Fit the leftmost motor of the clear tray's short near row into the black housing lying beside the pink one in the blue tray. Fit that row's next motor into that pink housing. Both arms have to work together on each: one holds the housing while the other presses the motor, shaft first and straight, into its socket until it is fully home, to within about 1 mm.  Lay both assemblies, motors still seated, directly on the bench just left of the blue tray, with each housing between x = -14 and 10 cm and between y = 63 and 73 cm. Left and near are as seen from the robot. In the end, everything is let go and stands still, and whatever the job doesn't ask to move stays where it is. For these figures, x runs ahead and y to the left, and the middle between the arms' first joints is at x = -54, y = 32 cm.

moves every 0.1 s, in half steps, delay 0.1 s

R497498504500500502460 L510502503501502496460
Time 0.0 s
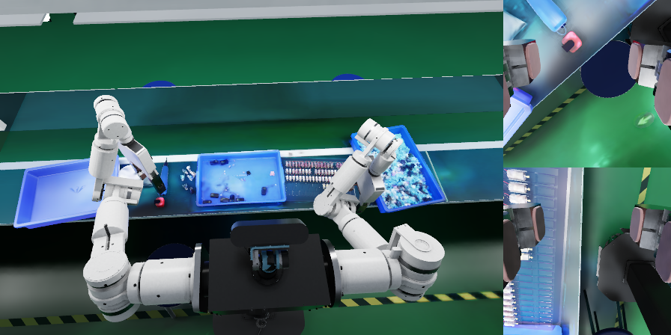C561 R615799374501600500505500400101e572753350 L394771384501600491576493435102e367728356

R495498507499500504460 L519504507501504492460
R490496515501500508472 L538508514498510486479e471486490
R485492522500502512474e529490522 L558510521497516479484e467484489
R481492530499502518500e534486527 L569516524498520473507
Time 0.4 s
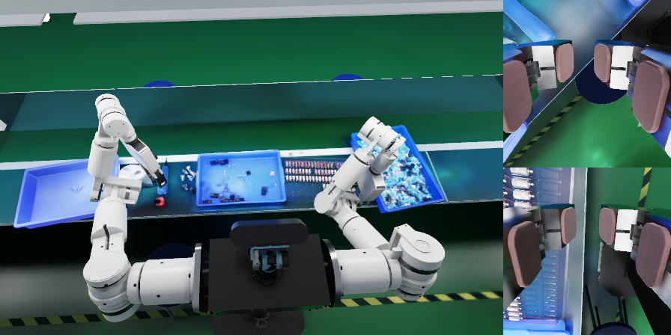C561 R613799376496600499504500400034e573751352 L402772386509599490569486429038e366727355

R483494534499502520500 L586518531501524468500
R477496535499504520500 L596520532501524464500
R475498535499502520500 L598520533501524464500
R487498520500500512500e504478513 L554512518499512480500e514516502
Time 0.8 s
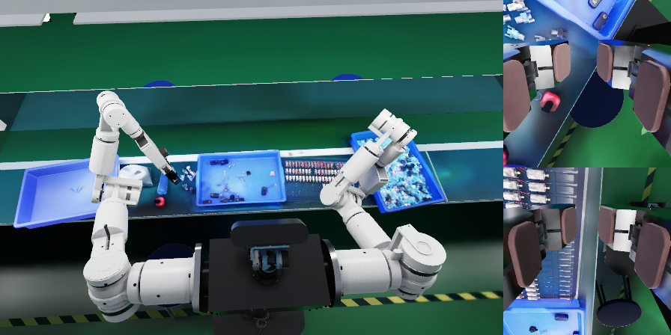C561 R608798383481598499501499400033e578746358 L419776392530594486549472417038e367730355

R487498520500502512500 L558512521501510478505
R477498533499502518500 L592516534507518467500
R475500535499502520500 L604522534508518463500
R477500535501502520500 L604522534508516463500
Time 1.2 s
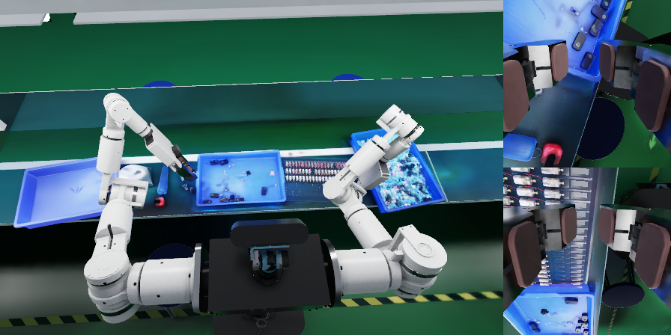C561 R604798389470595499500498400033e581741361 L437779398547587484531467411042e372735355

R477506535501502522500 L602522533509512465500
R477512535499502522500e537504509 L604520536511510465500
R477518535499502520500e538512506 L604522536513510466505
R479524533499502520500 L604522536513508466500
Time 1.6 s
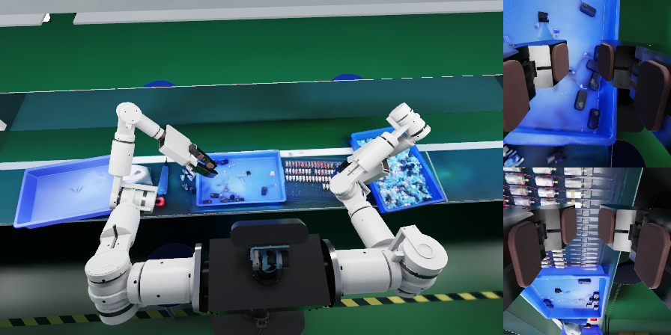C561 R599800398455589500498498400033e587739364 L460784406567572484511469406043e378744353

R480524527499502518500 L604522534515504468500
R482520524500502514500 L602522533515500470500
R487514516501502510500 L602522533516500472500
R493508509499500506500 L604522536518498474505
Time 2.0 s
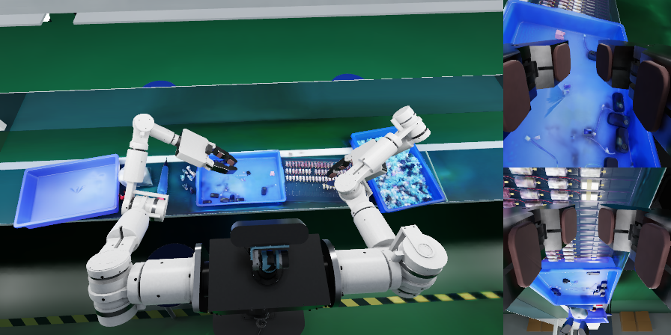C561 R595804403444583500496497400033e591740365 L483789414582556489501480402039e387754350

R497502504 L604520536518494474500
L602520533518494476500
L587518527515494482500
L573516523510494485500
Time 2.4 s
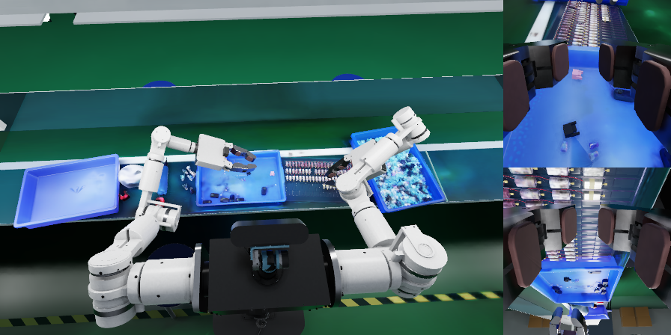C561 R595805404443582499496496400033e592740365 L505793421591541499501495400041e397764344

L548510515508494489500
L527504510505496493500
L509502505
L499498506
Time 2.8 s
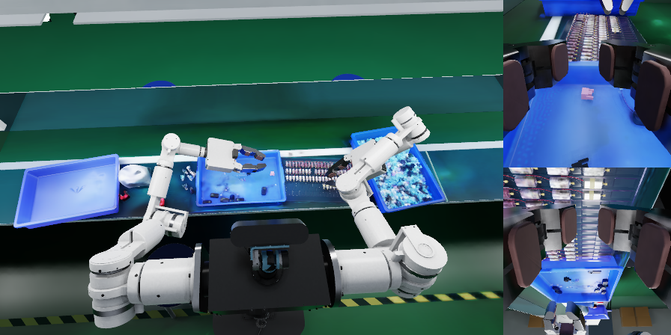C561 R595805404443582499496496400033e592740365 L515796423594535503503501400043e403768341

L497496504
L497498504
L495498503
L495498505
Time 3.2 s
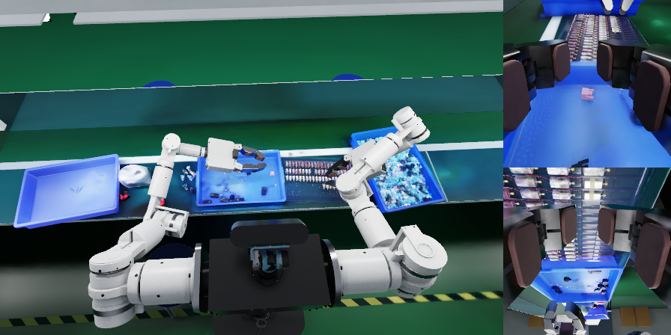C561 R595805404443582499496496400033e592740365 L515796423594535503503501400039e403768341

L497498504
hold
hold
hold
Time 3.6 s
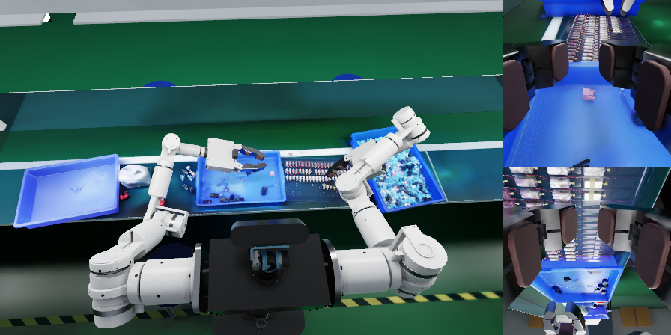C561 R595805404443582499496496400033e592740365 L515796424594535503503501400041e403768341

hold
hold
hold
hold
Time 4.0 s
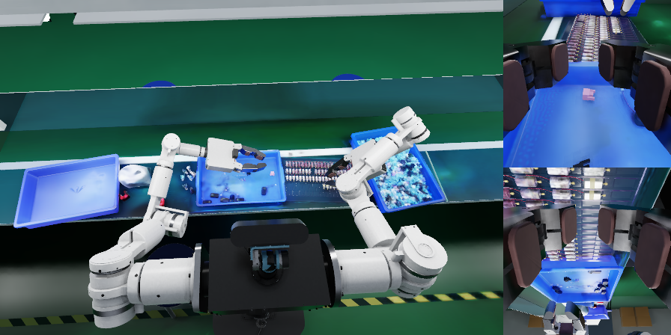C561 R595805404443582499496496400033e592740365 L515796424594535503503501400043e403768341

hold
hold
hold
hold
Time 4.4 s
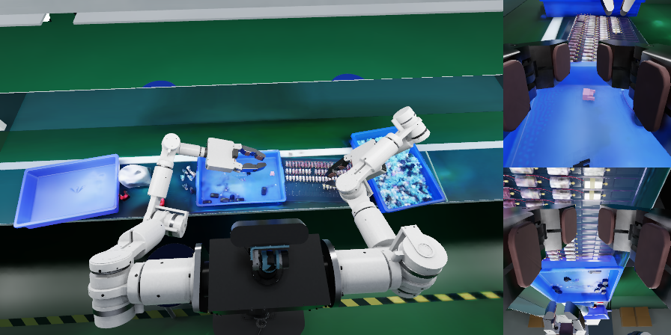C561 R595805404443582499496496400033e592740365 L515796424594535503503501400039e403768341

hold
hold
hold
hold
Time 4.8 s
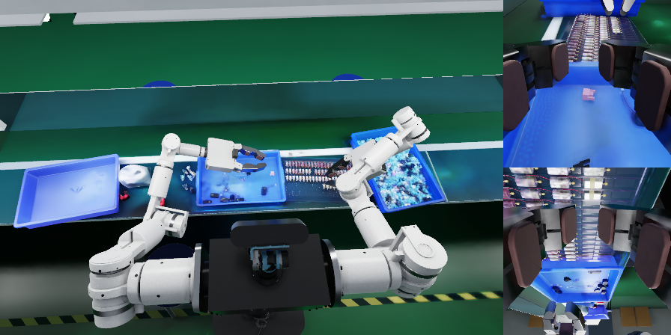C561 R595805404443582499496496400033e592740365 L515796424594535503503501400041e403768341

hold
hold
hold
hold
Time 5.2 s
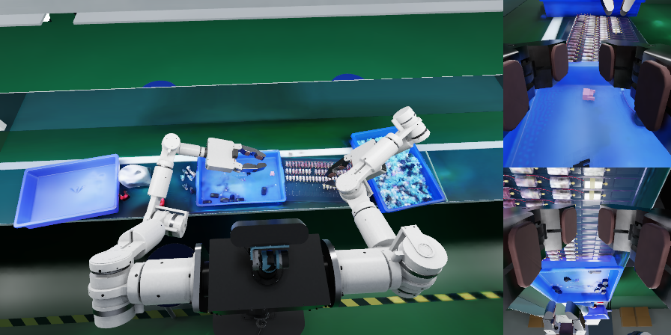C561 R595805404443582499496496400033e592740365 L515796424594535503503501400043e403768341

hold
hold
hold
hold
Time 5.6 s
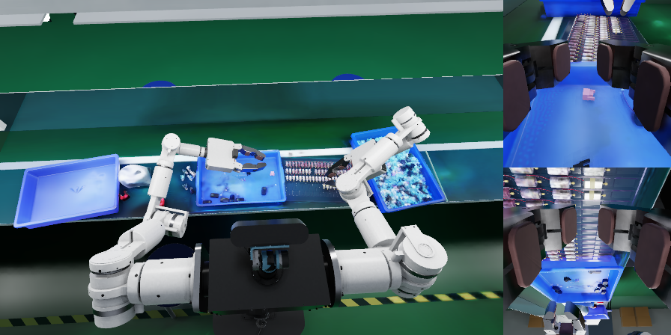C561 R595805404443582499496496400033e592740365 L515796424594535503503501400039e403768341

hold
hold
hold
hold
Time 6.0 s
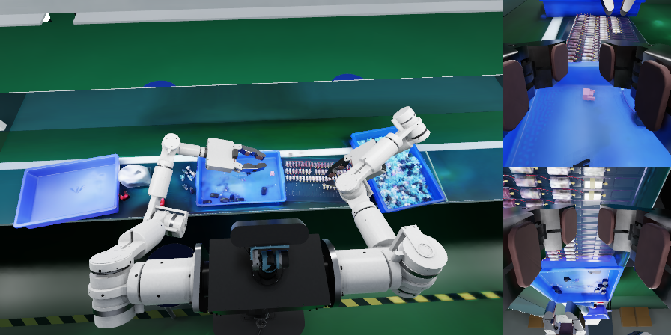C561 R595805404443582499496496400033e592740365 L515796424594535503503501400042e403768341

hold
hold
hold
hold
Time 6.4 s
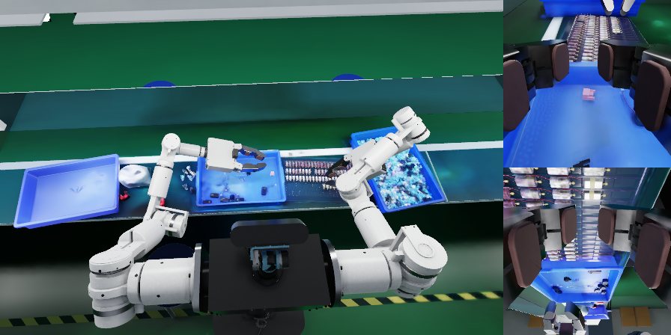C561 R595805404443582499496496400033e592740365 L515796424594535503503501400042e403768341

hold
hold
hold
hold
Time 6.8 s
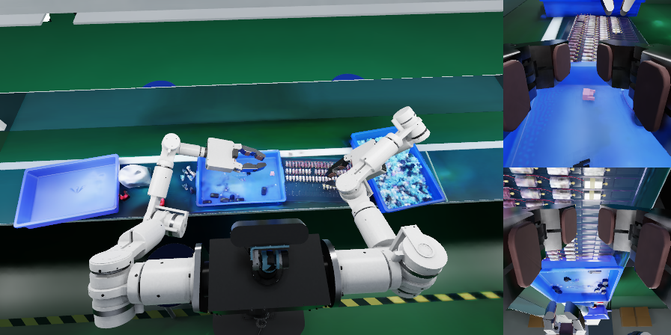C561 R595805404443582499496496400033e592740365 L515796424594535503503501400038e403768341

hold
hold
hold
hold
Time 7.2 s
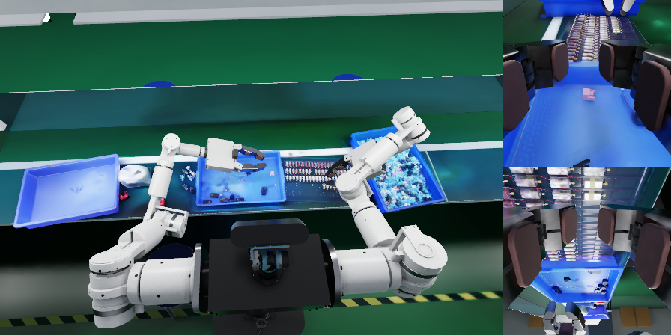C561 R595805404443582499496496400033e592740365 L515796424594535503503501400041e403768341

hold
hold
hold
hold
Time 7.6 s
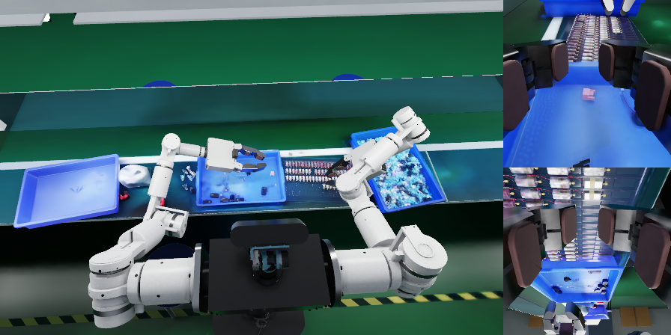C561 R595805404443582499496496400033e592740365 L515796424594535503503501400043e403768341

hold
hold
hold
hold
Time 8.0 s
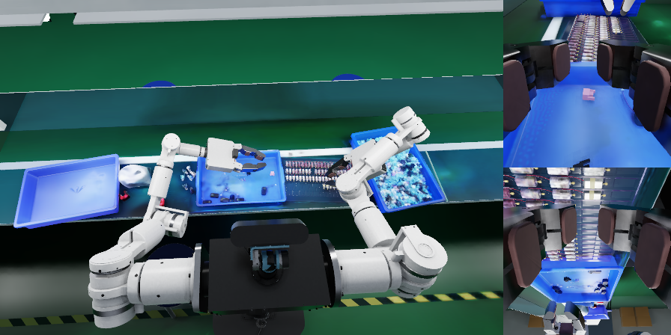C561 R595805404443582499496496400033e592740365 L515796424594535503503501400039e403768341

hold
hold
hold
hold
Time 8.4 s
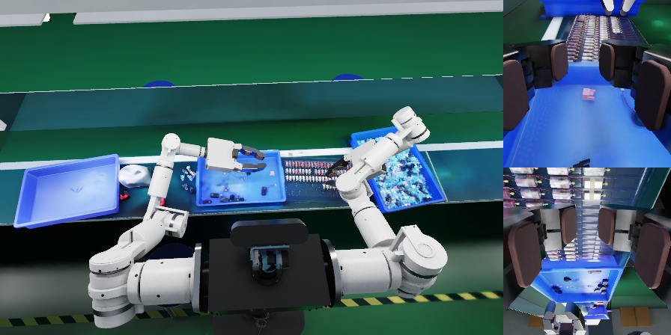C561 R595805404443582499496496400033e592740365 L515796424594535503503501400043e403768341

hold
hold
hold
hold
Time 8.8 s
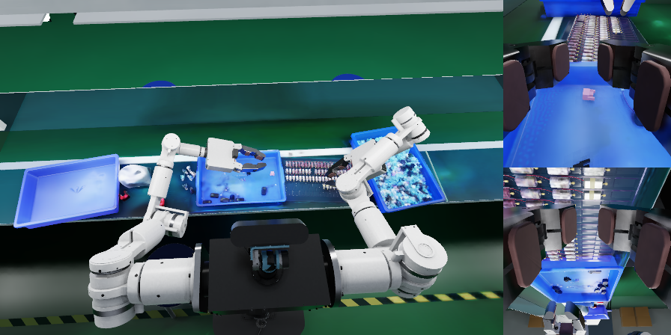C561 R595805404443582499496496400033e592740365 L515796424594535503503501400042e403768341

hold
hold
hold
hold
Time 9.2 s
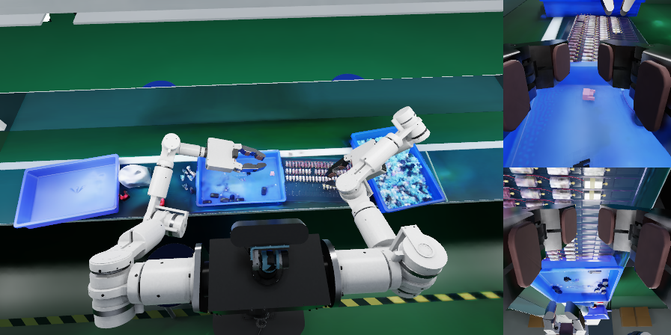C561 R595805404443582499496496400033e592740365 L515796424594535503503501400039e403768341

hold
hold
hold
hold
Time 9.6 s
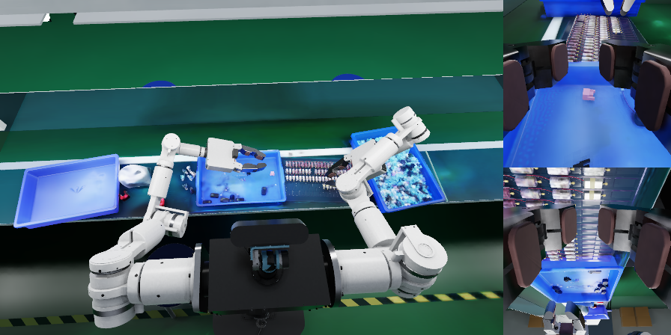C561 R595805404443582499496496400033e592740365 L515796424594535503503501400043e403768341

hold
hold
hold
hold
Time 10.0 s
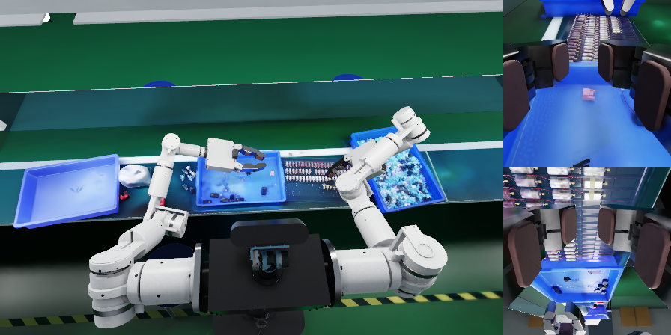C561 R595805404443582499496496400033e592740365 L515796424594535503503501400042e403768341

hold
hold
hold
hold
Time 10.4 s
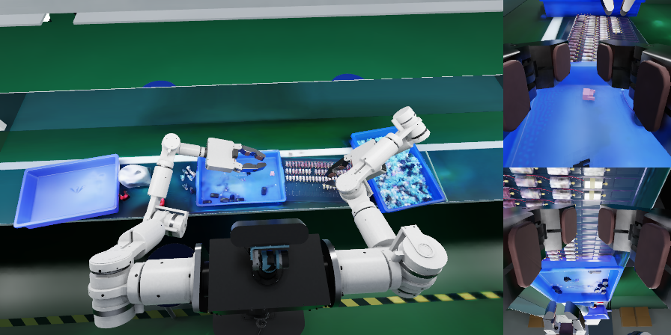C561 R595805404443582499496496400033e592740365 L515796424594535503503501400038e403768341

hold
hold
hold
hold
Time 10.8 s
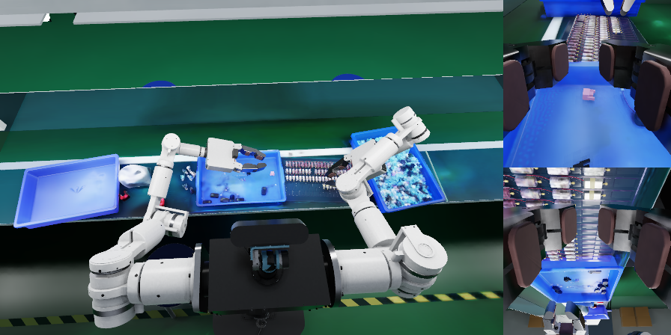C561 R595805404443582499496496400033e592740365 L515796424594535503503501400041e403768341

hold
hold
hold
hold
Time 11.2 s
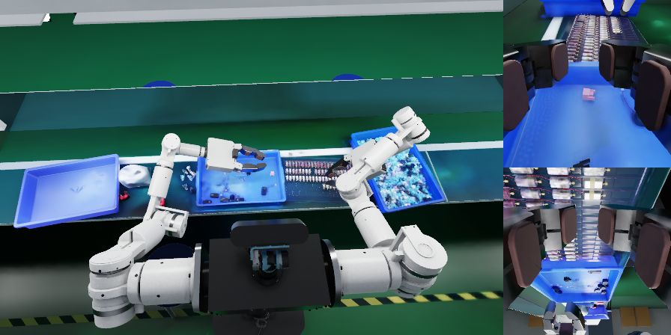C561 R595805404443582499496496400033e592740365 L515796424594535503503501400044e403768341

hold
hold
hold
hold
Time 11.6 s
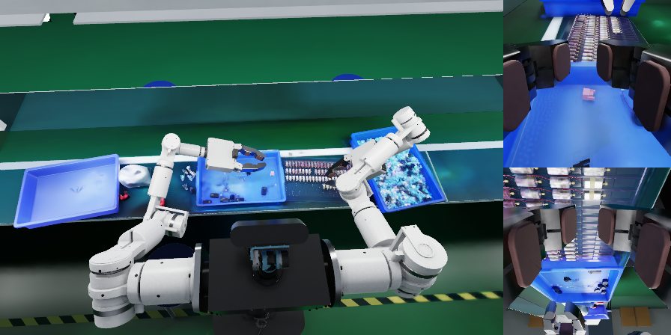C561 R595805404443582499496496400033e592740365 L515796424594535503503501400039e403768341

hold
hold
hold
hold
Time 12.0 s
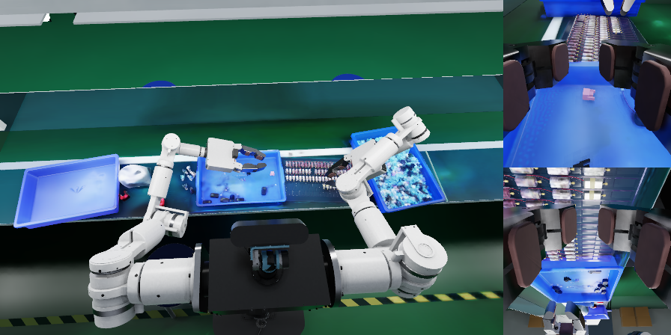C561 R595805404443582499496496400033e592740365 L515796424594535503503501400041e403768341

hold
hold
hold
hold
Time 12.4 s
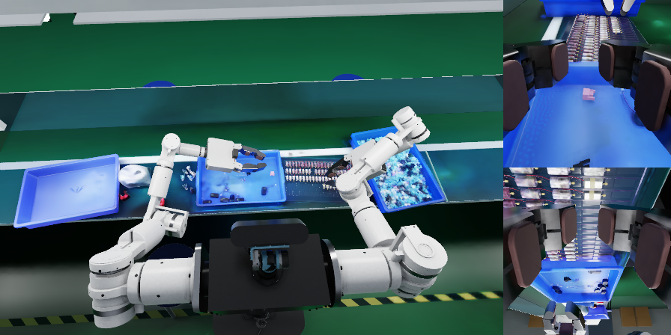C561 R595805404443582499496496400033e592740365 L515796424594535503503501400043e403768341

hold
hold
hold
hold
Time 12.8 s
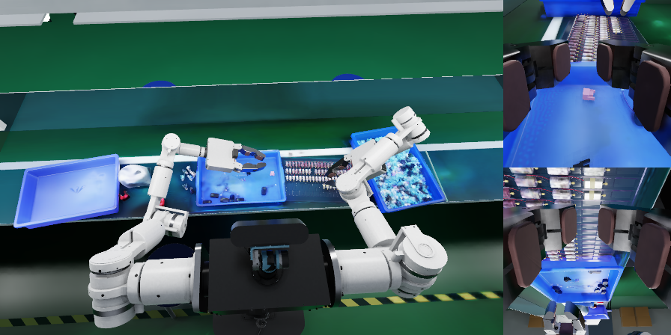C561 R595805404443582499496496400033e592740365 L515796424594535503503501400039e403768341

hold
hold
hold
hold
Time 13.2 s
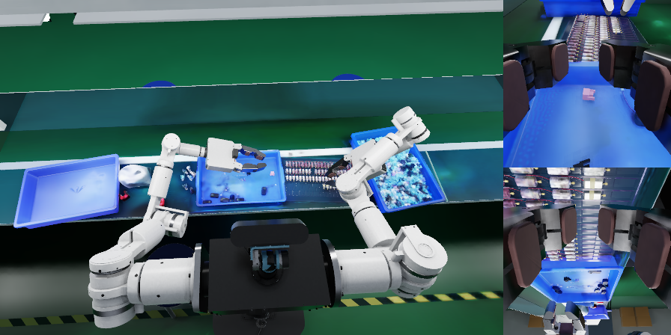C561 R595805404443582499496496400033e592740365 L515796424594535503503501400042e403768341

hold
hold
hold
hold
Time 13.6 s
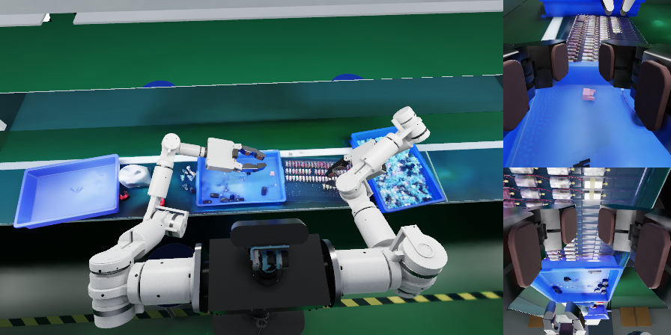C561 R595805404443582499496496400033e592740365 L515796424594535503503501400043e403768341

hold
hold
hold
hold
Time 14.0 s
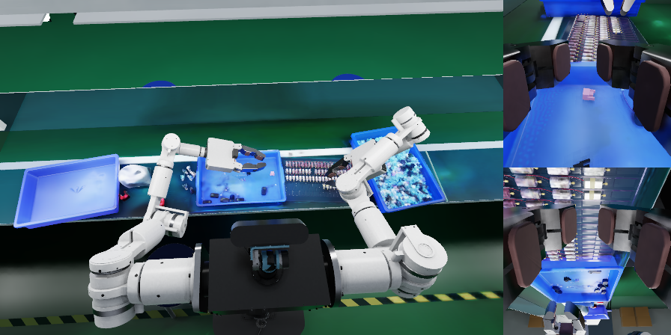C561 R595805404443582499496496400033e592740365 L515796424594535503503501400039e403768341

hold
hold
hold
hold
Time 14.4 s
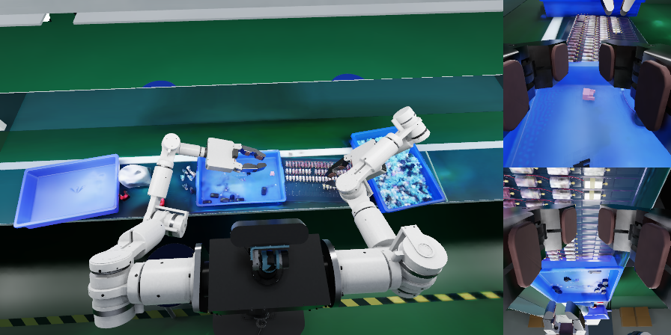C561 R595805404443582499496496400033e592740365 L515796424594535503503501400042e403768341

hold
hold
hold
hold
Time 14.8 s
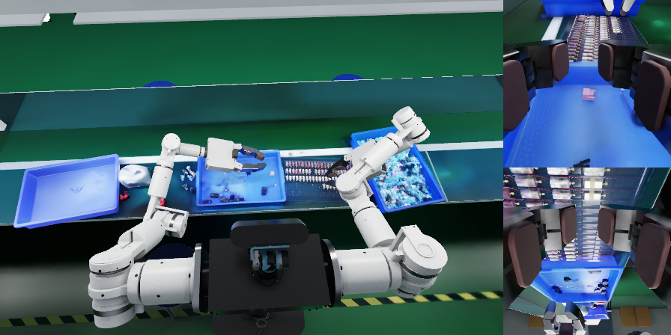C561 R595805404443582499496496400033e592740365 L515796424594535503503501400042e403768341

hold
hold
hold
hold
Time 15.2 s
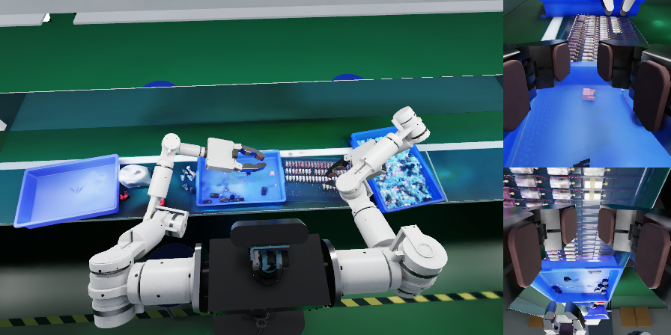C561 R595805404443582499496496400033e592740365 L515796424594535503503501400039e403768341

hold
hold
hold
hold
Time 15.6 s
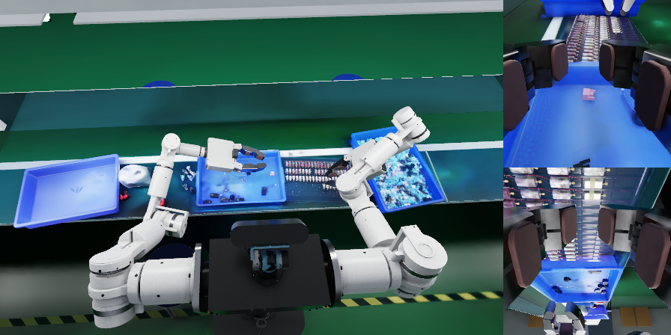C561 R595805404443582499496496400033e592740365 L515796424594535503503501400043e403768341

hold
hold
hold
R498506498 L506510499
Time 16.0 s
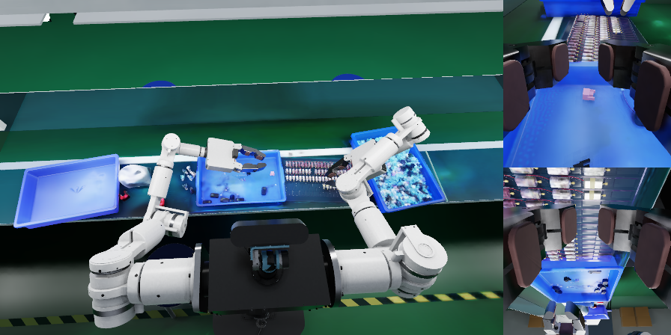C561 R595805404443582499496496400033e592740365 L515796424594535503503501400043e403768341

R495510495 L512518498498502500500
R491520493 L525538494498508502500
R487530492 L537552493500510502500
R485530494 L540556492500510500500
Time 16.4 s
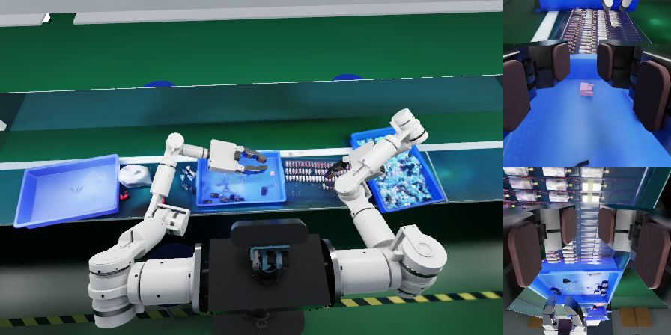C561 R594808403443582499496497400033e591742364 L518803423594535500500500400039e405765343

R485528494 L540556490498512500500e515444547
R488518496 L529538494498508500500e510446542
R492510497 L514522498
R496504499 L508510499
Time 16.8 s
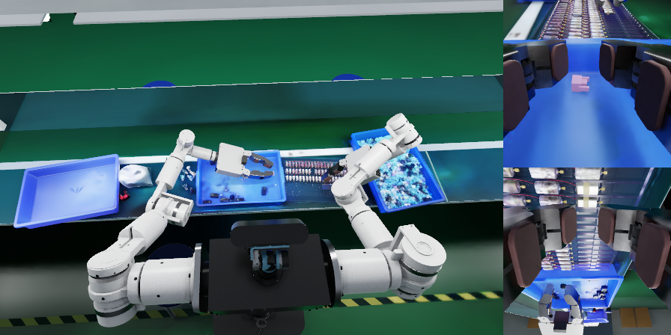C561 R591813402443582499496496400033e589745362 L525812421593535494494499400042e408757351

Le503486510
Le501488508
Le503488508
Le503488507
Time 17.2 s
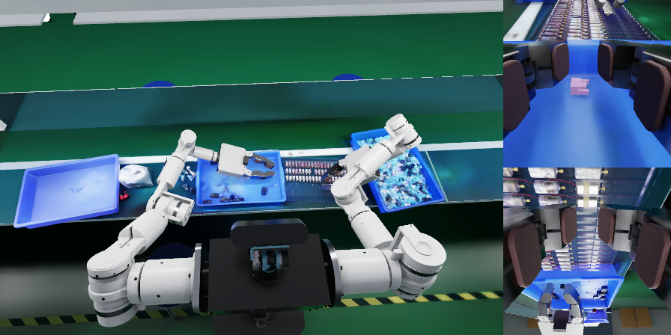C561 R591814402443582499496497400033e588745361 L527813421594534493493499400042e409756351

Le503488507
Le503488507
Le503490507
Le503488507
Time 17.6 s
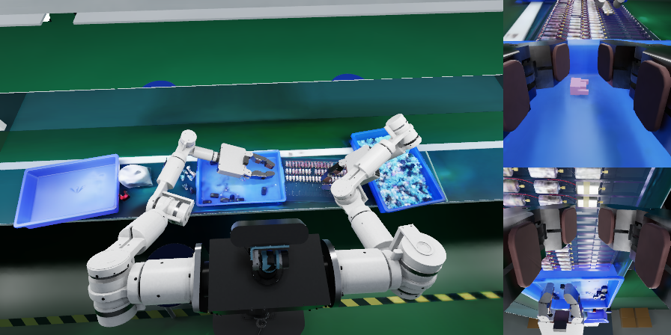C561 R591814402443582499496497400033e588745361 L527813421594534493493499400038e409756351

Le503488507
Le505490507
Le505490507
Le503488507
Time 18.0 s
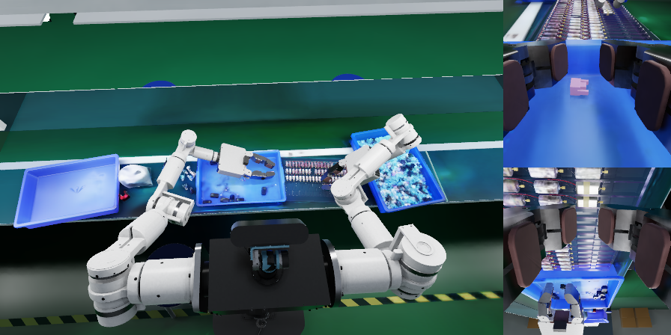C561 R591814402443582499496497400033e588745361 L527813421594534493493499400043e409756351

Le503488507
Le505490507
Le505490507
Le503488507
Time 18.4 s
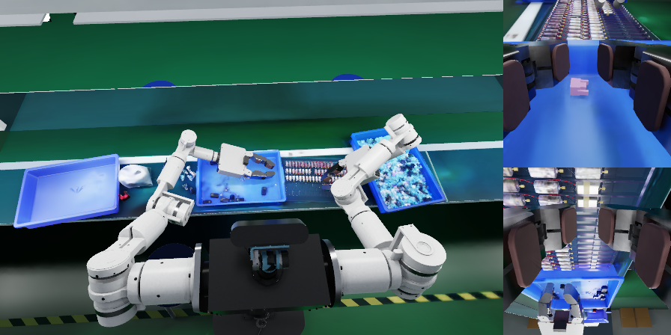C561 R591814402443582499496497400033e588745361 L527813421594534493493499400041e409756351

Le503488507
Le503490507
Le503488507
Le503490507
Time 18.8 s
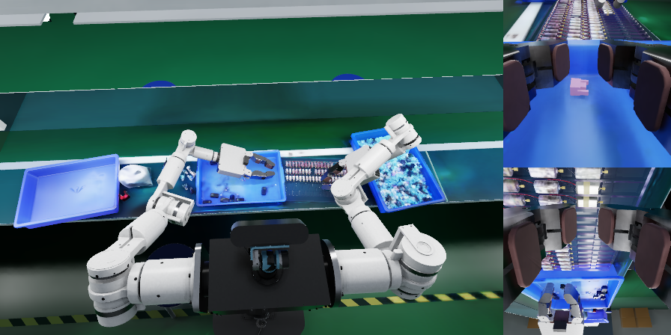C561 R591814402443582499496497400033e588745361 L527812421594534493493499400039e409756351

Le505490507
Le505490507
Le503488507
Le503488507
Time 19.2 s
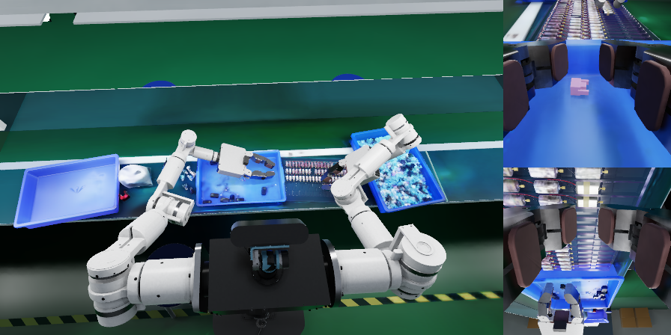C561 R591814402443582499496497400033e588745361 L527813421594534493493499400043e409756351

Le503490507
Le503490507
Le505490507
Le505490507
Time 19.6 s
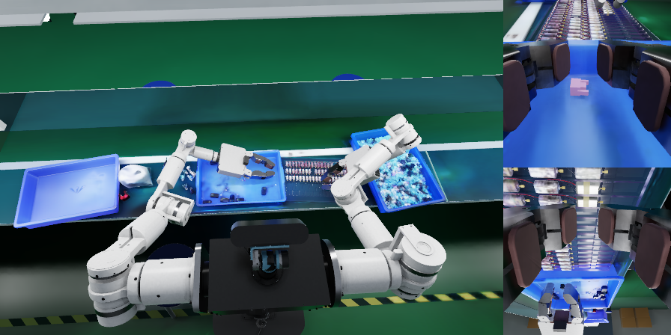C561 R591814402443582499496497400033e588745361 L527813421594534493493499400040e409756351

Le503488507
Le503488507
Le503490507
Le503490507
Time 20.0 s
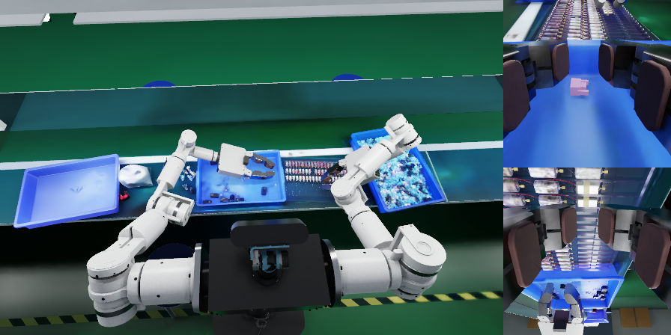C561 R591814402443582499496497400033e588745361 L527813421594534493493499400040e409756351

Le505490507
Le505490507
Le503488507
Le503488507
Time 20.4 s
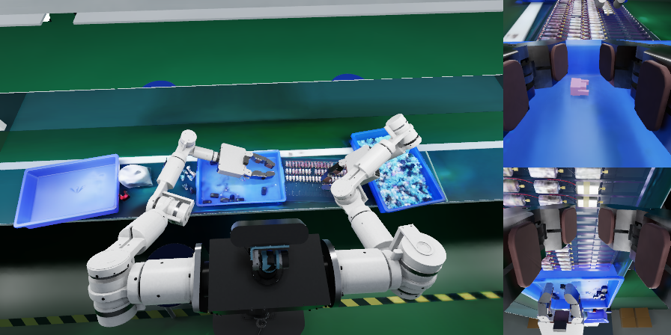C561 R591814402443582499496497400033e588745361 L527812421594534493493499400044e409756351

Le505490507
Le505490507
Le503488507
Le503488507
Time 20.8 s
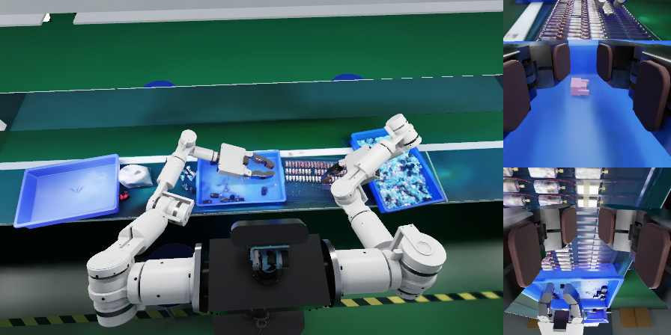C561 R591814402443582499496497400033e588745361 L527813421594534493493499400040e409756351

Le503490507
Le503488507
Le503490507
Le505490507
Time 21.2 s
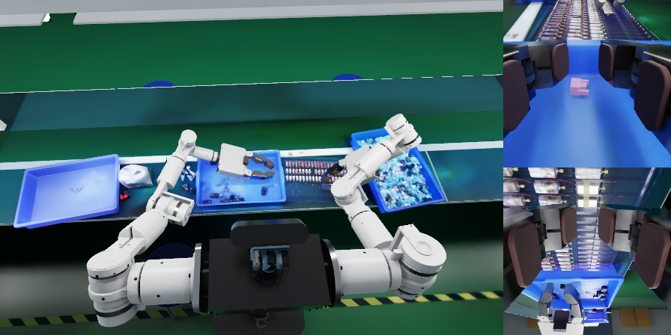C561 R591814402443582499496497400033e588745361 L527813421594534493493499400041e409756351

Le505490507
Le503488507
Le503488507
Le503490507
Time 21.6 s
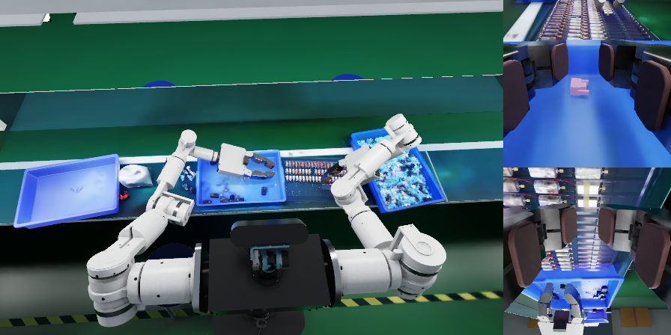C561 R591814402443582499496497400033e588745361 L527813421594534493493499400043e409756351

Le503490507
Le505490507
Le505490507
Le503488507
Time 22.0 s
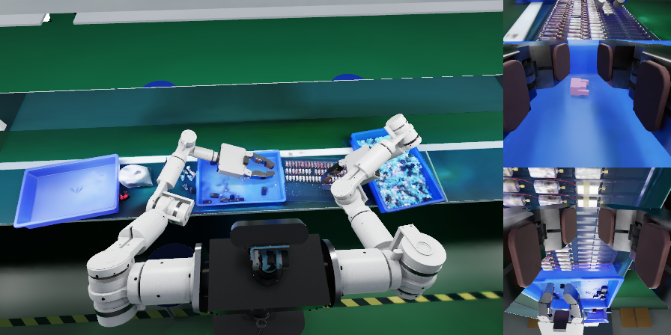C561 R591814402443582499496497400033e588745361 L527813421594534493493499400039e409756351

Le503488507
Le503490507
Le503490507
Le505490507
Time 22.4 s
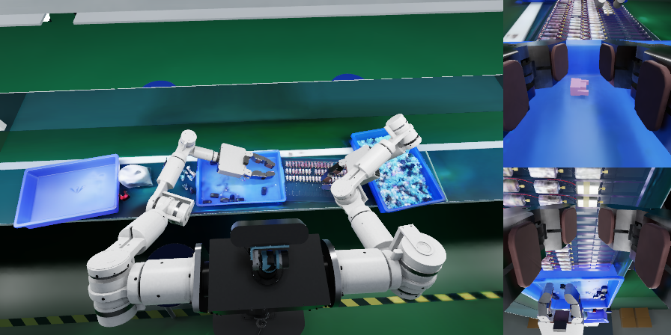C561 R591814402443582499496497400033e588745361 L527812421594534493493499400041e409756351

Le505490507
Le503488507
Le503488507
R498502500 Le503488508
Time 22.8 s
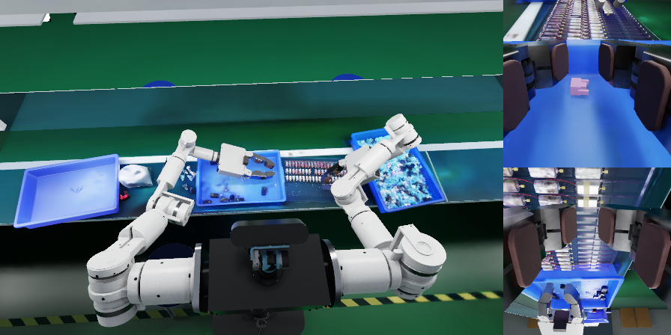C561 R591814402443582499496497400033e588745361 L527813421594534493493499400043e409756351

R498504500 Le503488508
R498504500 Le503488507
R498502500 Le503488507
R496504497502500500500 Le503488507
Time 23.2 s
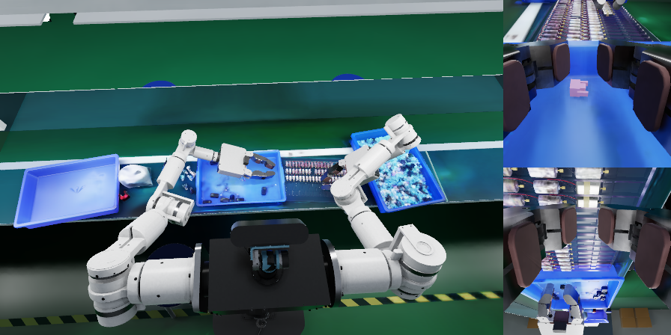C561 R590814402443582499496497400033e588745361 L527812421594534493493499400039e409756351

R496504499 Le503488507
R496504499 Le503490507
Le505490507
R498502500 Le505488507
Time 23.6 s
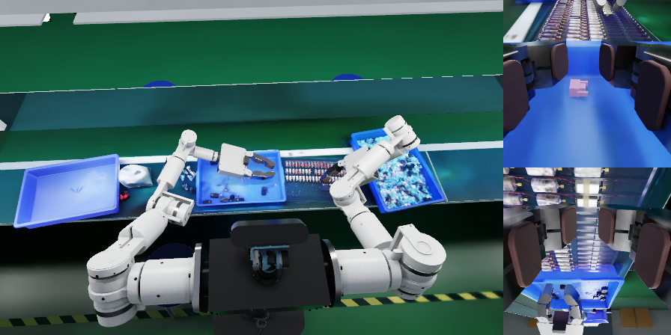C561 R590815402443582500496497400033e587746360 L527812421594534493493499400042e409756351

R498504500 Le503488507
R498504500 Le503488507
Le505490507
R498502500 Le505490507
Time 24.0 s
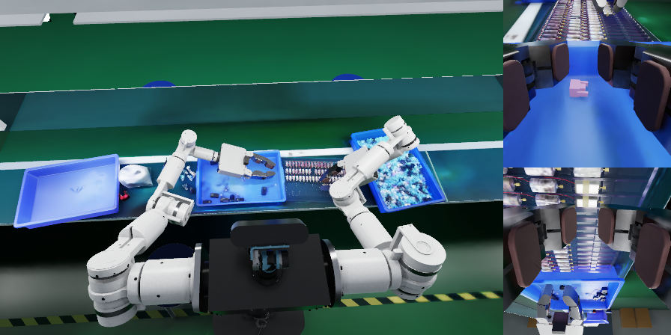C561 R589815402443582500496497400033e587746360 L527812421594534493493499400042e409756351

R498504500 Le503488507
R498504502 Le503490507
R496504499 Le505490507
R500500500
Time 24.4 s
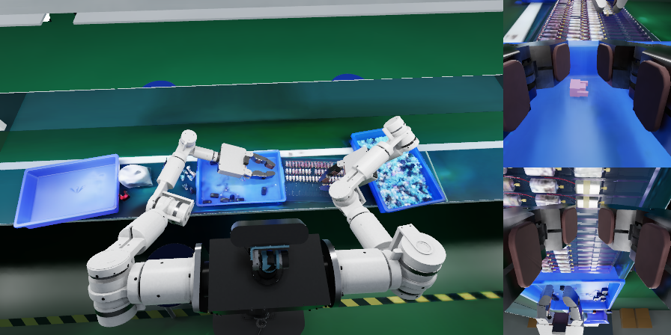C561 R589816402443582500496498400033e587746360 L527812421594534493493499400038e409756351

R500500500
hold
hold
hold
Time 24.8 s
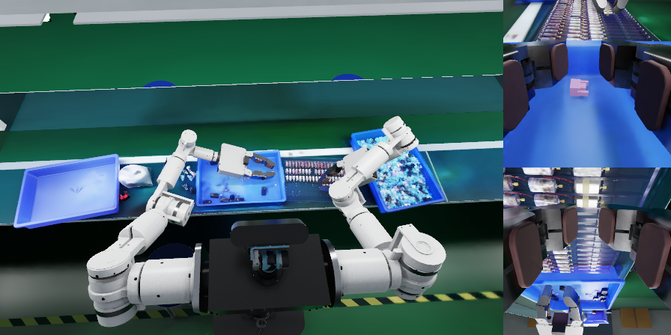C561 R589816402443582500496498400033e587746360 L527812421594534493493499400043e409756351

Le503488507
Le503488507
Le503490507
Le505488507
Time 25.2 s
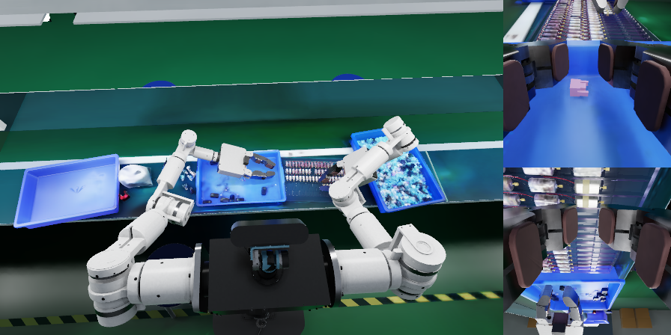C561 R589816402443582500496498400033e587746360 L527812421594534493493499400043e409756351

Le505488507
Le503488507
Le503488507
Le505488507
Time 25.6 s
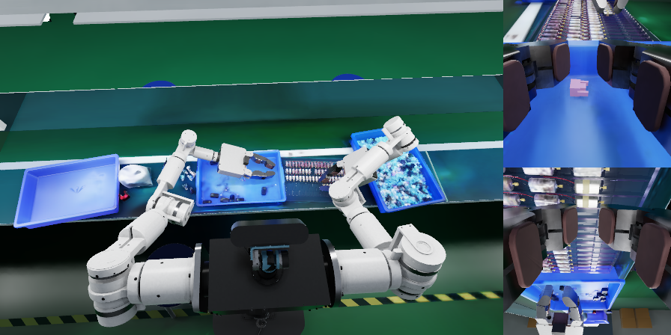C561 R589816402443582500496498400033e587746360 L527812421594534493493499400039e409756351

Le505490507
Le503488507
Le503488507
Le505490507
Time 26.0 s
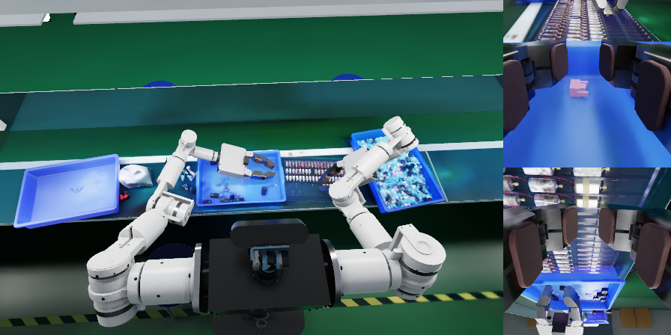C561 R589816402443582500496498400033e587746360 L527812421594534493493499400043e409756351

Le505490507
Le503488507
Le503488507
Le505490507
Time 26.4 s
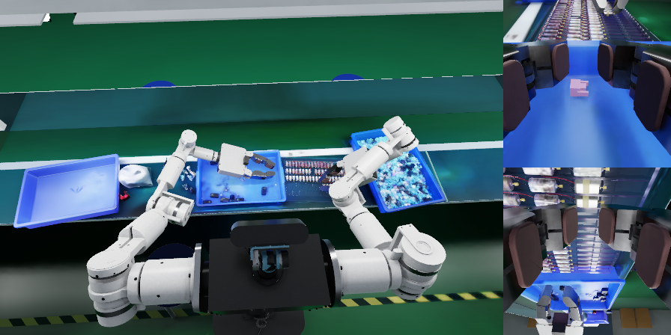C561 R589816402443582500496498400033e587746360 L527812421594534493493499400042e409756351

Le505488507
Le503488507
Le503488507
Le505490507
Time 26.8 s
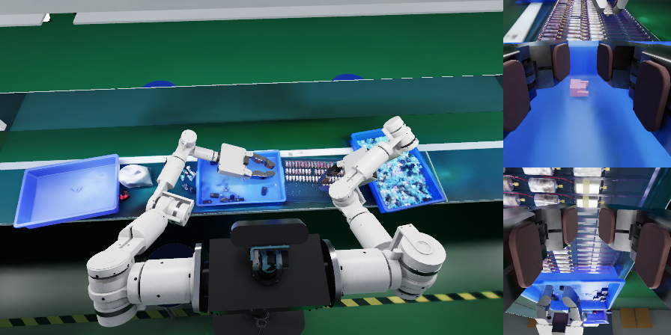C561 R589816402443582500496498400033e587746360 L527812421594534493493499400038e409755351

L500500500500502500505e505490507
Le503488507
hold
hold
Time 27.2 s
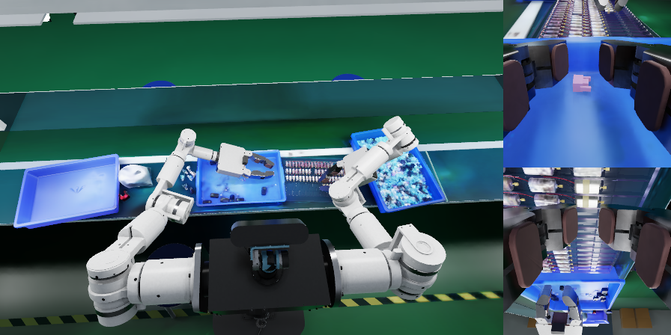C561 R589816402443582500496498400033e587746360 L526813422594535493493500400042e409754352

hold
hold
hold
hold
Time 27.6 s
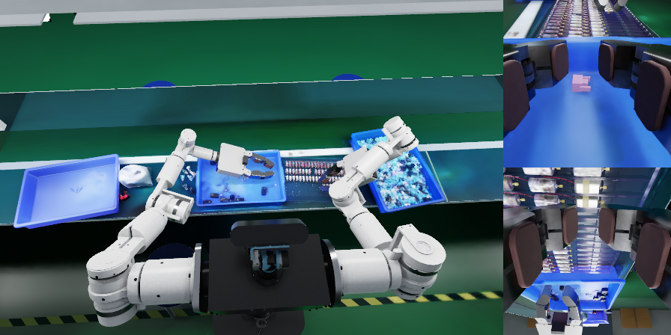C561 R589816402443582500496498400033e587746360 L526813422593535493493499400043e409754352

hold
hold
hold
hold
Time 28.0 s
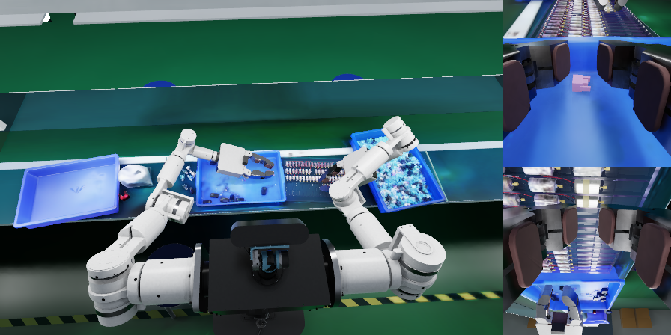C561 R589816402443582500496498400033e587746360 L526813421593535493493499400039e409754353

hold
hold
hold
hold
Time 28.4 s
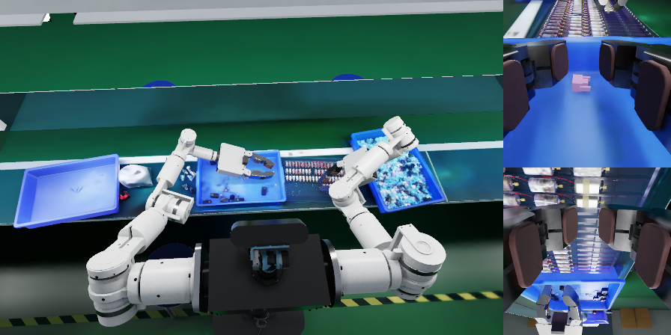C561 R589816402443582500496498400033e587746360 L526813421593535493493499400042e409754353

hold
hold
hold
hold
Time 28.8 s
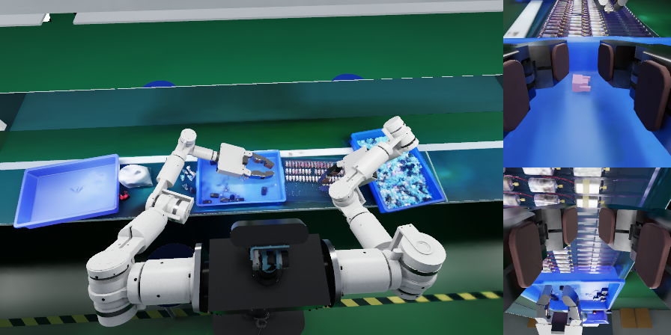C561 R589816402443582500496498400033e587746360 L526813421593535493493499400042e409754353

hold
hold
hold
hold
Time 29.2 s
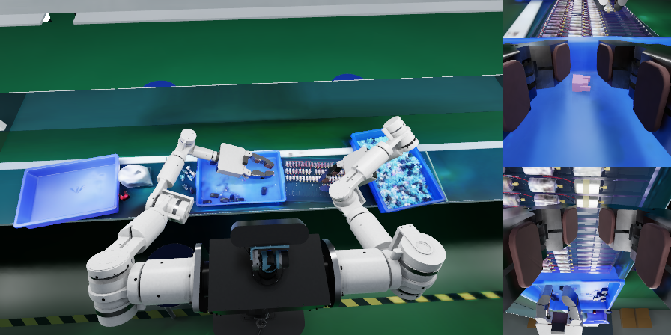C561 R589816402443582500496498400033e587746360 L526813421593535493493499400038e409754353

L500500500500500500505
hold
L498504500
L498504500
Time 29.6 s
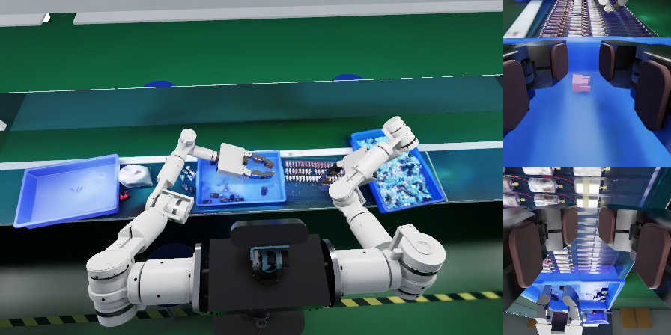C561 R589816402443582500496498400033e587746360 L526813421593535493493499400042e409753353

L500504500
L500504502
L498504502500500500505
L498504502
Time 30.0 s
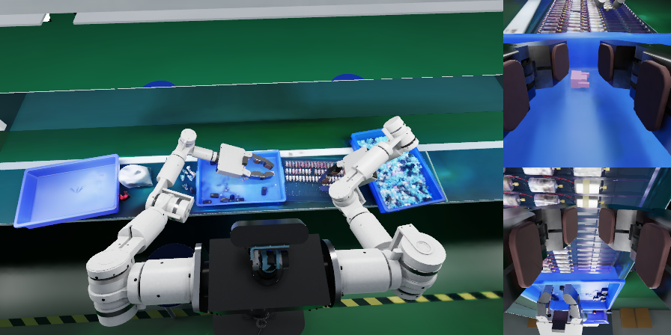C561 R589816402443582500496498400033e587746360 L526814421593535493492499400042e409752353

L500504500
L500504500
L500504502e492480513
L500504502e494478515
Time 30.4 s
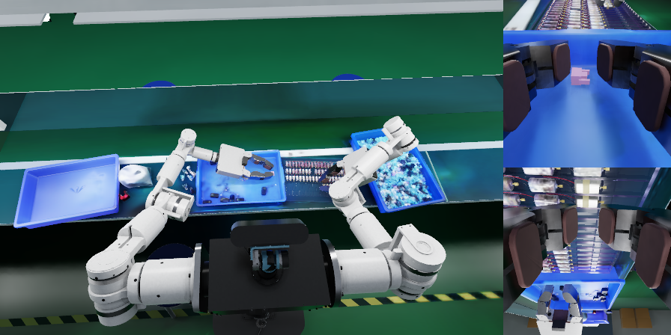C561 R589816402443582500496498400033e587746360 L526815421594534493492499400038e409751354

L496508499500502502505
L498506500
L500500502
L500502502e501490504
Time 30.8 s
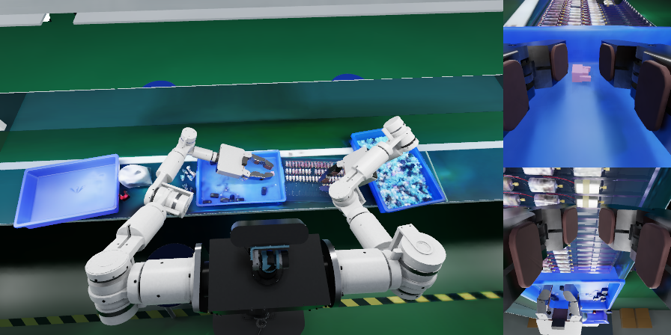C561 R589816402443582500496498400033e587746360 L525816422593535492492499400042e410745357

L500504502
L500504502
L500504502
hold
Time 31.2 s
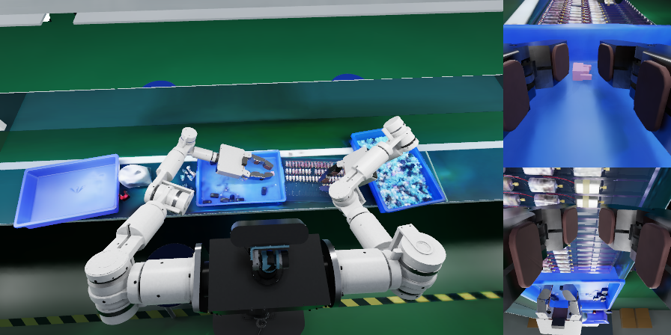C561 R589816402443582500496498400033e587746360 L525817422593535492492499400042e410743358

L500504500
L500504500
L500504500
L500506500
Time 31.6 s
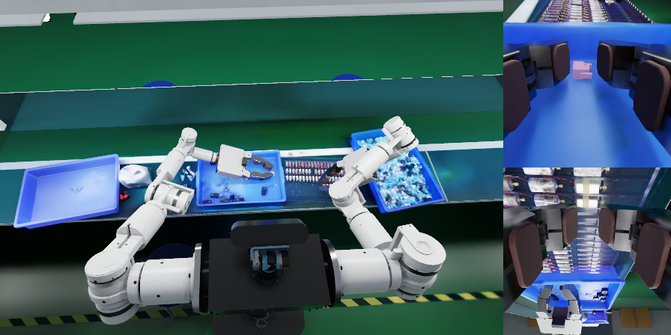C561 R589816402443582500496498400033e587746360 L525818422593535493493499400039e411743358

L500504500
L500504502
L500504502
L500504500
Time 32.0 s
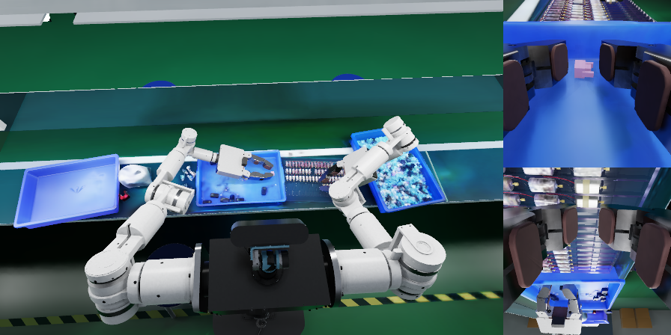C561 R589816402443582500496498400033e587746360 L525818422593535493493500400043e411743358

L500504500
L502504500
L502504502
L500504502
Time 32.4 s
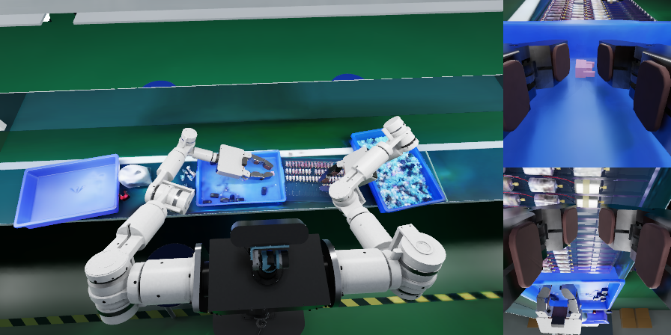C561 R589816402443582500496498400033e587746360 L525818423593535494493500400041e411743358

L500504500
L500504500
L500506500
L502504502
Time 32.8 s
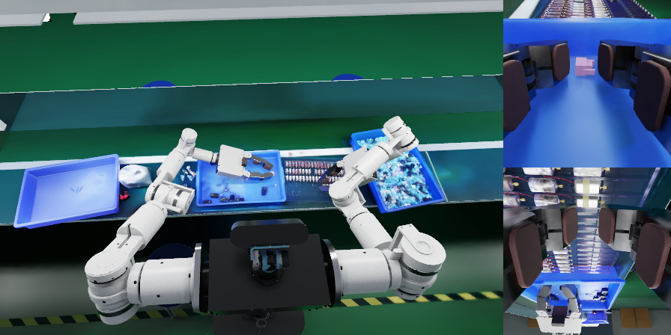C561 R589816402443582500496498400033e587746360 L525819423593536494493500400039e411744358

L502504502
L500504500
L500504500
L500504498502500500500
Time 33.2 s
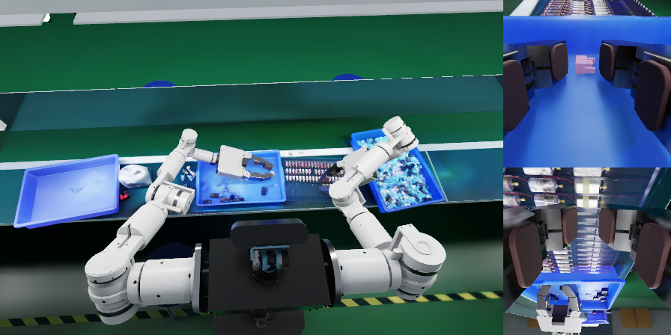C561 R589816402443582500496498400033e587746360 L525820423593536494493500400043e411744358

hold
hold
hold
hold
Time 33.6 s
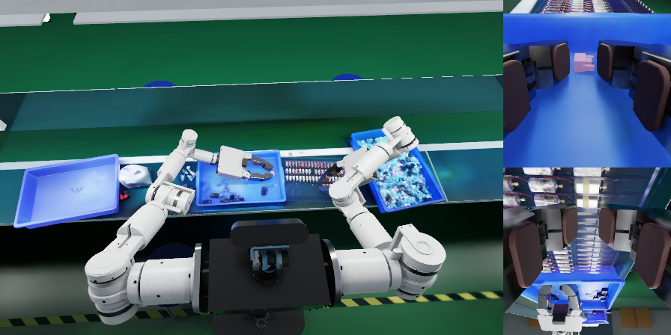C561 R589816402443582500496498400033e587746360 L525820422593536494493501400041e411744358

hold
hold
hold
hold
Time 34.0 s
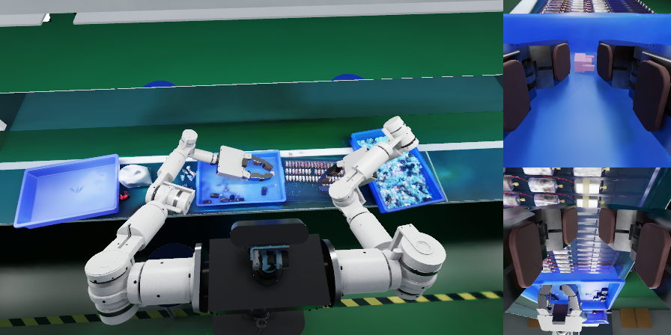C561 R589816402443582500496498400033e587746360 L525820422593536494493501400039e411744358

hold
hold
hold
hold
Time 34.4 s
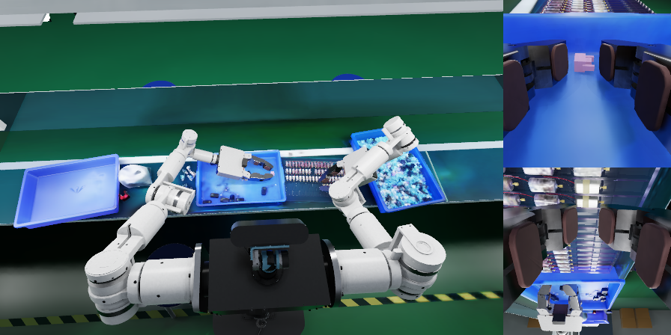C561 R589816402443582500496498400033e587746360 L525820422593536494493501400042e411744358

hold
hold
hold
hold
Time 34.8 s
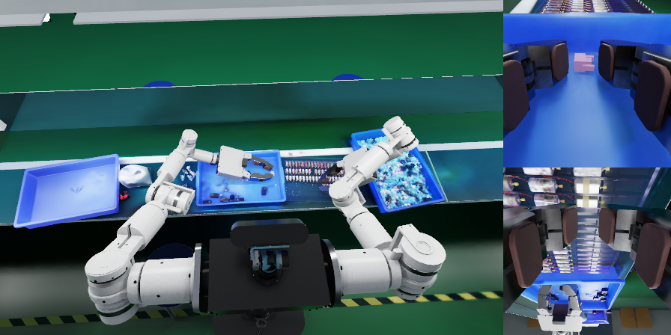C561 R589816402443582500496498400033e587746360 L525820422593536494493501400043e411744358

hold
hold
hold
hold
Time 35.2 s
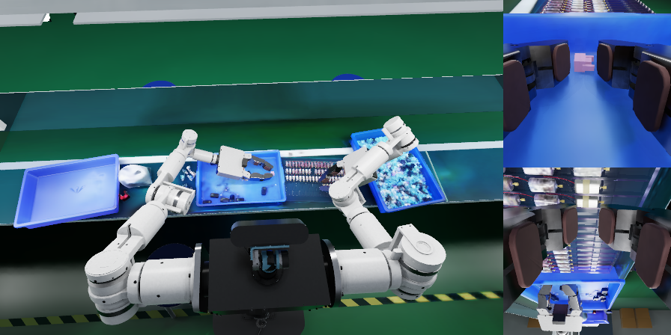C561 R589816402443582500496498400033e587746360 L525820422593536494493501400039e411744358

hold
hold
hold
hold
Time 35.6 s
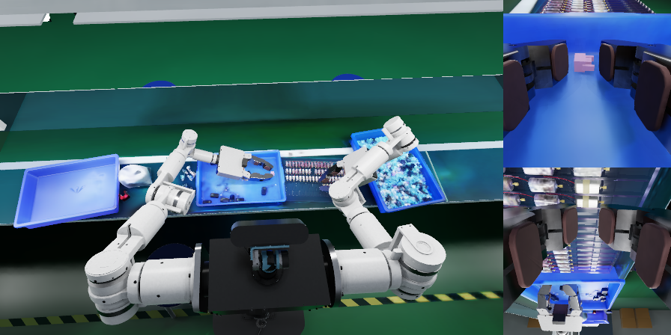C561 R589816402443582500496498400033e587746360 L525820422593536494493501400041e411744358

hold
hold
hold
hold
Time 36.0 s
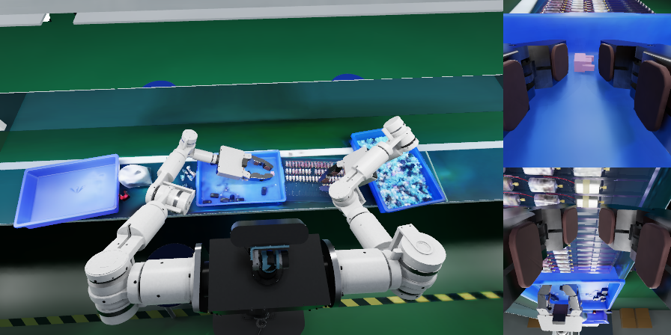C561 R589816402443582500496498400033e587746360 L525820422593536494493501400043e411744358

hold
hold
hold
hold
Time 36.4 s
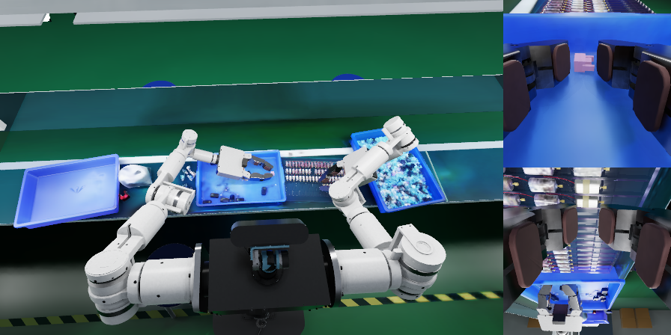C561 R589816402443582500496498400033e587746360 L525820422593536494493501400039e411744358

hold
hold
hold
hold
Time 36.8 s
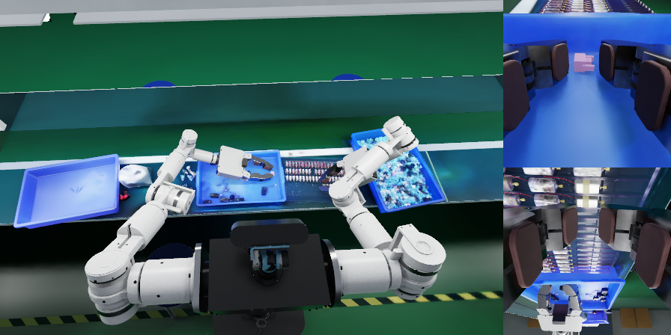C561 R589816402443582500496498400033e587746360 L525820422593536494493501400041e411744358

hold
hold
hold
hold
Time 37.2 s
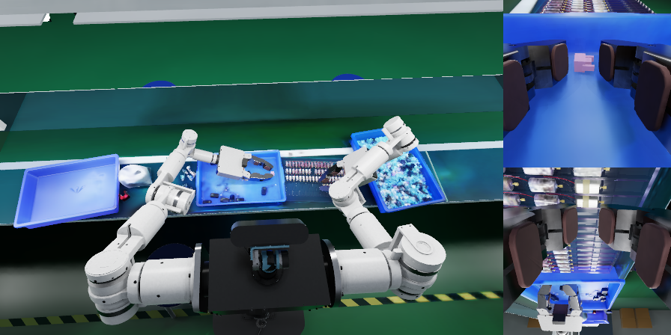C561 R589816402443582500496498400033e587746360 L525820422593536494493501400043e411744358

hold
hold
hold
hold
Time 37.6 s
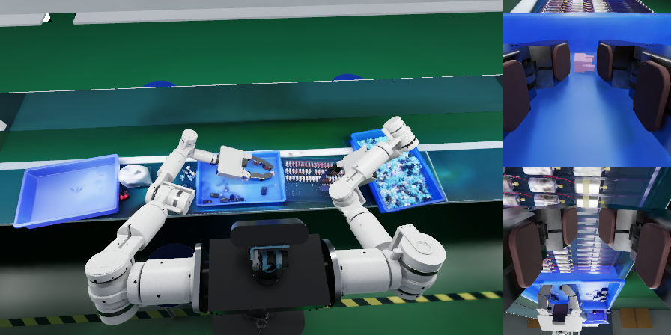C561 R589816402443582500496498400033e587746360 L525820422593536494493501400039e411744358

hold
hold
hold
hold
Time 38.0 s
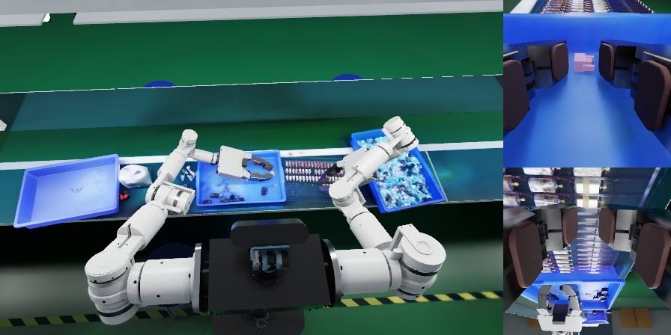C561 R589816402443582500496498400033e587746360 L525820422593536494493501400041e411744358

hold
hold
hold
hold
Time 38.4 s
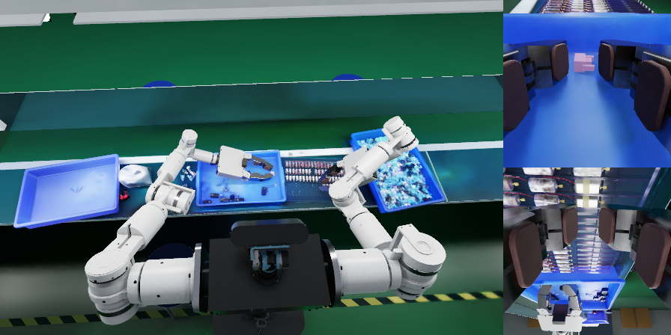C561 R589816402443582500496498400033e587746360 L525820422593536494493501400043e411744358

hold
hold
hold
hold
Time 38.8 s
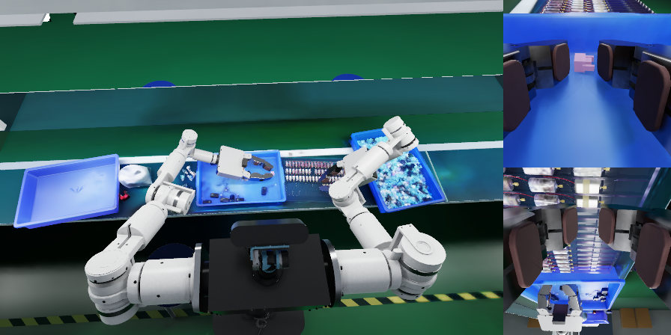C561 R589816402443582500496498400033e587746360 L525820422593536494493501400039e411744358

hold
hold
hold
hold
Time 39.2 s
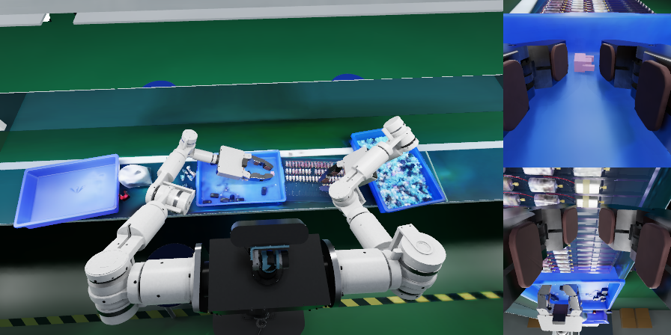C561 R589816402443582500496498400033e587746360 L525820422593536494493501400043e411744358

hold
hold
hold
hold
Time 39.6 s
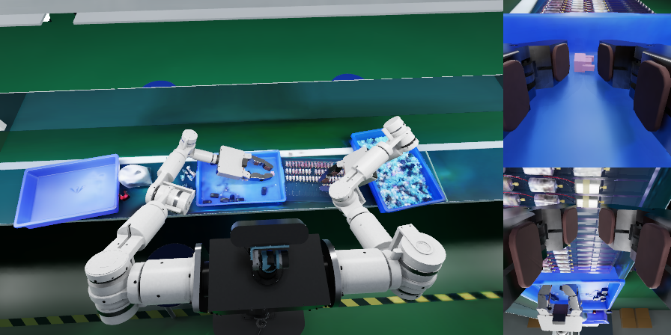C561 R589816402443582500496498400033e587746360 L525820422593536494493501400043e411744358

hold
hold
hold
hold
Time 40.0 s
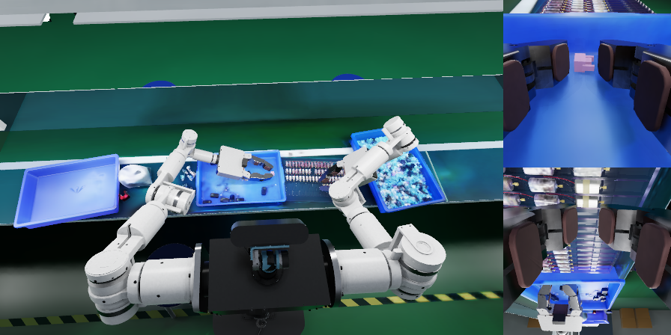C561 R589816402443582500496498400033e587746360 L525820422593536494493501400040e411744358

hold
hold
hold
hold
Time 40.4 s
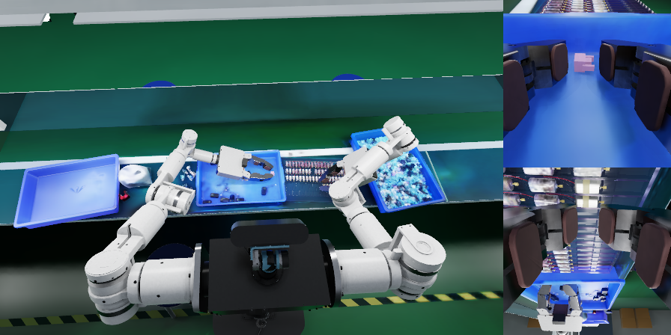C561 R589816402443582500496498400033e587746360 L525820422593536494493501400044e411744358

hold
hold
hold
hold
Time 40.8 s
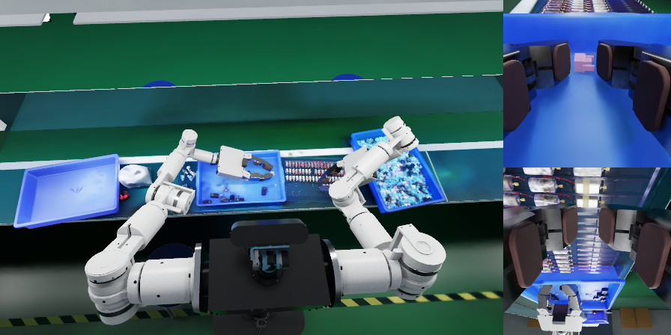C561 R589816402443582500496498400033e587746360 L525820422593536494493501400040e411744358

hold
hold
hold
hold
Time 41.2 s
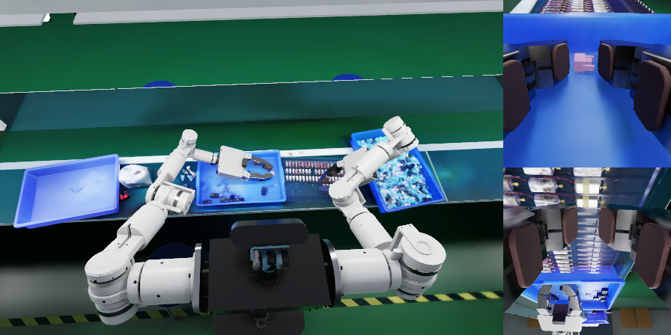C561 R589816402443582500496498400033e587746360 L525820422593536494493501400040e411744358

hold
hold
hold
hold
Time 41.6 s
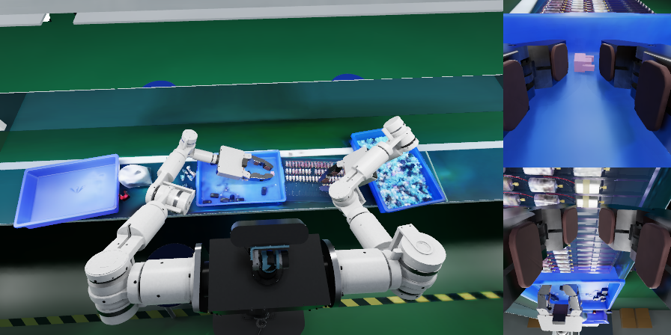C561 R589816402443582500496498400033e587746360 L525820422593536494493501400043e411744358

hold
hold
hold
hold
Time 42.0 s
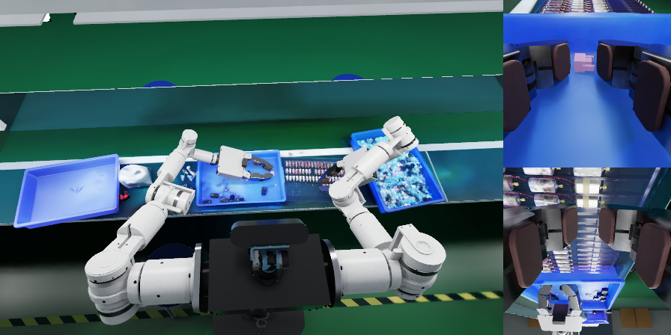C561 R589816402443582500496498400033e587746360 L525820422593536494493501400040e411744358

hold
hold
hold
hold
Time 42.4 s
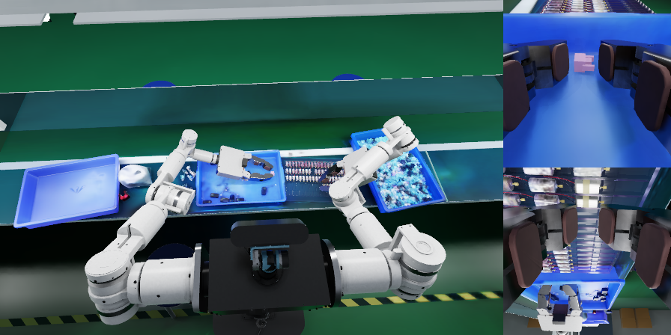C561 R589816402443582500496498400033e587746360 L525820422593536494493501400040e411744358

hold
L500500500500500500505
hold
hold
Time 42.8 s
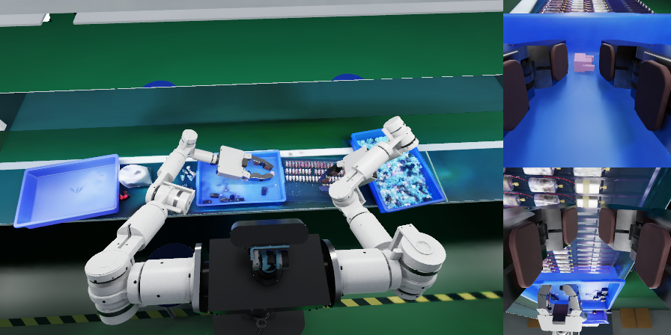C561 R589816402443582500496498400033e587746360 L525820422593536494493501400044e411744358

hold
hold
hold
hold
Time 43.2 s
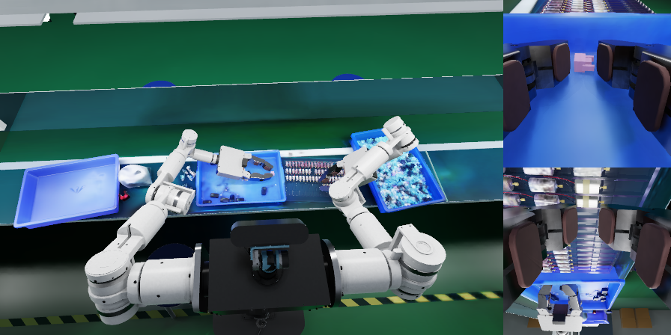C561 R589816402443582500496498400033e587746360 L525820422593536494493501400040e411744358

hold
hold
hold
hold
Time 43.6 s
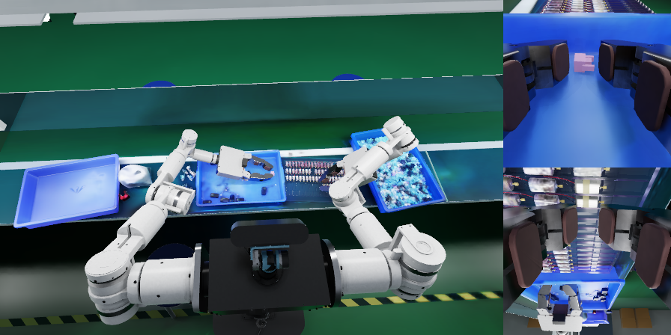C561 R589816402443582500496498400033e587746360 L525820422593536494493501400040e411744358

hold
L500500500500500500505
hold
R500502500 L502500500499500504500
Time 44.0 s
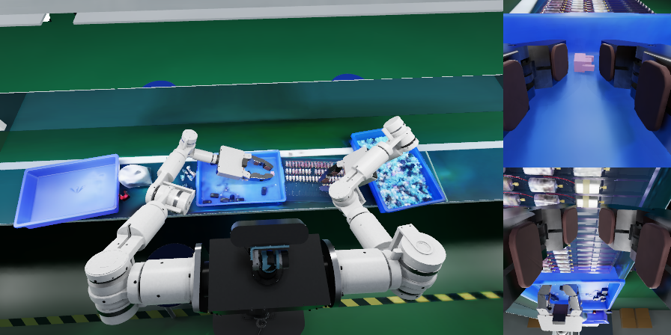C561 R589816402443582500496498400033e587746360 L525820422593536494493501400043e411744358

R500504500 L502498500499500508500
R500504500500500500493 L504496499501498508500
R500504500500500500493 L506500499501498506500
L504496499e526412528
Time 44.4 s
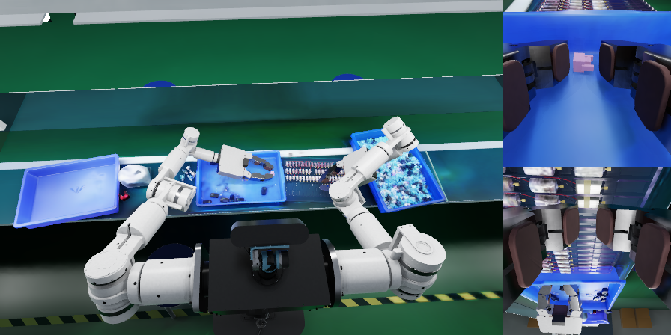C561 R589816402443582500496498400026e587747360 L526821422592539494493502400041e414737361

L500496498e511466510
R500502500500500500494
R500504500500500500494 L496504499
R500504500 L498502500
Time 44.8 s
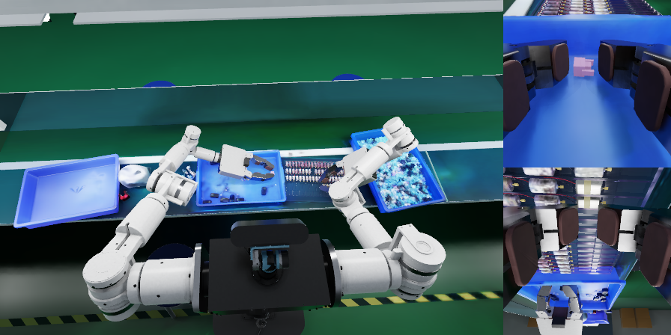C561 R588817402443582500496498400021e587747360 L526820422591540494493501400041e416729364

hold
R500498500
R500494500
R500482500
R502470500
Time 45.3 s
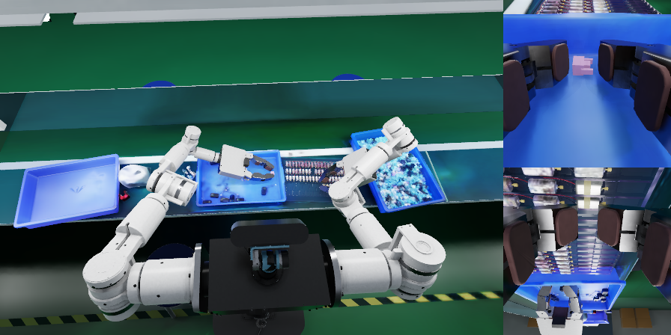C561 R588816402443582500496498400020e586747360 L526820422591540494493500400041e416729364

R502480502
R500496502
hold
hold
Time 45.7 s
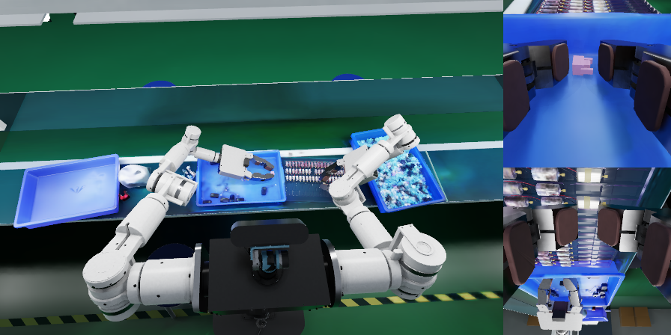C561 R588813402442582500497498400020e587745361 L526820422591540494493500400041e416729364

R500498498500498500500
R499498496500494500500
R493498493500486500500 L500500500500500500496
R489496490500480500500
R488494488502474500500
R486494486502470500500
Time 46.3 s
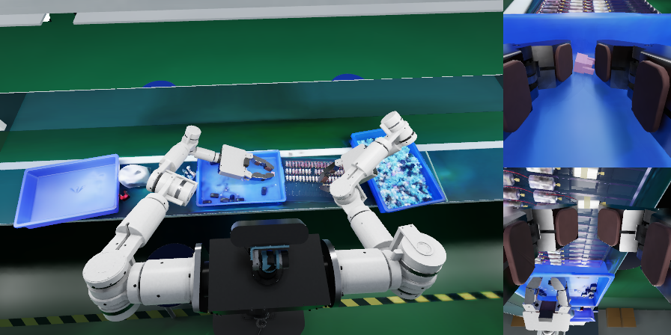C561 R587813400443582494508498400020e587744361 L526820422591540494493500400033e416729364

R486496486500470500500
R484496484500468500500
R484494484500468500500 L500502500500500500496
R484496484500468500500 L500500500500500500495
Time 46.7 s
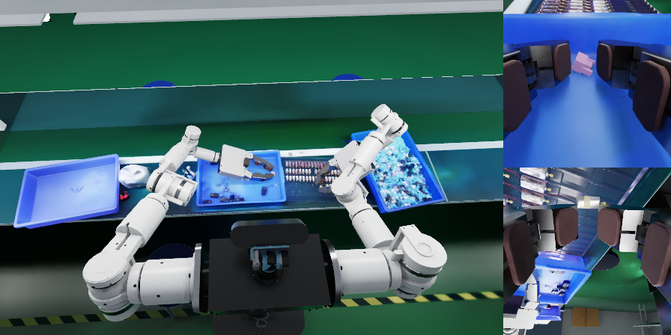C561 R583812397446582481531499405020e588742363 L526820422591540494493500400032e416729364

R484500484502468500500 L500500500
R484502484502468500500e489480506
R484502484500468500500e489478506
R481502481500468500500 L502500500500500500494
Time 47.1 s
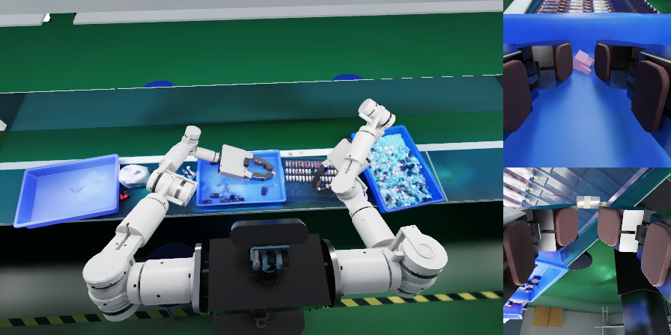C561 R580812393452582469553500415020e588739364 L526820422591540494493500400031e416729363

R483504481500468500500
R484504484500468500500 L500500500500500500506
R491506491500478502500 L500496500
R496510497500488500500 L500492500
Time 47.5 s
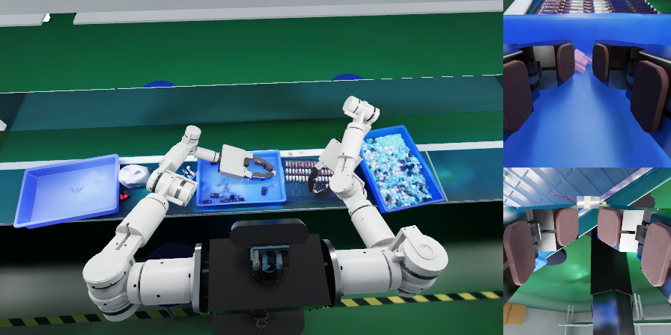C561 R576813390460582459571500430020e586737365 L526820422591540494493500400027e416728364

R500508498 L500482500
R500504498 L502474502
L502482502
L500494500
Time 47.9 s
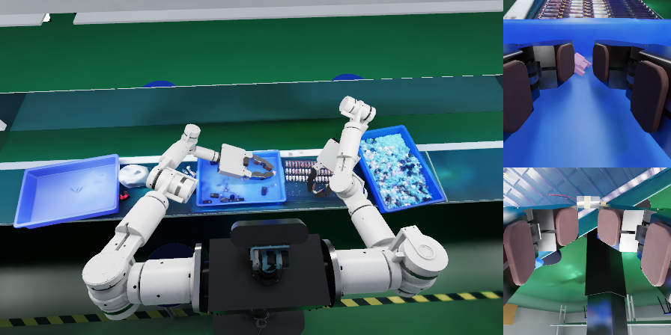C561 R576814390461582458573500432020e586737365 L526817422591541494494500400028e417724365

hold
hold
hold
hold
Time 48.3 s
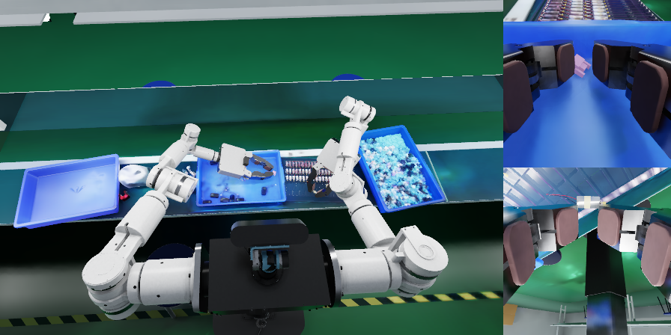C561 R576814390461582458574500432020e586737365 L526817422591541494494500400029e418723365

hold
hold
L500500500500500500505
hold
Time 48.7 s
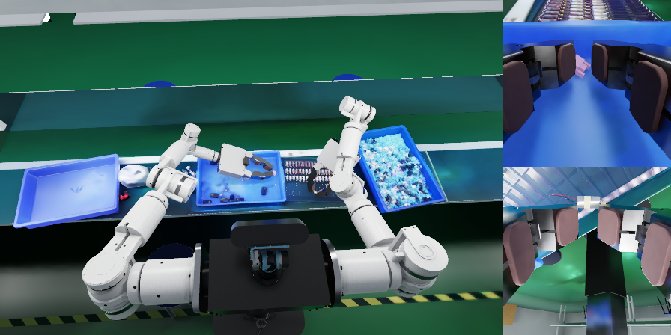C561 R576814390461582458574500432020e586737365 L526817422591541494494500400028e418723365

hold
hold
hold
hold
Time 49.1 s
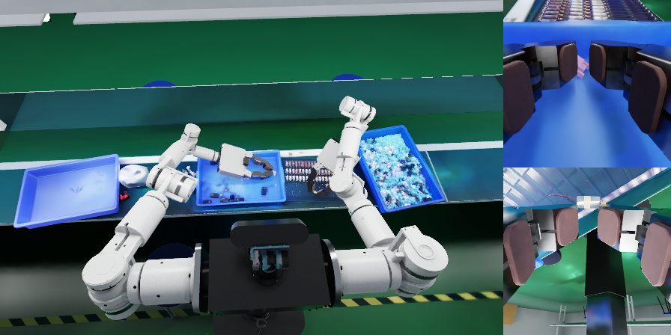C561 R576814390461582458574500432020e586737365 L526817422591541494494500400027e418723365

hold
hold
hold
hold
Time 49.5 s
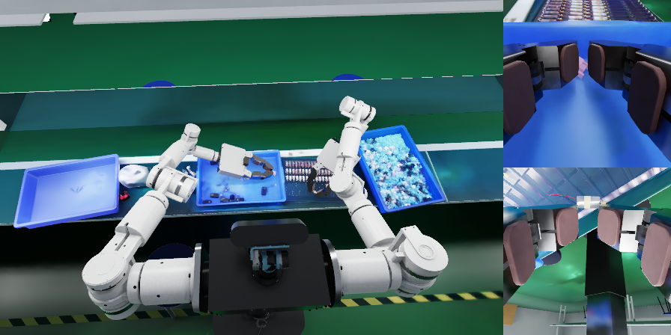C561 R576814390461582458574500432020e586737365 L526817422591541494494500400025e418723365

hold
hold
hold
hold
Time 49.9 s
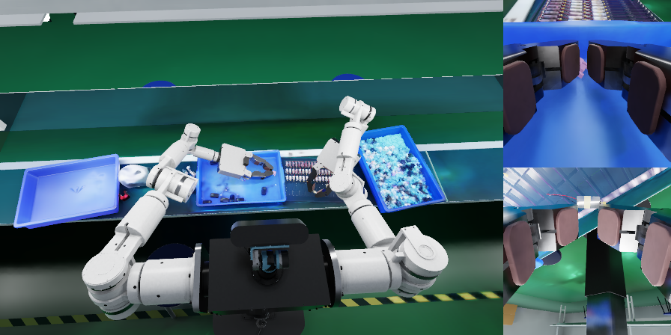C561 R576814390461582458574500432020e586737365 L526817422591541494494500400022e418723365

hold
hold
hold
hold
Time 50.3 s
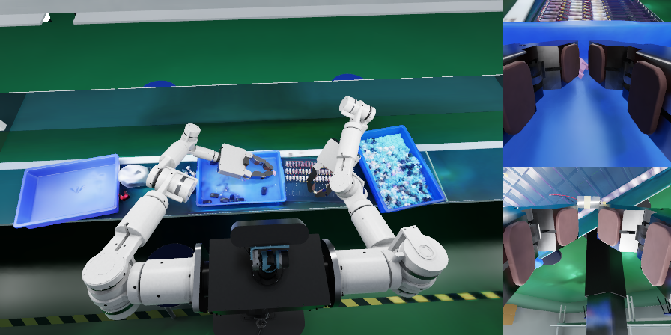C561 R576814390461582458574500432020e586737365 L526817421591541494494500400022e418723365

hold
hold
hold
hold
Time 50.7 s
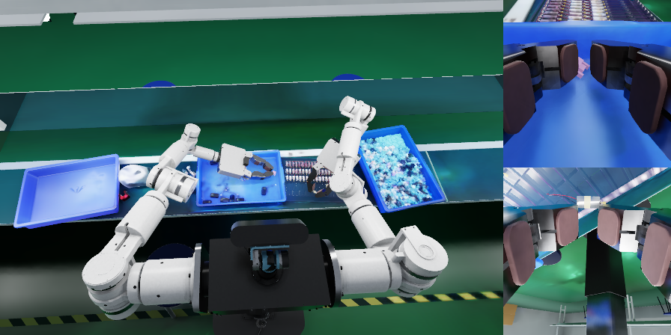C561 R576814390461582458574500432020e586737365 L526817421591541494493500400021e418723365

L500500500500500500505
hold
hold
hold
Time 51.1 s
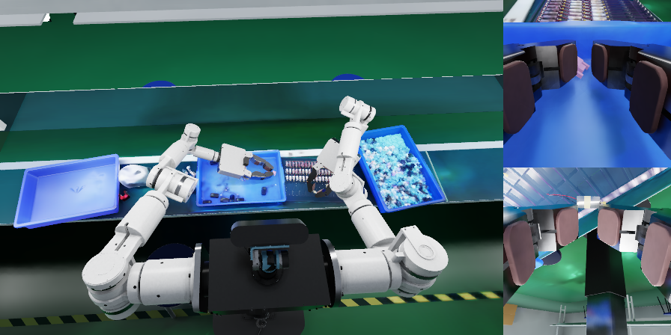C561 R576814390461582458574500432020e586737365 L526817421591541494493500400022e418723365

hold
hold
hold
hold
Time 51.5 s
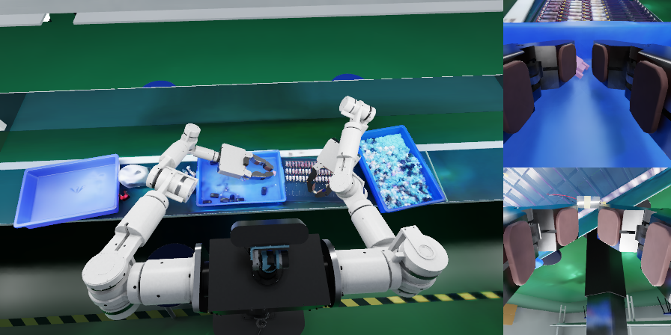C561 R576814390461582458574500432020e586737365 L526817421591541494493500400025e418723365

hold
hold
hold
hold
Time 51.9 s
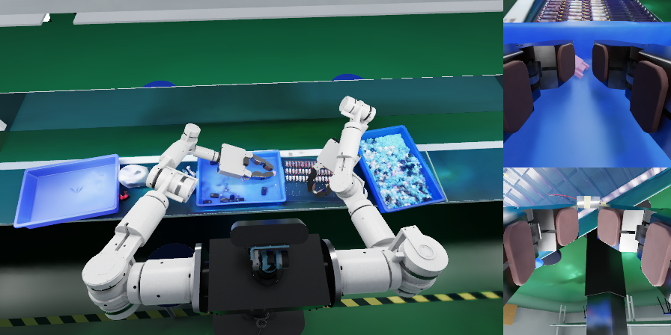C561 R576814390461582458574500432020e586737365 L526817421591541494493500400026e418723365

hold
hold
hold
hold
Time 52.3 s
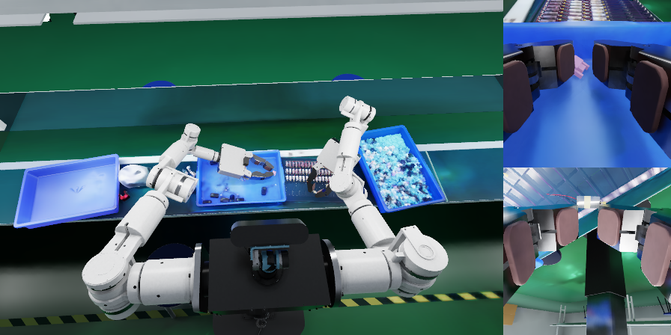C561 R576814390461582458574500432020e586737365 L526817421591541494493500400028e418723365

hold
hold
hold
hold
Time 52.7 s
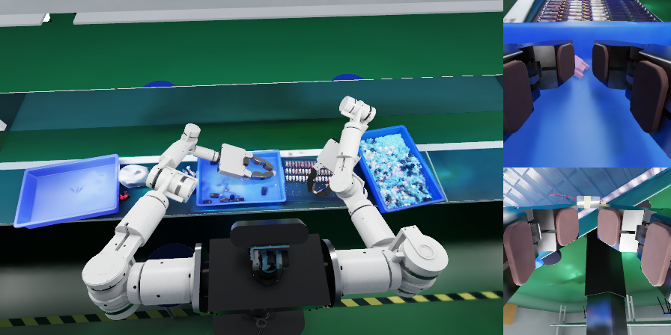C561 R576814390461582458574500432020e586737365 L526817421591541494493500400029e418723365

hold
hold
hold
hold
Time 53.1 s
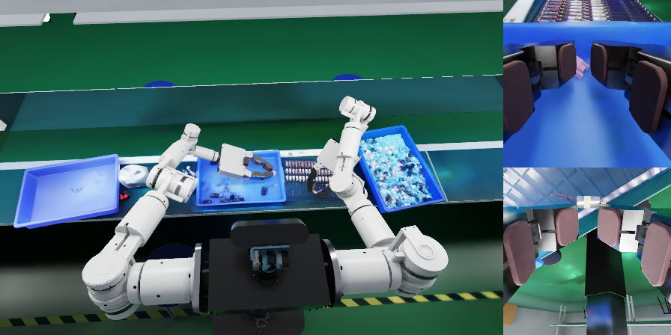C561 R576814390461582458574500432020e586737365 L526817421591541494493500400027e418723365

hold
hold
hold
L500500500500500500505
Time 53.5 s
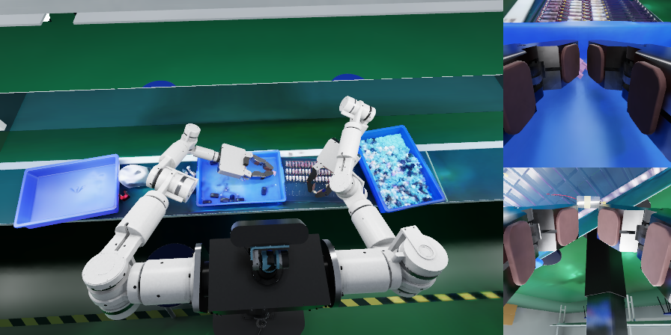C561 R576814390461582458574500432020e586737365 L526817421591541494493500400025e418723365

hold
hold
hold
hold
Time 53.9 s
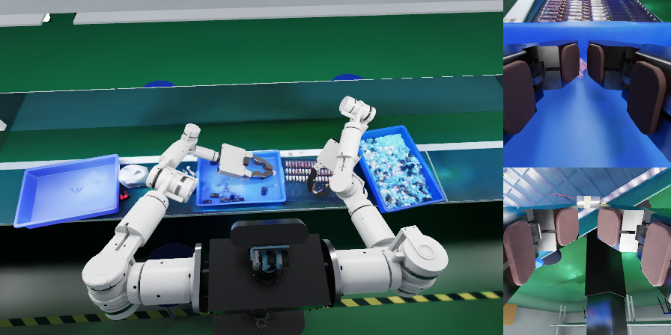C561 R576814390461582458574500432020e586737365 L526817421591541494493500400024e418723365

hold
hold
hold
hold
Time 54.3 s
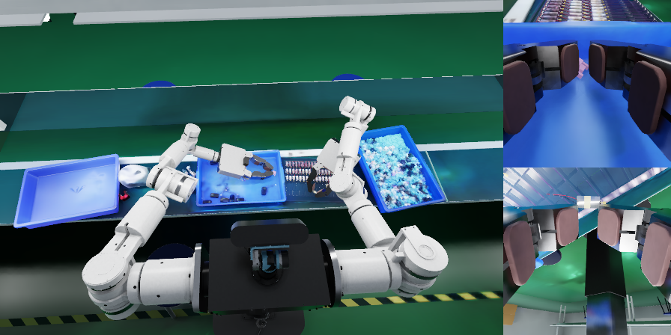C561 R576814390461582458574500432020e586737365 L526817421591541494493500400022e418723365

L500500502500500500505
hold
hold
hold
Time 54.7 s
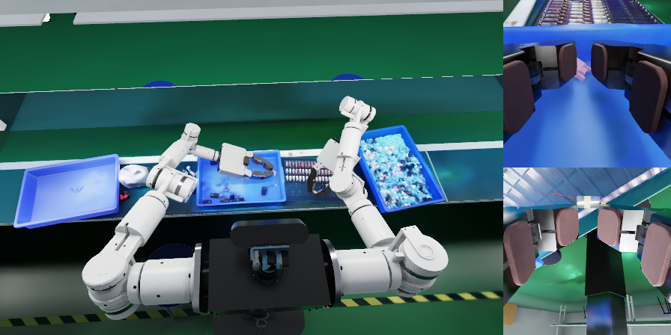C561 R576814390461582458574500432020e586737365 L526817422591540494493501400024e418723365

hold
L500500500500500500505
hold
hold
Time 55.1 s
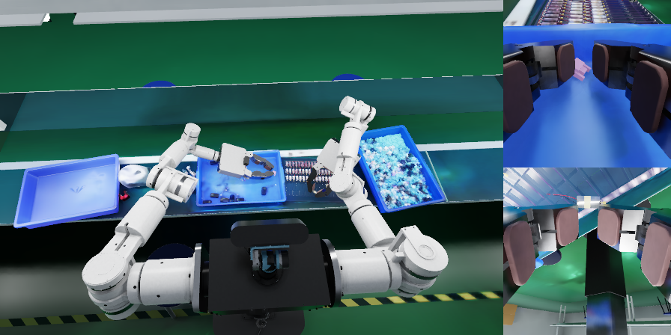C561 R576814390461582458574500432020e586737365 L526817422591540494493501400027e418723365

hold
hold
hold
hold
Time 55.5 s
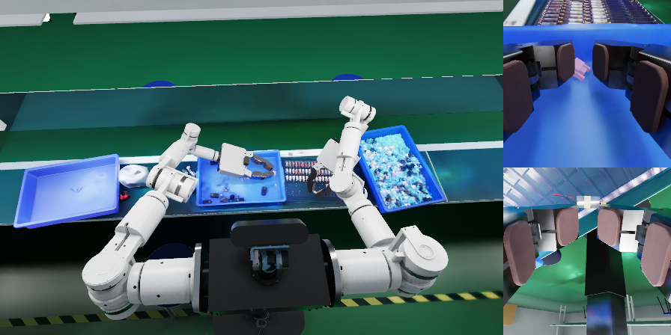C561 R576814390461582458574500432020e586737365 L526817422591540494493501400029e418723365

hold
hold
hold
hold
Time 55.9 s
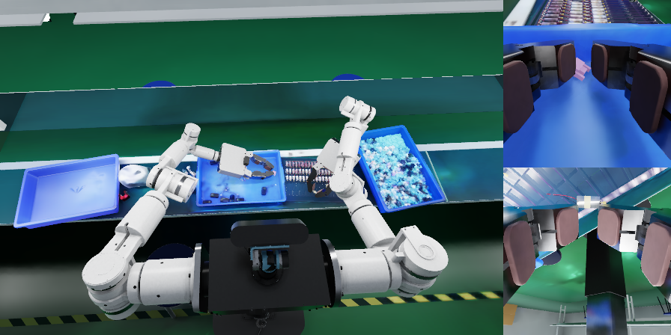C561 R576814390461582458574500432020e586737365 L526817422591540494493501400028e418723365

hold
hold
hold
hold
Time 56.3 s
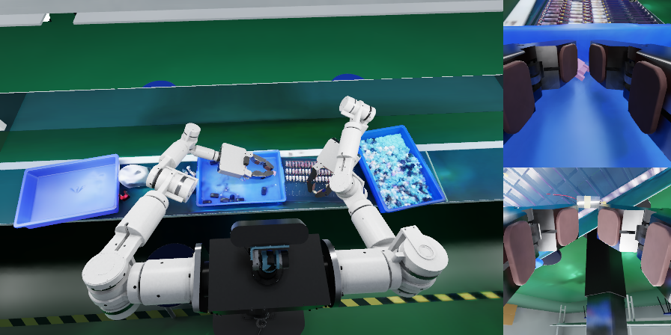C561 R576814390461582458574500432020e586737365 L526817422591540494493501400027e418723365

hold
hold
hold
hold
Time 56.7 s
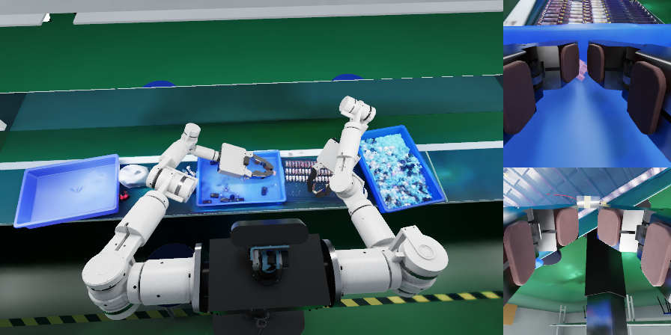C561 R576814390461582458574500432020e586737365 L526817422591540494493501400024e418723365

hold
hold
hold
hold
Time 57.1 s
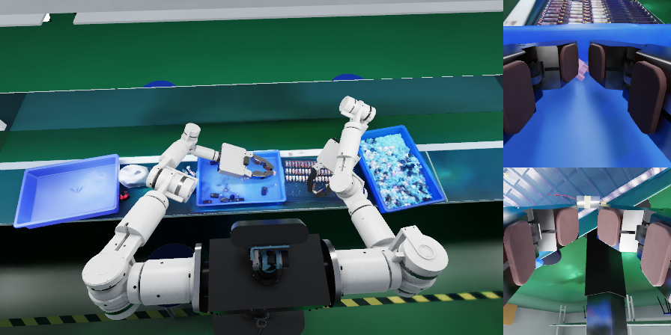C561 R576814390461582458574500432020e586737365 L526817422591540494493501400022e418723365

L500500500500500500505
hold
hold
hold
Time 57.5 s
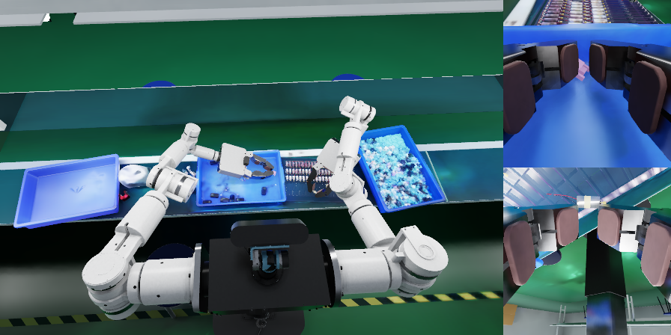C561 R576814390461582458574500432020e586737365 L526817422591540494493501400023e418723365

hold
hold
hold
hold
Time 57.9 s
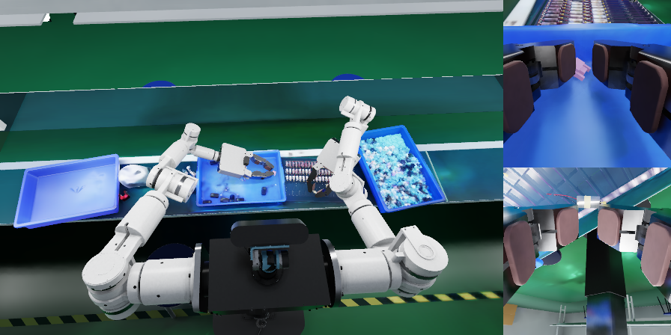C561 R576814390461582458574500432020e586737365 L526817422591540494493501400026e418723365

hold
L500500500500500500505
hold
hold
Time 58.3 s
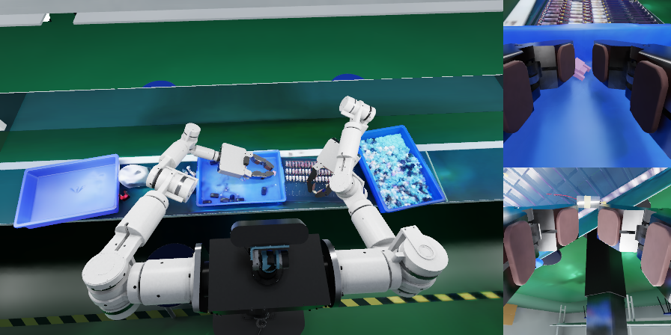C561 R576814390461582458574500432020e586737365 L526817422591540494493501400026e418723365

hold
hold
hold
hold
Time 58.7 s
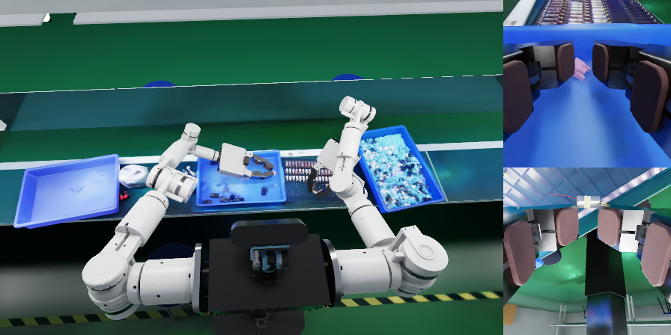C561 R576814390461582458574500432020e586737365 L526817422591540494493501400028e418723365

R500502500
R500504500
R500504500 L500500500500500500505
R500504500
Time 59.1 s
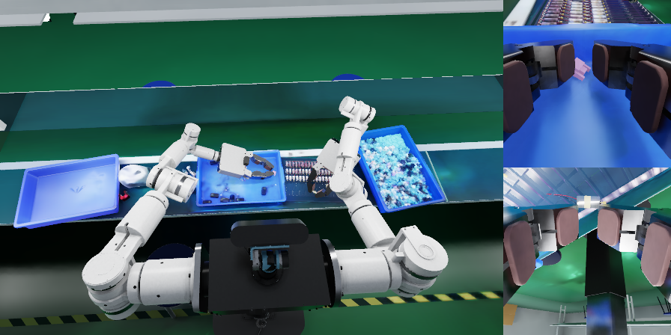C561 R576814390461582458574500432020e586737365 L526817422591540494493501400028e418723365

hold
R500502500
R500504500
hold
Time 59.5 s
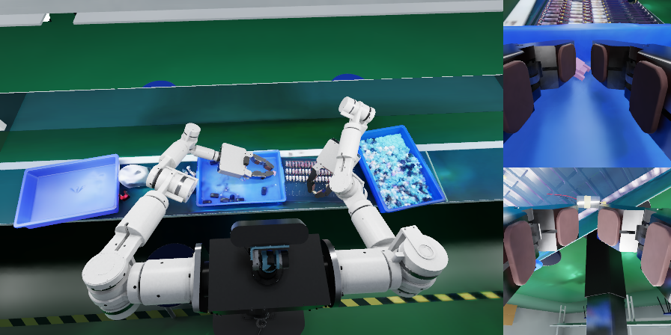C561 R576815390461582458574500432020e586737364 L526817422591540494493501400028e418723365

R500502500
R500504500
hold
hold
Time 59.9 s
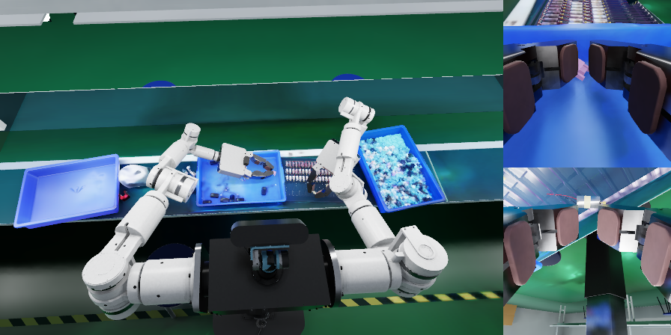C561 R576815390461582458574500432020e586737364 L526817422591540494493501400026e418723365

hold
R500498500
R502496500
R502496502 L500500500500500500505
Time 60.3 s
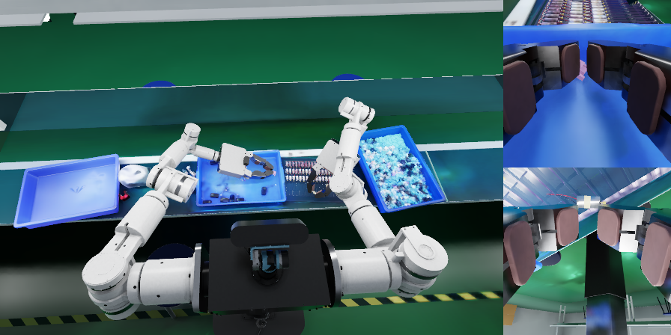C561 R576815390461582458574500432020e586737364 L526817422591540494493501400025e418723365

hold
hold
hold
L500500500500500500505
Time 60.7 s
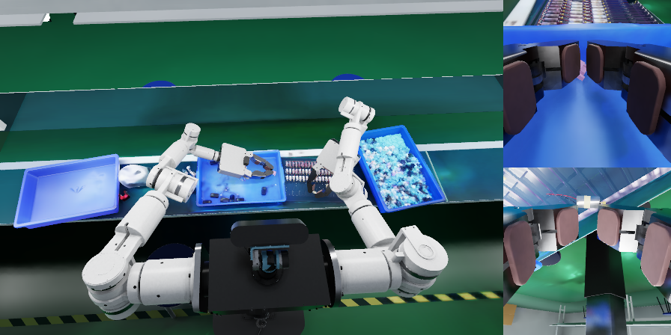C561 R576815390461582458574500433020e586737365 L526817422591540494493501400026e418723365

hold
hold
hold
hold
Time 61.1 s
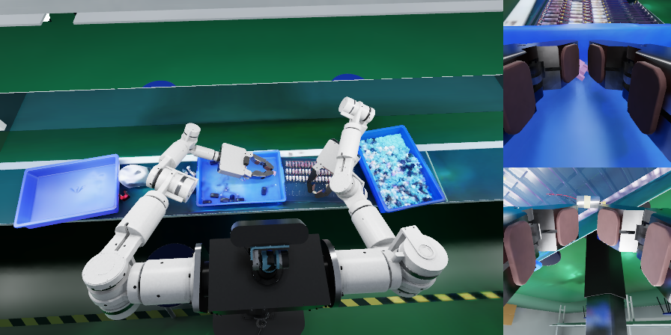C561 R576815390461582458574500433020e586737365 L526817422591540494493501400022e418723365

hold
hold
hold
hold
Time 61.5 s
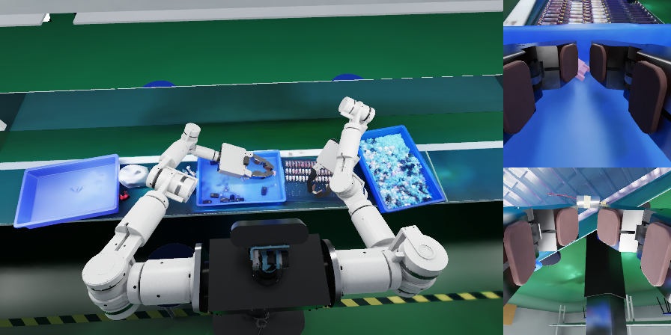C561 R576815390461582458574500433020e586737365 L526817422591540494493501400022e418723365

L500500500500500500505
hold
hold
hold
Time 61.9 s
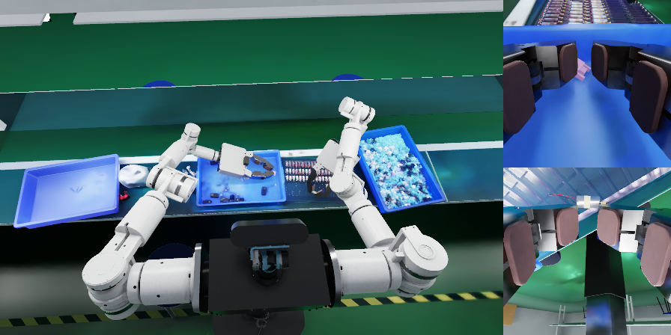C561 R576815390461582458574500433020e586737365 L526817422591540494493501400021e418723365

hold
hold
hold
hold
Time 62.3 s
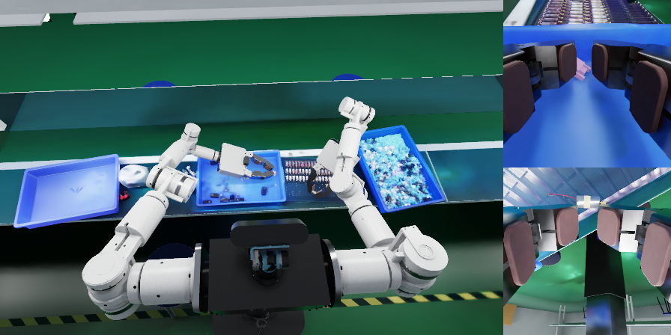C561 R576815390461582458574500433020e586737365 L526817422591540494493501400024e418723365

hold
hold
hold
hold
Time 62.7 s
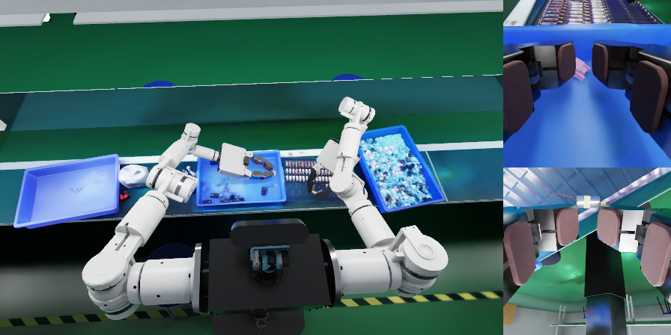C561 R576815390461582458574500433020e586737365 L526817422591540494493501400026e418723365

hold
hold
hold
hold
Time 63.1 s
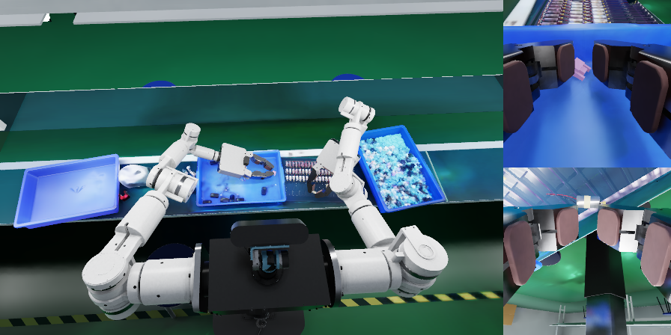C561 R576815390461582458574500433020e586737365 L526817422591540494493501400027e418723365

hold
hold
hold
hold
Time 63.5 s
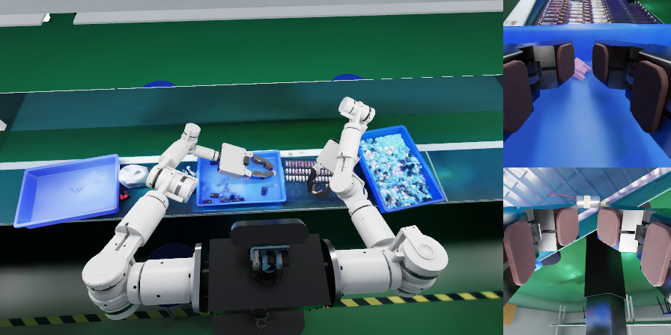C561 R576815390461582458574500433020e586737365 L526817422591540494493501400028e418723365

hold
hold
L500500500500500500505
hold
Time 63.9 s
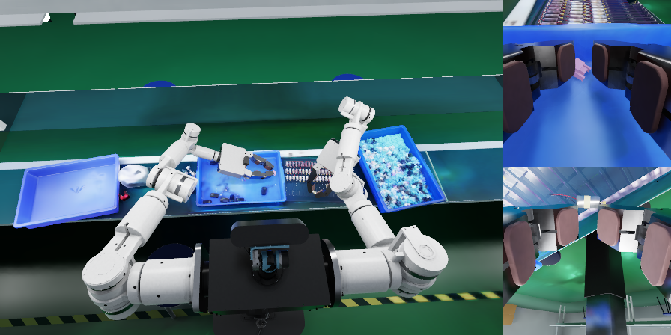C561 R576815390461582458574500433020e586737365 L526817422591540494493501400029e418723365

hold
hold
hold
hold
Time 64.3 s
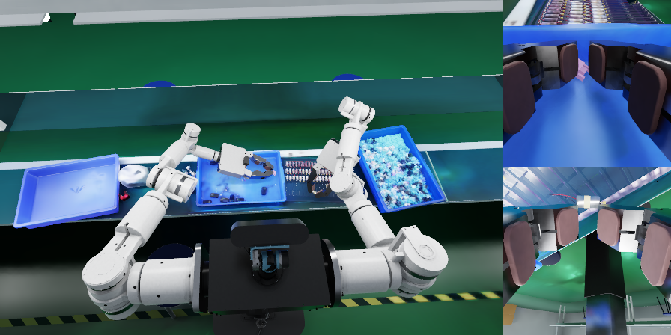C561 R576815390461582458574500433020e586737365 L526817422591540494493501400026e418723365

hold
hold
hold
L500500500500500500505
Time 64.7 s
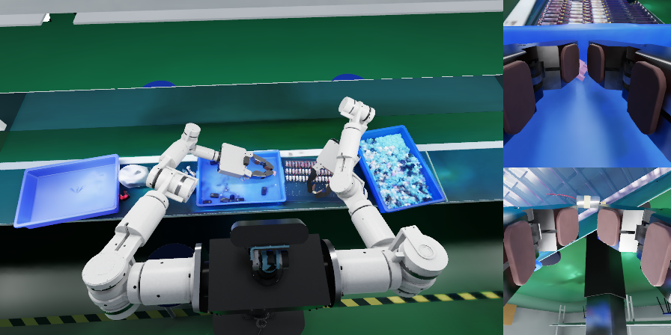C561 R576815390461582458574500433020e586737365 L526817422591540494493501400025e418723365

hold
hold
hold
hold
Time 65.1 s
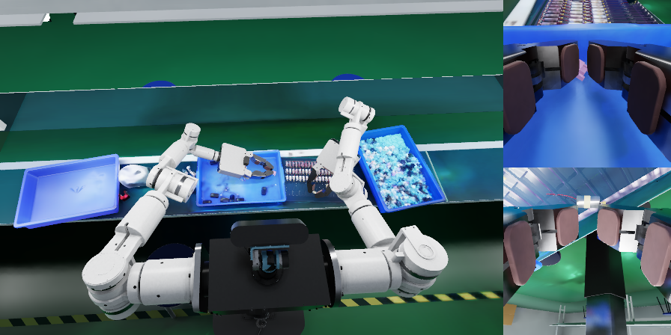C561 R576815390461582458574500433020e586737365 L526817422591540494493501400023e418723365

hold
hold
hold
hold
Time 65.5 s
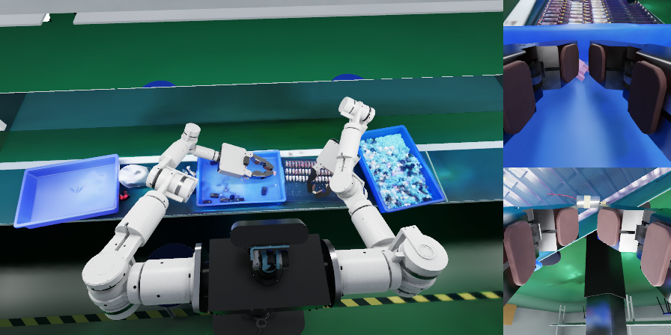C561 R576815390461582458574500433020e586737365 L526817422591540494493501400022e418723365

L500500500502500500505
hold
hold
hold
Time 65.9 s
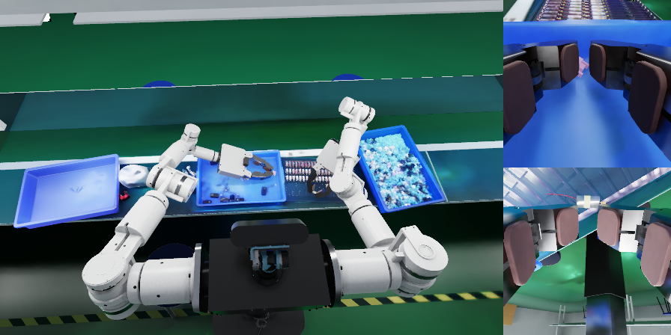C561 R576815390461582458574500433020e586737365 L526817421591541494493501400022e418723365

L500500500500500502505
hold
hold
hold
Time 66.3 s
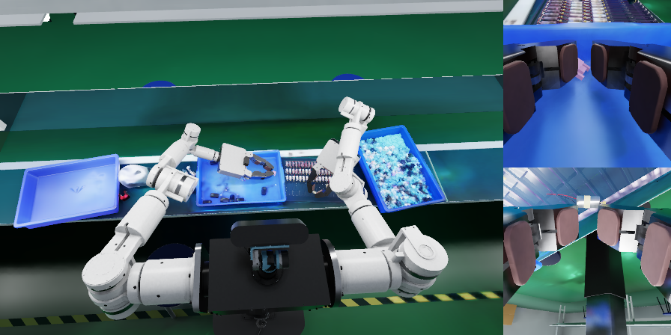C561 R576815390461582458574500433020e586737365 L526817422591541494493501400023e418722365

hold
hold
hold
hold
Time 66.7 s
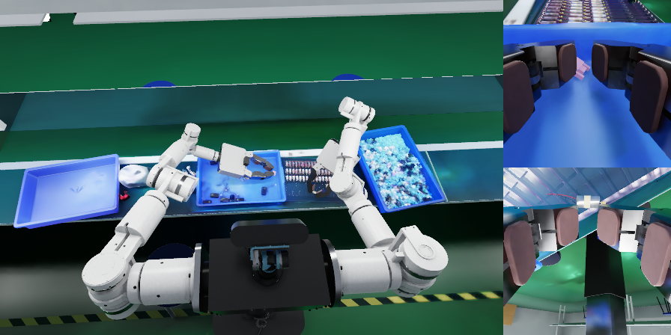C561 R576815390461582458574500433020e586737365 L526817422591541494493501400025e418722365

hold
L500500500500500500505
hold
hold
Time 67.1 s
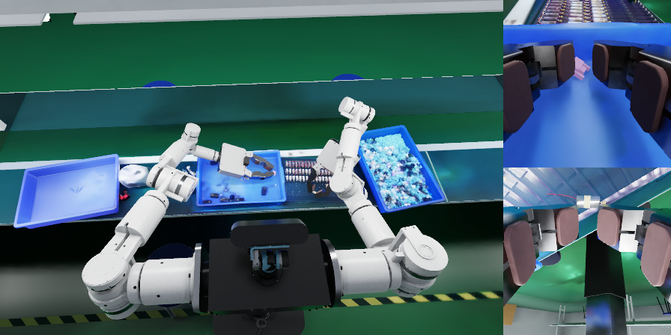C561 R576815390461582458574500433020e586737365 L526817422591541494493501400027e418722365

hold
hold
hold
hold
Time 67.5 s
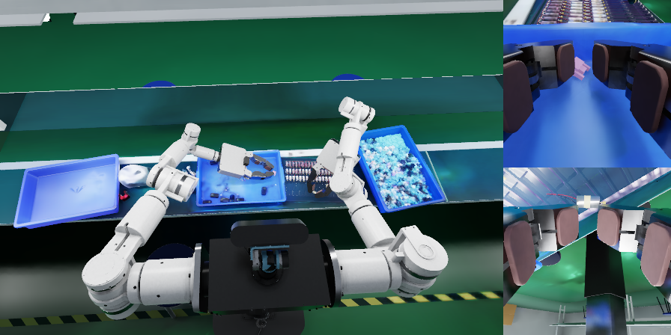C561 R576815390461582458574500433020e586737365 L526817422591541494493501400028e418722365

hold
hold
L500500500500500500505
hold
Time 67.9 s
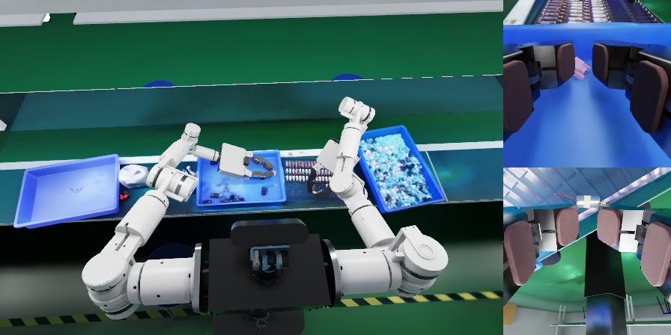C561 R576815390461582458574500433020e586737365 L526817422591541494493501400029e418722365

R500500500500500500506 L500500500500500500515
R500500500500500500506 L500500500500500500516
R500498500500500500507 L500498500500500500511
R500496500500500500507 L500496500500500500512
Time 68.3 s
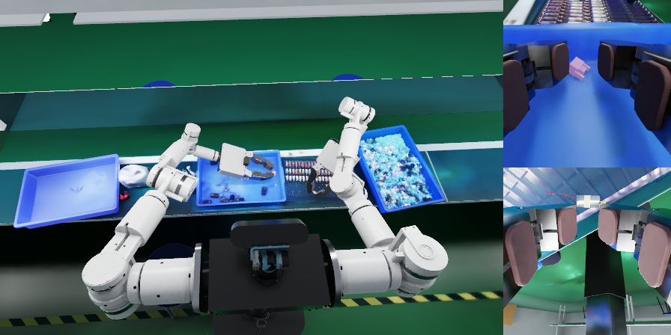C561 R576815390461582458574500433029e586737365 L526817422591541494493500400044e418722365

R500494500
R500494500 L502500500500500498500
R503488505 L504502501501498496500
R507482507 L504502503501496494500
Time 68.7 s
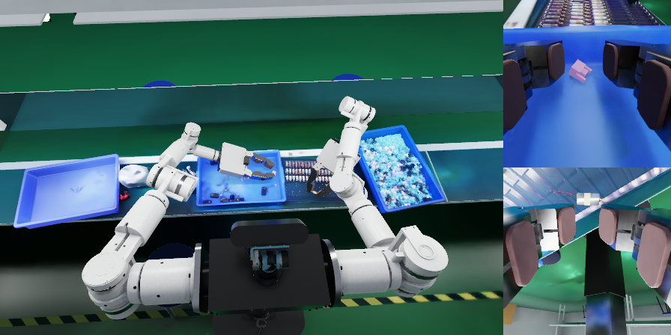C561 R576814390461582458574500433032e586736365 L527816422591540495494501400051e418722365

R505484505500504498500 L504506501499494492500
R502488502501508496500 L506506501499492492500
R502486502501518492493 L506506499499492492500
R500484502499526490493 L506506499499494492500
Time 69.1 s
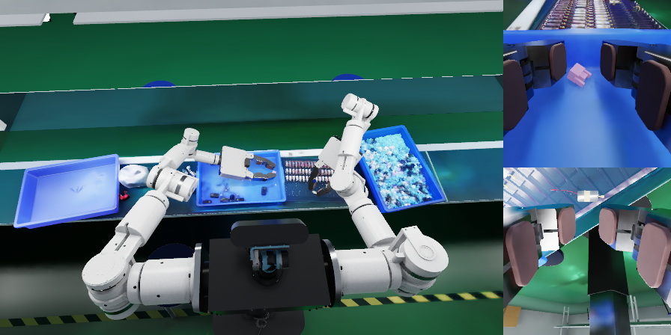C561 R577810392461583460570499429029e585735365 L529817421594535498498501400048e418723365

R497492504500532488500 L506506501499494492500
R497502504502538484500 L506506501499494492500
R497504504502540484500 L506504499499494494500
R495502503500540484500 L504506499499494494500
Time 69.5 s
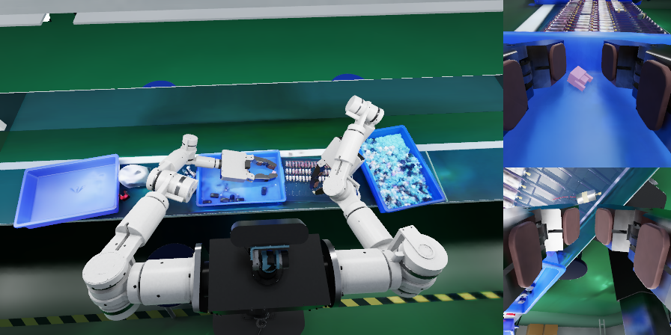C561 R578809392461587471549493413025e578738361 L530817422595530503502501400047e417726364

R495502503500540484500 L504502501
R495502503502540484500e476534470
R495504503502538484500e480540469
R502506502501538482500
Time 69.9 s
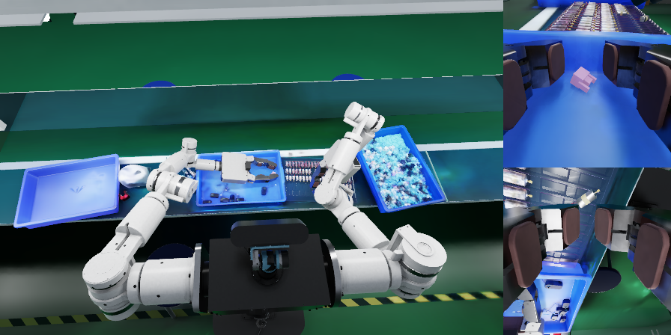C561 R577810393465592483518488402025e571743355 L531818422596527504504501400050e417727364

R499504504501540482500
R495502503500540484500
R493502503500540484500e480528469
R495502503500538484500e491538468
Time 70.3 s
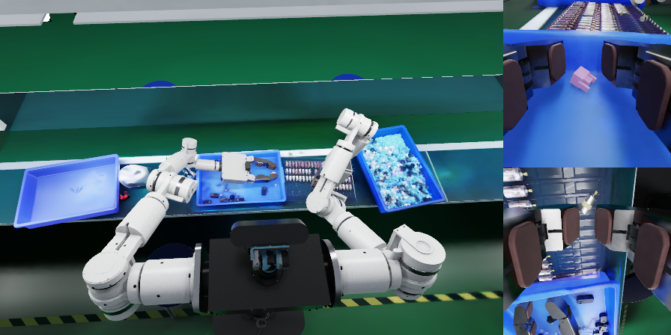C561 R577810394474596492485488402025e564746349 L531818422596527504504501400050e417728364

R500504500501536482500
R498504502503538482500
R497504504502538484500e502536474
R499502504501538482500
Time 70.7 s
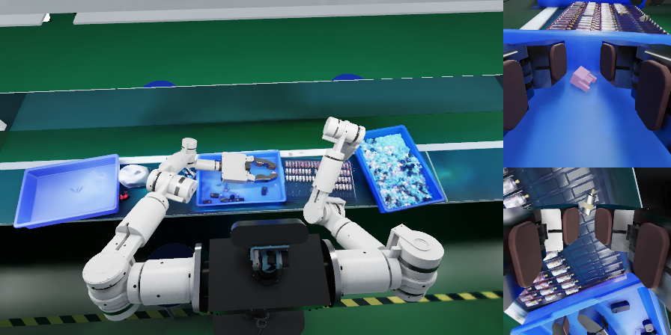C561 R576811395485599499454493411025e561753342 L531818422596527505504501400047e417728364

R502502502500534484500
R498502502500526488500
R500502502499518492500
R500502500501510496500
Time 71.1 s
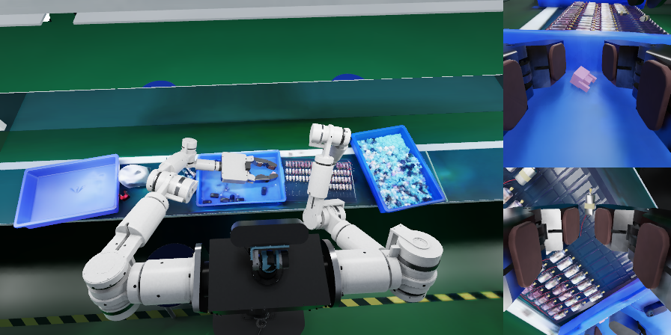C561 R577811395496600502434498425025e561757339 L531818422596527505504501400048e417728364

Re510510499
Re512508504
R504500501
hold
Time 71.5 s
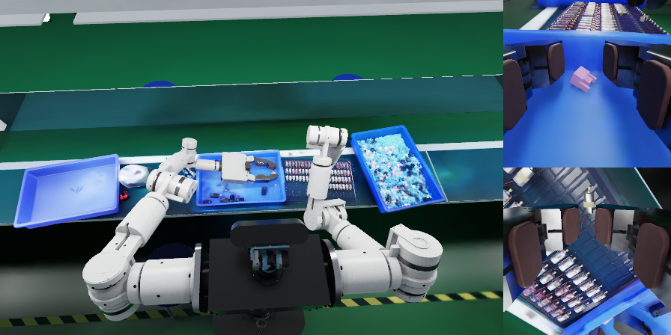C561 R576812395497600502432499427025e562758339 L531818422596527505504501400051e417728364

hold
hold
hold
hold
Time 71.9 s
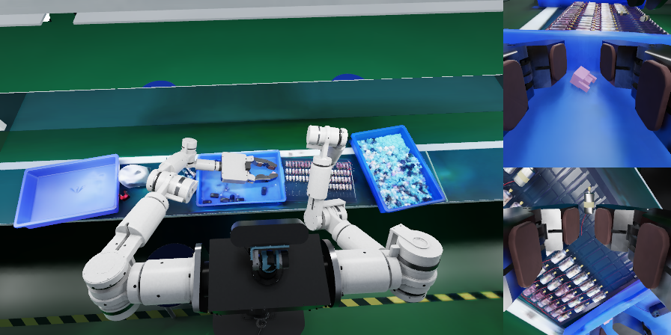C561 R576812395497600502432499427025e562758339 L531818422596527505504501400047e417728364

hold
hold
hold
hold
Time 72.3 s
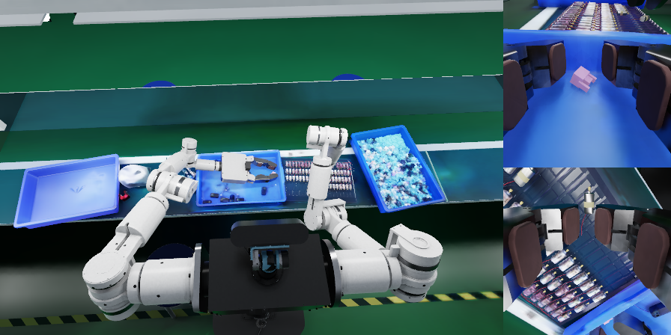C561 R576812395497600502432499427025e562758339 L531818422596527505504501400047e417728364

hold
hold
hold
hold
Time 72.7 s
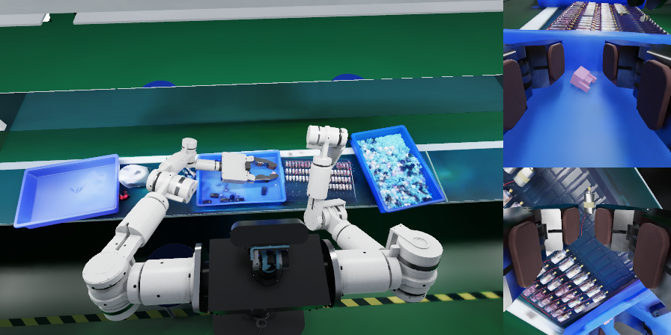C561 R576812395497600502432499427025e562758339 L531818422596527505504501400051e417728364

hold
hold
L500502500500500498505
hold
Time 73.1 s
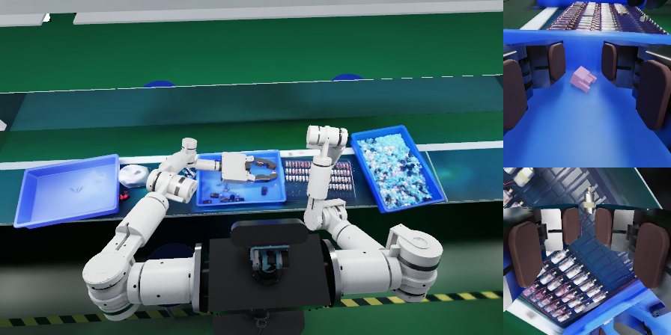C561 R576812395497600502432499427025e562758339 L531818422596527505505501400050e416728363

hold
hold
hold
hold
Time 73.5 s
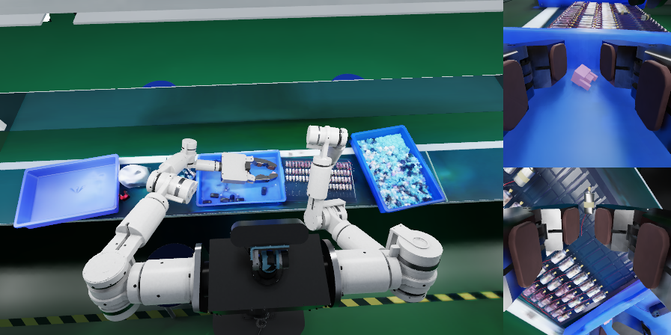C561 R576812395497600502432499427025e562758339 L531818422596527505505501400047e416729363

hold
hold
hold
hold
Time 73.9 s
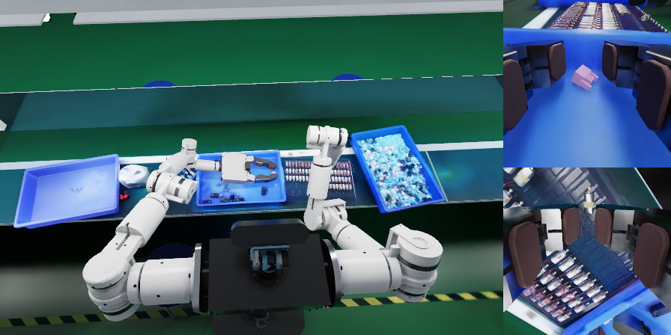C561 R576812395497600502432499427025e562758339 L531818422596527505505501400048e416729363

hold
hold
hold
hold
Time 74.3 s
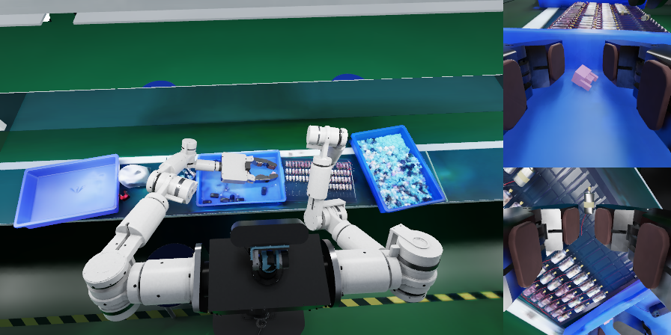C561 R576812395497600502432499427025e562758339 L531818422596527505505501400050e416729363

hold
hold
hold
hold
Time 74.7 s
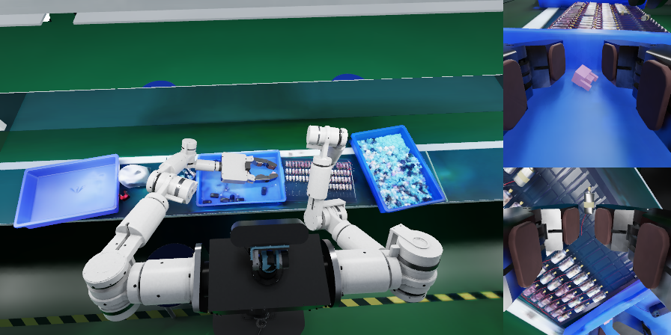C561 R576812395497600502432499427025e562758339 L531818422596527505505501400050e416729363

hold
hold
hold
hold
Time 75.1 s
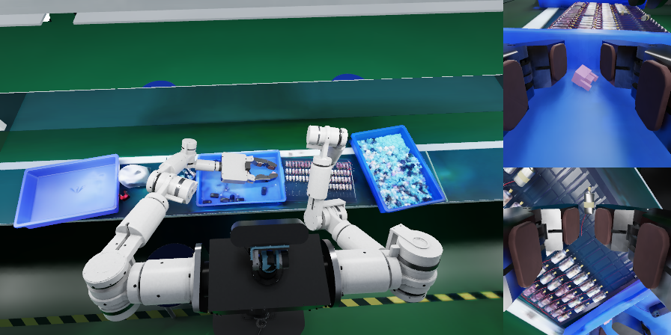C561 R576812395497600502432499427025e562758339 L531818422596527505505501400047e416729363

hold
hold
hold
hold
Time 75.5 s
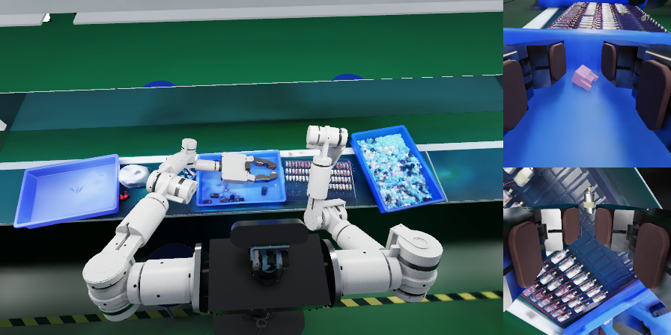C561 R576812395497600502432499427025e562758339 L531818422596527505505501400047e416729363

hold
hold
hold
hold
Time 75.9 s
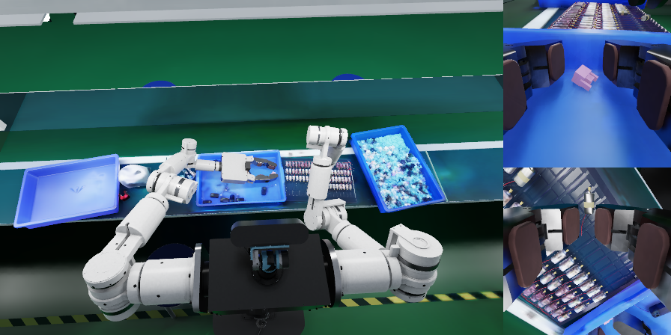C561 R576812395497600502432499427025e562758339 L531818422596527505505501400051e416729363

hold
hold
hold
hold
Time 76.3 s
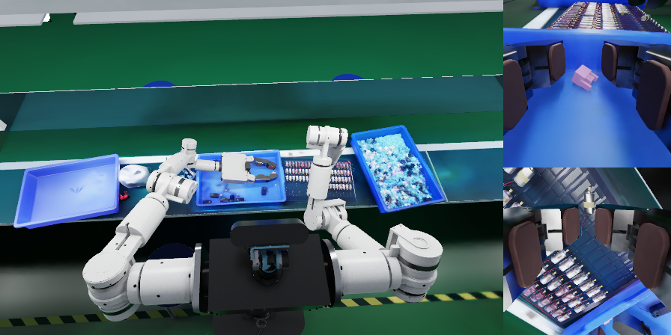C561 R576812395497600502432499427025e562758339 L531818422596527505505501400050e416729363

hold
hold
hold
hold
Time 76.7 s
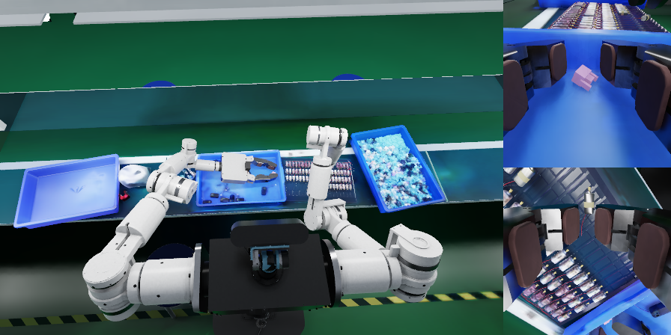C561 R576812395497600502432499427025e562758339 L531818422596527505505501400048e416729363

hold
hold
hold
hold
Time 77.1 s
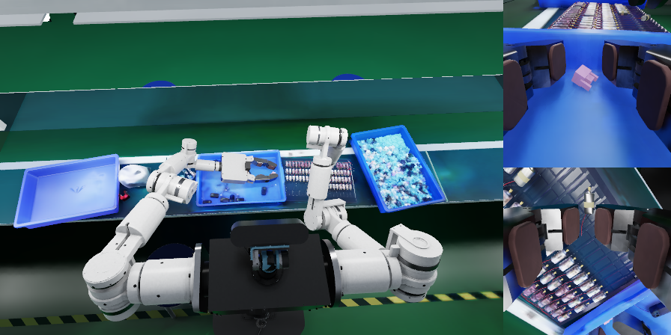C561 R576812395497600502432499427025e562758339 L531818422596527505505501400048e416729363

hold
hold
hold
hold
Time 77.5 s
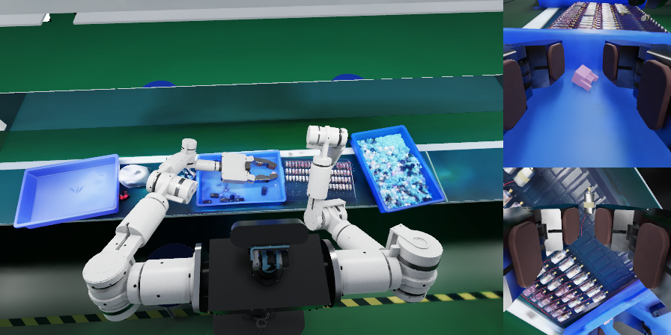C561 R576812395497600502432499427025e562758339 L531818422596527505505501400051e416729363

hold
hold
hold
R500502502
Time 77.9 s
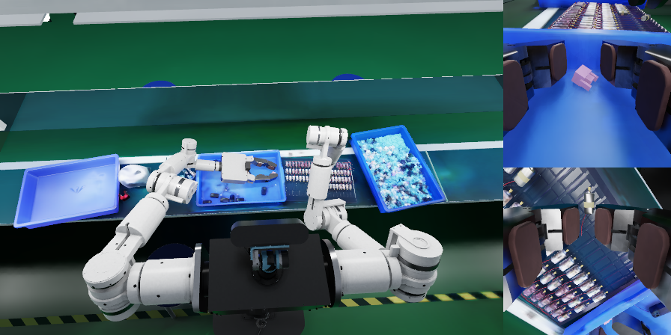C561 R576812395497600502432499427025e562758339 L531818422596527505505501400048e416729363

R500506502
R498506500
R498504500
R498504500500498500500e510510499
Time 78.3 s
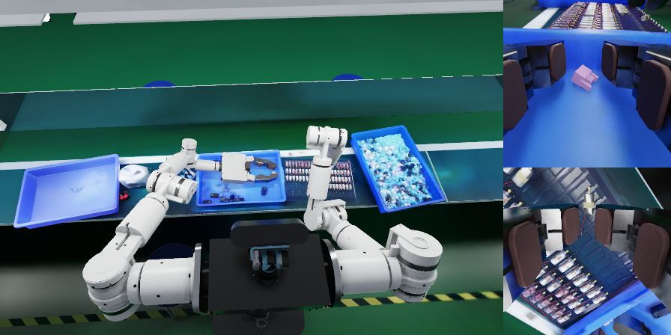C561 R576812395497600502432499427025e562759339 L531818422596527505505501400047e416729363

Re512510502
R502504500
R500504502
R498504502
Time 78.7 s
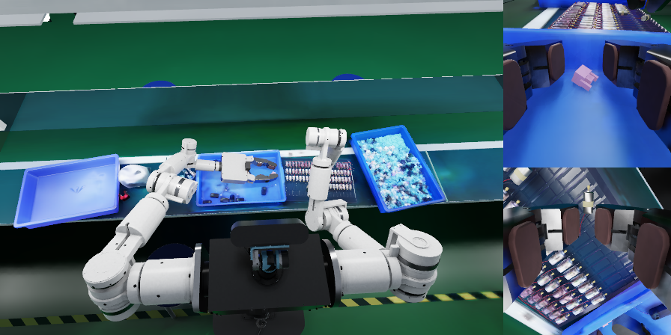C561 R576813395497600502433499426025e564760339 L531818422596527505505501400050e416729363

R498504500
R498506500
R500506500500498498500
hold
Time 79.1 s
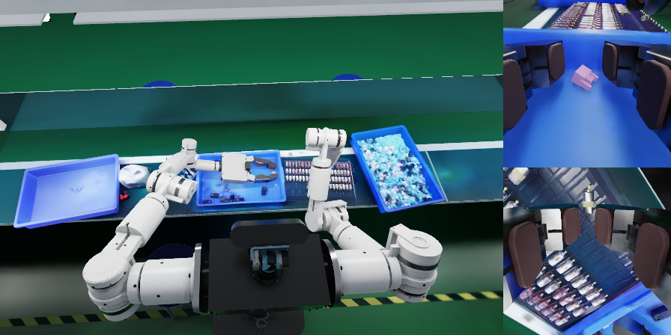C561 R576814395498600502433500426025e564760338 L531818422596527505505501400052e416729363

R498502500
R498504502
R500506502
R500506500
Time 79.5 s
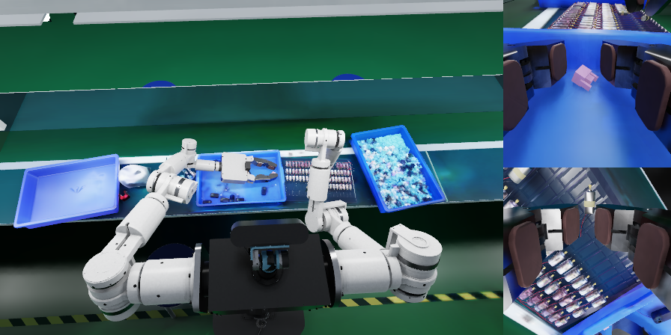C561 R576815396498600502433500426025e564761338 L531818422596527505505501400047e416729363

R500506500
R500504500
R498504500
R498504500
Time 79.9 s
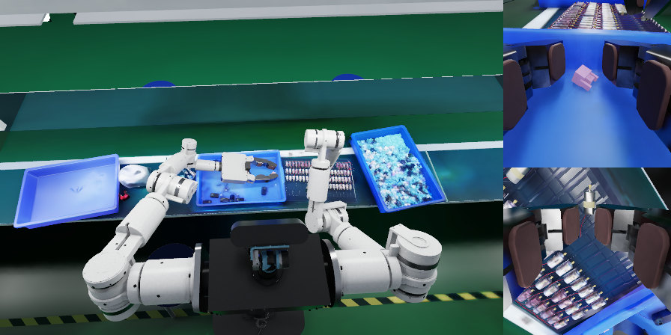C561 R576816396498600502433500426025e564761337 L531818422596527505505501400049e416729363

R500504500
R500504500
R500504500
R500504500
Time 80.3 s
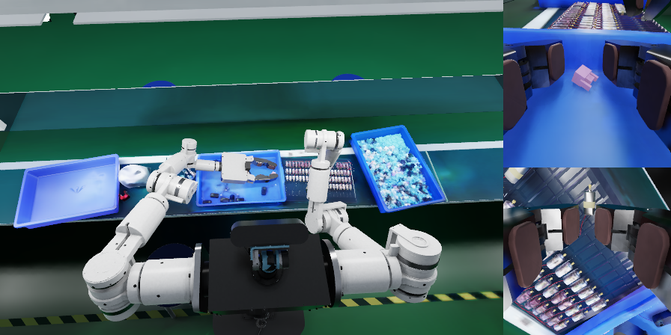C561 R576816396498600502433500426025e564762337 L531818422596527505505501400051e416729363

R500504500
R500504502
R498504502
R498504500
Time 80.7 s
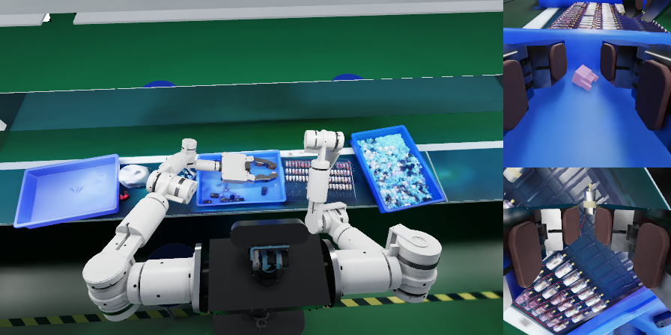C561 R576817396498600502433500426025e564762337 L531818422596527505505501400047e416729363

R500504500
R500504500
R500504500
R500504500
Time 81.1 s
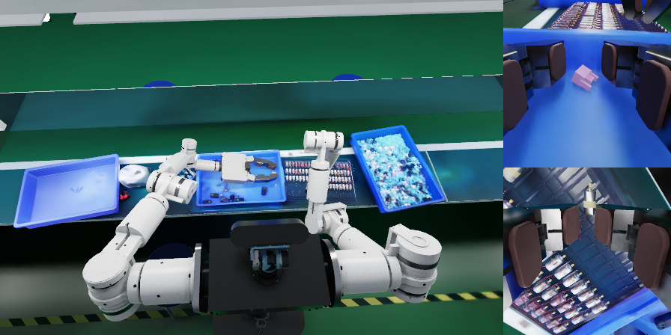C561 R575818396498600502433500426025e564762336 L531818422596527505505501400046e416729363

R500504500
R500500500
hold
R500498500
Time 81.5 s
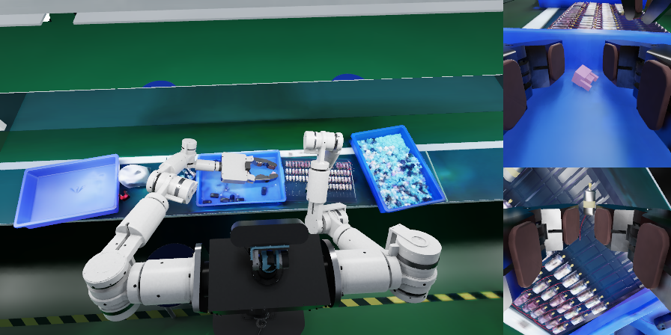C561 R575818396498600502433501426025e564762336 L531818422596527505505501400050e416729363

hold
hold
hold
hold
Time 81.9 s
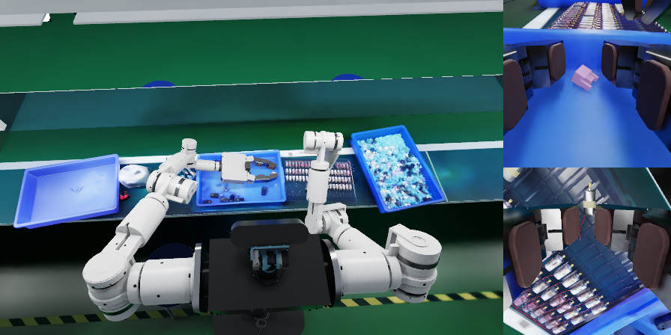C561 R575818396498600502433501426025e564762336 L531818422596527505505501400050e416729363

L500500500
L502502498
L502504498
L502504498
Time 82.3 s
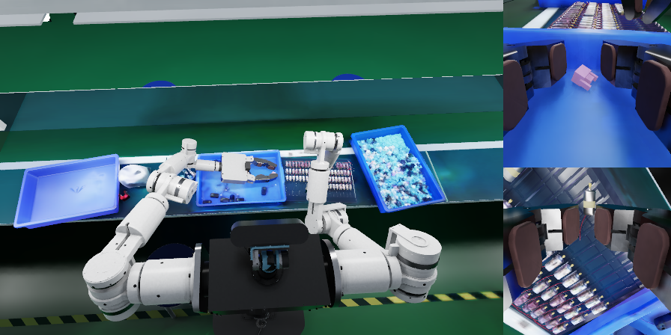C561 R575818396498600502433501426025e564762336 L531818422596527505505501400046e416729363

L502504500
L502504500
L502504498
L502504498
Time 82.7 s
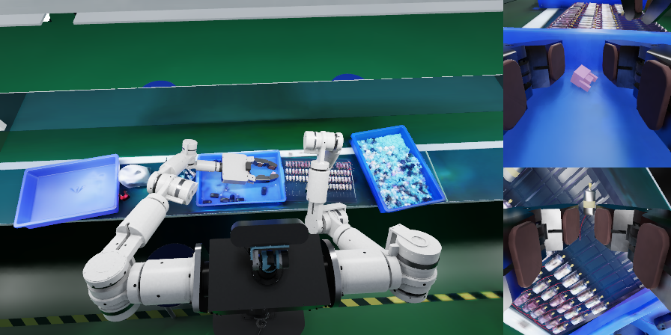C561 R575818396498600502433501426025e564762336 L531819422596526505505501400050e416731363

hold
L500502500
L500502500
L500504500
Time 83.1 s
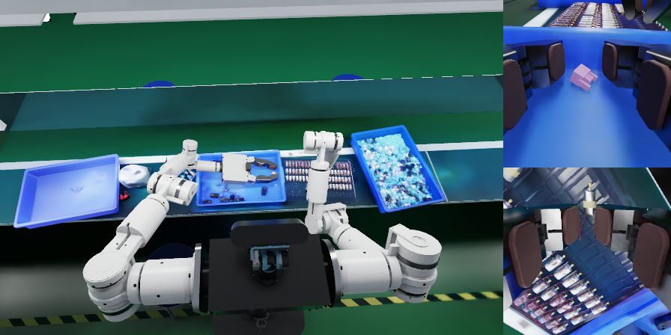C561 R575818396498600502433501426025e564762336 L532819422596526505505501400051e416731362

hold
L500502500
L500504500
hold
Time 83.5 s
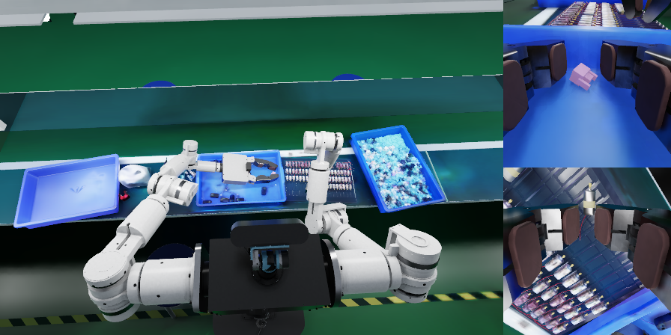C561 R575818396498600502433501426025e564762336 L532820422596526505505501400047e416732362

hold
hold
hold
hold
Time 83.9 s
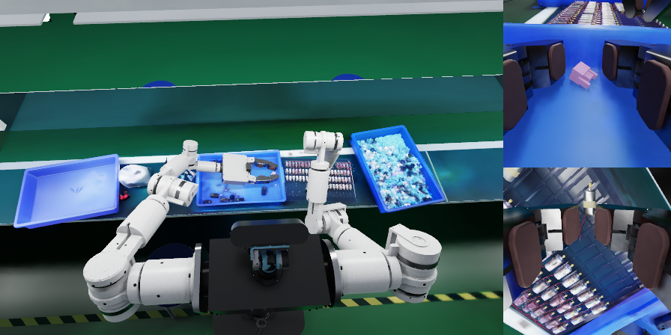C561 R575818396498600502433501426025e564762336 L532820422596526505505501400049e416733362

hold
hold
hold
hold
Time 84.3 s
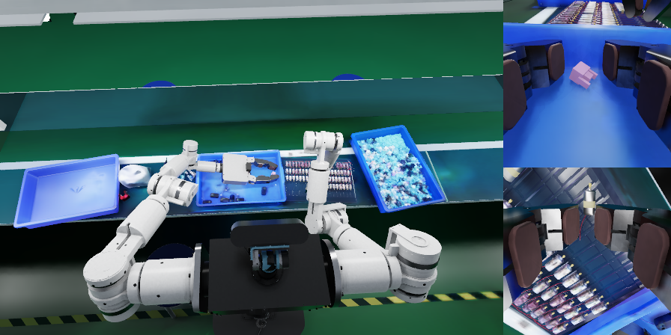C561 R575818396498600502433501426025e564762336 L532820422596526505505501400051e416733362

hold
hold
hold
hold
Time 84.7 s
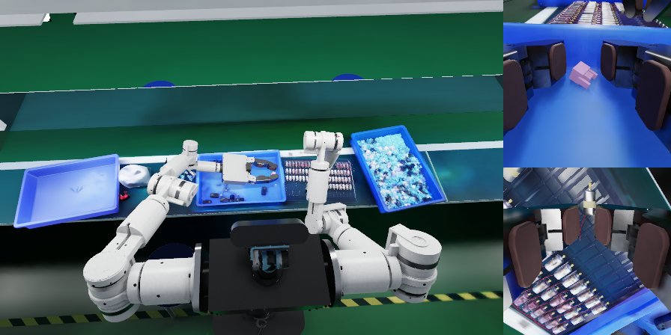C561 R575818396498600502433501426025e564762336 L532820422596526505505501400049e416733362

hold
hold
hold
hold
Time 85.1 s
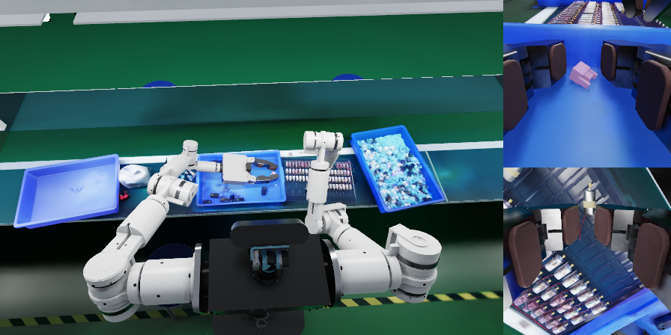C561 R575818396498600502433501426025e564762336 L532820422596526505505501400047e416733362

hold
hold
hold
hold
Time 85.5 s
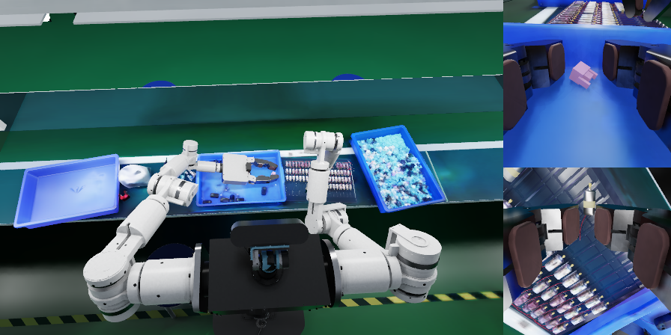C561 R575818396498600502433501426025e564762336 L532820422596526505505501400049e416733362

hold
hold
hold
hold
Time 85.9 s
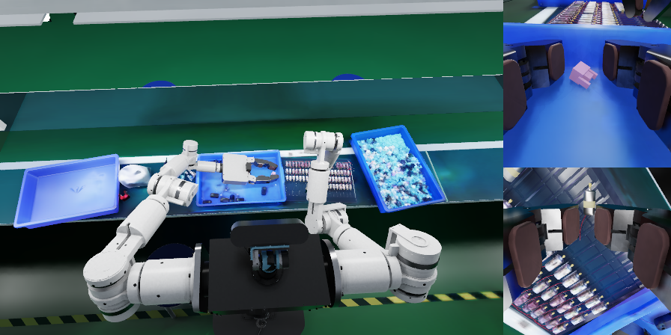C561 R575818396498600502433501426025e564762336 L532820422596526505505501400051e416733362

hold
hold
hold
hold
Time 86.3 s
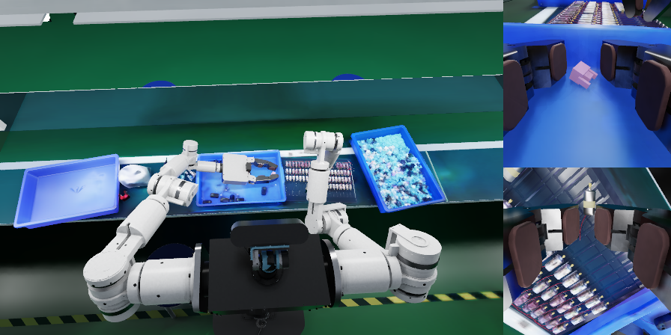C561 R575818396498600502433501426025e564762336 L532820422596526505505501400047e416733362

hold
hold
hold
hold
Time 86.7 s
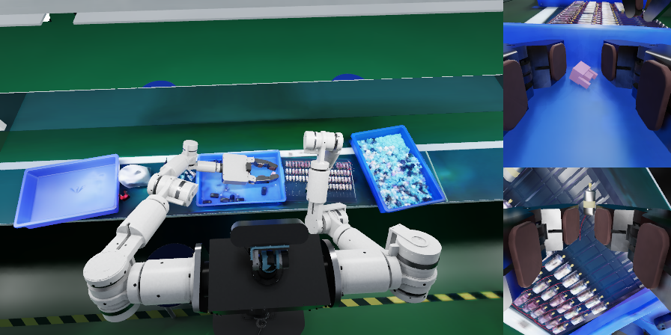C561 R575818396498600502433501426025e564762336 L532820422596526505505501400046e416733362

hold
hold
hold
hold
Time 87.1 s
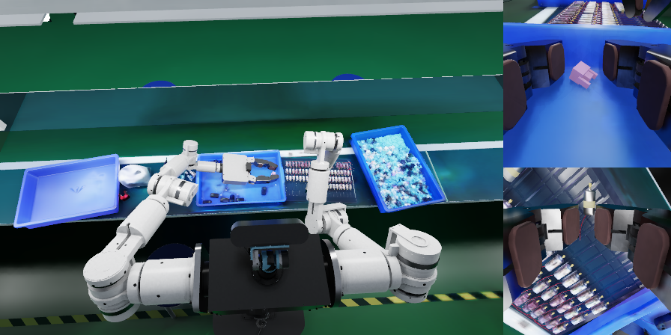C561 R575818396498600502433501426025e564762336 L532820422596526505505501400049e416733362

hold
hold
hold
hold
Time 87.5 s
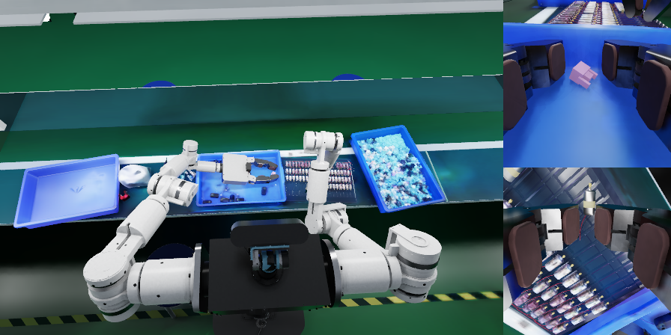C561 R575818396498600502433501426025e564762336 L532820422596526505505501400050e416733362

hold
hold
hold
hold
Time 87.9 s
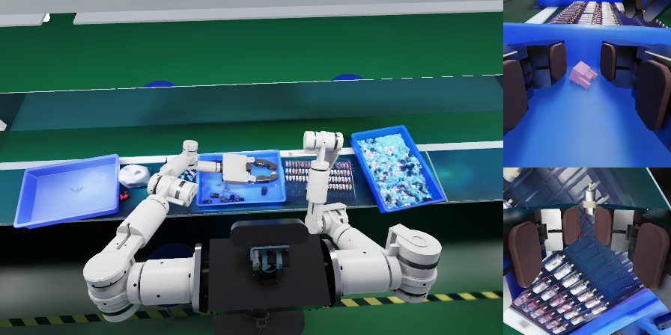C561 R575818396498600502433501426025e564762336 L532820422596526505505501400047e416733362

hold
hold
hold
hold
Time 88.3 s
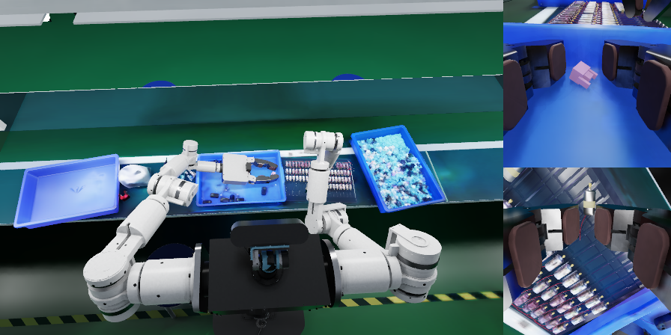C561 R575818396498600502433501426025e564762336 L532820422596526505505501400048e416733362

hold
hold
hold
hold
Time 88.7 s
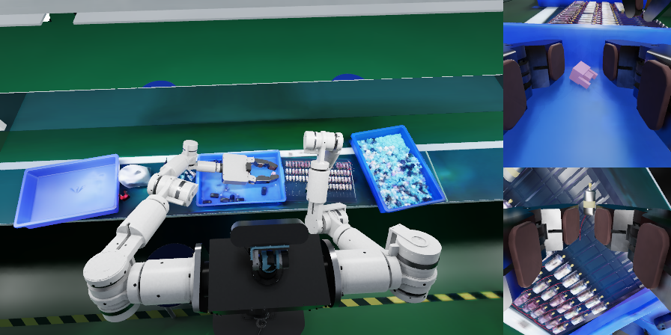C561 R575818396498600502433501426025e564762336 L532820422596526505505501400051e416733362

hold
hold
hold
hold
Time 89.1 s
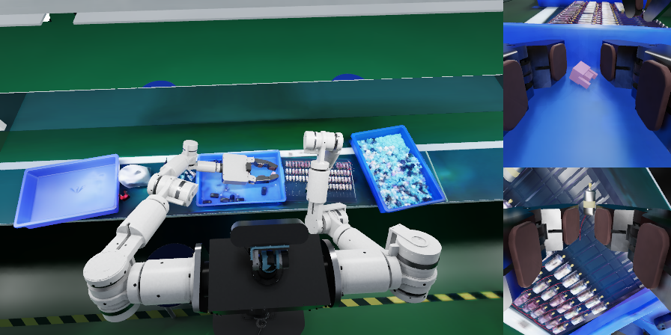C561 R575818396498600502433501426025e564762336 L532820422596526505505501400047e416733362

hold
R500498500 L498500500
hold
R498500498500500500493 L498500500500500500494
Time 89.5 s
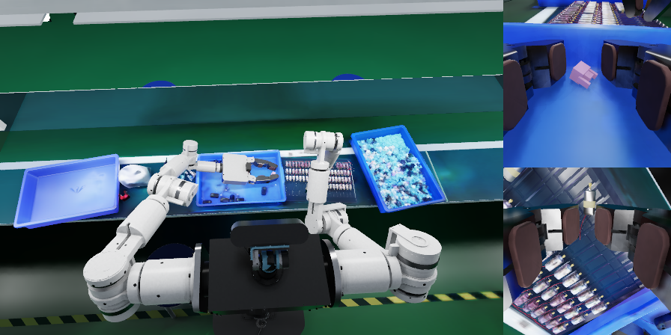C561 R575818396498600502433501426025e564762336 L532820422596526505505501400046e416733362

R498500498500500500493
R498502500 L498500500
L496500499
R500502498 L496500501500500500493
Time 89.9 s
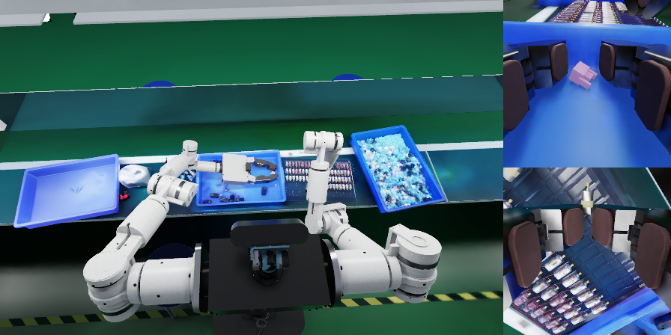C561 R575818396498600502433501426018e564762336 L531820422596526505505501400043e416733362

R500504498 L496500499500500500495
R500504500500500500495 L496500499
R500502500500500500495 L496500499
L494500499
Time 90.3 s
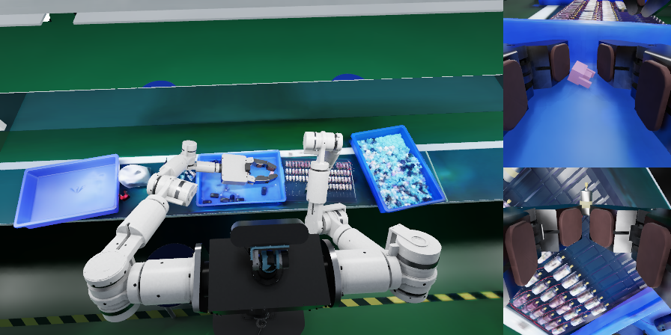C561 R575819396498600502433501426012e564763335 L531821422596526505505501400035e415733362

R498502498 L494500499
L492500501500500500496
L492498501
R500496500 L492498499500500500506
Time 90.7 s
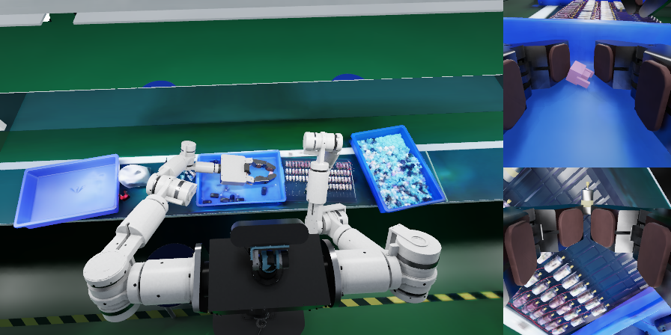C561 R575819396498600503433501425012e564763335 L529821421596526505505501400030e415733362

R500492500 L490498499
R500484500 L490498501
R500478500 L490500501
R500486502 L494500499
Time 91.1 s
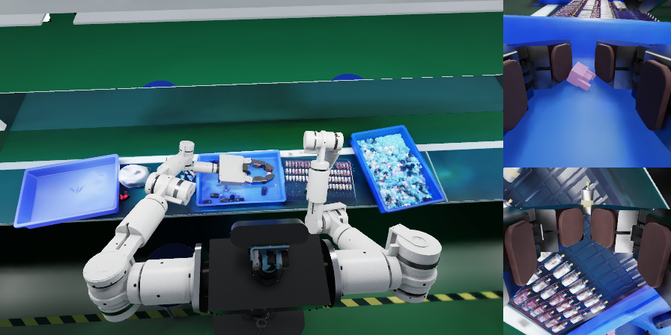C561 R575816395498600502433500425013e564762336 L527821421596526505505500400028e414732363

R500496502
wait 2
L498500500
L496500497500498502500
L489500494500496502500e503466510
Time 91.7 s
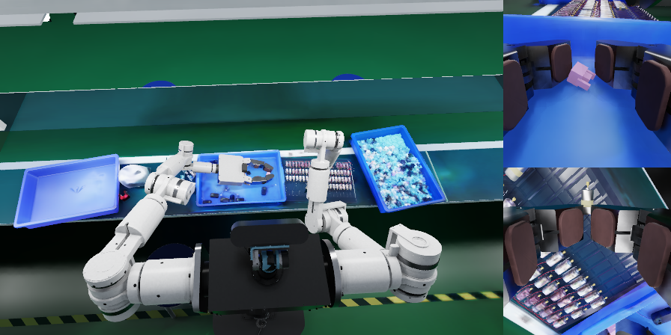C561 R575816396498600502433501425013e563761337 L526821421596526505505500400028e414731363

L485498492498496502500
L479496491498494502500
L475496488500492502500
L476498486500492502500
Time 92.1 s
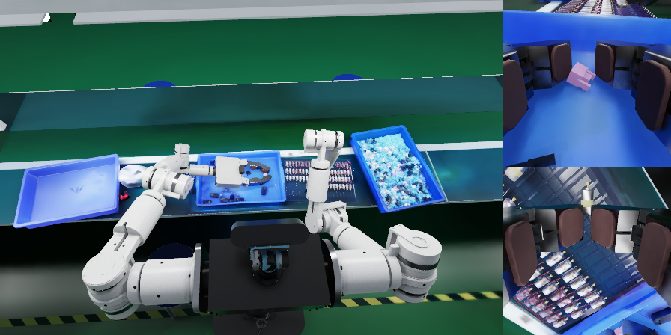C561 R575816396498600502433501425013e563761337 L522821419596528509509500400028e413723365

L478496487500492502500
L478498485498492502500
L478498485498492502500
L482498487500492502500
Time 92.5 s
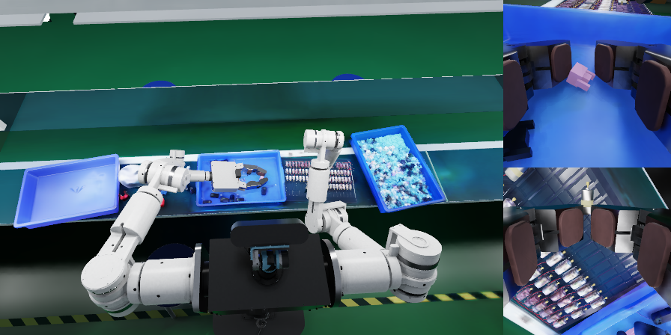C561 R575816396498600502433501425013e563761337 L518821415595529514515500401028e412715366

L486498488500494502500
L489498492
L493498495
hold
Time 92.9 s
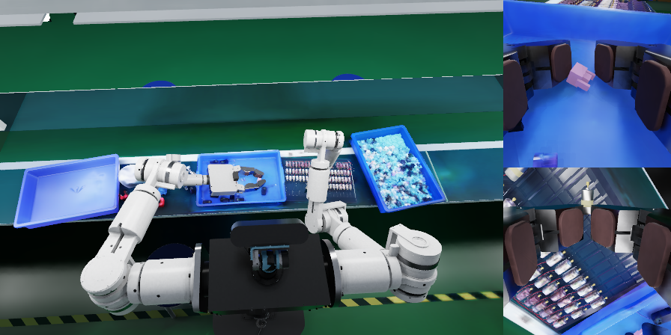C561 R575816396498600502433501425013e563761337 L515821413594531517518499402028e411711367

hold
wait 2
L500500500500498500506
L500502500500498500506
L500500500500500500506
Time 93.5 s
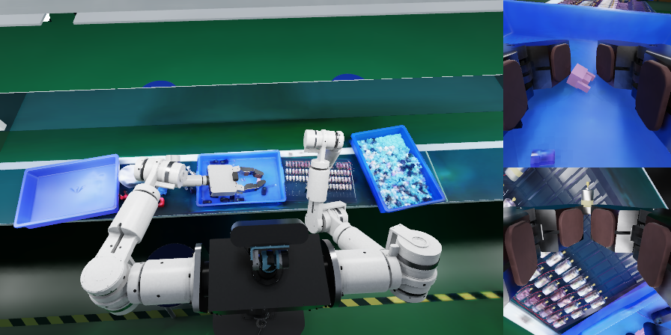C561 R575816396498600502433501425013e563761337 L515821413593531518519499402032e411710367

L500500500500500500506
hold
L500500500500500500505
L500496500
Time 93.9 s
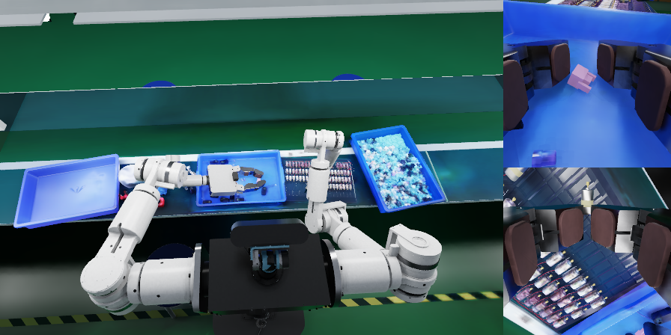C561 R575816396498600502433501425013e563761337 L515821413593531518519500402037e411710367

L500490500
L500482500500500500505
L500474500500500500505
L501472496490502501500
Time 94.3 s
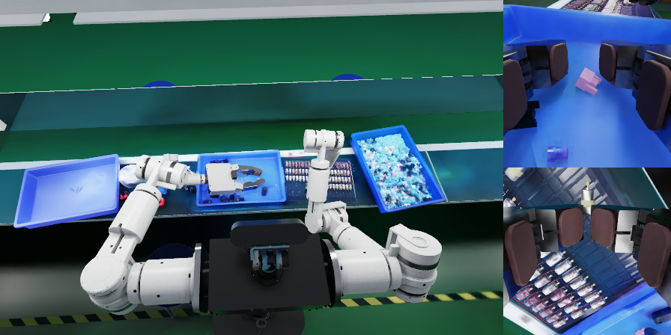C561 R575816396498600502433501425013e563761337 L513817414593530519520499402041e414708367

L499468496480504497500
L494478501468504495500e502504500
L493484505458504494500
L489484506458504498500
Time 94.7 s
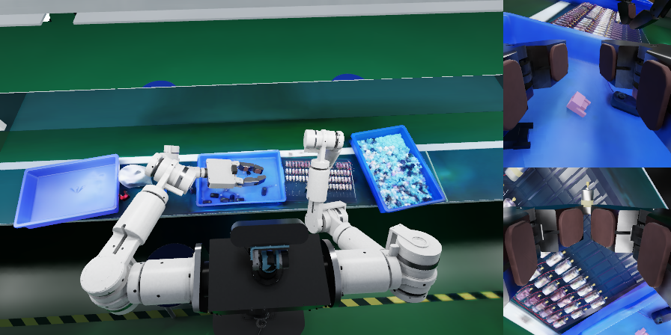C561 R575816396498600502433501425013e563761337 L514810414595530511518479404041e421706366

L483490504455506503500
L485488504456506508500
L484490502460504512500
L483490504461504519500
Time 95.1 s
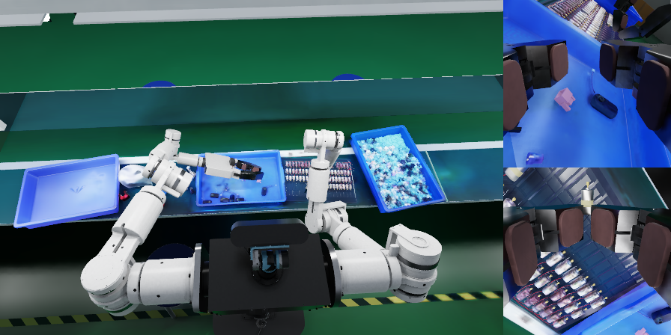C561 R575816396498600502433501425013e563761337 L511808415594535497517448416041e418709367

L485490504460502522500
L485492504464500525500
L487494504467498530500
L488496502469496532500
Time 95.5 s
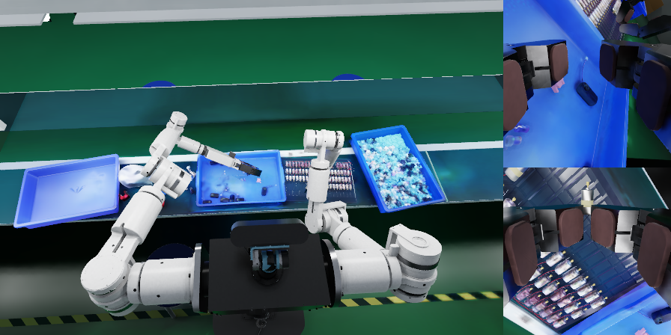C561 R575816396498600502433501425013e563761337 L507806416586548484529428436041e418708367

L488496502471494534500
L489498504474490537500
L490500503478488537500
L490502501480486538500
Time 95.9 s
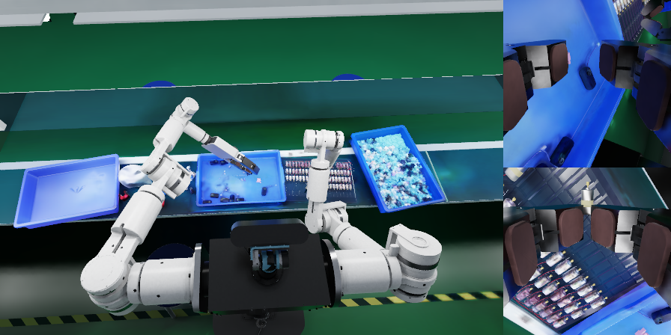C561 R575816396498600502433501425013e563761337 L503807417572566477553427457041e420704367

L492504503482484538500
L492504503486480538500
L490508501489480537500
L490510501494478538500
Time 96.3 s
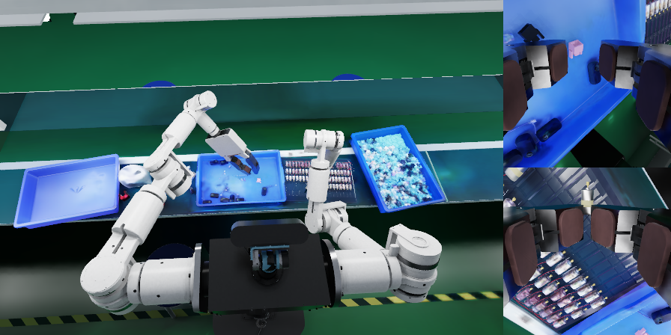C561 R575816396498600502433501425013e563761337 L502807417554581476577441476041e423701367

L490508503496474538500
L484512500499474536500e473506506
L486510500501474536500
L492512501503470535500
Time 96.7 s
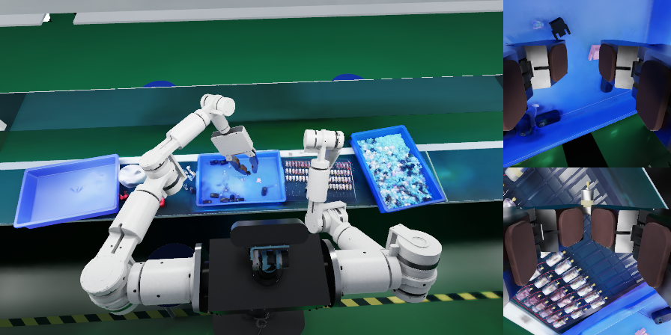C561 R575816396498600502433501425013e563761337 L498809419533593483594466496041e421701367

L494512501505470533500
L496512499508470529500
L496512499510468528500e529532492
L496512499511474522500
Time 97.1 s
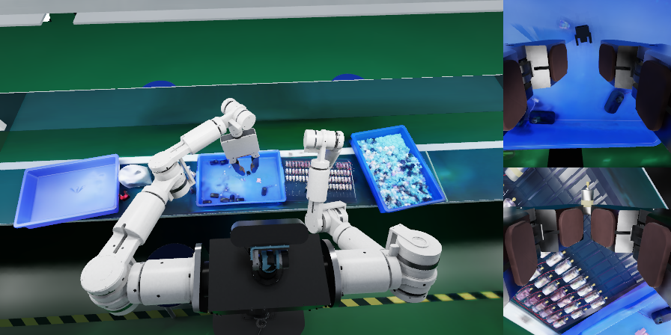C561 R575816396498600502433501425013e563761337 L495811420512599493597490520041e428703366

L498512498510478518500
L498506498506486513500
L503504496503492507500
Le513520496
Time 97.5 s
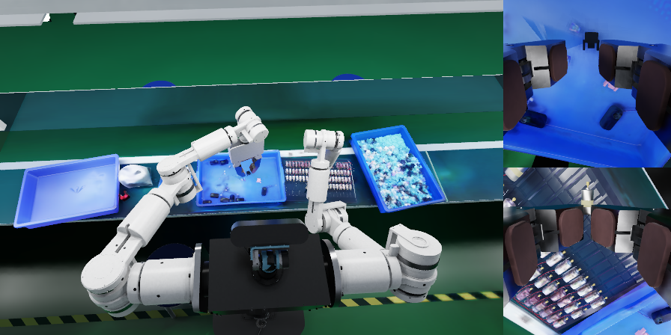C561 R575816396498600502433501425013e563761337 L495813420501600500594499534041e433707365

Le507518497
L504502499
hold
hold
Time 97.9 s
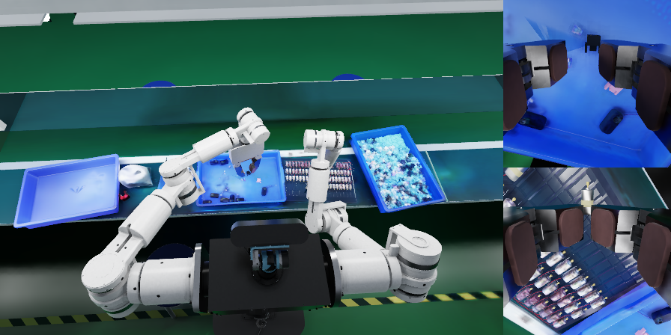C561 R575816396498600502433501425013e563761337 L495813420500600501593500536041e434709364

hold
hold
L504504501500500500496
L510506503
L514516504
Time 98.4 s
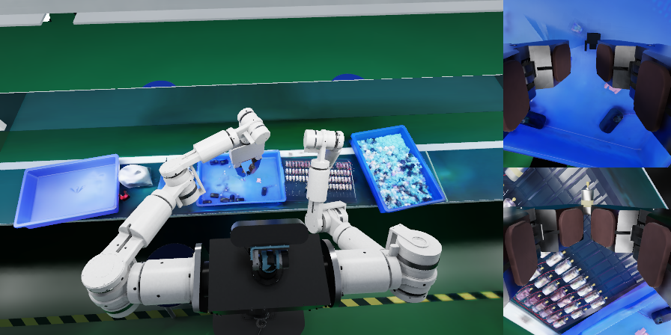C561 R575816396498600502433501425013e563761337 L495814420499600500593500536035e435709364

L514524504e523490493
L510520499500500502505
L500510502500500502507
L502506500
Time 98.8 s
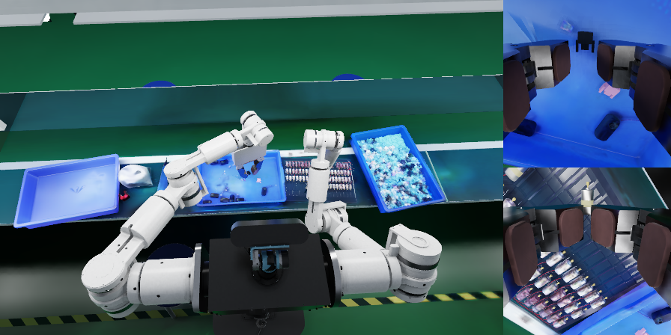C561 R575816396498600502433501425013e563761337 L497818421499600501593500535038e438708363

hold
hold
hold
L500500500500500502507
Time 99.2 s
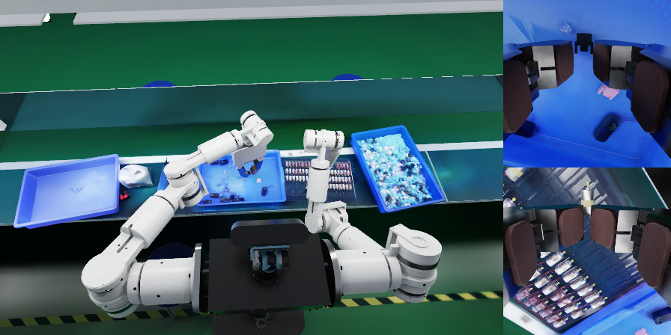C561 R575816396498600502433501425013e563761337 L497818421500600501593500536038e438708363

hold
hold
hold
L500500500500500502506
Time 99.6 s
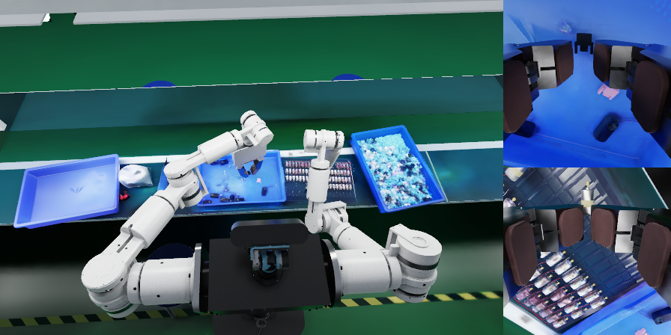C561 R575816396498600502433501425013e563761337 L497818421500600501593500536035e438708363

hold
hold
hold
L500500500498500502507
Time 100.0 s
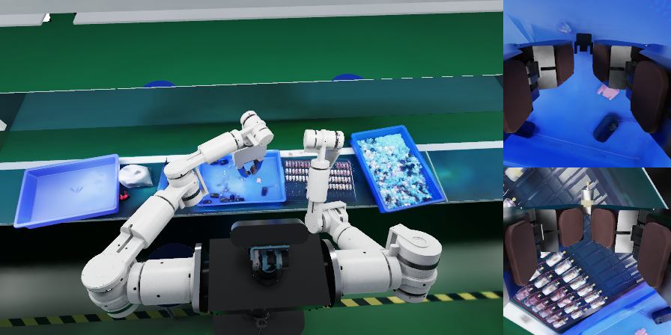C561 R575816396498600502433501425013e563761337 L498818421499600501593500536034e438708363

hold
hold
hold
L500500500498500502507
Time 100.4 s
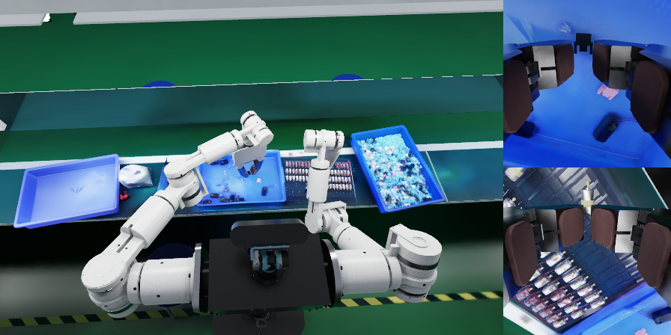C561 R575816396498600502433501425013e563761337 L498818421500600501593500535034e438708363

hold
hold
hold
L502500500498502502505
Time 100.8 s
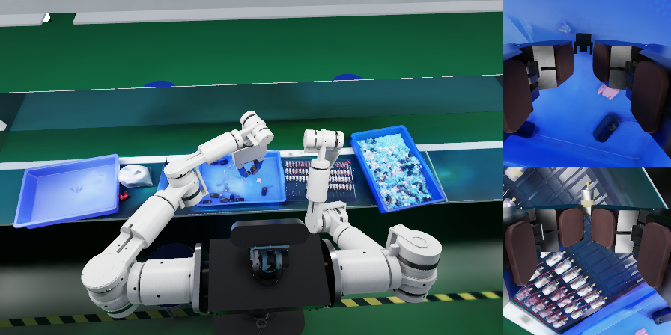C561 R575816396498600502433501425013e563761337 L498818421499600501594500535033e438708363

hold
hold
hold
L500500500498500502505
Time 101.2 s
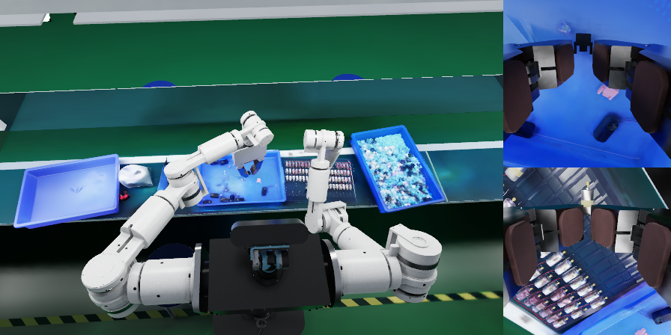C561 R575816396498600502433501425013e563761337 L498818421500600501594500535033e438708363

hold
hold
hold
hold
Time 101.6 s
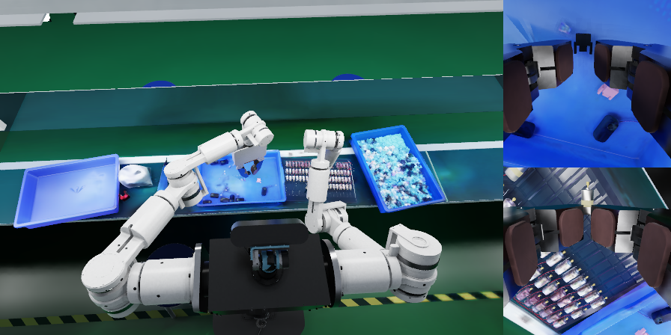C561 R575816396498600502433501425013e563761337 L498818421500600501594500535032e438708363

L500500502500500502506
hold
hold
hold
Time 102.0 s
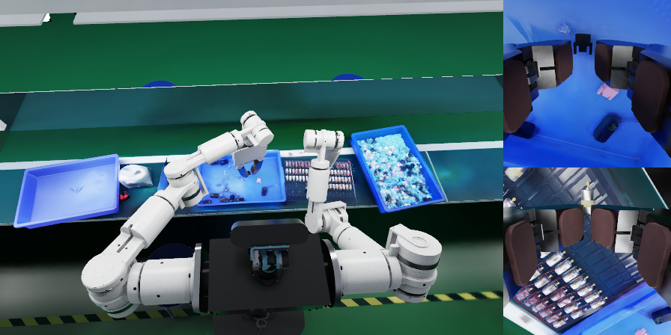C561 R575816396498600502433501425013e563761337 L498818421499600501594500535032e438708363

L500500500498500502507
hold
hold
hold
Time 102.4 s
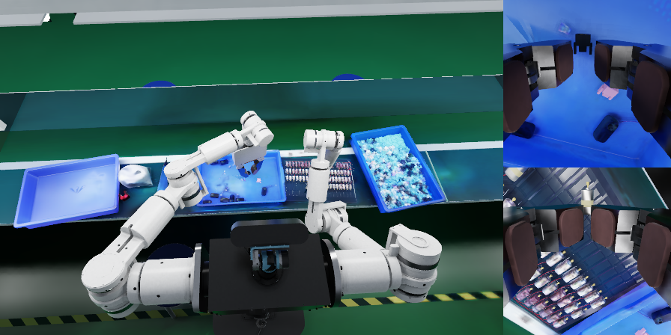C561 R575816396498600502433501425013e563761337 L498818421499600501594500535031e438708363

L502500500498500502507
hold
hold
hold
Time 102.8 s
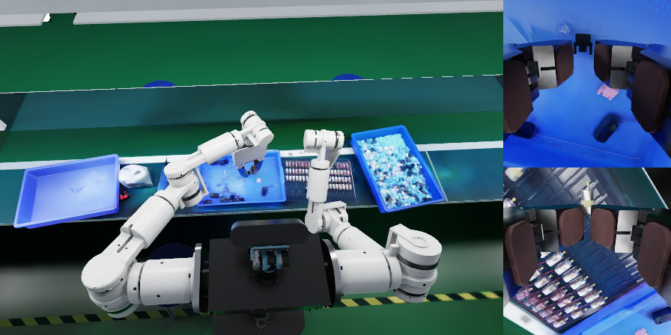C561 R575816396498600502433501425013e563761337 L498818421499600501594500535031e438708363

L500500500498500502507
hold
hold
hold
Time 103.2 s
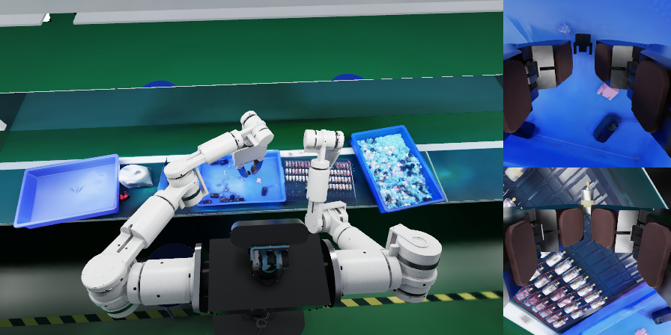C561 R575816396498600502433501425013e563761337 L498818421499600501594500535032e438708363

L502500500498500502506
L500500500498500502505
hold
hold
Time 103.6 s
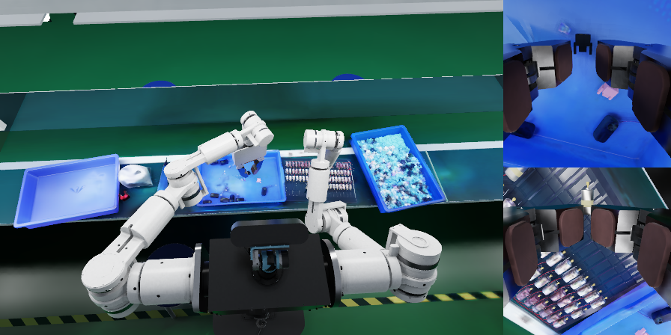C561 R575816396498600502433501425013e563761337 L498818421499600501594500535033e438708363

L502500500498500502506
hold
hold
hold
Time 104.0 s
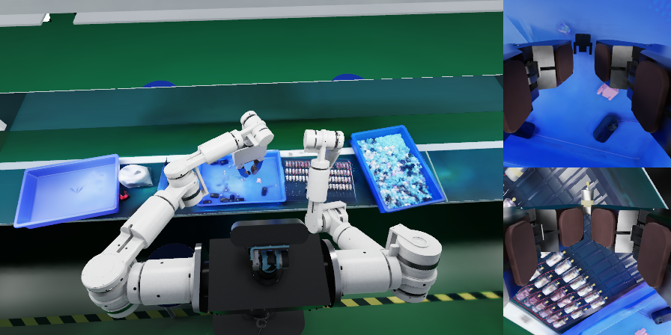C561 R575816396498600502433501425013e563761337 L498818421499600501594500535032e438708363

L500500500498500502507
hold
hold
hold
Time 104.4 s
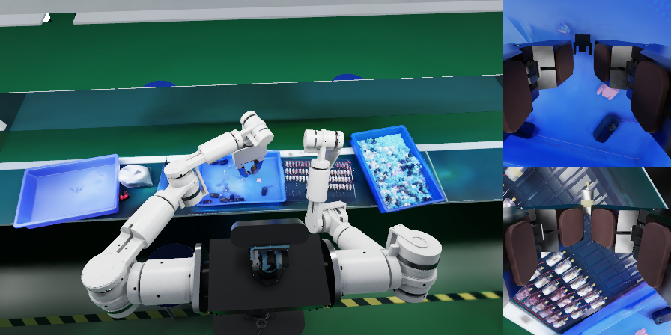C561 R575816396498600502433501425013e563761337 L498818421500600501594500535031e438708363

L500500500498500502508
hold
hold
hold
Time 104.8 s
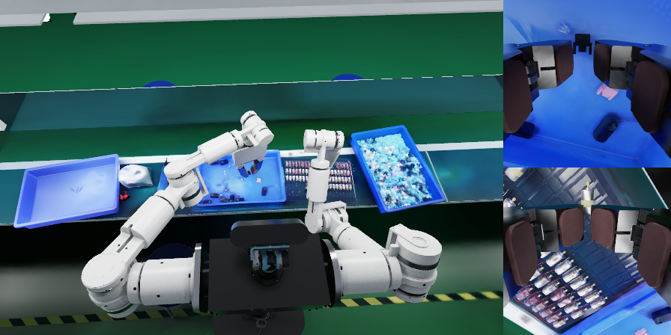C561 R575816396498600502433501425013e563761337 L498818421500600501594500535032e438708363

L500500500498500502505
hold
hold
hold
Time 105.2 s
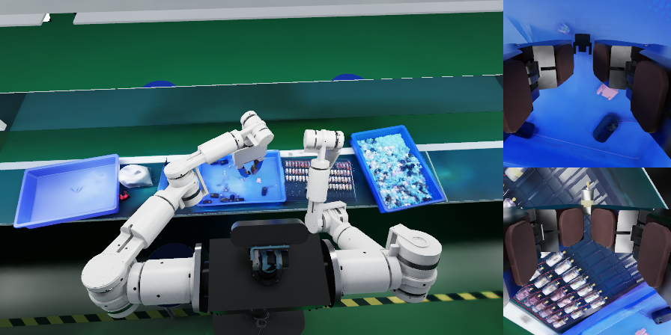C561 R575816396498600502433501425013e563761337 L498818421500600501594500535032e438708363

L500500500498500502506
L500500500500500500500
hold
L500500500500500500505
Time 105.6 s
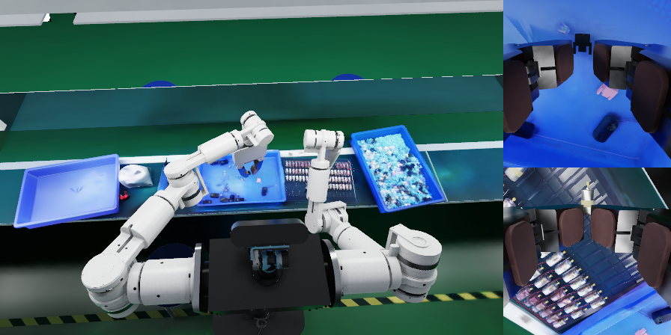C561 R575816396498600502433501425013e563761337 L498818421500600501594500535032e438708363

L500500500500500500506
hold
hold
hold
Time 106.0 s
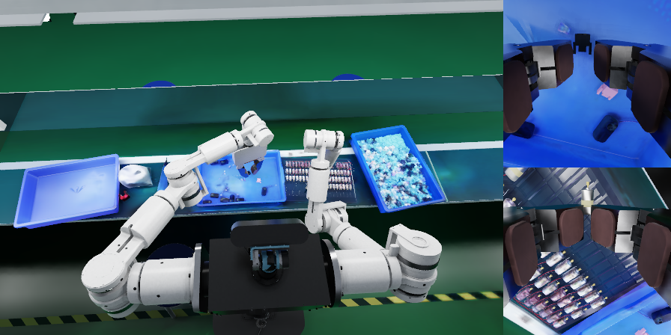C561 R575816396498600502433501425013e563761337 L498818421500600501594500535032e438708363

L500500500500500500506
hold
hold
hold
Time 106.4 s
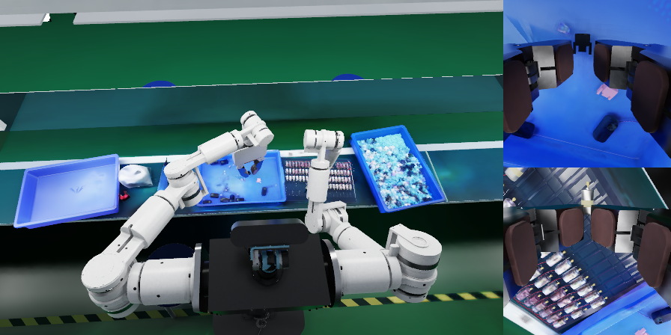C561 R575816396498600502433501425013e563761337 L498818421500600501594500535031e438708363

L500500500500500500507
hold
hold
hold
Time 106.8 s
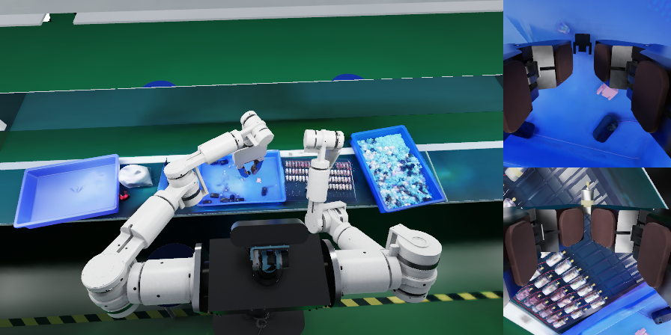C561 R575816396498600502433501425013e563761337 L498818421500600501594500535032e438708363

L500500500500500500506
hold
hold
hold
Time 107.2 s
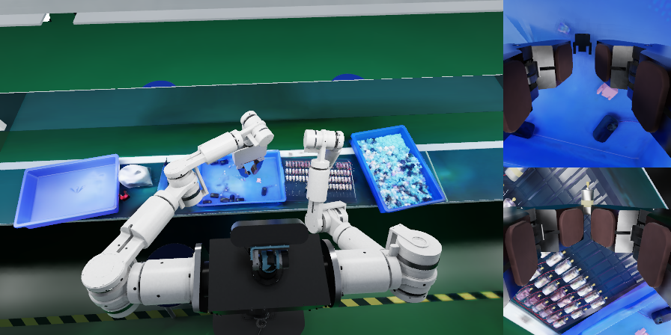C561 R575816396498600502433501425013e563761337 L498818421500600501594500535032e438708363

L500500500500500500506
hold
hold
hold
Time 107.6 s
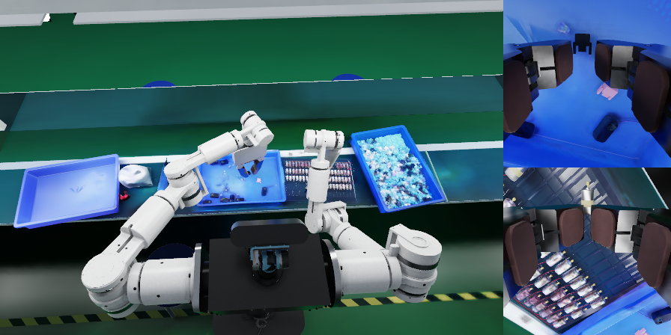C561 R575816396498600502433501425013e563761337 L498818421500600501594500535032e438708363

L500500500500500500508
hold
hold
hold
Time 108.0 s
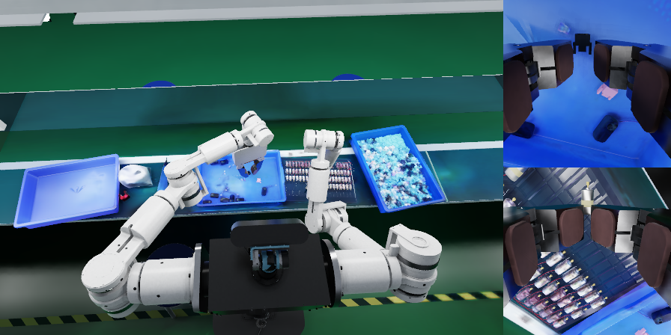C561 R575816396498600502433501425013e563761337 L498818421500600501594500535031e438708363

L500500500500500500507
hold
hold
hold
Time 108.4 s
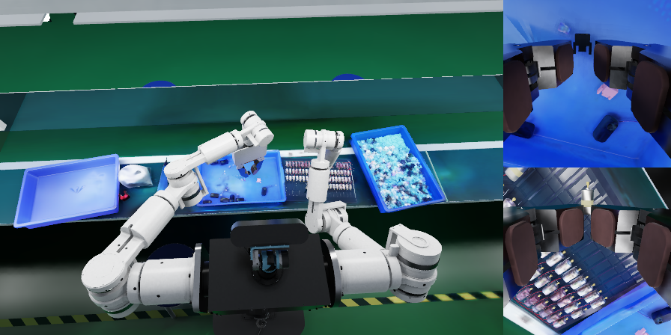C561 R575816396498600502433501425013e563761337 L498818421500600501594500535032e438708363

L500500502500500500506
hold
hold
hold
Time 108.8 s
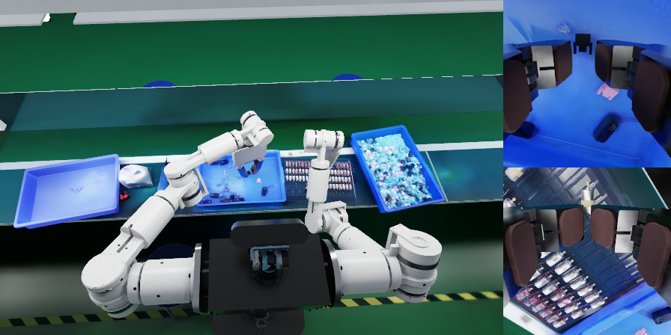C561 R575816396498600502433501425013e563761337 L498818421500600501594500535033e438708363

L500500500500500500505
L500500500500500500505
hold
hold
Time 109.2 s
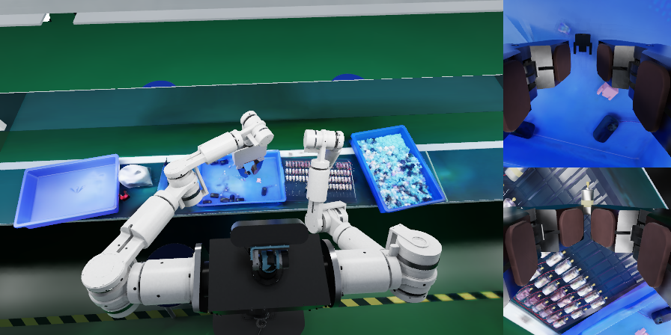C561 R575816396498600502433501425013e563761337 L498818421500600501594500535035e438708363

L500502498500500500508
L502504498500500500510
L502504500
L502504500500500498505e496528499
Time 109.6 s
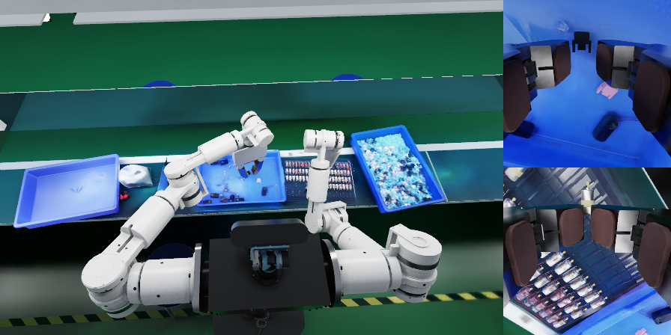C561 R575816396498600502433501425013e563761337 L498819421500600501594500535038e438710363

L502504500500500498505e494532499
L507508495
L502506498
hold
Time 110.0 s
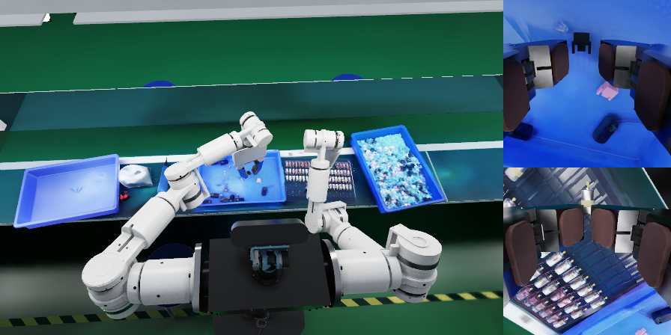C561 R575816396498600502433501425013e563761337 L498819421501600501594499535041e438712363

L502502500e498514500
L502504500500500500505e498510500
L502504500e500508500
L502504500
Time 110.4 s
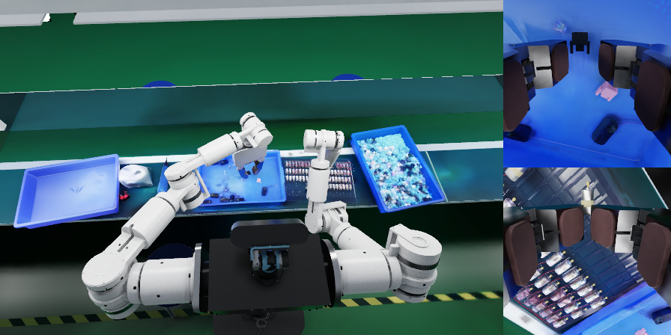C561 R575816396498600502433501425013e563761337 L499820421501600501594499534043e438712363

hold
L502502502e498508500
L502504502e498510500
L504504499e500506500
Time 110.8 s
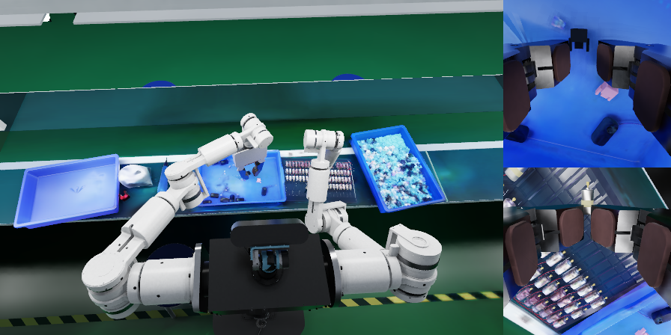C561 R575816396498600502433501425013e563761337 L499822420501600501594499535038e438711362

L502504500500500500505
hold
L502502502
L504502503
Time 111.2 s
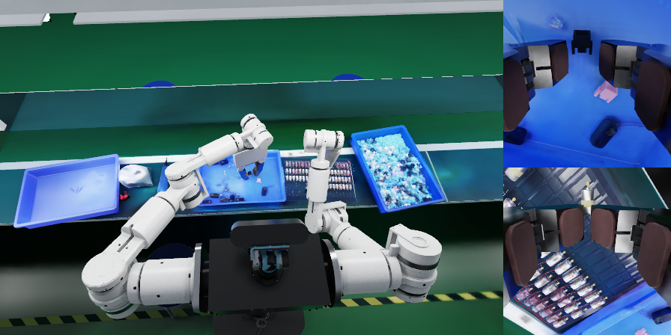C561 R575816396498600502433501425013e563761337 L499822420501600501594499535042e438711362

L502504500
L500504500
L502504500500500502505
hold
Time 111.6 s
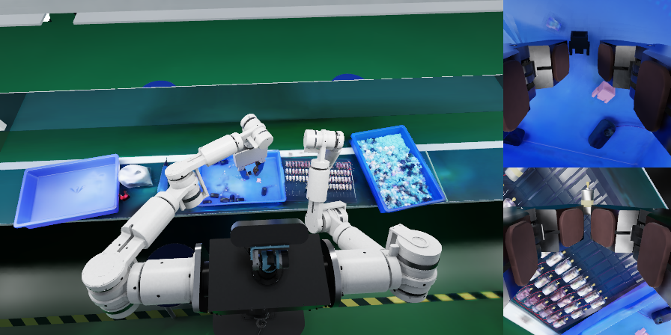C561 R575816396498600502433501425013e563761337 L500822421501600501594498535042e438711362

L502504498
L500504500
L500504500
hold
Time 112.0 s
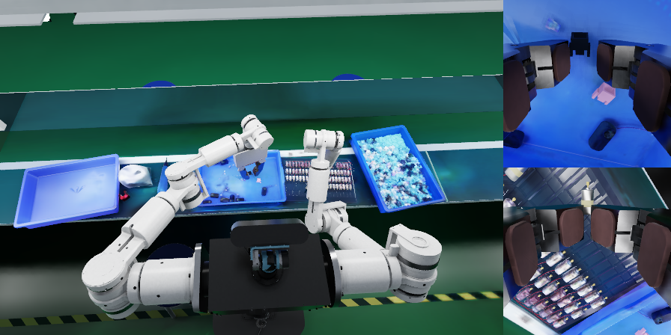C561 R575816396498600502433501425013e563761337 L500823421501600502594498535039e438712362

L500504500
hold
L500504500
hold
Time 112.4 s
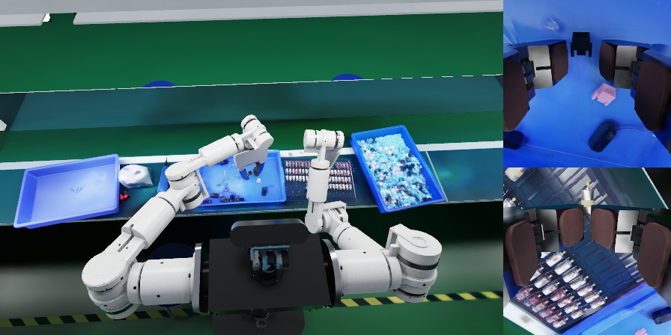C561 R575816396498600502433501425013e563761337 L500824421501600502594498535041e438712362

L502502500
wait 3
L500504498
L500500500500500500500
hold
L500498500
L500496498
hold
hold
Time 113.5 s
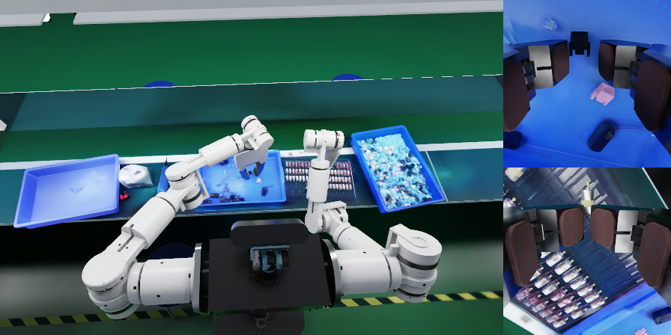C561 R575816396498600502433501425013e563761337 L501823421501600502594498534041e438712362

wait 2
L498500502
hold
L498500502500500500496
L498502502e500516498
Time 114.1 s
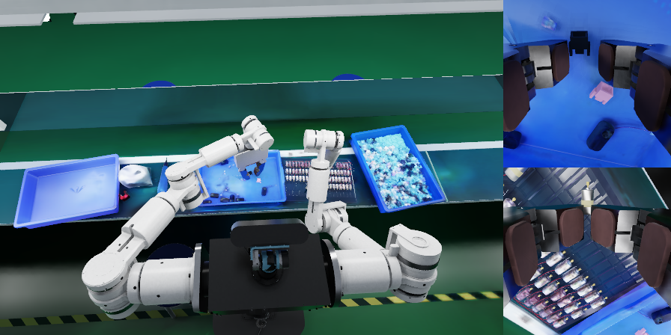C561 R575816396498600502433501425013e563761337 L501823421502600502594498534038e438713362

L498502502500500500496e500516498
L502504498
L500504500
L498504502500500500496
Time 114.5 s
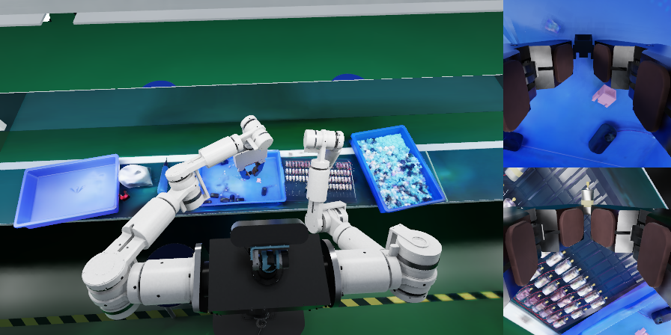C561 R575816396498600502433501425013e563761337 L500824421501600502594498535028e438714362

L498504500500500500494
L500504500
L500504500
hold
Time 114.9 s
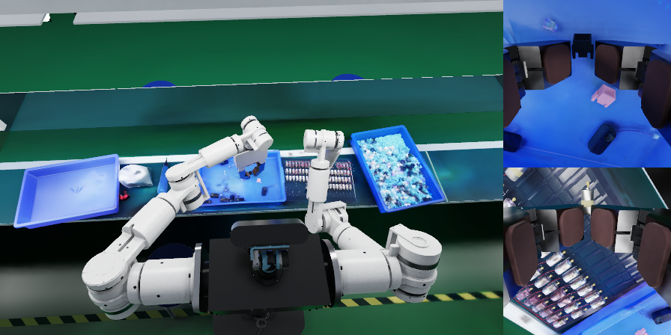C561 R575816396498600502433501425013e563761337 L500824421501600502594498535021e438714362

hold
hold
L500496502
L500492500
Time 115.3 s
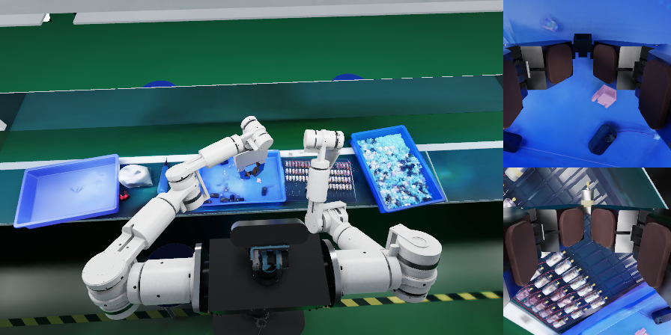C561 R575816396498600502433501425013e563761337 L500825421501600502594498535020e438714362

L500482500
L500472502
L500480502
L500494502
hold
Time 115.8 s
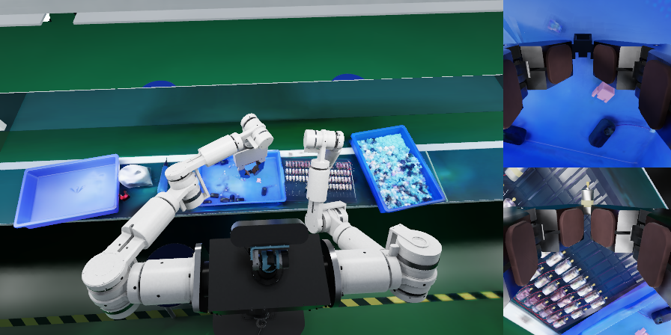C561 R575816396498600502433501425013e563761337 L500821421501600502594498534020e438712362

hold
R500502500
R500504500
R500504500
hold
R500504500
R500506500
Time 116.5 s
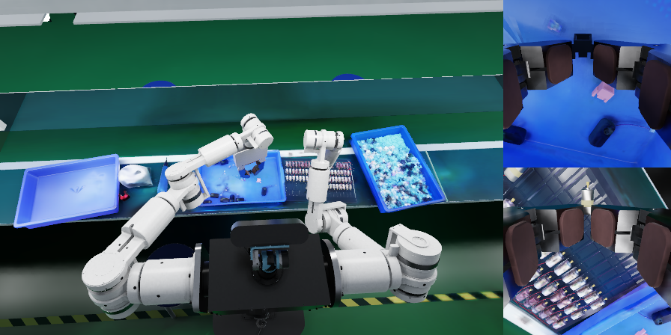C561 R575816396498600502433500425013e563762337 L500821421501600502594498535020e438712362

R500506500
hold
R500502500
R500504500
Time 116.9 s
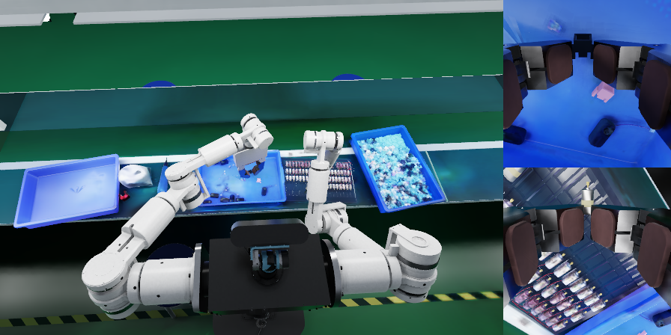C561 R575817396498600502433501425013e563762336 L500821421501600502594498535020e438712362

R500506498
hold
hold
R500502502
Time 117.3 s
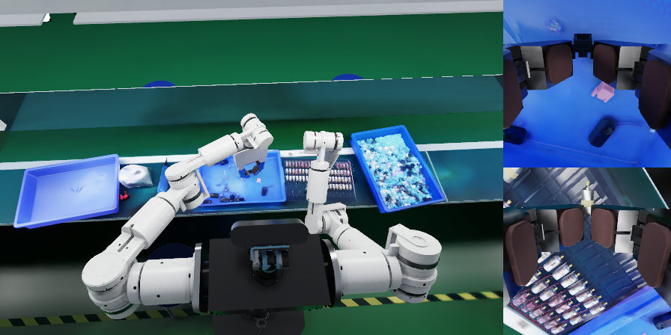C561 R575818395498600502433500425013e563762336 L500821421501600502594498535020e438712362

hold
R500502500
R500504500
hold
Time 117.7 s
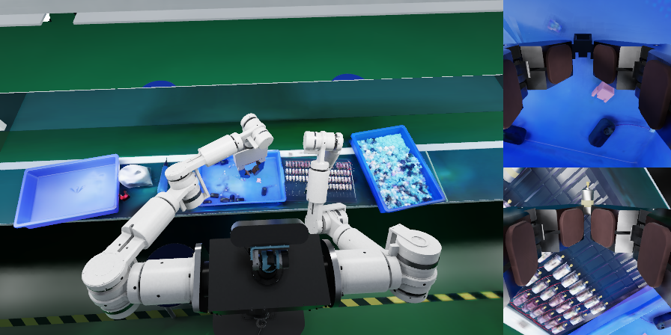C561 R575818395498600502433500425013e563763336 L500821421501600502594498535020e438712362

hold
R500502500
R500504500
hold
R500500500
hold
hold
R500498500
R500496500
R500498500
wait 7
R500500500500500500506
R500500500500500500506
hold
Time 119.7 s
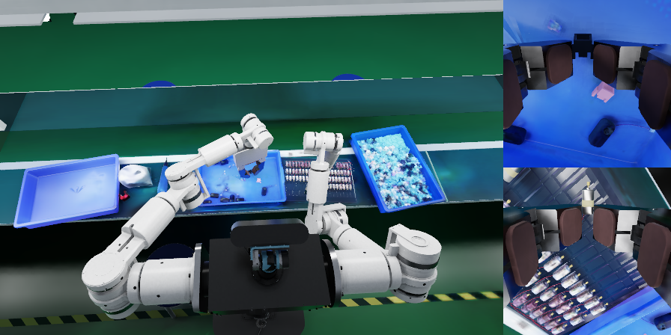C561 R575818396498600502433501425018e563763335 L500821421501600502594498535020e438712362

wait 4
R500502500
hold
R500502500
hold
R500504500
hold
R500500500
hold
R500500500
R502498498
hold
hold
R500498502
R498498502
hold
R498500500
R498500500
hold
hold
R498498500503500505500
R498496502507500507500
R498496502505500507500
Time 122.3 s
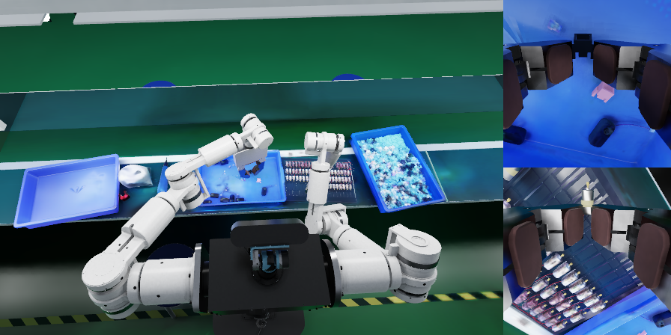C561 R575818396497600504433501425018e564763335 L500821421501600502594498535020e438712362

R498496500507500509500
R498498502511500510500
R500500500507500507500
R500502498
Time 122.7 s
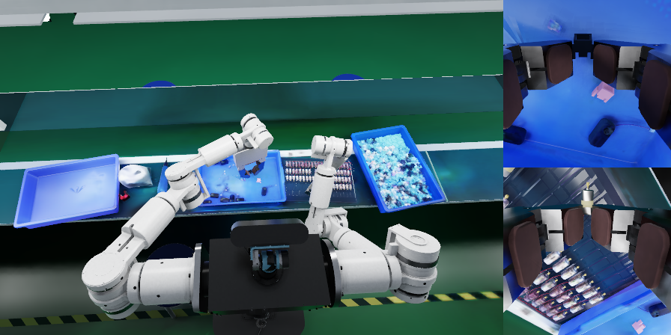C561 R574817396491599509433500425018e564765333 L500821421501600502594498535020e438712362

hold
R500502500
hold
R500502500
hold
R500502500
R500500500
R500500500
hold
R500498500
R500496500
R500496500
R498496500
R500496500
hold
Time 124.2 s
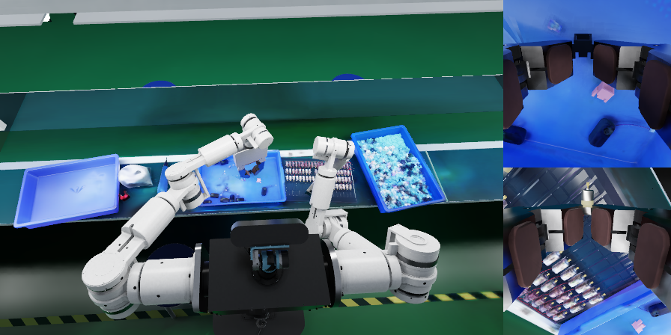C561 R574818396490599509433500425018e564765332 L500821421501600502594498535020e438712362

R502498500
R504498499
hold
R500500500
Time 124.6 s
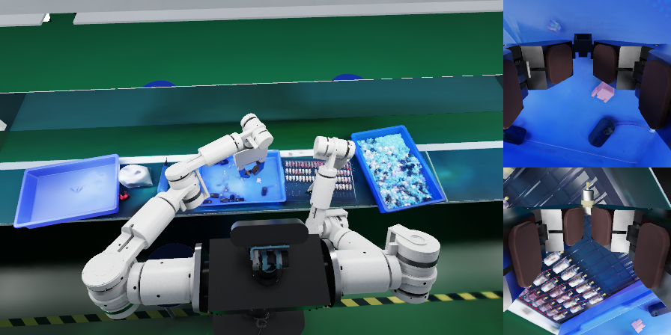C561 R575818395490599509433500425018e564765333 L500821421501600502594498535020e438712362

R500502500
R500502500500500500509
R500500500500500500509
hold
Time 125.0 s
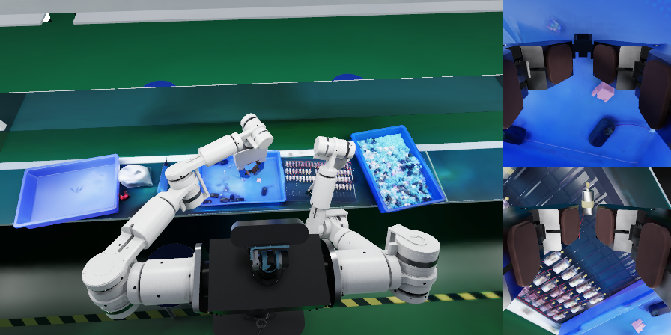C561 R575817395490599509433500425026e564765333 L500821421501600502594498535020e438712362

hold
hold
hold
hold
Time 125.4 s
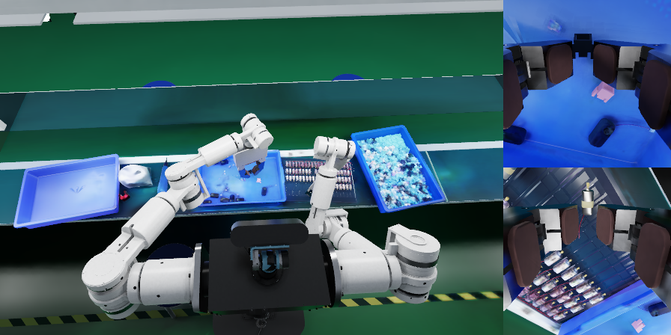C561 R575818396490599510433500425027e564765333 L500821421501600502594498535020e438712362

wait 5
R498500502
hold
hold
R498500502
hold
R500502500
hold
R500502502
hold
hold
hold
R500498500
R500496498
hold
hold
hold
R500500502
R500498502
R498500502
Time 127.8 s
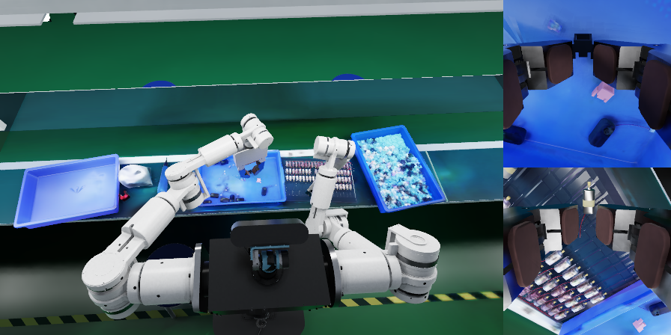C561 R575817396490599510433500426027e564765333 L500821421501600502594498535020e438712362

R495502503
hold
R500502500
hold
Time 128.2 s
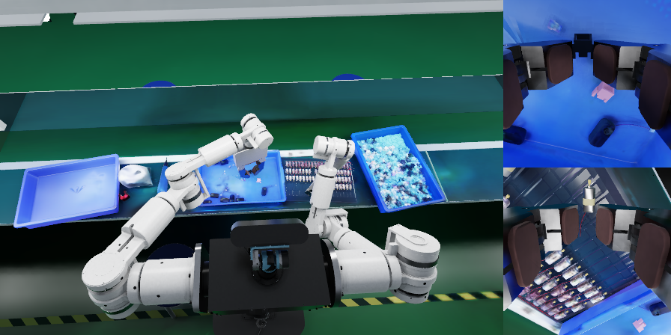C561 R574817396490599510433500425027e564765333 L500821421501600502594498535020e438712362

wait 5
R500500500500500500494
R498498498500500500494
hold
hold
R500502500
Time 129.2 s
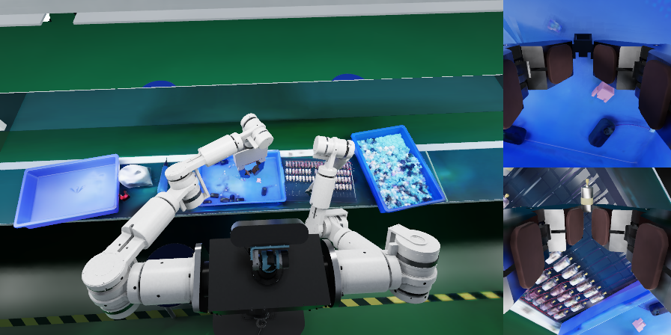C561 R574818396490599510433500425021e564765333 L500821421501600502594498535020e438712362

hold
hold
R500502500
hold
R500500500
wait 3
R500502500500500500492
R500502500500500500492
R500502500
R500502500
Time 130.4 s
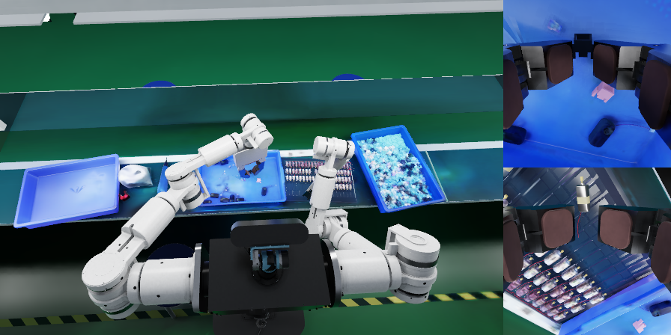C561 R574818396490599510433500426012e564765332 L500821421501600502594498535020e438712362

hold
hold
R500498500
R500494500
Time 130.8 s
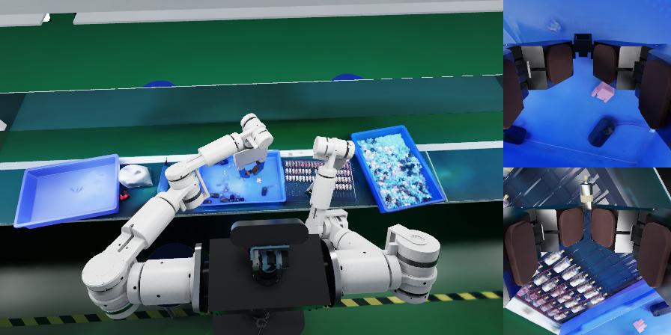C561 R574818396490599510433501426013e564765332 L500821421501600502594498535020e438712362

R500488500
R500484500
R500490502
hold
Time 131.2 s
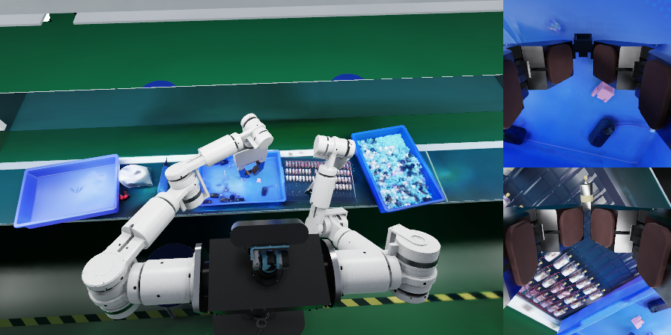C561 R574816396490599510433500425013e564765333 L500821421501600502594498535020e438712362

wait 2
R500502500
R500504500
R500504498
R500504500
R500504500
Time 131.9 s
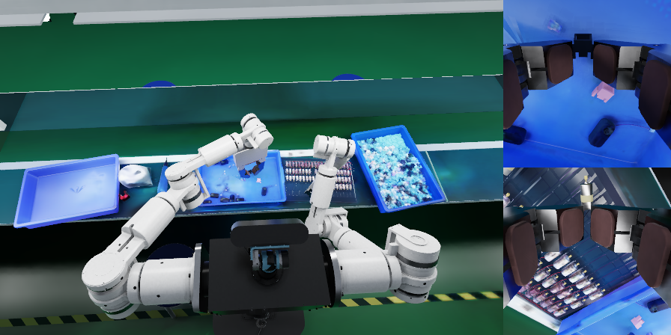C561 R574816396490599510433500425013e564765333 L500821421501600502594498535020e438712362

R500504500
R500506500
R500504500
R500502500
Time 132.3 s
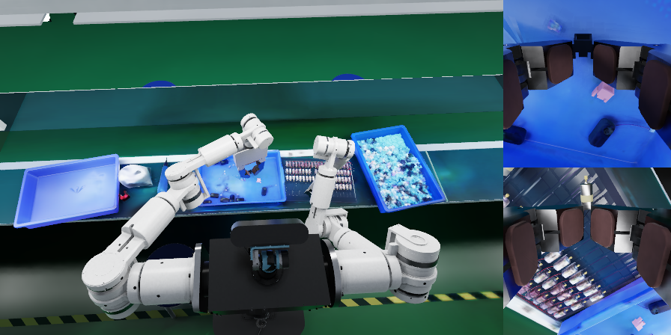C561 R574817396490599510433500426013e564765333 L500821421501600502594498535020e438712362

R500502500
R500504500
hold
R500502500
R500504500
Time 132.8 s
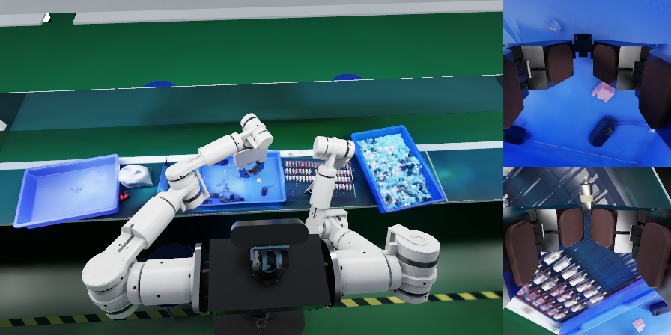C561 R574818396490599510433500426013e564765333 L500821421501600502594498535020e438712362

hold
hold
R500502500
R500504500
R500500500
R500500500
hold
R500500500
R500496500
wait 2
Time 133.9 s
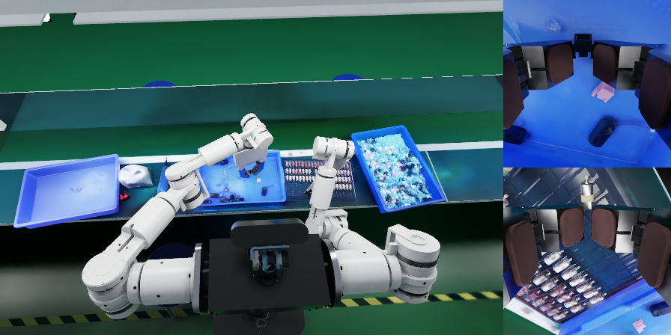C561 R574818396490599510433501425013e564766332 L500821421501600502594498535020e438712362

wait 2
R500500500500500500506
R500500500500500500506
R500498500500500500508
R500496500500500500507
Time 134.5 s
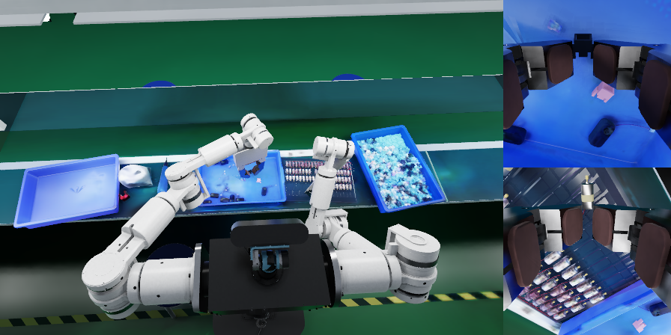C561 R574818396490599510433501425023e564765332 L500821421501600502594498535020e438712362

hold
R500498500
R502498498496498497500
R505500497495494493500
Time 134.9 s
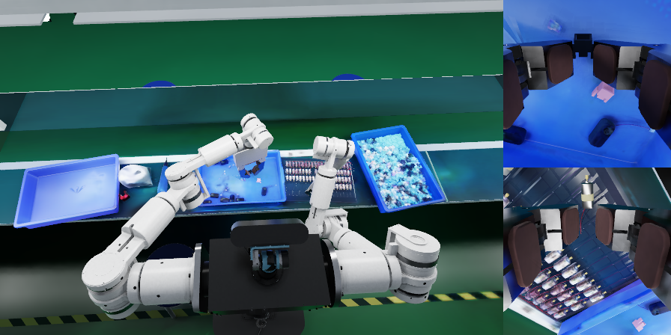C561 R574817396490599509434500425026e564765333 L500821421501600502594498535020e438712362

R502500498495494493500
R502500498495496493500
R505500497495494493500
R503500496495494495500
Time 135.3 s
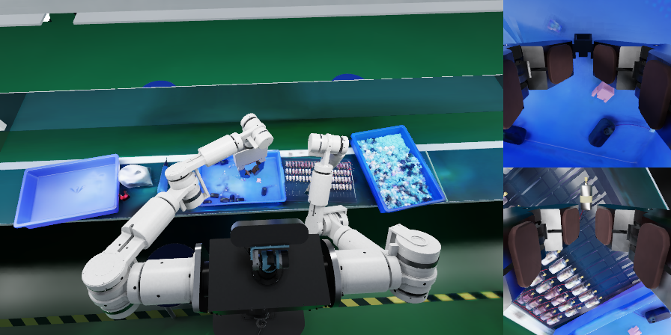C561 R574818395494600505437500422025e564764335 L500821421501600502594498535020e438712362

hold
R500500502
R500502500
hold
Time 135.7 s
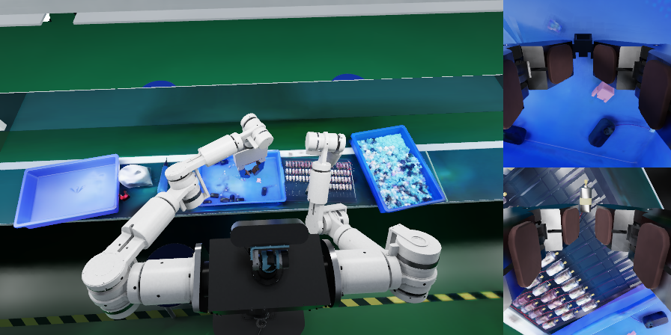C561 R574818395496600503438500421025e564763336 L500821421501600502594498535020e438712362

R500502500
hold
R500504500
hold
R500500500
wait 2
R500500500
R500498500
hold
R502498498
R504498499
hold
R502500500
R502502500500500500492
R500502500500500500492
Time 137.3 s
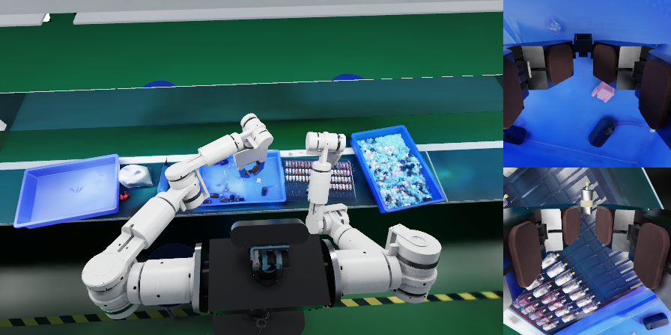C561 R575818395496600503438500421022e564763336 L500821421501600502594498535020e438712362

R500500500500500500495
R500502500
hold
R500502500
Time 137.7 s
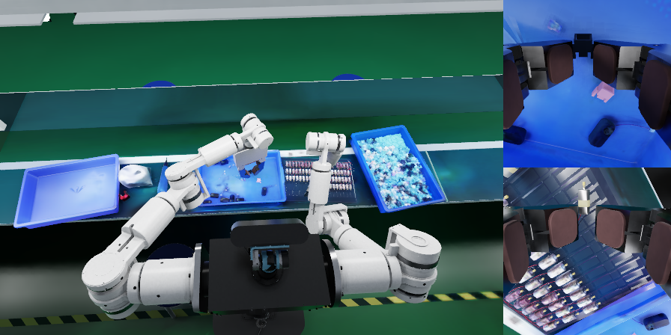C561 R575818395496600503438500421012e565763336 L500821421501600502594498535020e438712362

R500502500
R500504500
hold
R500504498
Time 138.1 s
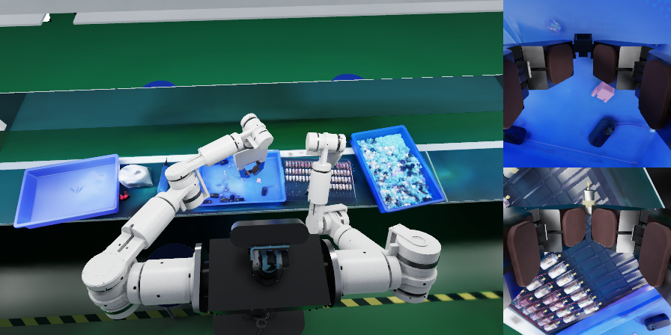C561 R575818395496600503438500421012e565764335 L500821421501600502594498535020e438712362

hold
R500500500
R500500500
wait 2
R500496500
R500492500
R500486500
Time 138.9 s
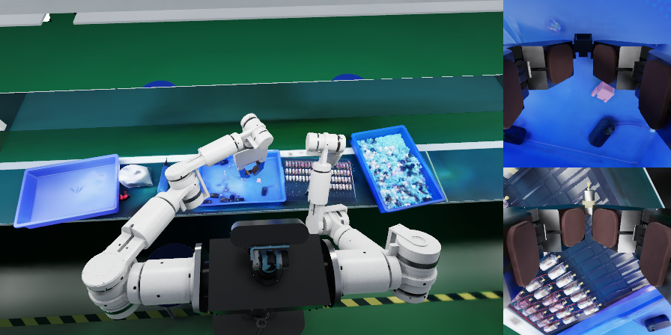C561 R575818395496600503438500421013e565764335 L500821421501600502594498535020e438712362

R500480500
R500488500
R500496502
hold
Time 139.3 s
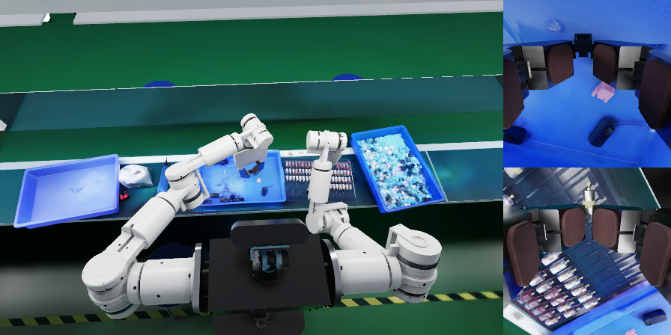C561 R575816395496600503438500421013e564762337 L500821421501600502594498535020e438712362

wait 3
R498492500 L500492498500502500500
R496482501500500502500 L500484498500504498500
R485478504502496514500 L505484497497512490500
R475478506502494527500 L509488493496520483500e454548507
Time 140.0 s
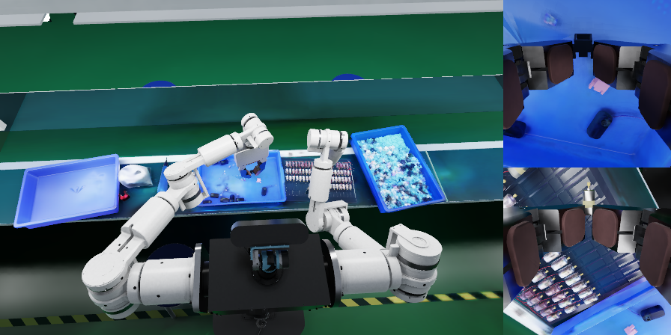C561 R574813395494600503439498421013e565761339 L501819420504600501595496531020e436713363

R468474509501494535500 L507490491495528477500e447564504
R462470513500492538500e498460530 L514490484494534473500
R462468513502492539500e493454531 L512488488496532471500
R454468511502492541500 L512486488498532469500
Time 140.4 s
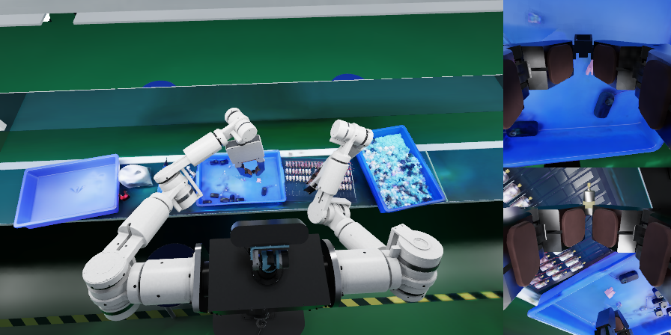C561 R567808397468595502446484417013e566755345 L504815418521598495598480509020e425722365

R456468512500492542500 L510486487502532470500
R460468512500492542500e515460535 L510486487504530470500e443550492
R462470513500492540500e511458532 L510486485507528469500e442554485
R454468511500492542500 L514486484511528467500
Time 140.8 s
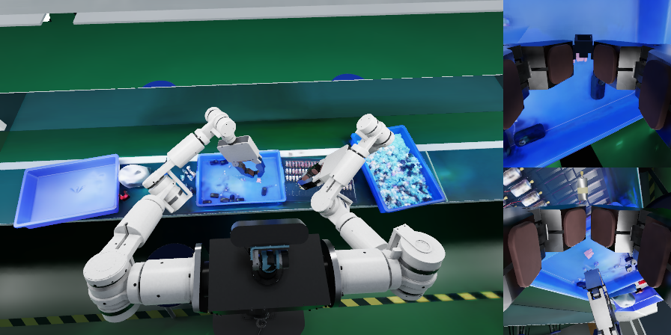C561 R558801399440580500460470414013e570748352 L507812414541591489589458484020e412731364

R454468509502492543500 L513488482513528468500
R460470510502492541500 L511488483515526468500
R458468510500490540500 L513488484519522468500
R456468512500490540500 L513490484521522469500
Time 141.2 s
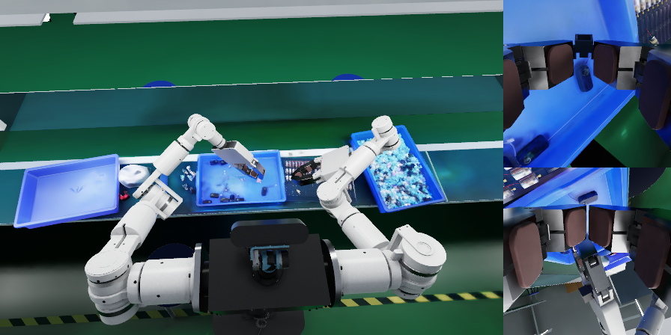C561 R548794401418558495478461411012e575742358 L511808411560579488570441460020e400743359

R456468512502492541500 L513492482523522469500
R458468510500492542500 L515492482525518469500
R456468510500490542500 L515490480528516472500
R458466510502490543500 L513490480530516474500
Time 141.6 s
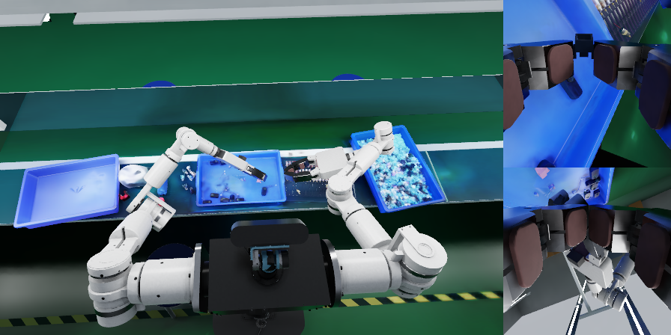C561 R538788403405530489497457410012e584739363 L515805407576565491547437438020e391756350

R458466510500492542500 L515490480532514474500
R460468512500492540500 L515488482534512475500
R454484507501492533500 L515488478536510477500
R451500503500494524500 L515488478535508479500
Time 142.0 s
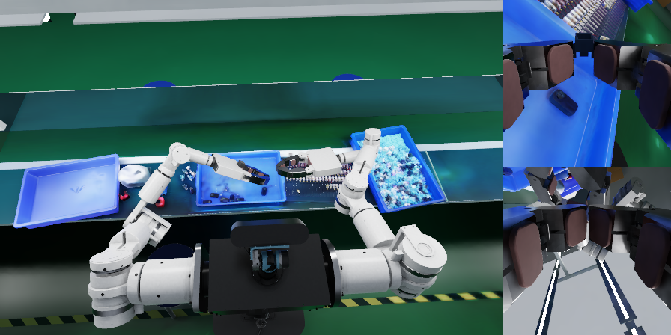C561 R528782406402501483516460410012e599741365 L519802403586550497527448419020e385768338

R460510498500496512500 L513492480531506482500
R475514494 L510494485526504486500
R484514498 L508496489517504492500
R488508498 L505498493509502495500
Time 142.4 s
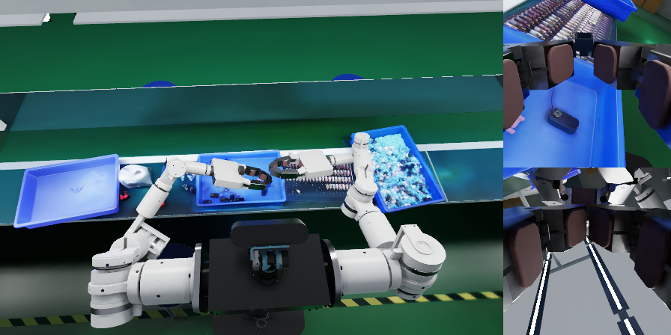C561 R520783406402493480521462410012e608746363 L522800400592539503517465408020e383777327

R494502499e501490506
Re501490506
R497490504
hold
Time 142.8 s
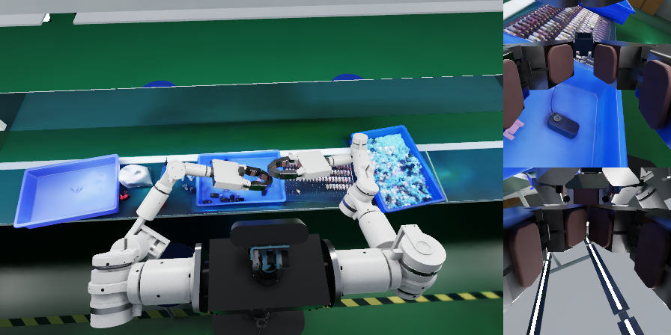C561 R520784406402493480521462410012e609746364 L522799400593537504517468407020e383778326

hold
R512500502500500500513
R521500505500500500513
R547502509498502498500
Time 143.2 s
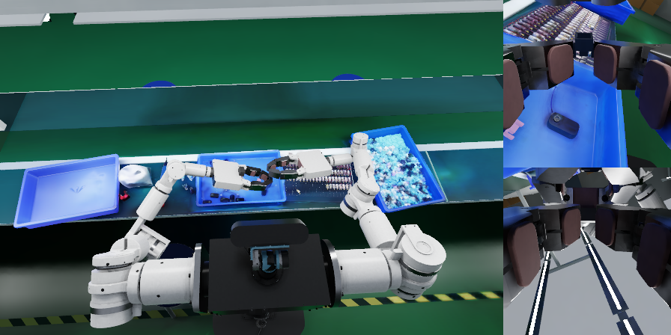C561 R521784406402493480521462410024e610745364 L522799400593537504517468407020e383778326

R571508510497504493500
R564526501495510477500e425438529
R550540489491516462500e358418532
R536528487488518456500e350426514
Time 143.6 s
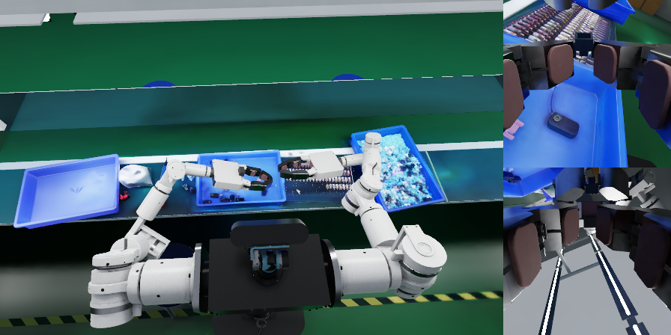C561 R534789407401504486511457410025e608741365 L522799400593537504517468407020e383778326

R524524489490518456500
R520526489492516458500
R522524491492516458500
R518522488492516458500
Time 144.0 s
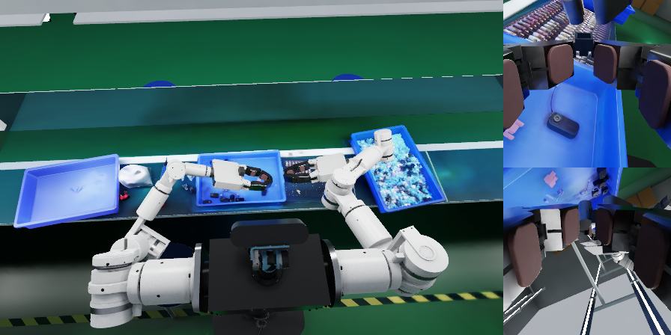C561 R541795404406535497484451414025e581732364 L522799400593537504517468407020e383778326

R520522491492516456500
R518520490492516458500
R520522491492516456500
R523532483491512454500
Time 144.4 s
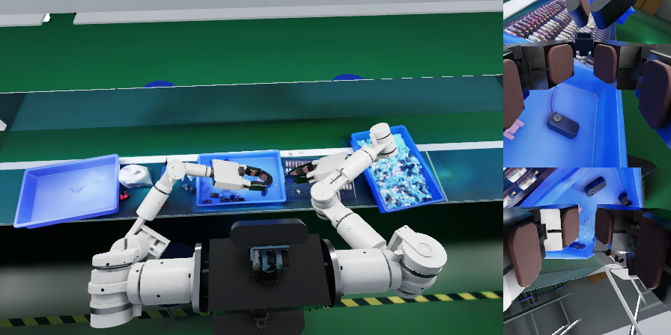C561 R545798403422562505458454422025e566739353 L522799400593537504517468407020e383778326

R522524489492514456500
R523520493490512458500
R513512496496506475500
R502504498
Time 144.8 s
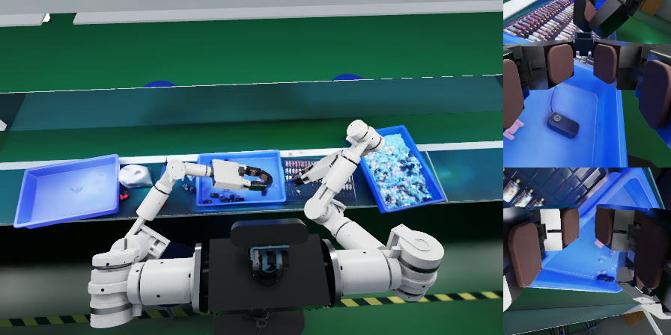C561 R549803401445584506438464430025e562751344 L522799400593537504517468407020e383778326

hold
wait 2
R500500498499502496500
R504502499497504493500
R510504497498506486500
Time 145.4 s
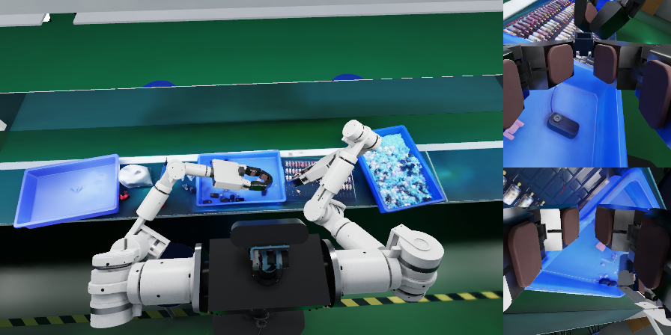C561 R550803401447584506437465431025e562752343 L522799400593537504517468407020e383778326

R513506496496510475500
R517508494495512467500
R519510495493514463500
R515514494493514463500
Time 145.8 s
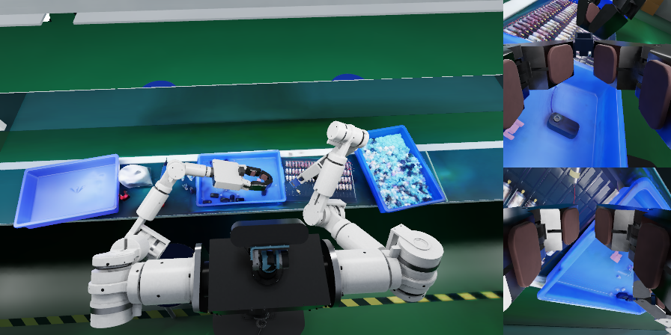C561 R553804400465593506425476438025e561755341 L522799400593537504517468407020e383778326

R511516494494512461500
R509516493495512467500
R507514495496510473500
R505510497497506481500
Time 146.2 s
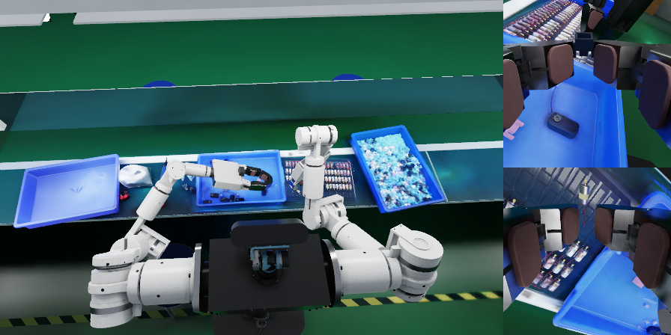C561 R556808398490599503416493447025e561757340 L522799400593537504517468407020e383778326

R504504499498504488500
R500500500499504494500
hold
hold
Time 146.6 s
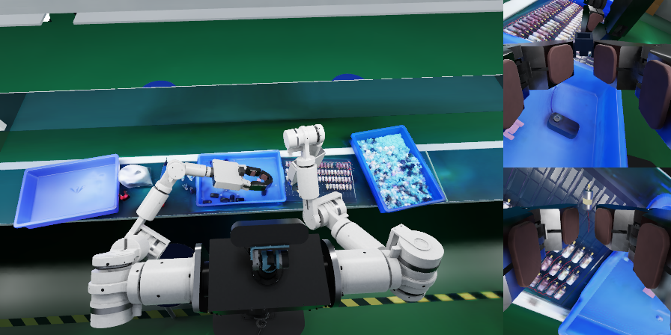C561 R556809398498600502414499449025e561756340 L522799400593537504517468407020e383778326

hold
hold
hold
hold
hold
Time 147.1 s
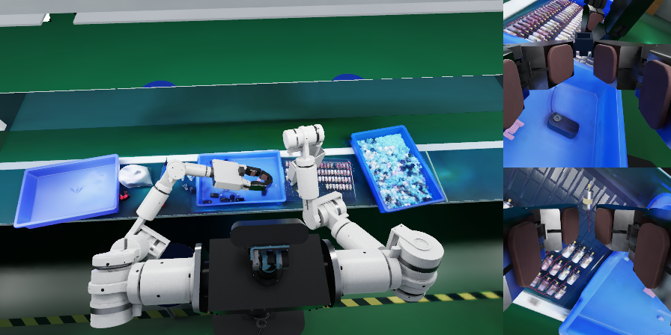C561 R556809398498600502414500449025e561757340 L522799400593537504517468407020e383778326

R502500500502496502509
R502502500501492506509
R502502498502486512500
R504500499504478517500e499504494
R506500499505472521500e501502496
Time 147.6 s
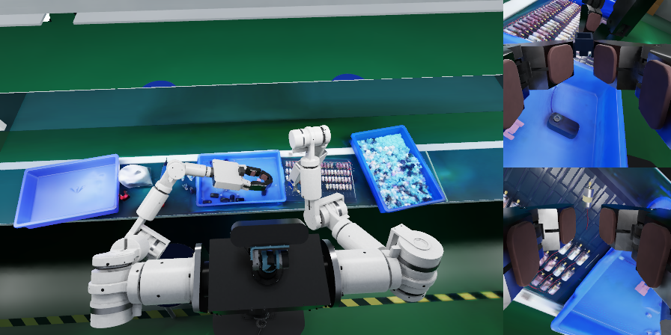C561 R556809398492600504419495441034e562758340 L522799400593537504517468407020e383778326

R504502499506468527500
R506500499506466529500
R510500499506466527500
R506500499506466527500
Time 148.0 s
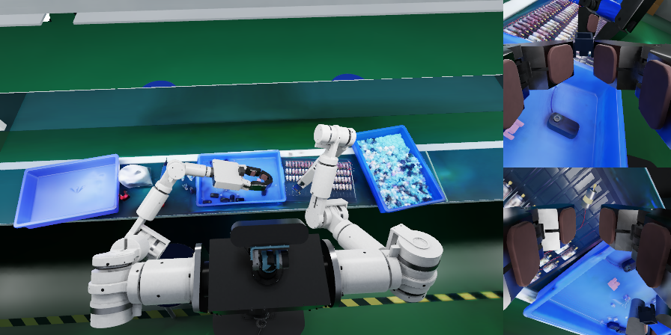C561 R557809398472596502439484422034e564757341 L522799400593537504517468407020e383778326

R506500499506466527500
R508498501506466527500
R506498501506466529500
R506500499506468529500
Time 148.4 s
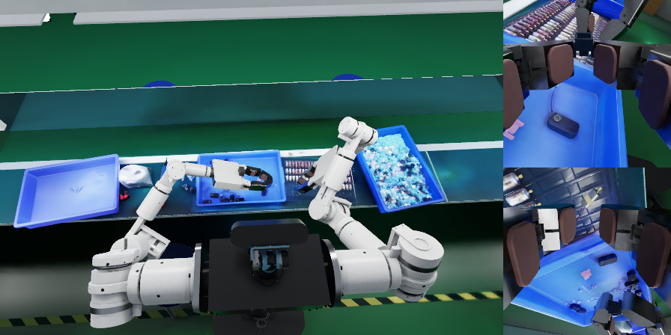C561 R558809398450587495470478407034e569753348 L522799400593537504517468407020e383778326

R508500499506468527500
R508500501506466527500
R508500501506466527500
R508500499506466527500
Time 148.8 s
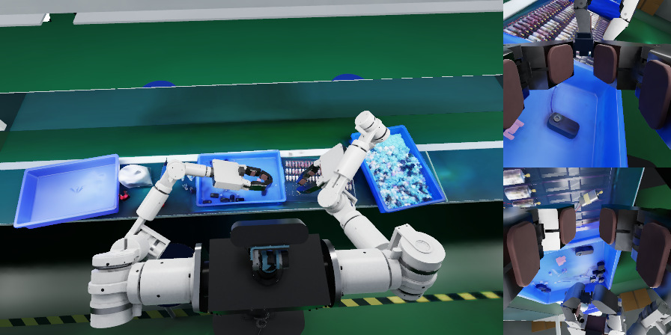C561 R559810397438577485497478402034e578748355 L522799400593537504517468407020e383778326

R510502499506466527500
R510502501506466527500
R510502499504466529500
R508502501504470525500
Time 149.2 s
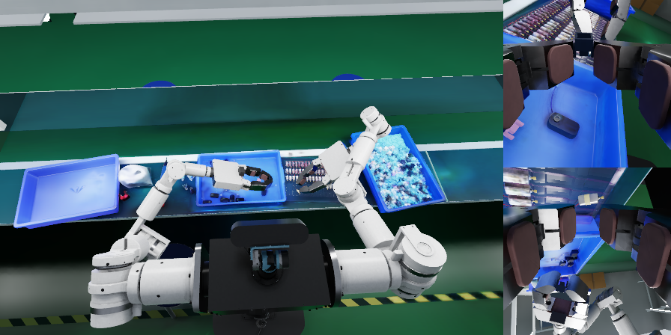C561 R560810397429564470527485405034e593742363 L522799400593537504517468407020e383778326

R510500501505476519500
R510500501504486513500
R508498501503490508500
R504500503501496504500e529478508
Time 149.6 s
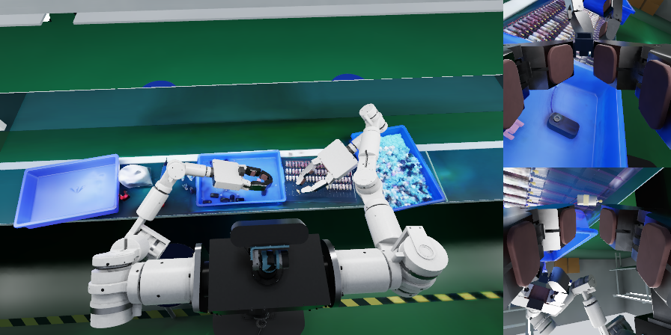C561 R561811396427556460543491410034e609736368 L522799400593537504517468407020e383778326

hold
R496494501
hold
hold
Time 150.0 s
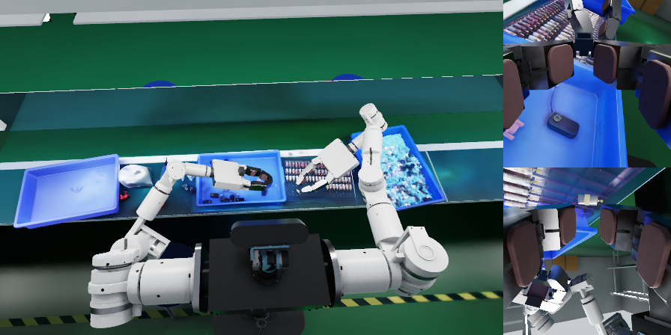C561 R561810397427555459544492411034e612733369 L522799400593537504517468407020e383778326

hold
hold
hold
hold
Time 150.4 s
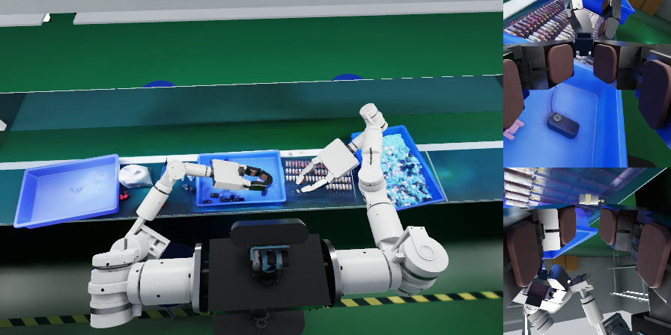C561 R561810397427555460544493410034e612733369 L522799400593537504517468407020e383778326

hold
R500502500500500500505
R498504498498500500505
R498504498
R498504498
R498504498498500502500
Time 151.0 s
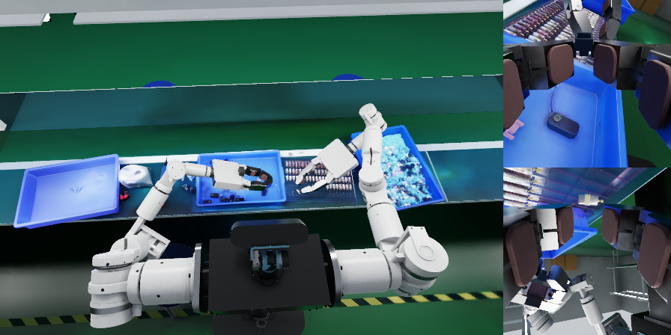C561 R561811397427554459544492411039e612733369 L522799400593537504517468407020e383778326

R498502498e510490501
R500502498e500492502
R492498499499502504500
R492500499
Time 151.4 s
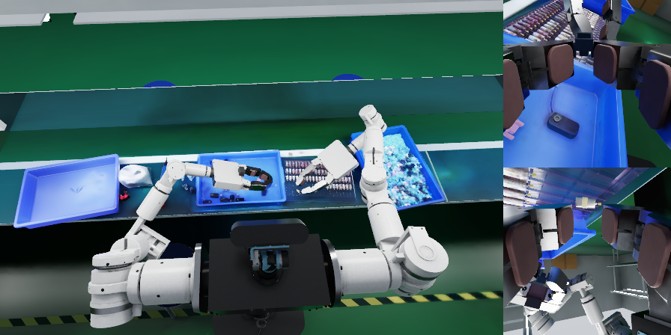C561 R561812396426553459544491411039e614733369 L522799400593537504517468407020e383778326

R496504497498500500500
R496502497
R496502499498502502500
hold
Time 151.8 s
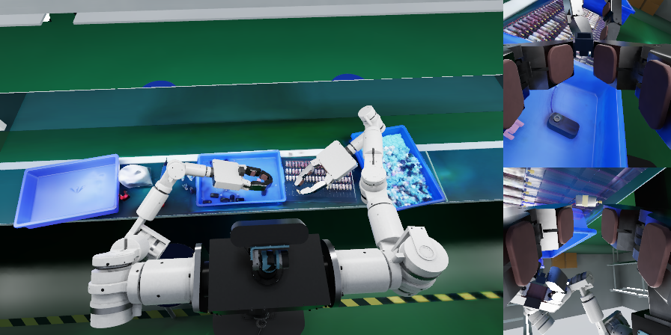C561 R560812396426552458544491411039e614733369 L522799400593537504517468407020e383778326

R500502498
R498502498
R496502497498500502500e514494502
R496504497e520492501
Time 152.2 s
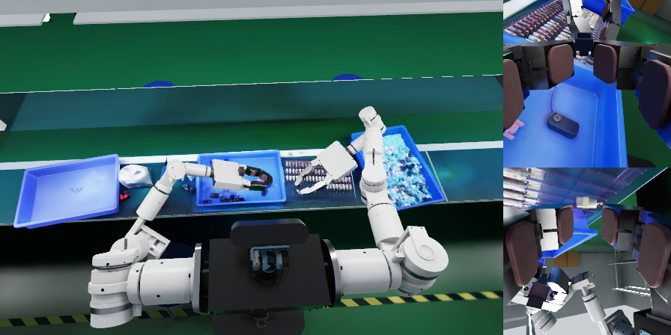C561 R560813395425552458543490410039e614733369 L522799400593537504517468407020e383778326

R494498499
R494500501
R496502499
hold
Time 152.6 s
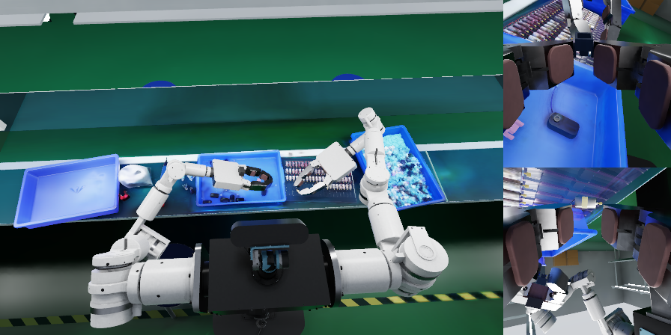C561 R559813395425551458543490410039e616733369 L522799400593537504517468407020e383778326

R496502497
R496502497
hold
hold
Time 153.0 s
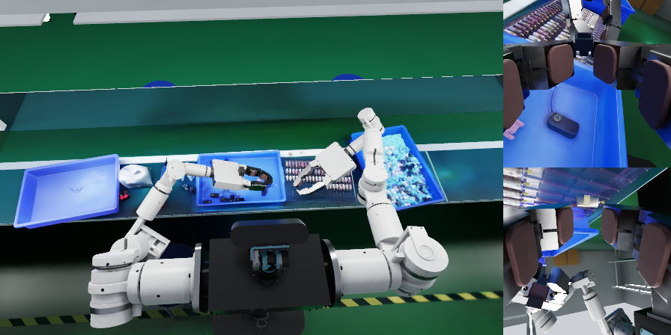C561 R558813395425551458543490410039e614733369 L522799400593537504517468407020e383778326

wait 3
R498502500
R496504499
R496502497498500500490
R496502497498500500490
R498504498500500500491
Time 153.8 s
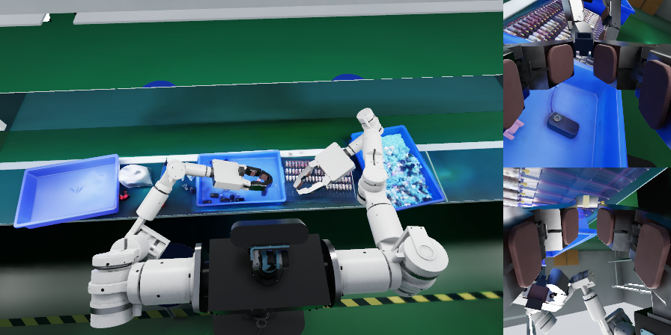C561 R557814394425551458543489410028e614734369 L522799400593537504517468407020e383778326

R498502500500500500493
hold
R500500500500500500505
R500498498503500494500
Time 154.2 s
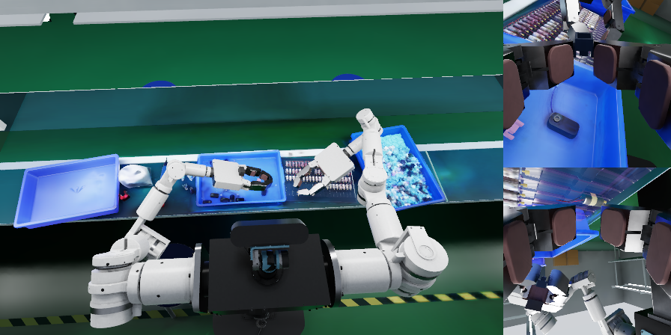C561 R557814394425551458543490410021e612734369 L522799400593537504517468407020e383778326

R498494500506500489500
R494486501509500483500
R494480499509498481500
R494488501506498489500
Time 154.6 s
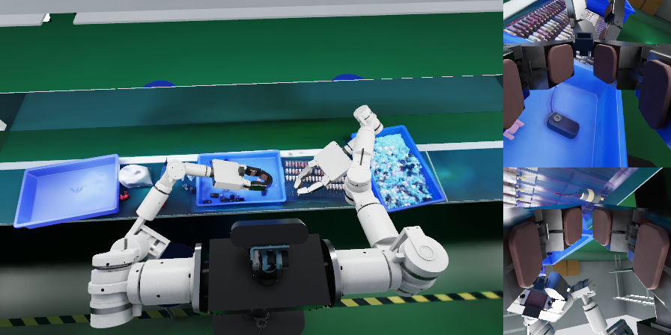C561 R557812394430559460543489410021e599733369 L522799400593537504517468407020e383778326

hold
hold
hold
R500502498501502496500
R500502498501504492500
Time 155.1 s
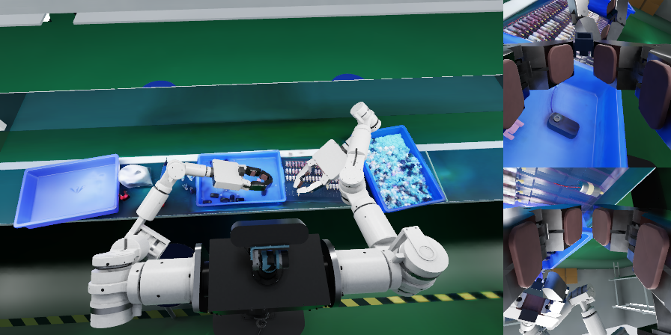C561 R557811394432562461543489410021e592732367 L522799400593537504517468407020e383778326

R496500497504508484500
R496500497508512475500
R494502497511514467500
R495502495514516462500e398534438
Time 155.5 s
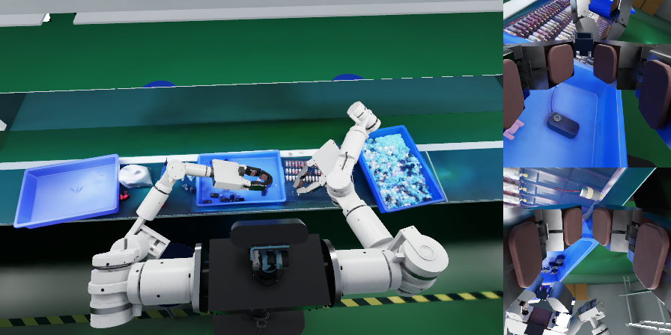C561 R557812394442576470532487406021e576735361 L522799400593537504517468407020e383778326

R491500493514518462500e413556429
R497504492514518460500
R497502493514518460500
R499504494514516460500
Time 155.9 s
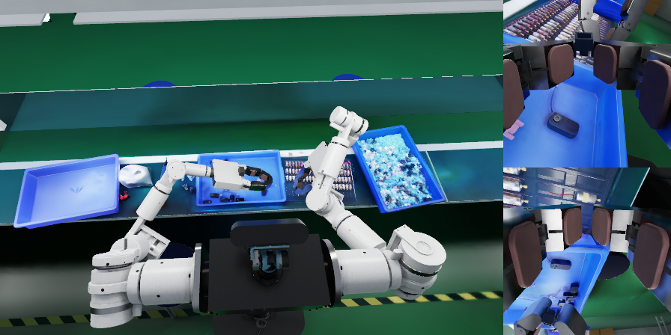C561 R556812393461590483516488402021e563745349 L522799400593537504517468407020e383778326

R501504494514516460500
R499502494514516460500
R499502494511512465500
R497500495510510471500
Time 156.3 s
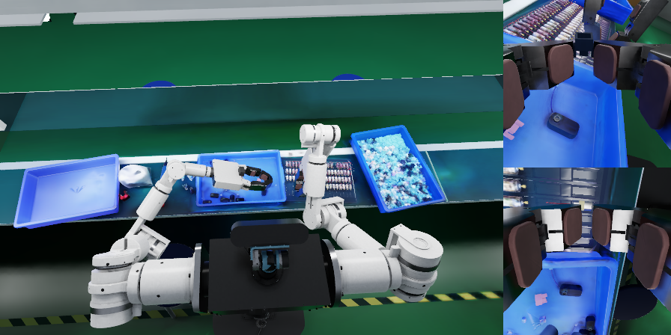C561 R556813392490599496499496400021e561758339 L522799400593537504517468407020e383778326

R498498500509508481500
R498498500506502489500
R496498499
R496496499
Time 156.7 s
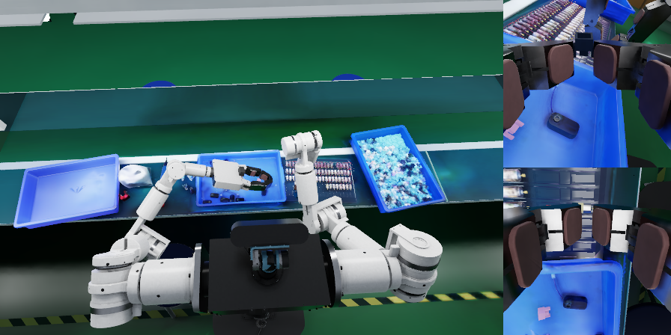C561 R556813392500600500495500400021e561760336 L522799400593537504517468407020e383778326

R496496499
R496496499
R498496500
hold
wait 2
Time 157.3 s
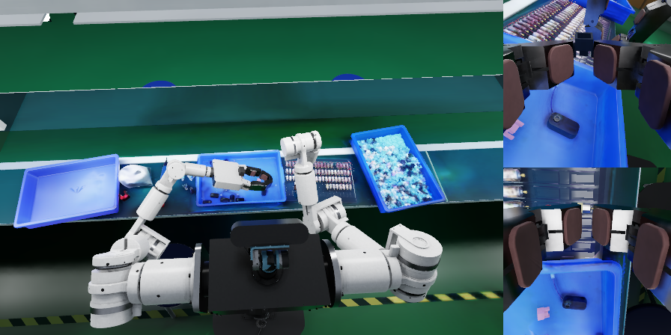C561 R556813391500600500495500400021e561761336 L522799400593537504517468407020e383778326

R500500500
R500502498
R498504498
R498506498
R500504498
R500504498
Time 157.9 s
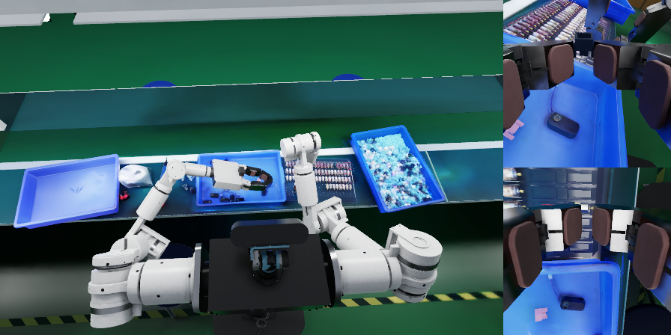C561 R556814391500600500496500400021e561761336 L522799400593537504517468407020e383778326

R500506498
R500504498
R500504498
R500504498
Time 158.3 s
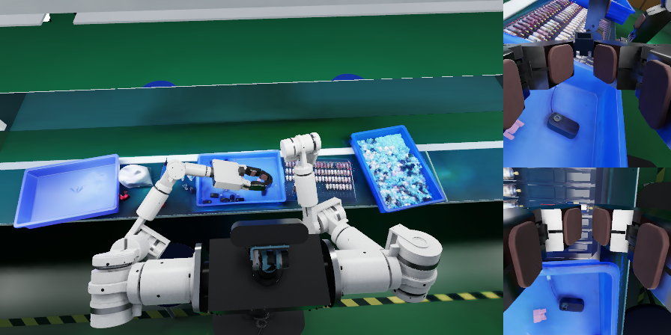C561 R556815390500600499496499400021e561762335 L522799400593537504517468407020e383778326

R500504498
R500504500
hold
R500502498
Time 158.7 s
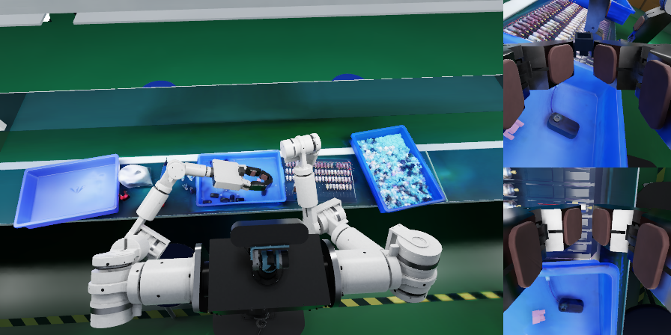C561 R555815390500600500496500400021e561762334 L522799400593537504517468407020e383778326

R500502500
R500504500
hold
R500502500
R500502500
R500504500
hold
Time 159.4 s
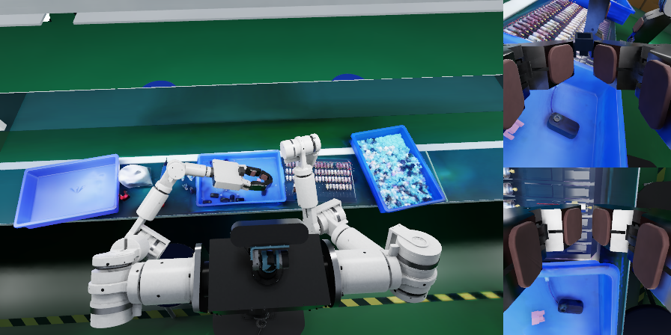C561 R555816390500600500496500400021e561763334 L522799400593537504517468407020e383778326

R500504500
hold
R500502500
R500502500
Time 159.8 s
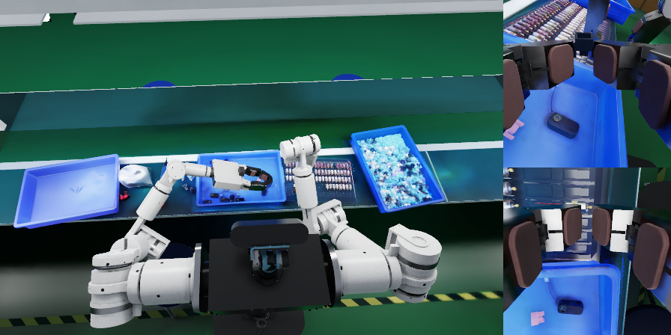C561 R555816390500600500496500400021e561763334 L522799400593537504517468407020e383778326

R500504500
hold
R500502500
R500504500
hold
R500500500
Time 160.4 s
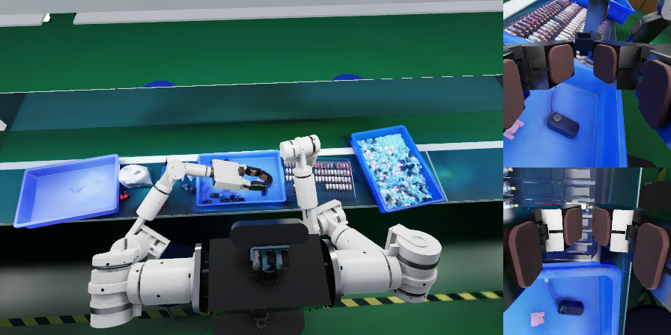C561 R555817390500600500496500400021e561763333 L522799400593537504517468407020e383778326

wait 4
R500502500
R502502500
R504502501
R506502499
R506500499
R506500501
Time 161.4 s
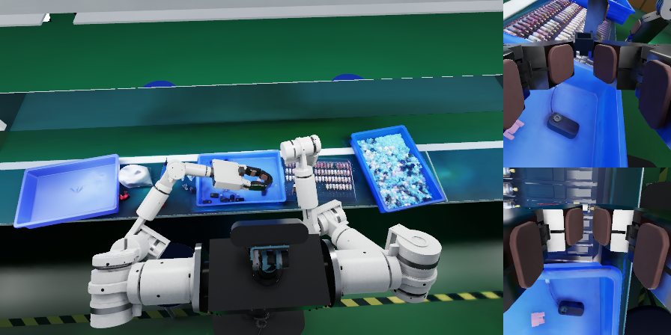C561 R556817391500600500496500400021e561763333 L522799400593537504517468407020e383778326

R506502501
R502498500e492496497
R500494500e490494499
R498490498
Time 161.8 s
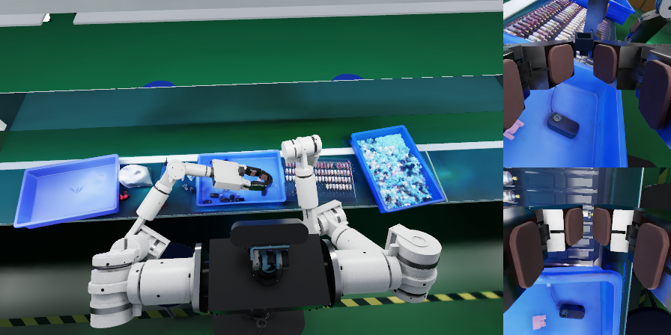C561 R557817391500600500496500400021e561763334 L522799400593537504517468407020e383778326

R500484500
R500490502
hold
hold
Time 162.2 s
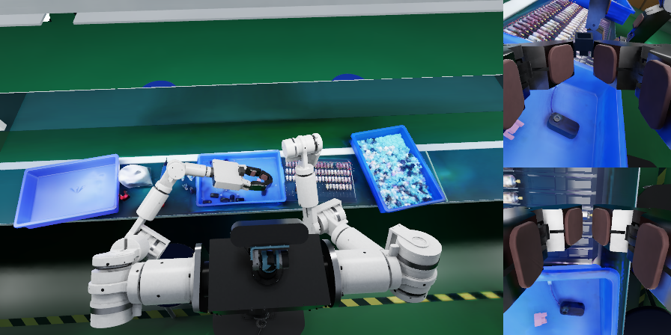C561 R557815391501600500496500400021e561762335 L522799400593537504517468407020e383778326

hold
R500500500499500504513
R502498500501500508513
R502494502501500518500
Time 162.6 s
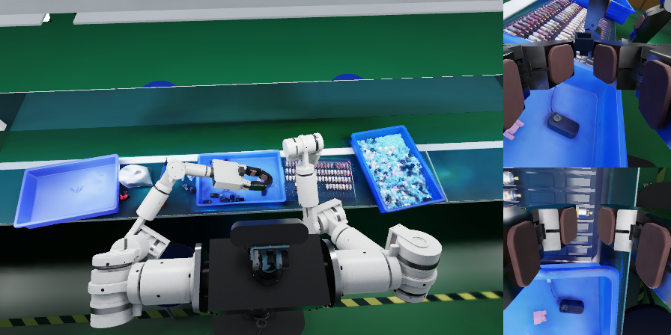C561 R557815390498600500496500400032e561762335 L522799400593537504517468407020e383778326

R503492505500500526500
R507492507499502534500e502486512
R507490507498502542500e503480519
R503492507500502544500
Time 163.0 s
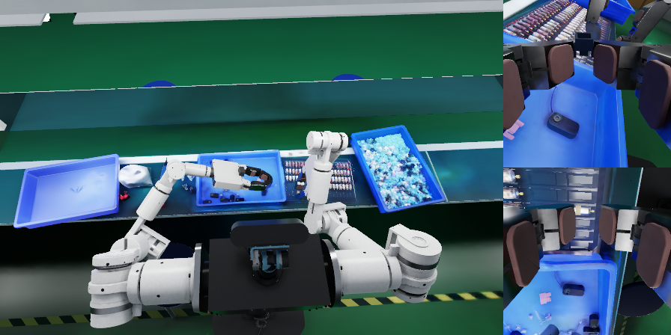C561 R558813391477597499497499400034e563761337 L522799400593537504517468407020e383778326

R505496509500504542500
R507498507499502536500
R505498507499502532500
R503498505501502522500
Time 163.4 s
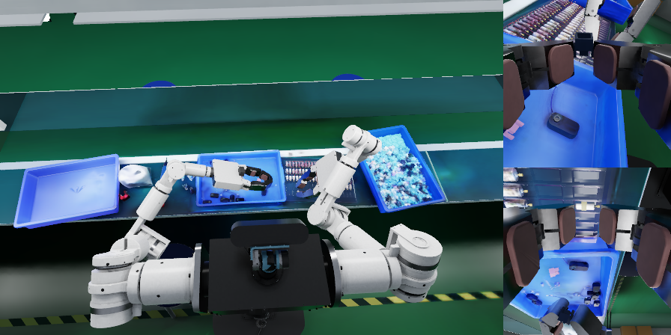C561 R559812393450587500496498400034e566757342 L522799400593537504517468407020e383778326

R504498503500502512500
Re495484509
Re491486505
hold
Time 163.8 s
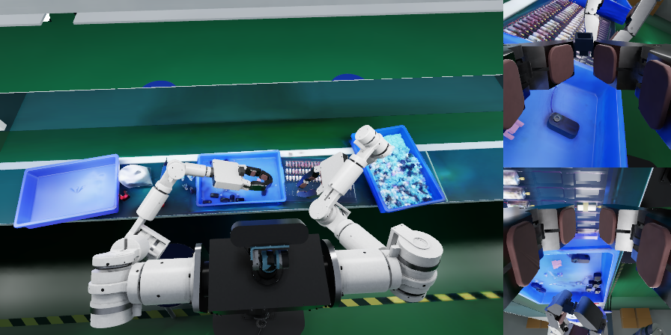C561 R560812393443582500496497400034e568755345 L522799400593537504517468407020e383778326

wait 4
R498502500
R496502501
R496502501
R496502501e479476503
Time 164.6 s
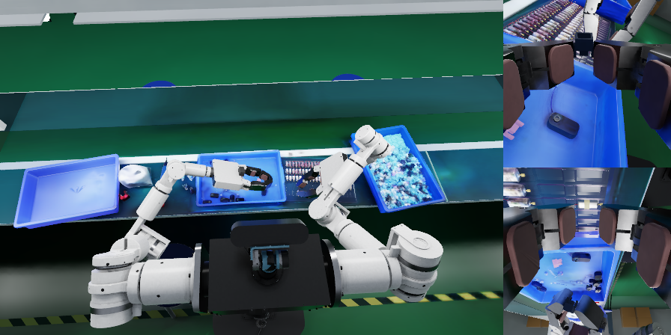C561 R559812393443582500496497400034e567754345 L522799400593537504517468407020e383778326

R496502499e477472505
R492500499
R494502501
R496504501
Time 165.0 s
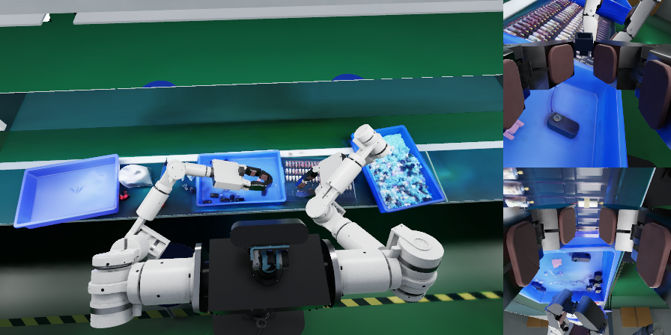C561 R558813393443582500496497400034e564751345 L522799400593537504517468407020e383778326

R496502499
R496502499
R498504500
R498504500
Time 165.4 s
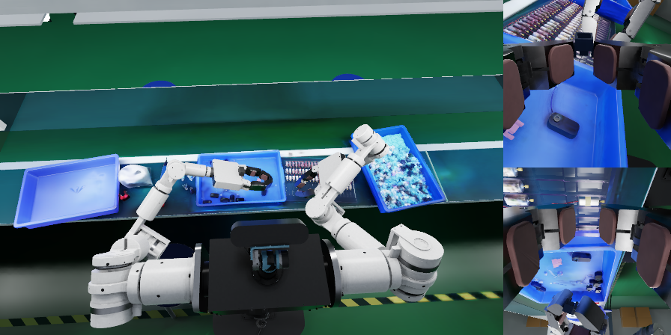C561 R557813394443582500496498400034e563751345 L522799400593537504517468407020e383778326

hold
R498502500
R498502502
R498504500
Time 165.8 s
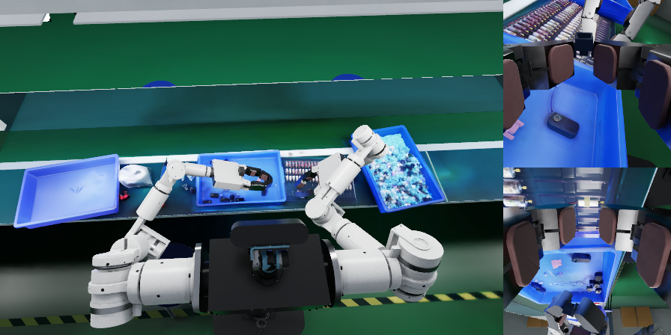C561 R557814394443582500496497400034e563752344 L522799400593537504517468407020e383778326

R498504500
R498504500
R498504500
R498502500
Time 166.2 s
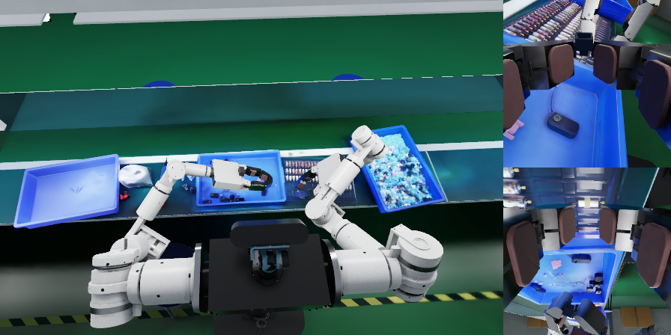C561 R557814393443582500496497400034e563752344 L522799400593537504517468407020e383778326

R498502500
R498504500
R498504500
R496504499
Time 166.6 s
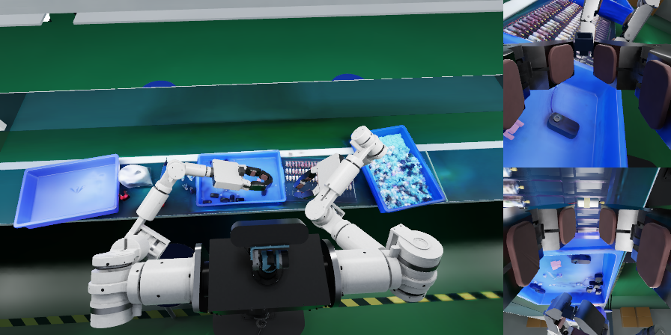C561 R556815393443582500496497400034e563753343 L522799400593537504517468407020e383778326

R496502499
R498502500
R498504502
R498504500
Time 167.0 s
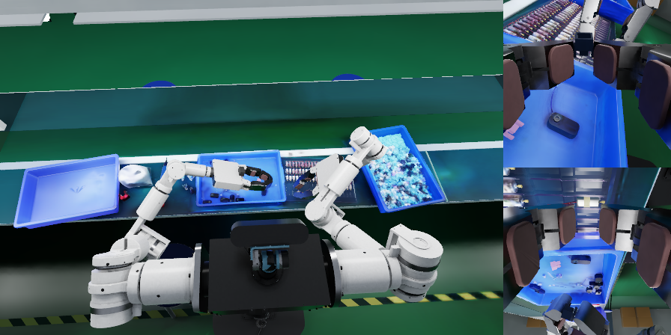C561 R556815394443582500496497400034e563753343 L522799400593537504517468407020e383778326

R498502500
R498502500
R498504500
R498504500
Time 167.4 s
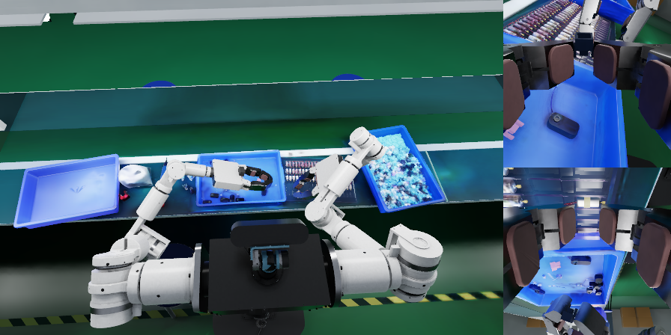C561 R555816394443582500496497400034e563754342 L522799400593537504517468407020e383778326

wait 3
R500498500
R502496500
hold
R500500500500500500493
R500500500500500500493
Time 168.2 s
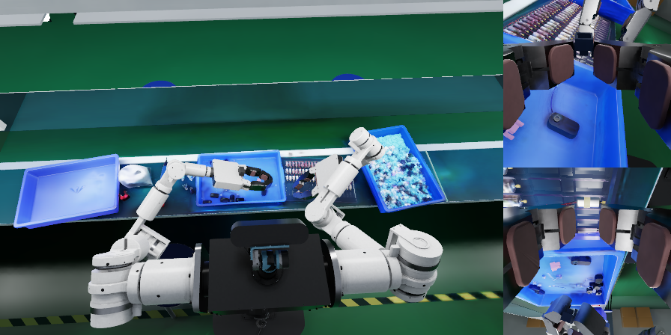C561 R555816393443582500496497400028e563754342 L522799400593537504517468407020e383778326

hold
hold
hold
hold
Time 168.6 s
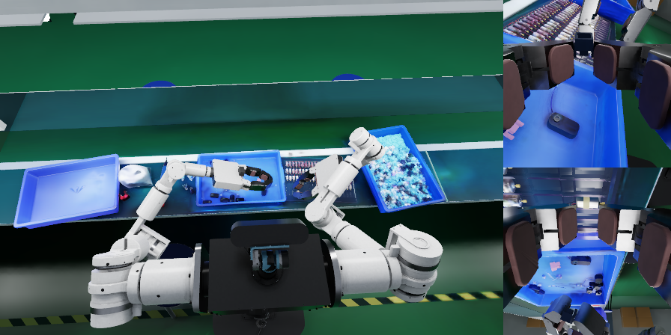C561 R555816393443582500496497400027e563754342 L522799400593537504517468407020e383778326

hold
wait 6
R500502500500500500494
R500502500500500500494
hold
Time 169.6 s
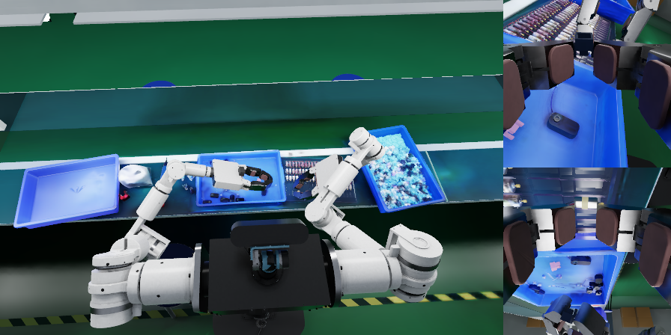C561 R555816393443582500496497400022e563754342 L522799400593537504517468407020e383778326

hold
R500498500
R500496500
R498496500
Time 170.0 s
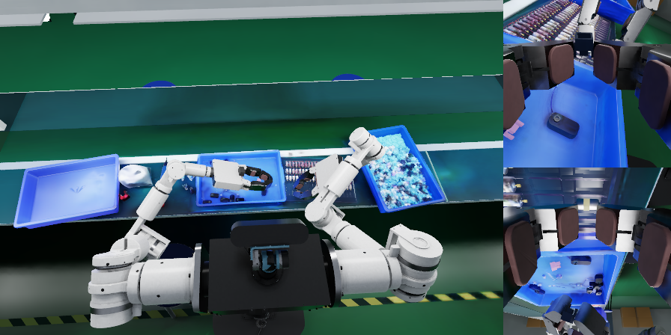C561 R555816393443582500496497400021e563754342 L522799400593537504517468407020e383778326

R500494500
R500496500
hold
hold
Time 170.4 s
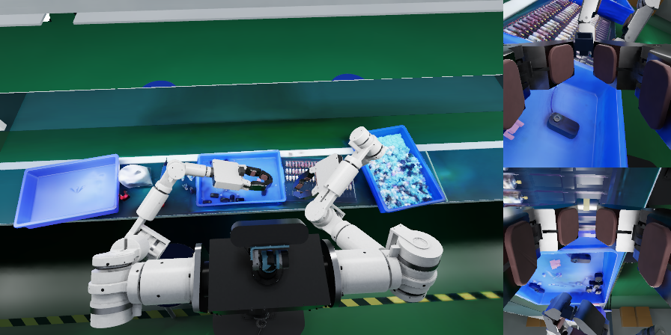C561 R555815393442582500496497400021e563754343 L522799400593537504517468407020e383778326

hold
R500496500
R502494500
R506488501500500498500
R508482501501500496500
R522490499499500480500
R536500499499500464500
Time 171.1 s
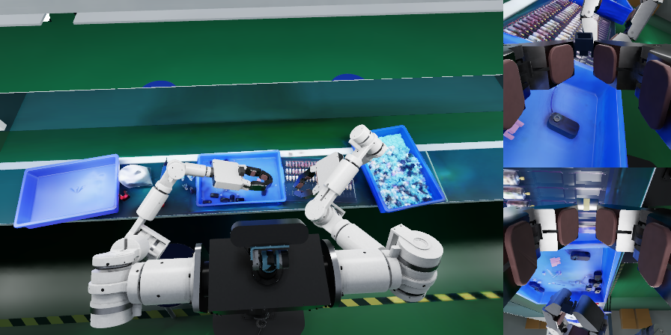C561 R557812393446584500496497400021e563753343 L522799400593537504517468407020e383778326

R542502500500498460500
R543502498498498459500
R541502498498498459500
R541504498498498461500
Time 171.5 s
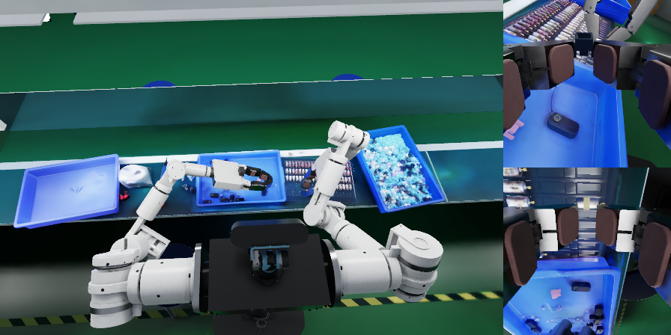C561 R566813393473596499495497400021e562755341 L522799400593537504517468407020e383778326

R527508498498498471500
R512510500500498484500
R508508501501500492500
R504506499499500496500
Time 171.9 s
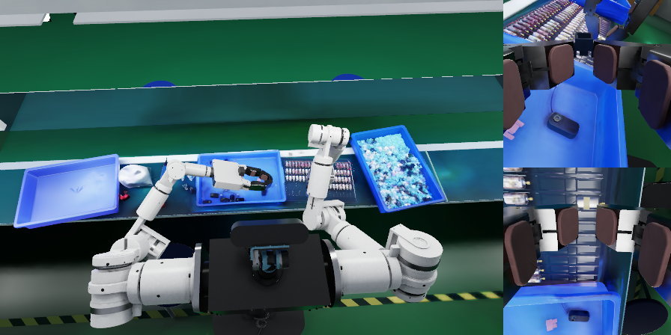C561 R571814393491600498495497400021e561757339 L522799400593537504517468407020e383778326

hold
hold
hold
hold
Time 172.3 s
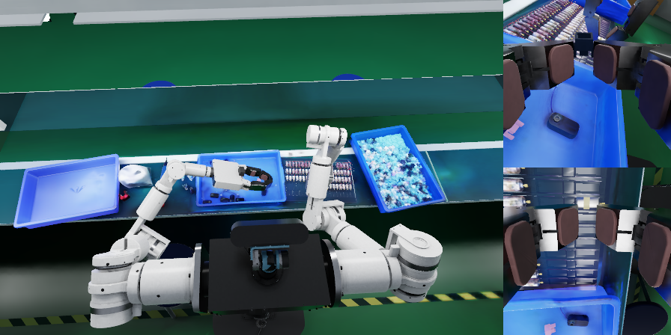C561 R571815393493600497495497400021e561758338 L522799400593537504517468407020e383778326

R498502500
R498504502
R500504500
hold
R500504500
R500506500e508510497
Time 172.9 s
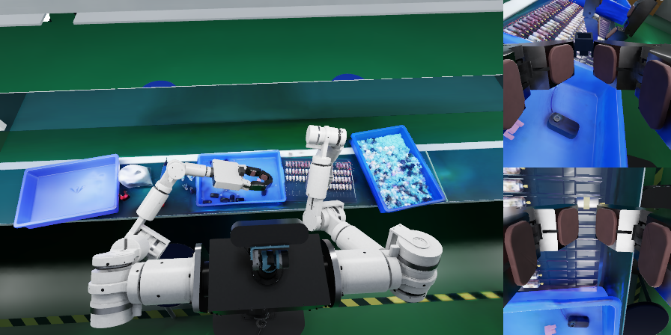C561 R571815393493600497495497400021e561758338 L522799400593537504517468407020e383778326

R498506500e508512497
hold
hold
R500502500
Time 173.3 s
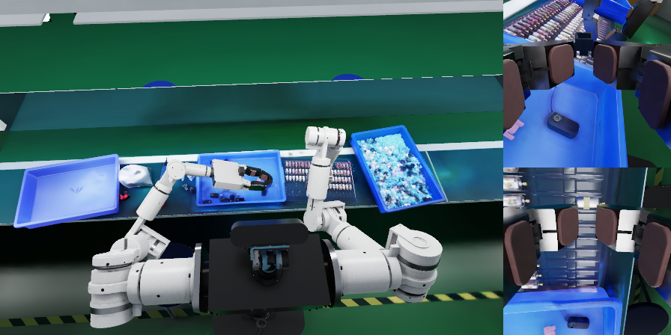C561 R571816393493600497495497400021e562759338 L522799400593537504517468407020e383778326

R500504500
R500504500
R498504500
hold
R500504500
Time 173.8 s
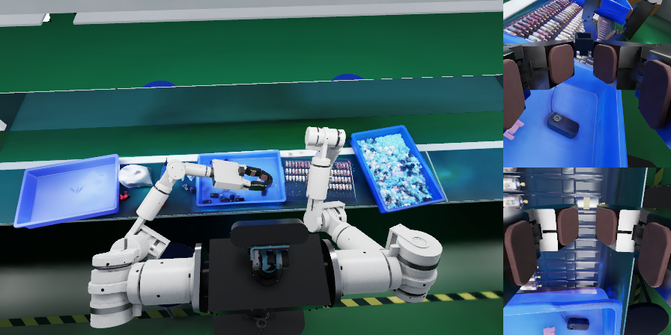C561 R571817393493600497495497400021e562760338 L522799400593537504517468407020e383778326

R500504500
R500504498
hold
R498504500
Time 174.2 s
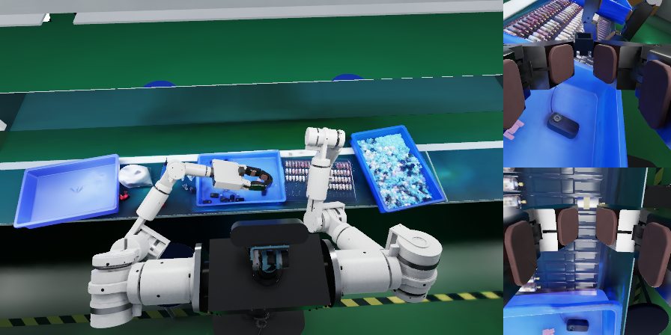C561 R571818392493600497495496400021e562760337 L522799400593537504517468407020e383778326

R498504502
R500500500
R500500500
hold
R500498500
R500496498
hold
R500500500500500500505
R500500500500500500505
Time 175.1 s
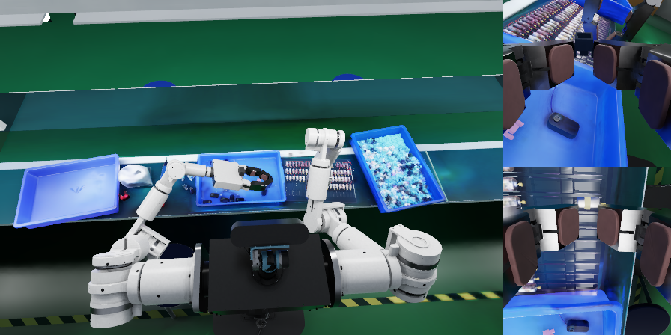C561 R571818393493600497495497400023e562760337 L522799400593537504517468407020e383778326

R500498500500500500509
R500496500500500500507
R500494500
R500494500
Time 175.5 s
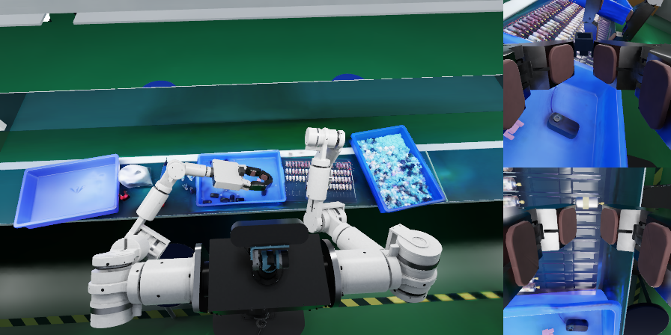C561 R571817392493600497495496400033e562760337 L522799400593537504517468407020e383778326

R502488502
R502482502
R502488502501500504500
R502496500501500508500
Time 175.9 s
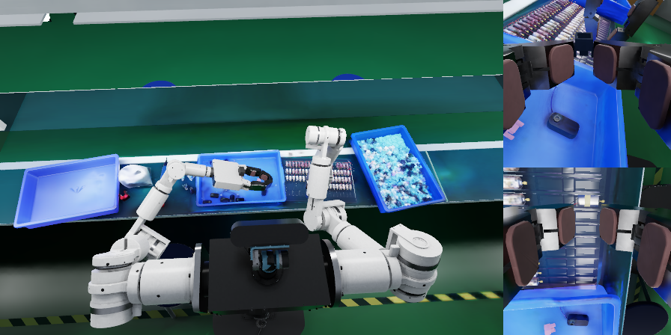C561 R571815393492600497495497400034e562759339 L522799400593537504517468407020e383778326

R506496501500500514500
R508494501501500522500
R512494502502502531500
R512494500503502535500e524486528
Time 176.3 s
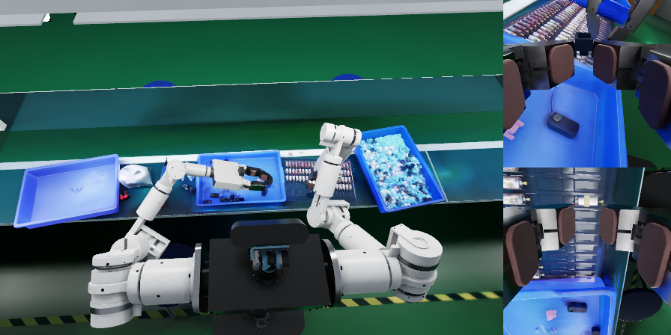C561 R572814392475597497497497400034e567758343 L522799400593537504517468407020e383778326

R514492500503502537500e522478530
R510492499500504538500
R512492502501504533500
R512494502500502526500
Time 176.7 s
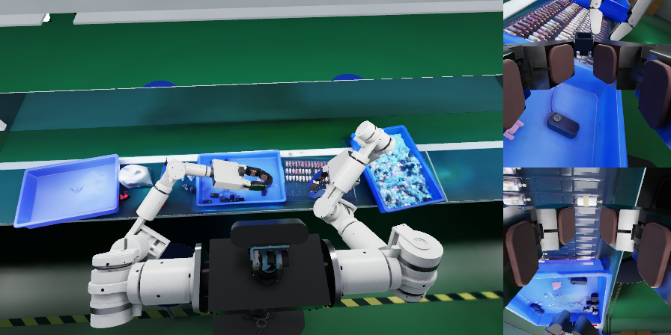C561 R574812392453588499496497400034e573756348 L522799400593537504517468407020e383778326

R508496501500500516500e511476522
R506498501501500510500e493470517
R495496503501502506500
hold
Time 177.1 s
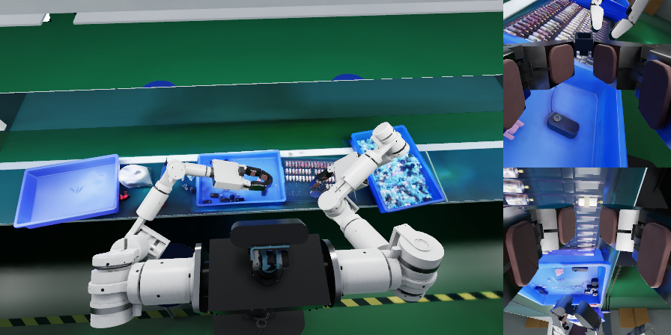C561 R575811392443582500496497400034e577753352 L522799400593537504517468407020e383778326

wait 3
R500502500
R498504500
R496504497
R496504497e485480506
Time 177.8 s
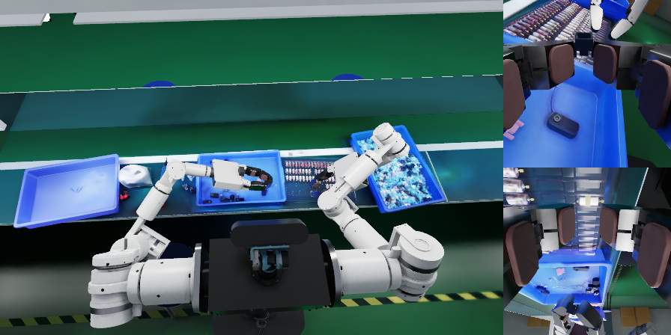C561 R575811392443582500496497400034e576752352 L522799400593537504517468407020e383778326

R498504500e485478506
R494502501
R496504501
hold
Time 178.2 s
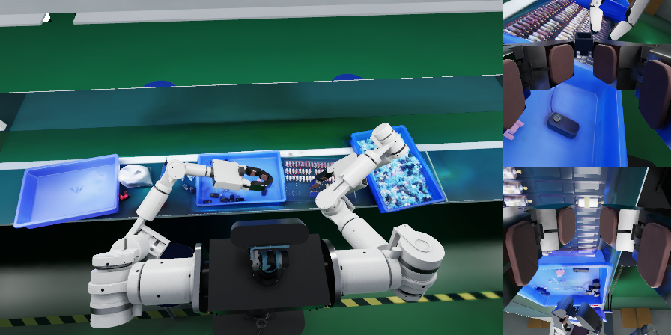C561 R575812392443582500495497400034e574750352 L522799400593537504517468407020e383778326

hold
R498502500
R496504499
R496506497
R498506498500498502500
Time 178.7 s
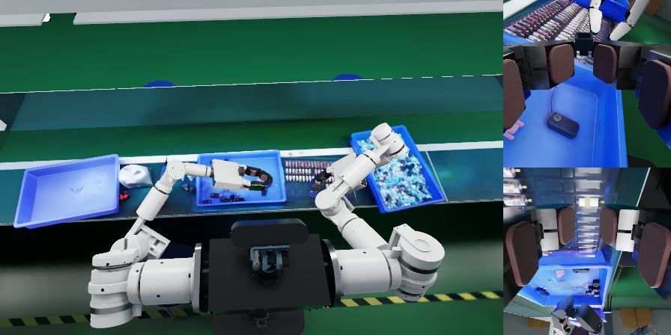C561 R574813392443582500496497400034e573750352 L522799400593537504517468407020e383778326

R498504500e495494503
R498504500e492492501
R496502501
hold
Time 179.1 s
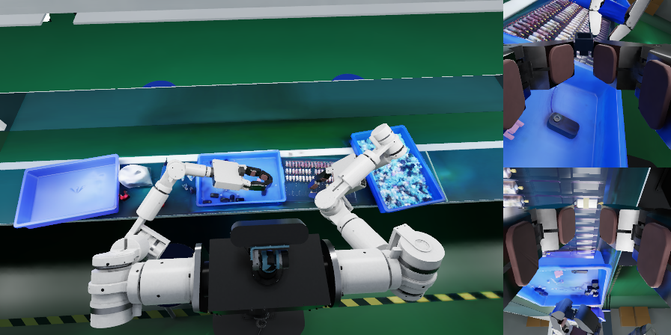C561 R574814392442582500496497400034e573750352 L522799400593537504517468407020e383778326

R498502500
R498504500
R498504500
R496502499
R496502499
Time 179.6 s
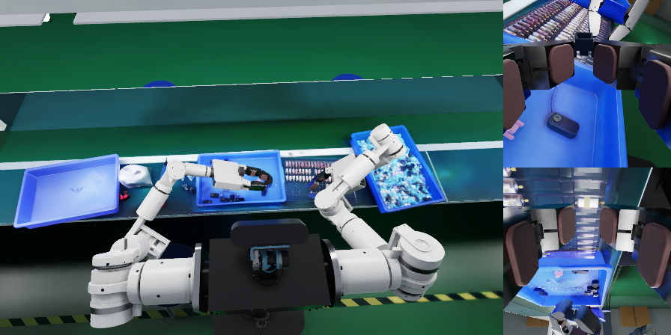C561 R573814392442582500496497400034e572750352 L522799400593537504517468407020e383778326

R498504500
R498504500
R498504502
R498504502
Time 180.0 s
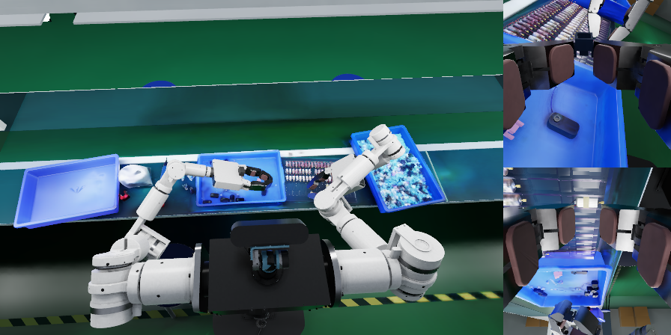C561 R573815392442582500496497400034e572750351 L522799400593537504517468407020e383778326

R496502499
R496502499
R498504500
R498504500
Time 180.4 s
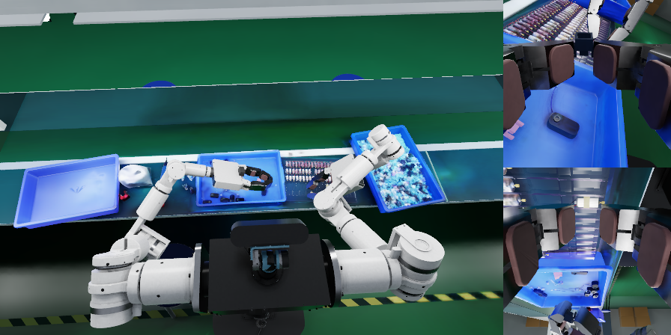C561 R572816392442582500496497400034e572750351 L522799400593537504517468407020e383778326

R498504500
R496504499
R496504499
hold
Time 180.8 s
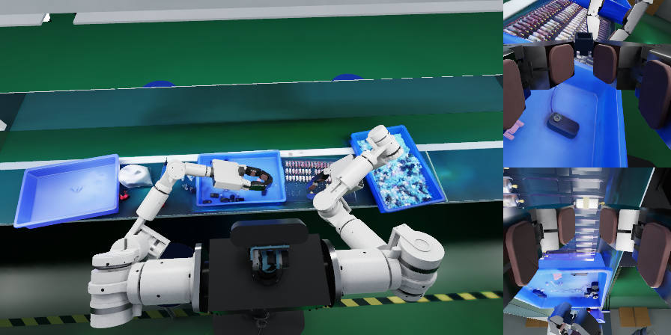C561 R572816392443582500496497400033e571750351 L522799400593537504517468407020e383778326

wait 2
R500498500
R500496500
hold
R500500500500500500493
R500500500500500500493
hold
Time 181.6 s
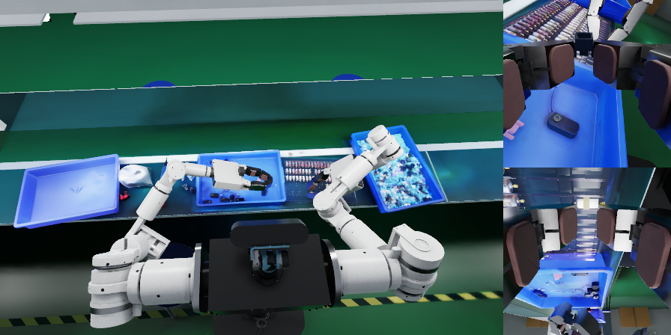C561 R572816392443582500496497400027e571750351 L522799400593537504517468407020e383778326

hold
hold
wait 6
R500500500500500500494
R502502500500500500494
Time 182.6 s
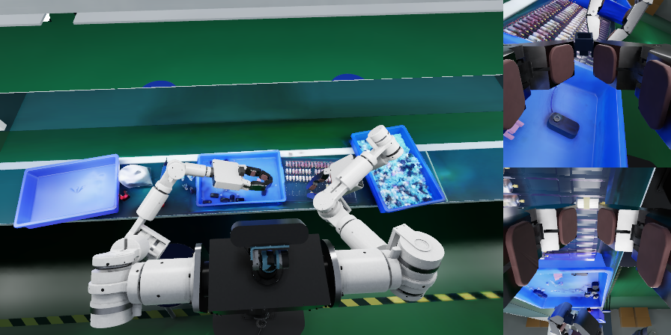C561 R572816392442582500496497400024e571750351 L522799400593537504517468407020e383778326

hold
hold
R500498500
R500496500
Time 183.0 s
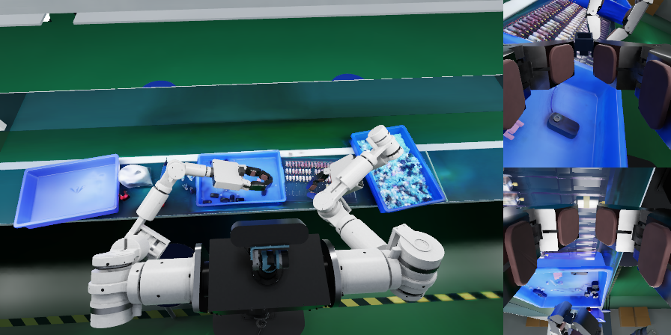C561 R572816392442582500496497400021e571750351 L522799400593537504517468407020e383778326

R500494500
R500492500
R500488500
R500486500
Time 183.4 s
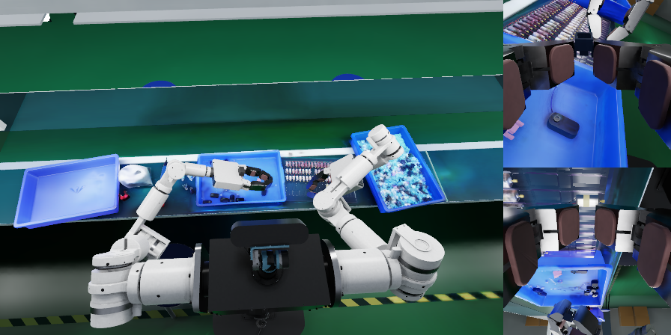C561 R571815392442581499497497400020e571750351 L522799400593537504517468407020e383778326

R500492500
hold
hold
hold
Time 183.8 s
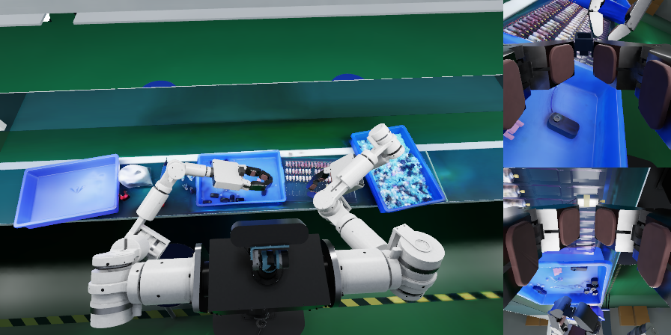C561 R571813392442581500497497400020e571749351 L522799400593537504517468407020e383778326

R500504500
R500506500
R500508500
R500508500
R500506500
R500506500
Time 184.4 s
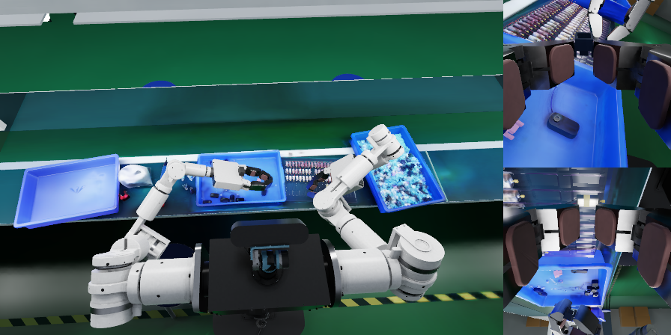C561 R572815392442582500496497400020e571750351 L522799400593537504517468407020e383778326

R500504500500500500507
R500504498500500500507
hold
R500502500
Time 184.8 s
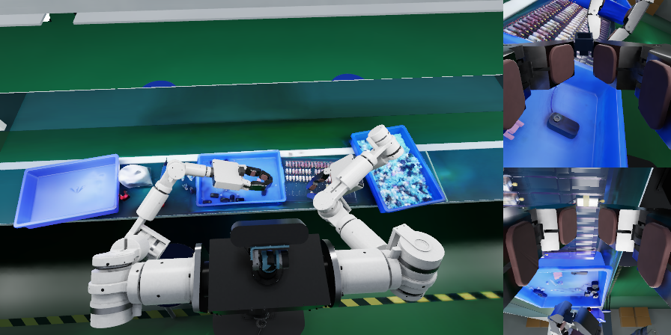C561 R572816392443582500496497400028e571750351 L522799400593537504517468407020e383778326

R500504500
hold
R500502500500500500494
R500502500500500500493
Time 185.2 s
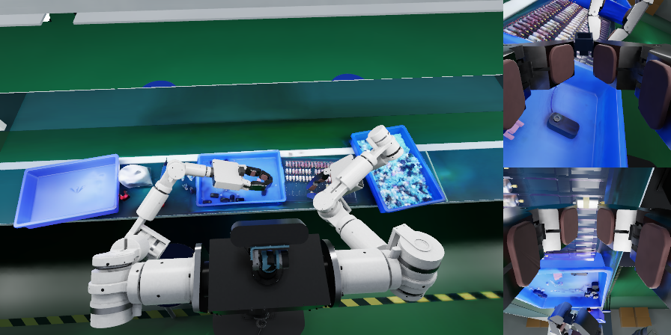C561 R572816392442582500496497400025e571750351 L522799400593537504517468407020e383778326

R500502500
R500502500
hold
R500502500
R500500500
R500496500
R500494500
R500492500
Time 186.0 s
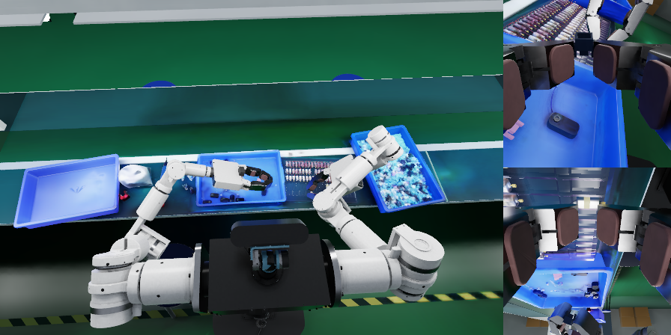C561 R572816392442582500496497400021e571750350 L522799400593537504517468407020e383778326

R500490500
R500490500
R500496502
hold
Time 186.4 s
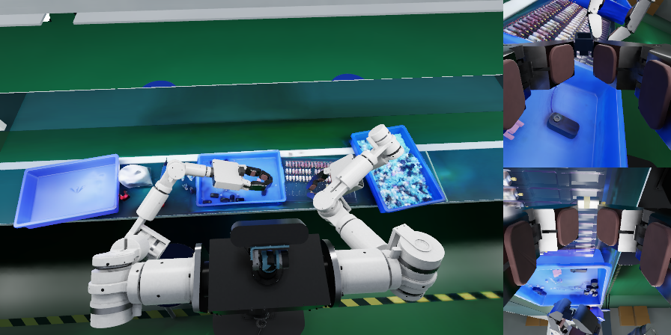C561 R571815392442581500497497400021e571750351 L522799400593537504517468407020e383778326

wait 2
R502496500
R504494501
R511488506
R517482509
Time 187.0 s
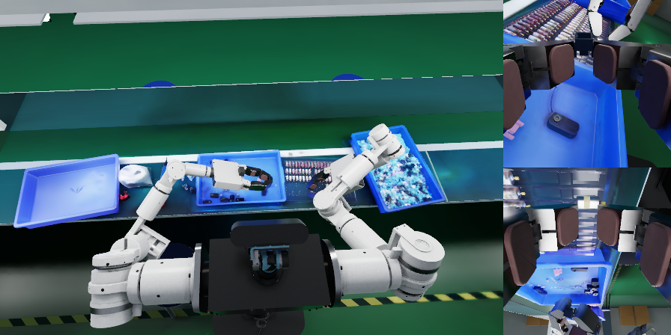C561 R572813392442581500496497400021e572749352 L522799400593537504517468407020e383778326

R532488517
R545496523
R551498524
R551498524500502498500
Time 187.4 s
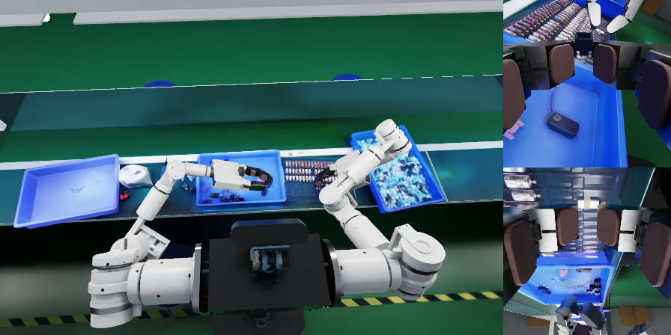C561 R579811395442582499496497400021e578747356 L522799400593537504517468407020e383778326

R549498523
R547498521
R536500513
R523504505
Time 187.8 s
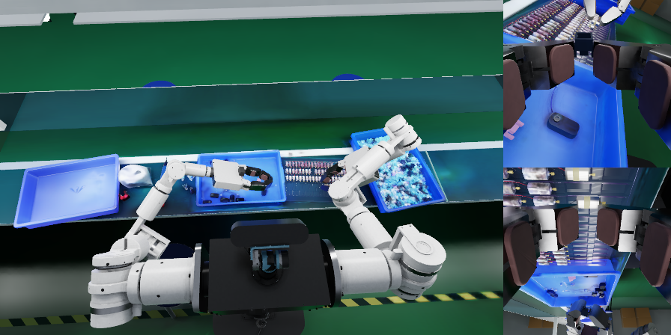C561 R589811400443582500495497400021e587746360 L522799400593537504517468407020e383778326

R514504502
R508504501e497492504
Re493492503
hold
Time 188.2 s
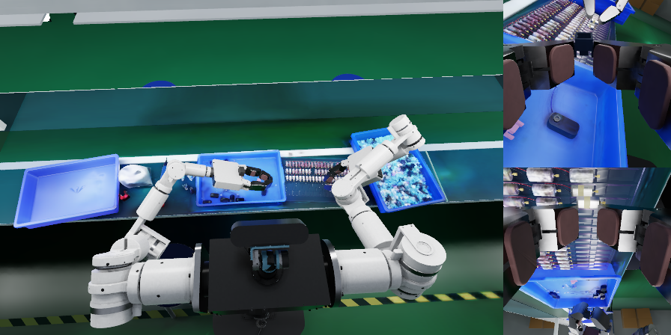C561 R593812401443582500495497400021e589745361 L522799400593537504517468407020e383778326

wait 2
R500502500
R500504500
hold
R500502498
R500504498
hold
R500502500
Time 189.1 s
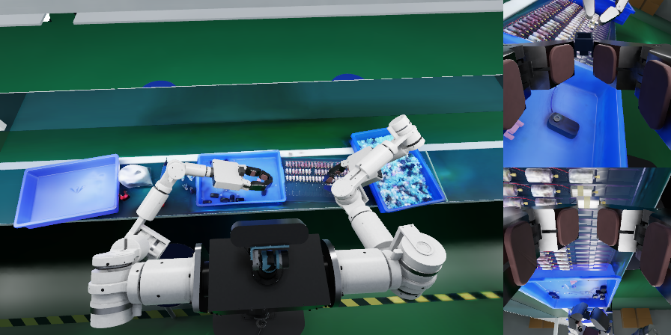C561 R592812400443582500495497400021e589745361 L522799400593537504517468407020e383778326

R500504500
hold
R500502500
R500502500
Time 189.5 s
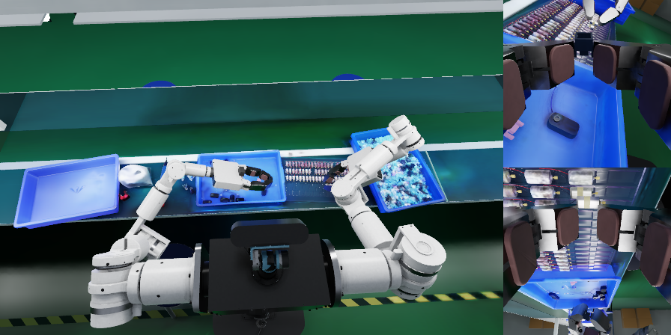C561 R592813400443582500495497400021e589745361 L522799400593537504517468407020e383778326

R500504500
R500504500
hold
R500504500
hold
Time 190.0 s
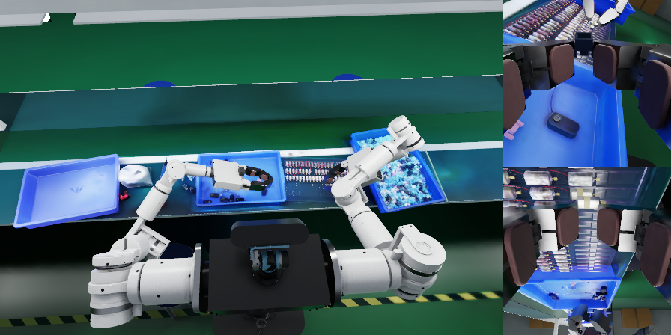C561 R593814400443582500495497400021e589746361 L522799400593537504517468407020e383778326

hold
R500502500
R500504500
hold
R500504500
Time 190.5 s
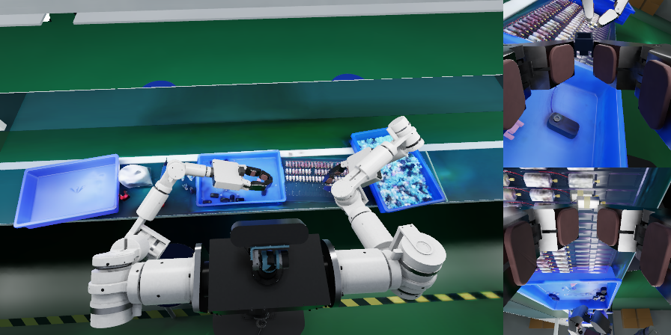C561 R592814400443582500495497400021e589746361 L522799400593537504517468407020e383778326

R500500500
R500500500
hold
R500500500
R502498500
R502496498
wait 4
R500500502
R501500504
R502500502500500500506
R500498500500500500506
R500498500500500500507
R502498500500500500507
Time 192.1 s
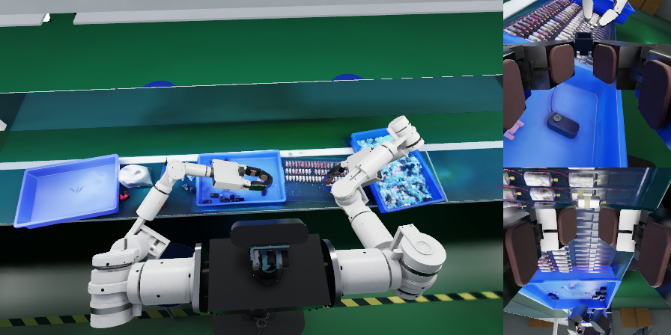C561 R592814401443582500496497400029e589746361 L522799400593537504517468407020e383778326

R504498501
R504496501
R500492500
R500490500
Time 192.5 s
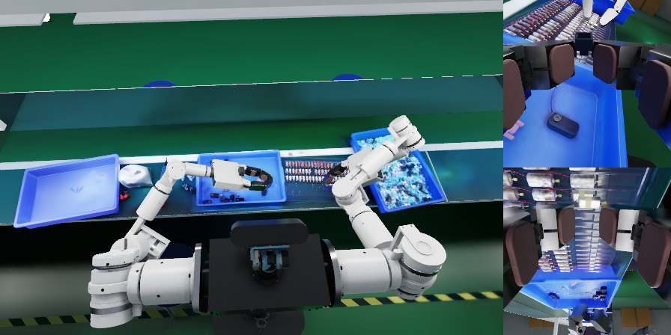C561 R593813401443582500496497400033e590745361 L522799400593537504517468407020e383778326

R500490500500504498500
R500490500498506498500
R500484502497516495500
R500480502495526491500
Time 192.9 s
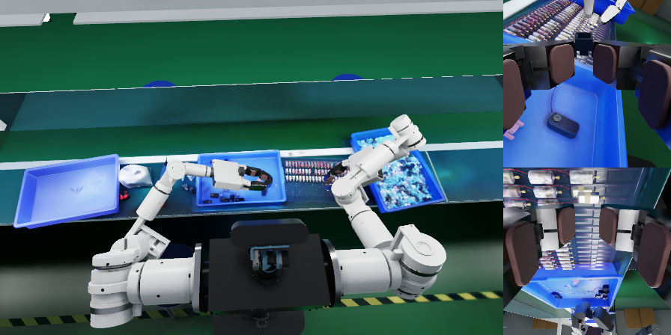C561 R593811401444583502491496400033e588744361 L522799400593537504517468407020e383778326

R499488504494532489500
R499494504492538487500
R498496502492540485500e454522469
R497496504494540485500e459530466
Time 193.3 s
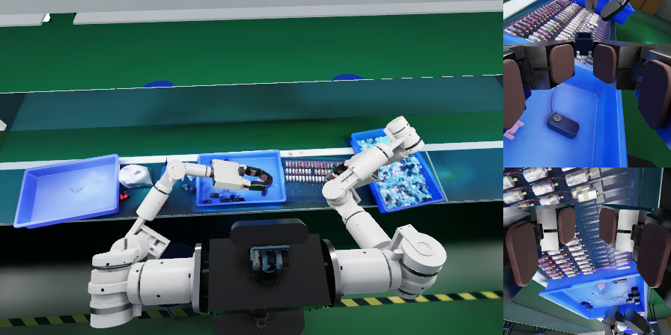C561 R594808401454588511464492407033e578744358 L522799400593537504517468407020e383778326

R502498502492540485500
R497496504492540485500
R496498501492538485500e459518464
R496496501492538487500e469526463
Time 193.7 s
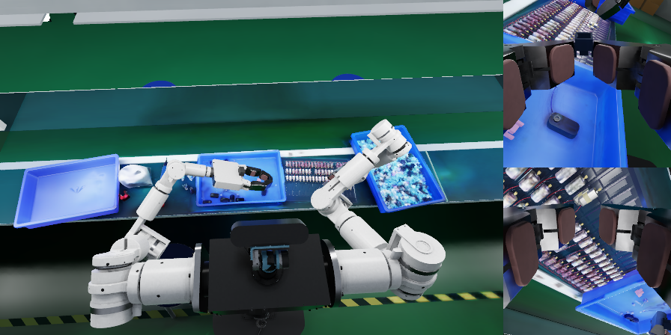C561 R594808402469593517436493424033e568747351 L522799400593537504517468407020e383778326

R502502502492540485500
R499502504492540485500
R498504502492538485500e496538469
R502506502492538485500e504536474
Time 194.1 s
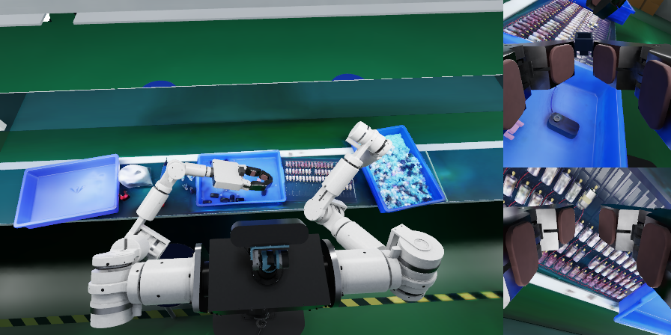C561 R594808403486597519414497449033e562752344 L522799400593537504517468407020e383778326

R504506501492540485500
R502506502492540485500
R498506502492538485500e503512494
R502504502492538485500
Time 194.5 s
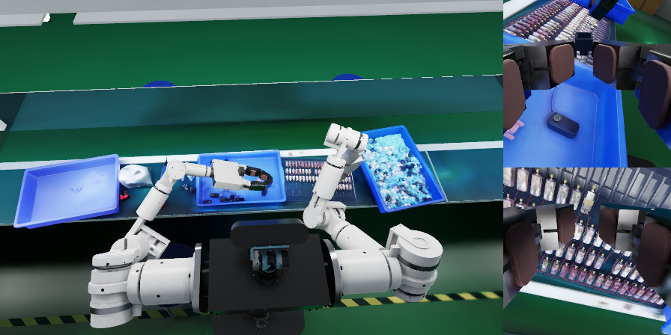C561 R594809403504599514402506482033e562757340 L522799400593537504517468407020e383778326

R504504503492534487500
R500504502494528489500e510500512
R500506502495518493500e521508511
R504506503497510495500
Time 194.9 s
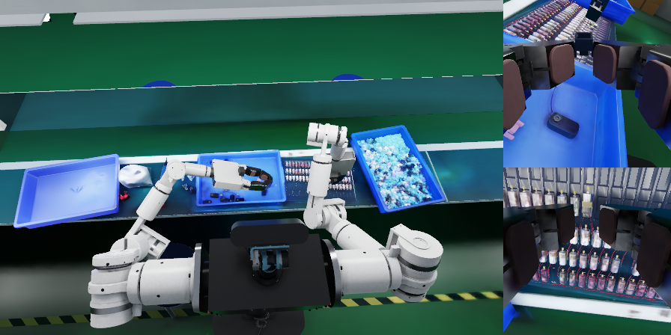C561 R595810404513599507401513502033e562757340 L522799400593537504517468407020e383778326

R504502501
hold
hold
hold
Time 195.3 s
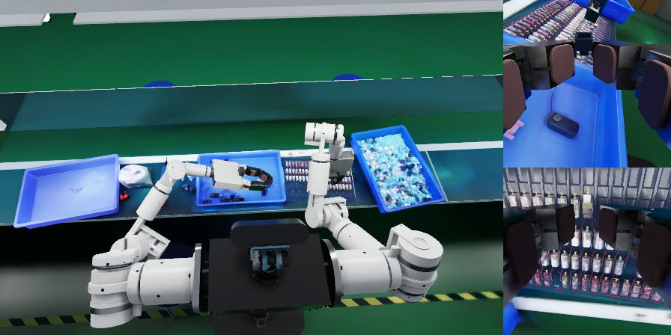C561 R595811403515599505401514505033e564758341 L522799400593537504517468407020e383778326

R500502502502500500494
R500504502502500500494
R500506500e525516508
R502504500e535520511
R508504503
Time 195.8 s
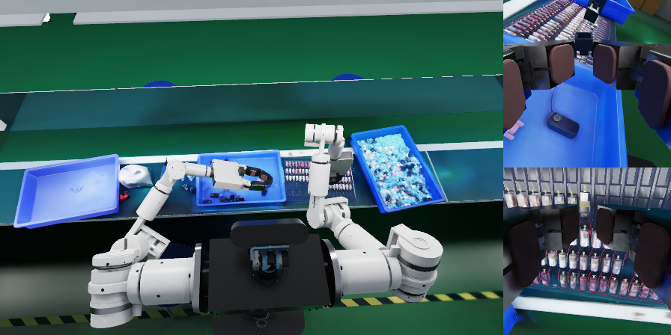C561 R594812404514599506401514505027e566759341 L522799400593537504517468407020e383778326

R504504503
R500504502
R502504502e519510505
R502504500e521512505
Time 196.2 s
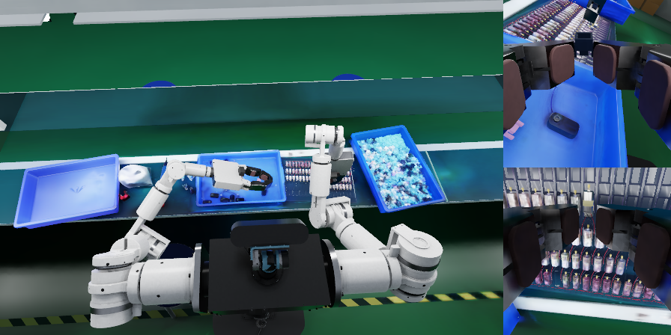C561 R595812404515599506401514505027e568760342 L522799400593537504517468407020e383778326

R506504503
R502506502
R502504502
R502504502
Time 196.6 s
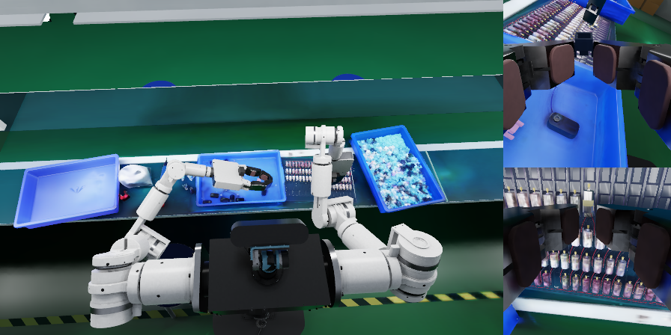C561 R595813404515599506401515505026e570762342 L522799400593537504517468407020e383778326

R500504502
R500506500
R500506500
R500504500
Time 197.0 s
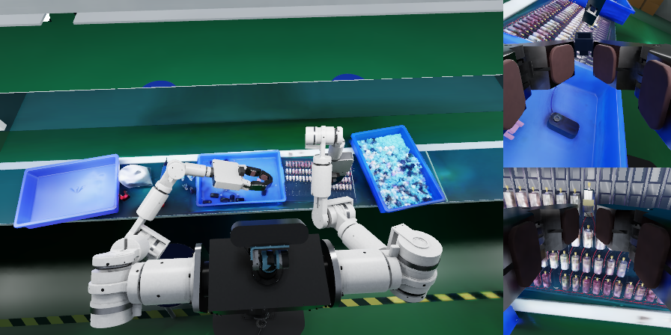C561 R595814405515599506401515505026e571762342 L522799400593537504517468407020e383778326

R502504502
R502504502
R500504500
hold
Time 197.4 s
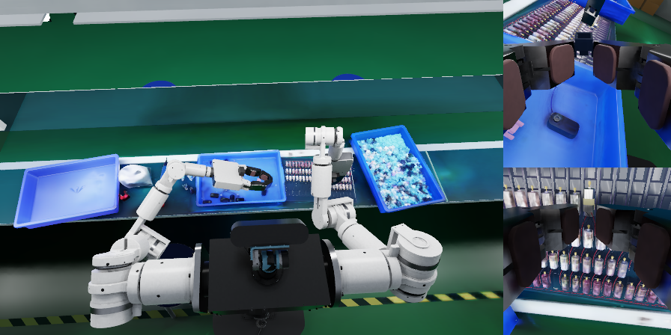C561 R596815405515599506401515505026e571763341 L522799400593537504517468407020e383778326

R500504500
R502504502
hold
R500502500
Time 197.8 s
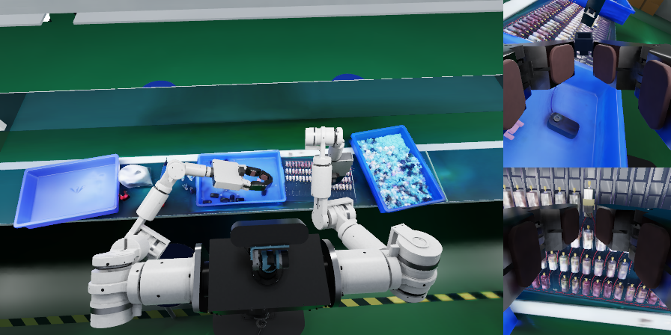C561 R596816405515599506401515505026e571763341 L522799400593537504517468407020e383778326

R500504500
R500504500
R500504500
R502504502
R500504502
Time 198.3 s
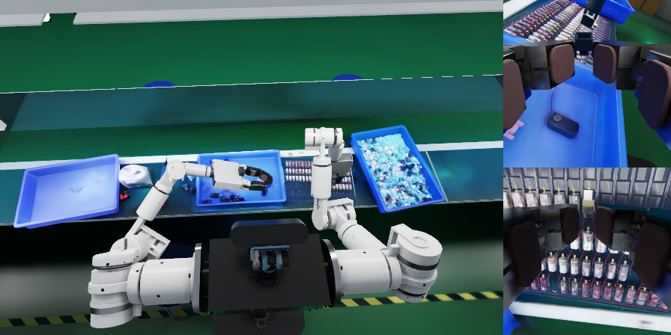C561 R596816405515599506401515505026e571763341 L522799400593537504517468407020e383778326

R500504500
hold
R502502500
R502504500
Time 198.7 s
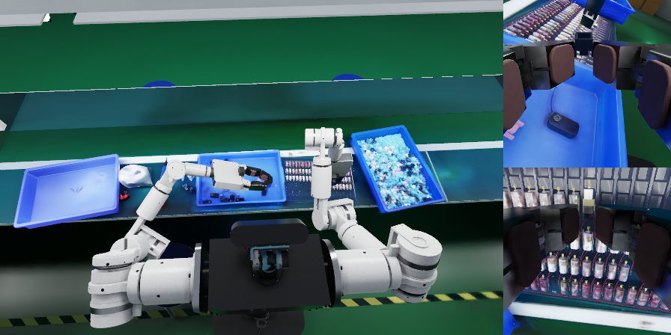C561 R596817405515599506401515505026e571764341 L522799400593537504517468407020e383778326

R500504502
R500504502
R500500500
R500500500
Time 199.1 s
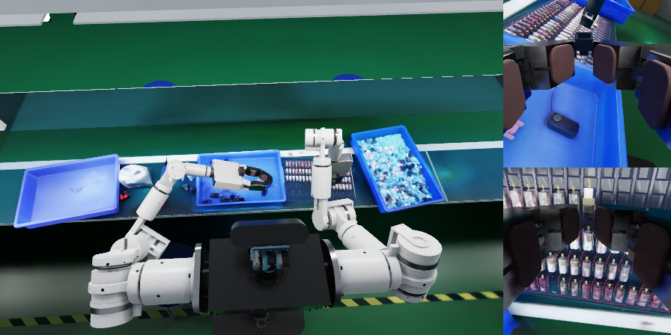C561 R596817405515599507401515505026e571764340 L522799400593537504517468407020e383778326

hold
R500500500
R500496500
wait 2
R498500498
hold
R498500498
R498502498500500500494
R500502500500500500494
R500502500500500500495
R500502500500500500495
hold
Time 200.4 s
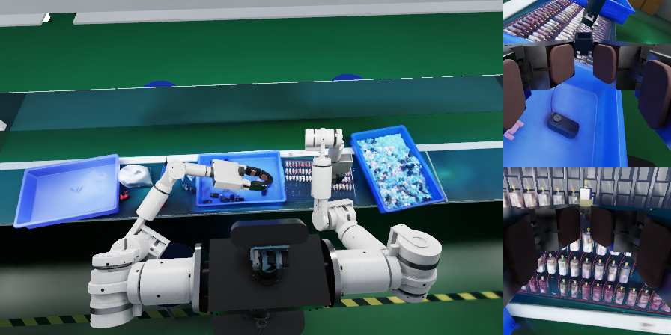C561 R596818405515599506401515505016e571764340 L522799400593537504517468407020e383778326

hold
hold
hold
hold
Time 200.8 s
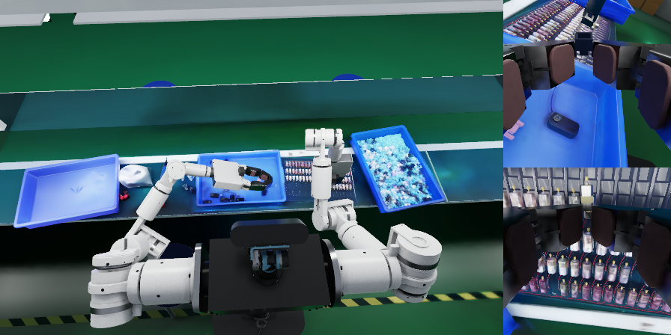C561 R596818405515599506401515505015e571764340 L522799400593537504517468407020e383778326

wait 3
R500500502
R499500504
hold
R499500504
R499500506
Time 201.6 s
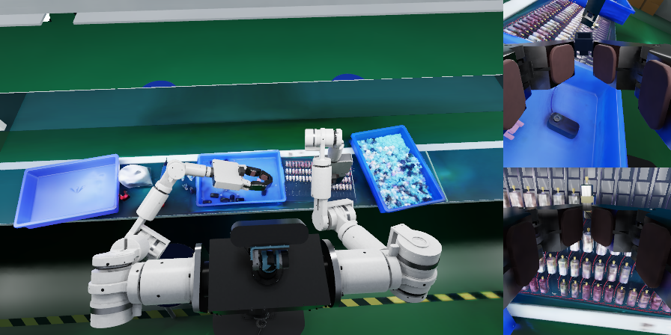C561 R596818405515599506401515505015e571764340 L522799400593537504517468407020e383778326

R499500504
hold
hold
R500500500500500500506
R500500500500500500506
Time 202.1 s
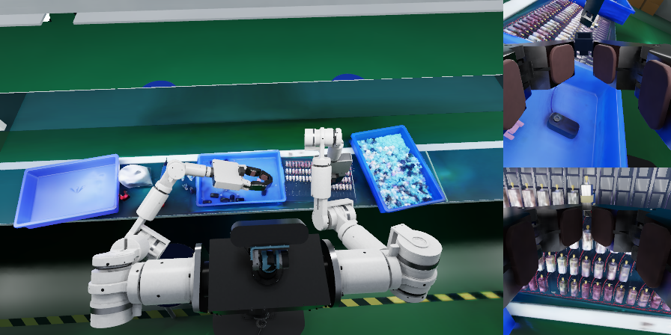C561 R596818406515599506401515505018e571764341 L522799400593537504517468407020e383778326

R500500500500500500507
R500498500500500500506
hold
hold
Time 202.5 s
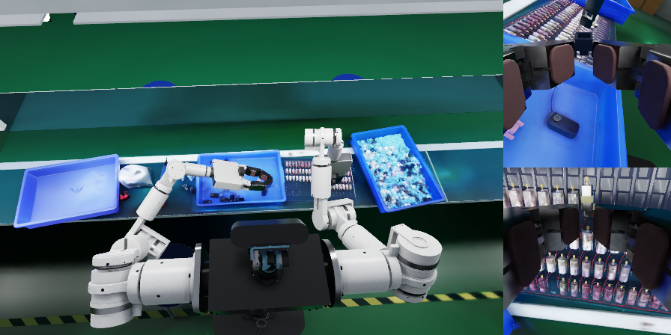C561 R596818406515599506401515505024e571764341 L522799400593537504517468407020e383778326

R498500500
R498500498
R499500496
hold
R501500496
R501500494
R499500496
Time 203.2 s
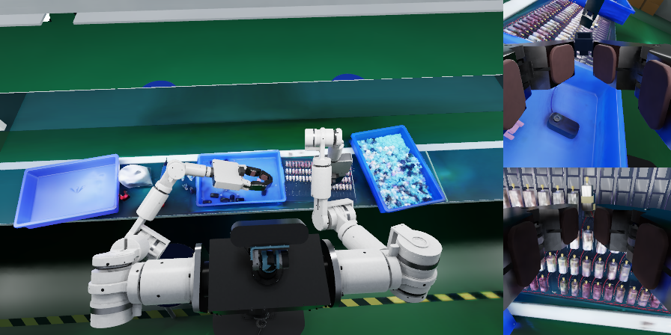C561 R596817405515599507401515505026e571764340 L522799400593537504517468407020e383778326

hold
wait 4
R500498498
R500496498
R500498498
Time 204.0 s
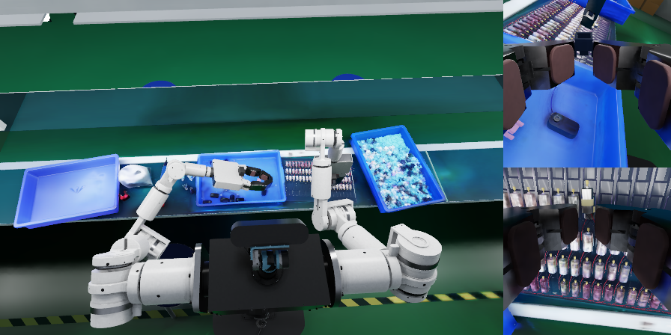C561 R596817405515599506401515505027e571764340 L522799400593537504517468407020e383778326

R499498496
hold
hold
hold
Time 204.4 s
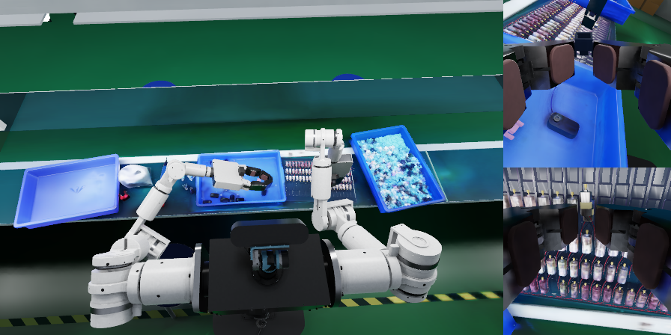C561 R595817404515599506401515505027e571764340 L522799400593537504517468407020e383778326

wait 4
R500502500500500500494
R500504500500500500494
R502504500
R502504500
R500504500500500500494
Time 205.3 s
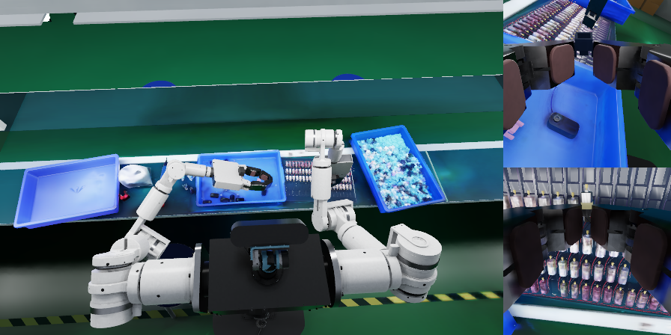C561 R596817404515599506401515505021e571764340 L522799400593537504517468407020e383778326

R500504500500500500494
R500504500
R500504500
hold
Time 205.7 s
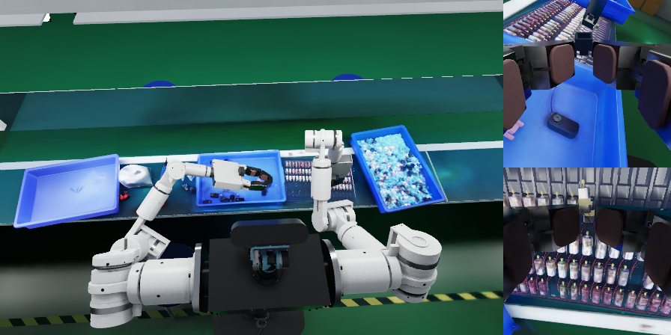C561 R596818404515599507401515505015e571765339 L522799400593537504517468407020e383778326

R500502500
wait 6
R500500502
R497498504
R497498504
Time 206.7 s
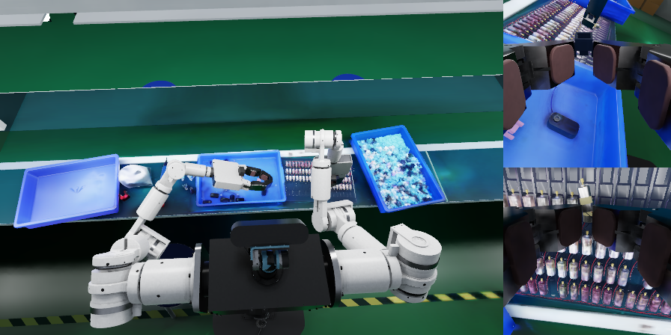C561 R596818404515599506401515505015e571765339 L522799400593537504517468407020e383778326

R499498504
R499500504
hold
hold
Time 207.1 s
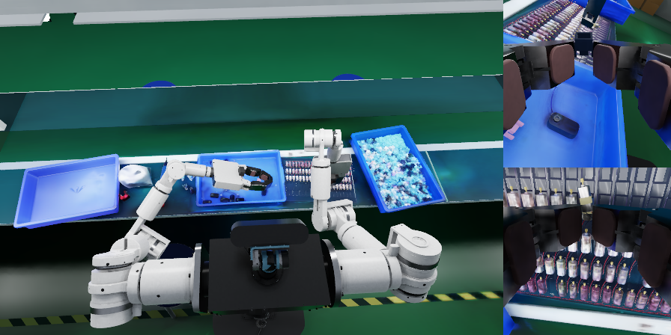C561 R595818405515599506401515505015e571764340 L522799400593537504517468407020e383778326

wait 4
R502498502502508500500
R504496503506518499500
R504498503506518499500
R500500502504514499500
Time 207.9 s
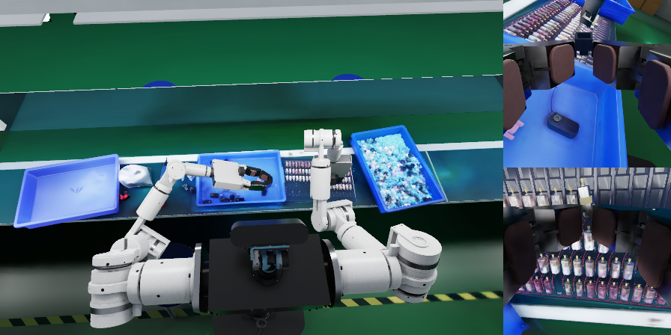C561 R596818405516598508402515513015e570764339 L522799400593537504517468407020e383778326

R502500502504512499500
R502500502504510501500e512506502
R501500504502510500500e514506504
R505498505502508498500
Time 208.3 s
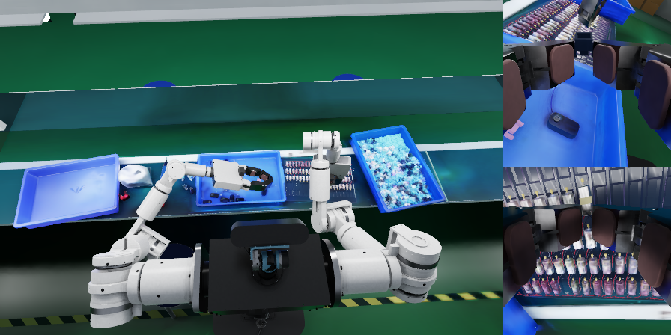C561 R596818406517598509404514523015e570765338 L522799400593537504517468407020e383778326

hold
R500500502502504500500
hold
hold
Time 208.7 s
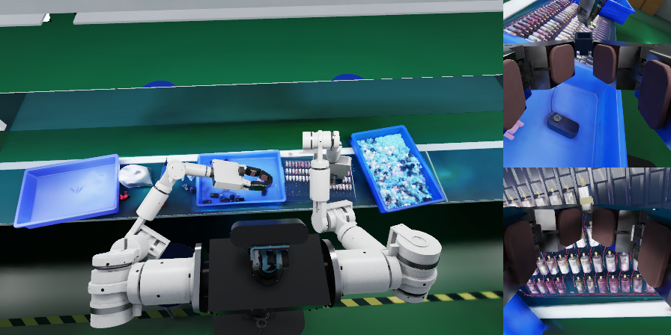C561 R596818407518598510405514527015e570765339 L522799400593537504517468407020e383778326

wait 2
R500500500500500500507
R500500500500500500507
R500498500500500500508
R500496500500500500506
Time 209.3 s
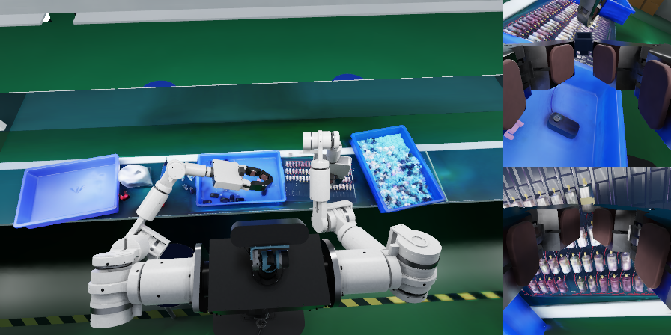C561 R597817406518598510405515527022e570765339 L522799400593537504517468407020e383778326

R498496500
R498496500
R500496500e511502506
R500496500e511502506
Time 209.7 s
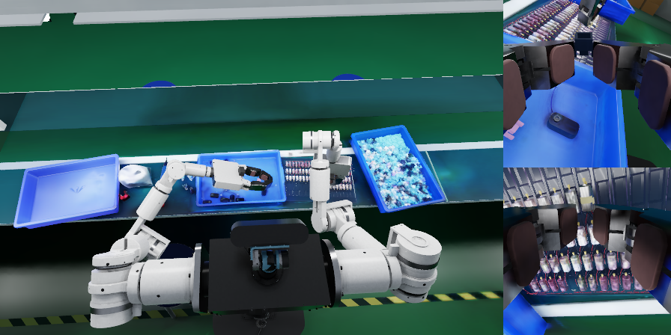C561 R596817406517598510405514527026e571765339 L522799400593537504517468407020e383778326

R502498500496490499500
R498500500494482501500
R498500500492480501500
R498500500492478501500
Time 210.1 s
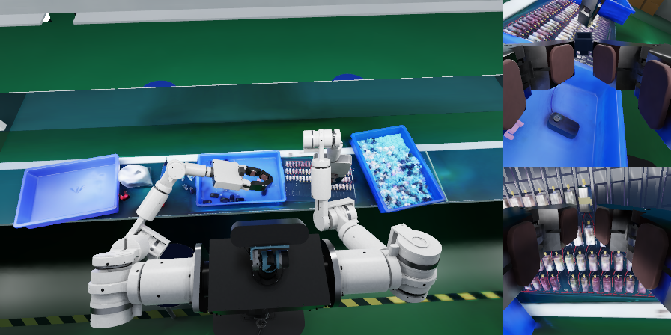C561 R595816406516598508403515518027e572765341 L522799400593537504517468407020e383778326

R498500500496488499500
R500500498498494500500e488494498
R499500496498492502500e488494498
R495502495496492501500
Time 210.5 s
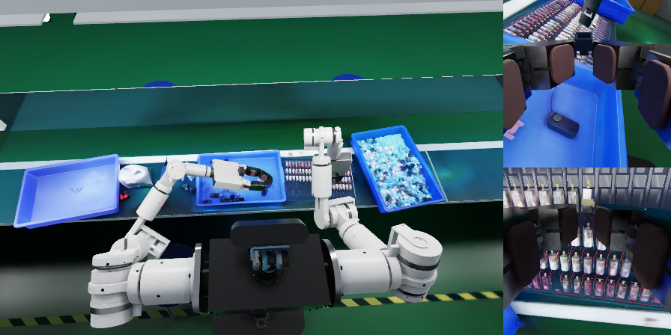C561 R596816406516599506401515507027e573764342 L522799400593537504517468407020e383778326

R498500498496494499500
R501500496
R501500496
R501500496
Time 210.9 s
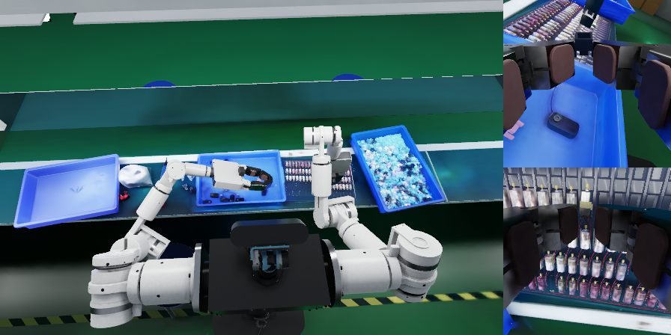C561 R595816405515599505401515504027e572763342 L522799400593537504517468407020e383778326

hold
R501500496
R501500496
hold
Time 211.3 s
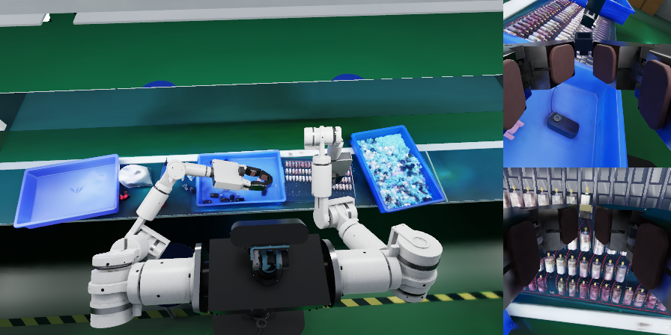C561 R595816405515599505401515504027e572763342 L522799400593537504517468407020e383778326

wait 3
R500502500502504500500
R502502500504508501500
R502502498504506501500
R500504500
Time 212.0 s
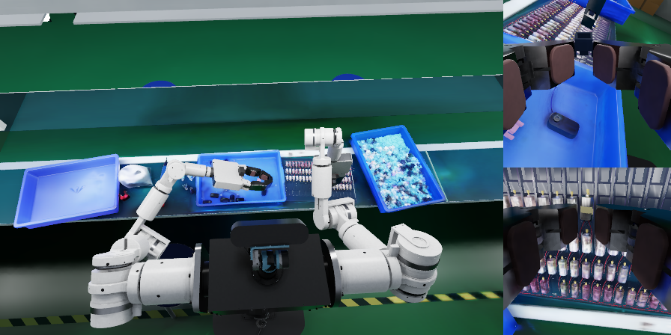C561 R595817404515599506401515507027e572764341 L522799400593537504517468407020e383778326

R500504500500502500494
R502504500500502500494
R502504500
R500504500
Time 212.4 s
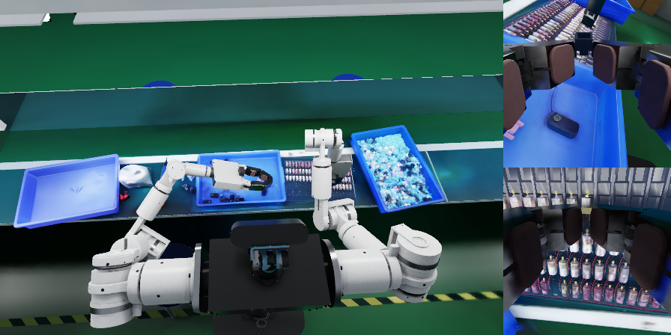C561 R595817404515599506401514508021e572765340 L522799400593537504517468407020e383778326

R500504500500502500494
R502504500500502500494
hold
hold
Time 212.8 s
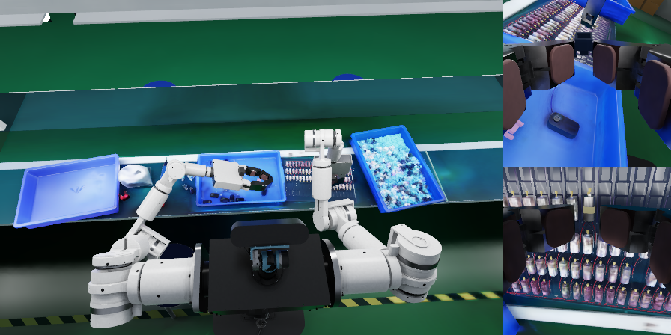C561 R596818404515599506401515508015e572765340 L522799400593537504517468407020e383778326

R500502500
hold
hold
hold
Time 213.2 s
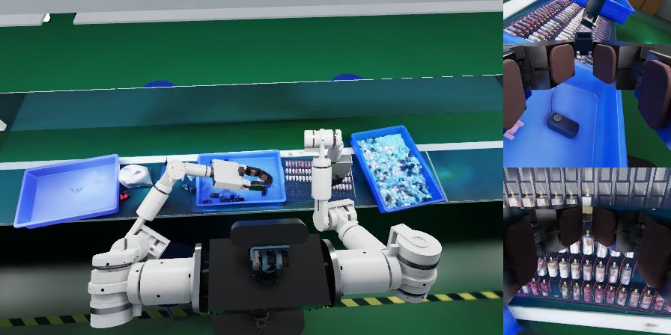C561 R596818404515599506401515508015e572765340 L522799400593537504517468407020e383778326

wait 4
R500498500
R500496500
R500494500
R500490500
R500488502
R500488502
R500494500
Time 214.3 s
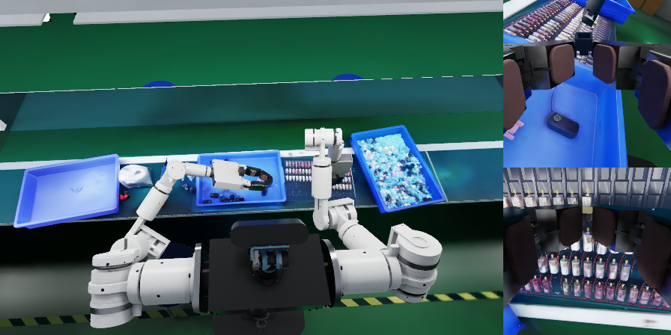C561 R596816405515599506401515509015e572764341 L522799400593537504517468407020e383778326

hold
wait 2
R500490500
R500482500 L500500500502500502500
R492478503507492509500 L500500502501498504500
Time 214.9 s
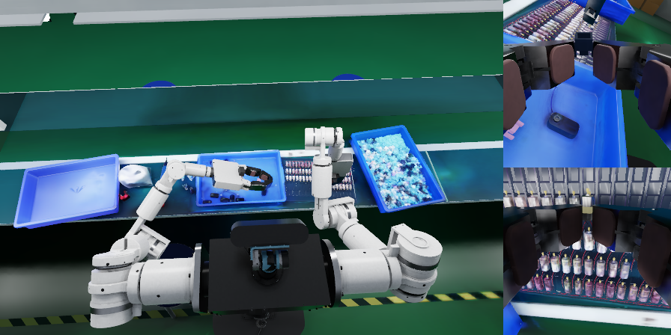C561 R596815404515599506401515509015e572763342 L522799400593537504517468407020e383778326

R484478502512486518500 L500502502501496504500
R476478500516482527500 L500502500501496506500
R471476502520478531500 L500502500501496508500
R473476502519476533500e490494497 L500502500503496507500
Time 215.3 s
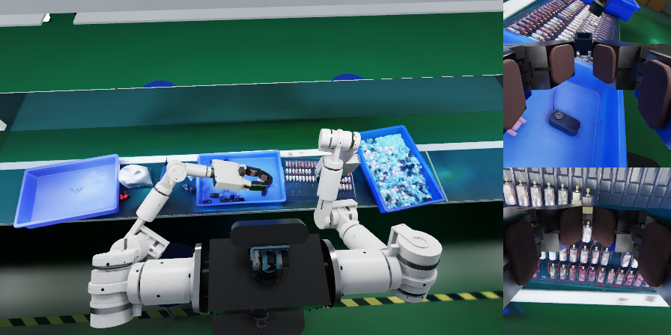C561 R591809405498599516400499497015e573764342 L522799400591541506520470407020e383778325

R472478500519476533500e484484502 L500500500503496507500
R464476499519478535500 L500500500
R464476501519478533500
R462476500519478533500e487470516
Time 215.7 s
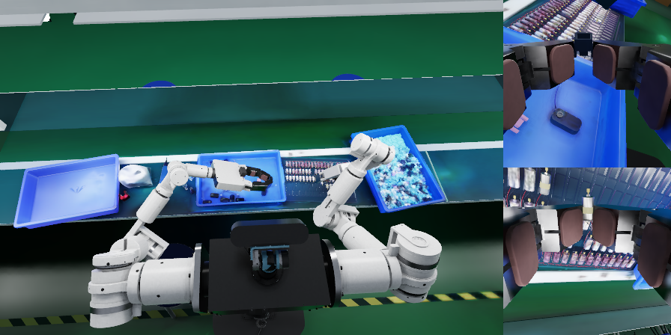C561 R584804405470591527406476475015e572762343 L522799400590543508523471407020e382778325

R458476500517476533500e476452525
R445472502519476535500
R447472502519478535500 Le489494504
R445474502517478535500 Le489494504
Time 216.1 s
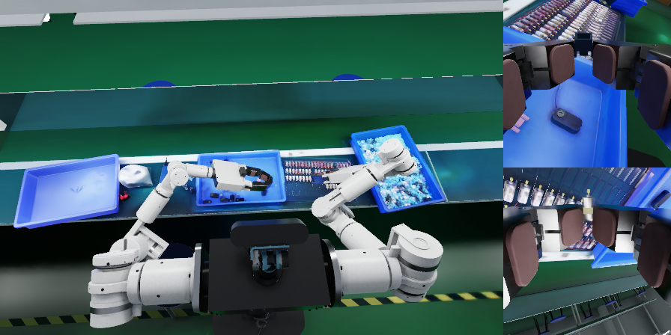C561 R575800404443576531421460454015e571754347 L522800400589544509523472407020e382778325

R441472503517476535500
R441472501519476533500
R439472501519476535500
R437474501517476535500
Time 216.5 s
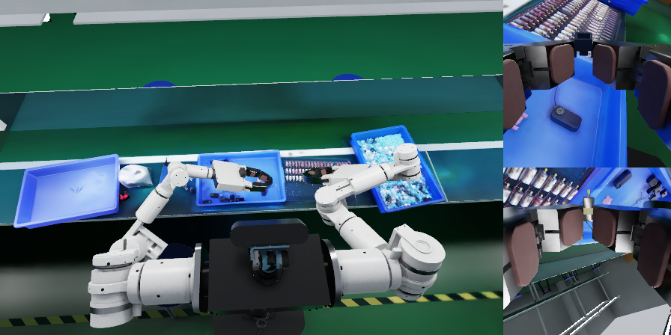C561 R562794405421554528443451434015e572745354 L522801399589544509523471407020e381778325

R435472503517476535500
R433472502517476535500
R433472502519476533500
R429472500519474533500
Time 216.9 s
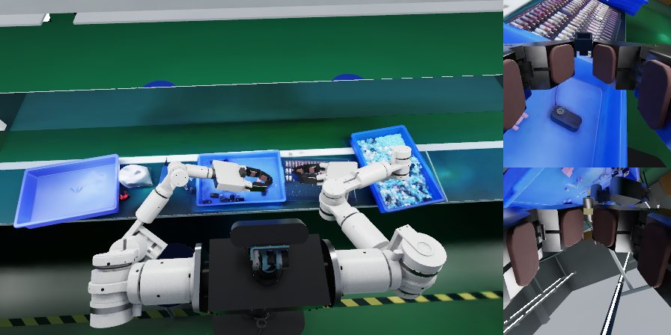C561 R547788405405528517471450418015e578741359 L522801400589544509523471407020e381778325

R427472499517474535500
R429472500517476535500 Le489494504
R427472501519476533500 Le487492504
R435490501513482522500
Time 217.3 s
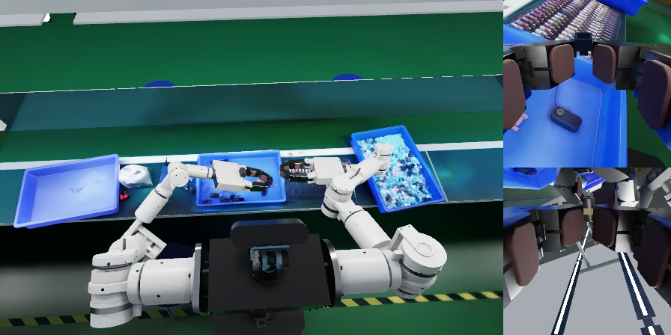C561 R531782405400502500499459409015e585741362 L522800400589544509523472407020e380777325

R446508494506490511500
R462516496e505496505
R472516498e501488506
R482506501
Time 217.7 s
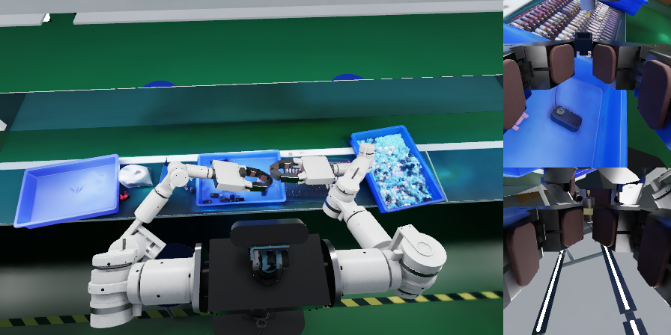C561 R521785405400495494508464407015e589742363 L522800400589544509523472407020e380777325

R488502500
R494504499
Re507490507
Re507490507
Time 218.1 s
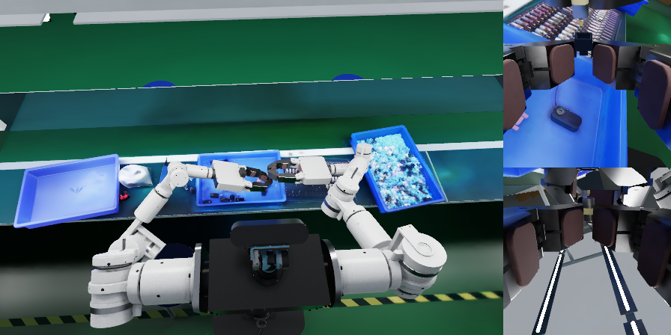C561 R519785405400494494508464407015e589742363 L522800400589544509523472407020e380777326

R500494502
hold
hold
hold
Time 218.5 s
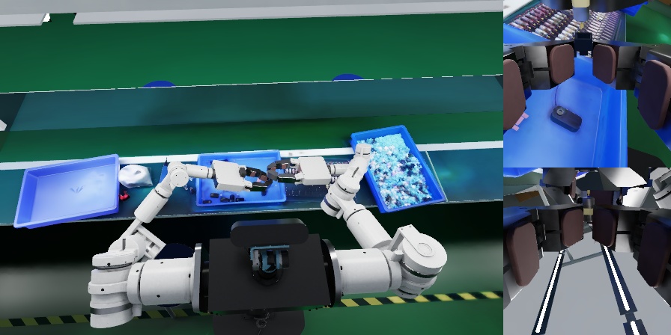C561 R519785405400494494508464407015e589741364 L522800400589544509523472407020e379777326

hold
R502500500 L500498502
R504500501 L498496502
R504500501 L498496502
R506500501e513488510 L498496502
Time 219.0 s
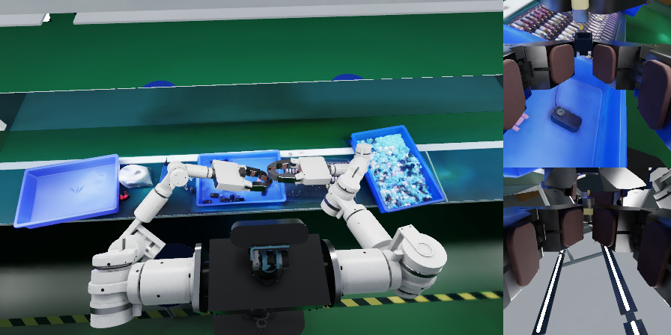C561 R519785405400494494508464407015e590740364 L522800400589544509523472407020e379777326

R506502501e515486510 L498496502
R504498503 L498496502
R504498503 L498496502
R504500501 L498496502
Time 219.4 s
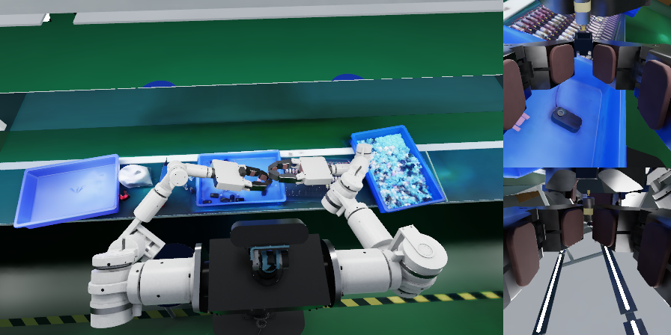C561 R520785405400494494508464407015e592739365 L521799400589544509523472407020e379776326

hold
R502500500 L498496502
R504500503 L498496502e487492506
R504500503 L498496502e487490506
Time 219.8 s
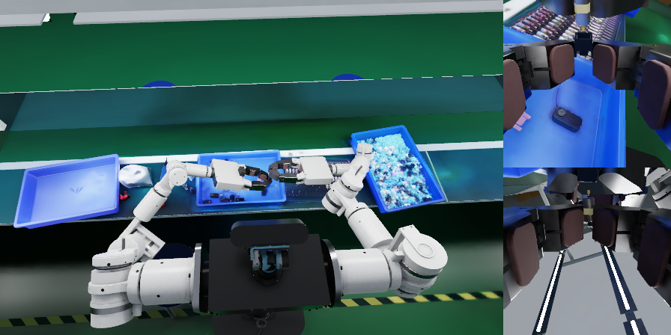C561 R521785405400494494508464407015e592739365 L521799400589544509523472407020e379776327

hold
hold
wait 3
L500496500500500498500
L500494500499500496500
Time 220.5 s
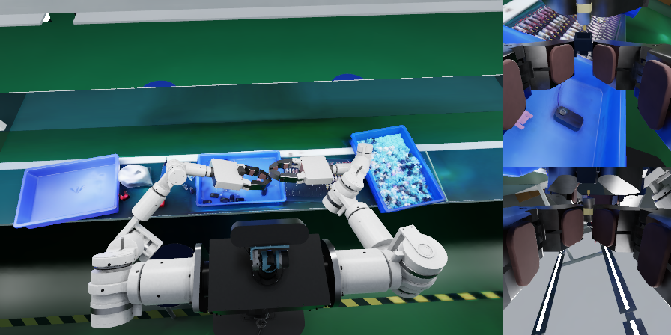C561 R521785405400494494508464407015e593739365 L520798400589544509523471407020e377775327

L500494502499500494500
L500496502499500494500
L500496500
hold
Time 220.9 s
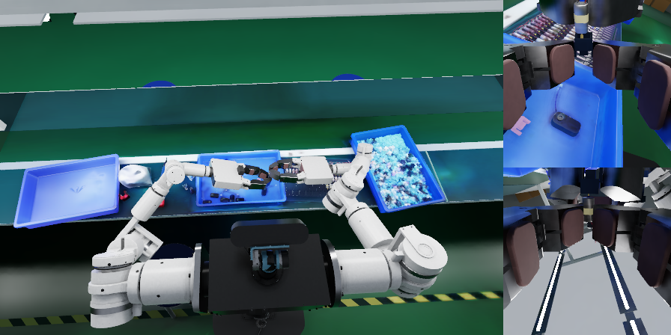C561 R521785405400494494508464407015e593739365 L521796401591540508522470407020e377775326

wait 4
L500500502
L499500504
L499498504
hold
hold
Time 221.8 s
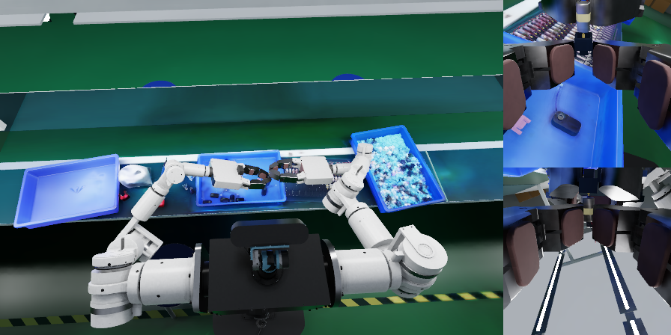C561 R521785405400494494508464407015e593739365 L520796401591540508522470407020e377775326

hold
hold
hold
L500498500
L500496500
L502496502
L500496502
hold
hold
hold
hold
L502500500
L502500498
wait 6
L500498500
hold
L500498500
hold
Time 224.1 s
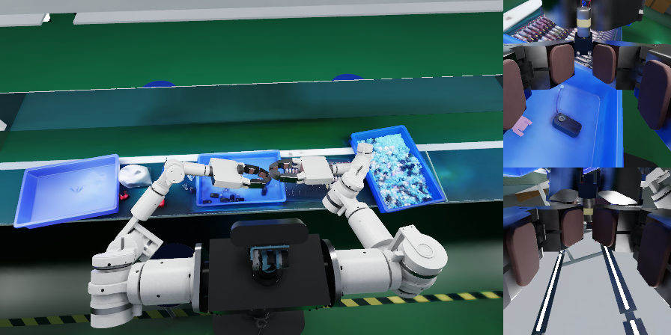C561 R521785405400494494508464407015e593739365 L520795401591540508522470407020e377775327

L500496500
L500496502
L500498502
L500496500
hold
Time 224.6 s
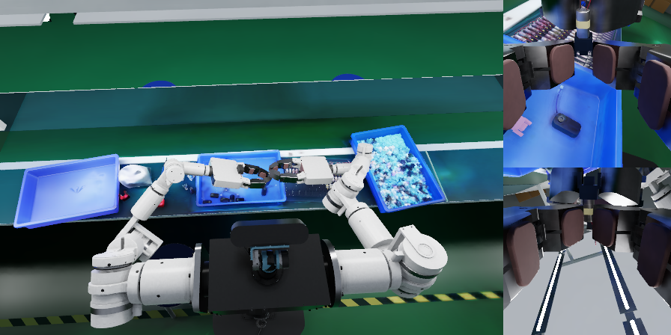C561 R521785405400494494508464407015e593739365 L520795401591540508522470407020e377775327

Le493494505
Le493494505
hold
hold
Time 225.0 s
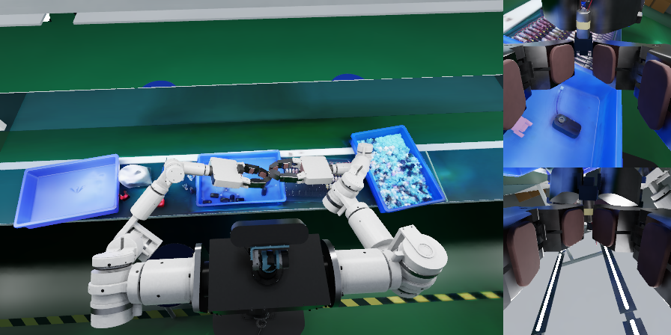C561 R521785405400494494508464407015e593739365 L521795401591540508522470407020e376774328

hold
R502502498
hold
R500502498
R500502498
R500504498
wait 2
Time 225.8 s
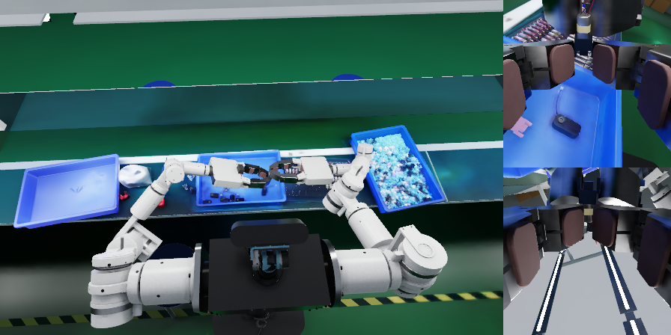C561 R521786405400494494508464407015e593739365 L521795401591540508522470407020e376774328

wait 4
R500502500
hold
R500502500
hold
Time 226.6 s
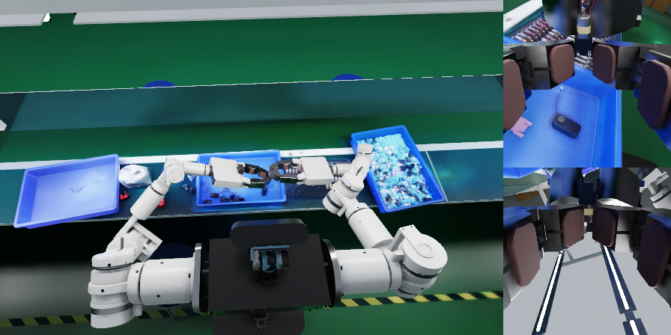C561 R521786405400494494508464407015e593740365 L521795401591540508522470407020e376774328

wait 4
R500498500
R500498500500500500508
R502500500500500500508
R504500501500500500510
R502498500500500500507
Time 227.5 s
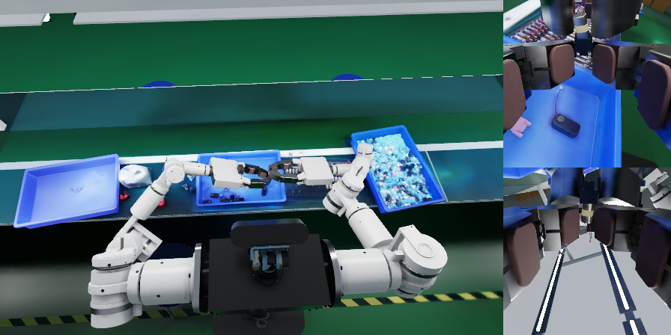C561 R521786405400494494508464407025e593740365 L521795401591540508522470407020e376774328

R502498500
R502496502
R501490504
R501484506
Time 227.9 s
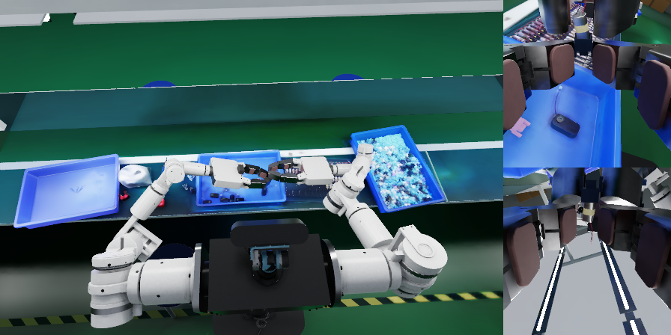C561 R522786405400494494508464407030e593739365 L521795401591540508522470407020e376774328

R499482506
R499482506
R499490504498500500494
R498498502498500500494
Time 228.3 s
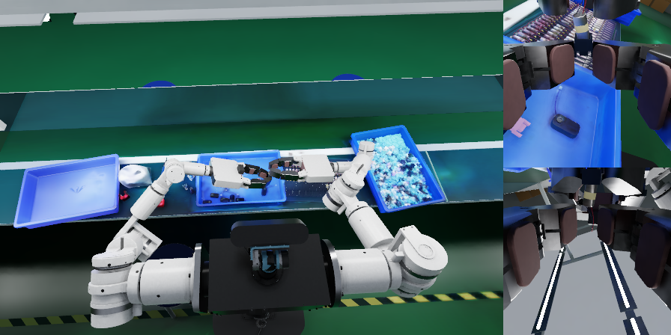C561 R522782407400494494508464407025e592737366 L521795401591540508522470407020e376774328

R496500499500500500488
R494498499500500500489
R496498499
R496500499
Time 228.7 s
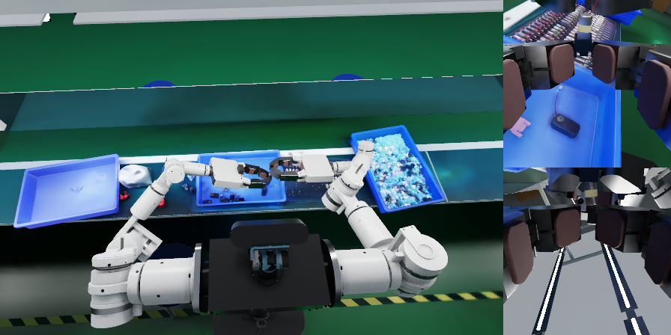C561 R521782406400494494508464407012e592737366 L521795401591540508522470407020e376774328

R496500499
hold
hold
hold
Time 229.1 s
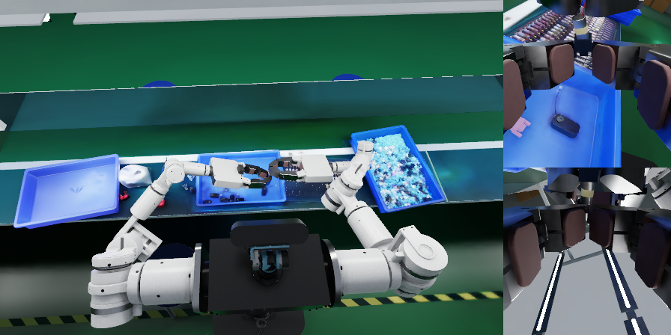C561 R520782406400494494508463407013e591736366 L521795401591540508522470407020e376774328

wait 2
R500498502
R500496502
R498498500
R496500501
R496500501
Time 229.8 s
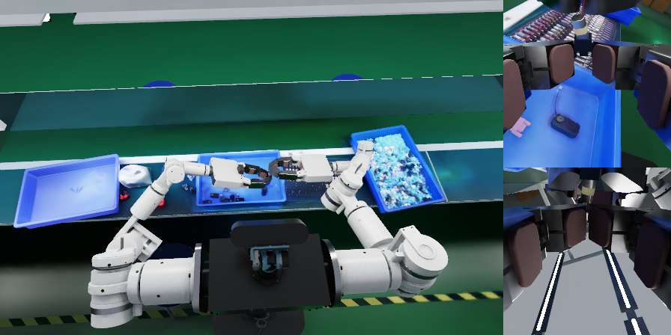C561 R520782407400494494508464407013e591736366 L521795401591540508522470407020e376774328

hold
R496500501
R496500501
R496500499
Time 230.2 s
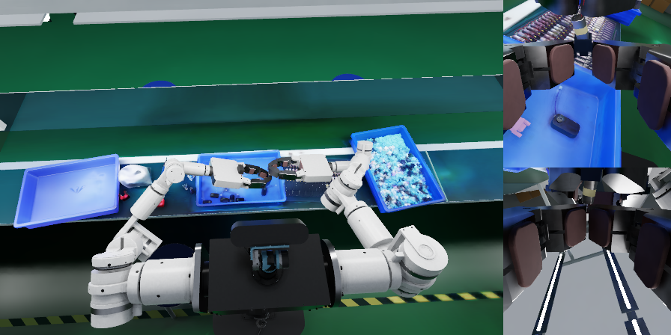C561 R520782407400494494508464407013e590736366 L521795401591540508522470407020e376774328

R496500501
R498500500
hold
hold
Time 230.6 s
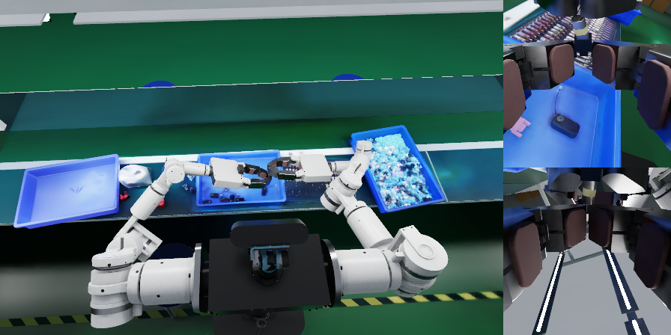C561 R519782407400494494508463407013e590736366 L521795401591540508522470407020e376774328

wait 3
R500502500
R502502498
R504502499
R504502499
hold
R504500501
R504500501
R504502499
R504502499
hold
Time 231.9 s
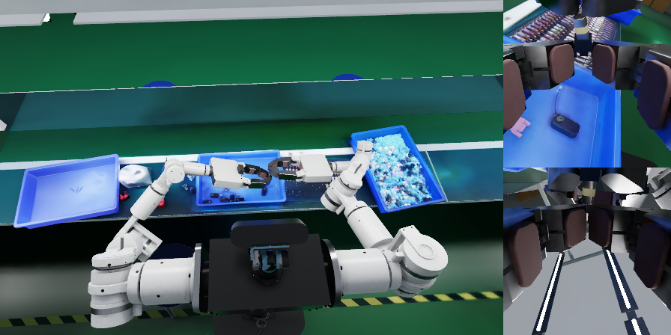C561 R520782406400494494508463407013e591736366 L521795401591540508522470407020e376774328

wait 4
R502500498
hold
R502500498
R505500497
R502502498
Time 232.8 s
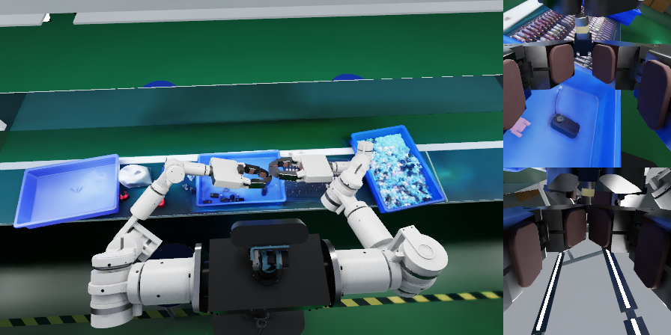C561 R520782406400494494508464407013e591736366 L521795401591540508522470407020e376774328

R500504498
hold
hold
hold
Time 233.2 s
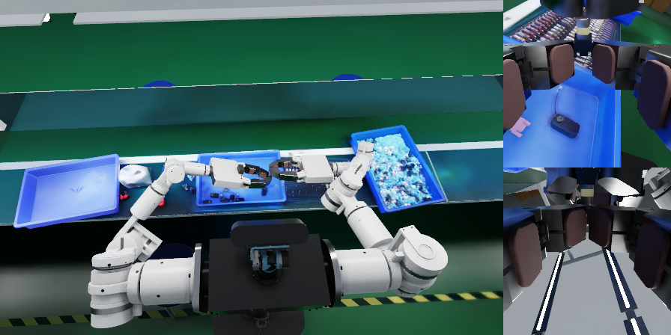C561 R521782406400494494508464407013e591737366 L521795401591540508522470407020e376774328

hold
hold
R500502500
R500504500
R500504498
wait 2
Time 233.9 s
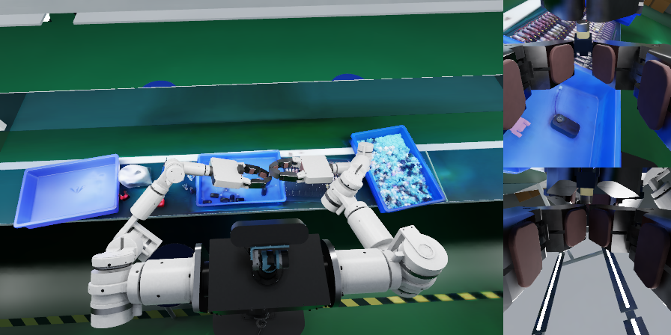C561 R521783405400494494508463407013e591737366 L521795401591540508522470407020e376774328

R500502500
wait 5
R500502500
R500502498
hold
hold
hold
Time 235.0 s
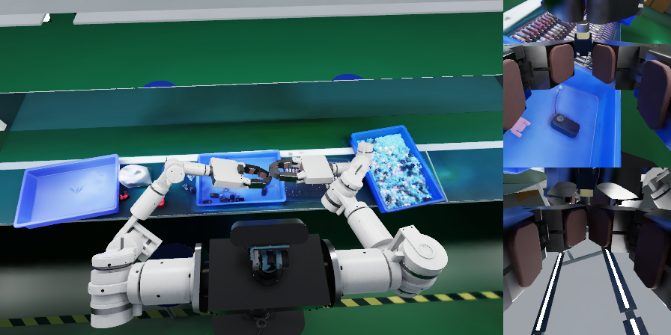C561 R521783405400494494508464407013e591737366 L521795401591540508522470407020e376774328

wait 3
R500498502
R500496502
R500494502
R500494502
R500496502
hold
hold
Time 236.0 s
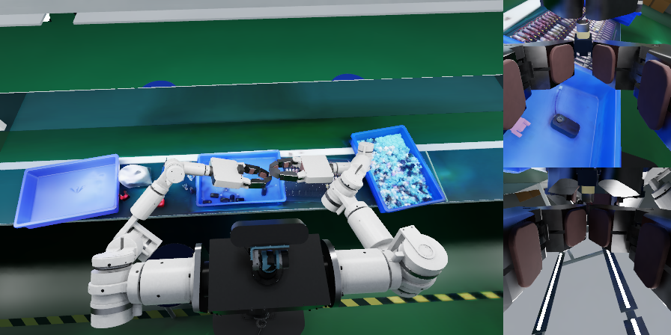C561 R521783406400494494508464407013e591737366 L521795401591540508522470407020e376774328

hold
R500496502
R502492502
R506492503
R508494503
R518498503
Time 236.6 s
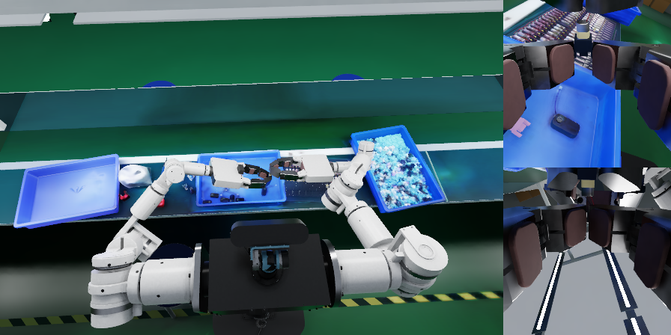C561 R521781406400494494508464407013e592736366 L521795401591540508522470407020e376774328

R526500504
R524500503500500500513 L490500501
R520500503500500500513 L478500499
R530500504 L452502495499502506500
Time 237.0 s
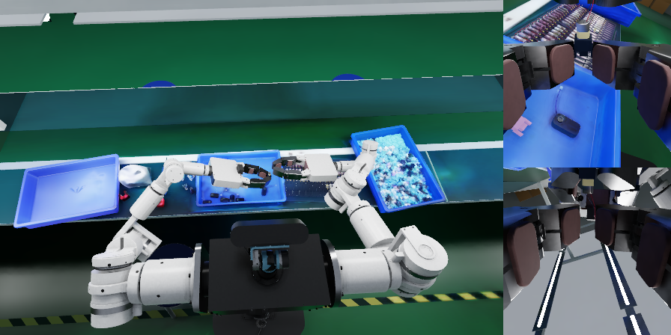C561 R526781407400494494508464407024e595736367 L519794401591540508522469407020e375773328

R544500504 L430504494501502510500e449470505
R560506503503500492509 L410508493502504527500
R570514502506500487509 L395518485500508540500
R566522502507498479500 L391516486502508543500
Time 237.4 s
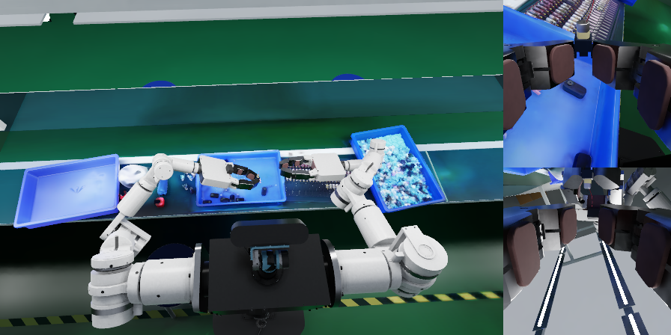C561 R536782407400497493507464407033e601736368 L503796399585553505523472407020e365765331

R561528499508498473500 L391516486502508545500
R559528497510498473500 L393510486502508545500
R561530497510498473500 L393506486502508543500
R559530497510498471500 L393504484502508543500
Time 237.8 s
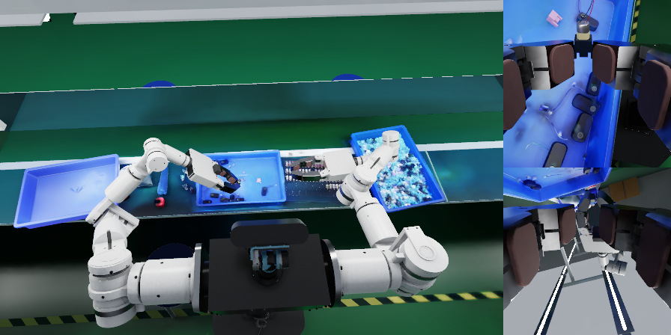C561 R549788406402517492503469405034e603733369 L479800394563578500525480405020e359748342

R559532495510498471500 L393500484502508545500
R559530495508498471500 L393498484500508544500
R557528496508498473500 L395496487502508543500
R557524494510496473500 L395498485502508543500
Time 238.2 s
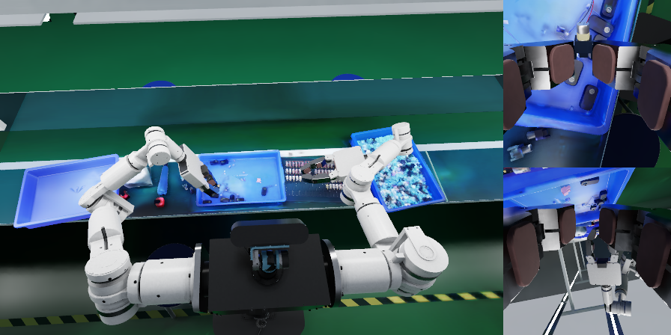C561 R564795405409540493498477403034e600732369 L451801390529596497525490404020e360732351

R559518495510496471500 L395500483500508544500
R561518497510498471500 L395508485500508544500e549498527
R559520497508498471500 L397516483500510542500e552526520
R557526494508498471500 L410536481500508540500
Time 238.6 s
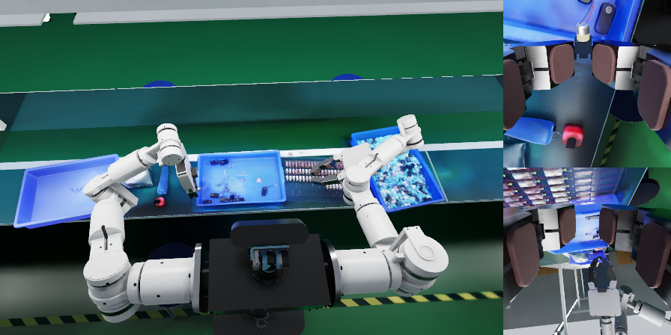C561 R577799404420559494496485401034e597733368 L427802387495600497521498402020e367727356

R557534494510498473500 L408550480500508540500
R557538496510498473500e490534486 L427558485500506530500e530562490
R557540494508498473500e488542482 L451562487499504520500e529582482
R552538491508498475500 L484556487497502508500
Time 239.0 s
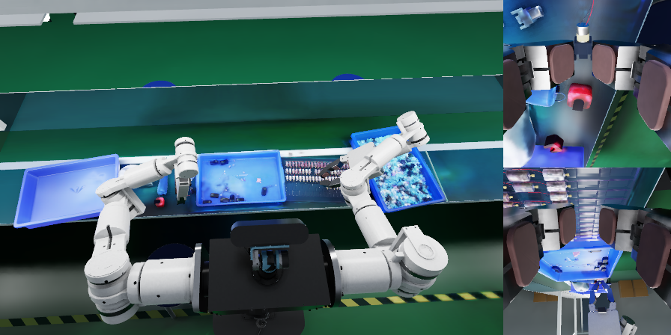C561 R589807403433575497496493400034e594737366 L411814384471596498517503402020e373736356

R541530496507498481500 L497542493
R527518498504498488500 L500526498e519550483
R514512498503498492500 L498514498e527556482
R506506499 L505510495
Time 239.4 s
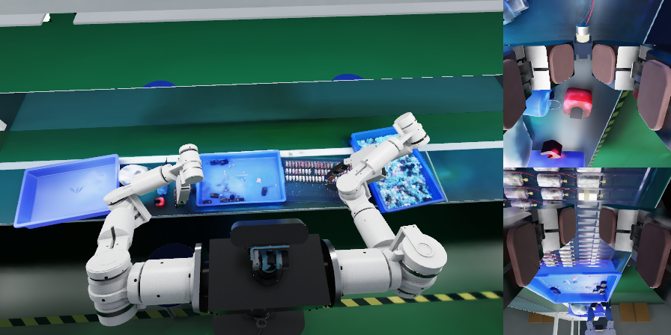C561 R595811402441581500496497400034e593741364 L410820384470595498516503401020e375744354

L505504497
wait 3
R500502500
R498504500
R498504500
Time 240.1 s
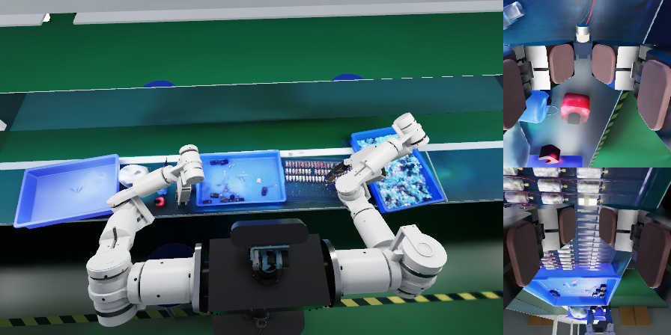C561 R596812402442581500497497400034e592742364 L411821384471596498516503401020e377747353

R498504500498502500500
R498504500
Re503512494
R498504500e503514494
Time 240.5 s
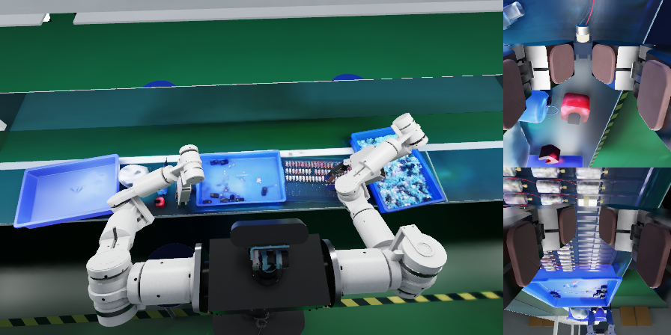C561 R595812402442582500496497400034e592742363 L411821384471596498516503401020e377747353

R498506500
R498504500
R498504500
R498504500
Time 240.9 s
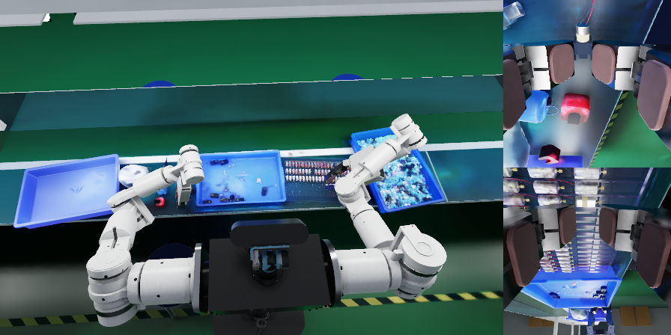C561 R595813402442582499496497400034e592744363 L411821384471596498516503401020e377747353

hold
R498504500
R498504502
R496504499
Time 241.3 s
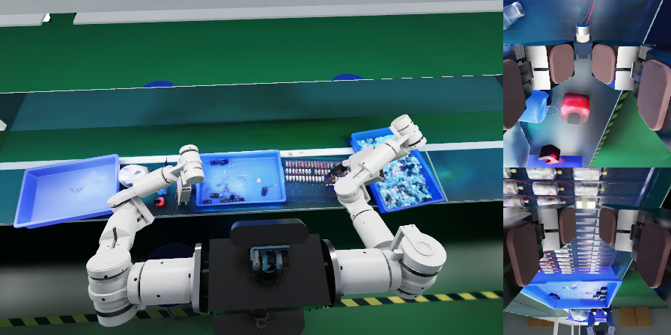C561 R595814402442582500496497400034e592744362 L411821384471596498516503401020e377747353

R496504499
R498504502
R498502500
R498502500
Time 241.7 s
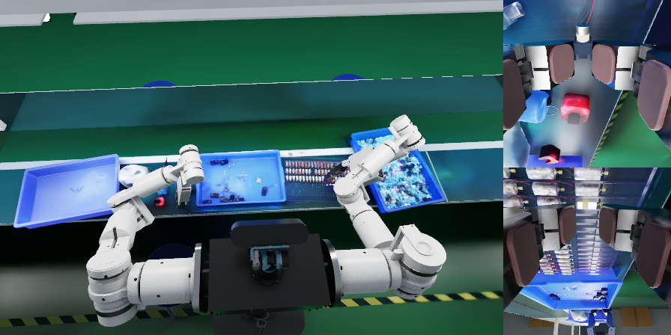C561 R594815402443582500496497400034e591744362 L411821384471596498516503401020e377747353

R498504500
R498504500
R498502502
R496502499
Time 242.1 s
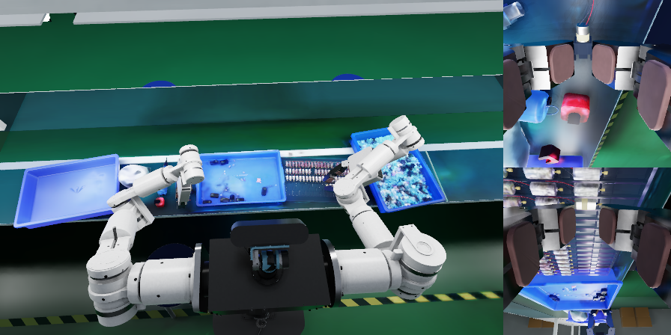C561 R594815402443582500496497400034e591745362 L411821384471596498516503401020e377747353

R496504499
R500500500
R500500500
hold
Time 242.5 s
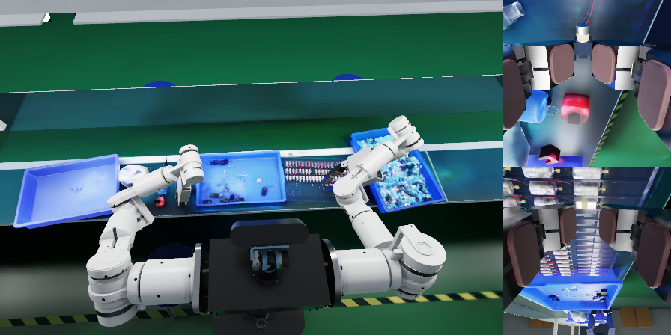C561 R594816402443582500496497400034e590745362 L411821384471596498517503401020e377748352

hold
L500502500
L500504500
L500504500e520530489
L500504500e524538485
L505508497
L502506498
L500506500
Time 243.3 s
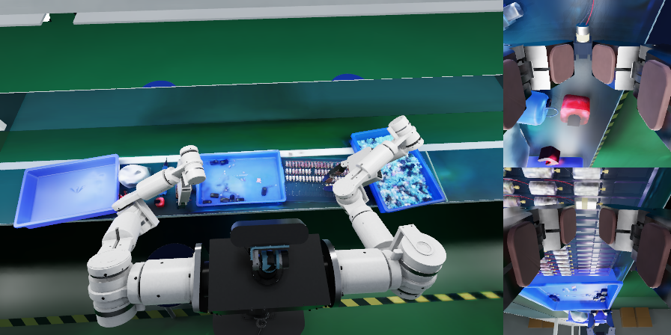C561 R594816402443582500496497400034e590745362 L411821384471596498516503401020e380752350

L500506500e520526489
L500504500e524532485
L505506497
L500506498
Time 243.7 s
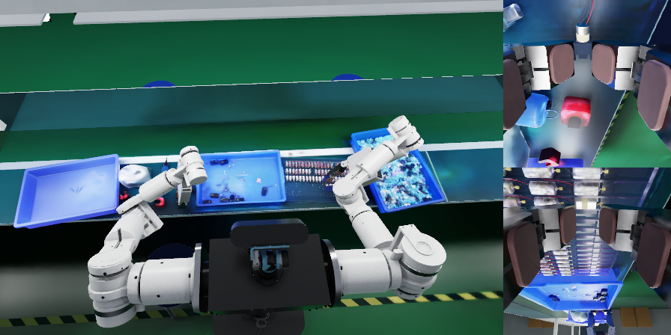C561 R594816402443582500496497400034e590745362 L411822384471596498516503401020e383756349

L500506498
L500504500e514518490
L500504500e518520490
L502504498
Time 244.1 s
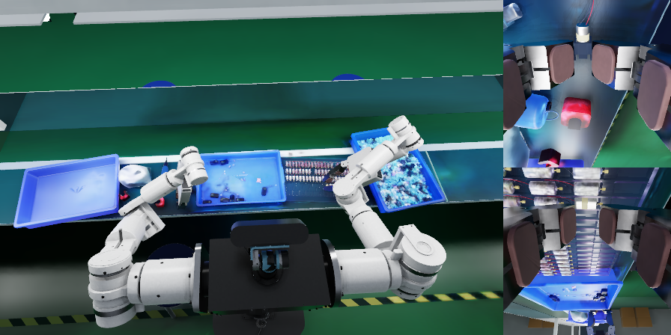C561 R594816402443582500496497400034e590745362 L411823384471596498516503401020e384758348

L500504500
L500504500
L500504500e511514492
L500504500e513516492
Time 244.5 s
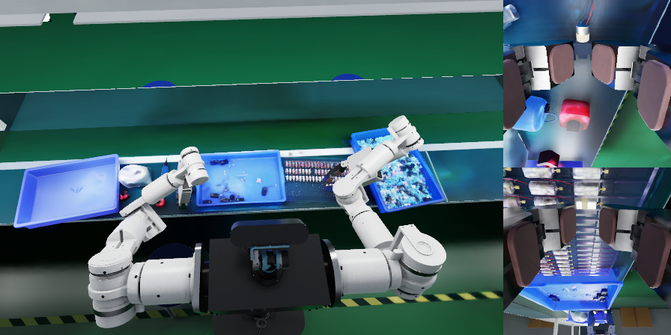C561 R594816402443582500496497400034e590745362 L411824384471596498516503401020e385759347

L502506498
L500500500
L500500500
hold
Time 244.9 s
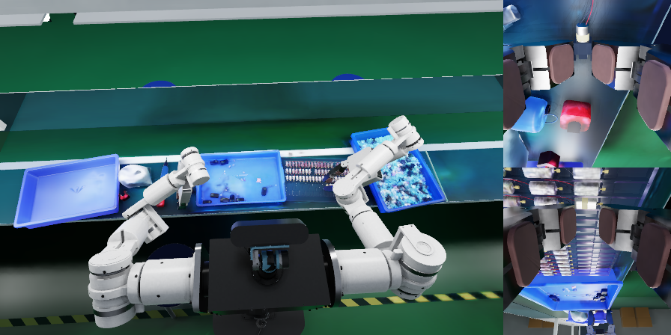C561 R594816402443582500496496400034e590745362 L411824384471596498517503401020e387761346

L500500500
hold
R500498502
R498498502
hold
R498500502
R496500501
R500500500
R500500500
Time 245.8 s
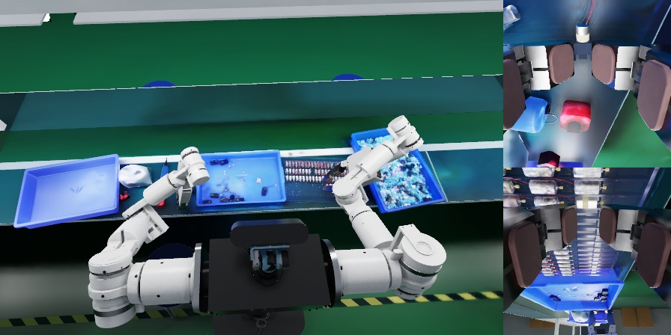C561 R593816402443582500495496400034e590745362 L411824384471596498517503401020e387761346

hold
hold
R500502500 L500500500500500500508
R500504500 L500498500500500500508
R500504500500500500493 L500498500500500500516
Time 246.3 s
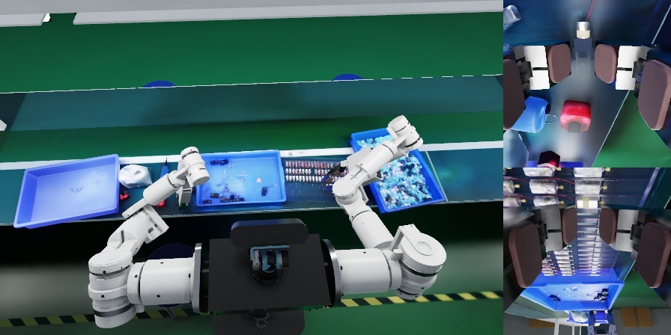C561 R593816402443582500495496400034e590745362 L411824384471596498517503401026e387761346

R500504500500500500493 L500498500500500500514
L500492500500500500507
L500490500e512504500
R500504500500500500493 L502482500e516502502
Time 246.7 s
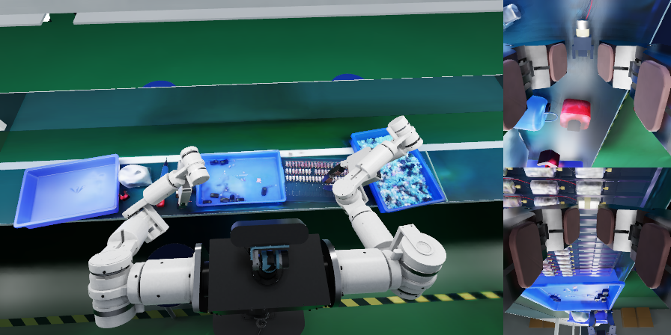C561 R593816402443582500495497400027e590745362 L411823384471596498516503401040e387760347

R500504500500500500494 L502474500
L510450503502498498500
R500502500 L517430507502494498500
R500498500 L554430518503480496500
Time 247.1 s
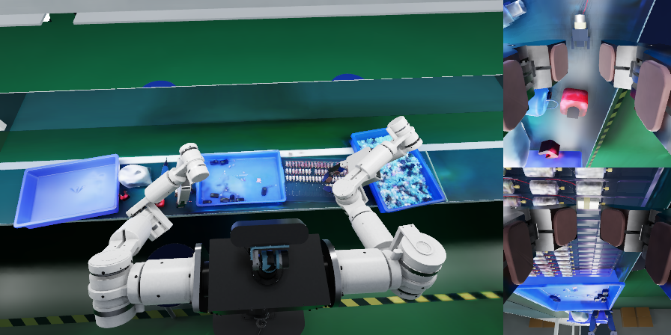C561 R593817402442582500496497400021e590745361 L412816383471596497517502402042e392758349

R500494500 L591434528505468493500e574444545
R500494500 L611452530507464491500e571444539
L612470533507460491500
R500496500 L615484531507460491500
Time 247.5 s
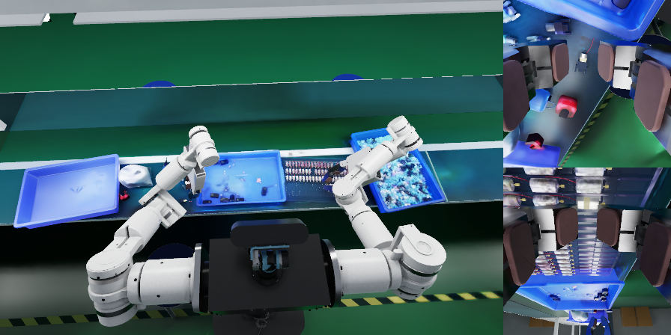C561 R593816402442582500496497400021e590745362 L430804389477597495542505409042e406748357

R500494500 L619494532507460491500
R500490502 L619498532505460493500e550450517
R500488500 L619498532505458493500e540442520
R502490500 L608494532507458493500
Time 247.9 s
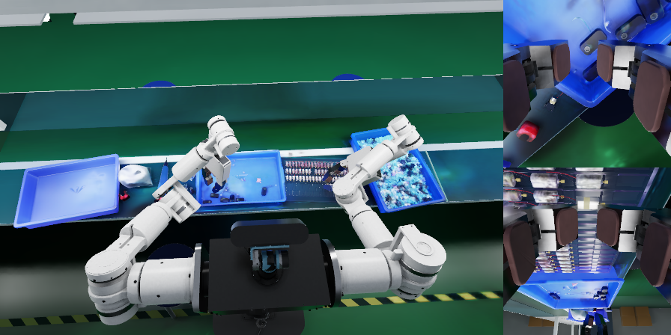C561 R592814402442582500496497400021e590744362 L456803396485599493569505428039e421740359

R504492499 L613496531507460491500
R508494499 L619502532507460491500
R510496497 L617504529507460493500e544442506
R510498497 L613518527505460493500e522432513
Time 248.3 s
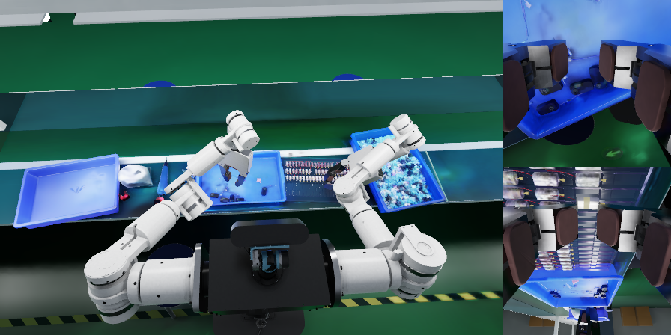C561 R594813402442582500496497400021e591743363 L482804403494600496589504454043e433731360

R512500498500500498500 L600530533507462493500
R510500497 L583536526507470495500
R508500497 L561538523505476497500
R506500499 L540528518504482499500
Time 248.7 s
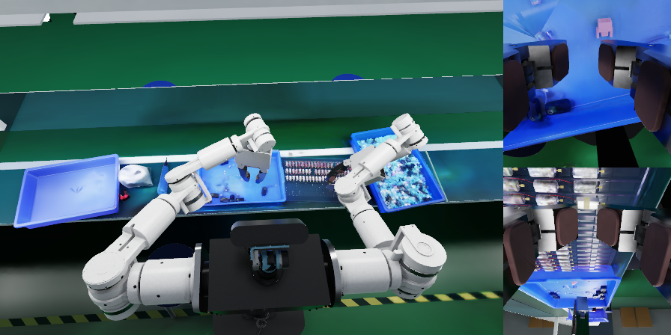C561 R596812401443582500496497400021e592743363 L504811408500600499598499479043e437717362

L518514515504490501500
L507506507
hold
hold
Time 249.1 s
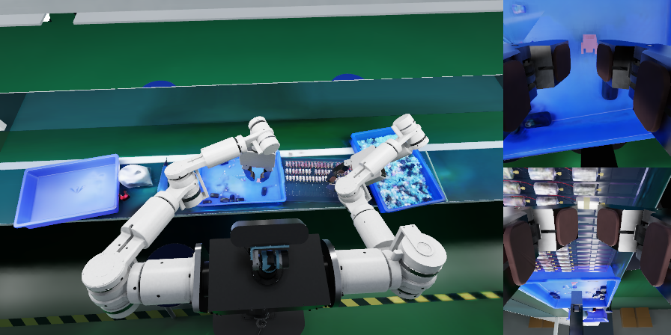C561 R596812401443582500496497400021e592743363 L508814411501600502599499486038e438710363

hold
hold
hold
hold
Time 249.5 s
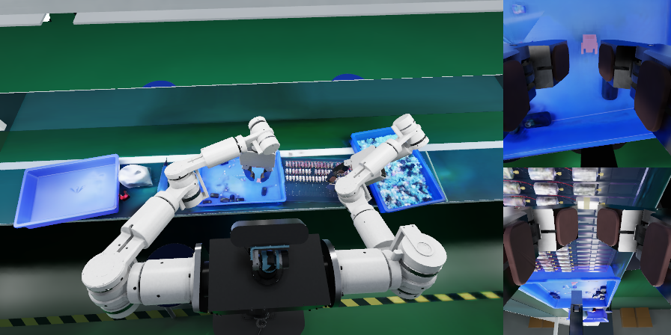C561 R596812401443582500496497400021e592743363 L508814411501600502599499486040e438710363

hold
hold
hold
hold
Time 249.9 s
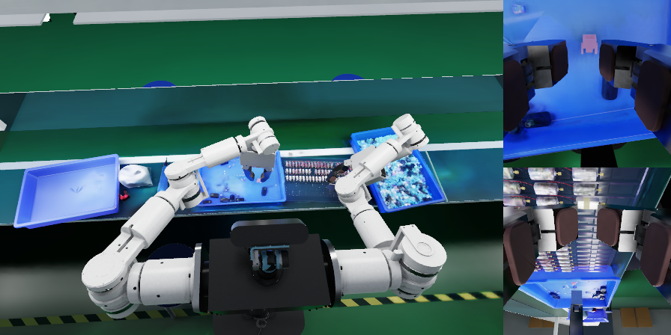C561 R596812401443582500496497400021e592743363 L508814411501600502599499486044e438710363

hold
hold
hold
hold
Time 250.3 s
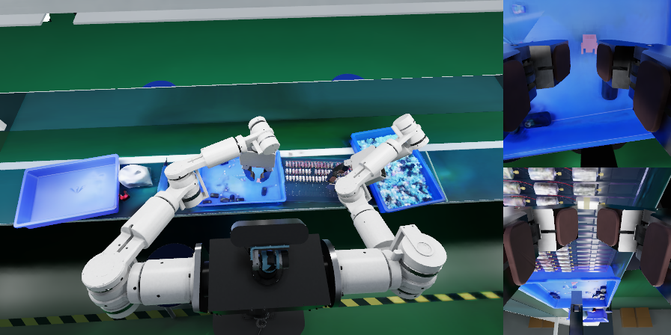C561 R596812401443582500496497400021e592743363 L508814411501600502599499486040e438710363

hold
hold
hold
hold
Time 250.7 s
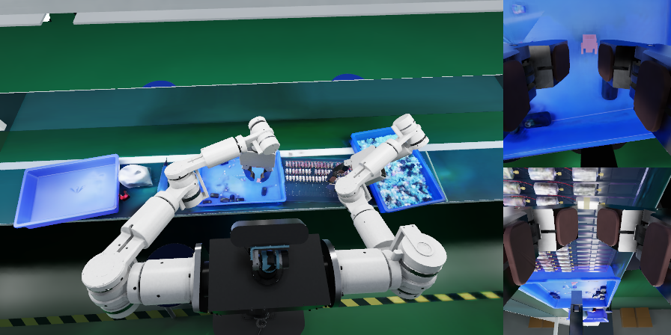C561 R596812401443582500496497400021e592743363 L508814411501600502599499486040e438710363

hold
hold
hold
hold
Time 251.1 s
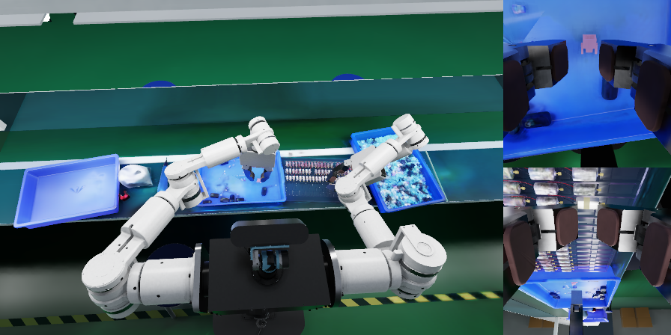C561 R596812401443582500496497400021e592743363 L508814411501600502599499486043e438710363

hold
hold
hold
hold
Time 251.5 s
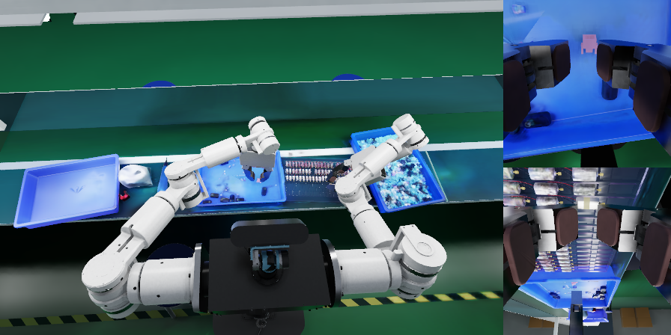C561 R596812401443582500496497400021e592743363 L508814411501600502599499486040e438710363

hold
hold
hold
hold
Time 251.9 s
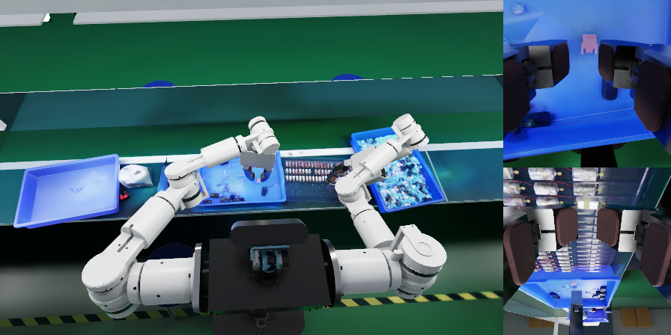C561 R596812401443582500496497400021e592743363 L508814411501600502599499486040e438710363

hold
hold
hold
hold
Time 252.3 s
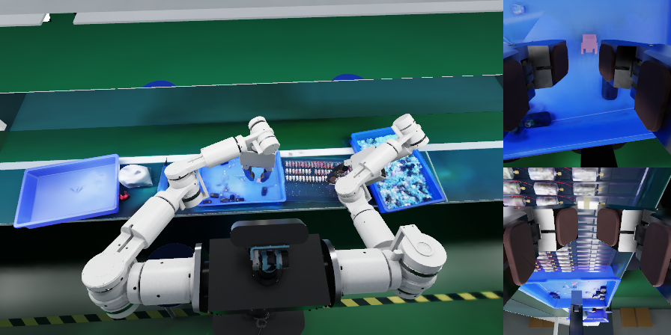C561 R596812401443582500496497400021e592743363 L508814411501600502599499486043e438710363

hold
hold
hold
hold
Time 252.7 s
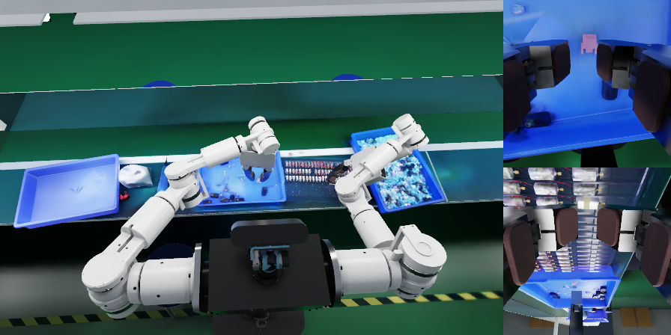C561 R596812401443582500496497400021e592743363 L508814411501600502599499486039e438710363

hold
hold
hold
hold
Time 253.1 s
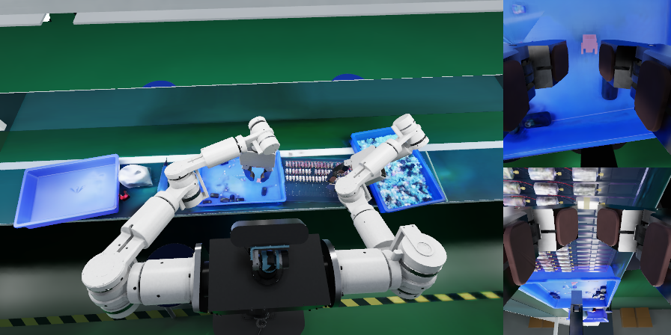C561 R596812401443582500496497400021e592743363 L508814411501600502599499486040e438710363

hold
hold
hold
hold
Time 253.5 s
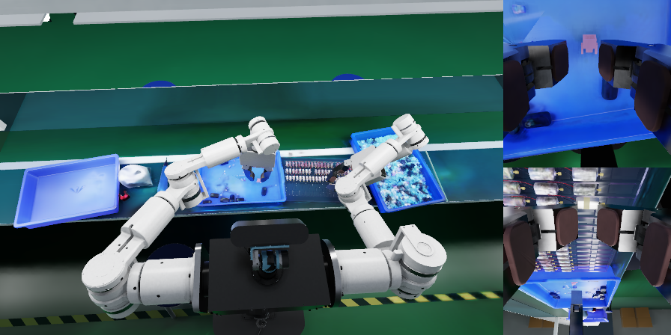C561 R596812401443582500496497400021e592743363 L508814411501600502599499486043e438710363

hold
hold
hold
hold
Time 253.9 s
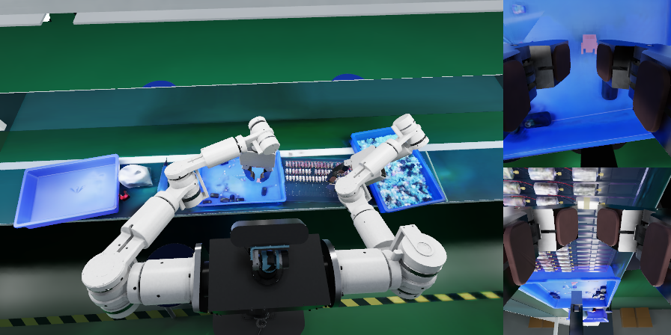C561 R596812401443582500496497400021e592743363 L508814411501600502599499486039e438710363

hold
hold
hold
hold
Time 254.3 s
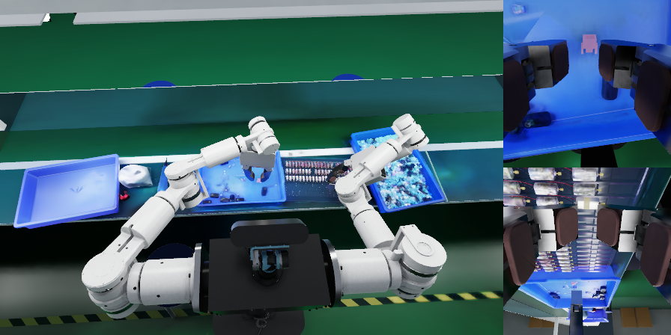C561 R596812401443582500496497400021e592743363 L508814411501600502599499486041e438710363

hold
hold
hold
hold
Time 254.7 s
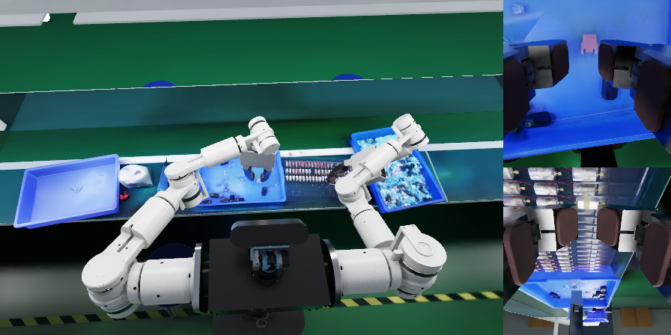C561 R596812401443582500496497400021e592743363 L508814411501600502599499486043e438710363

hold
hold
hold
hold
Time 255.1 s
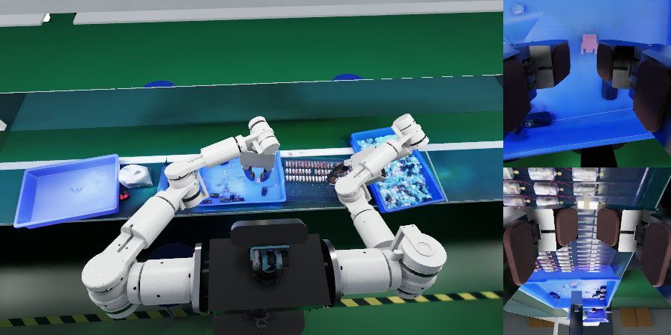C561 R596812401443582500496497400021e592743363 L508814411501600502599499486039e438710363

hold
hold
hold
hold
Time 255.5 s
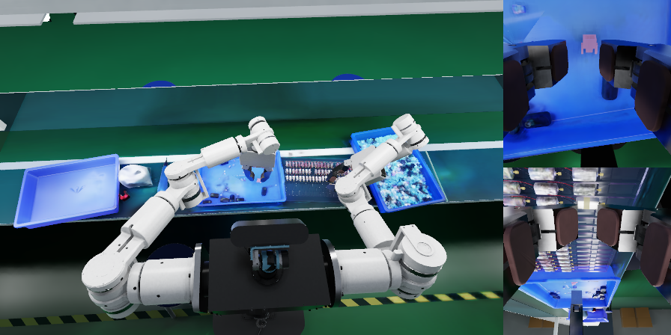C561 R596812401443582500496497400021e592743363 L508814411501600502599499486043e438710363

hold
hold
hold
hold
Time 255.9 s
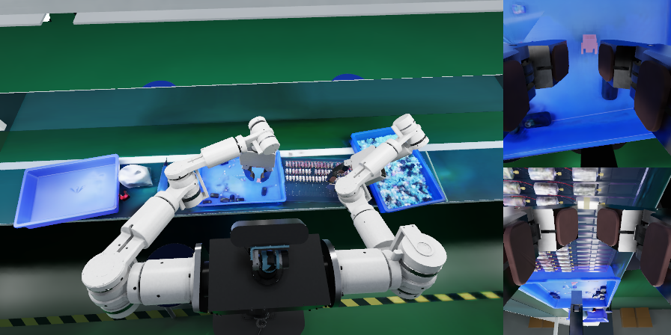C561 R596812401443582500496497400021e592743363 L508814411501600502599499486043e438710363

hold
R502502500
R502504498
R502504498
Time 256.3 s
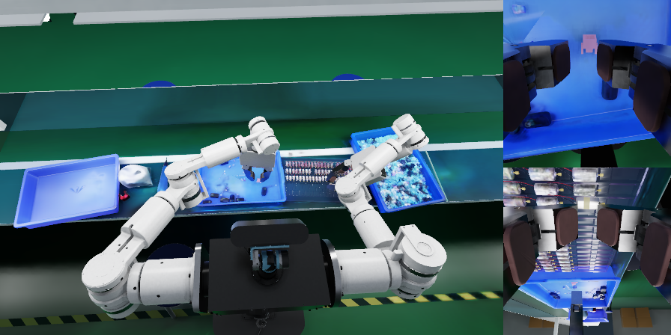C561 R596812401443582500496497400021e592744363 L508814411501600502599499486039e438710363

R502504500
R502504500
R502504500
hold
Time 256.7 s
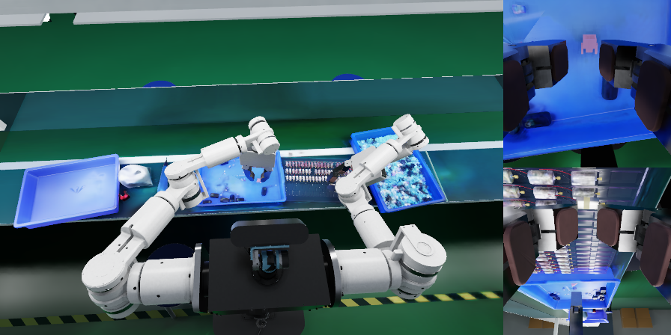C561 R597813401443582500496497400021e593744363 L508814411501600502599499486043e438710363

R500502500
R500504500
R500504500
hold
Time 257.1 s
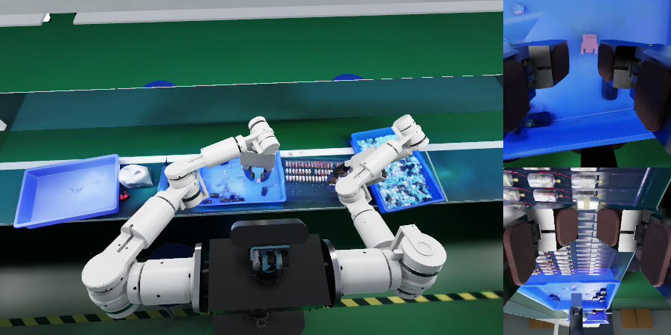C561 R597813401443582500496497400021e593744363 L508814411501600502599499486042e438710363

R500502500
R500504500
hold
R500502500
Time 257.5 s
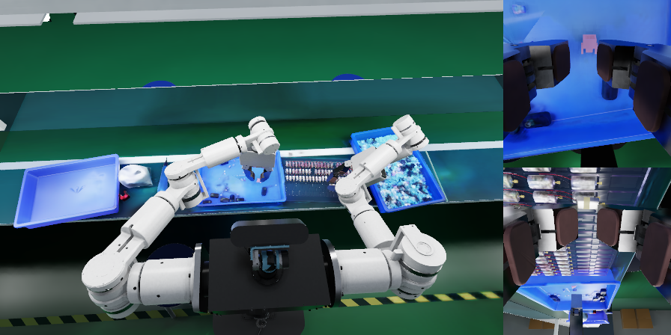C561 R597814401443582500495497400021e593744363 L508814411501600502599499486039e438710363

R500504500
hold
hold
hold
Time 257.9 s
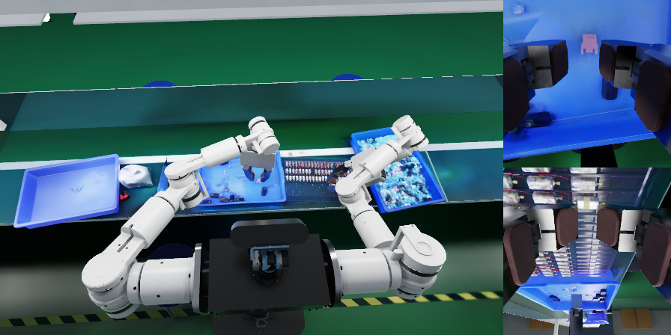C561 R597814401443582500496497400020e593745362 L508814411501600502599499486042e438710363

R500498500
R500496500
hold
hold
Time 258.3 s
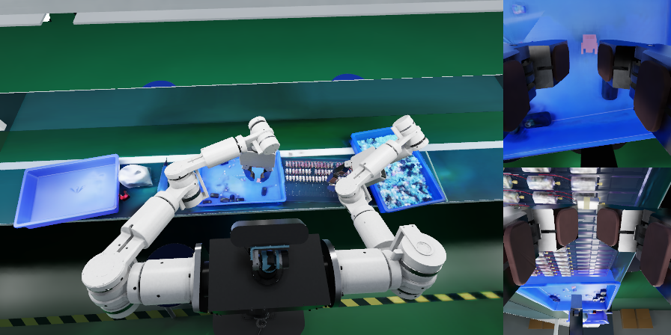C561 R597814401443582500496497400020e593745362 L508814411501600502599499486042e438710363

hold
hold
hold
hold
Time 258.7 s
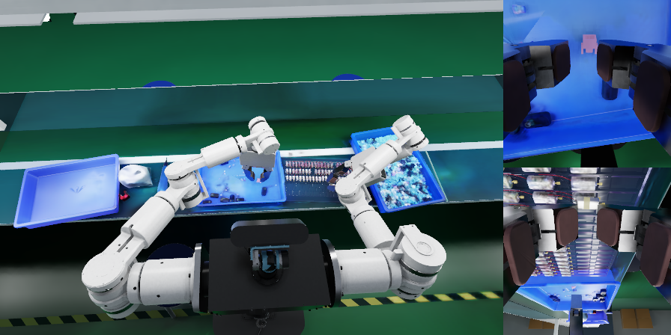C561 R597814401443582500496497400020e593745362 L508814411501600502599499486039e438710363

hold
hold
hold
hold
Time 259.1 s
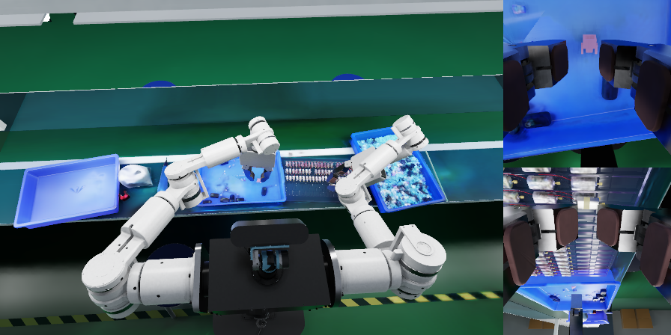C561 R597814401443582500496497400020e593745362 L508814411501600502599499486042e438710363

hold
hold
hold
hold
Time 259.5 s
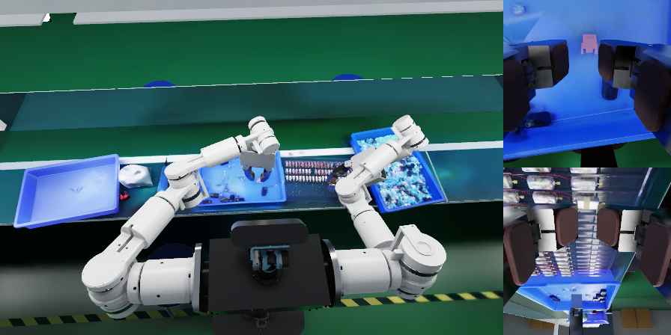C561 R597814401443582500496497400020e593745362 L508814411501600502599499486043e438710363

hold
hold
hold
hold
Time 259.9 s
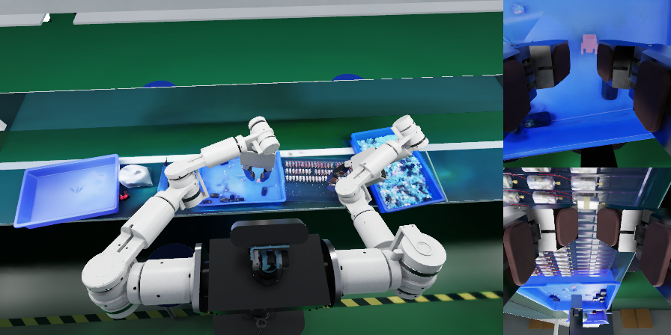C561 R597814401443582500496497400020e593745362 L508814411501600502599499486038e438710363

hold
hold
hold
hold
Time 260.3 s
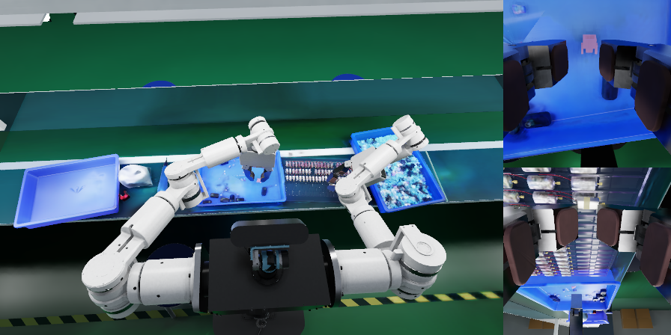C561 R597814401443582500496497400020e593745362 L508814411501600502599499486042e438710363

hold
hold
L500500500500500500505
hold
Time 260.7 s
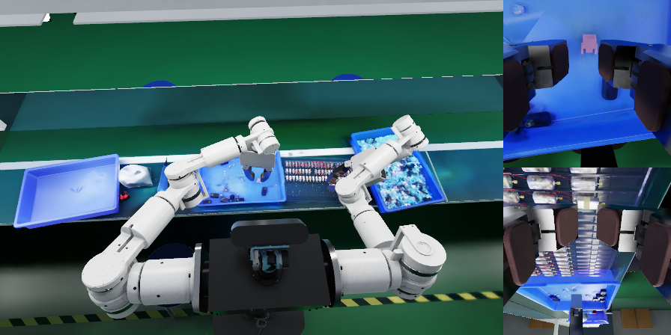C561 R597814401443582500496497400020e593745362 L508814411501600502599499486043e438710363

hold
hold
hold
hold
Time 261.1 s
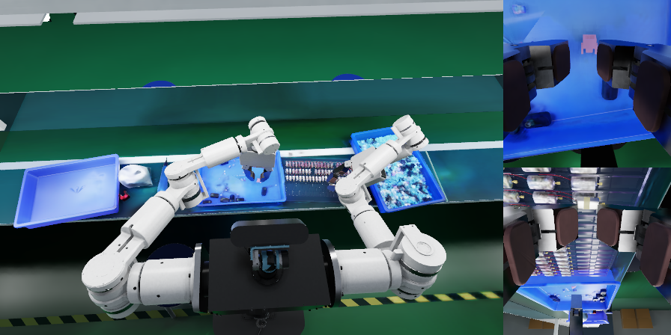C561 R597814401443582500496497400020e593745362 L508814411501600502599499486039e438710363

hold
hold
hold
hold
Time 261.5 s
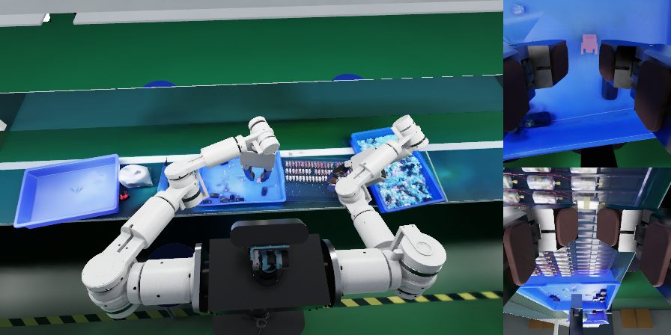C561 R597814401443582500496497400020e593745362 L508814411501600502599499486042e438710363

hold
hold
hold
hold
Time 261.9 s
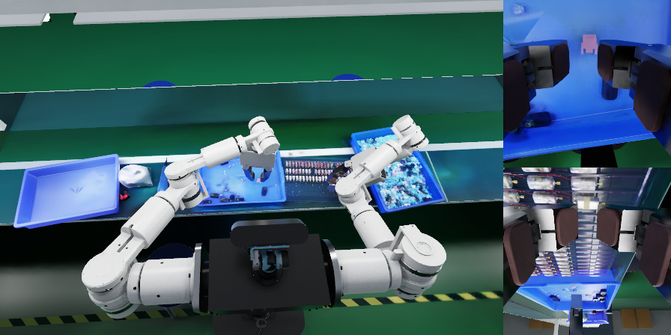C561 R597814401443582500496497400020e593745362 L508814411501600502599499486043e438710363

hold
hold
hold
hold
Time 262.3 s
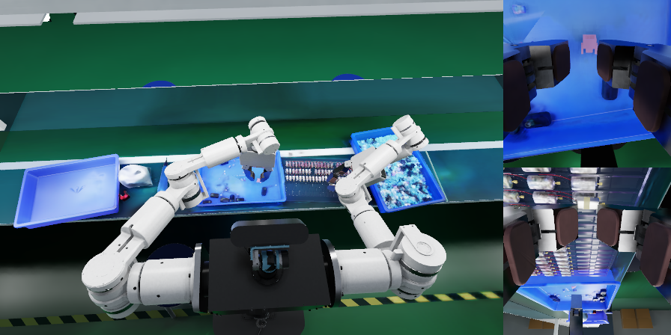C561 R597814401443582500496497400020e593745362 L508814411501600502599499486038e438710363

L500500500500500500505
hold
hold
hold
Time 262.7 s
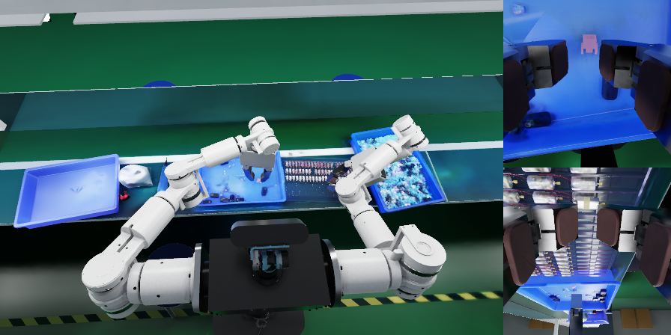C561 R597814401443582500496497400020e593745362 L508814411501600502599499486042e438710363

hold
hold
hold
hold
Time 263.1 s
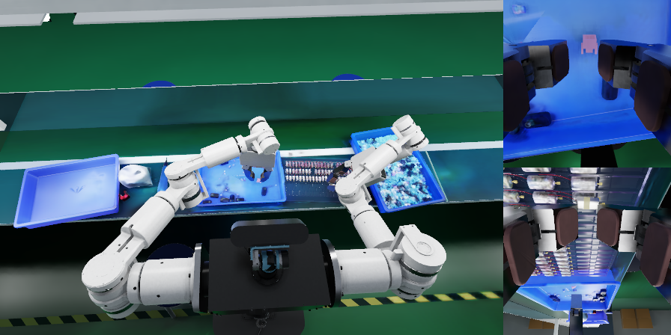C561 R597814401443582500496497400020e593745362 L508814411501600502599499486042e438710363

hold
hold
hold
hold
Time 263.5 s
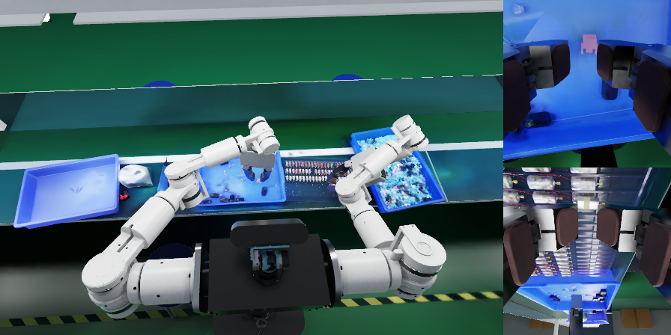C561 R597814401443582500496497400020e593745362 L508814411501600502599499486039e438710363

hold
hold
hold
hold
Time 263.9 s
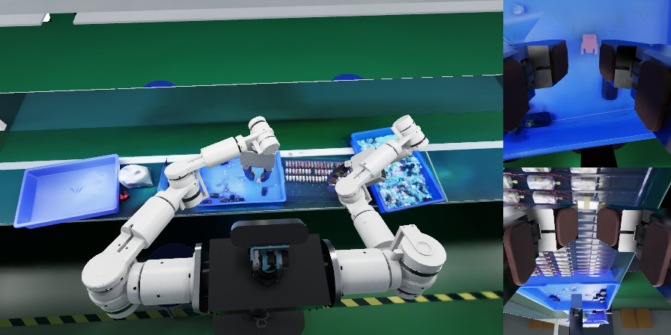C561 R597814401443582500496497400020e593745362 L508814411501600502599499486043e438710363

hold
hold
hold
hold
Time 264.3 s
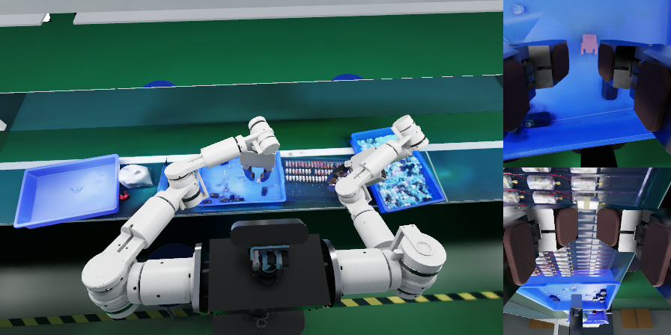C561 R597814401443582500496497400020e593745362 L508814411501600502599499486042e438710363

hold
hold
hold
hold
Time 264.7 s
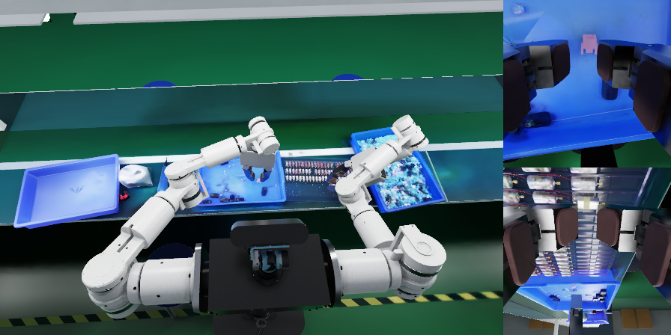C561 R597814401443582500496497400020e593745362 L508814411501600502599499486038e438710363

hold
hold
hold
hold
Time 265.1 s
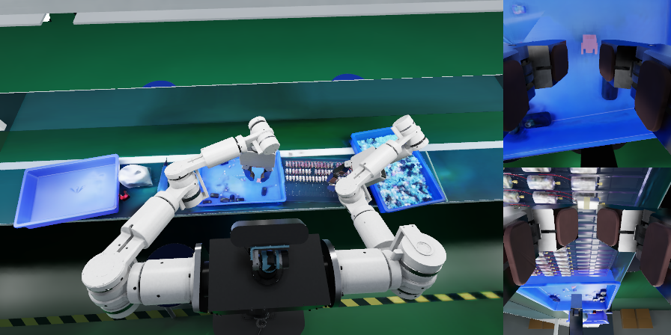C561 R597814401443582500496497400020e593745362 L508814411501600502599499486042e438710363

hold
hold
hold
hold
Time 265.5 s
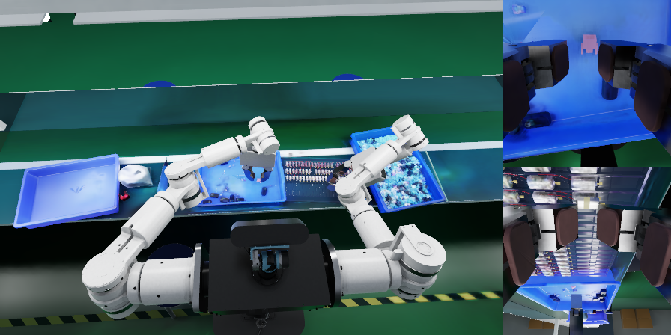C561 R597814401443582500496497400020e593745362 L508814411501600502599499486042e438710363

hold
hold
hold
hold
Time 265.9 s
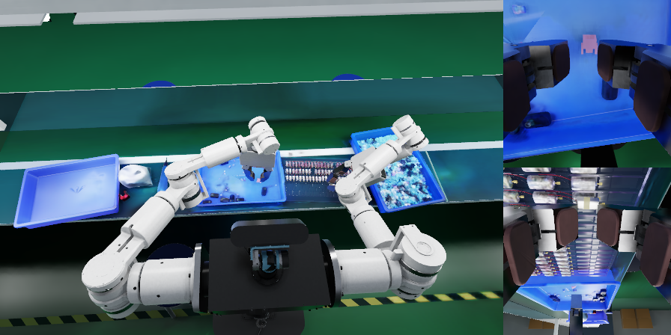C561 R597814401443582500496497400020e593745362 L508814411501600502599499486039e438710363

hold
hold
hold
hold
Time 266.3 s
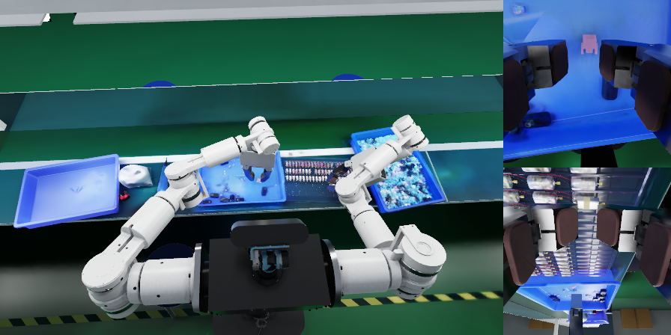C561 R597814401443582500496497400020e593745362 L508814411501600502599499486043e438710363

hold
hold
L500500500500500500505
hold
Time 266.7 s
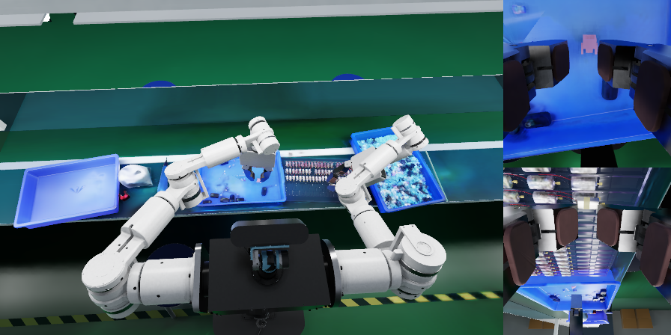C561 R597814401443582500496497400020e593745362 L508814411501600502599499486042e438710363

hold
hold
hold
hold
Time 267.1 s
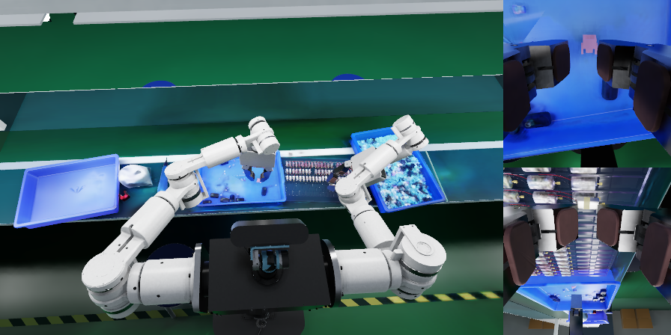C561 R597814401443582500496497400020e593745362 L508814411501600502599499486039e438710363

hold
hold
L502502500
R498500500 L502502498
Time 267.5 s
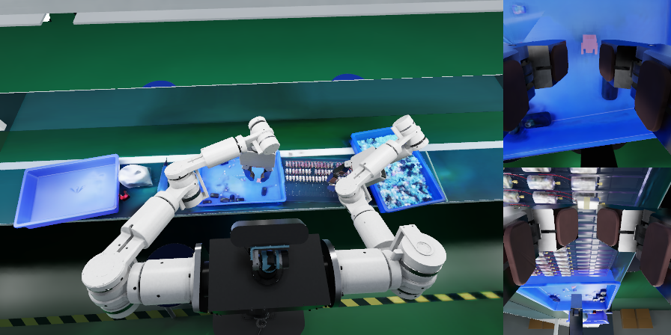C561 R597814401443582500496497400020e593745362 L508814411501600502599499486043e438710363

R498498500500500500507 L505506497500498500500
R500498500500500500507 L506510499
R500500500500500500507 L507512497500496498500
R500498500500500500506 L507514497
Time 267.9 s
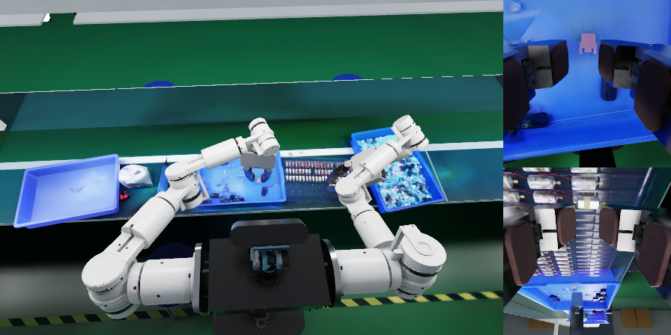C561 R597814401443582500496497400031e593744363 L509815410502600502599498487044e438712362

L504514499
R502496500 L504512499
R502492500 L502508498
R500488500
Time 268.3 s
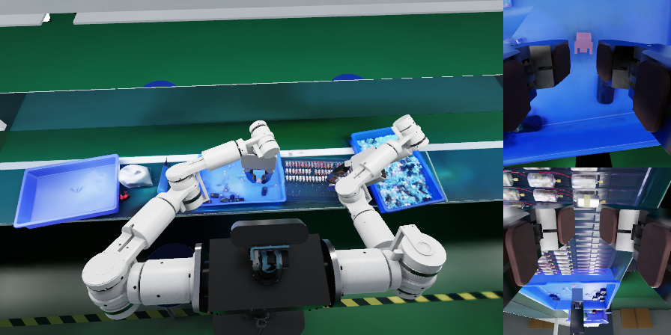C561 R597813401443582500496497400033e593744363 L509817410502600502599498488039e438714362

R500488500500504498500
R502490500498506498500
R500486502497516495500
R500482502495524491500
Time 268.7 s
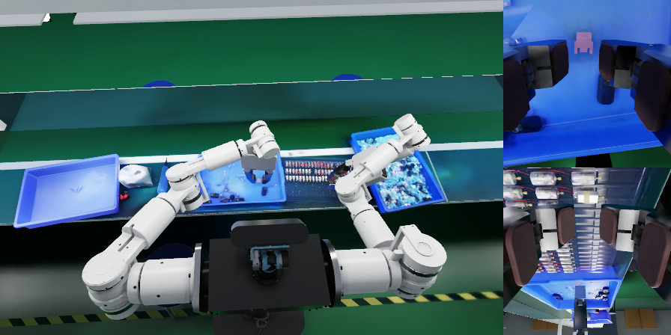C561 R598811401444583502491496401033e591743363 L509818410502600502599498488041e438714362

R500486502494532489500
R500494502494538487500e455520475
R498496502494540485500e454528469
R502498498492540485500
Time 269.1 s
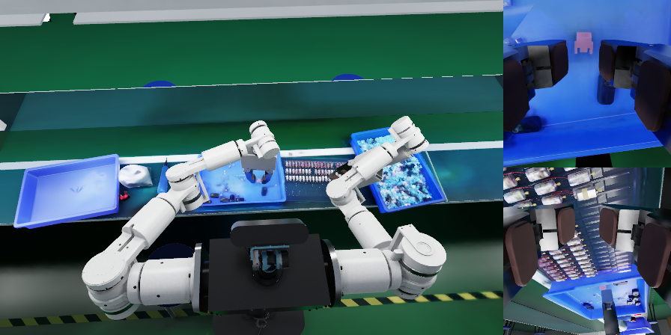C561 R598809402454588511464493407033e582744360 L509818410502600502599498488043e438714362

R498496502492540485500
R496496501492540485500
R496496501492540487500e463526464
R498496502492540487500e473534464
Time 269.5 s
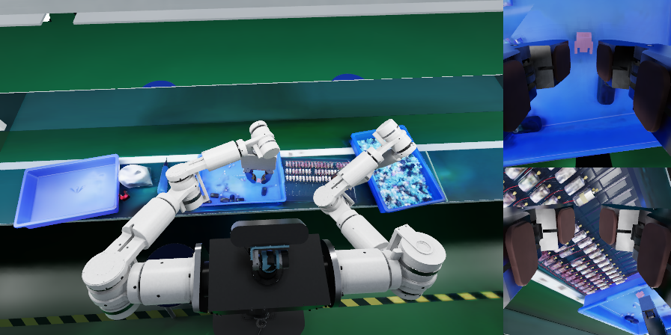C561 R598808402469593517436493424033e570746353 L509818410502600502599498488039e438714362

R502502500492538485500
R498504502492538485500
R496504501492540485500e479528465
R498504500492540485500e496538469
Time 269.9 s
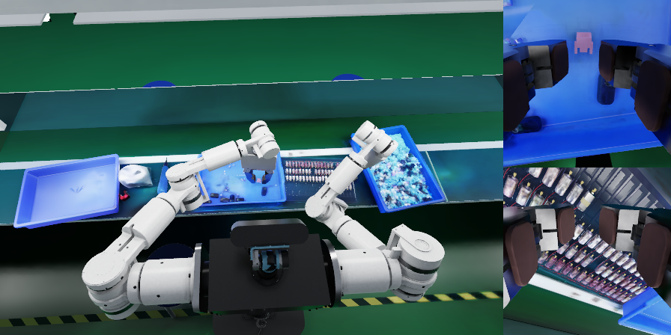C561 R599808402485597519414497449033e563750346 L509818410502600502599498488042e438714362

R504506501492538485500
R502506502492538485500
R500504502490538484500e503516490
R500504500490538484500
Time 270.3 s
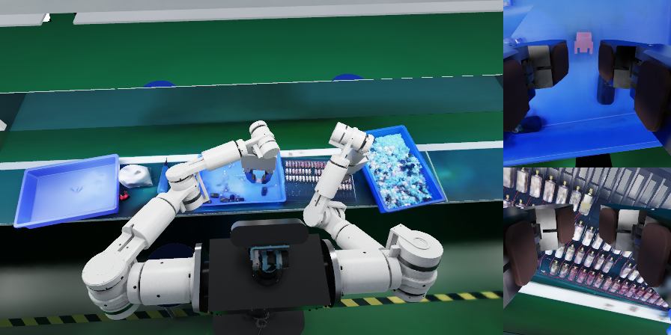C561 R599809403502599514403505478033e562756341 L509818410502600502599498488043e438714362

R504506501494534487500
R500506502496528489500e512506504
R500506502495518493500e521512509
R504506501497510495500
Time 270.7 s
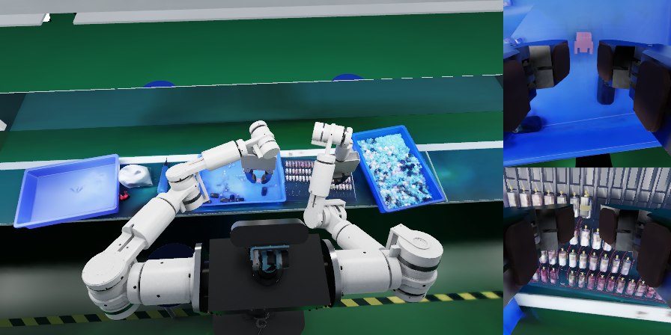C561 R599811403513599508401513502033e562757340 L509818410502600502599498488039e438714362

R504502501
hold
hold
hold
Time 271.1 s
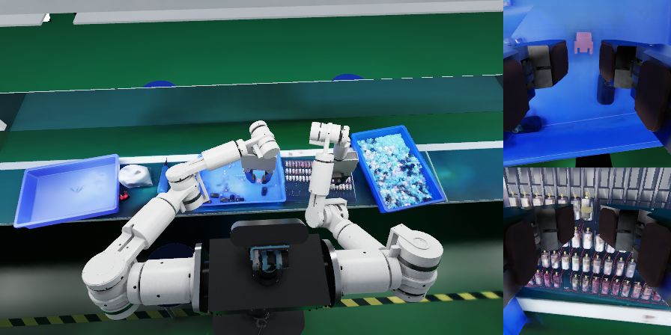C561 R599811403514599506401514505033e564757341 L509818410502600502599498488043e438714362

hold
hold
hold
hold
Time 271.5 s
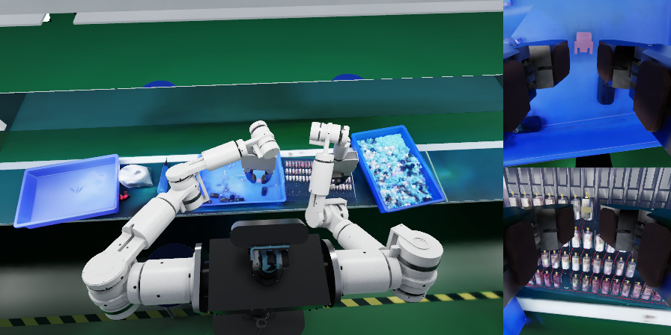C561 R599811403515599506401514505033e564757341 L509818410502600502599498488042e438714362

hold
hold
hold
hold
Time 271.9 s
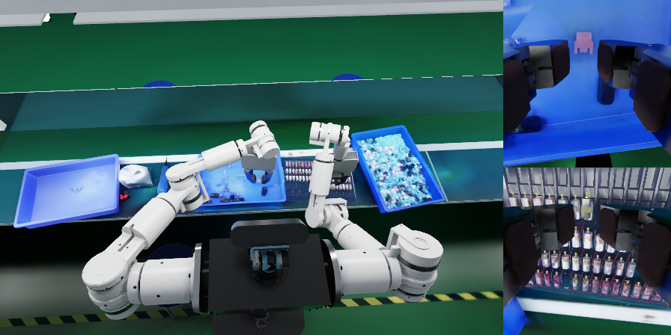C561 R599811403515599506401514505033e564757341 L509818410502600502599498488039e438714362

hold
hold
hold
hold
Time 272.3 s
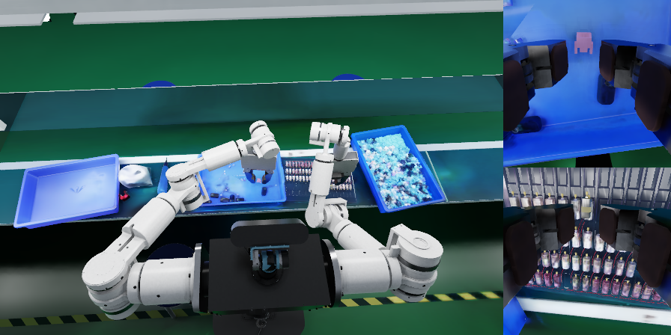C561 R599811403515599506401514505033e564757341 L509818410502600502599498488043e438714362

hold
hold
hold
hold
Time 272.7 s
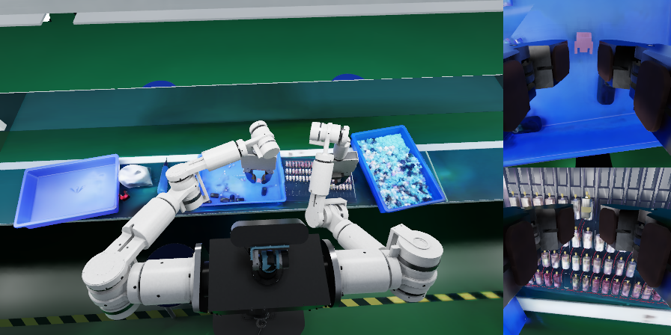C561 R599811403515599506401514505033e564757341 L509818410502600502599498488041e438714362

hold
hold
hold
hold
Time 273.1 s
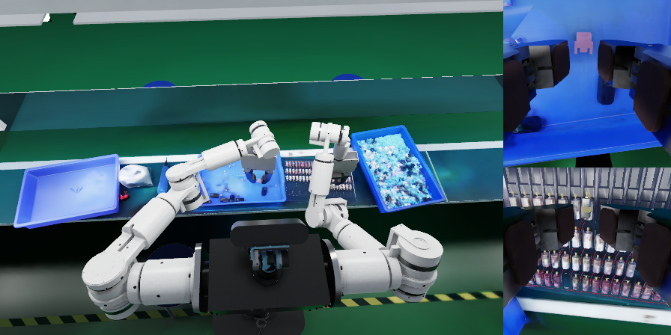C561 R599811403515599506401514505033e564757341 L509818410502600502599498488039e438714362

hold
hold
hold
hold
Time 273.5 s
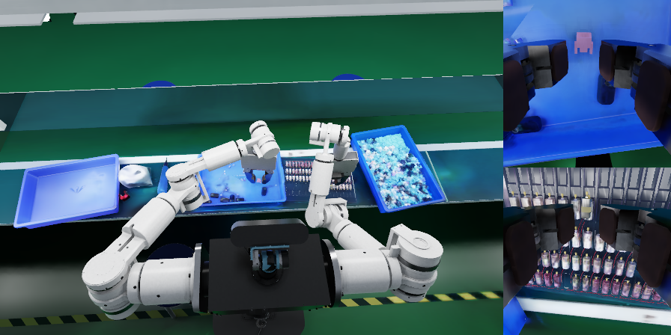C561 R599811403515599506401514505033e564757341 L509818410502600502599498488043e438714362

hold
hold
hold
hold
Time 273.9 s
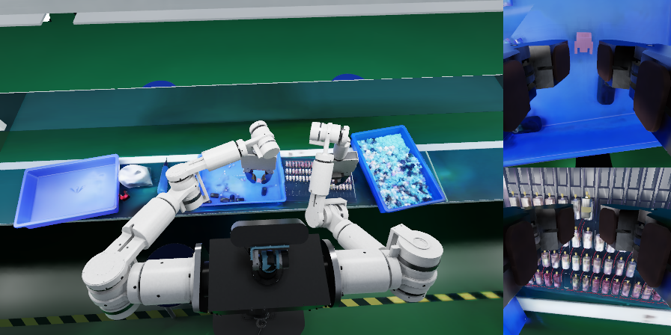C561 R599811403515599506401514505033e564757341 L509818410502600502599498488041e438714362

hold
hold
hold
hold
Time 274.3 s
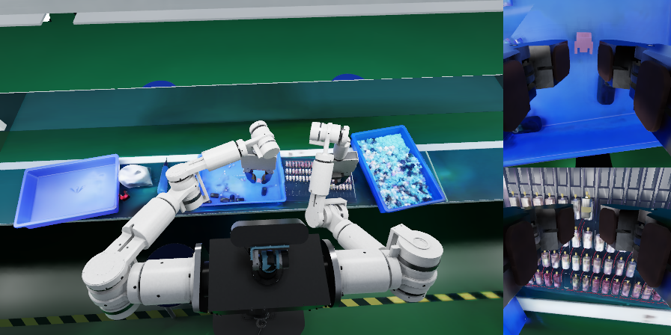C561 R599811403515599506401514505033e564757341 L509818410502600502599498488039e438714362

hold
hold
hold
hold
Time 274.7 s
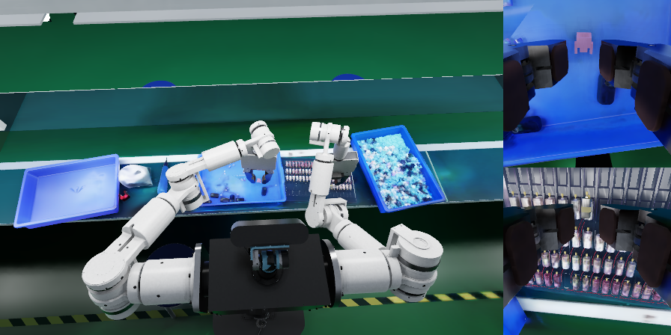C561 R599811403515599506401514505033e564757341 L509818410502600502599498488043e438714362

L502502502
L502504502500498500500
L500504500
L500506500
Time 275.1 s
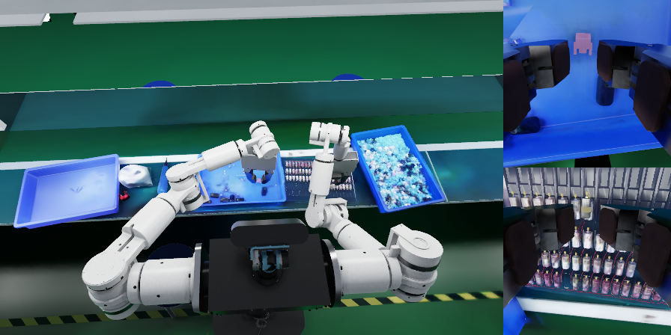C561 R599811403515599506401514505033e564757341 L510818410502600502599498489041e438715362

L502506500
L502504500
L500504500
L500504500
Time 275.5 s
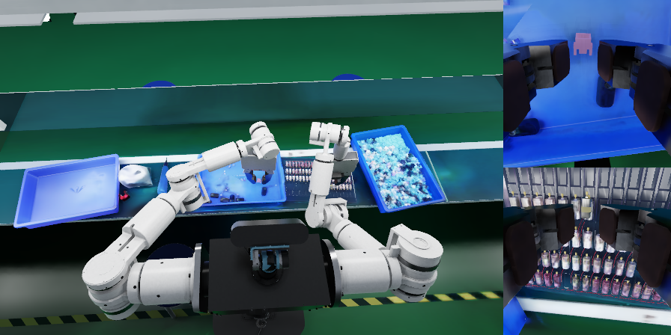C561 R599811403515599506401514505033e564757341 L510819410502600502599498489038e438715362

L502506500
L502506502500498502500
L502504502
L502504500
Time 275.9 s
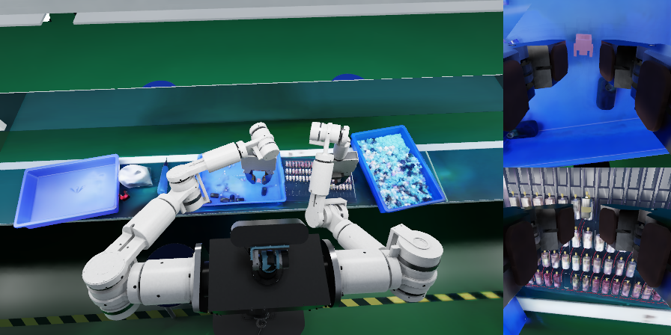C561 R599811403515599506401514505033e564757341 L510820410502600503599498490043e438716362

L502504500
hold
L502504500
L502504502
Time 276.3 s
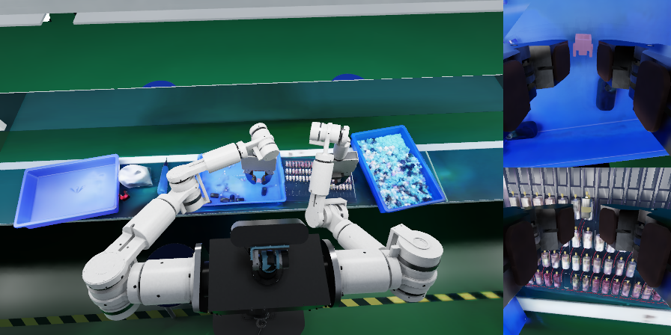C561 R599811403515599506401514505033e564757341 L510821410502600503599498490041e438717362

L502504500
L502504500
L502504502
L502504502
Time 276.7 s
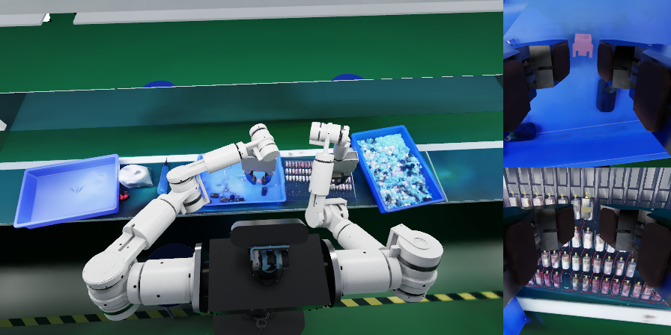C561 R599811403515599506401514505033e564757341 L510822410503600503599498490039e438717362

L500504500
L500504500
L502504500
L502504500
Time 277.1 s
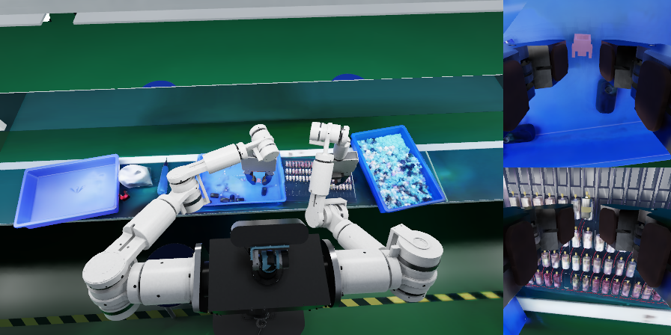C561 R599811403515599506401514505033e564757341 L510822410503600503599498490043e438718362

L502504500
L502504502
L502504502
L502504500
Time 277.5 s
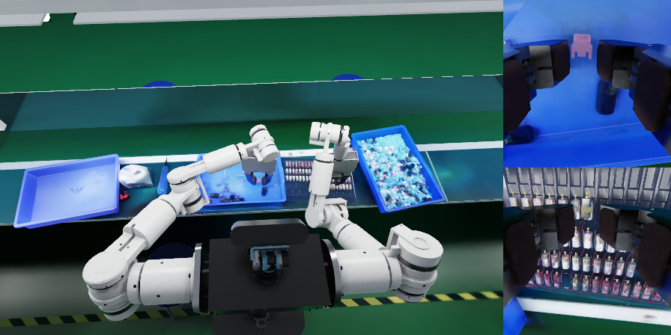C561 R599811403515599506401514505033e564757341 L510823410503600503599498490041e438718362

L502504500
L502504500
L500504502
L502504502
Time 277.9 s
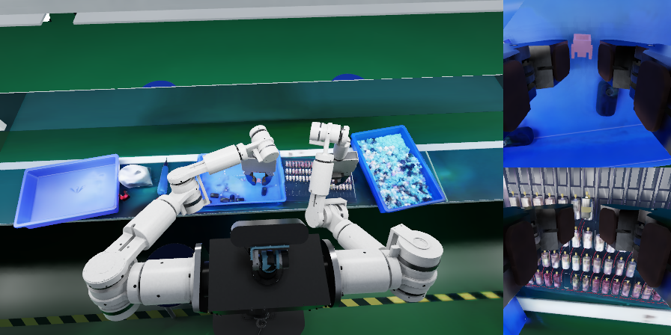C561 R599811403515599506401514505033e564757341 L510824410503600503599498490041e438719361

L502504500
L502504500
L502504498
hold
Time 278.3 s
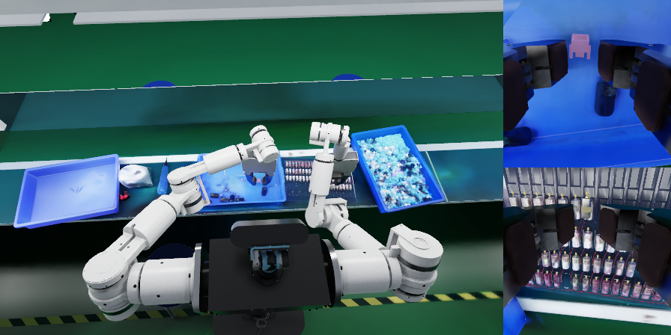C561 R599811403515599506401514505033e564757341 L511824410503600503599497490042e439719361

L500502500
L500500500500500500500
hold
L498498500
L498496500
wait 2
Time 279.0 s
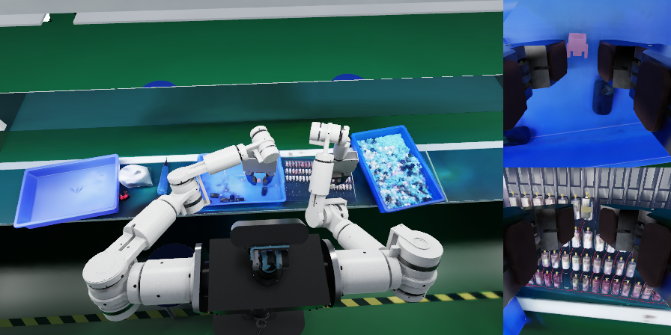C561 R599811403515599506401514505033e564757341 L511823410503600503599497489041e439719361

hold
L498500502
L496500501
hold
L496500499e503518494
L496500501e503522494
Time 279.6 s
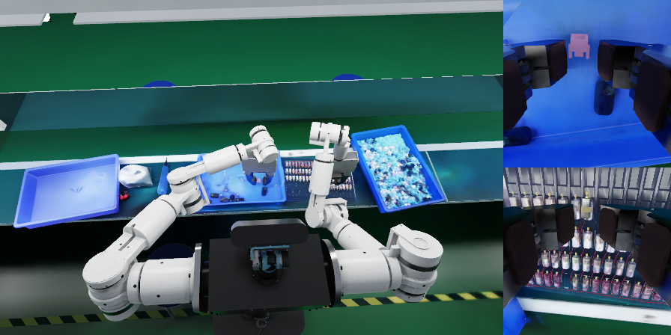C561 R599811403515599506401514505033e564757341 L510823410503600503599497490041e438719361

L500502498
L500502500500500500494
L500502500500500500494
L500502500500500500494
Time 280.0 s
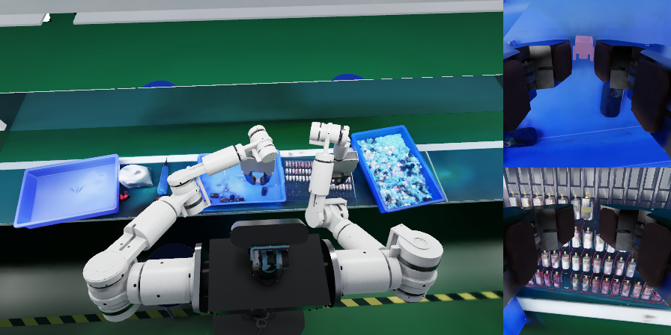C561 R599811403515599506401514505033e564757341 L509824411503600503599498490032e438722361

L500502500
L500504500500500500496
hold
L500502500
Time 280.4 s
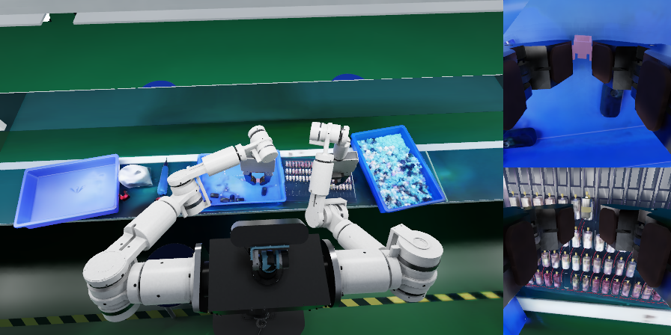C561 R599811403515599506401514505033e564757341 L509824410503600503599498490019e438722361

L500504500
hold
hold
hold
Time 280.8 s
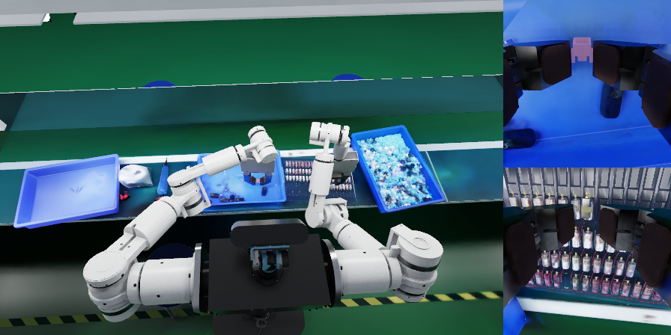C561 R599811403515599506401514505033e564757341 L509825410503600503599498490018e438723361

hold
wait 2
R502504500500500500494 L500498500
R504506503500500500494 L500496500
R504508503 L500496500
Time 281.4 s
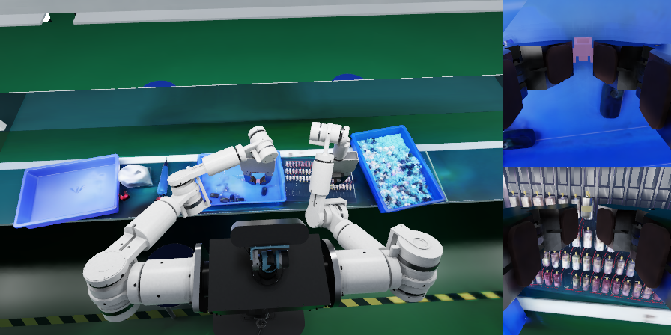C561 R599811403515599506401514505026e564758341 L509825410503600503599498490019e438723361

R502508502e534524505 L500496500
R502508502e543526508 L500496500
R508506503 L500496500
R506504501
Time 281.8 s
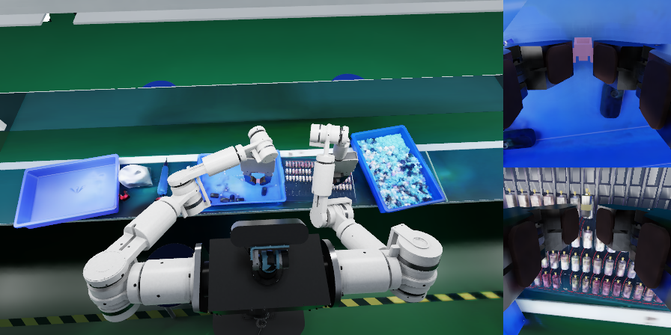C561 R600813404515599506401514505027e569761342 L509825410503600503599498490019e438723361

R502504500 L500496500
R502504500500502500500e522514503 L500496500
R500506500e524514503 L500496500
R506504501 L500496500
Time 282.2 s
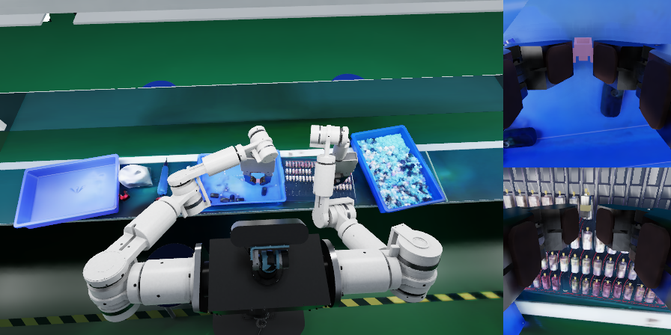C561 R600814404514599506401514505027e571762342 L509824410503600503599498490019e438722361

R502504500 L500496500
R500506500 L500496500
R500506500 L500494500
L500494500
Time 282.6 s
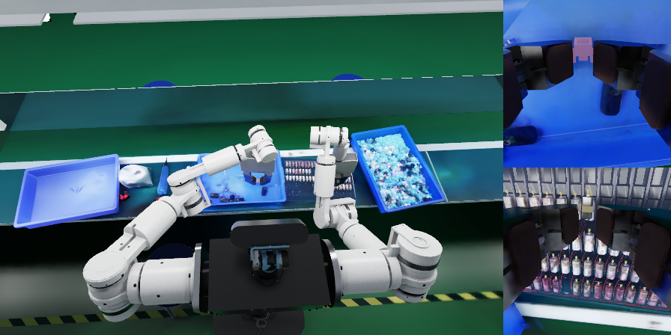C561 R600815404515599506401514506027e572763342 L509823410503600503599498490019e438722361

R500502500 L500494500
R500504500 L500494500
R500506500 L500496500
hold
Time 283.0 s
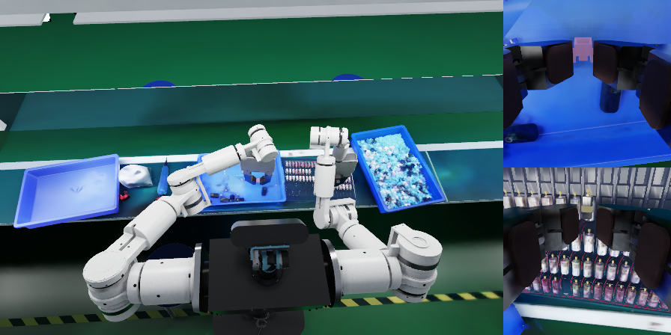C561 R600816404515599506401514506027e572763342 L509822410503600503599498490019e438721361

L500496500
R500502500 L502494500
hold
hold
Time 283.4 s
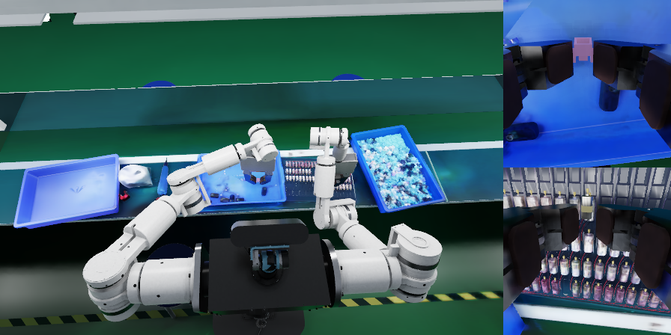C561 R600816404515599506401514506027e572764341 L509821410503600503599498490019e438721361

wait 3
R500502500
R502504500
hold
R500504502
R500504502500500500494
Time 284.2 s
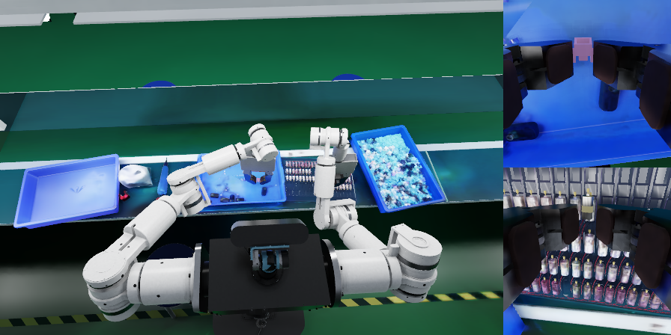C561 R600817404515599506401514506027e573764341 L509821410503600503599498490019e438721361

R500504500500500500494
R500504500
R500504500
R500504500500500500494
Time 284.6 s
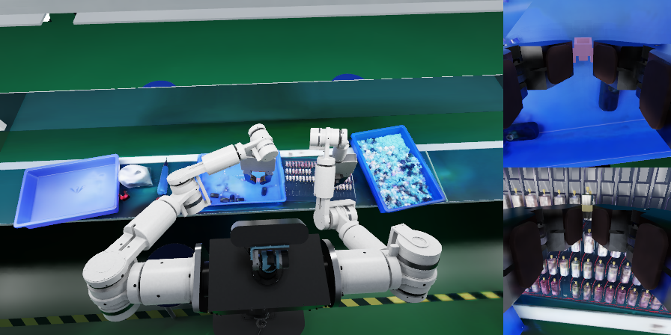C561 R600817404515599506401515506021e573764341 L509821410503600503599498490019e438721361

R502504500500500500494
hold
R500502500
R500502500
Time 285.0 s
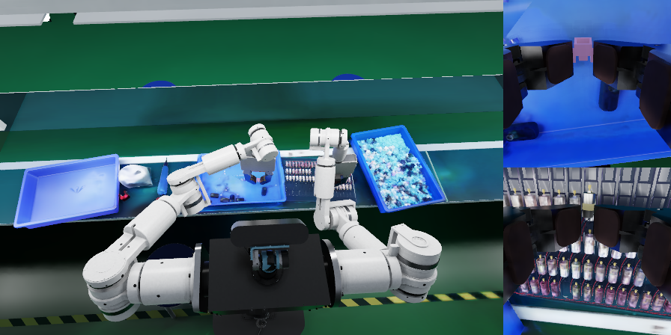C561 R601818404515599506401515506015e573765341 L509821410503600503599498490019e438721361

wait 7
R500498500
R500496500
R500494500
R500492500
R500490500
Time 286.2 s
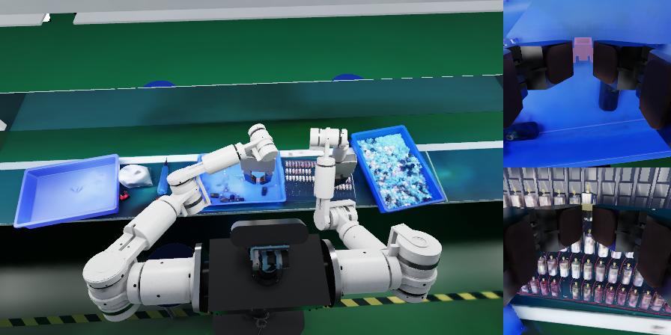C561 R600818404515599506401515506015e573764341 L509821410503600503599498490019e438721361

R500488502
R500492502
hold
hold
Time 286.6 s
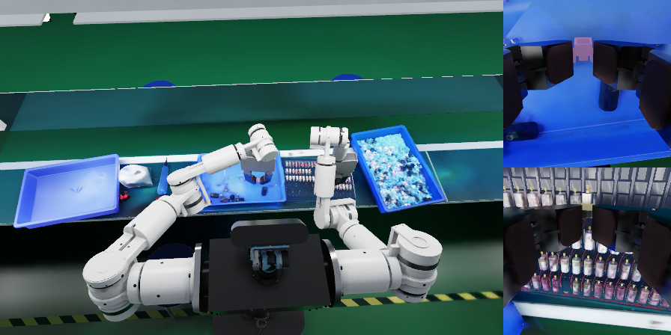C561 R600816405515599506401514506015e573763342 L509821410503600503599498490019e438721361

hold
R500490500 L500492500
R498478498 L500484500
R490476501507492509500 L500482500499506494500
R481480503513484520500 L502482498496512487500
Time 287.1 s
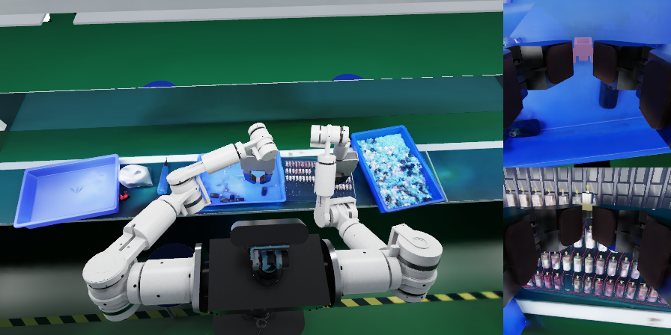C561 R600813404513599507401513504015e573763343 L510819409504600502599497489019e437720362

R475480502516482527500 L502486498494518483500
R472478500518478531500 L502490498493520479500e460548500
R470476500519478533500 L505488497493520477500e460556496
R472476500519478533500e489486504 L509490491494520475500
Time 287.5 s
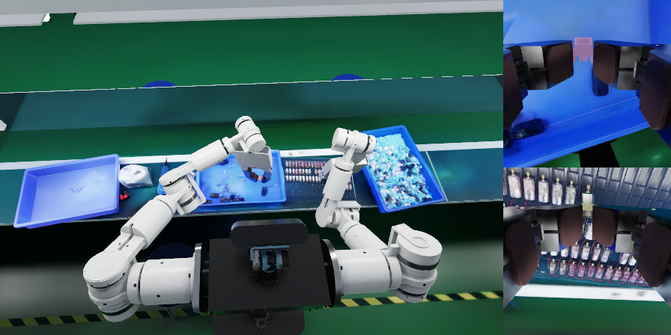C561 R594808405491598519401493488015e575763343 L511815409517598497595482475019e429725363

R467476501519476533500e482476510 L507488495498520475500
R460478500519478535500 L503490496500520476500
R457476502519478533500 L503488496500520474500
R455474502519478533500e488460525 L503488496502518474500
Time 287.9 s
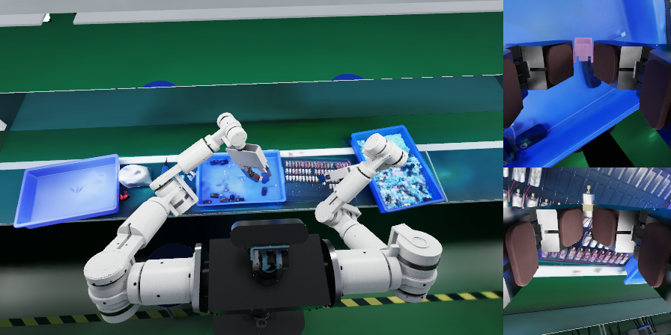C561 R586804404462588529410472467015e574760345 L513812407535593491585465460019e418733363

R449474501517478533500 L503490494504516474500
R443474502517476533500 L503490494504516474500
R443474504519476535500e499448534 L505486495508516473500e443532488
R441472503519476535500 L505488497510514473500e444536482
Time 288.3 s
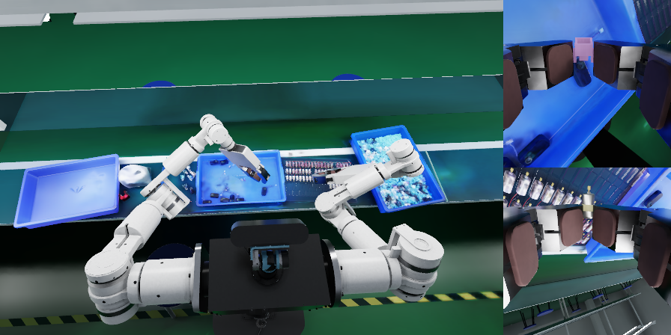C561 R575798405437571531426459446015e574752351 L515809406552585487569450448019e407741360

R437470503517476533500 L503490496510514475500
R439472503517478533500 L505490493512512473500
R435472501519476535500 L505488495514510474500
R433472502519476535500 L503490492516510476500
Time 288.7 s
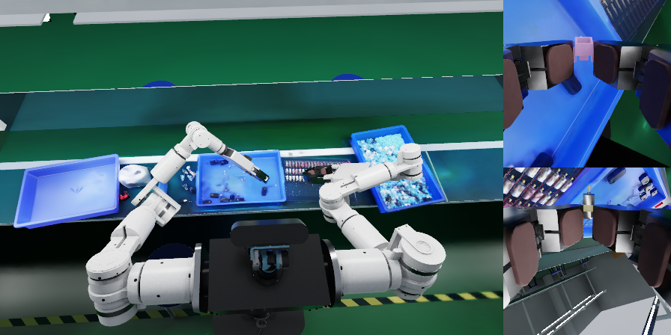C561 R561792405416548526450452428015e576744357 L517806405567574488552443436019e397750355

R431472502517476533500 L505490493518510476500
R429472500517474533500 L505490491520508477500
R429472502519474533500 L505488493522506477500
R425472501517476535500 L507488491522506477500
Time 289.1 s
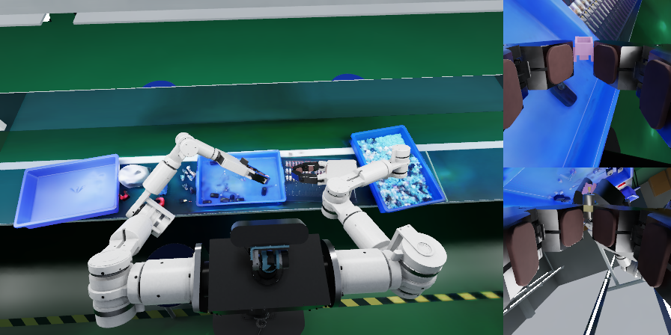C561 R544786405402519511482455412015e583741361 L519802403580560494534446423019e389762345

R425470501517476535500 L505490491523506481500
R423470501519474533500 L505490491525504481500
R435490501513482522500 L507488491525502481500
R444508496506490513500 L505490491525502483500
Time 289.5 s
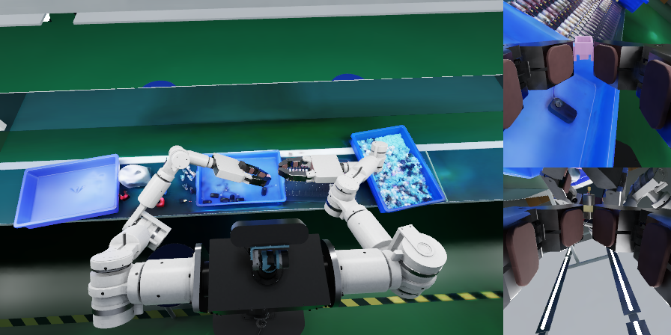C561 R530781406400498496504465407015e589741363 L520799402587549500525456414019e385770336

R460514496503496507500 L505492491522502487500
R472518496e501488506 L505494493520500489500
R482512497e504480513 L503494494513500494500
R488500502 L501500496507500497500
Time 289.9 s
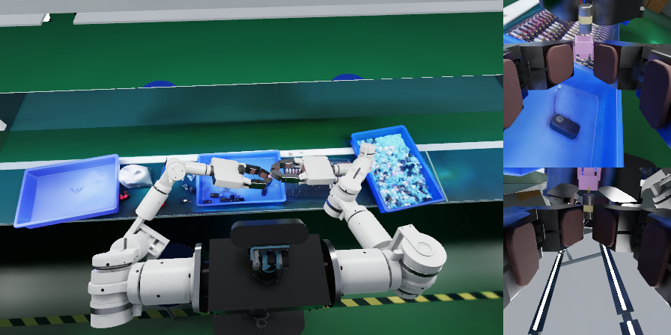C561 R523785405400494494507467406015e591742363 L522797400592539506520469407019e383777326

R496500501
hold
hold
hold
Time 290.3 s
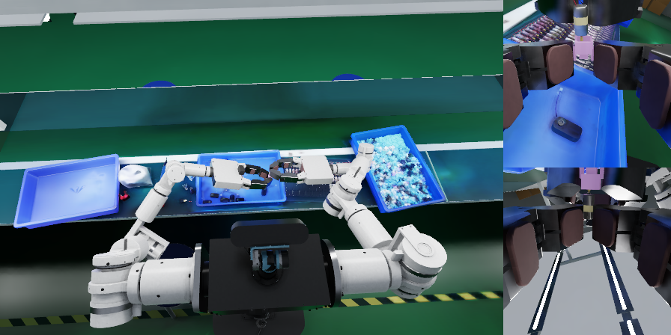C561 R521785406400494494507467406015e591741364 L522796401592538508520471406019e382778325

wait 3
L500500502498500500500
hold
L500498502496500499500
hold
hold
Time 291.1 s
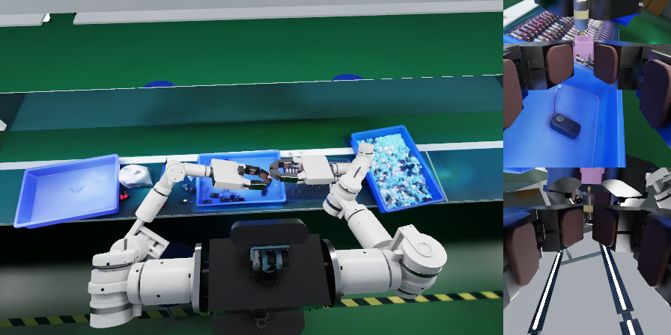C561 R521785406400494494507467406015e591741364 L521797401592538507520469407019e382778325

hold
hold
L502498502
L503496505
L502496502
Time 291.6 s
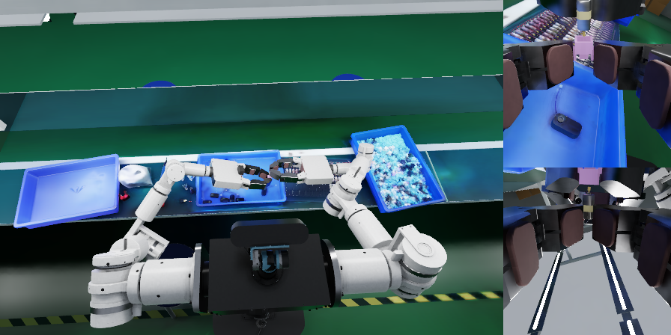C561 R521785406400494494507467406015e591741364 L521797401592538507520469407019e382778325

L502496502
hold
hold
hold
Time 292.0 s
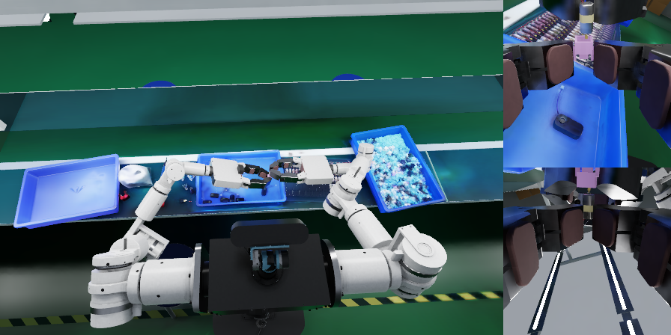C561 R521785406400494494508467406015e591741364 L521797402592539507520469407019e382778326

hold
R498502500
R498502502
R498500502
R496502501e509484509
Re509484509
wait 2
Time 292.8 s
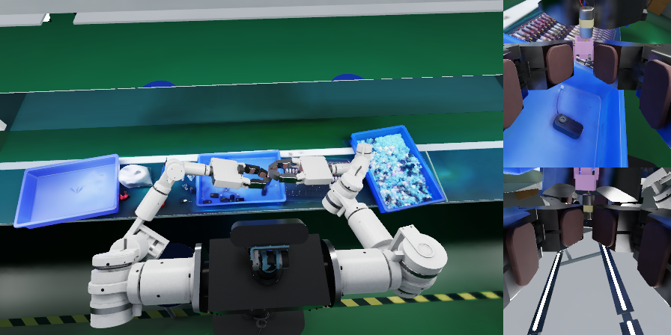C561 R520785405400494494508467406015e592739365 L521797402592539507520469407019e382778326

hold
hold
hold
R502502500
R504502501
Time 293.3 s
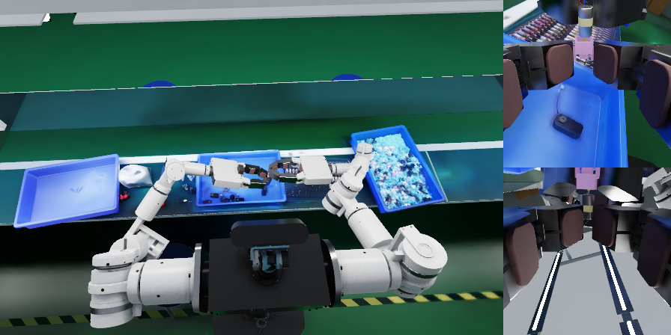C561 R520785406400494494508467406015e592739365 L521797402592539507520469407019e382778326

R502504500
R502504502
hold
Re505492505
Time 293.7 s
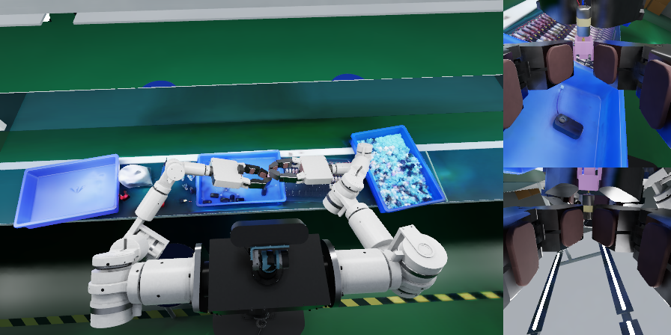C561 R521785406400494494508467406015e593740365 L521797402592539507520469407019e382778326

Re503492505
hold
hold
hold
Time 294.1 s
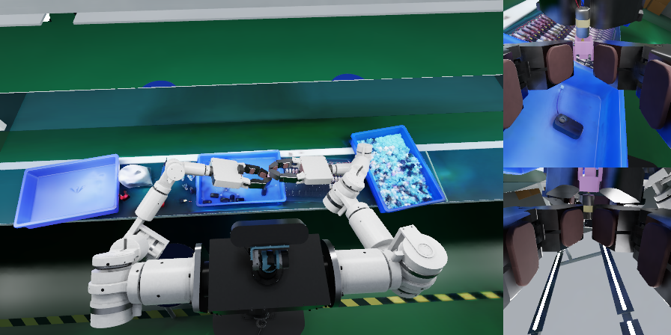C561 R521786406400494494508467406015e594739365 L521797402592539507520469407019e382778326

hold
hold
hold
hold
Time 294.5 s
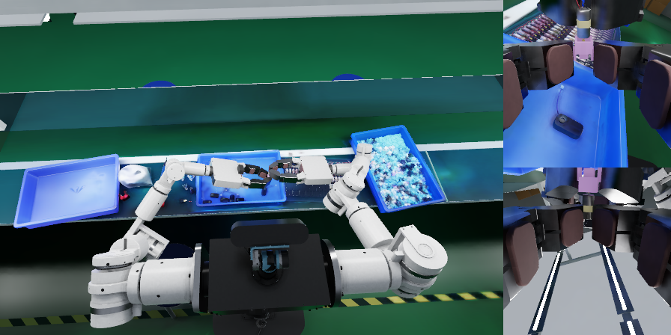C561 R521786406400494494508467406015e594739365 L521797402592539507520469407019e382778326

R500502498
hold
R500502500
R502502500
R502504498
hold
R500502498
R498502498
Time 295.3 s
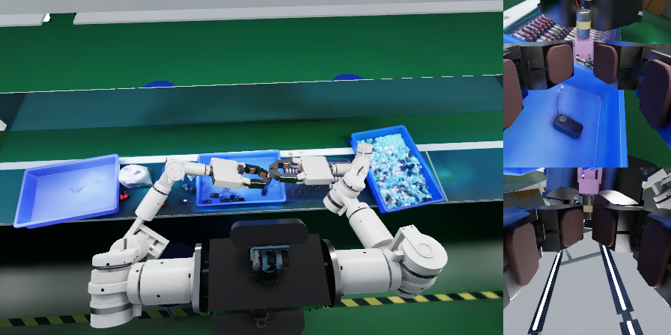C561 R521786406400494494508467406015e594740365 L521797402592539507520469407019e382778326

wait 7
R498500500
hold
R500502500
hold
hold
hold
hold
R498500500
R498500498
hold
R498502500
hold
R498502498
hold
hold
hold
hold
R502502500
hold
R500502500
R500502498
hold
R500504500
hold
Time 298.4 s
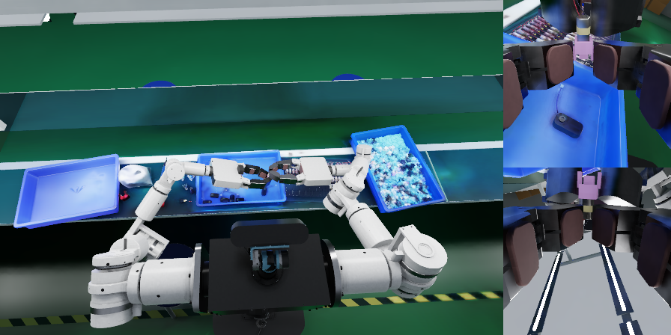C561 R521788405400494494508467406015e594740365 L521797402592539507520469407019e382778326

hold
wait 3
R502502500
hold
R500502498
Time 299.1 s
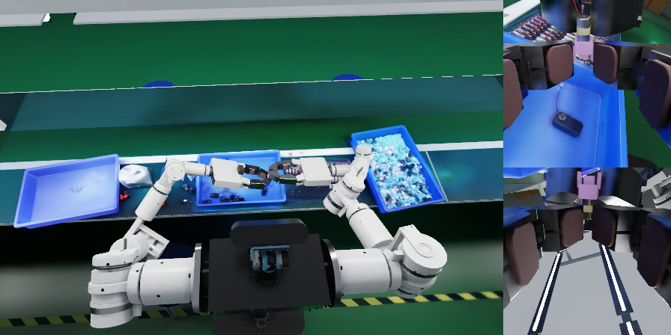C561 R521788405400494494508467406015e594741365 L521798401592539506520468407019e382778326

R500504498
hold
hold
hold
hold
hold
hold
R502500500
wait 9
R500502500
hold
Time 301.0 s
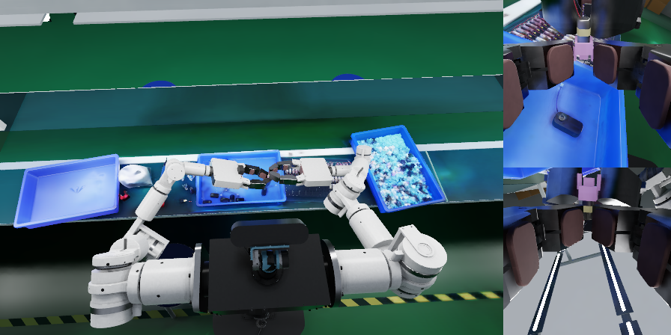C561 R521788405400494494508467406015e595741365 L521798401592539506520468407019e382778326

hold
hold
hold
hold
R500502498
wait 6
R500500500
R500498502
hold
R500498500
hold
hold
hold
hold
R500498502
hold
R500498500500500500506
R502498500500500500506
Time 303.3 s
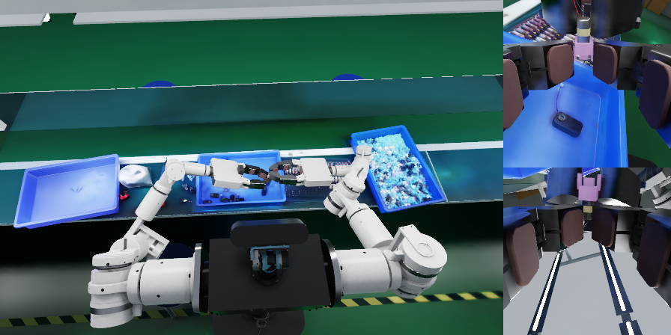C561 R521788405400494494508467406017e595741365 L521798401592539506520468407019e382778326

hold
hold
hold
R502498500
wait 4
R500498502500500500506
R500496502500500500506
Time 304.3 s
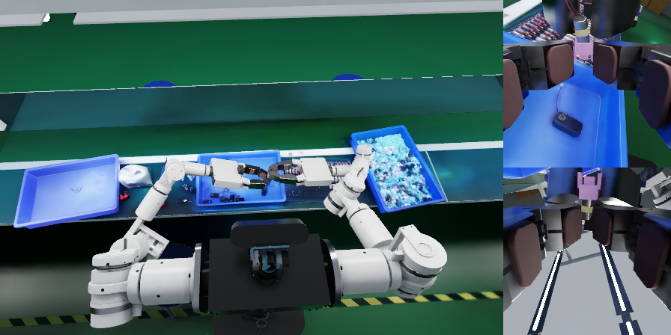C561 R521788405400494494508467406022e595741365 L521798401592539506520468407019e382778326

R499496504
R499494504
R497488506
R497484508
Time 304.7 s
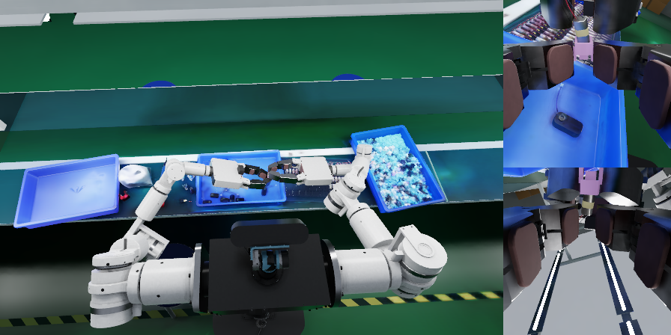C561 R521787406400494494508467406026e595740365 L521798401592539506520468407019e382778326

R497482508
R495482507
R495490505500500500494
R496498501500500500494
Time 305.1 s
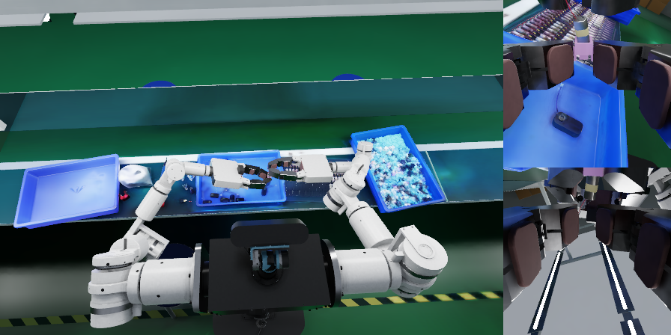C561 R521784408400494494508467406023e594738366 L521798401592539506520468407019e382778326

hold
R496500499500500500492
R494500497500500500493
R496500497
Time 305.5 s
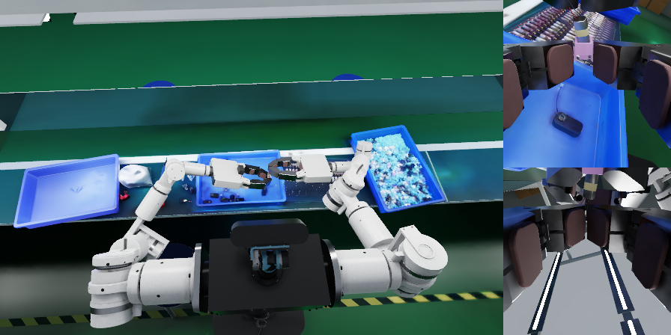C561 R520784407400494494508467406013e593738366 L521798401592539506520468407019e382778326

R496500499
R496500499
hold
hold
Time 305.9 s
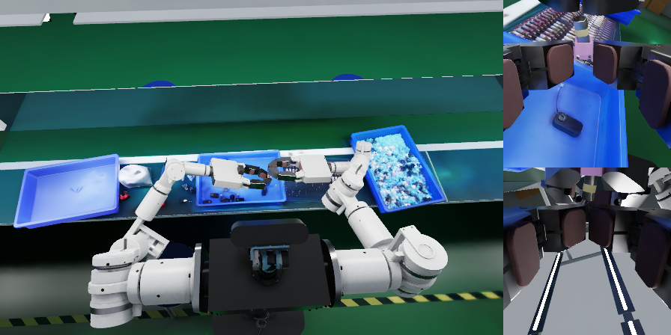C561 R519784407400494494508467406012e592737366 L521798401592539506520468407019e382778326

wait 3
R498500500
R496500499
R496502499
R498502500
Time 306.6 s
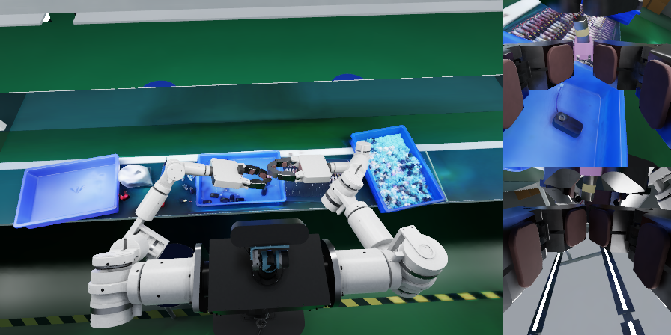C561 R519784407400494494508467406013e592737366 L521798401592539506520468407019e382778326

R498502498
R500504498
hold
hold
hold
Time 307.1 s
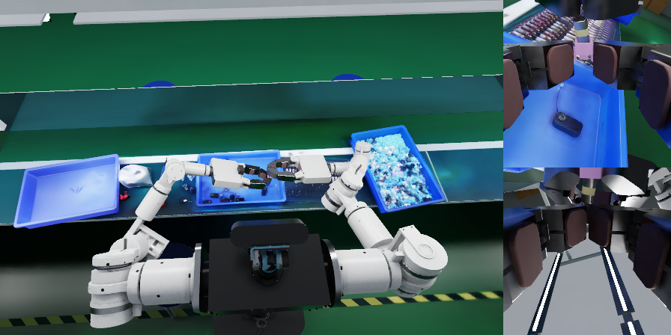C561 R519784406400494494508467406013e592738366 L521798401592539506520468407019e382778326

hold
hold
R500502500
hold
hold
R500502498
R502502498
R502502498
R503500496
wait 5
R502500498
R504502499
hold
R502500498
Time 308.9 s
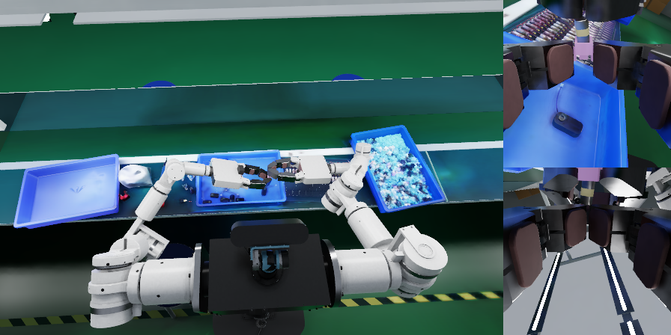C561 R519785406400494494508467406013e592738365 L521798401592539506520468407019e382778326

hold
R500502498
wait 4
R502500498
hold
R502502498
hold
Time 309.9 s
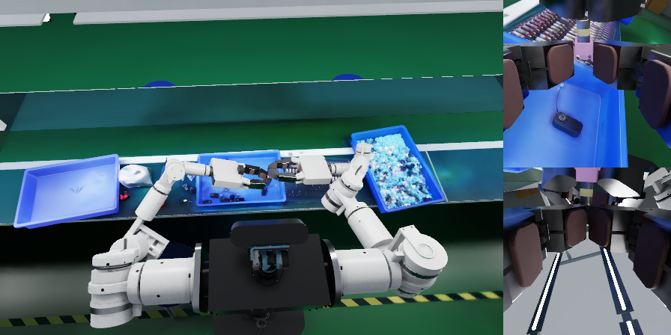C561 R520785406400494494508467406013e592738365 L521798401592539506520468407019e382778326

hold
R500502498
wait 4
R500502500
hold
R500502500
R500504500
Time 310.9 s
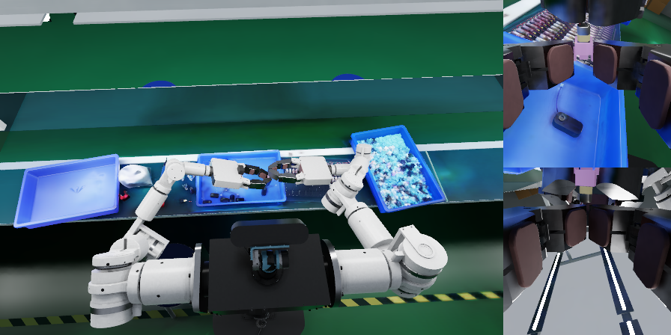C561 R520785405400494494508467406013e592739365 L521798401592539506520468407019e382778326

R500504500
R500502498
R500502498
R500504500
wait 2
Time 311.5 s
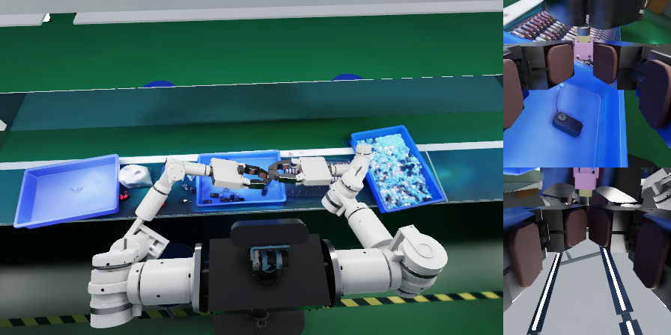C561 R520786405400494494508467406013e592739365 L521798401592539506520468407019e382778326

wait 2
R500498500
R500496502
R500492502
R500492502
R502496502
hold
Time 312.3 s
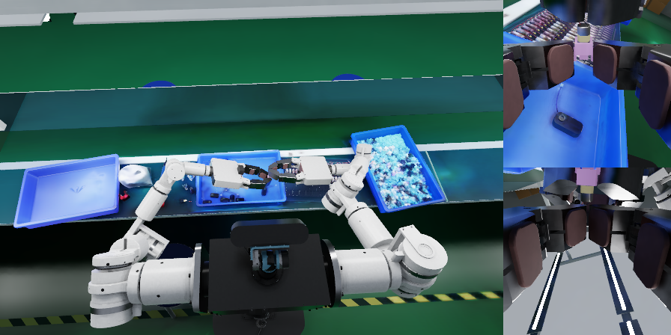C561 R520785405400494494508467406013e592739365 L521798401592539506520468407019e382778326

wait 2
R504498503
R510496501
R518498503
R526500504
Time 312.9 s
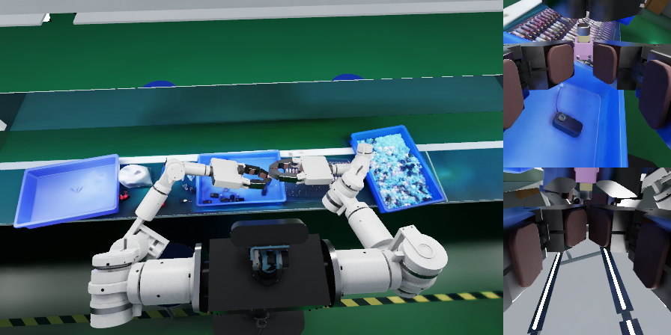C561 R521785406400494494508467406013e593738365 L521797401592539506520468407019e382778326

R520500501500500500513 L488498500
R512500502500500500513 L478498499
R514498502 L452502497501502504500
R520496503 L430504496501502510500
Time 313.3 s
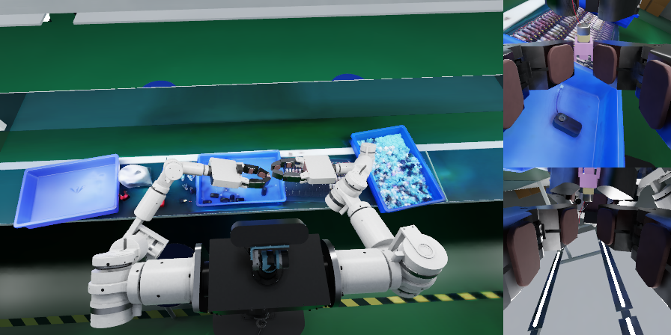C561 R525784406400493494508467406025e596739366 L518796401592539506519468407019e380776326

R528496504 L407510498500504526500
R534496505 L391514496502510541500
R534496505 L387510498504512543500
R534496505 L387510500502510543500
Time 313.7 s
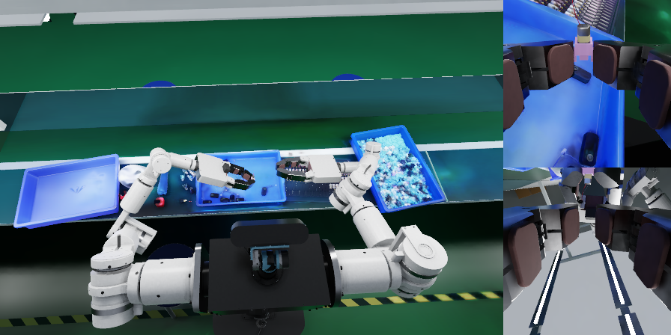C561 R531783407400493494508467406025e601739367 L498799399582558501521473406019e370766333

R534494503 L385506499502510543500
R534492501 L387500498504510543500
R528492502 L387498498503510545500
R524494502 L387496498502510545500
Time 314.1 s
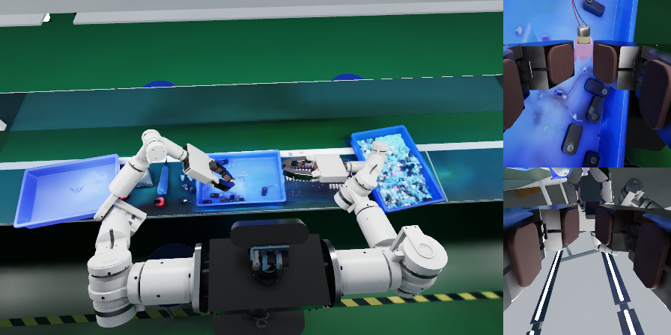C561 R538782407400493494508467406025e606739367 L473801398558581496521481404019e364749345

R516496500 L387494500502510543500
R510496499 L387496498502510543500
R504498501 L387500496502510545500
L389500496502510543500
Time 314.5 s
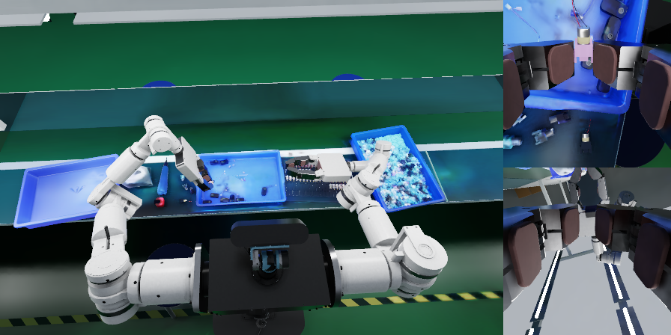C561 R541781407400493494508467406025e608739367 L447801397527596494519488402019e365733353

L392508494502510543500
L392518494502512543500e534496517
L398534493500510540500e537526509
L404548492500510538500
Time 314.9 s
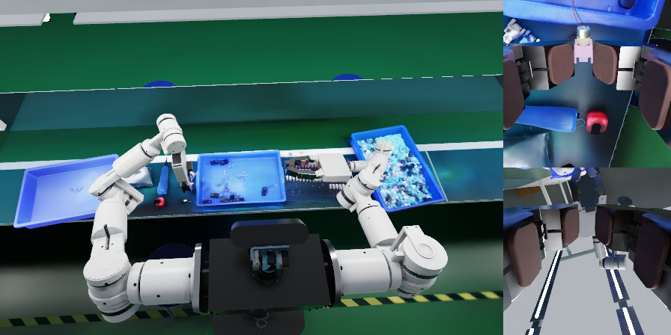C561 R541781407400493494508467406025e608738367 L422804396494600495514496401019e369728358

L425558489498508530500
L444562494499504522500e522560487
L472552496501502510500e525568483
L499544492
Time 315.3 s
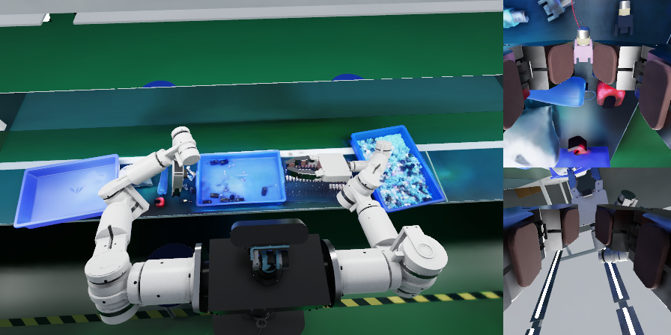C561 R541781407400493494508467406025e608738367 L406815395473596495511498401019e374736357

L503528496
L500516498e518532490
L498506498e517528492
L505504497
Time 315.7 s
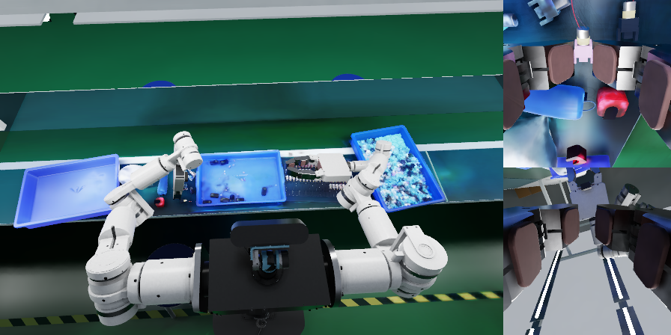C561 R541781407400493494508467406025e608738367 L406820395473596496511498401019e376743354

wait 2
L500502500
L502504500
L500506500
Le519522495
L500504500e521526493
L504506499
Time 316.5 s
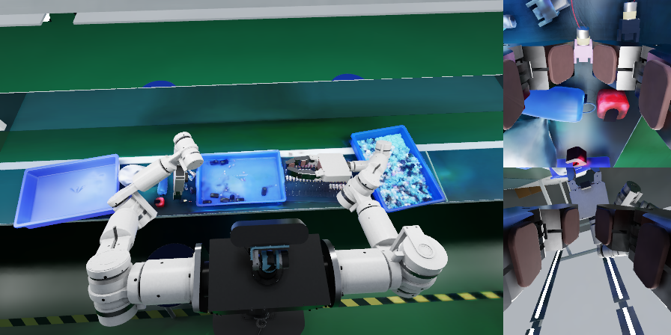C561 R541781407400493494508467406025e608738367 L406821395473596496510498401019e378746353

L500504498
L500504500
L500504500e515514496
L500504500e515518494
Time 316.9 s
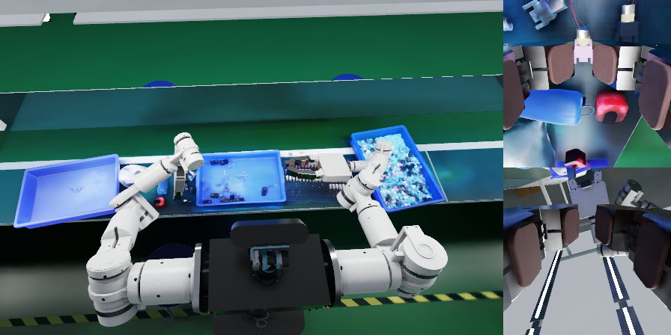C561 R541781407400493494508467406025e608738367 L406822395473596496510498401019e379748353

L504506499
L500504500
L500504500
L500504500
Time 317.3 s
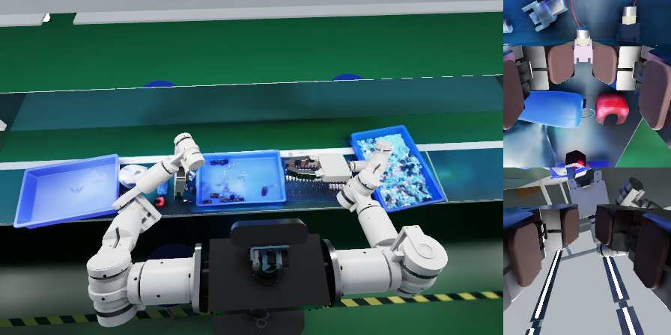C561 R541781407400493494508467406025e608738367 L407823395473596495510498401019e380750352

hold
L498504498e513512496
L498504500e513514496
L502504498
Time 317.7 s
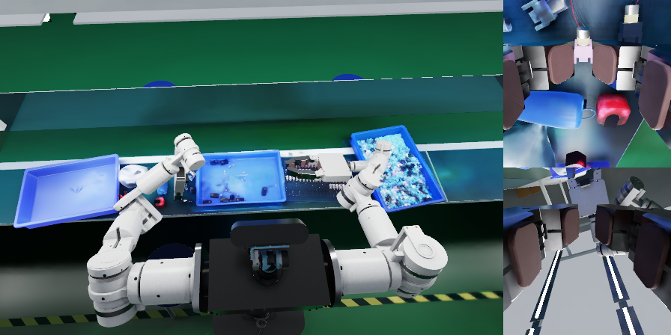C561 R541781407400493494508467406025e608738367 L406823395473596496510498401019e381751351

L500504500
L500504500
L500504500
hold
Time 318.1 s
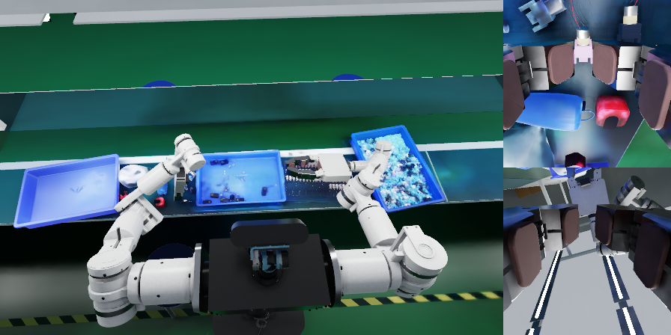C561 R541781407400493494508467406025e608738367 L407824395473596495510498401019e382752351

L500504500
Le510508497
L500504500e510510497
L500504498
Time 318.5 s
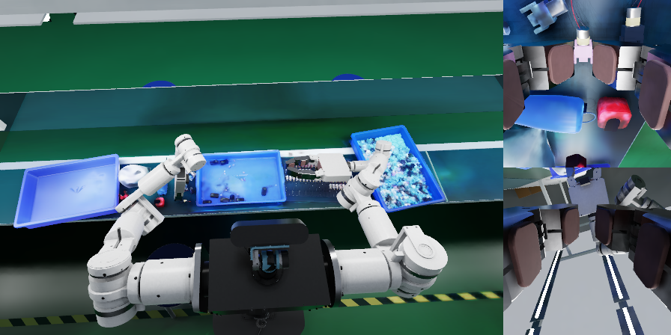C561 R541781407400493494508467406025e608738367 L407825395473596496510498401019e382753350

L500500500
hold
L500498500
L500496500
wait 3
L500502500500500500509
L500500500500500500509
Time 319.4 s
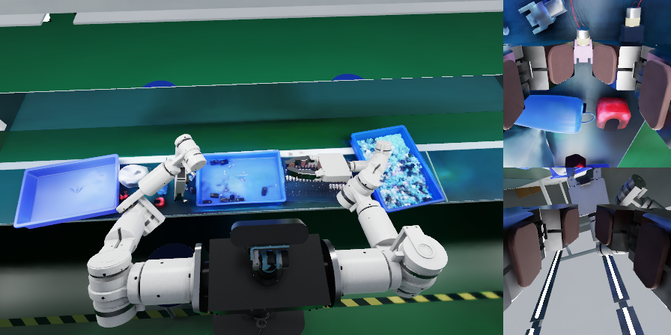C561 R541781407400493494508467406025e608738367 L407825395473596496510498401021e383754350

hold
hold
hold
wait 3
L500500500500500500516
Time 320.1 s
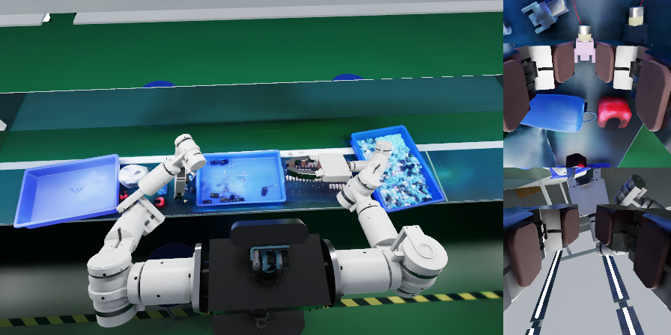C561 R541781407400493494508467406025e608738367 L407824395473596496510499401026e383753350

L500498500500500500515
L500492500500500500508
L500490500
L500486500
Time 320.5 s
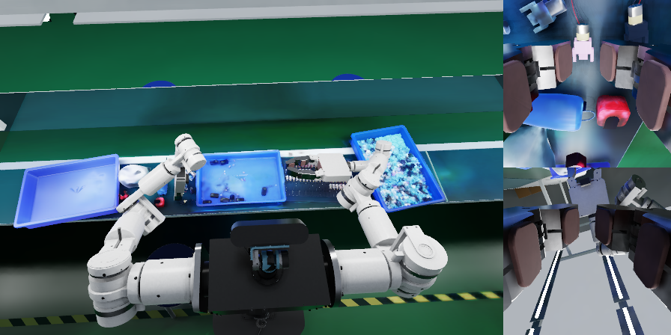C561 R541781407400493494508467406025e608738367 L407824395473596495510498401040e383753351

L500482500
L498468502500500500505
L496454501
L492448503
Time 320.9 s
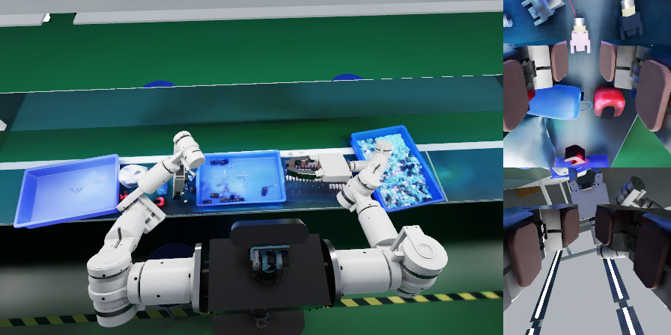C561 R541781407400493494508467406025e608738367 L406819394473596495510497401043e384751352

L486450502
L490466501
L494478501
L498490502500500500505
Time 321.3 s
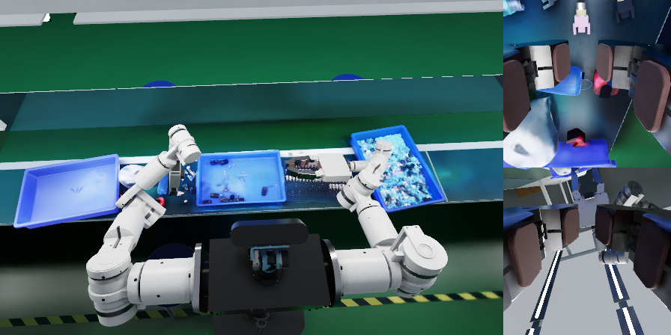C561 R541781407400493494508467406025e608738367 L404810394473596495510497401039e384748354

hold
hold
hold
hold
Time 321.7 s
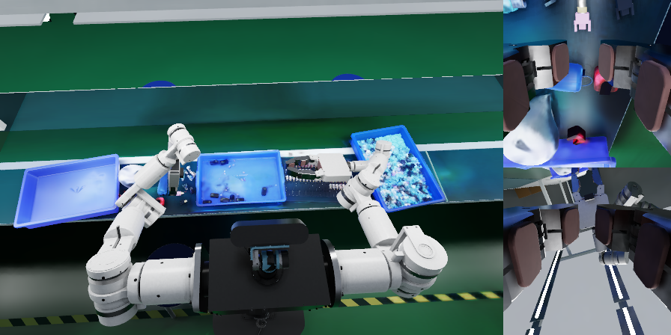C561 R541781407400493494508467406025e608738367 L404809394473596495510497401041e384747354

hold
hold
hold
hold
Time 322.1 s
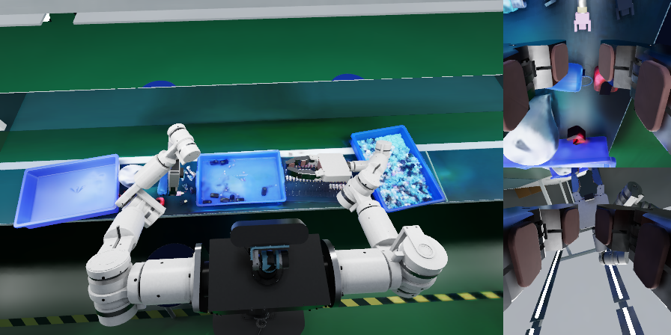C561 R541781407400493494508467406025e608738367 L404809394473596495510497401044e384747354

hold
hold
hold
hold
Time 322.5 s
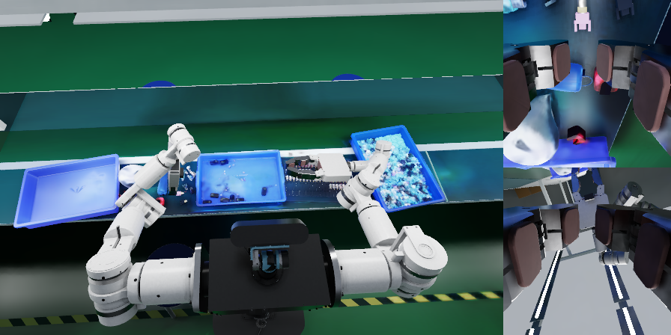C561 R541781407400493494508467406025e608738367 L404809394473596495510497401039e384747354

hold
hold
hold
hold
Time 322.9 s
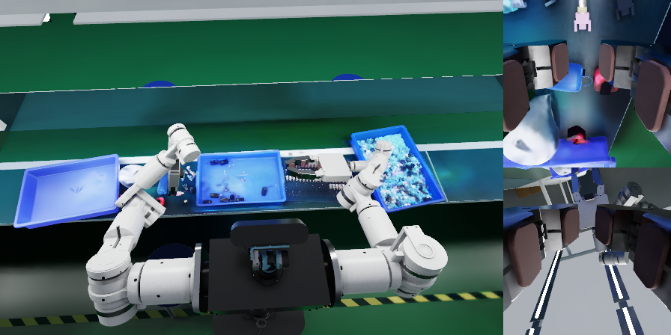C561 R541781407400493494508467406025e608738367 L404809394473596495510497401041e384747354

hold
hold
hold
hold
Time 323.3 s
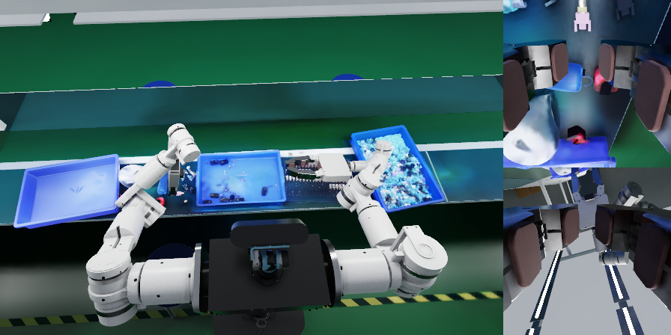C561 R541781407400493494508467406025e608738367 L404809394473596495510497401043e384747354

hold
hold
hold
hold
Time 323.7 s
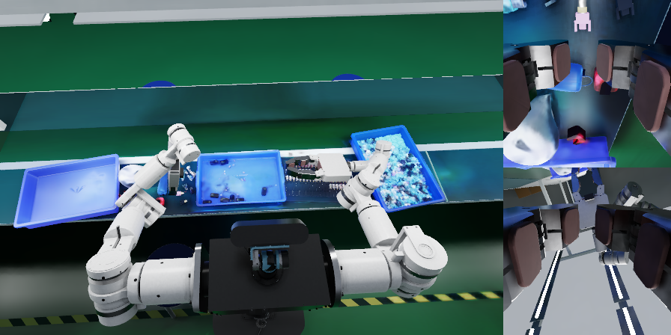C561 R541781407400493494508467406025e608738367 L404809394473596495510497401039e384747354

hold
hold
hold
hold
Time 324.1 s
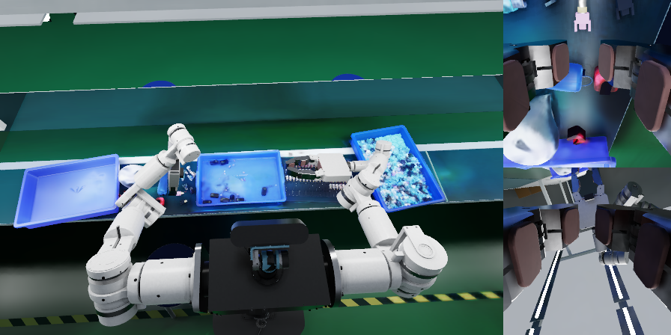C561 R541781407400493494508467406025e608738367 L404809394473596495510497401040e384747354

hold
hold
hold
hold
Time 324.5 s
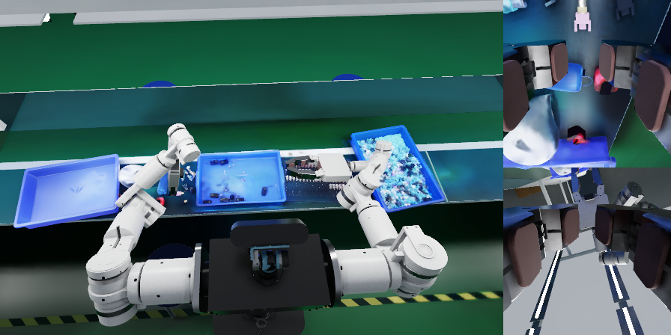C561 R541781407400493494508467406025e608738367 L404809394473596495510497401043e384747354

hold
hold
hold
hold
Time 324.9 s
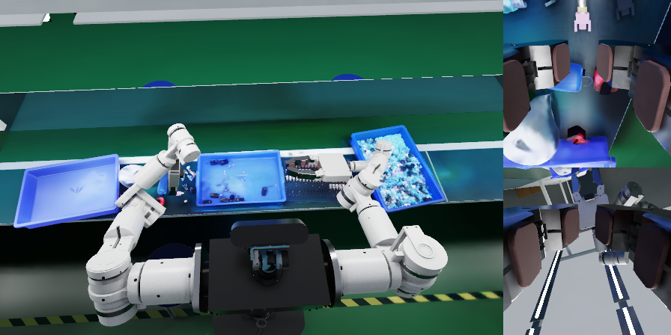C561 R541781407400493494508467406025e608738367 L404809394473596495510497401041e384747354

hold
hold
hold
hold
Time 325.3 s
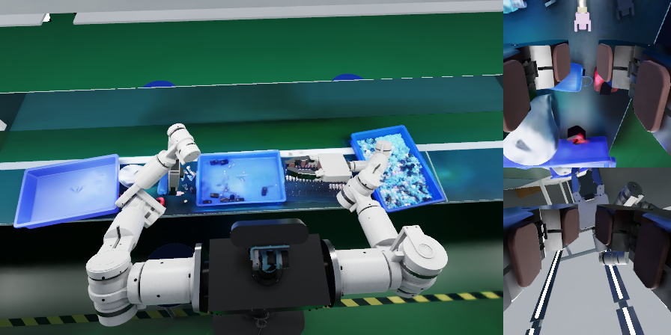C561 R541781407400493494508467406025e608738367 L404809394473596495510497401038e384747354

hold
hold
hold
hold
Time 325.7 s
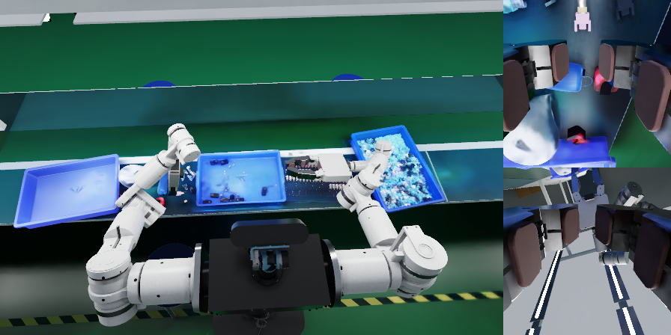C561 R541781407400493494508467406025e608738367 L404809394473596495510497401041e384747354

hold
hold
hold
hold
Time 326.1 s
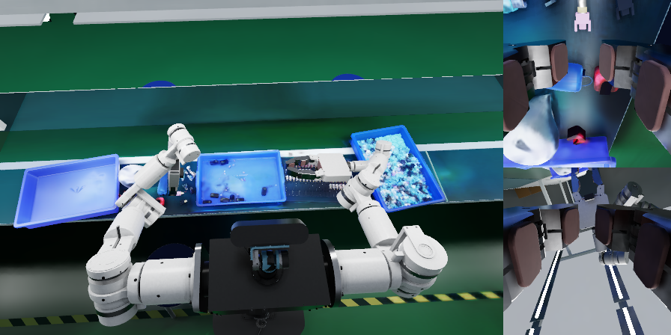C561 R541781407400493494508467406025e608738367 L404809394473596495510497401044e384747354

hold
hold
hold
hold
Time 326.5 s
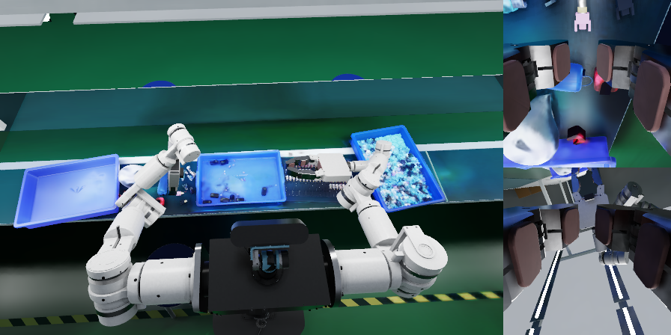C561 R541781407400493494508467406025e608738367 L404809394473596495510497401040e384747354

hold
hold
hold
hold
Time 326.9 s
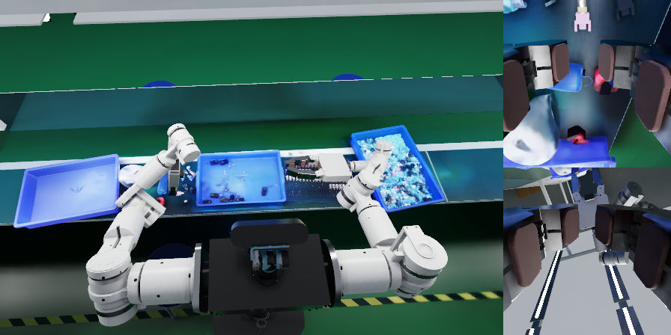C561 R541781407400493494508467406025e608738367 L404809394473596495510497401040e384747354

hold
hold
hold
hold
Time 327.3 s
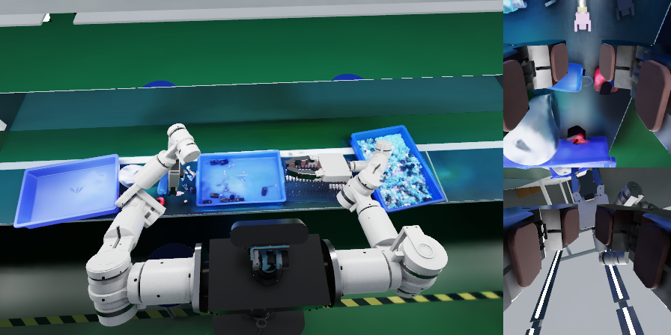C561 R541781407400493494508467406025e608738367 L404809394473596495510497401044e384747354

hold
hold
hold
hold
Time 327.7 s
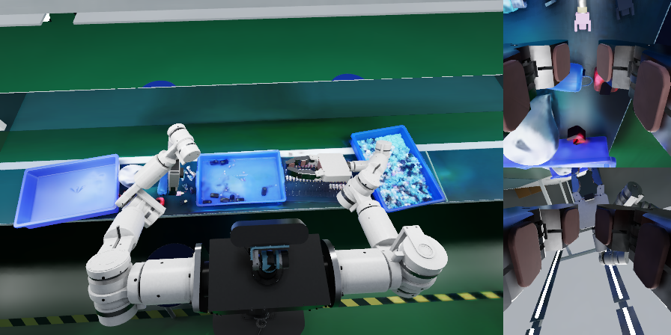C561 R541781407400493494508467406025e608738367 L404809394473596495510497401040e384747354

hold
hold
hold
hold
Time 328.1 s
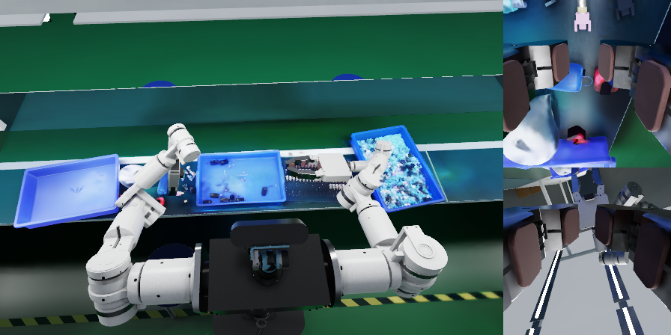C561 R541781407400493494508467406025e608738367 L404809394473596495510497401040e384747354

hold
hold
hold
hold
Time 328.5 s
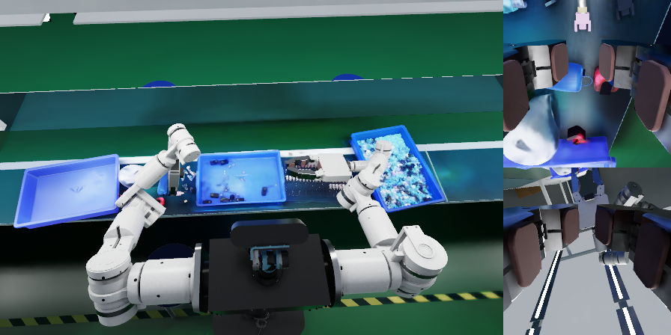C561 R541781407400493494508467406025e608738367 L404809394473596495510497401043e384747354

hold
hold
hold
hold
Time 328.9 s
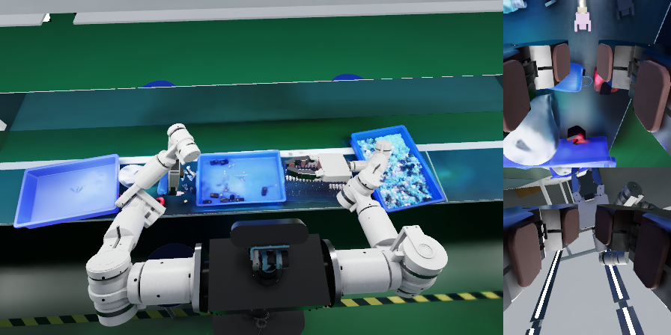C561 R541781407400493494508467406025e608738367 L404809394473596495510497401039e384747354

hold
hold
hold
hold
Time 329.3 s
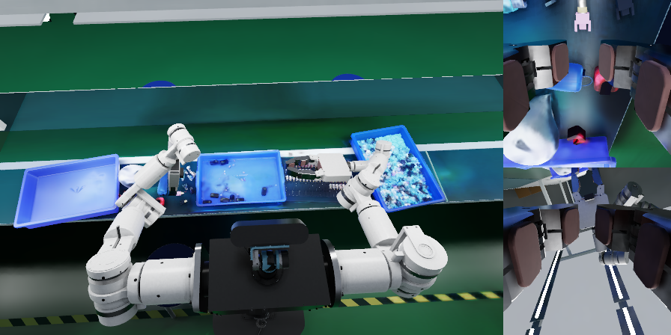C561 R541781407400493494508467406025e608738367 L404809394473596495510497401041e384747354

hold
hold
hold
hold
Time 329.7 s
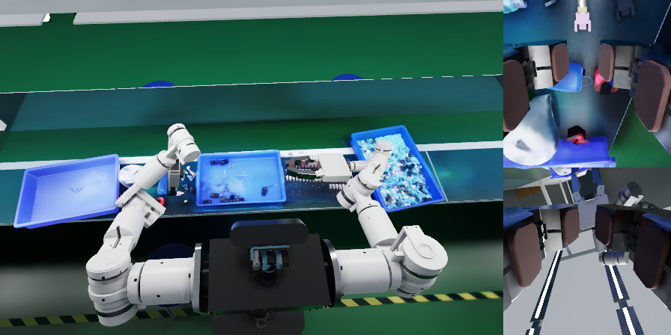C561 R541781407400493494508467406025e608738367 L404809394473596495510497401043e384747354

hold
hold
hold
hold
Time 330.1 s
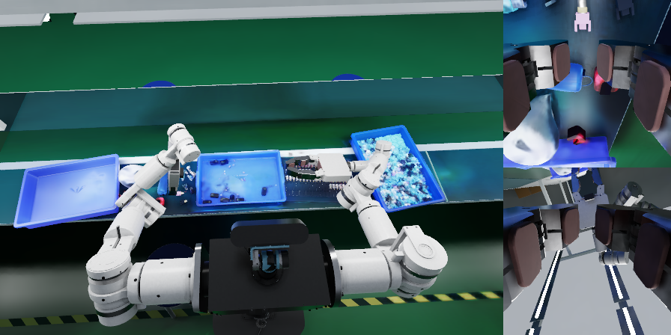C561 R541781407400493494508467406025e608738367 L404809394473596495510497401039e384747354

hold
hold
hold
hold
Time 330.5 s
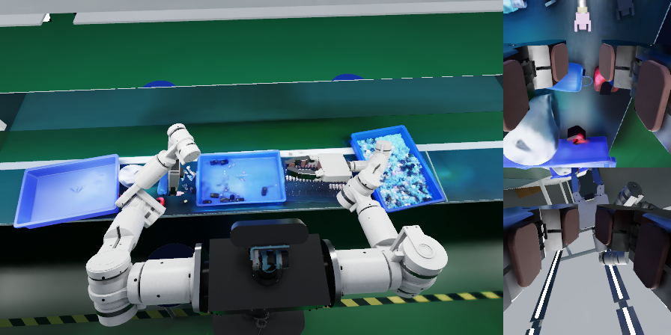C561 R541781407400493494508467406025e608738367 L404809394473596495510497401043e384747354

hold
hold
hold
hold
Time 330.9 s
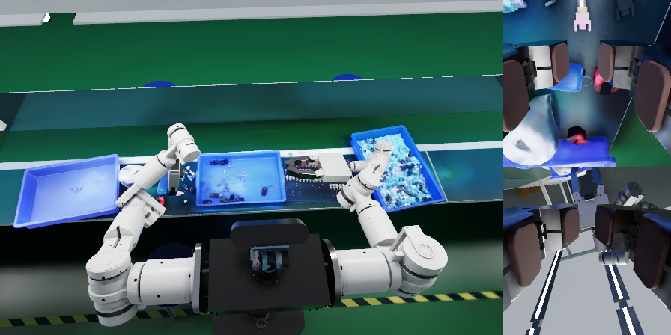C561 R541781407400493494508467406025e608738367 L404809394473596495510497401042e384747354

hold
hold
hold
hold
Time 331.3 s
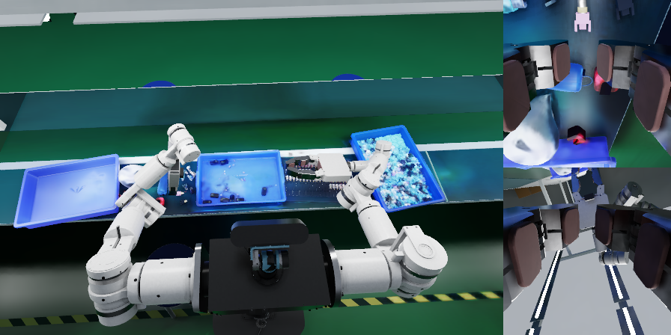C561 R541781407400493494508467406025e608738367 L404809394473596495510497401039e384747354

hold
hold
hold
hold
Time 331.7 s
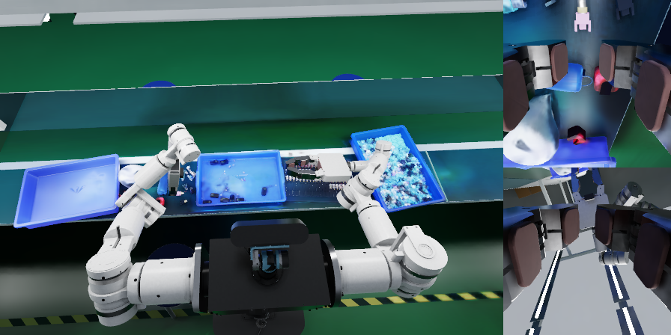C561 R541781407400493494508467406025e608738367 L404809394473596495510497401043e384747354

hold
hold
hold
hold
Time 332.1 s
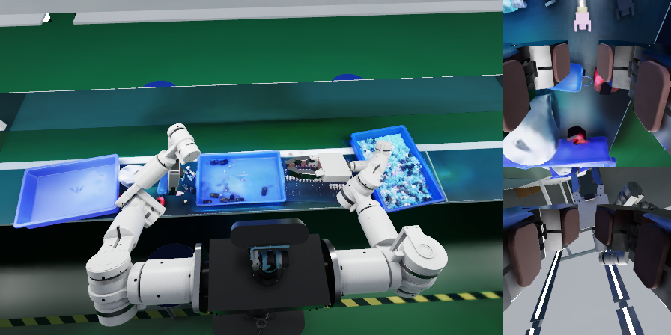C561 R541781407400493494508467406025e608738367 L404809394473596495510497401040e384747354

hold
hold
hold
hold
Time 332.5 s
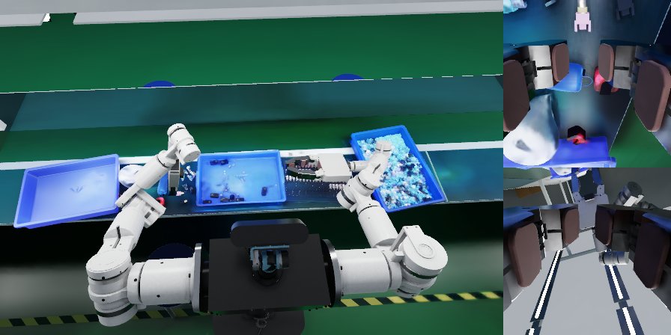C561 R541781407400493494508467406025e608738367 L404809394473596495510497401040e384747354

hold
hold
hold
hold
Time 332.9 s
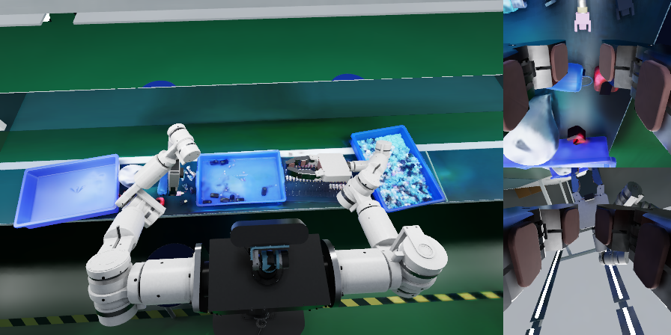C561 R541781407400493494508467406025e608738367 L404809394473596495510497401044e384747354

hold
hold
hold
hold
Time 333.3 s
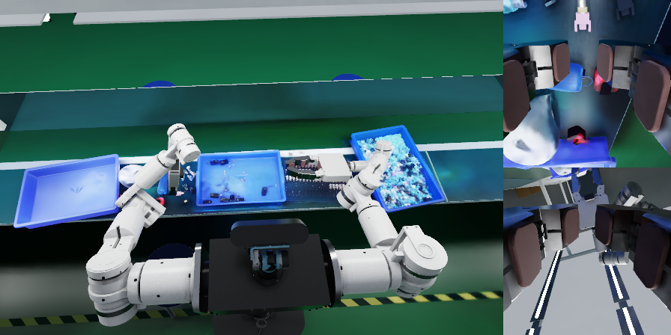C561 R541781407400493494508467406025e608738367 L404809394473596495510497401043e384747354

hold
hold
hold
hold
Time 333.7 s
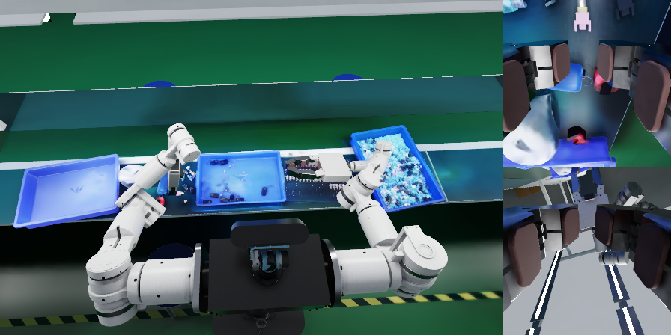C561 R541781407400493494508467406025e608738367 L404809394473596495510497401039e384747354

L500494498500500500530
L500488498500500500529
L500482500500500500532
L500478502500500500524
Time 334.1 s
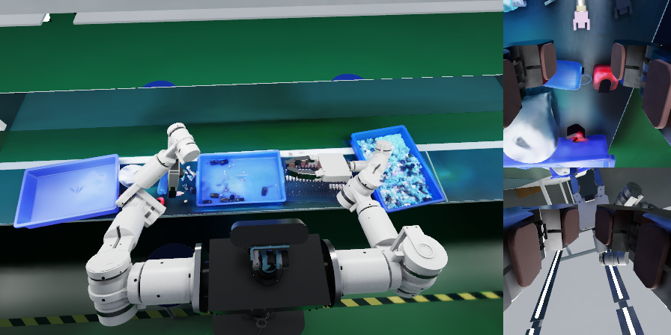C561 R541781407400493494508467406025e608738367 L404807394473596495510497401076e384746355

L500480502502500500518
L500484500502500500510
L502490500e487484504
L502494502e485482504
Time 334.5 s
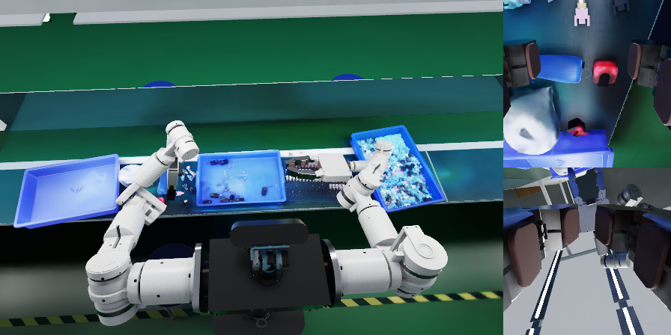C561 R541781407400493494508467406025e608738367 L405803394474596495509498400102e384744356

L496498501
L498500500
hold
hold
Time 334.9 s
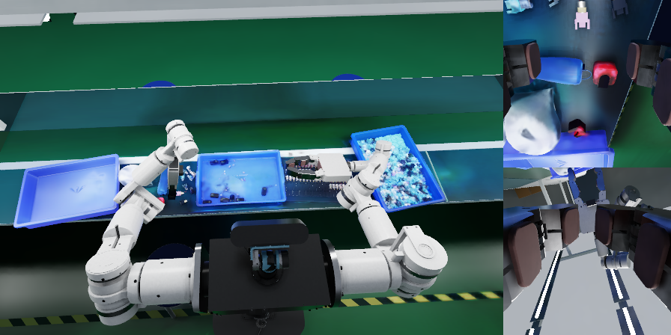C561 R541781407400493494508467406025e608738367 L405803394474596495509498400101e383743357

hold
hold
hold
hold
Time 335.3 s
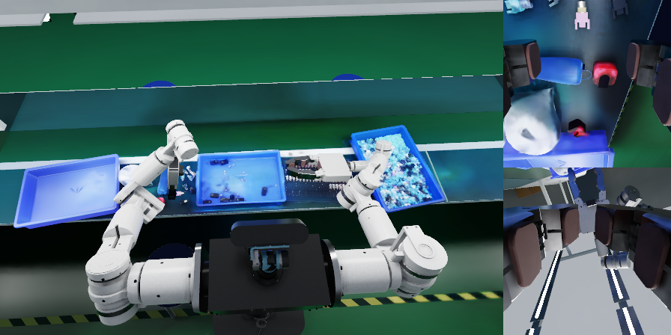C561 R541781407400493494508467406025e608738367 L405803394474596495510498400101e383743357

hold
hold
hold
hold
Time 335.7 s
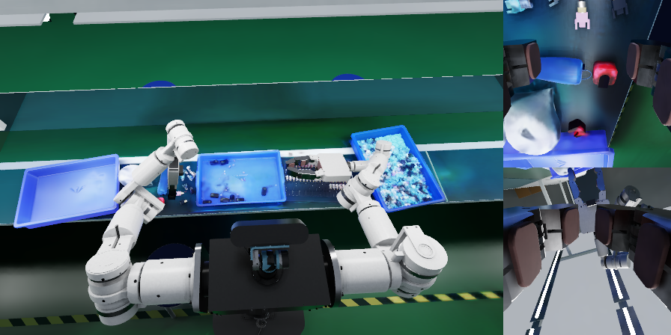C561 R541781407400493494508467406025e608738367 L405803394474596495510498400101e383743357

hold
hold
hold
hold
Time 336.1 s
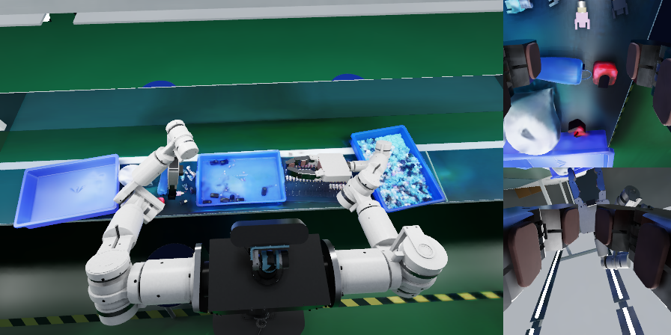C561 R541781407400493494508467406025e608738367 L405803394474596495510498400101e383743357

done
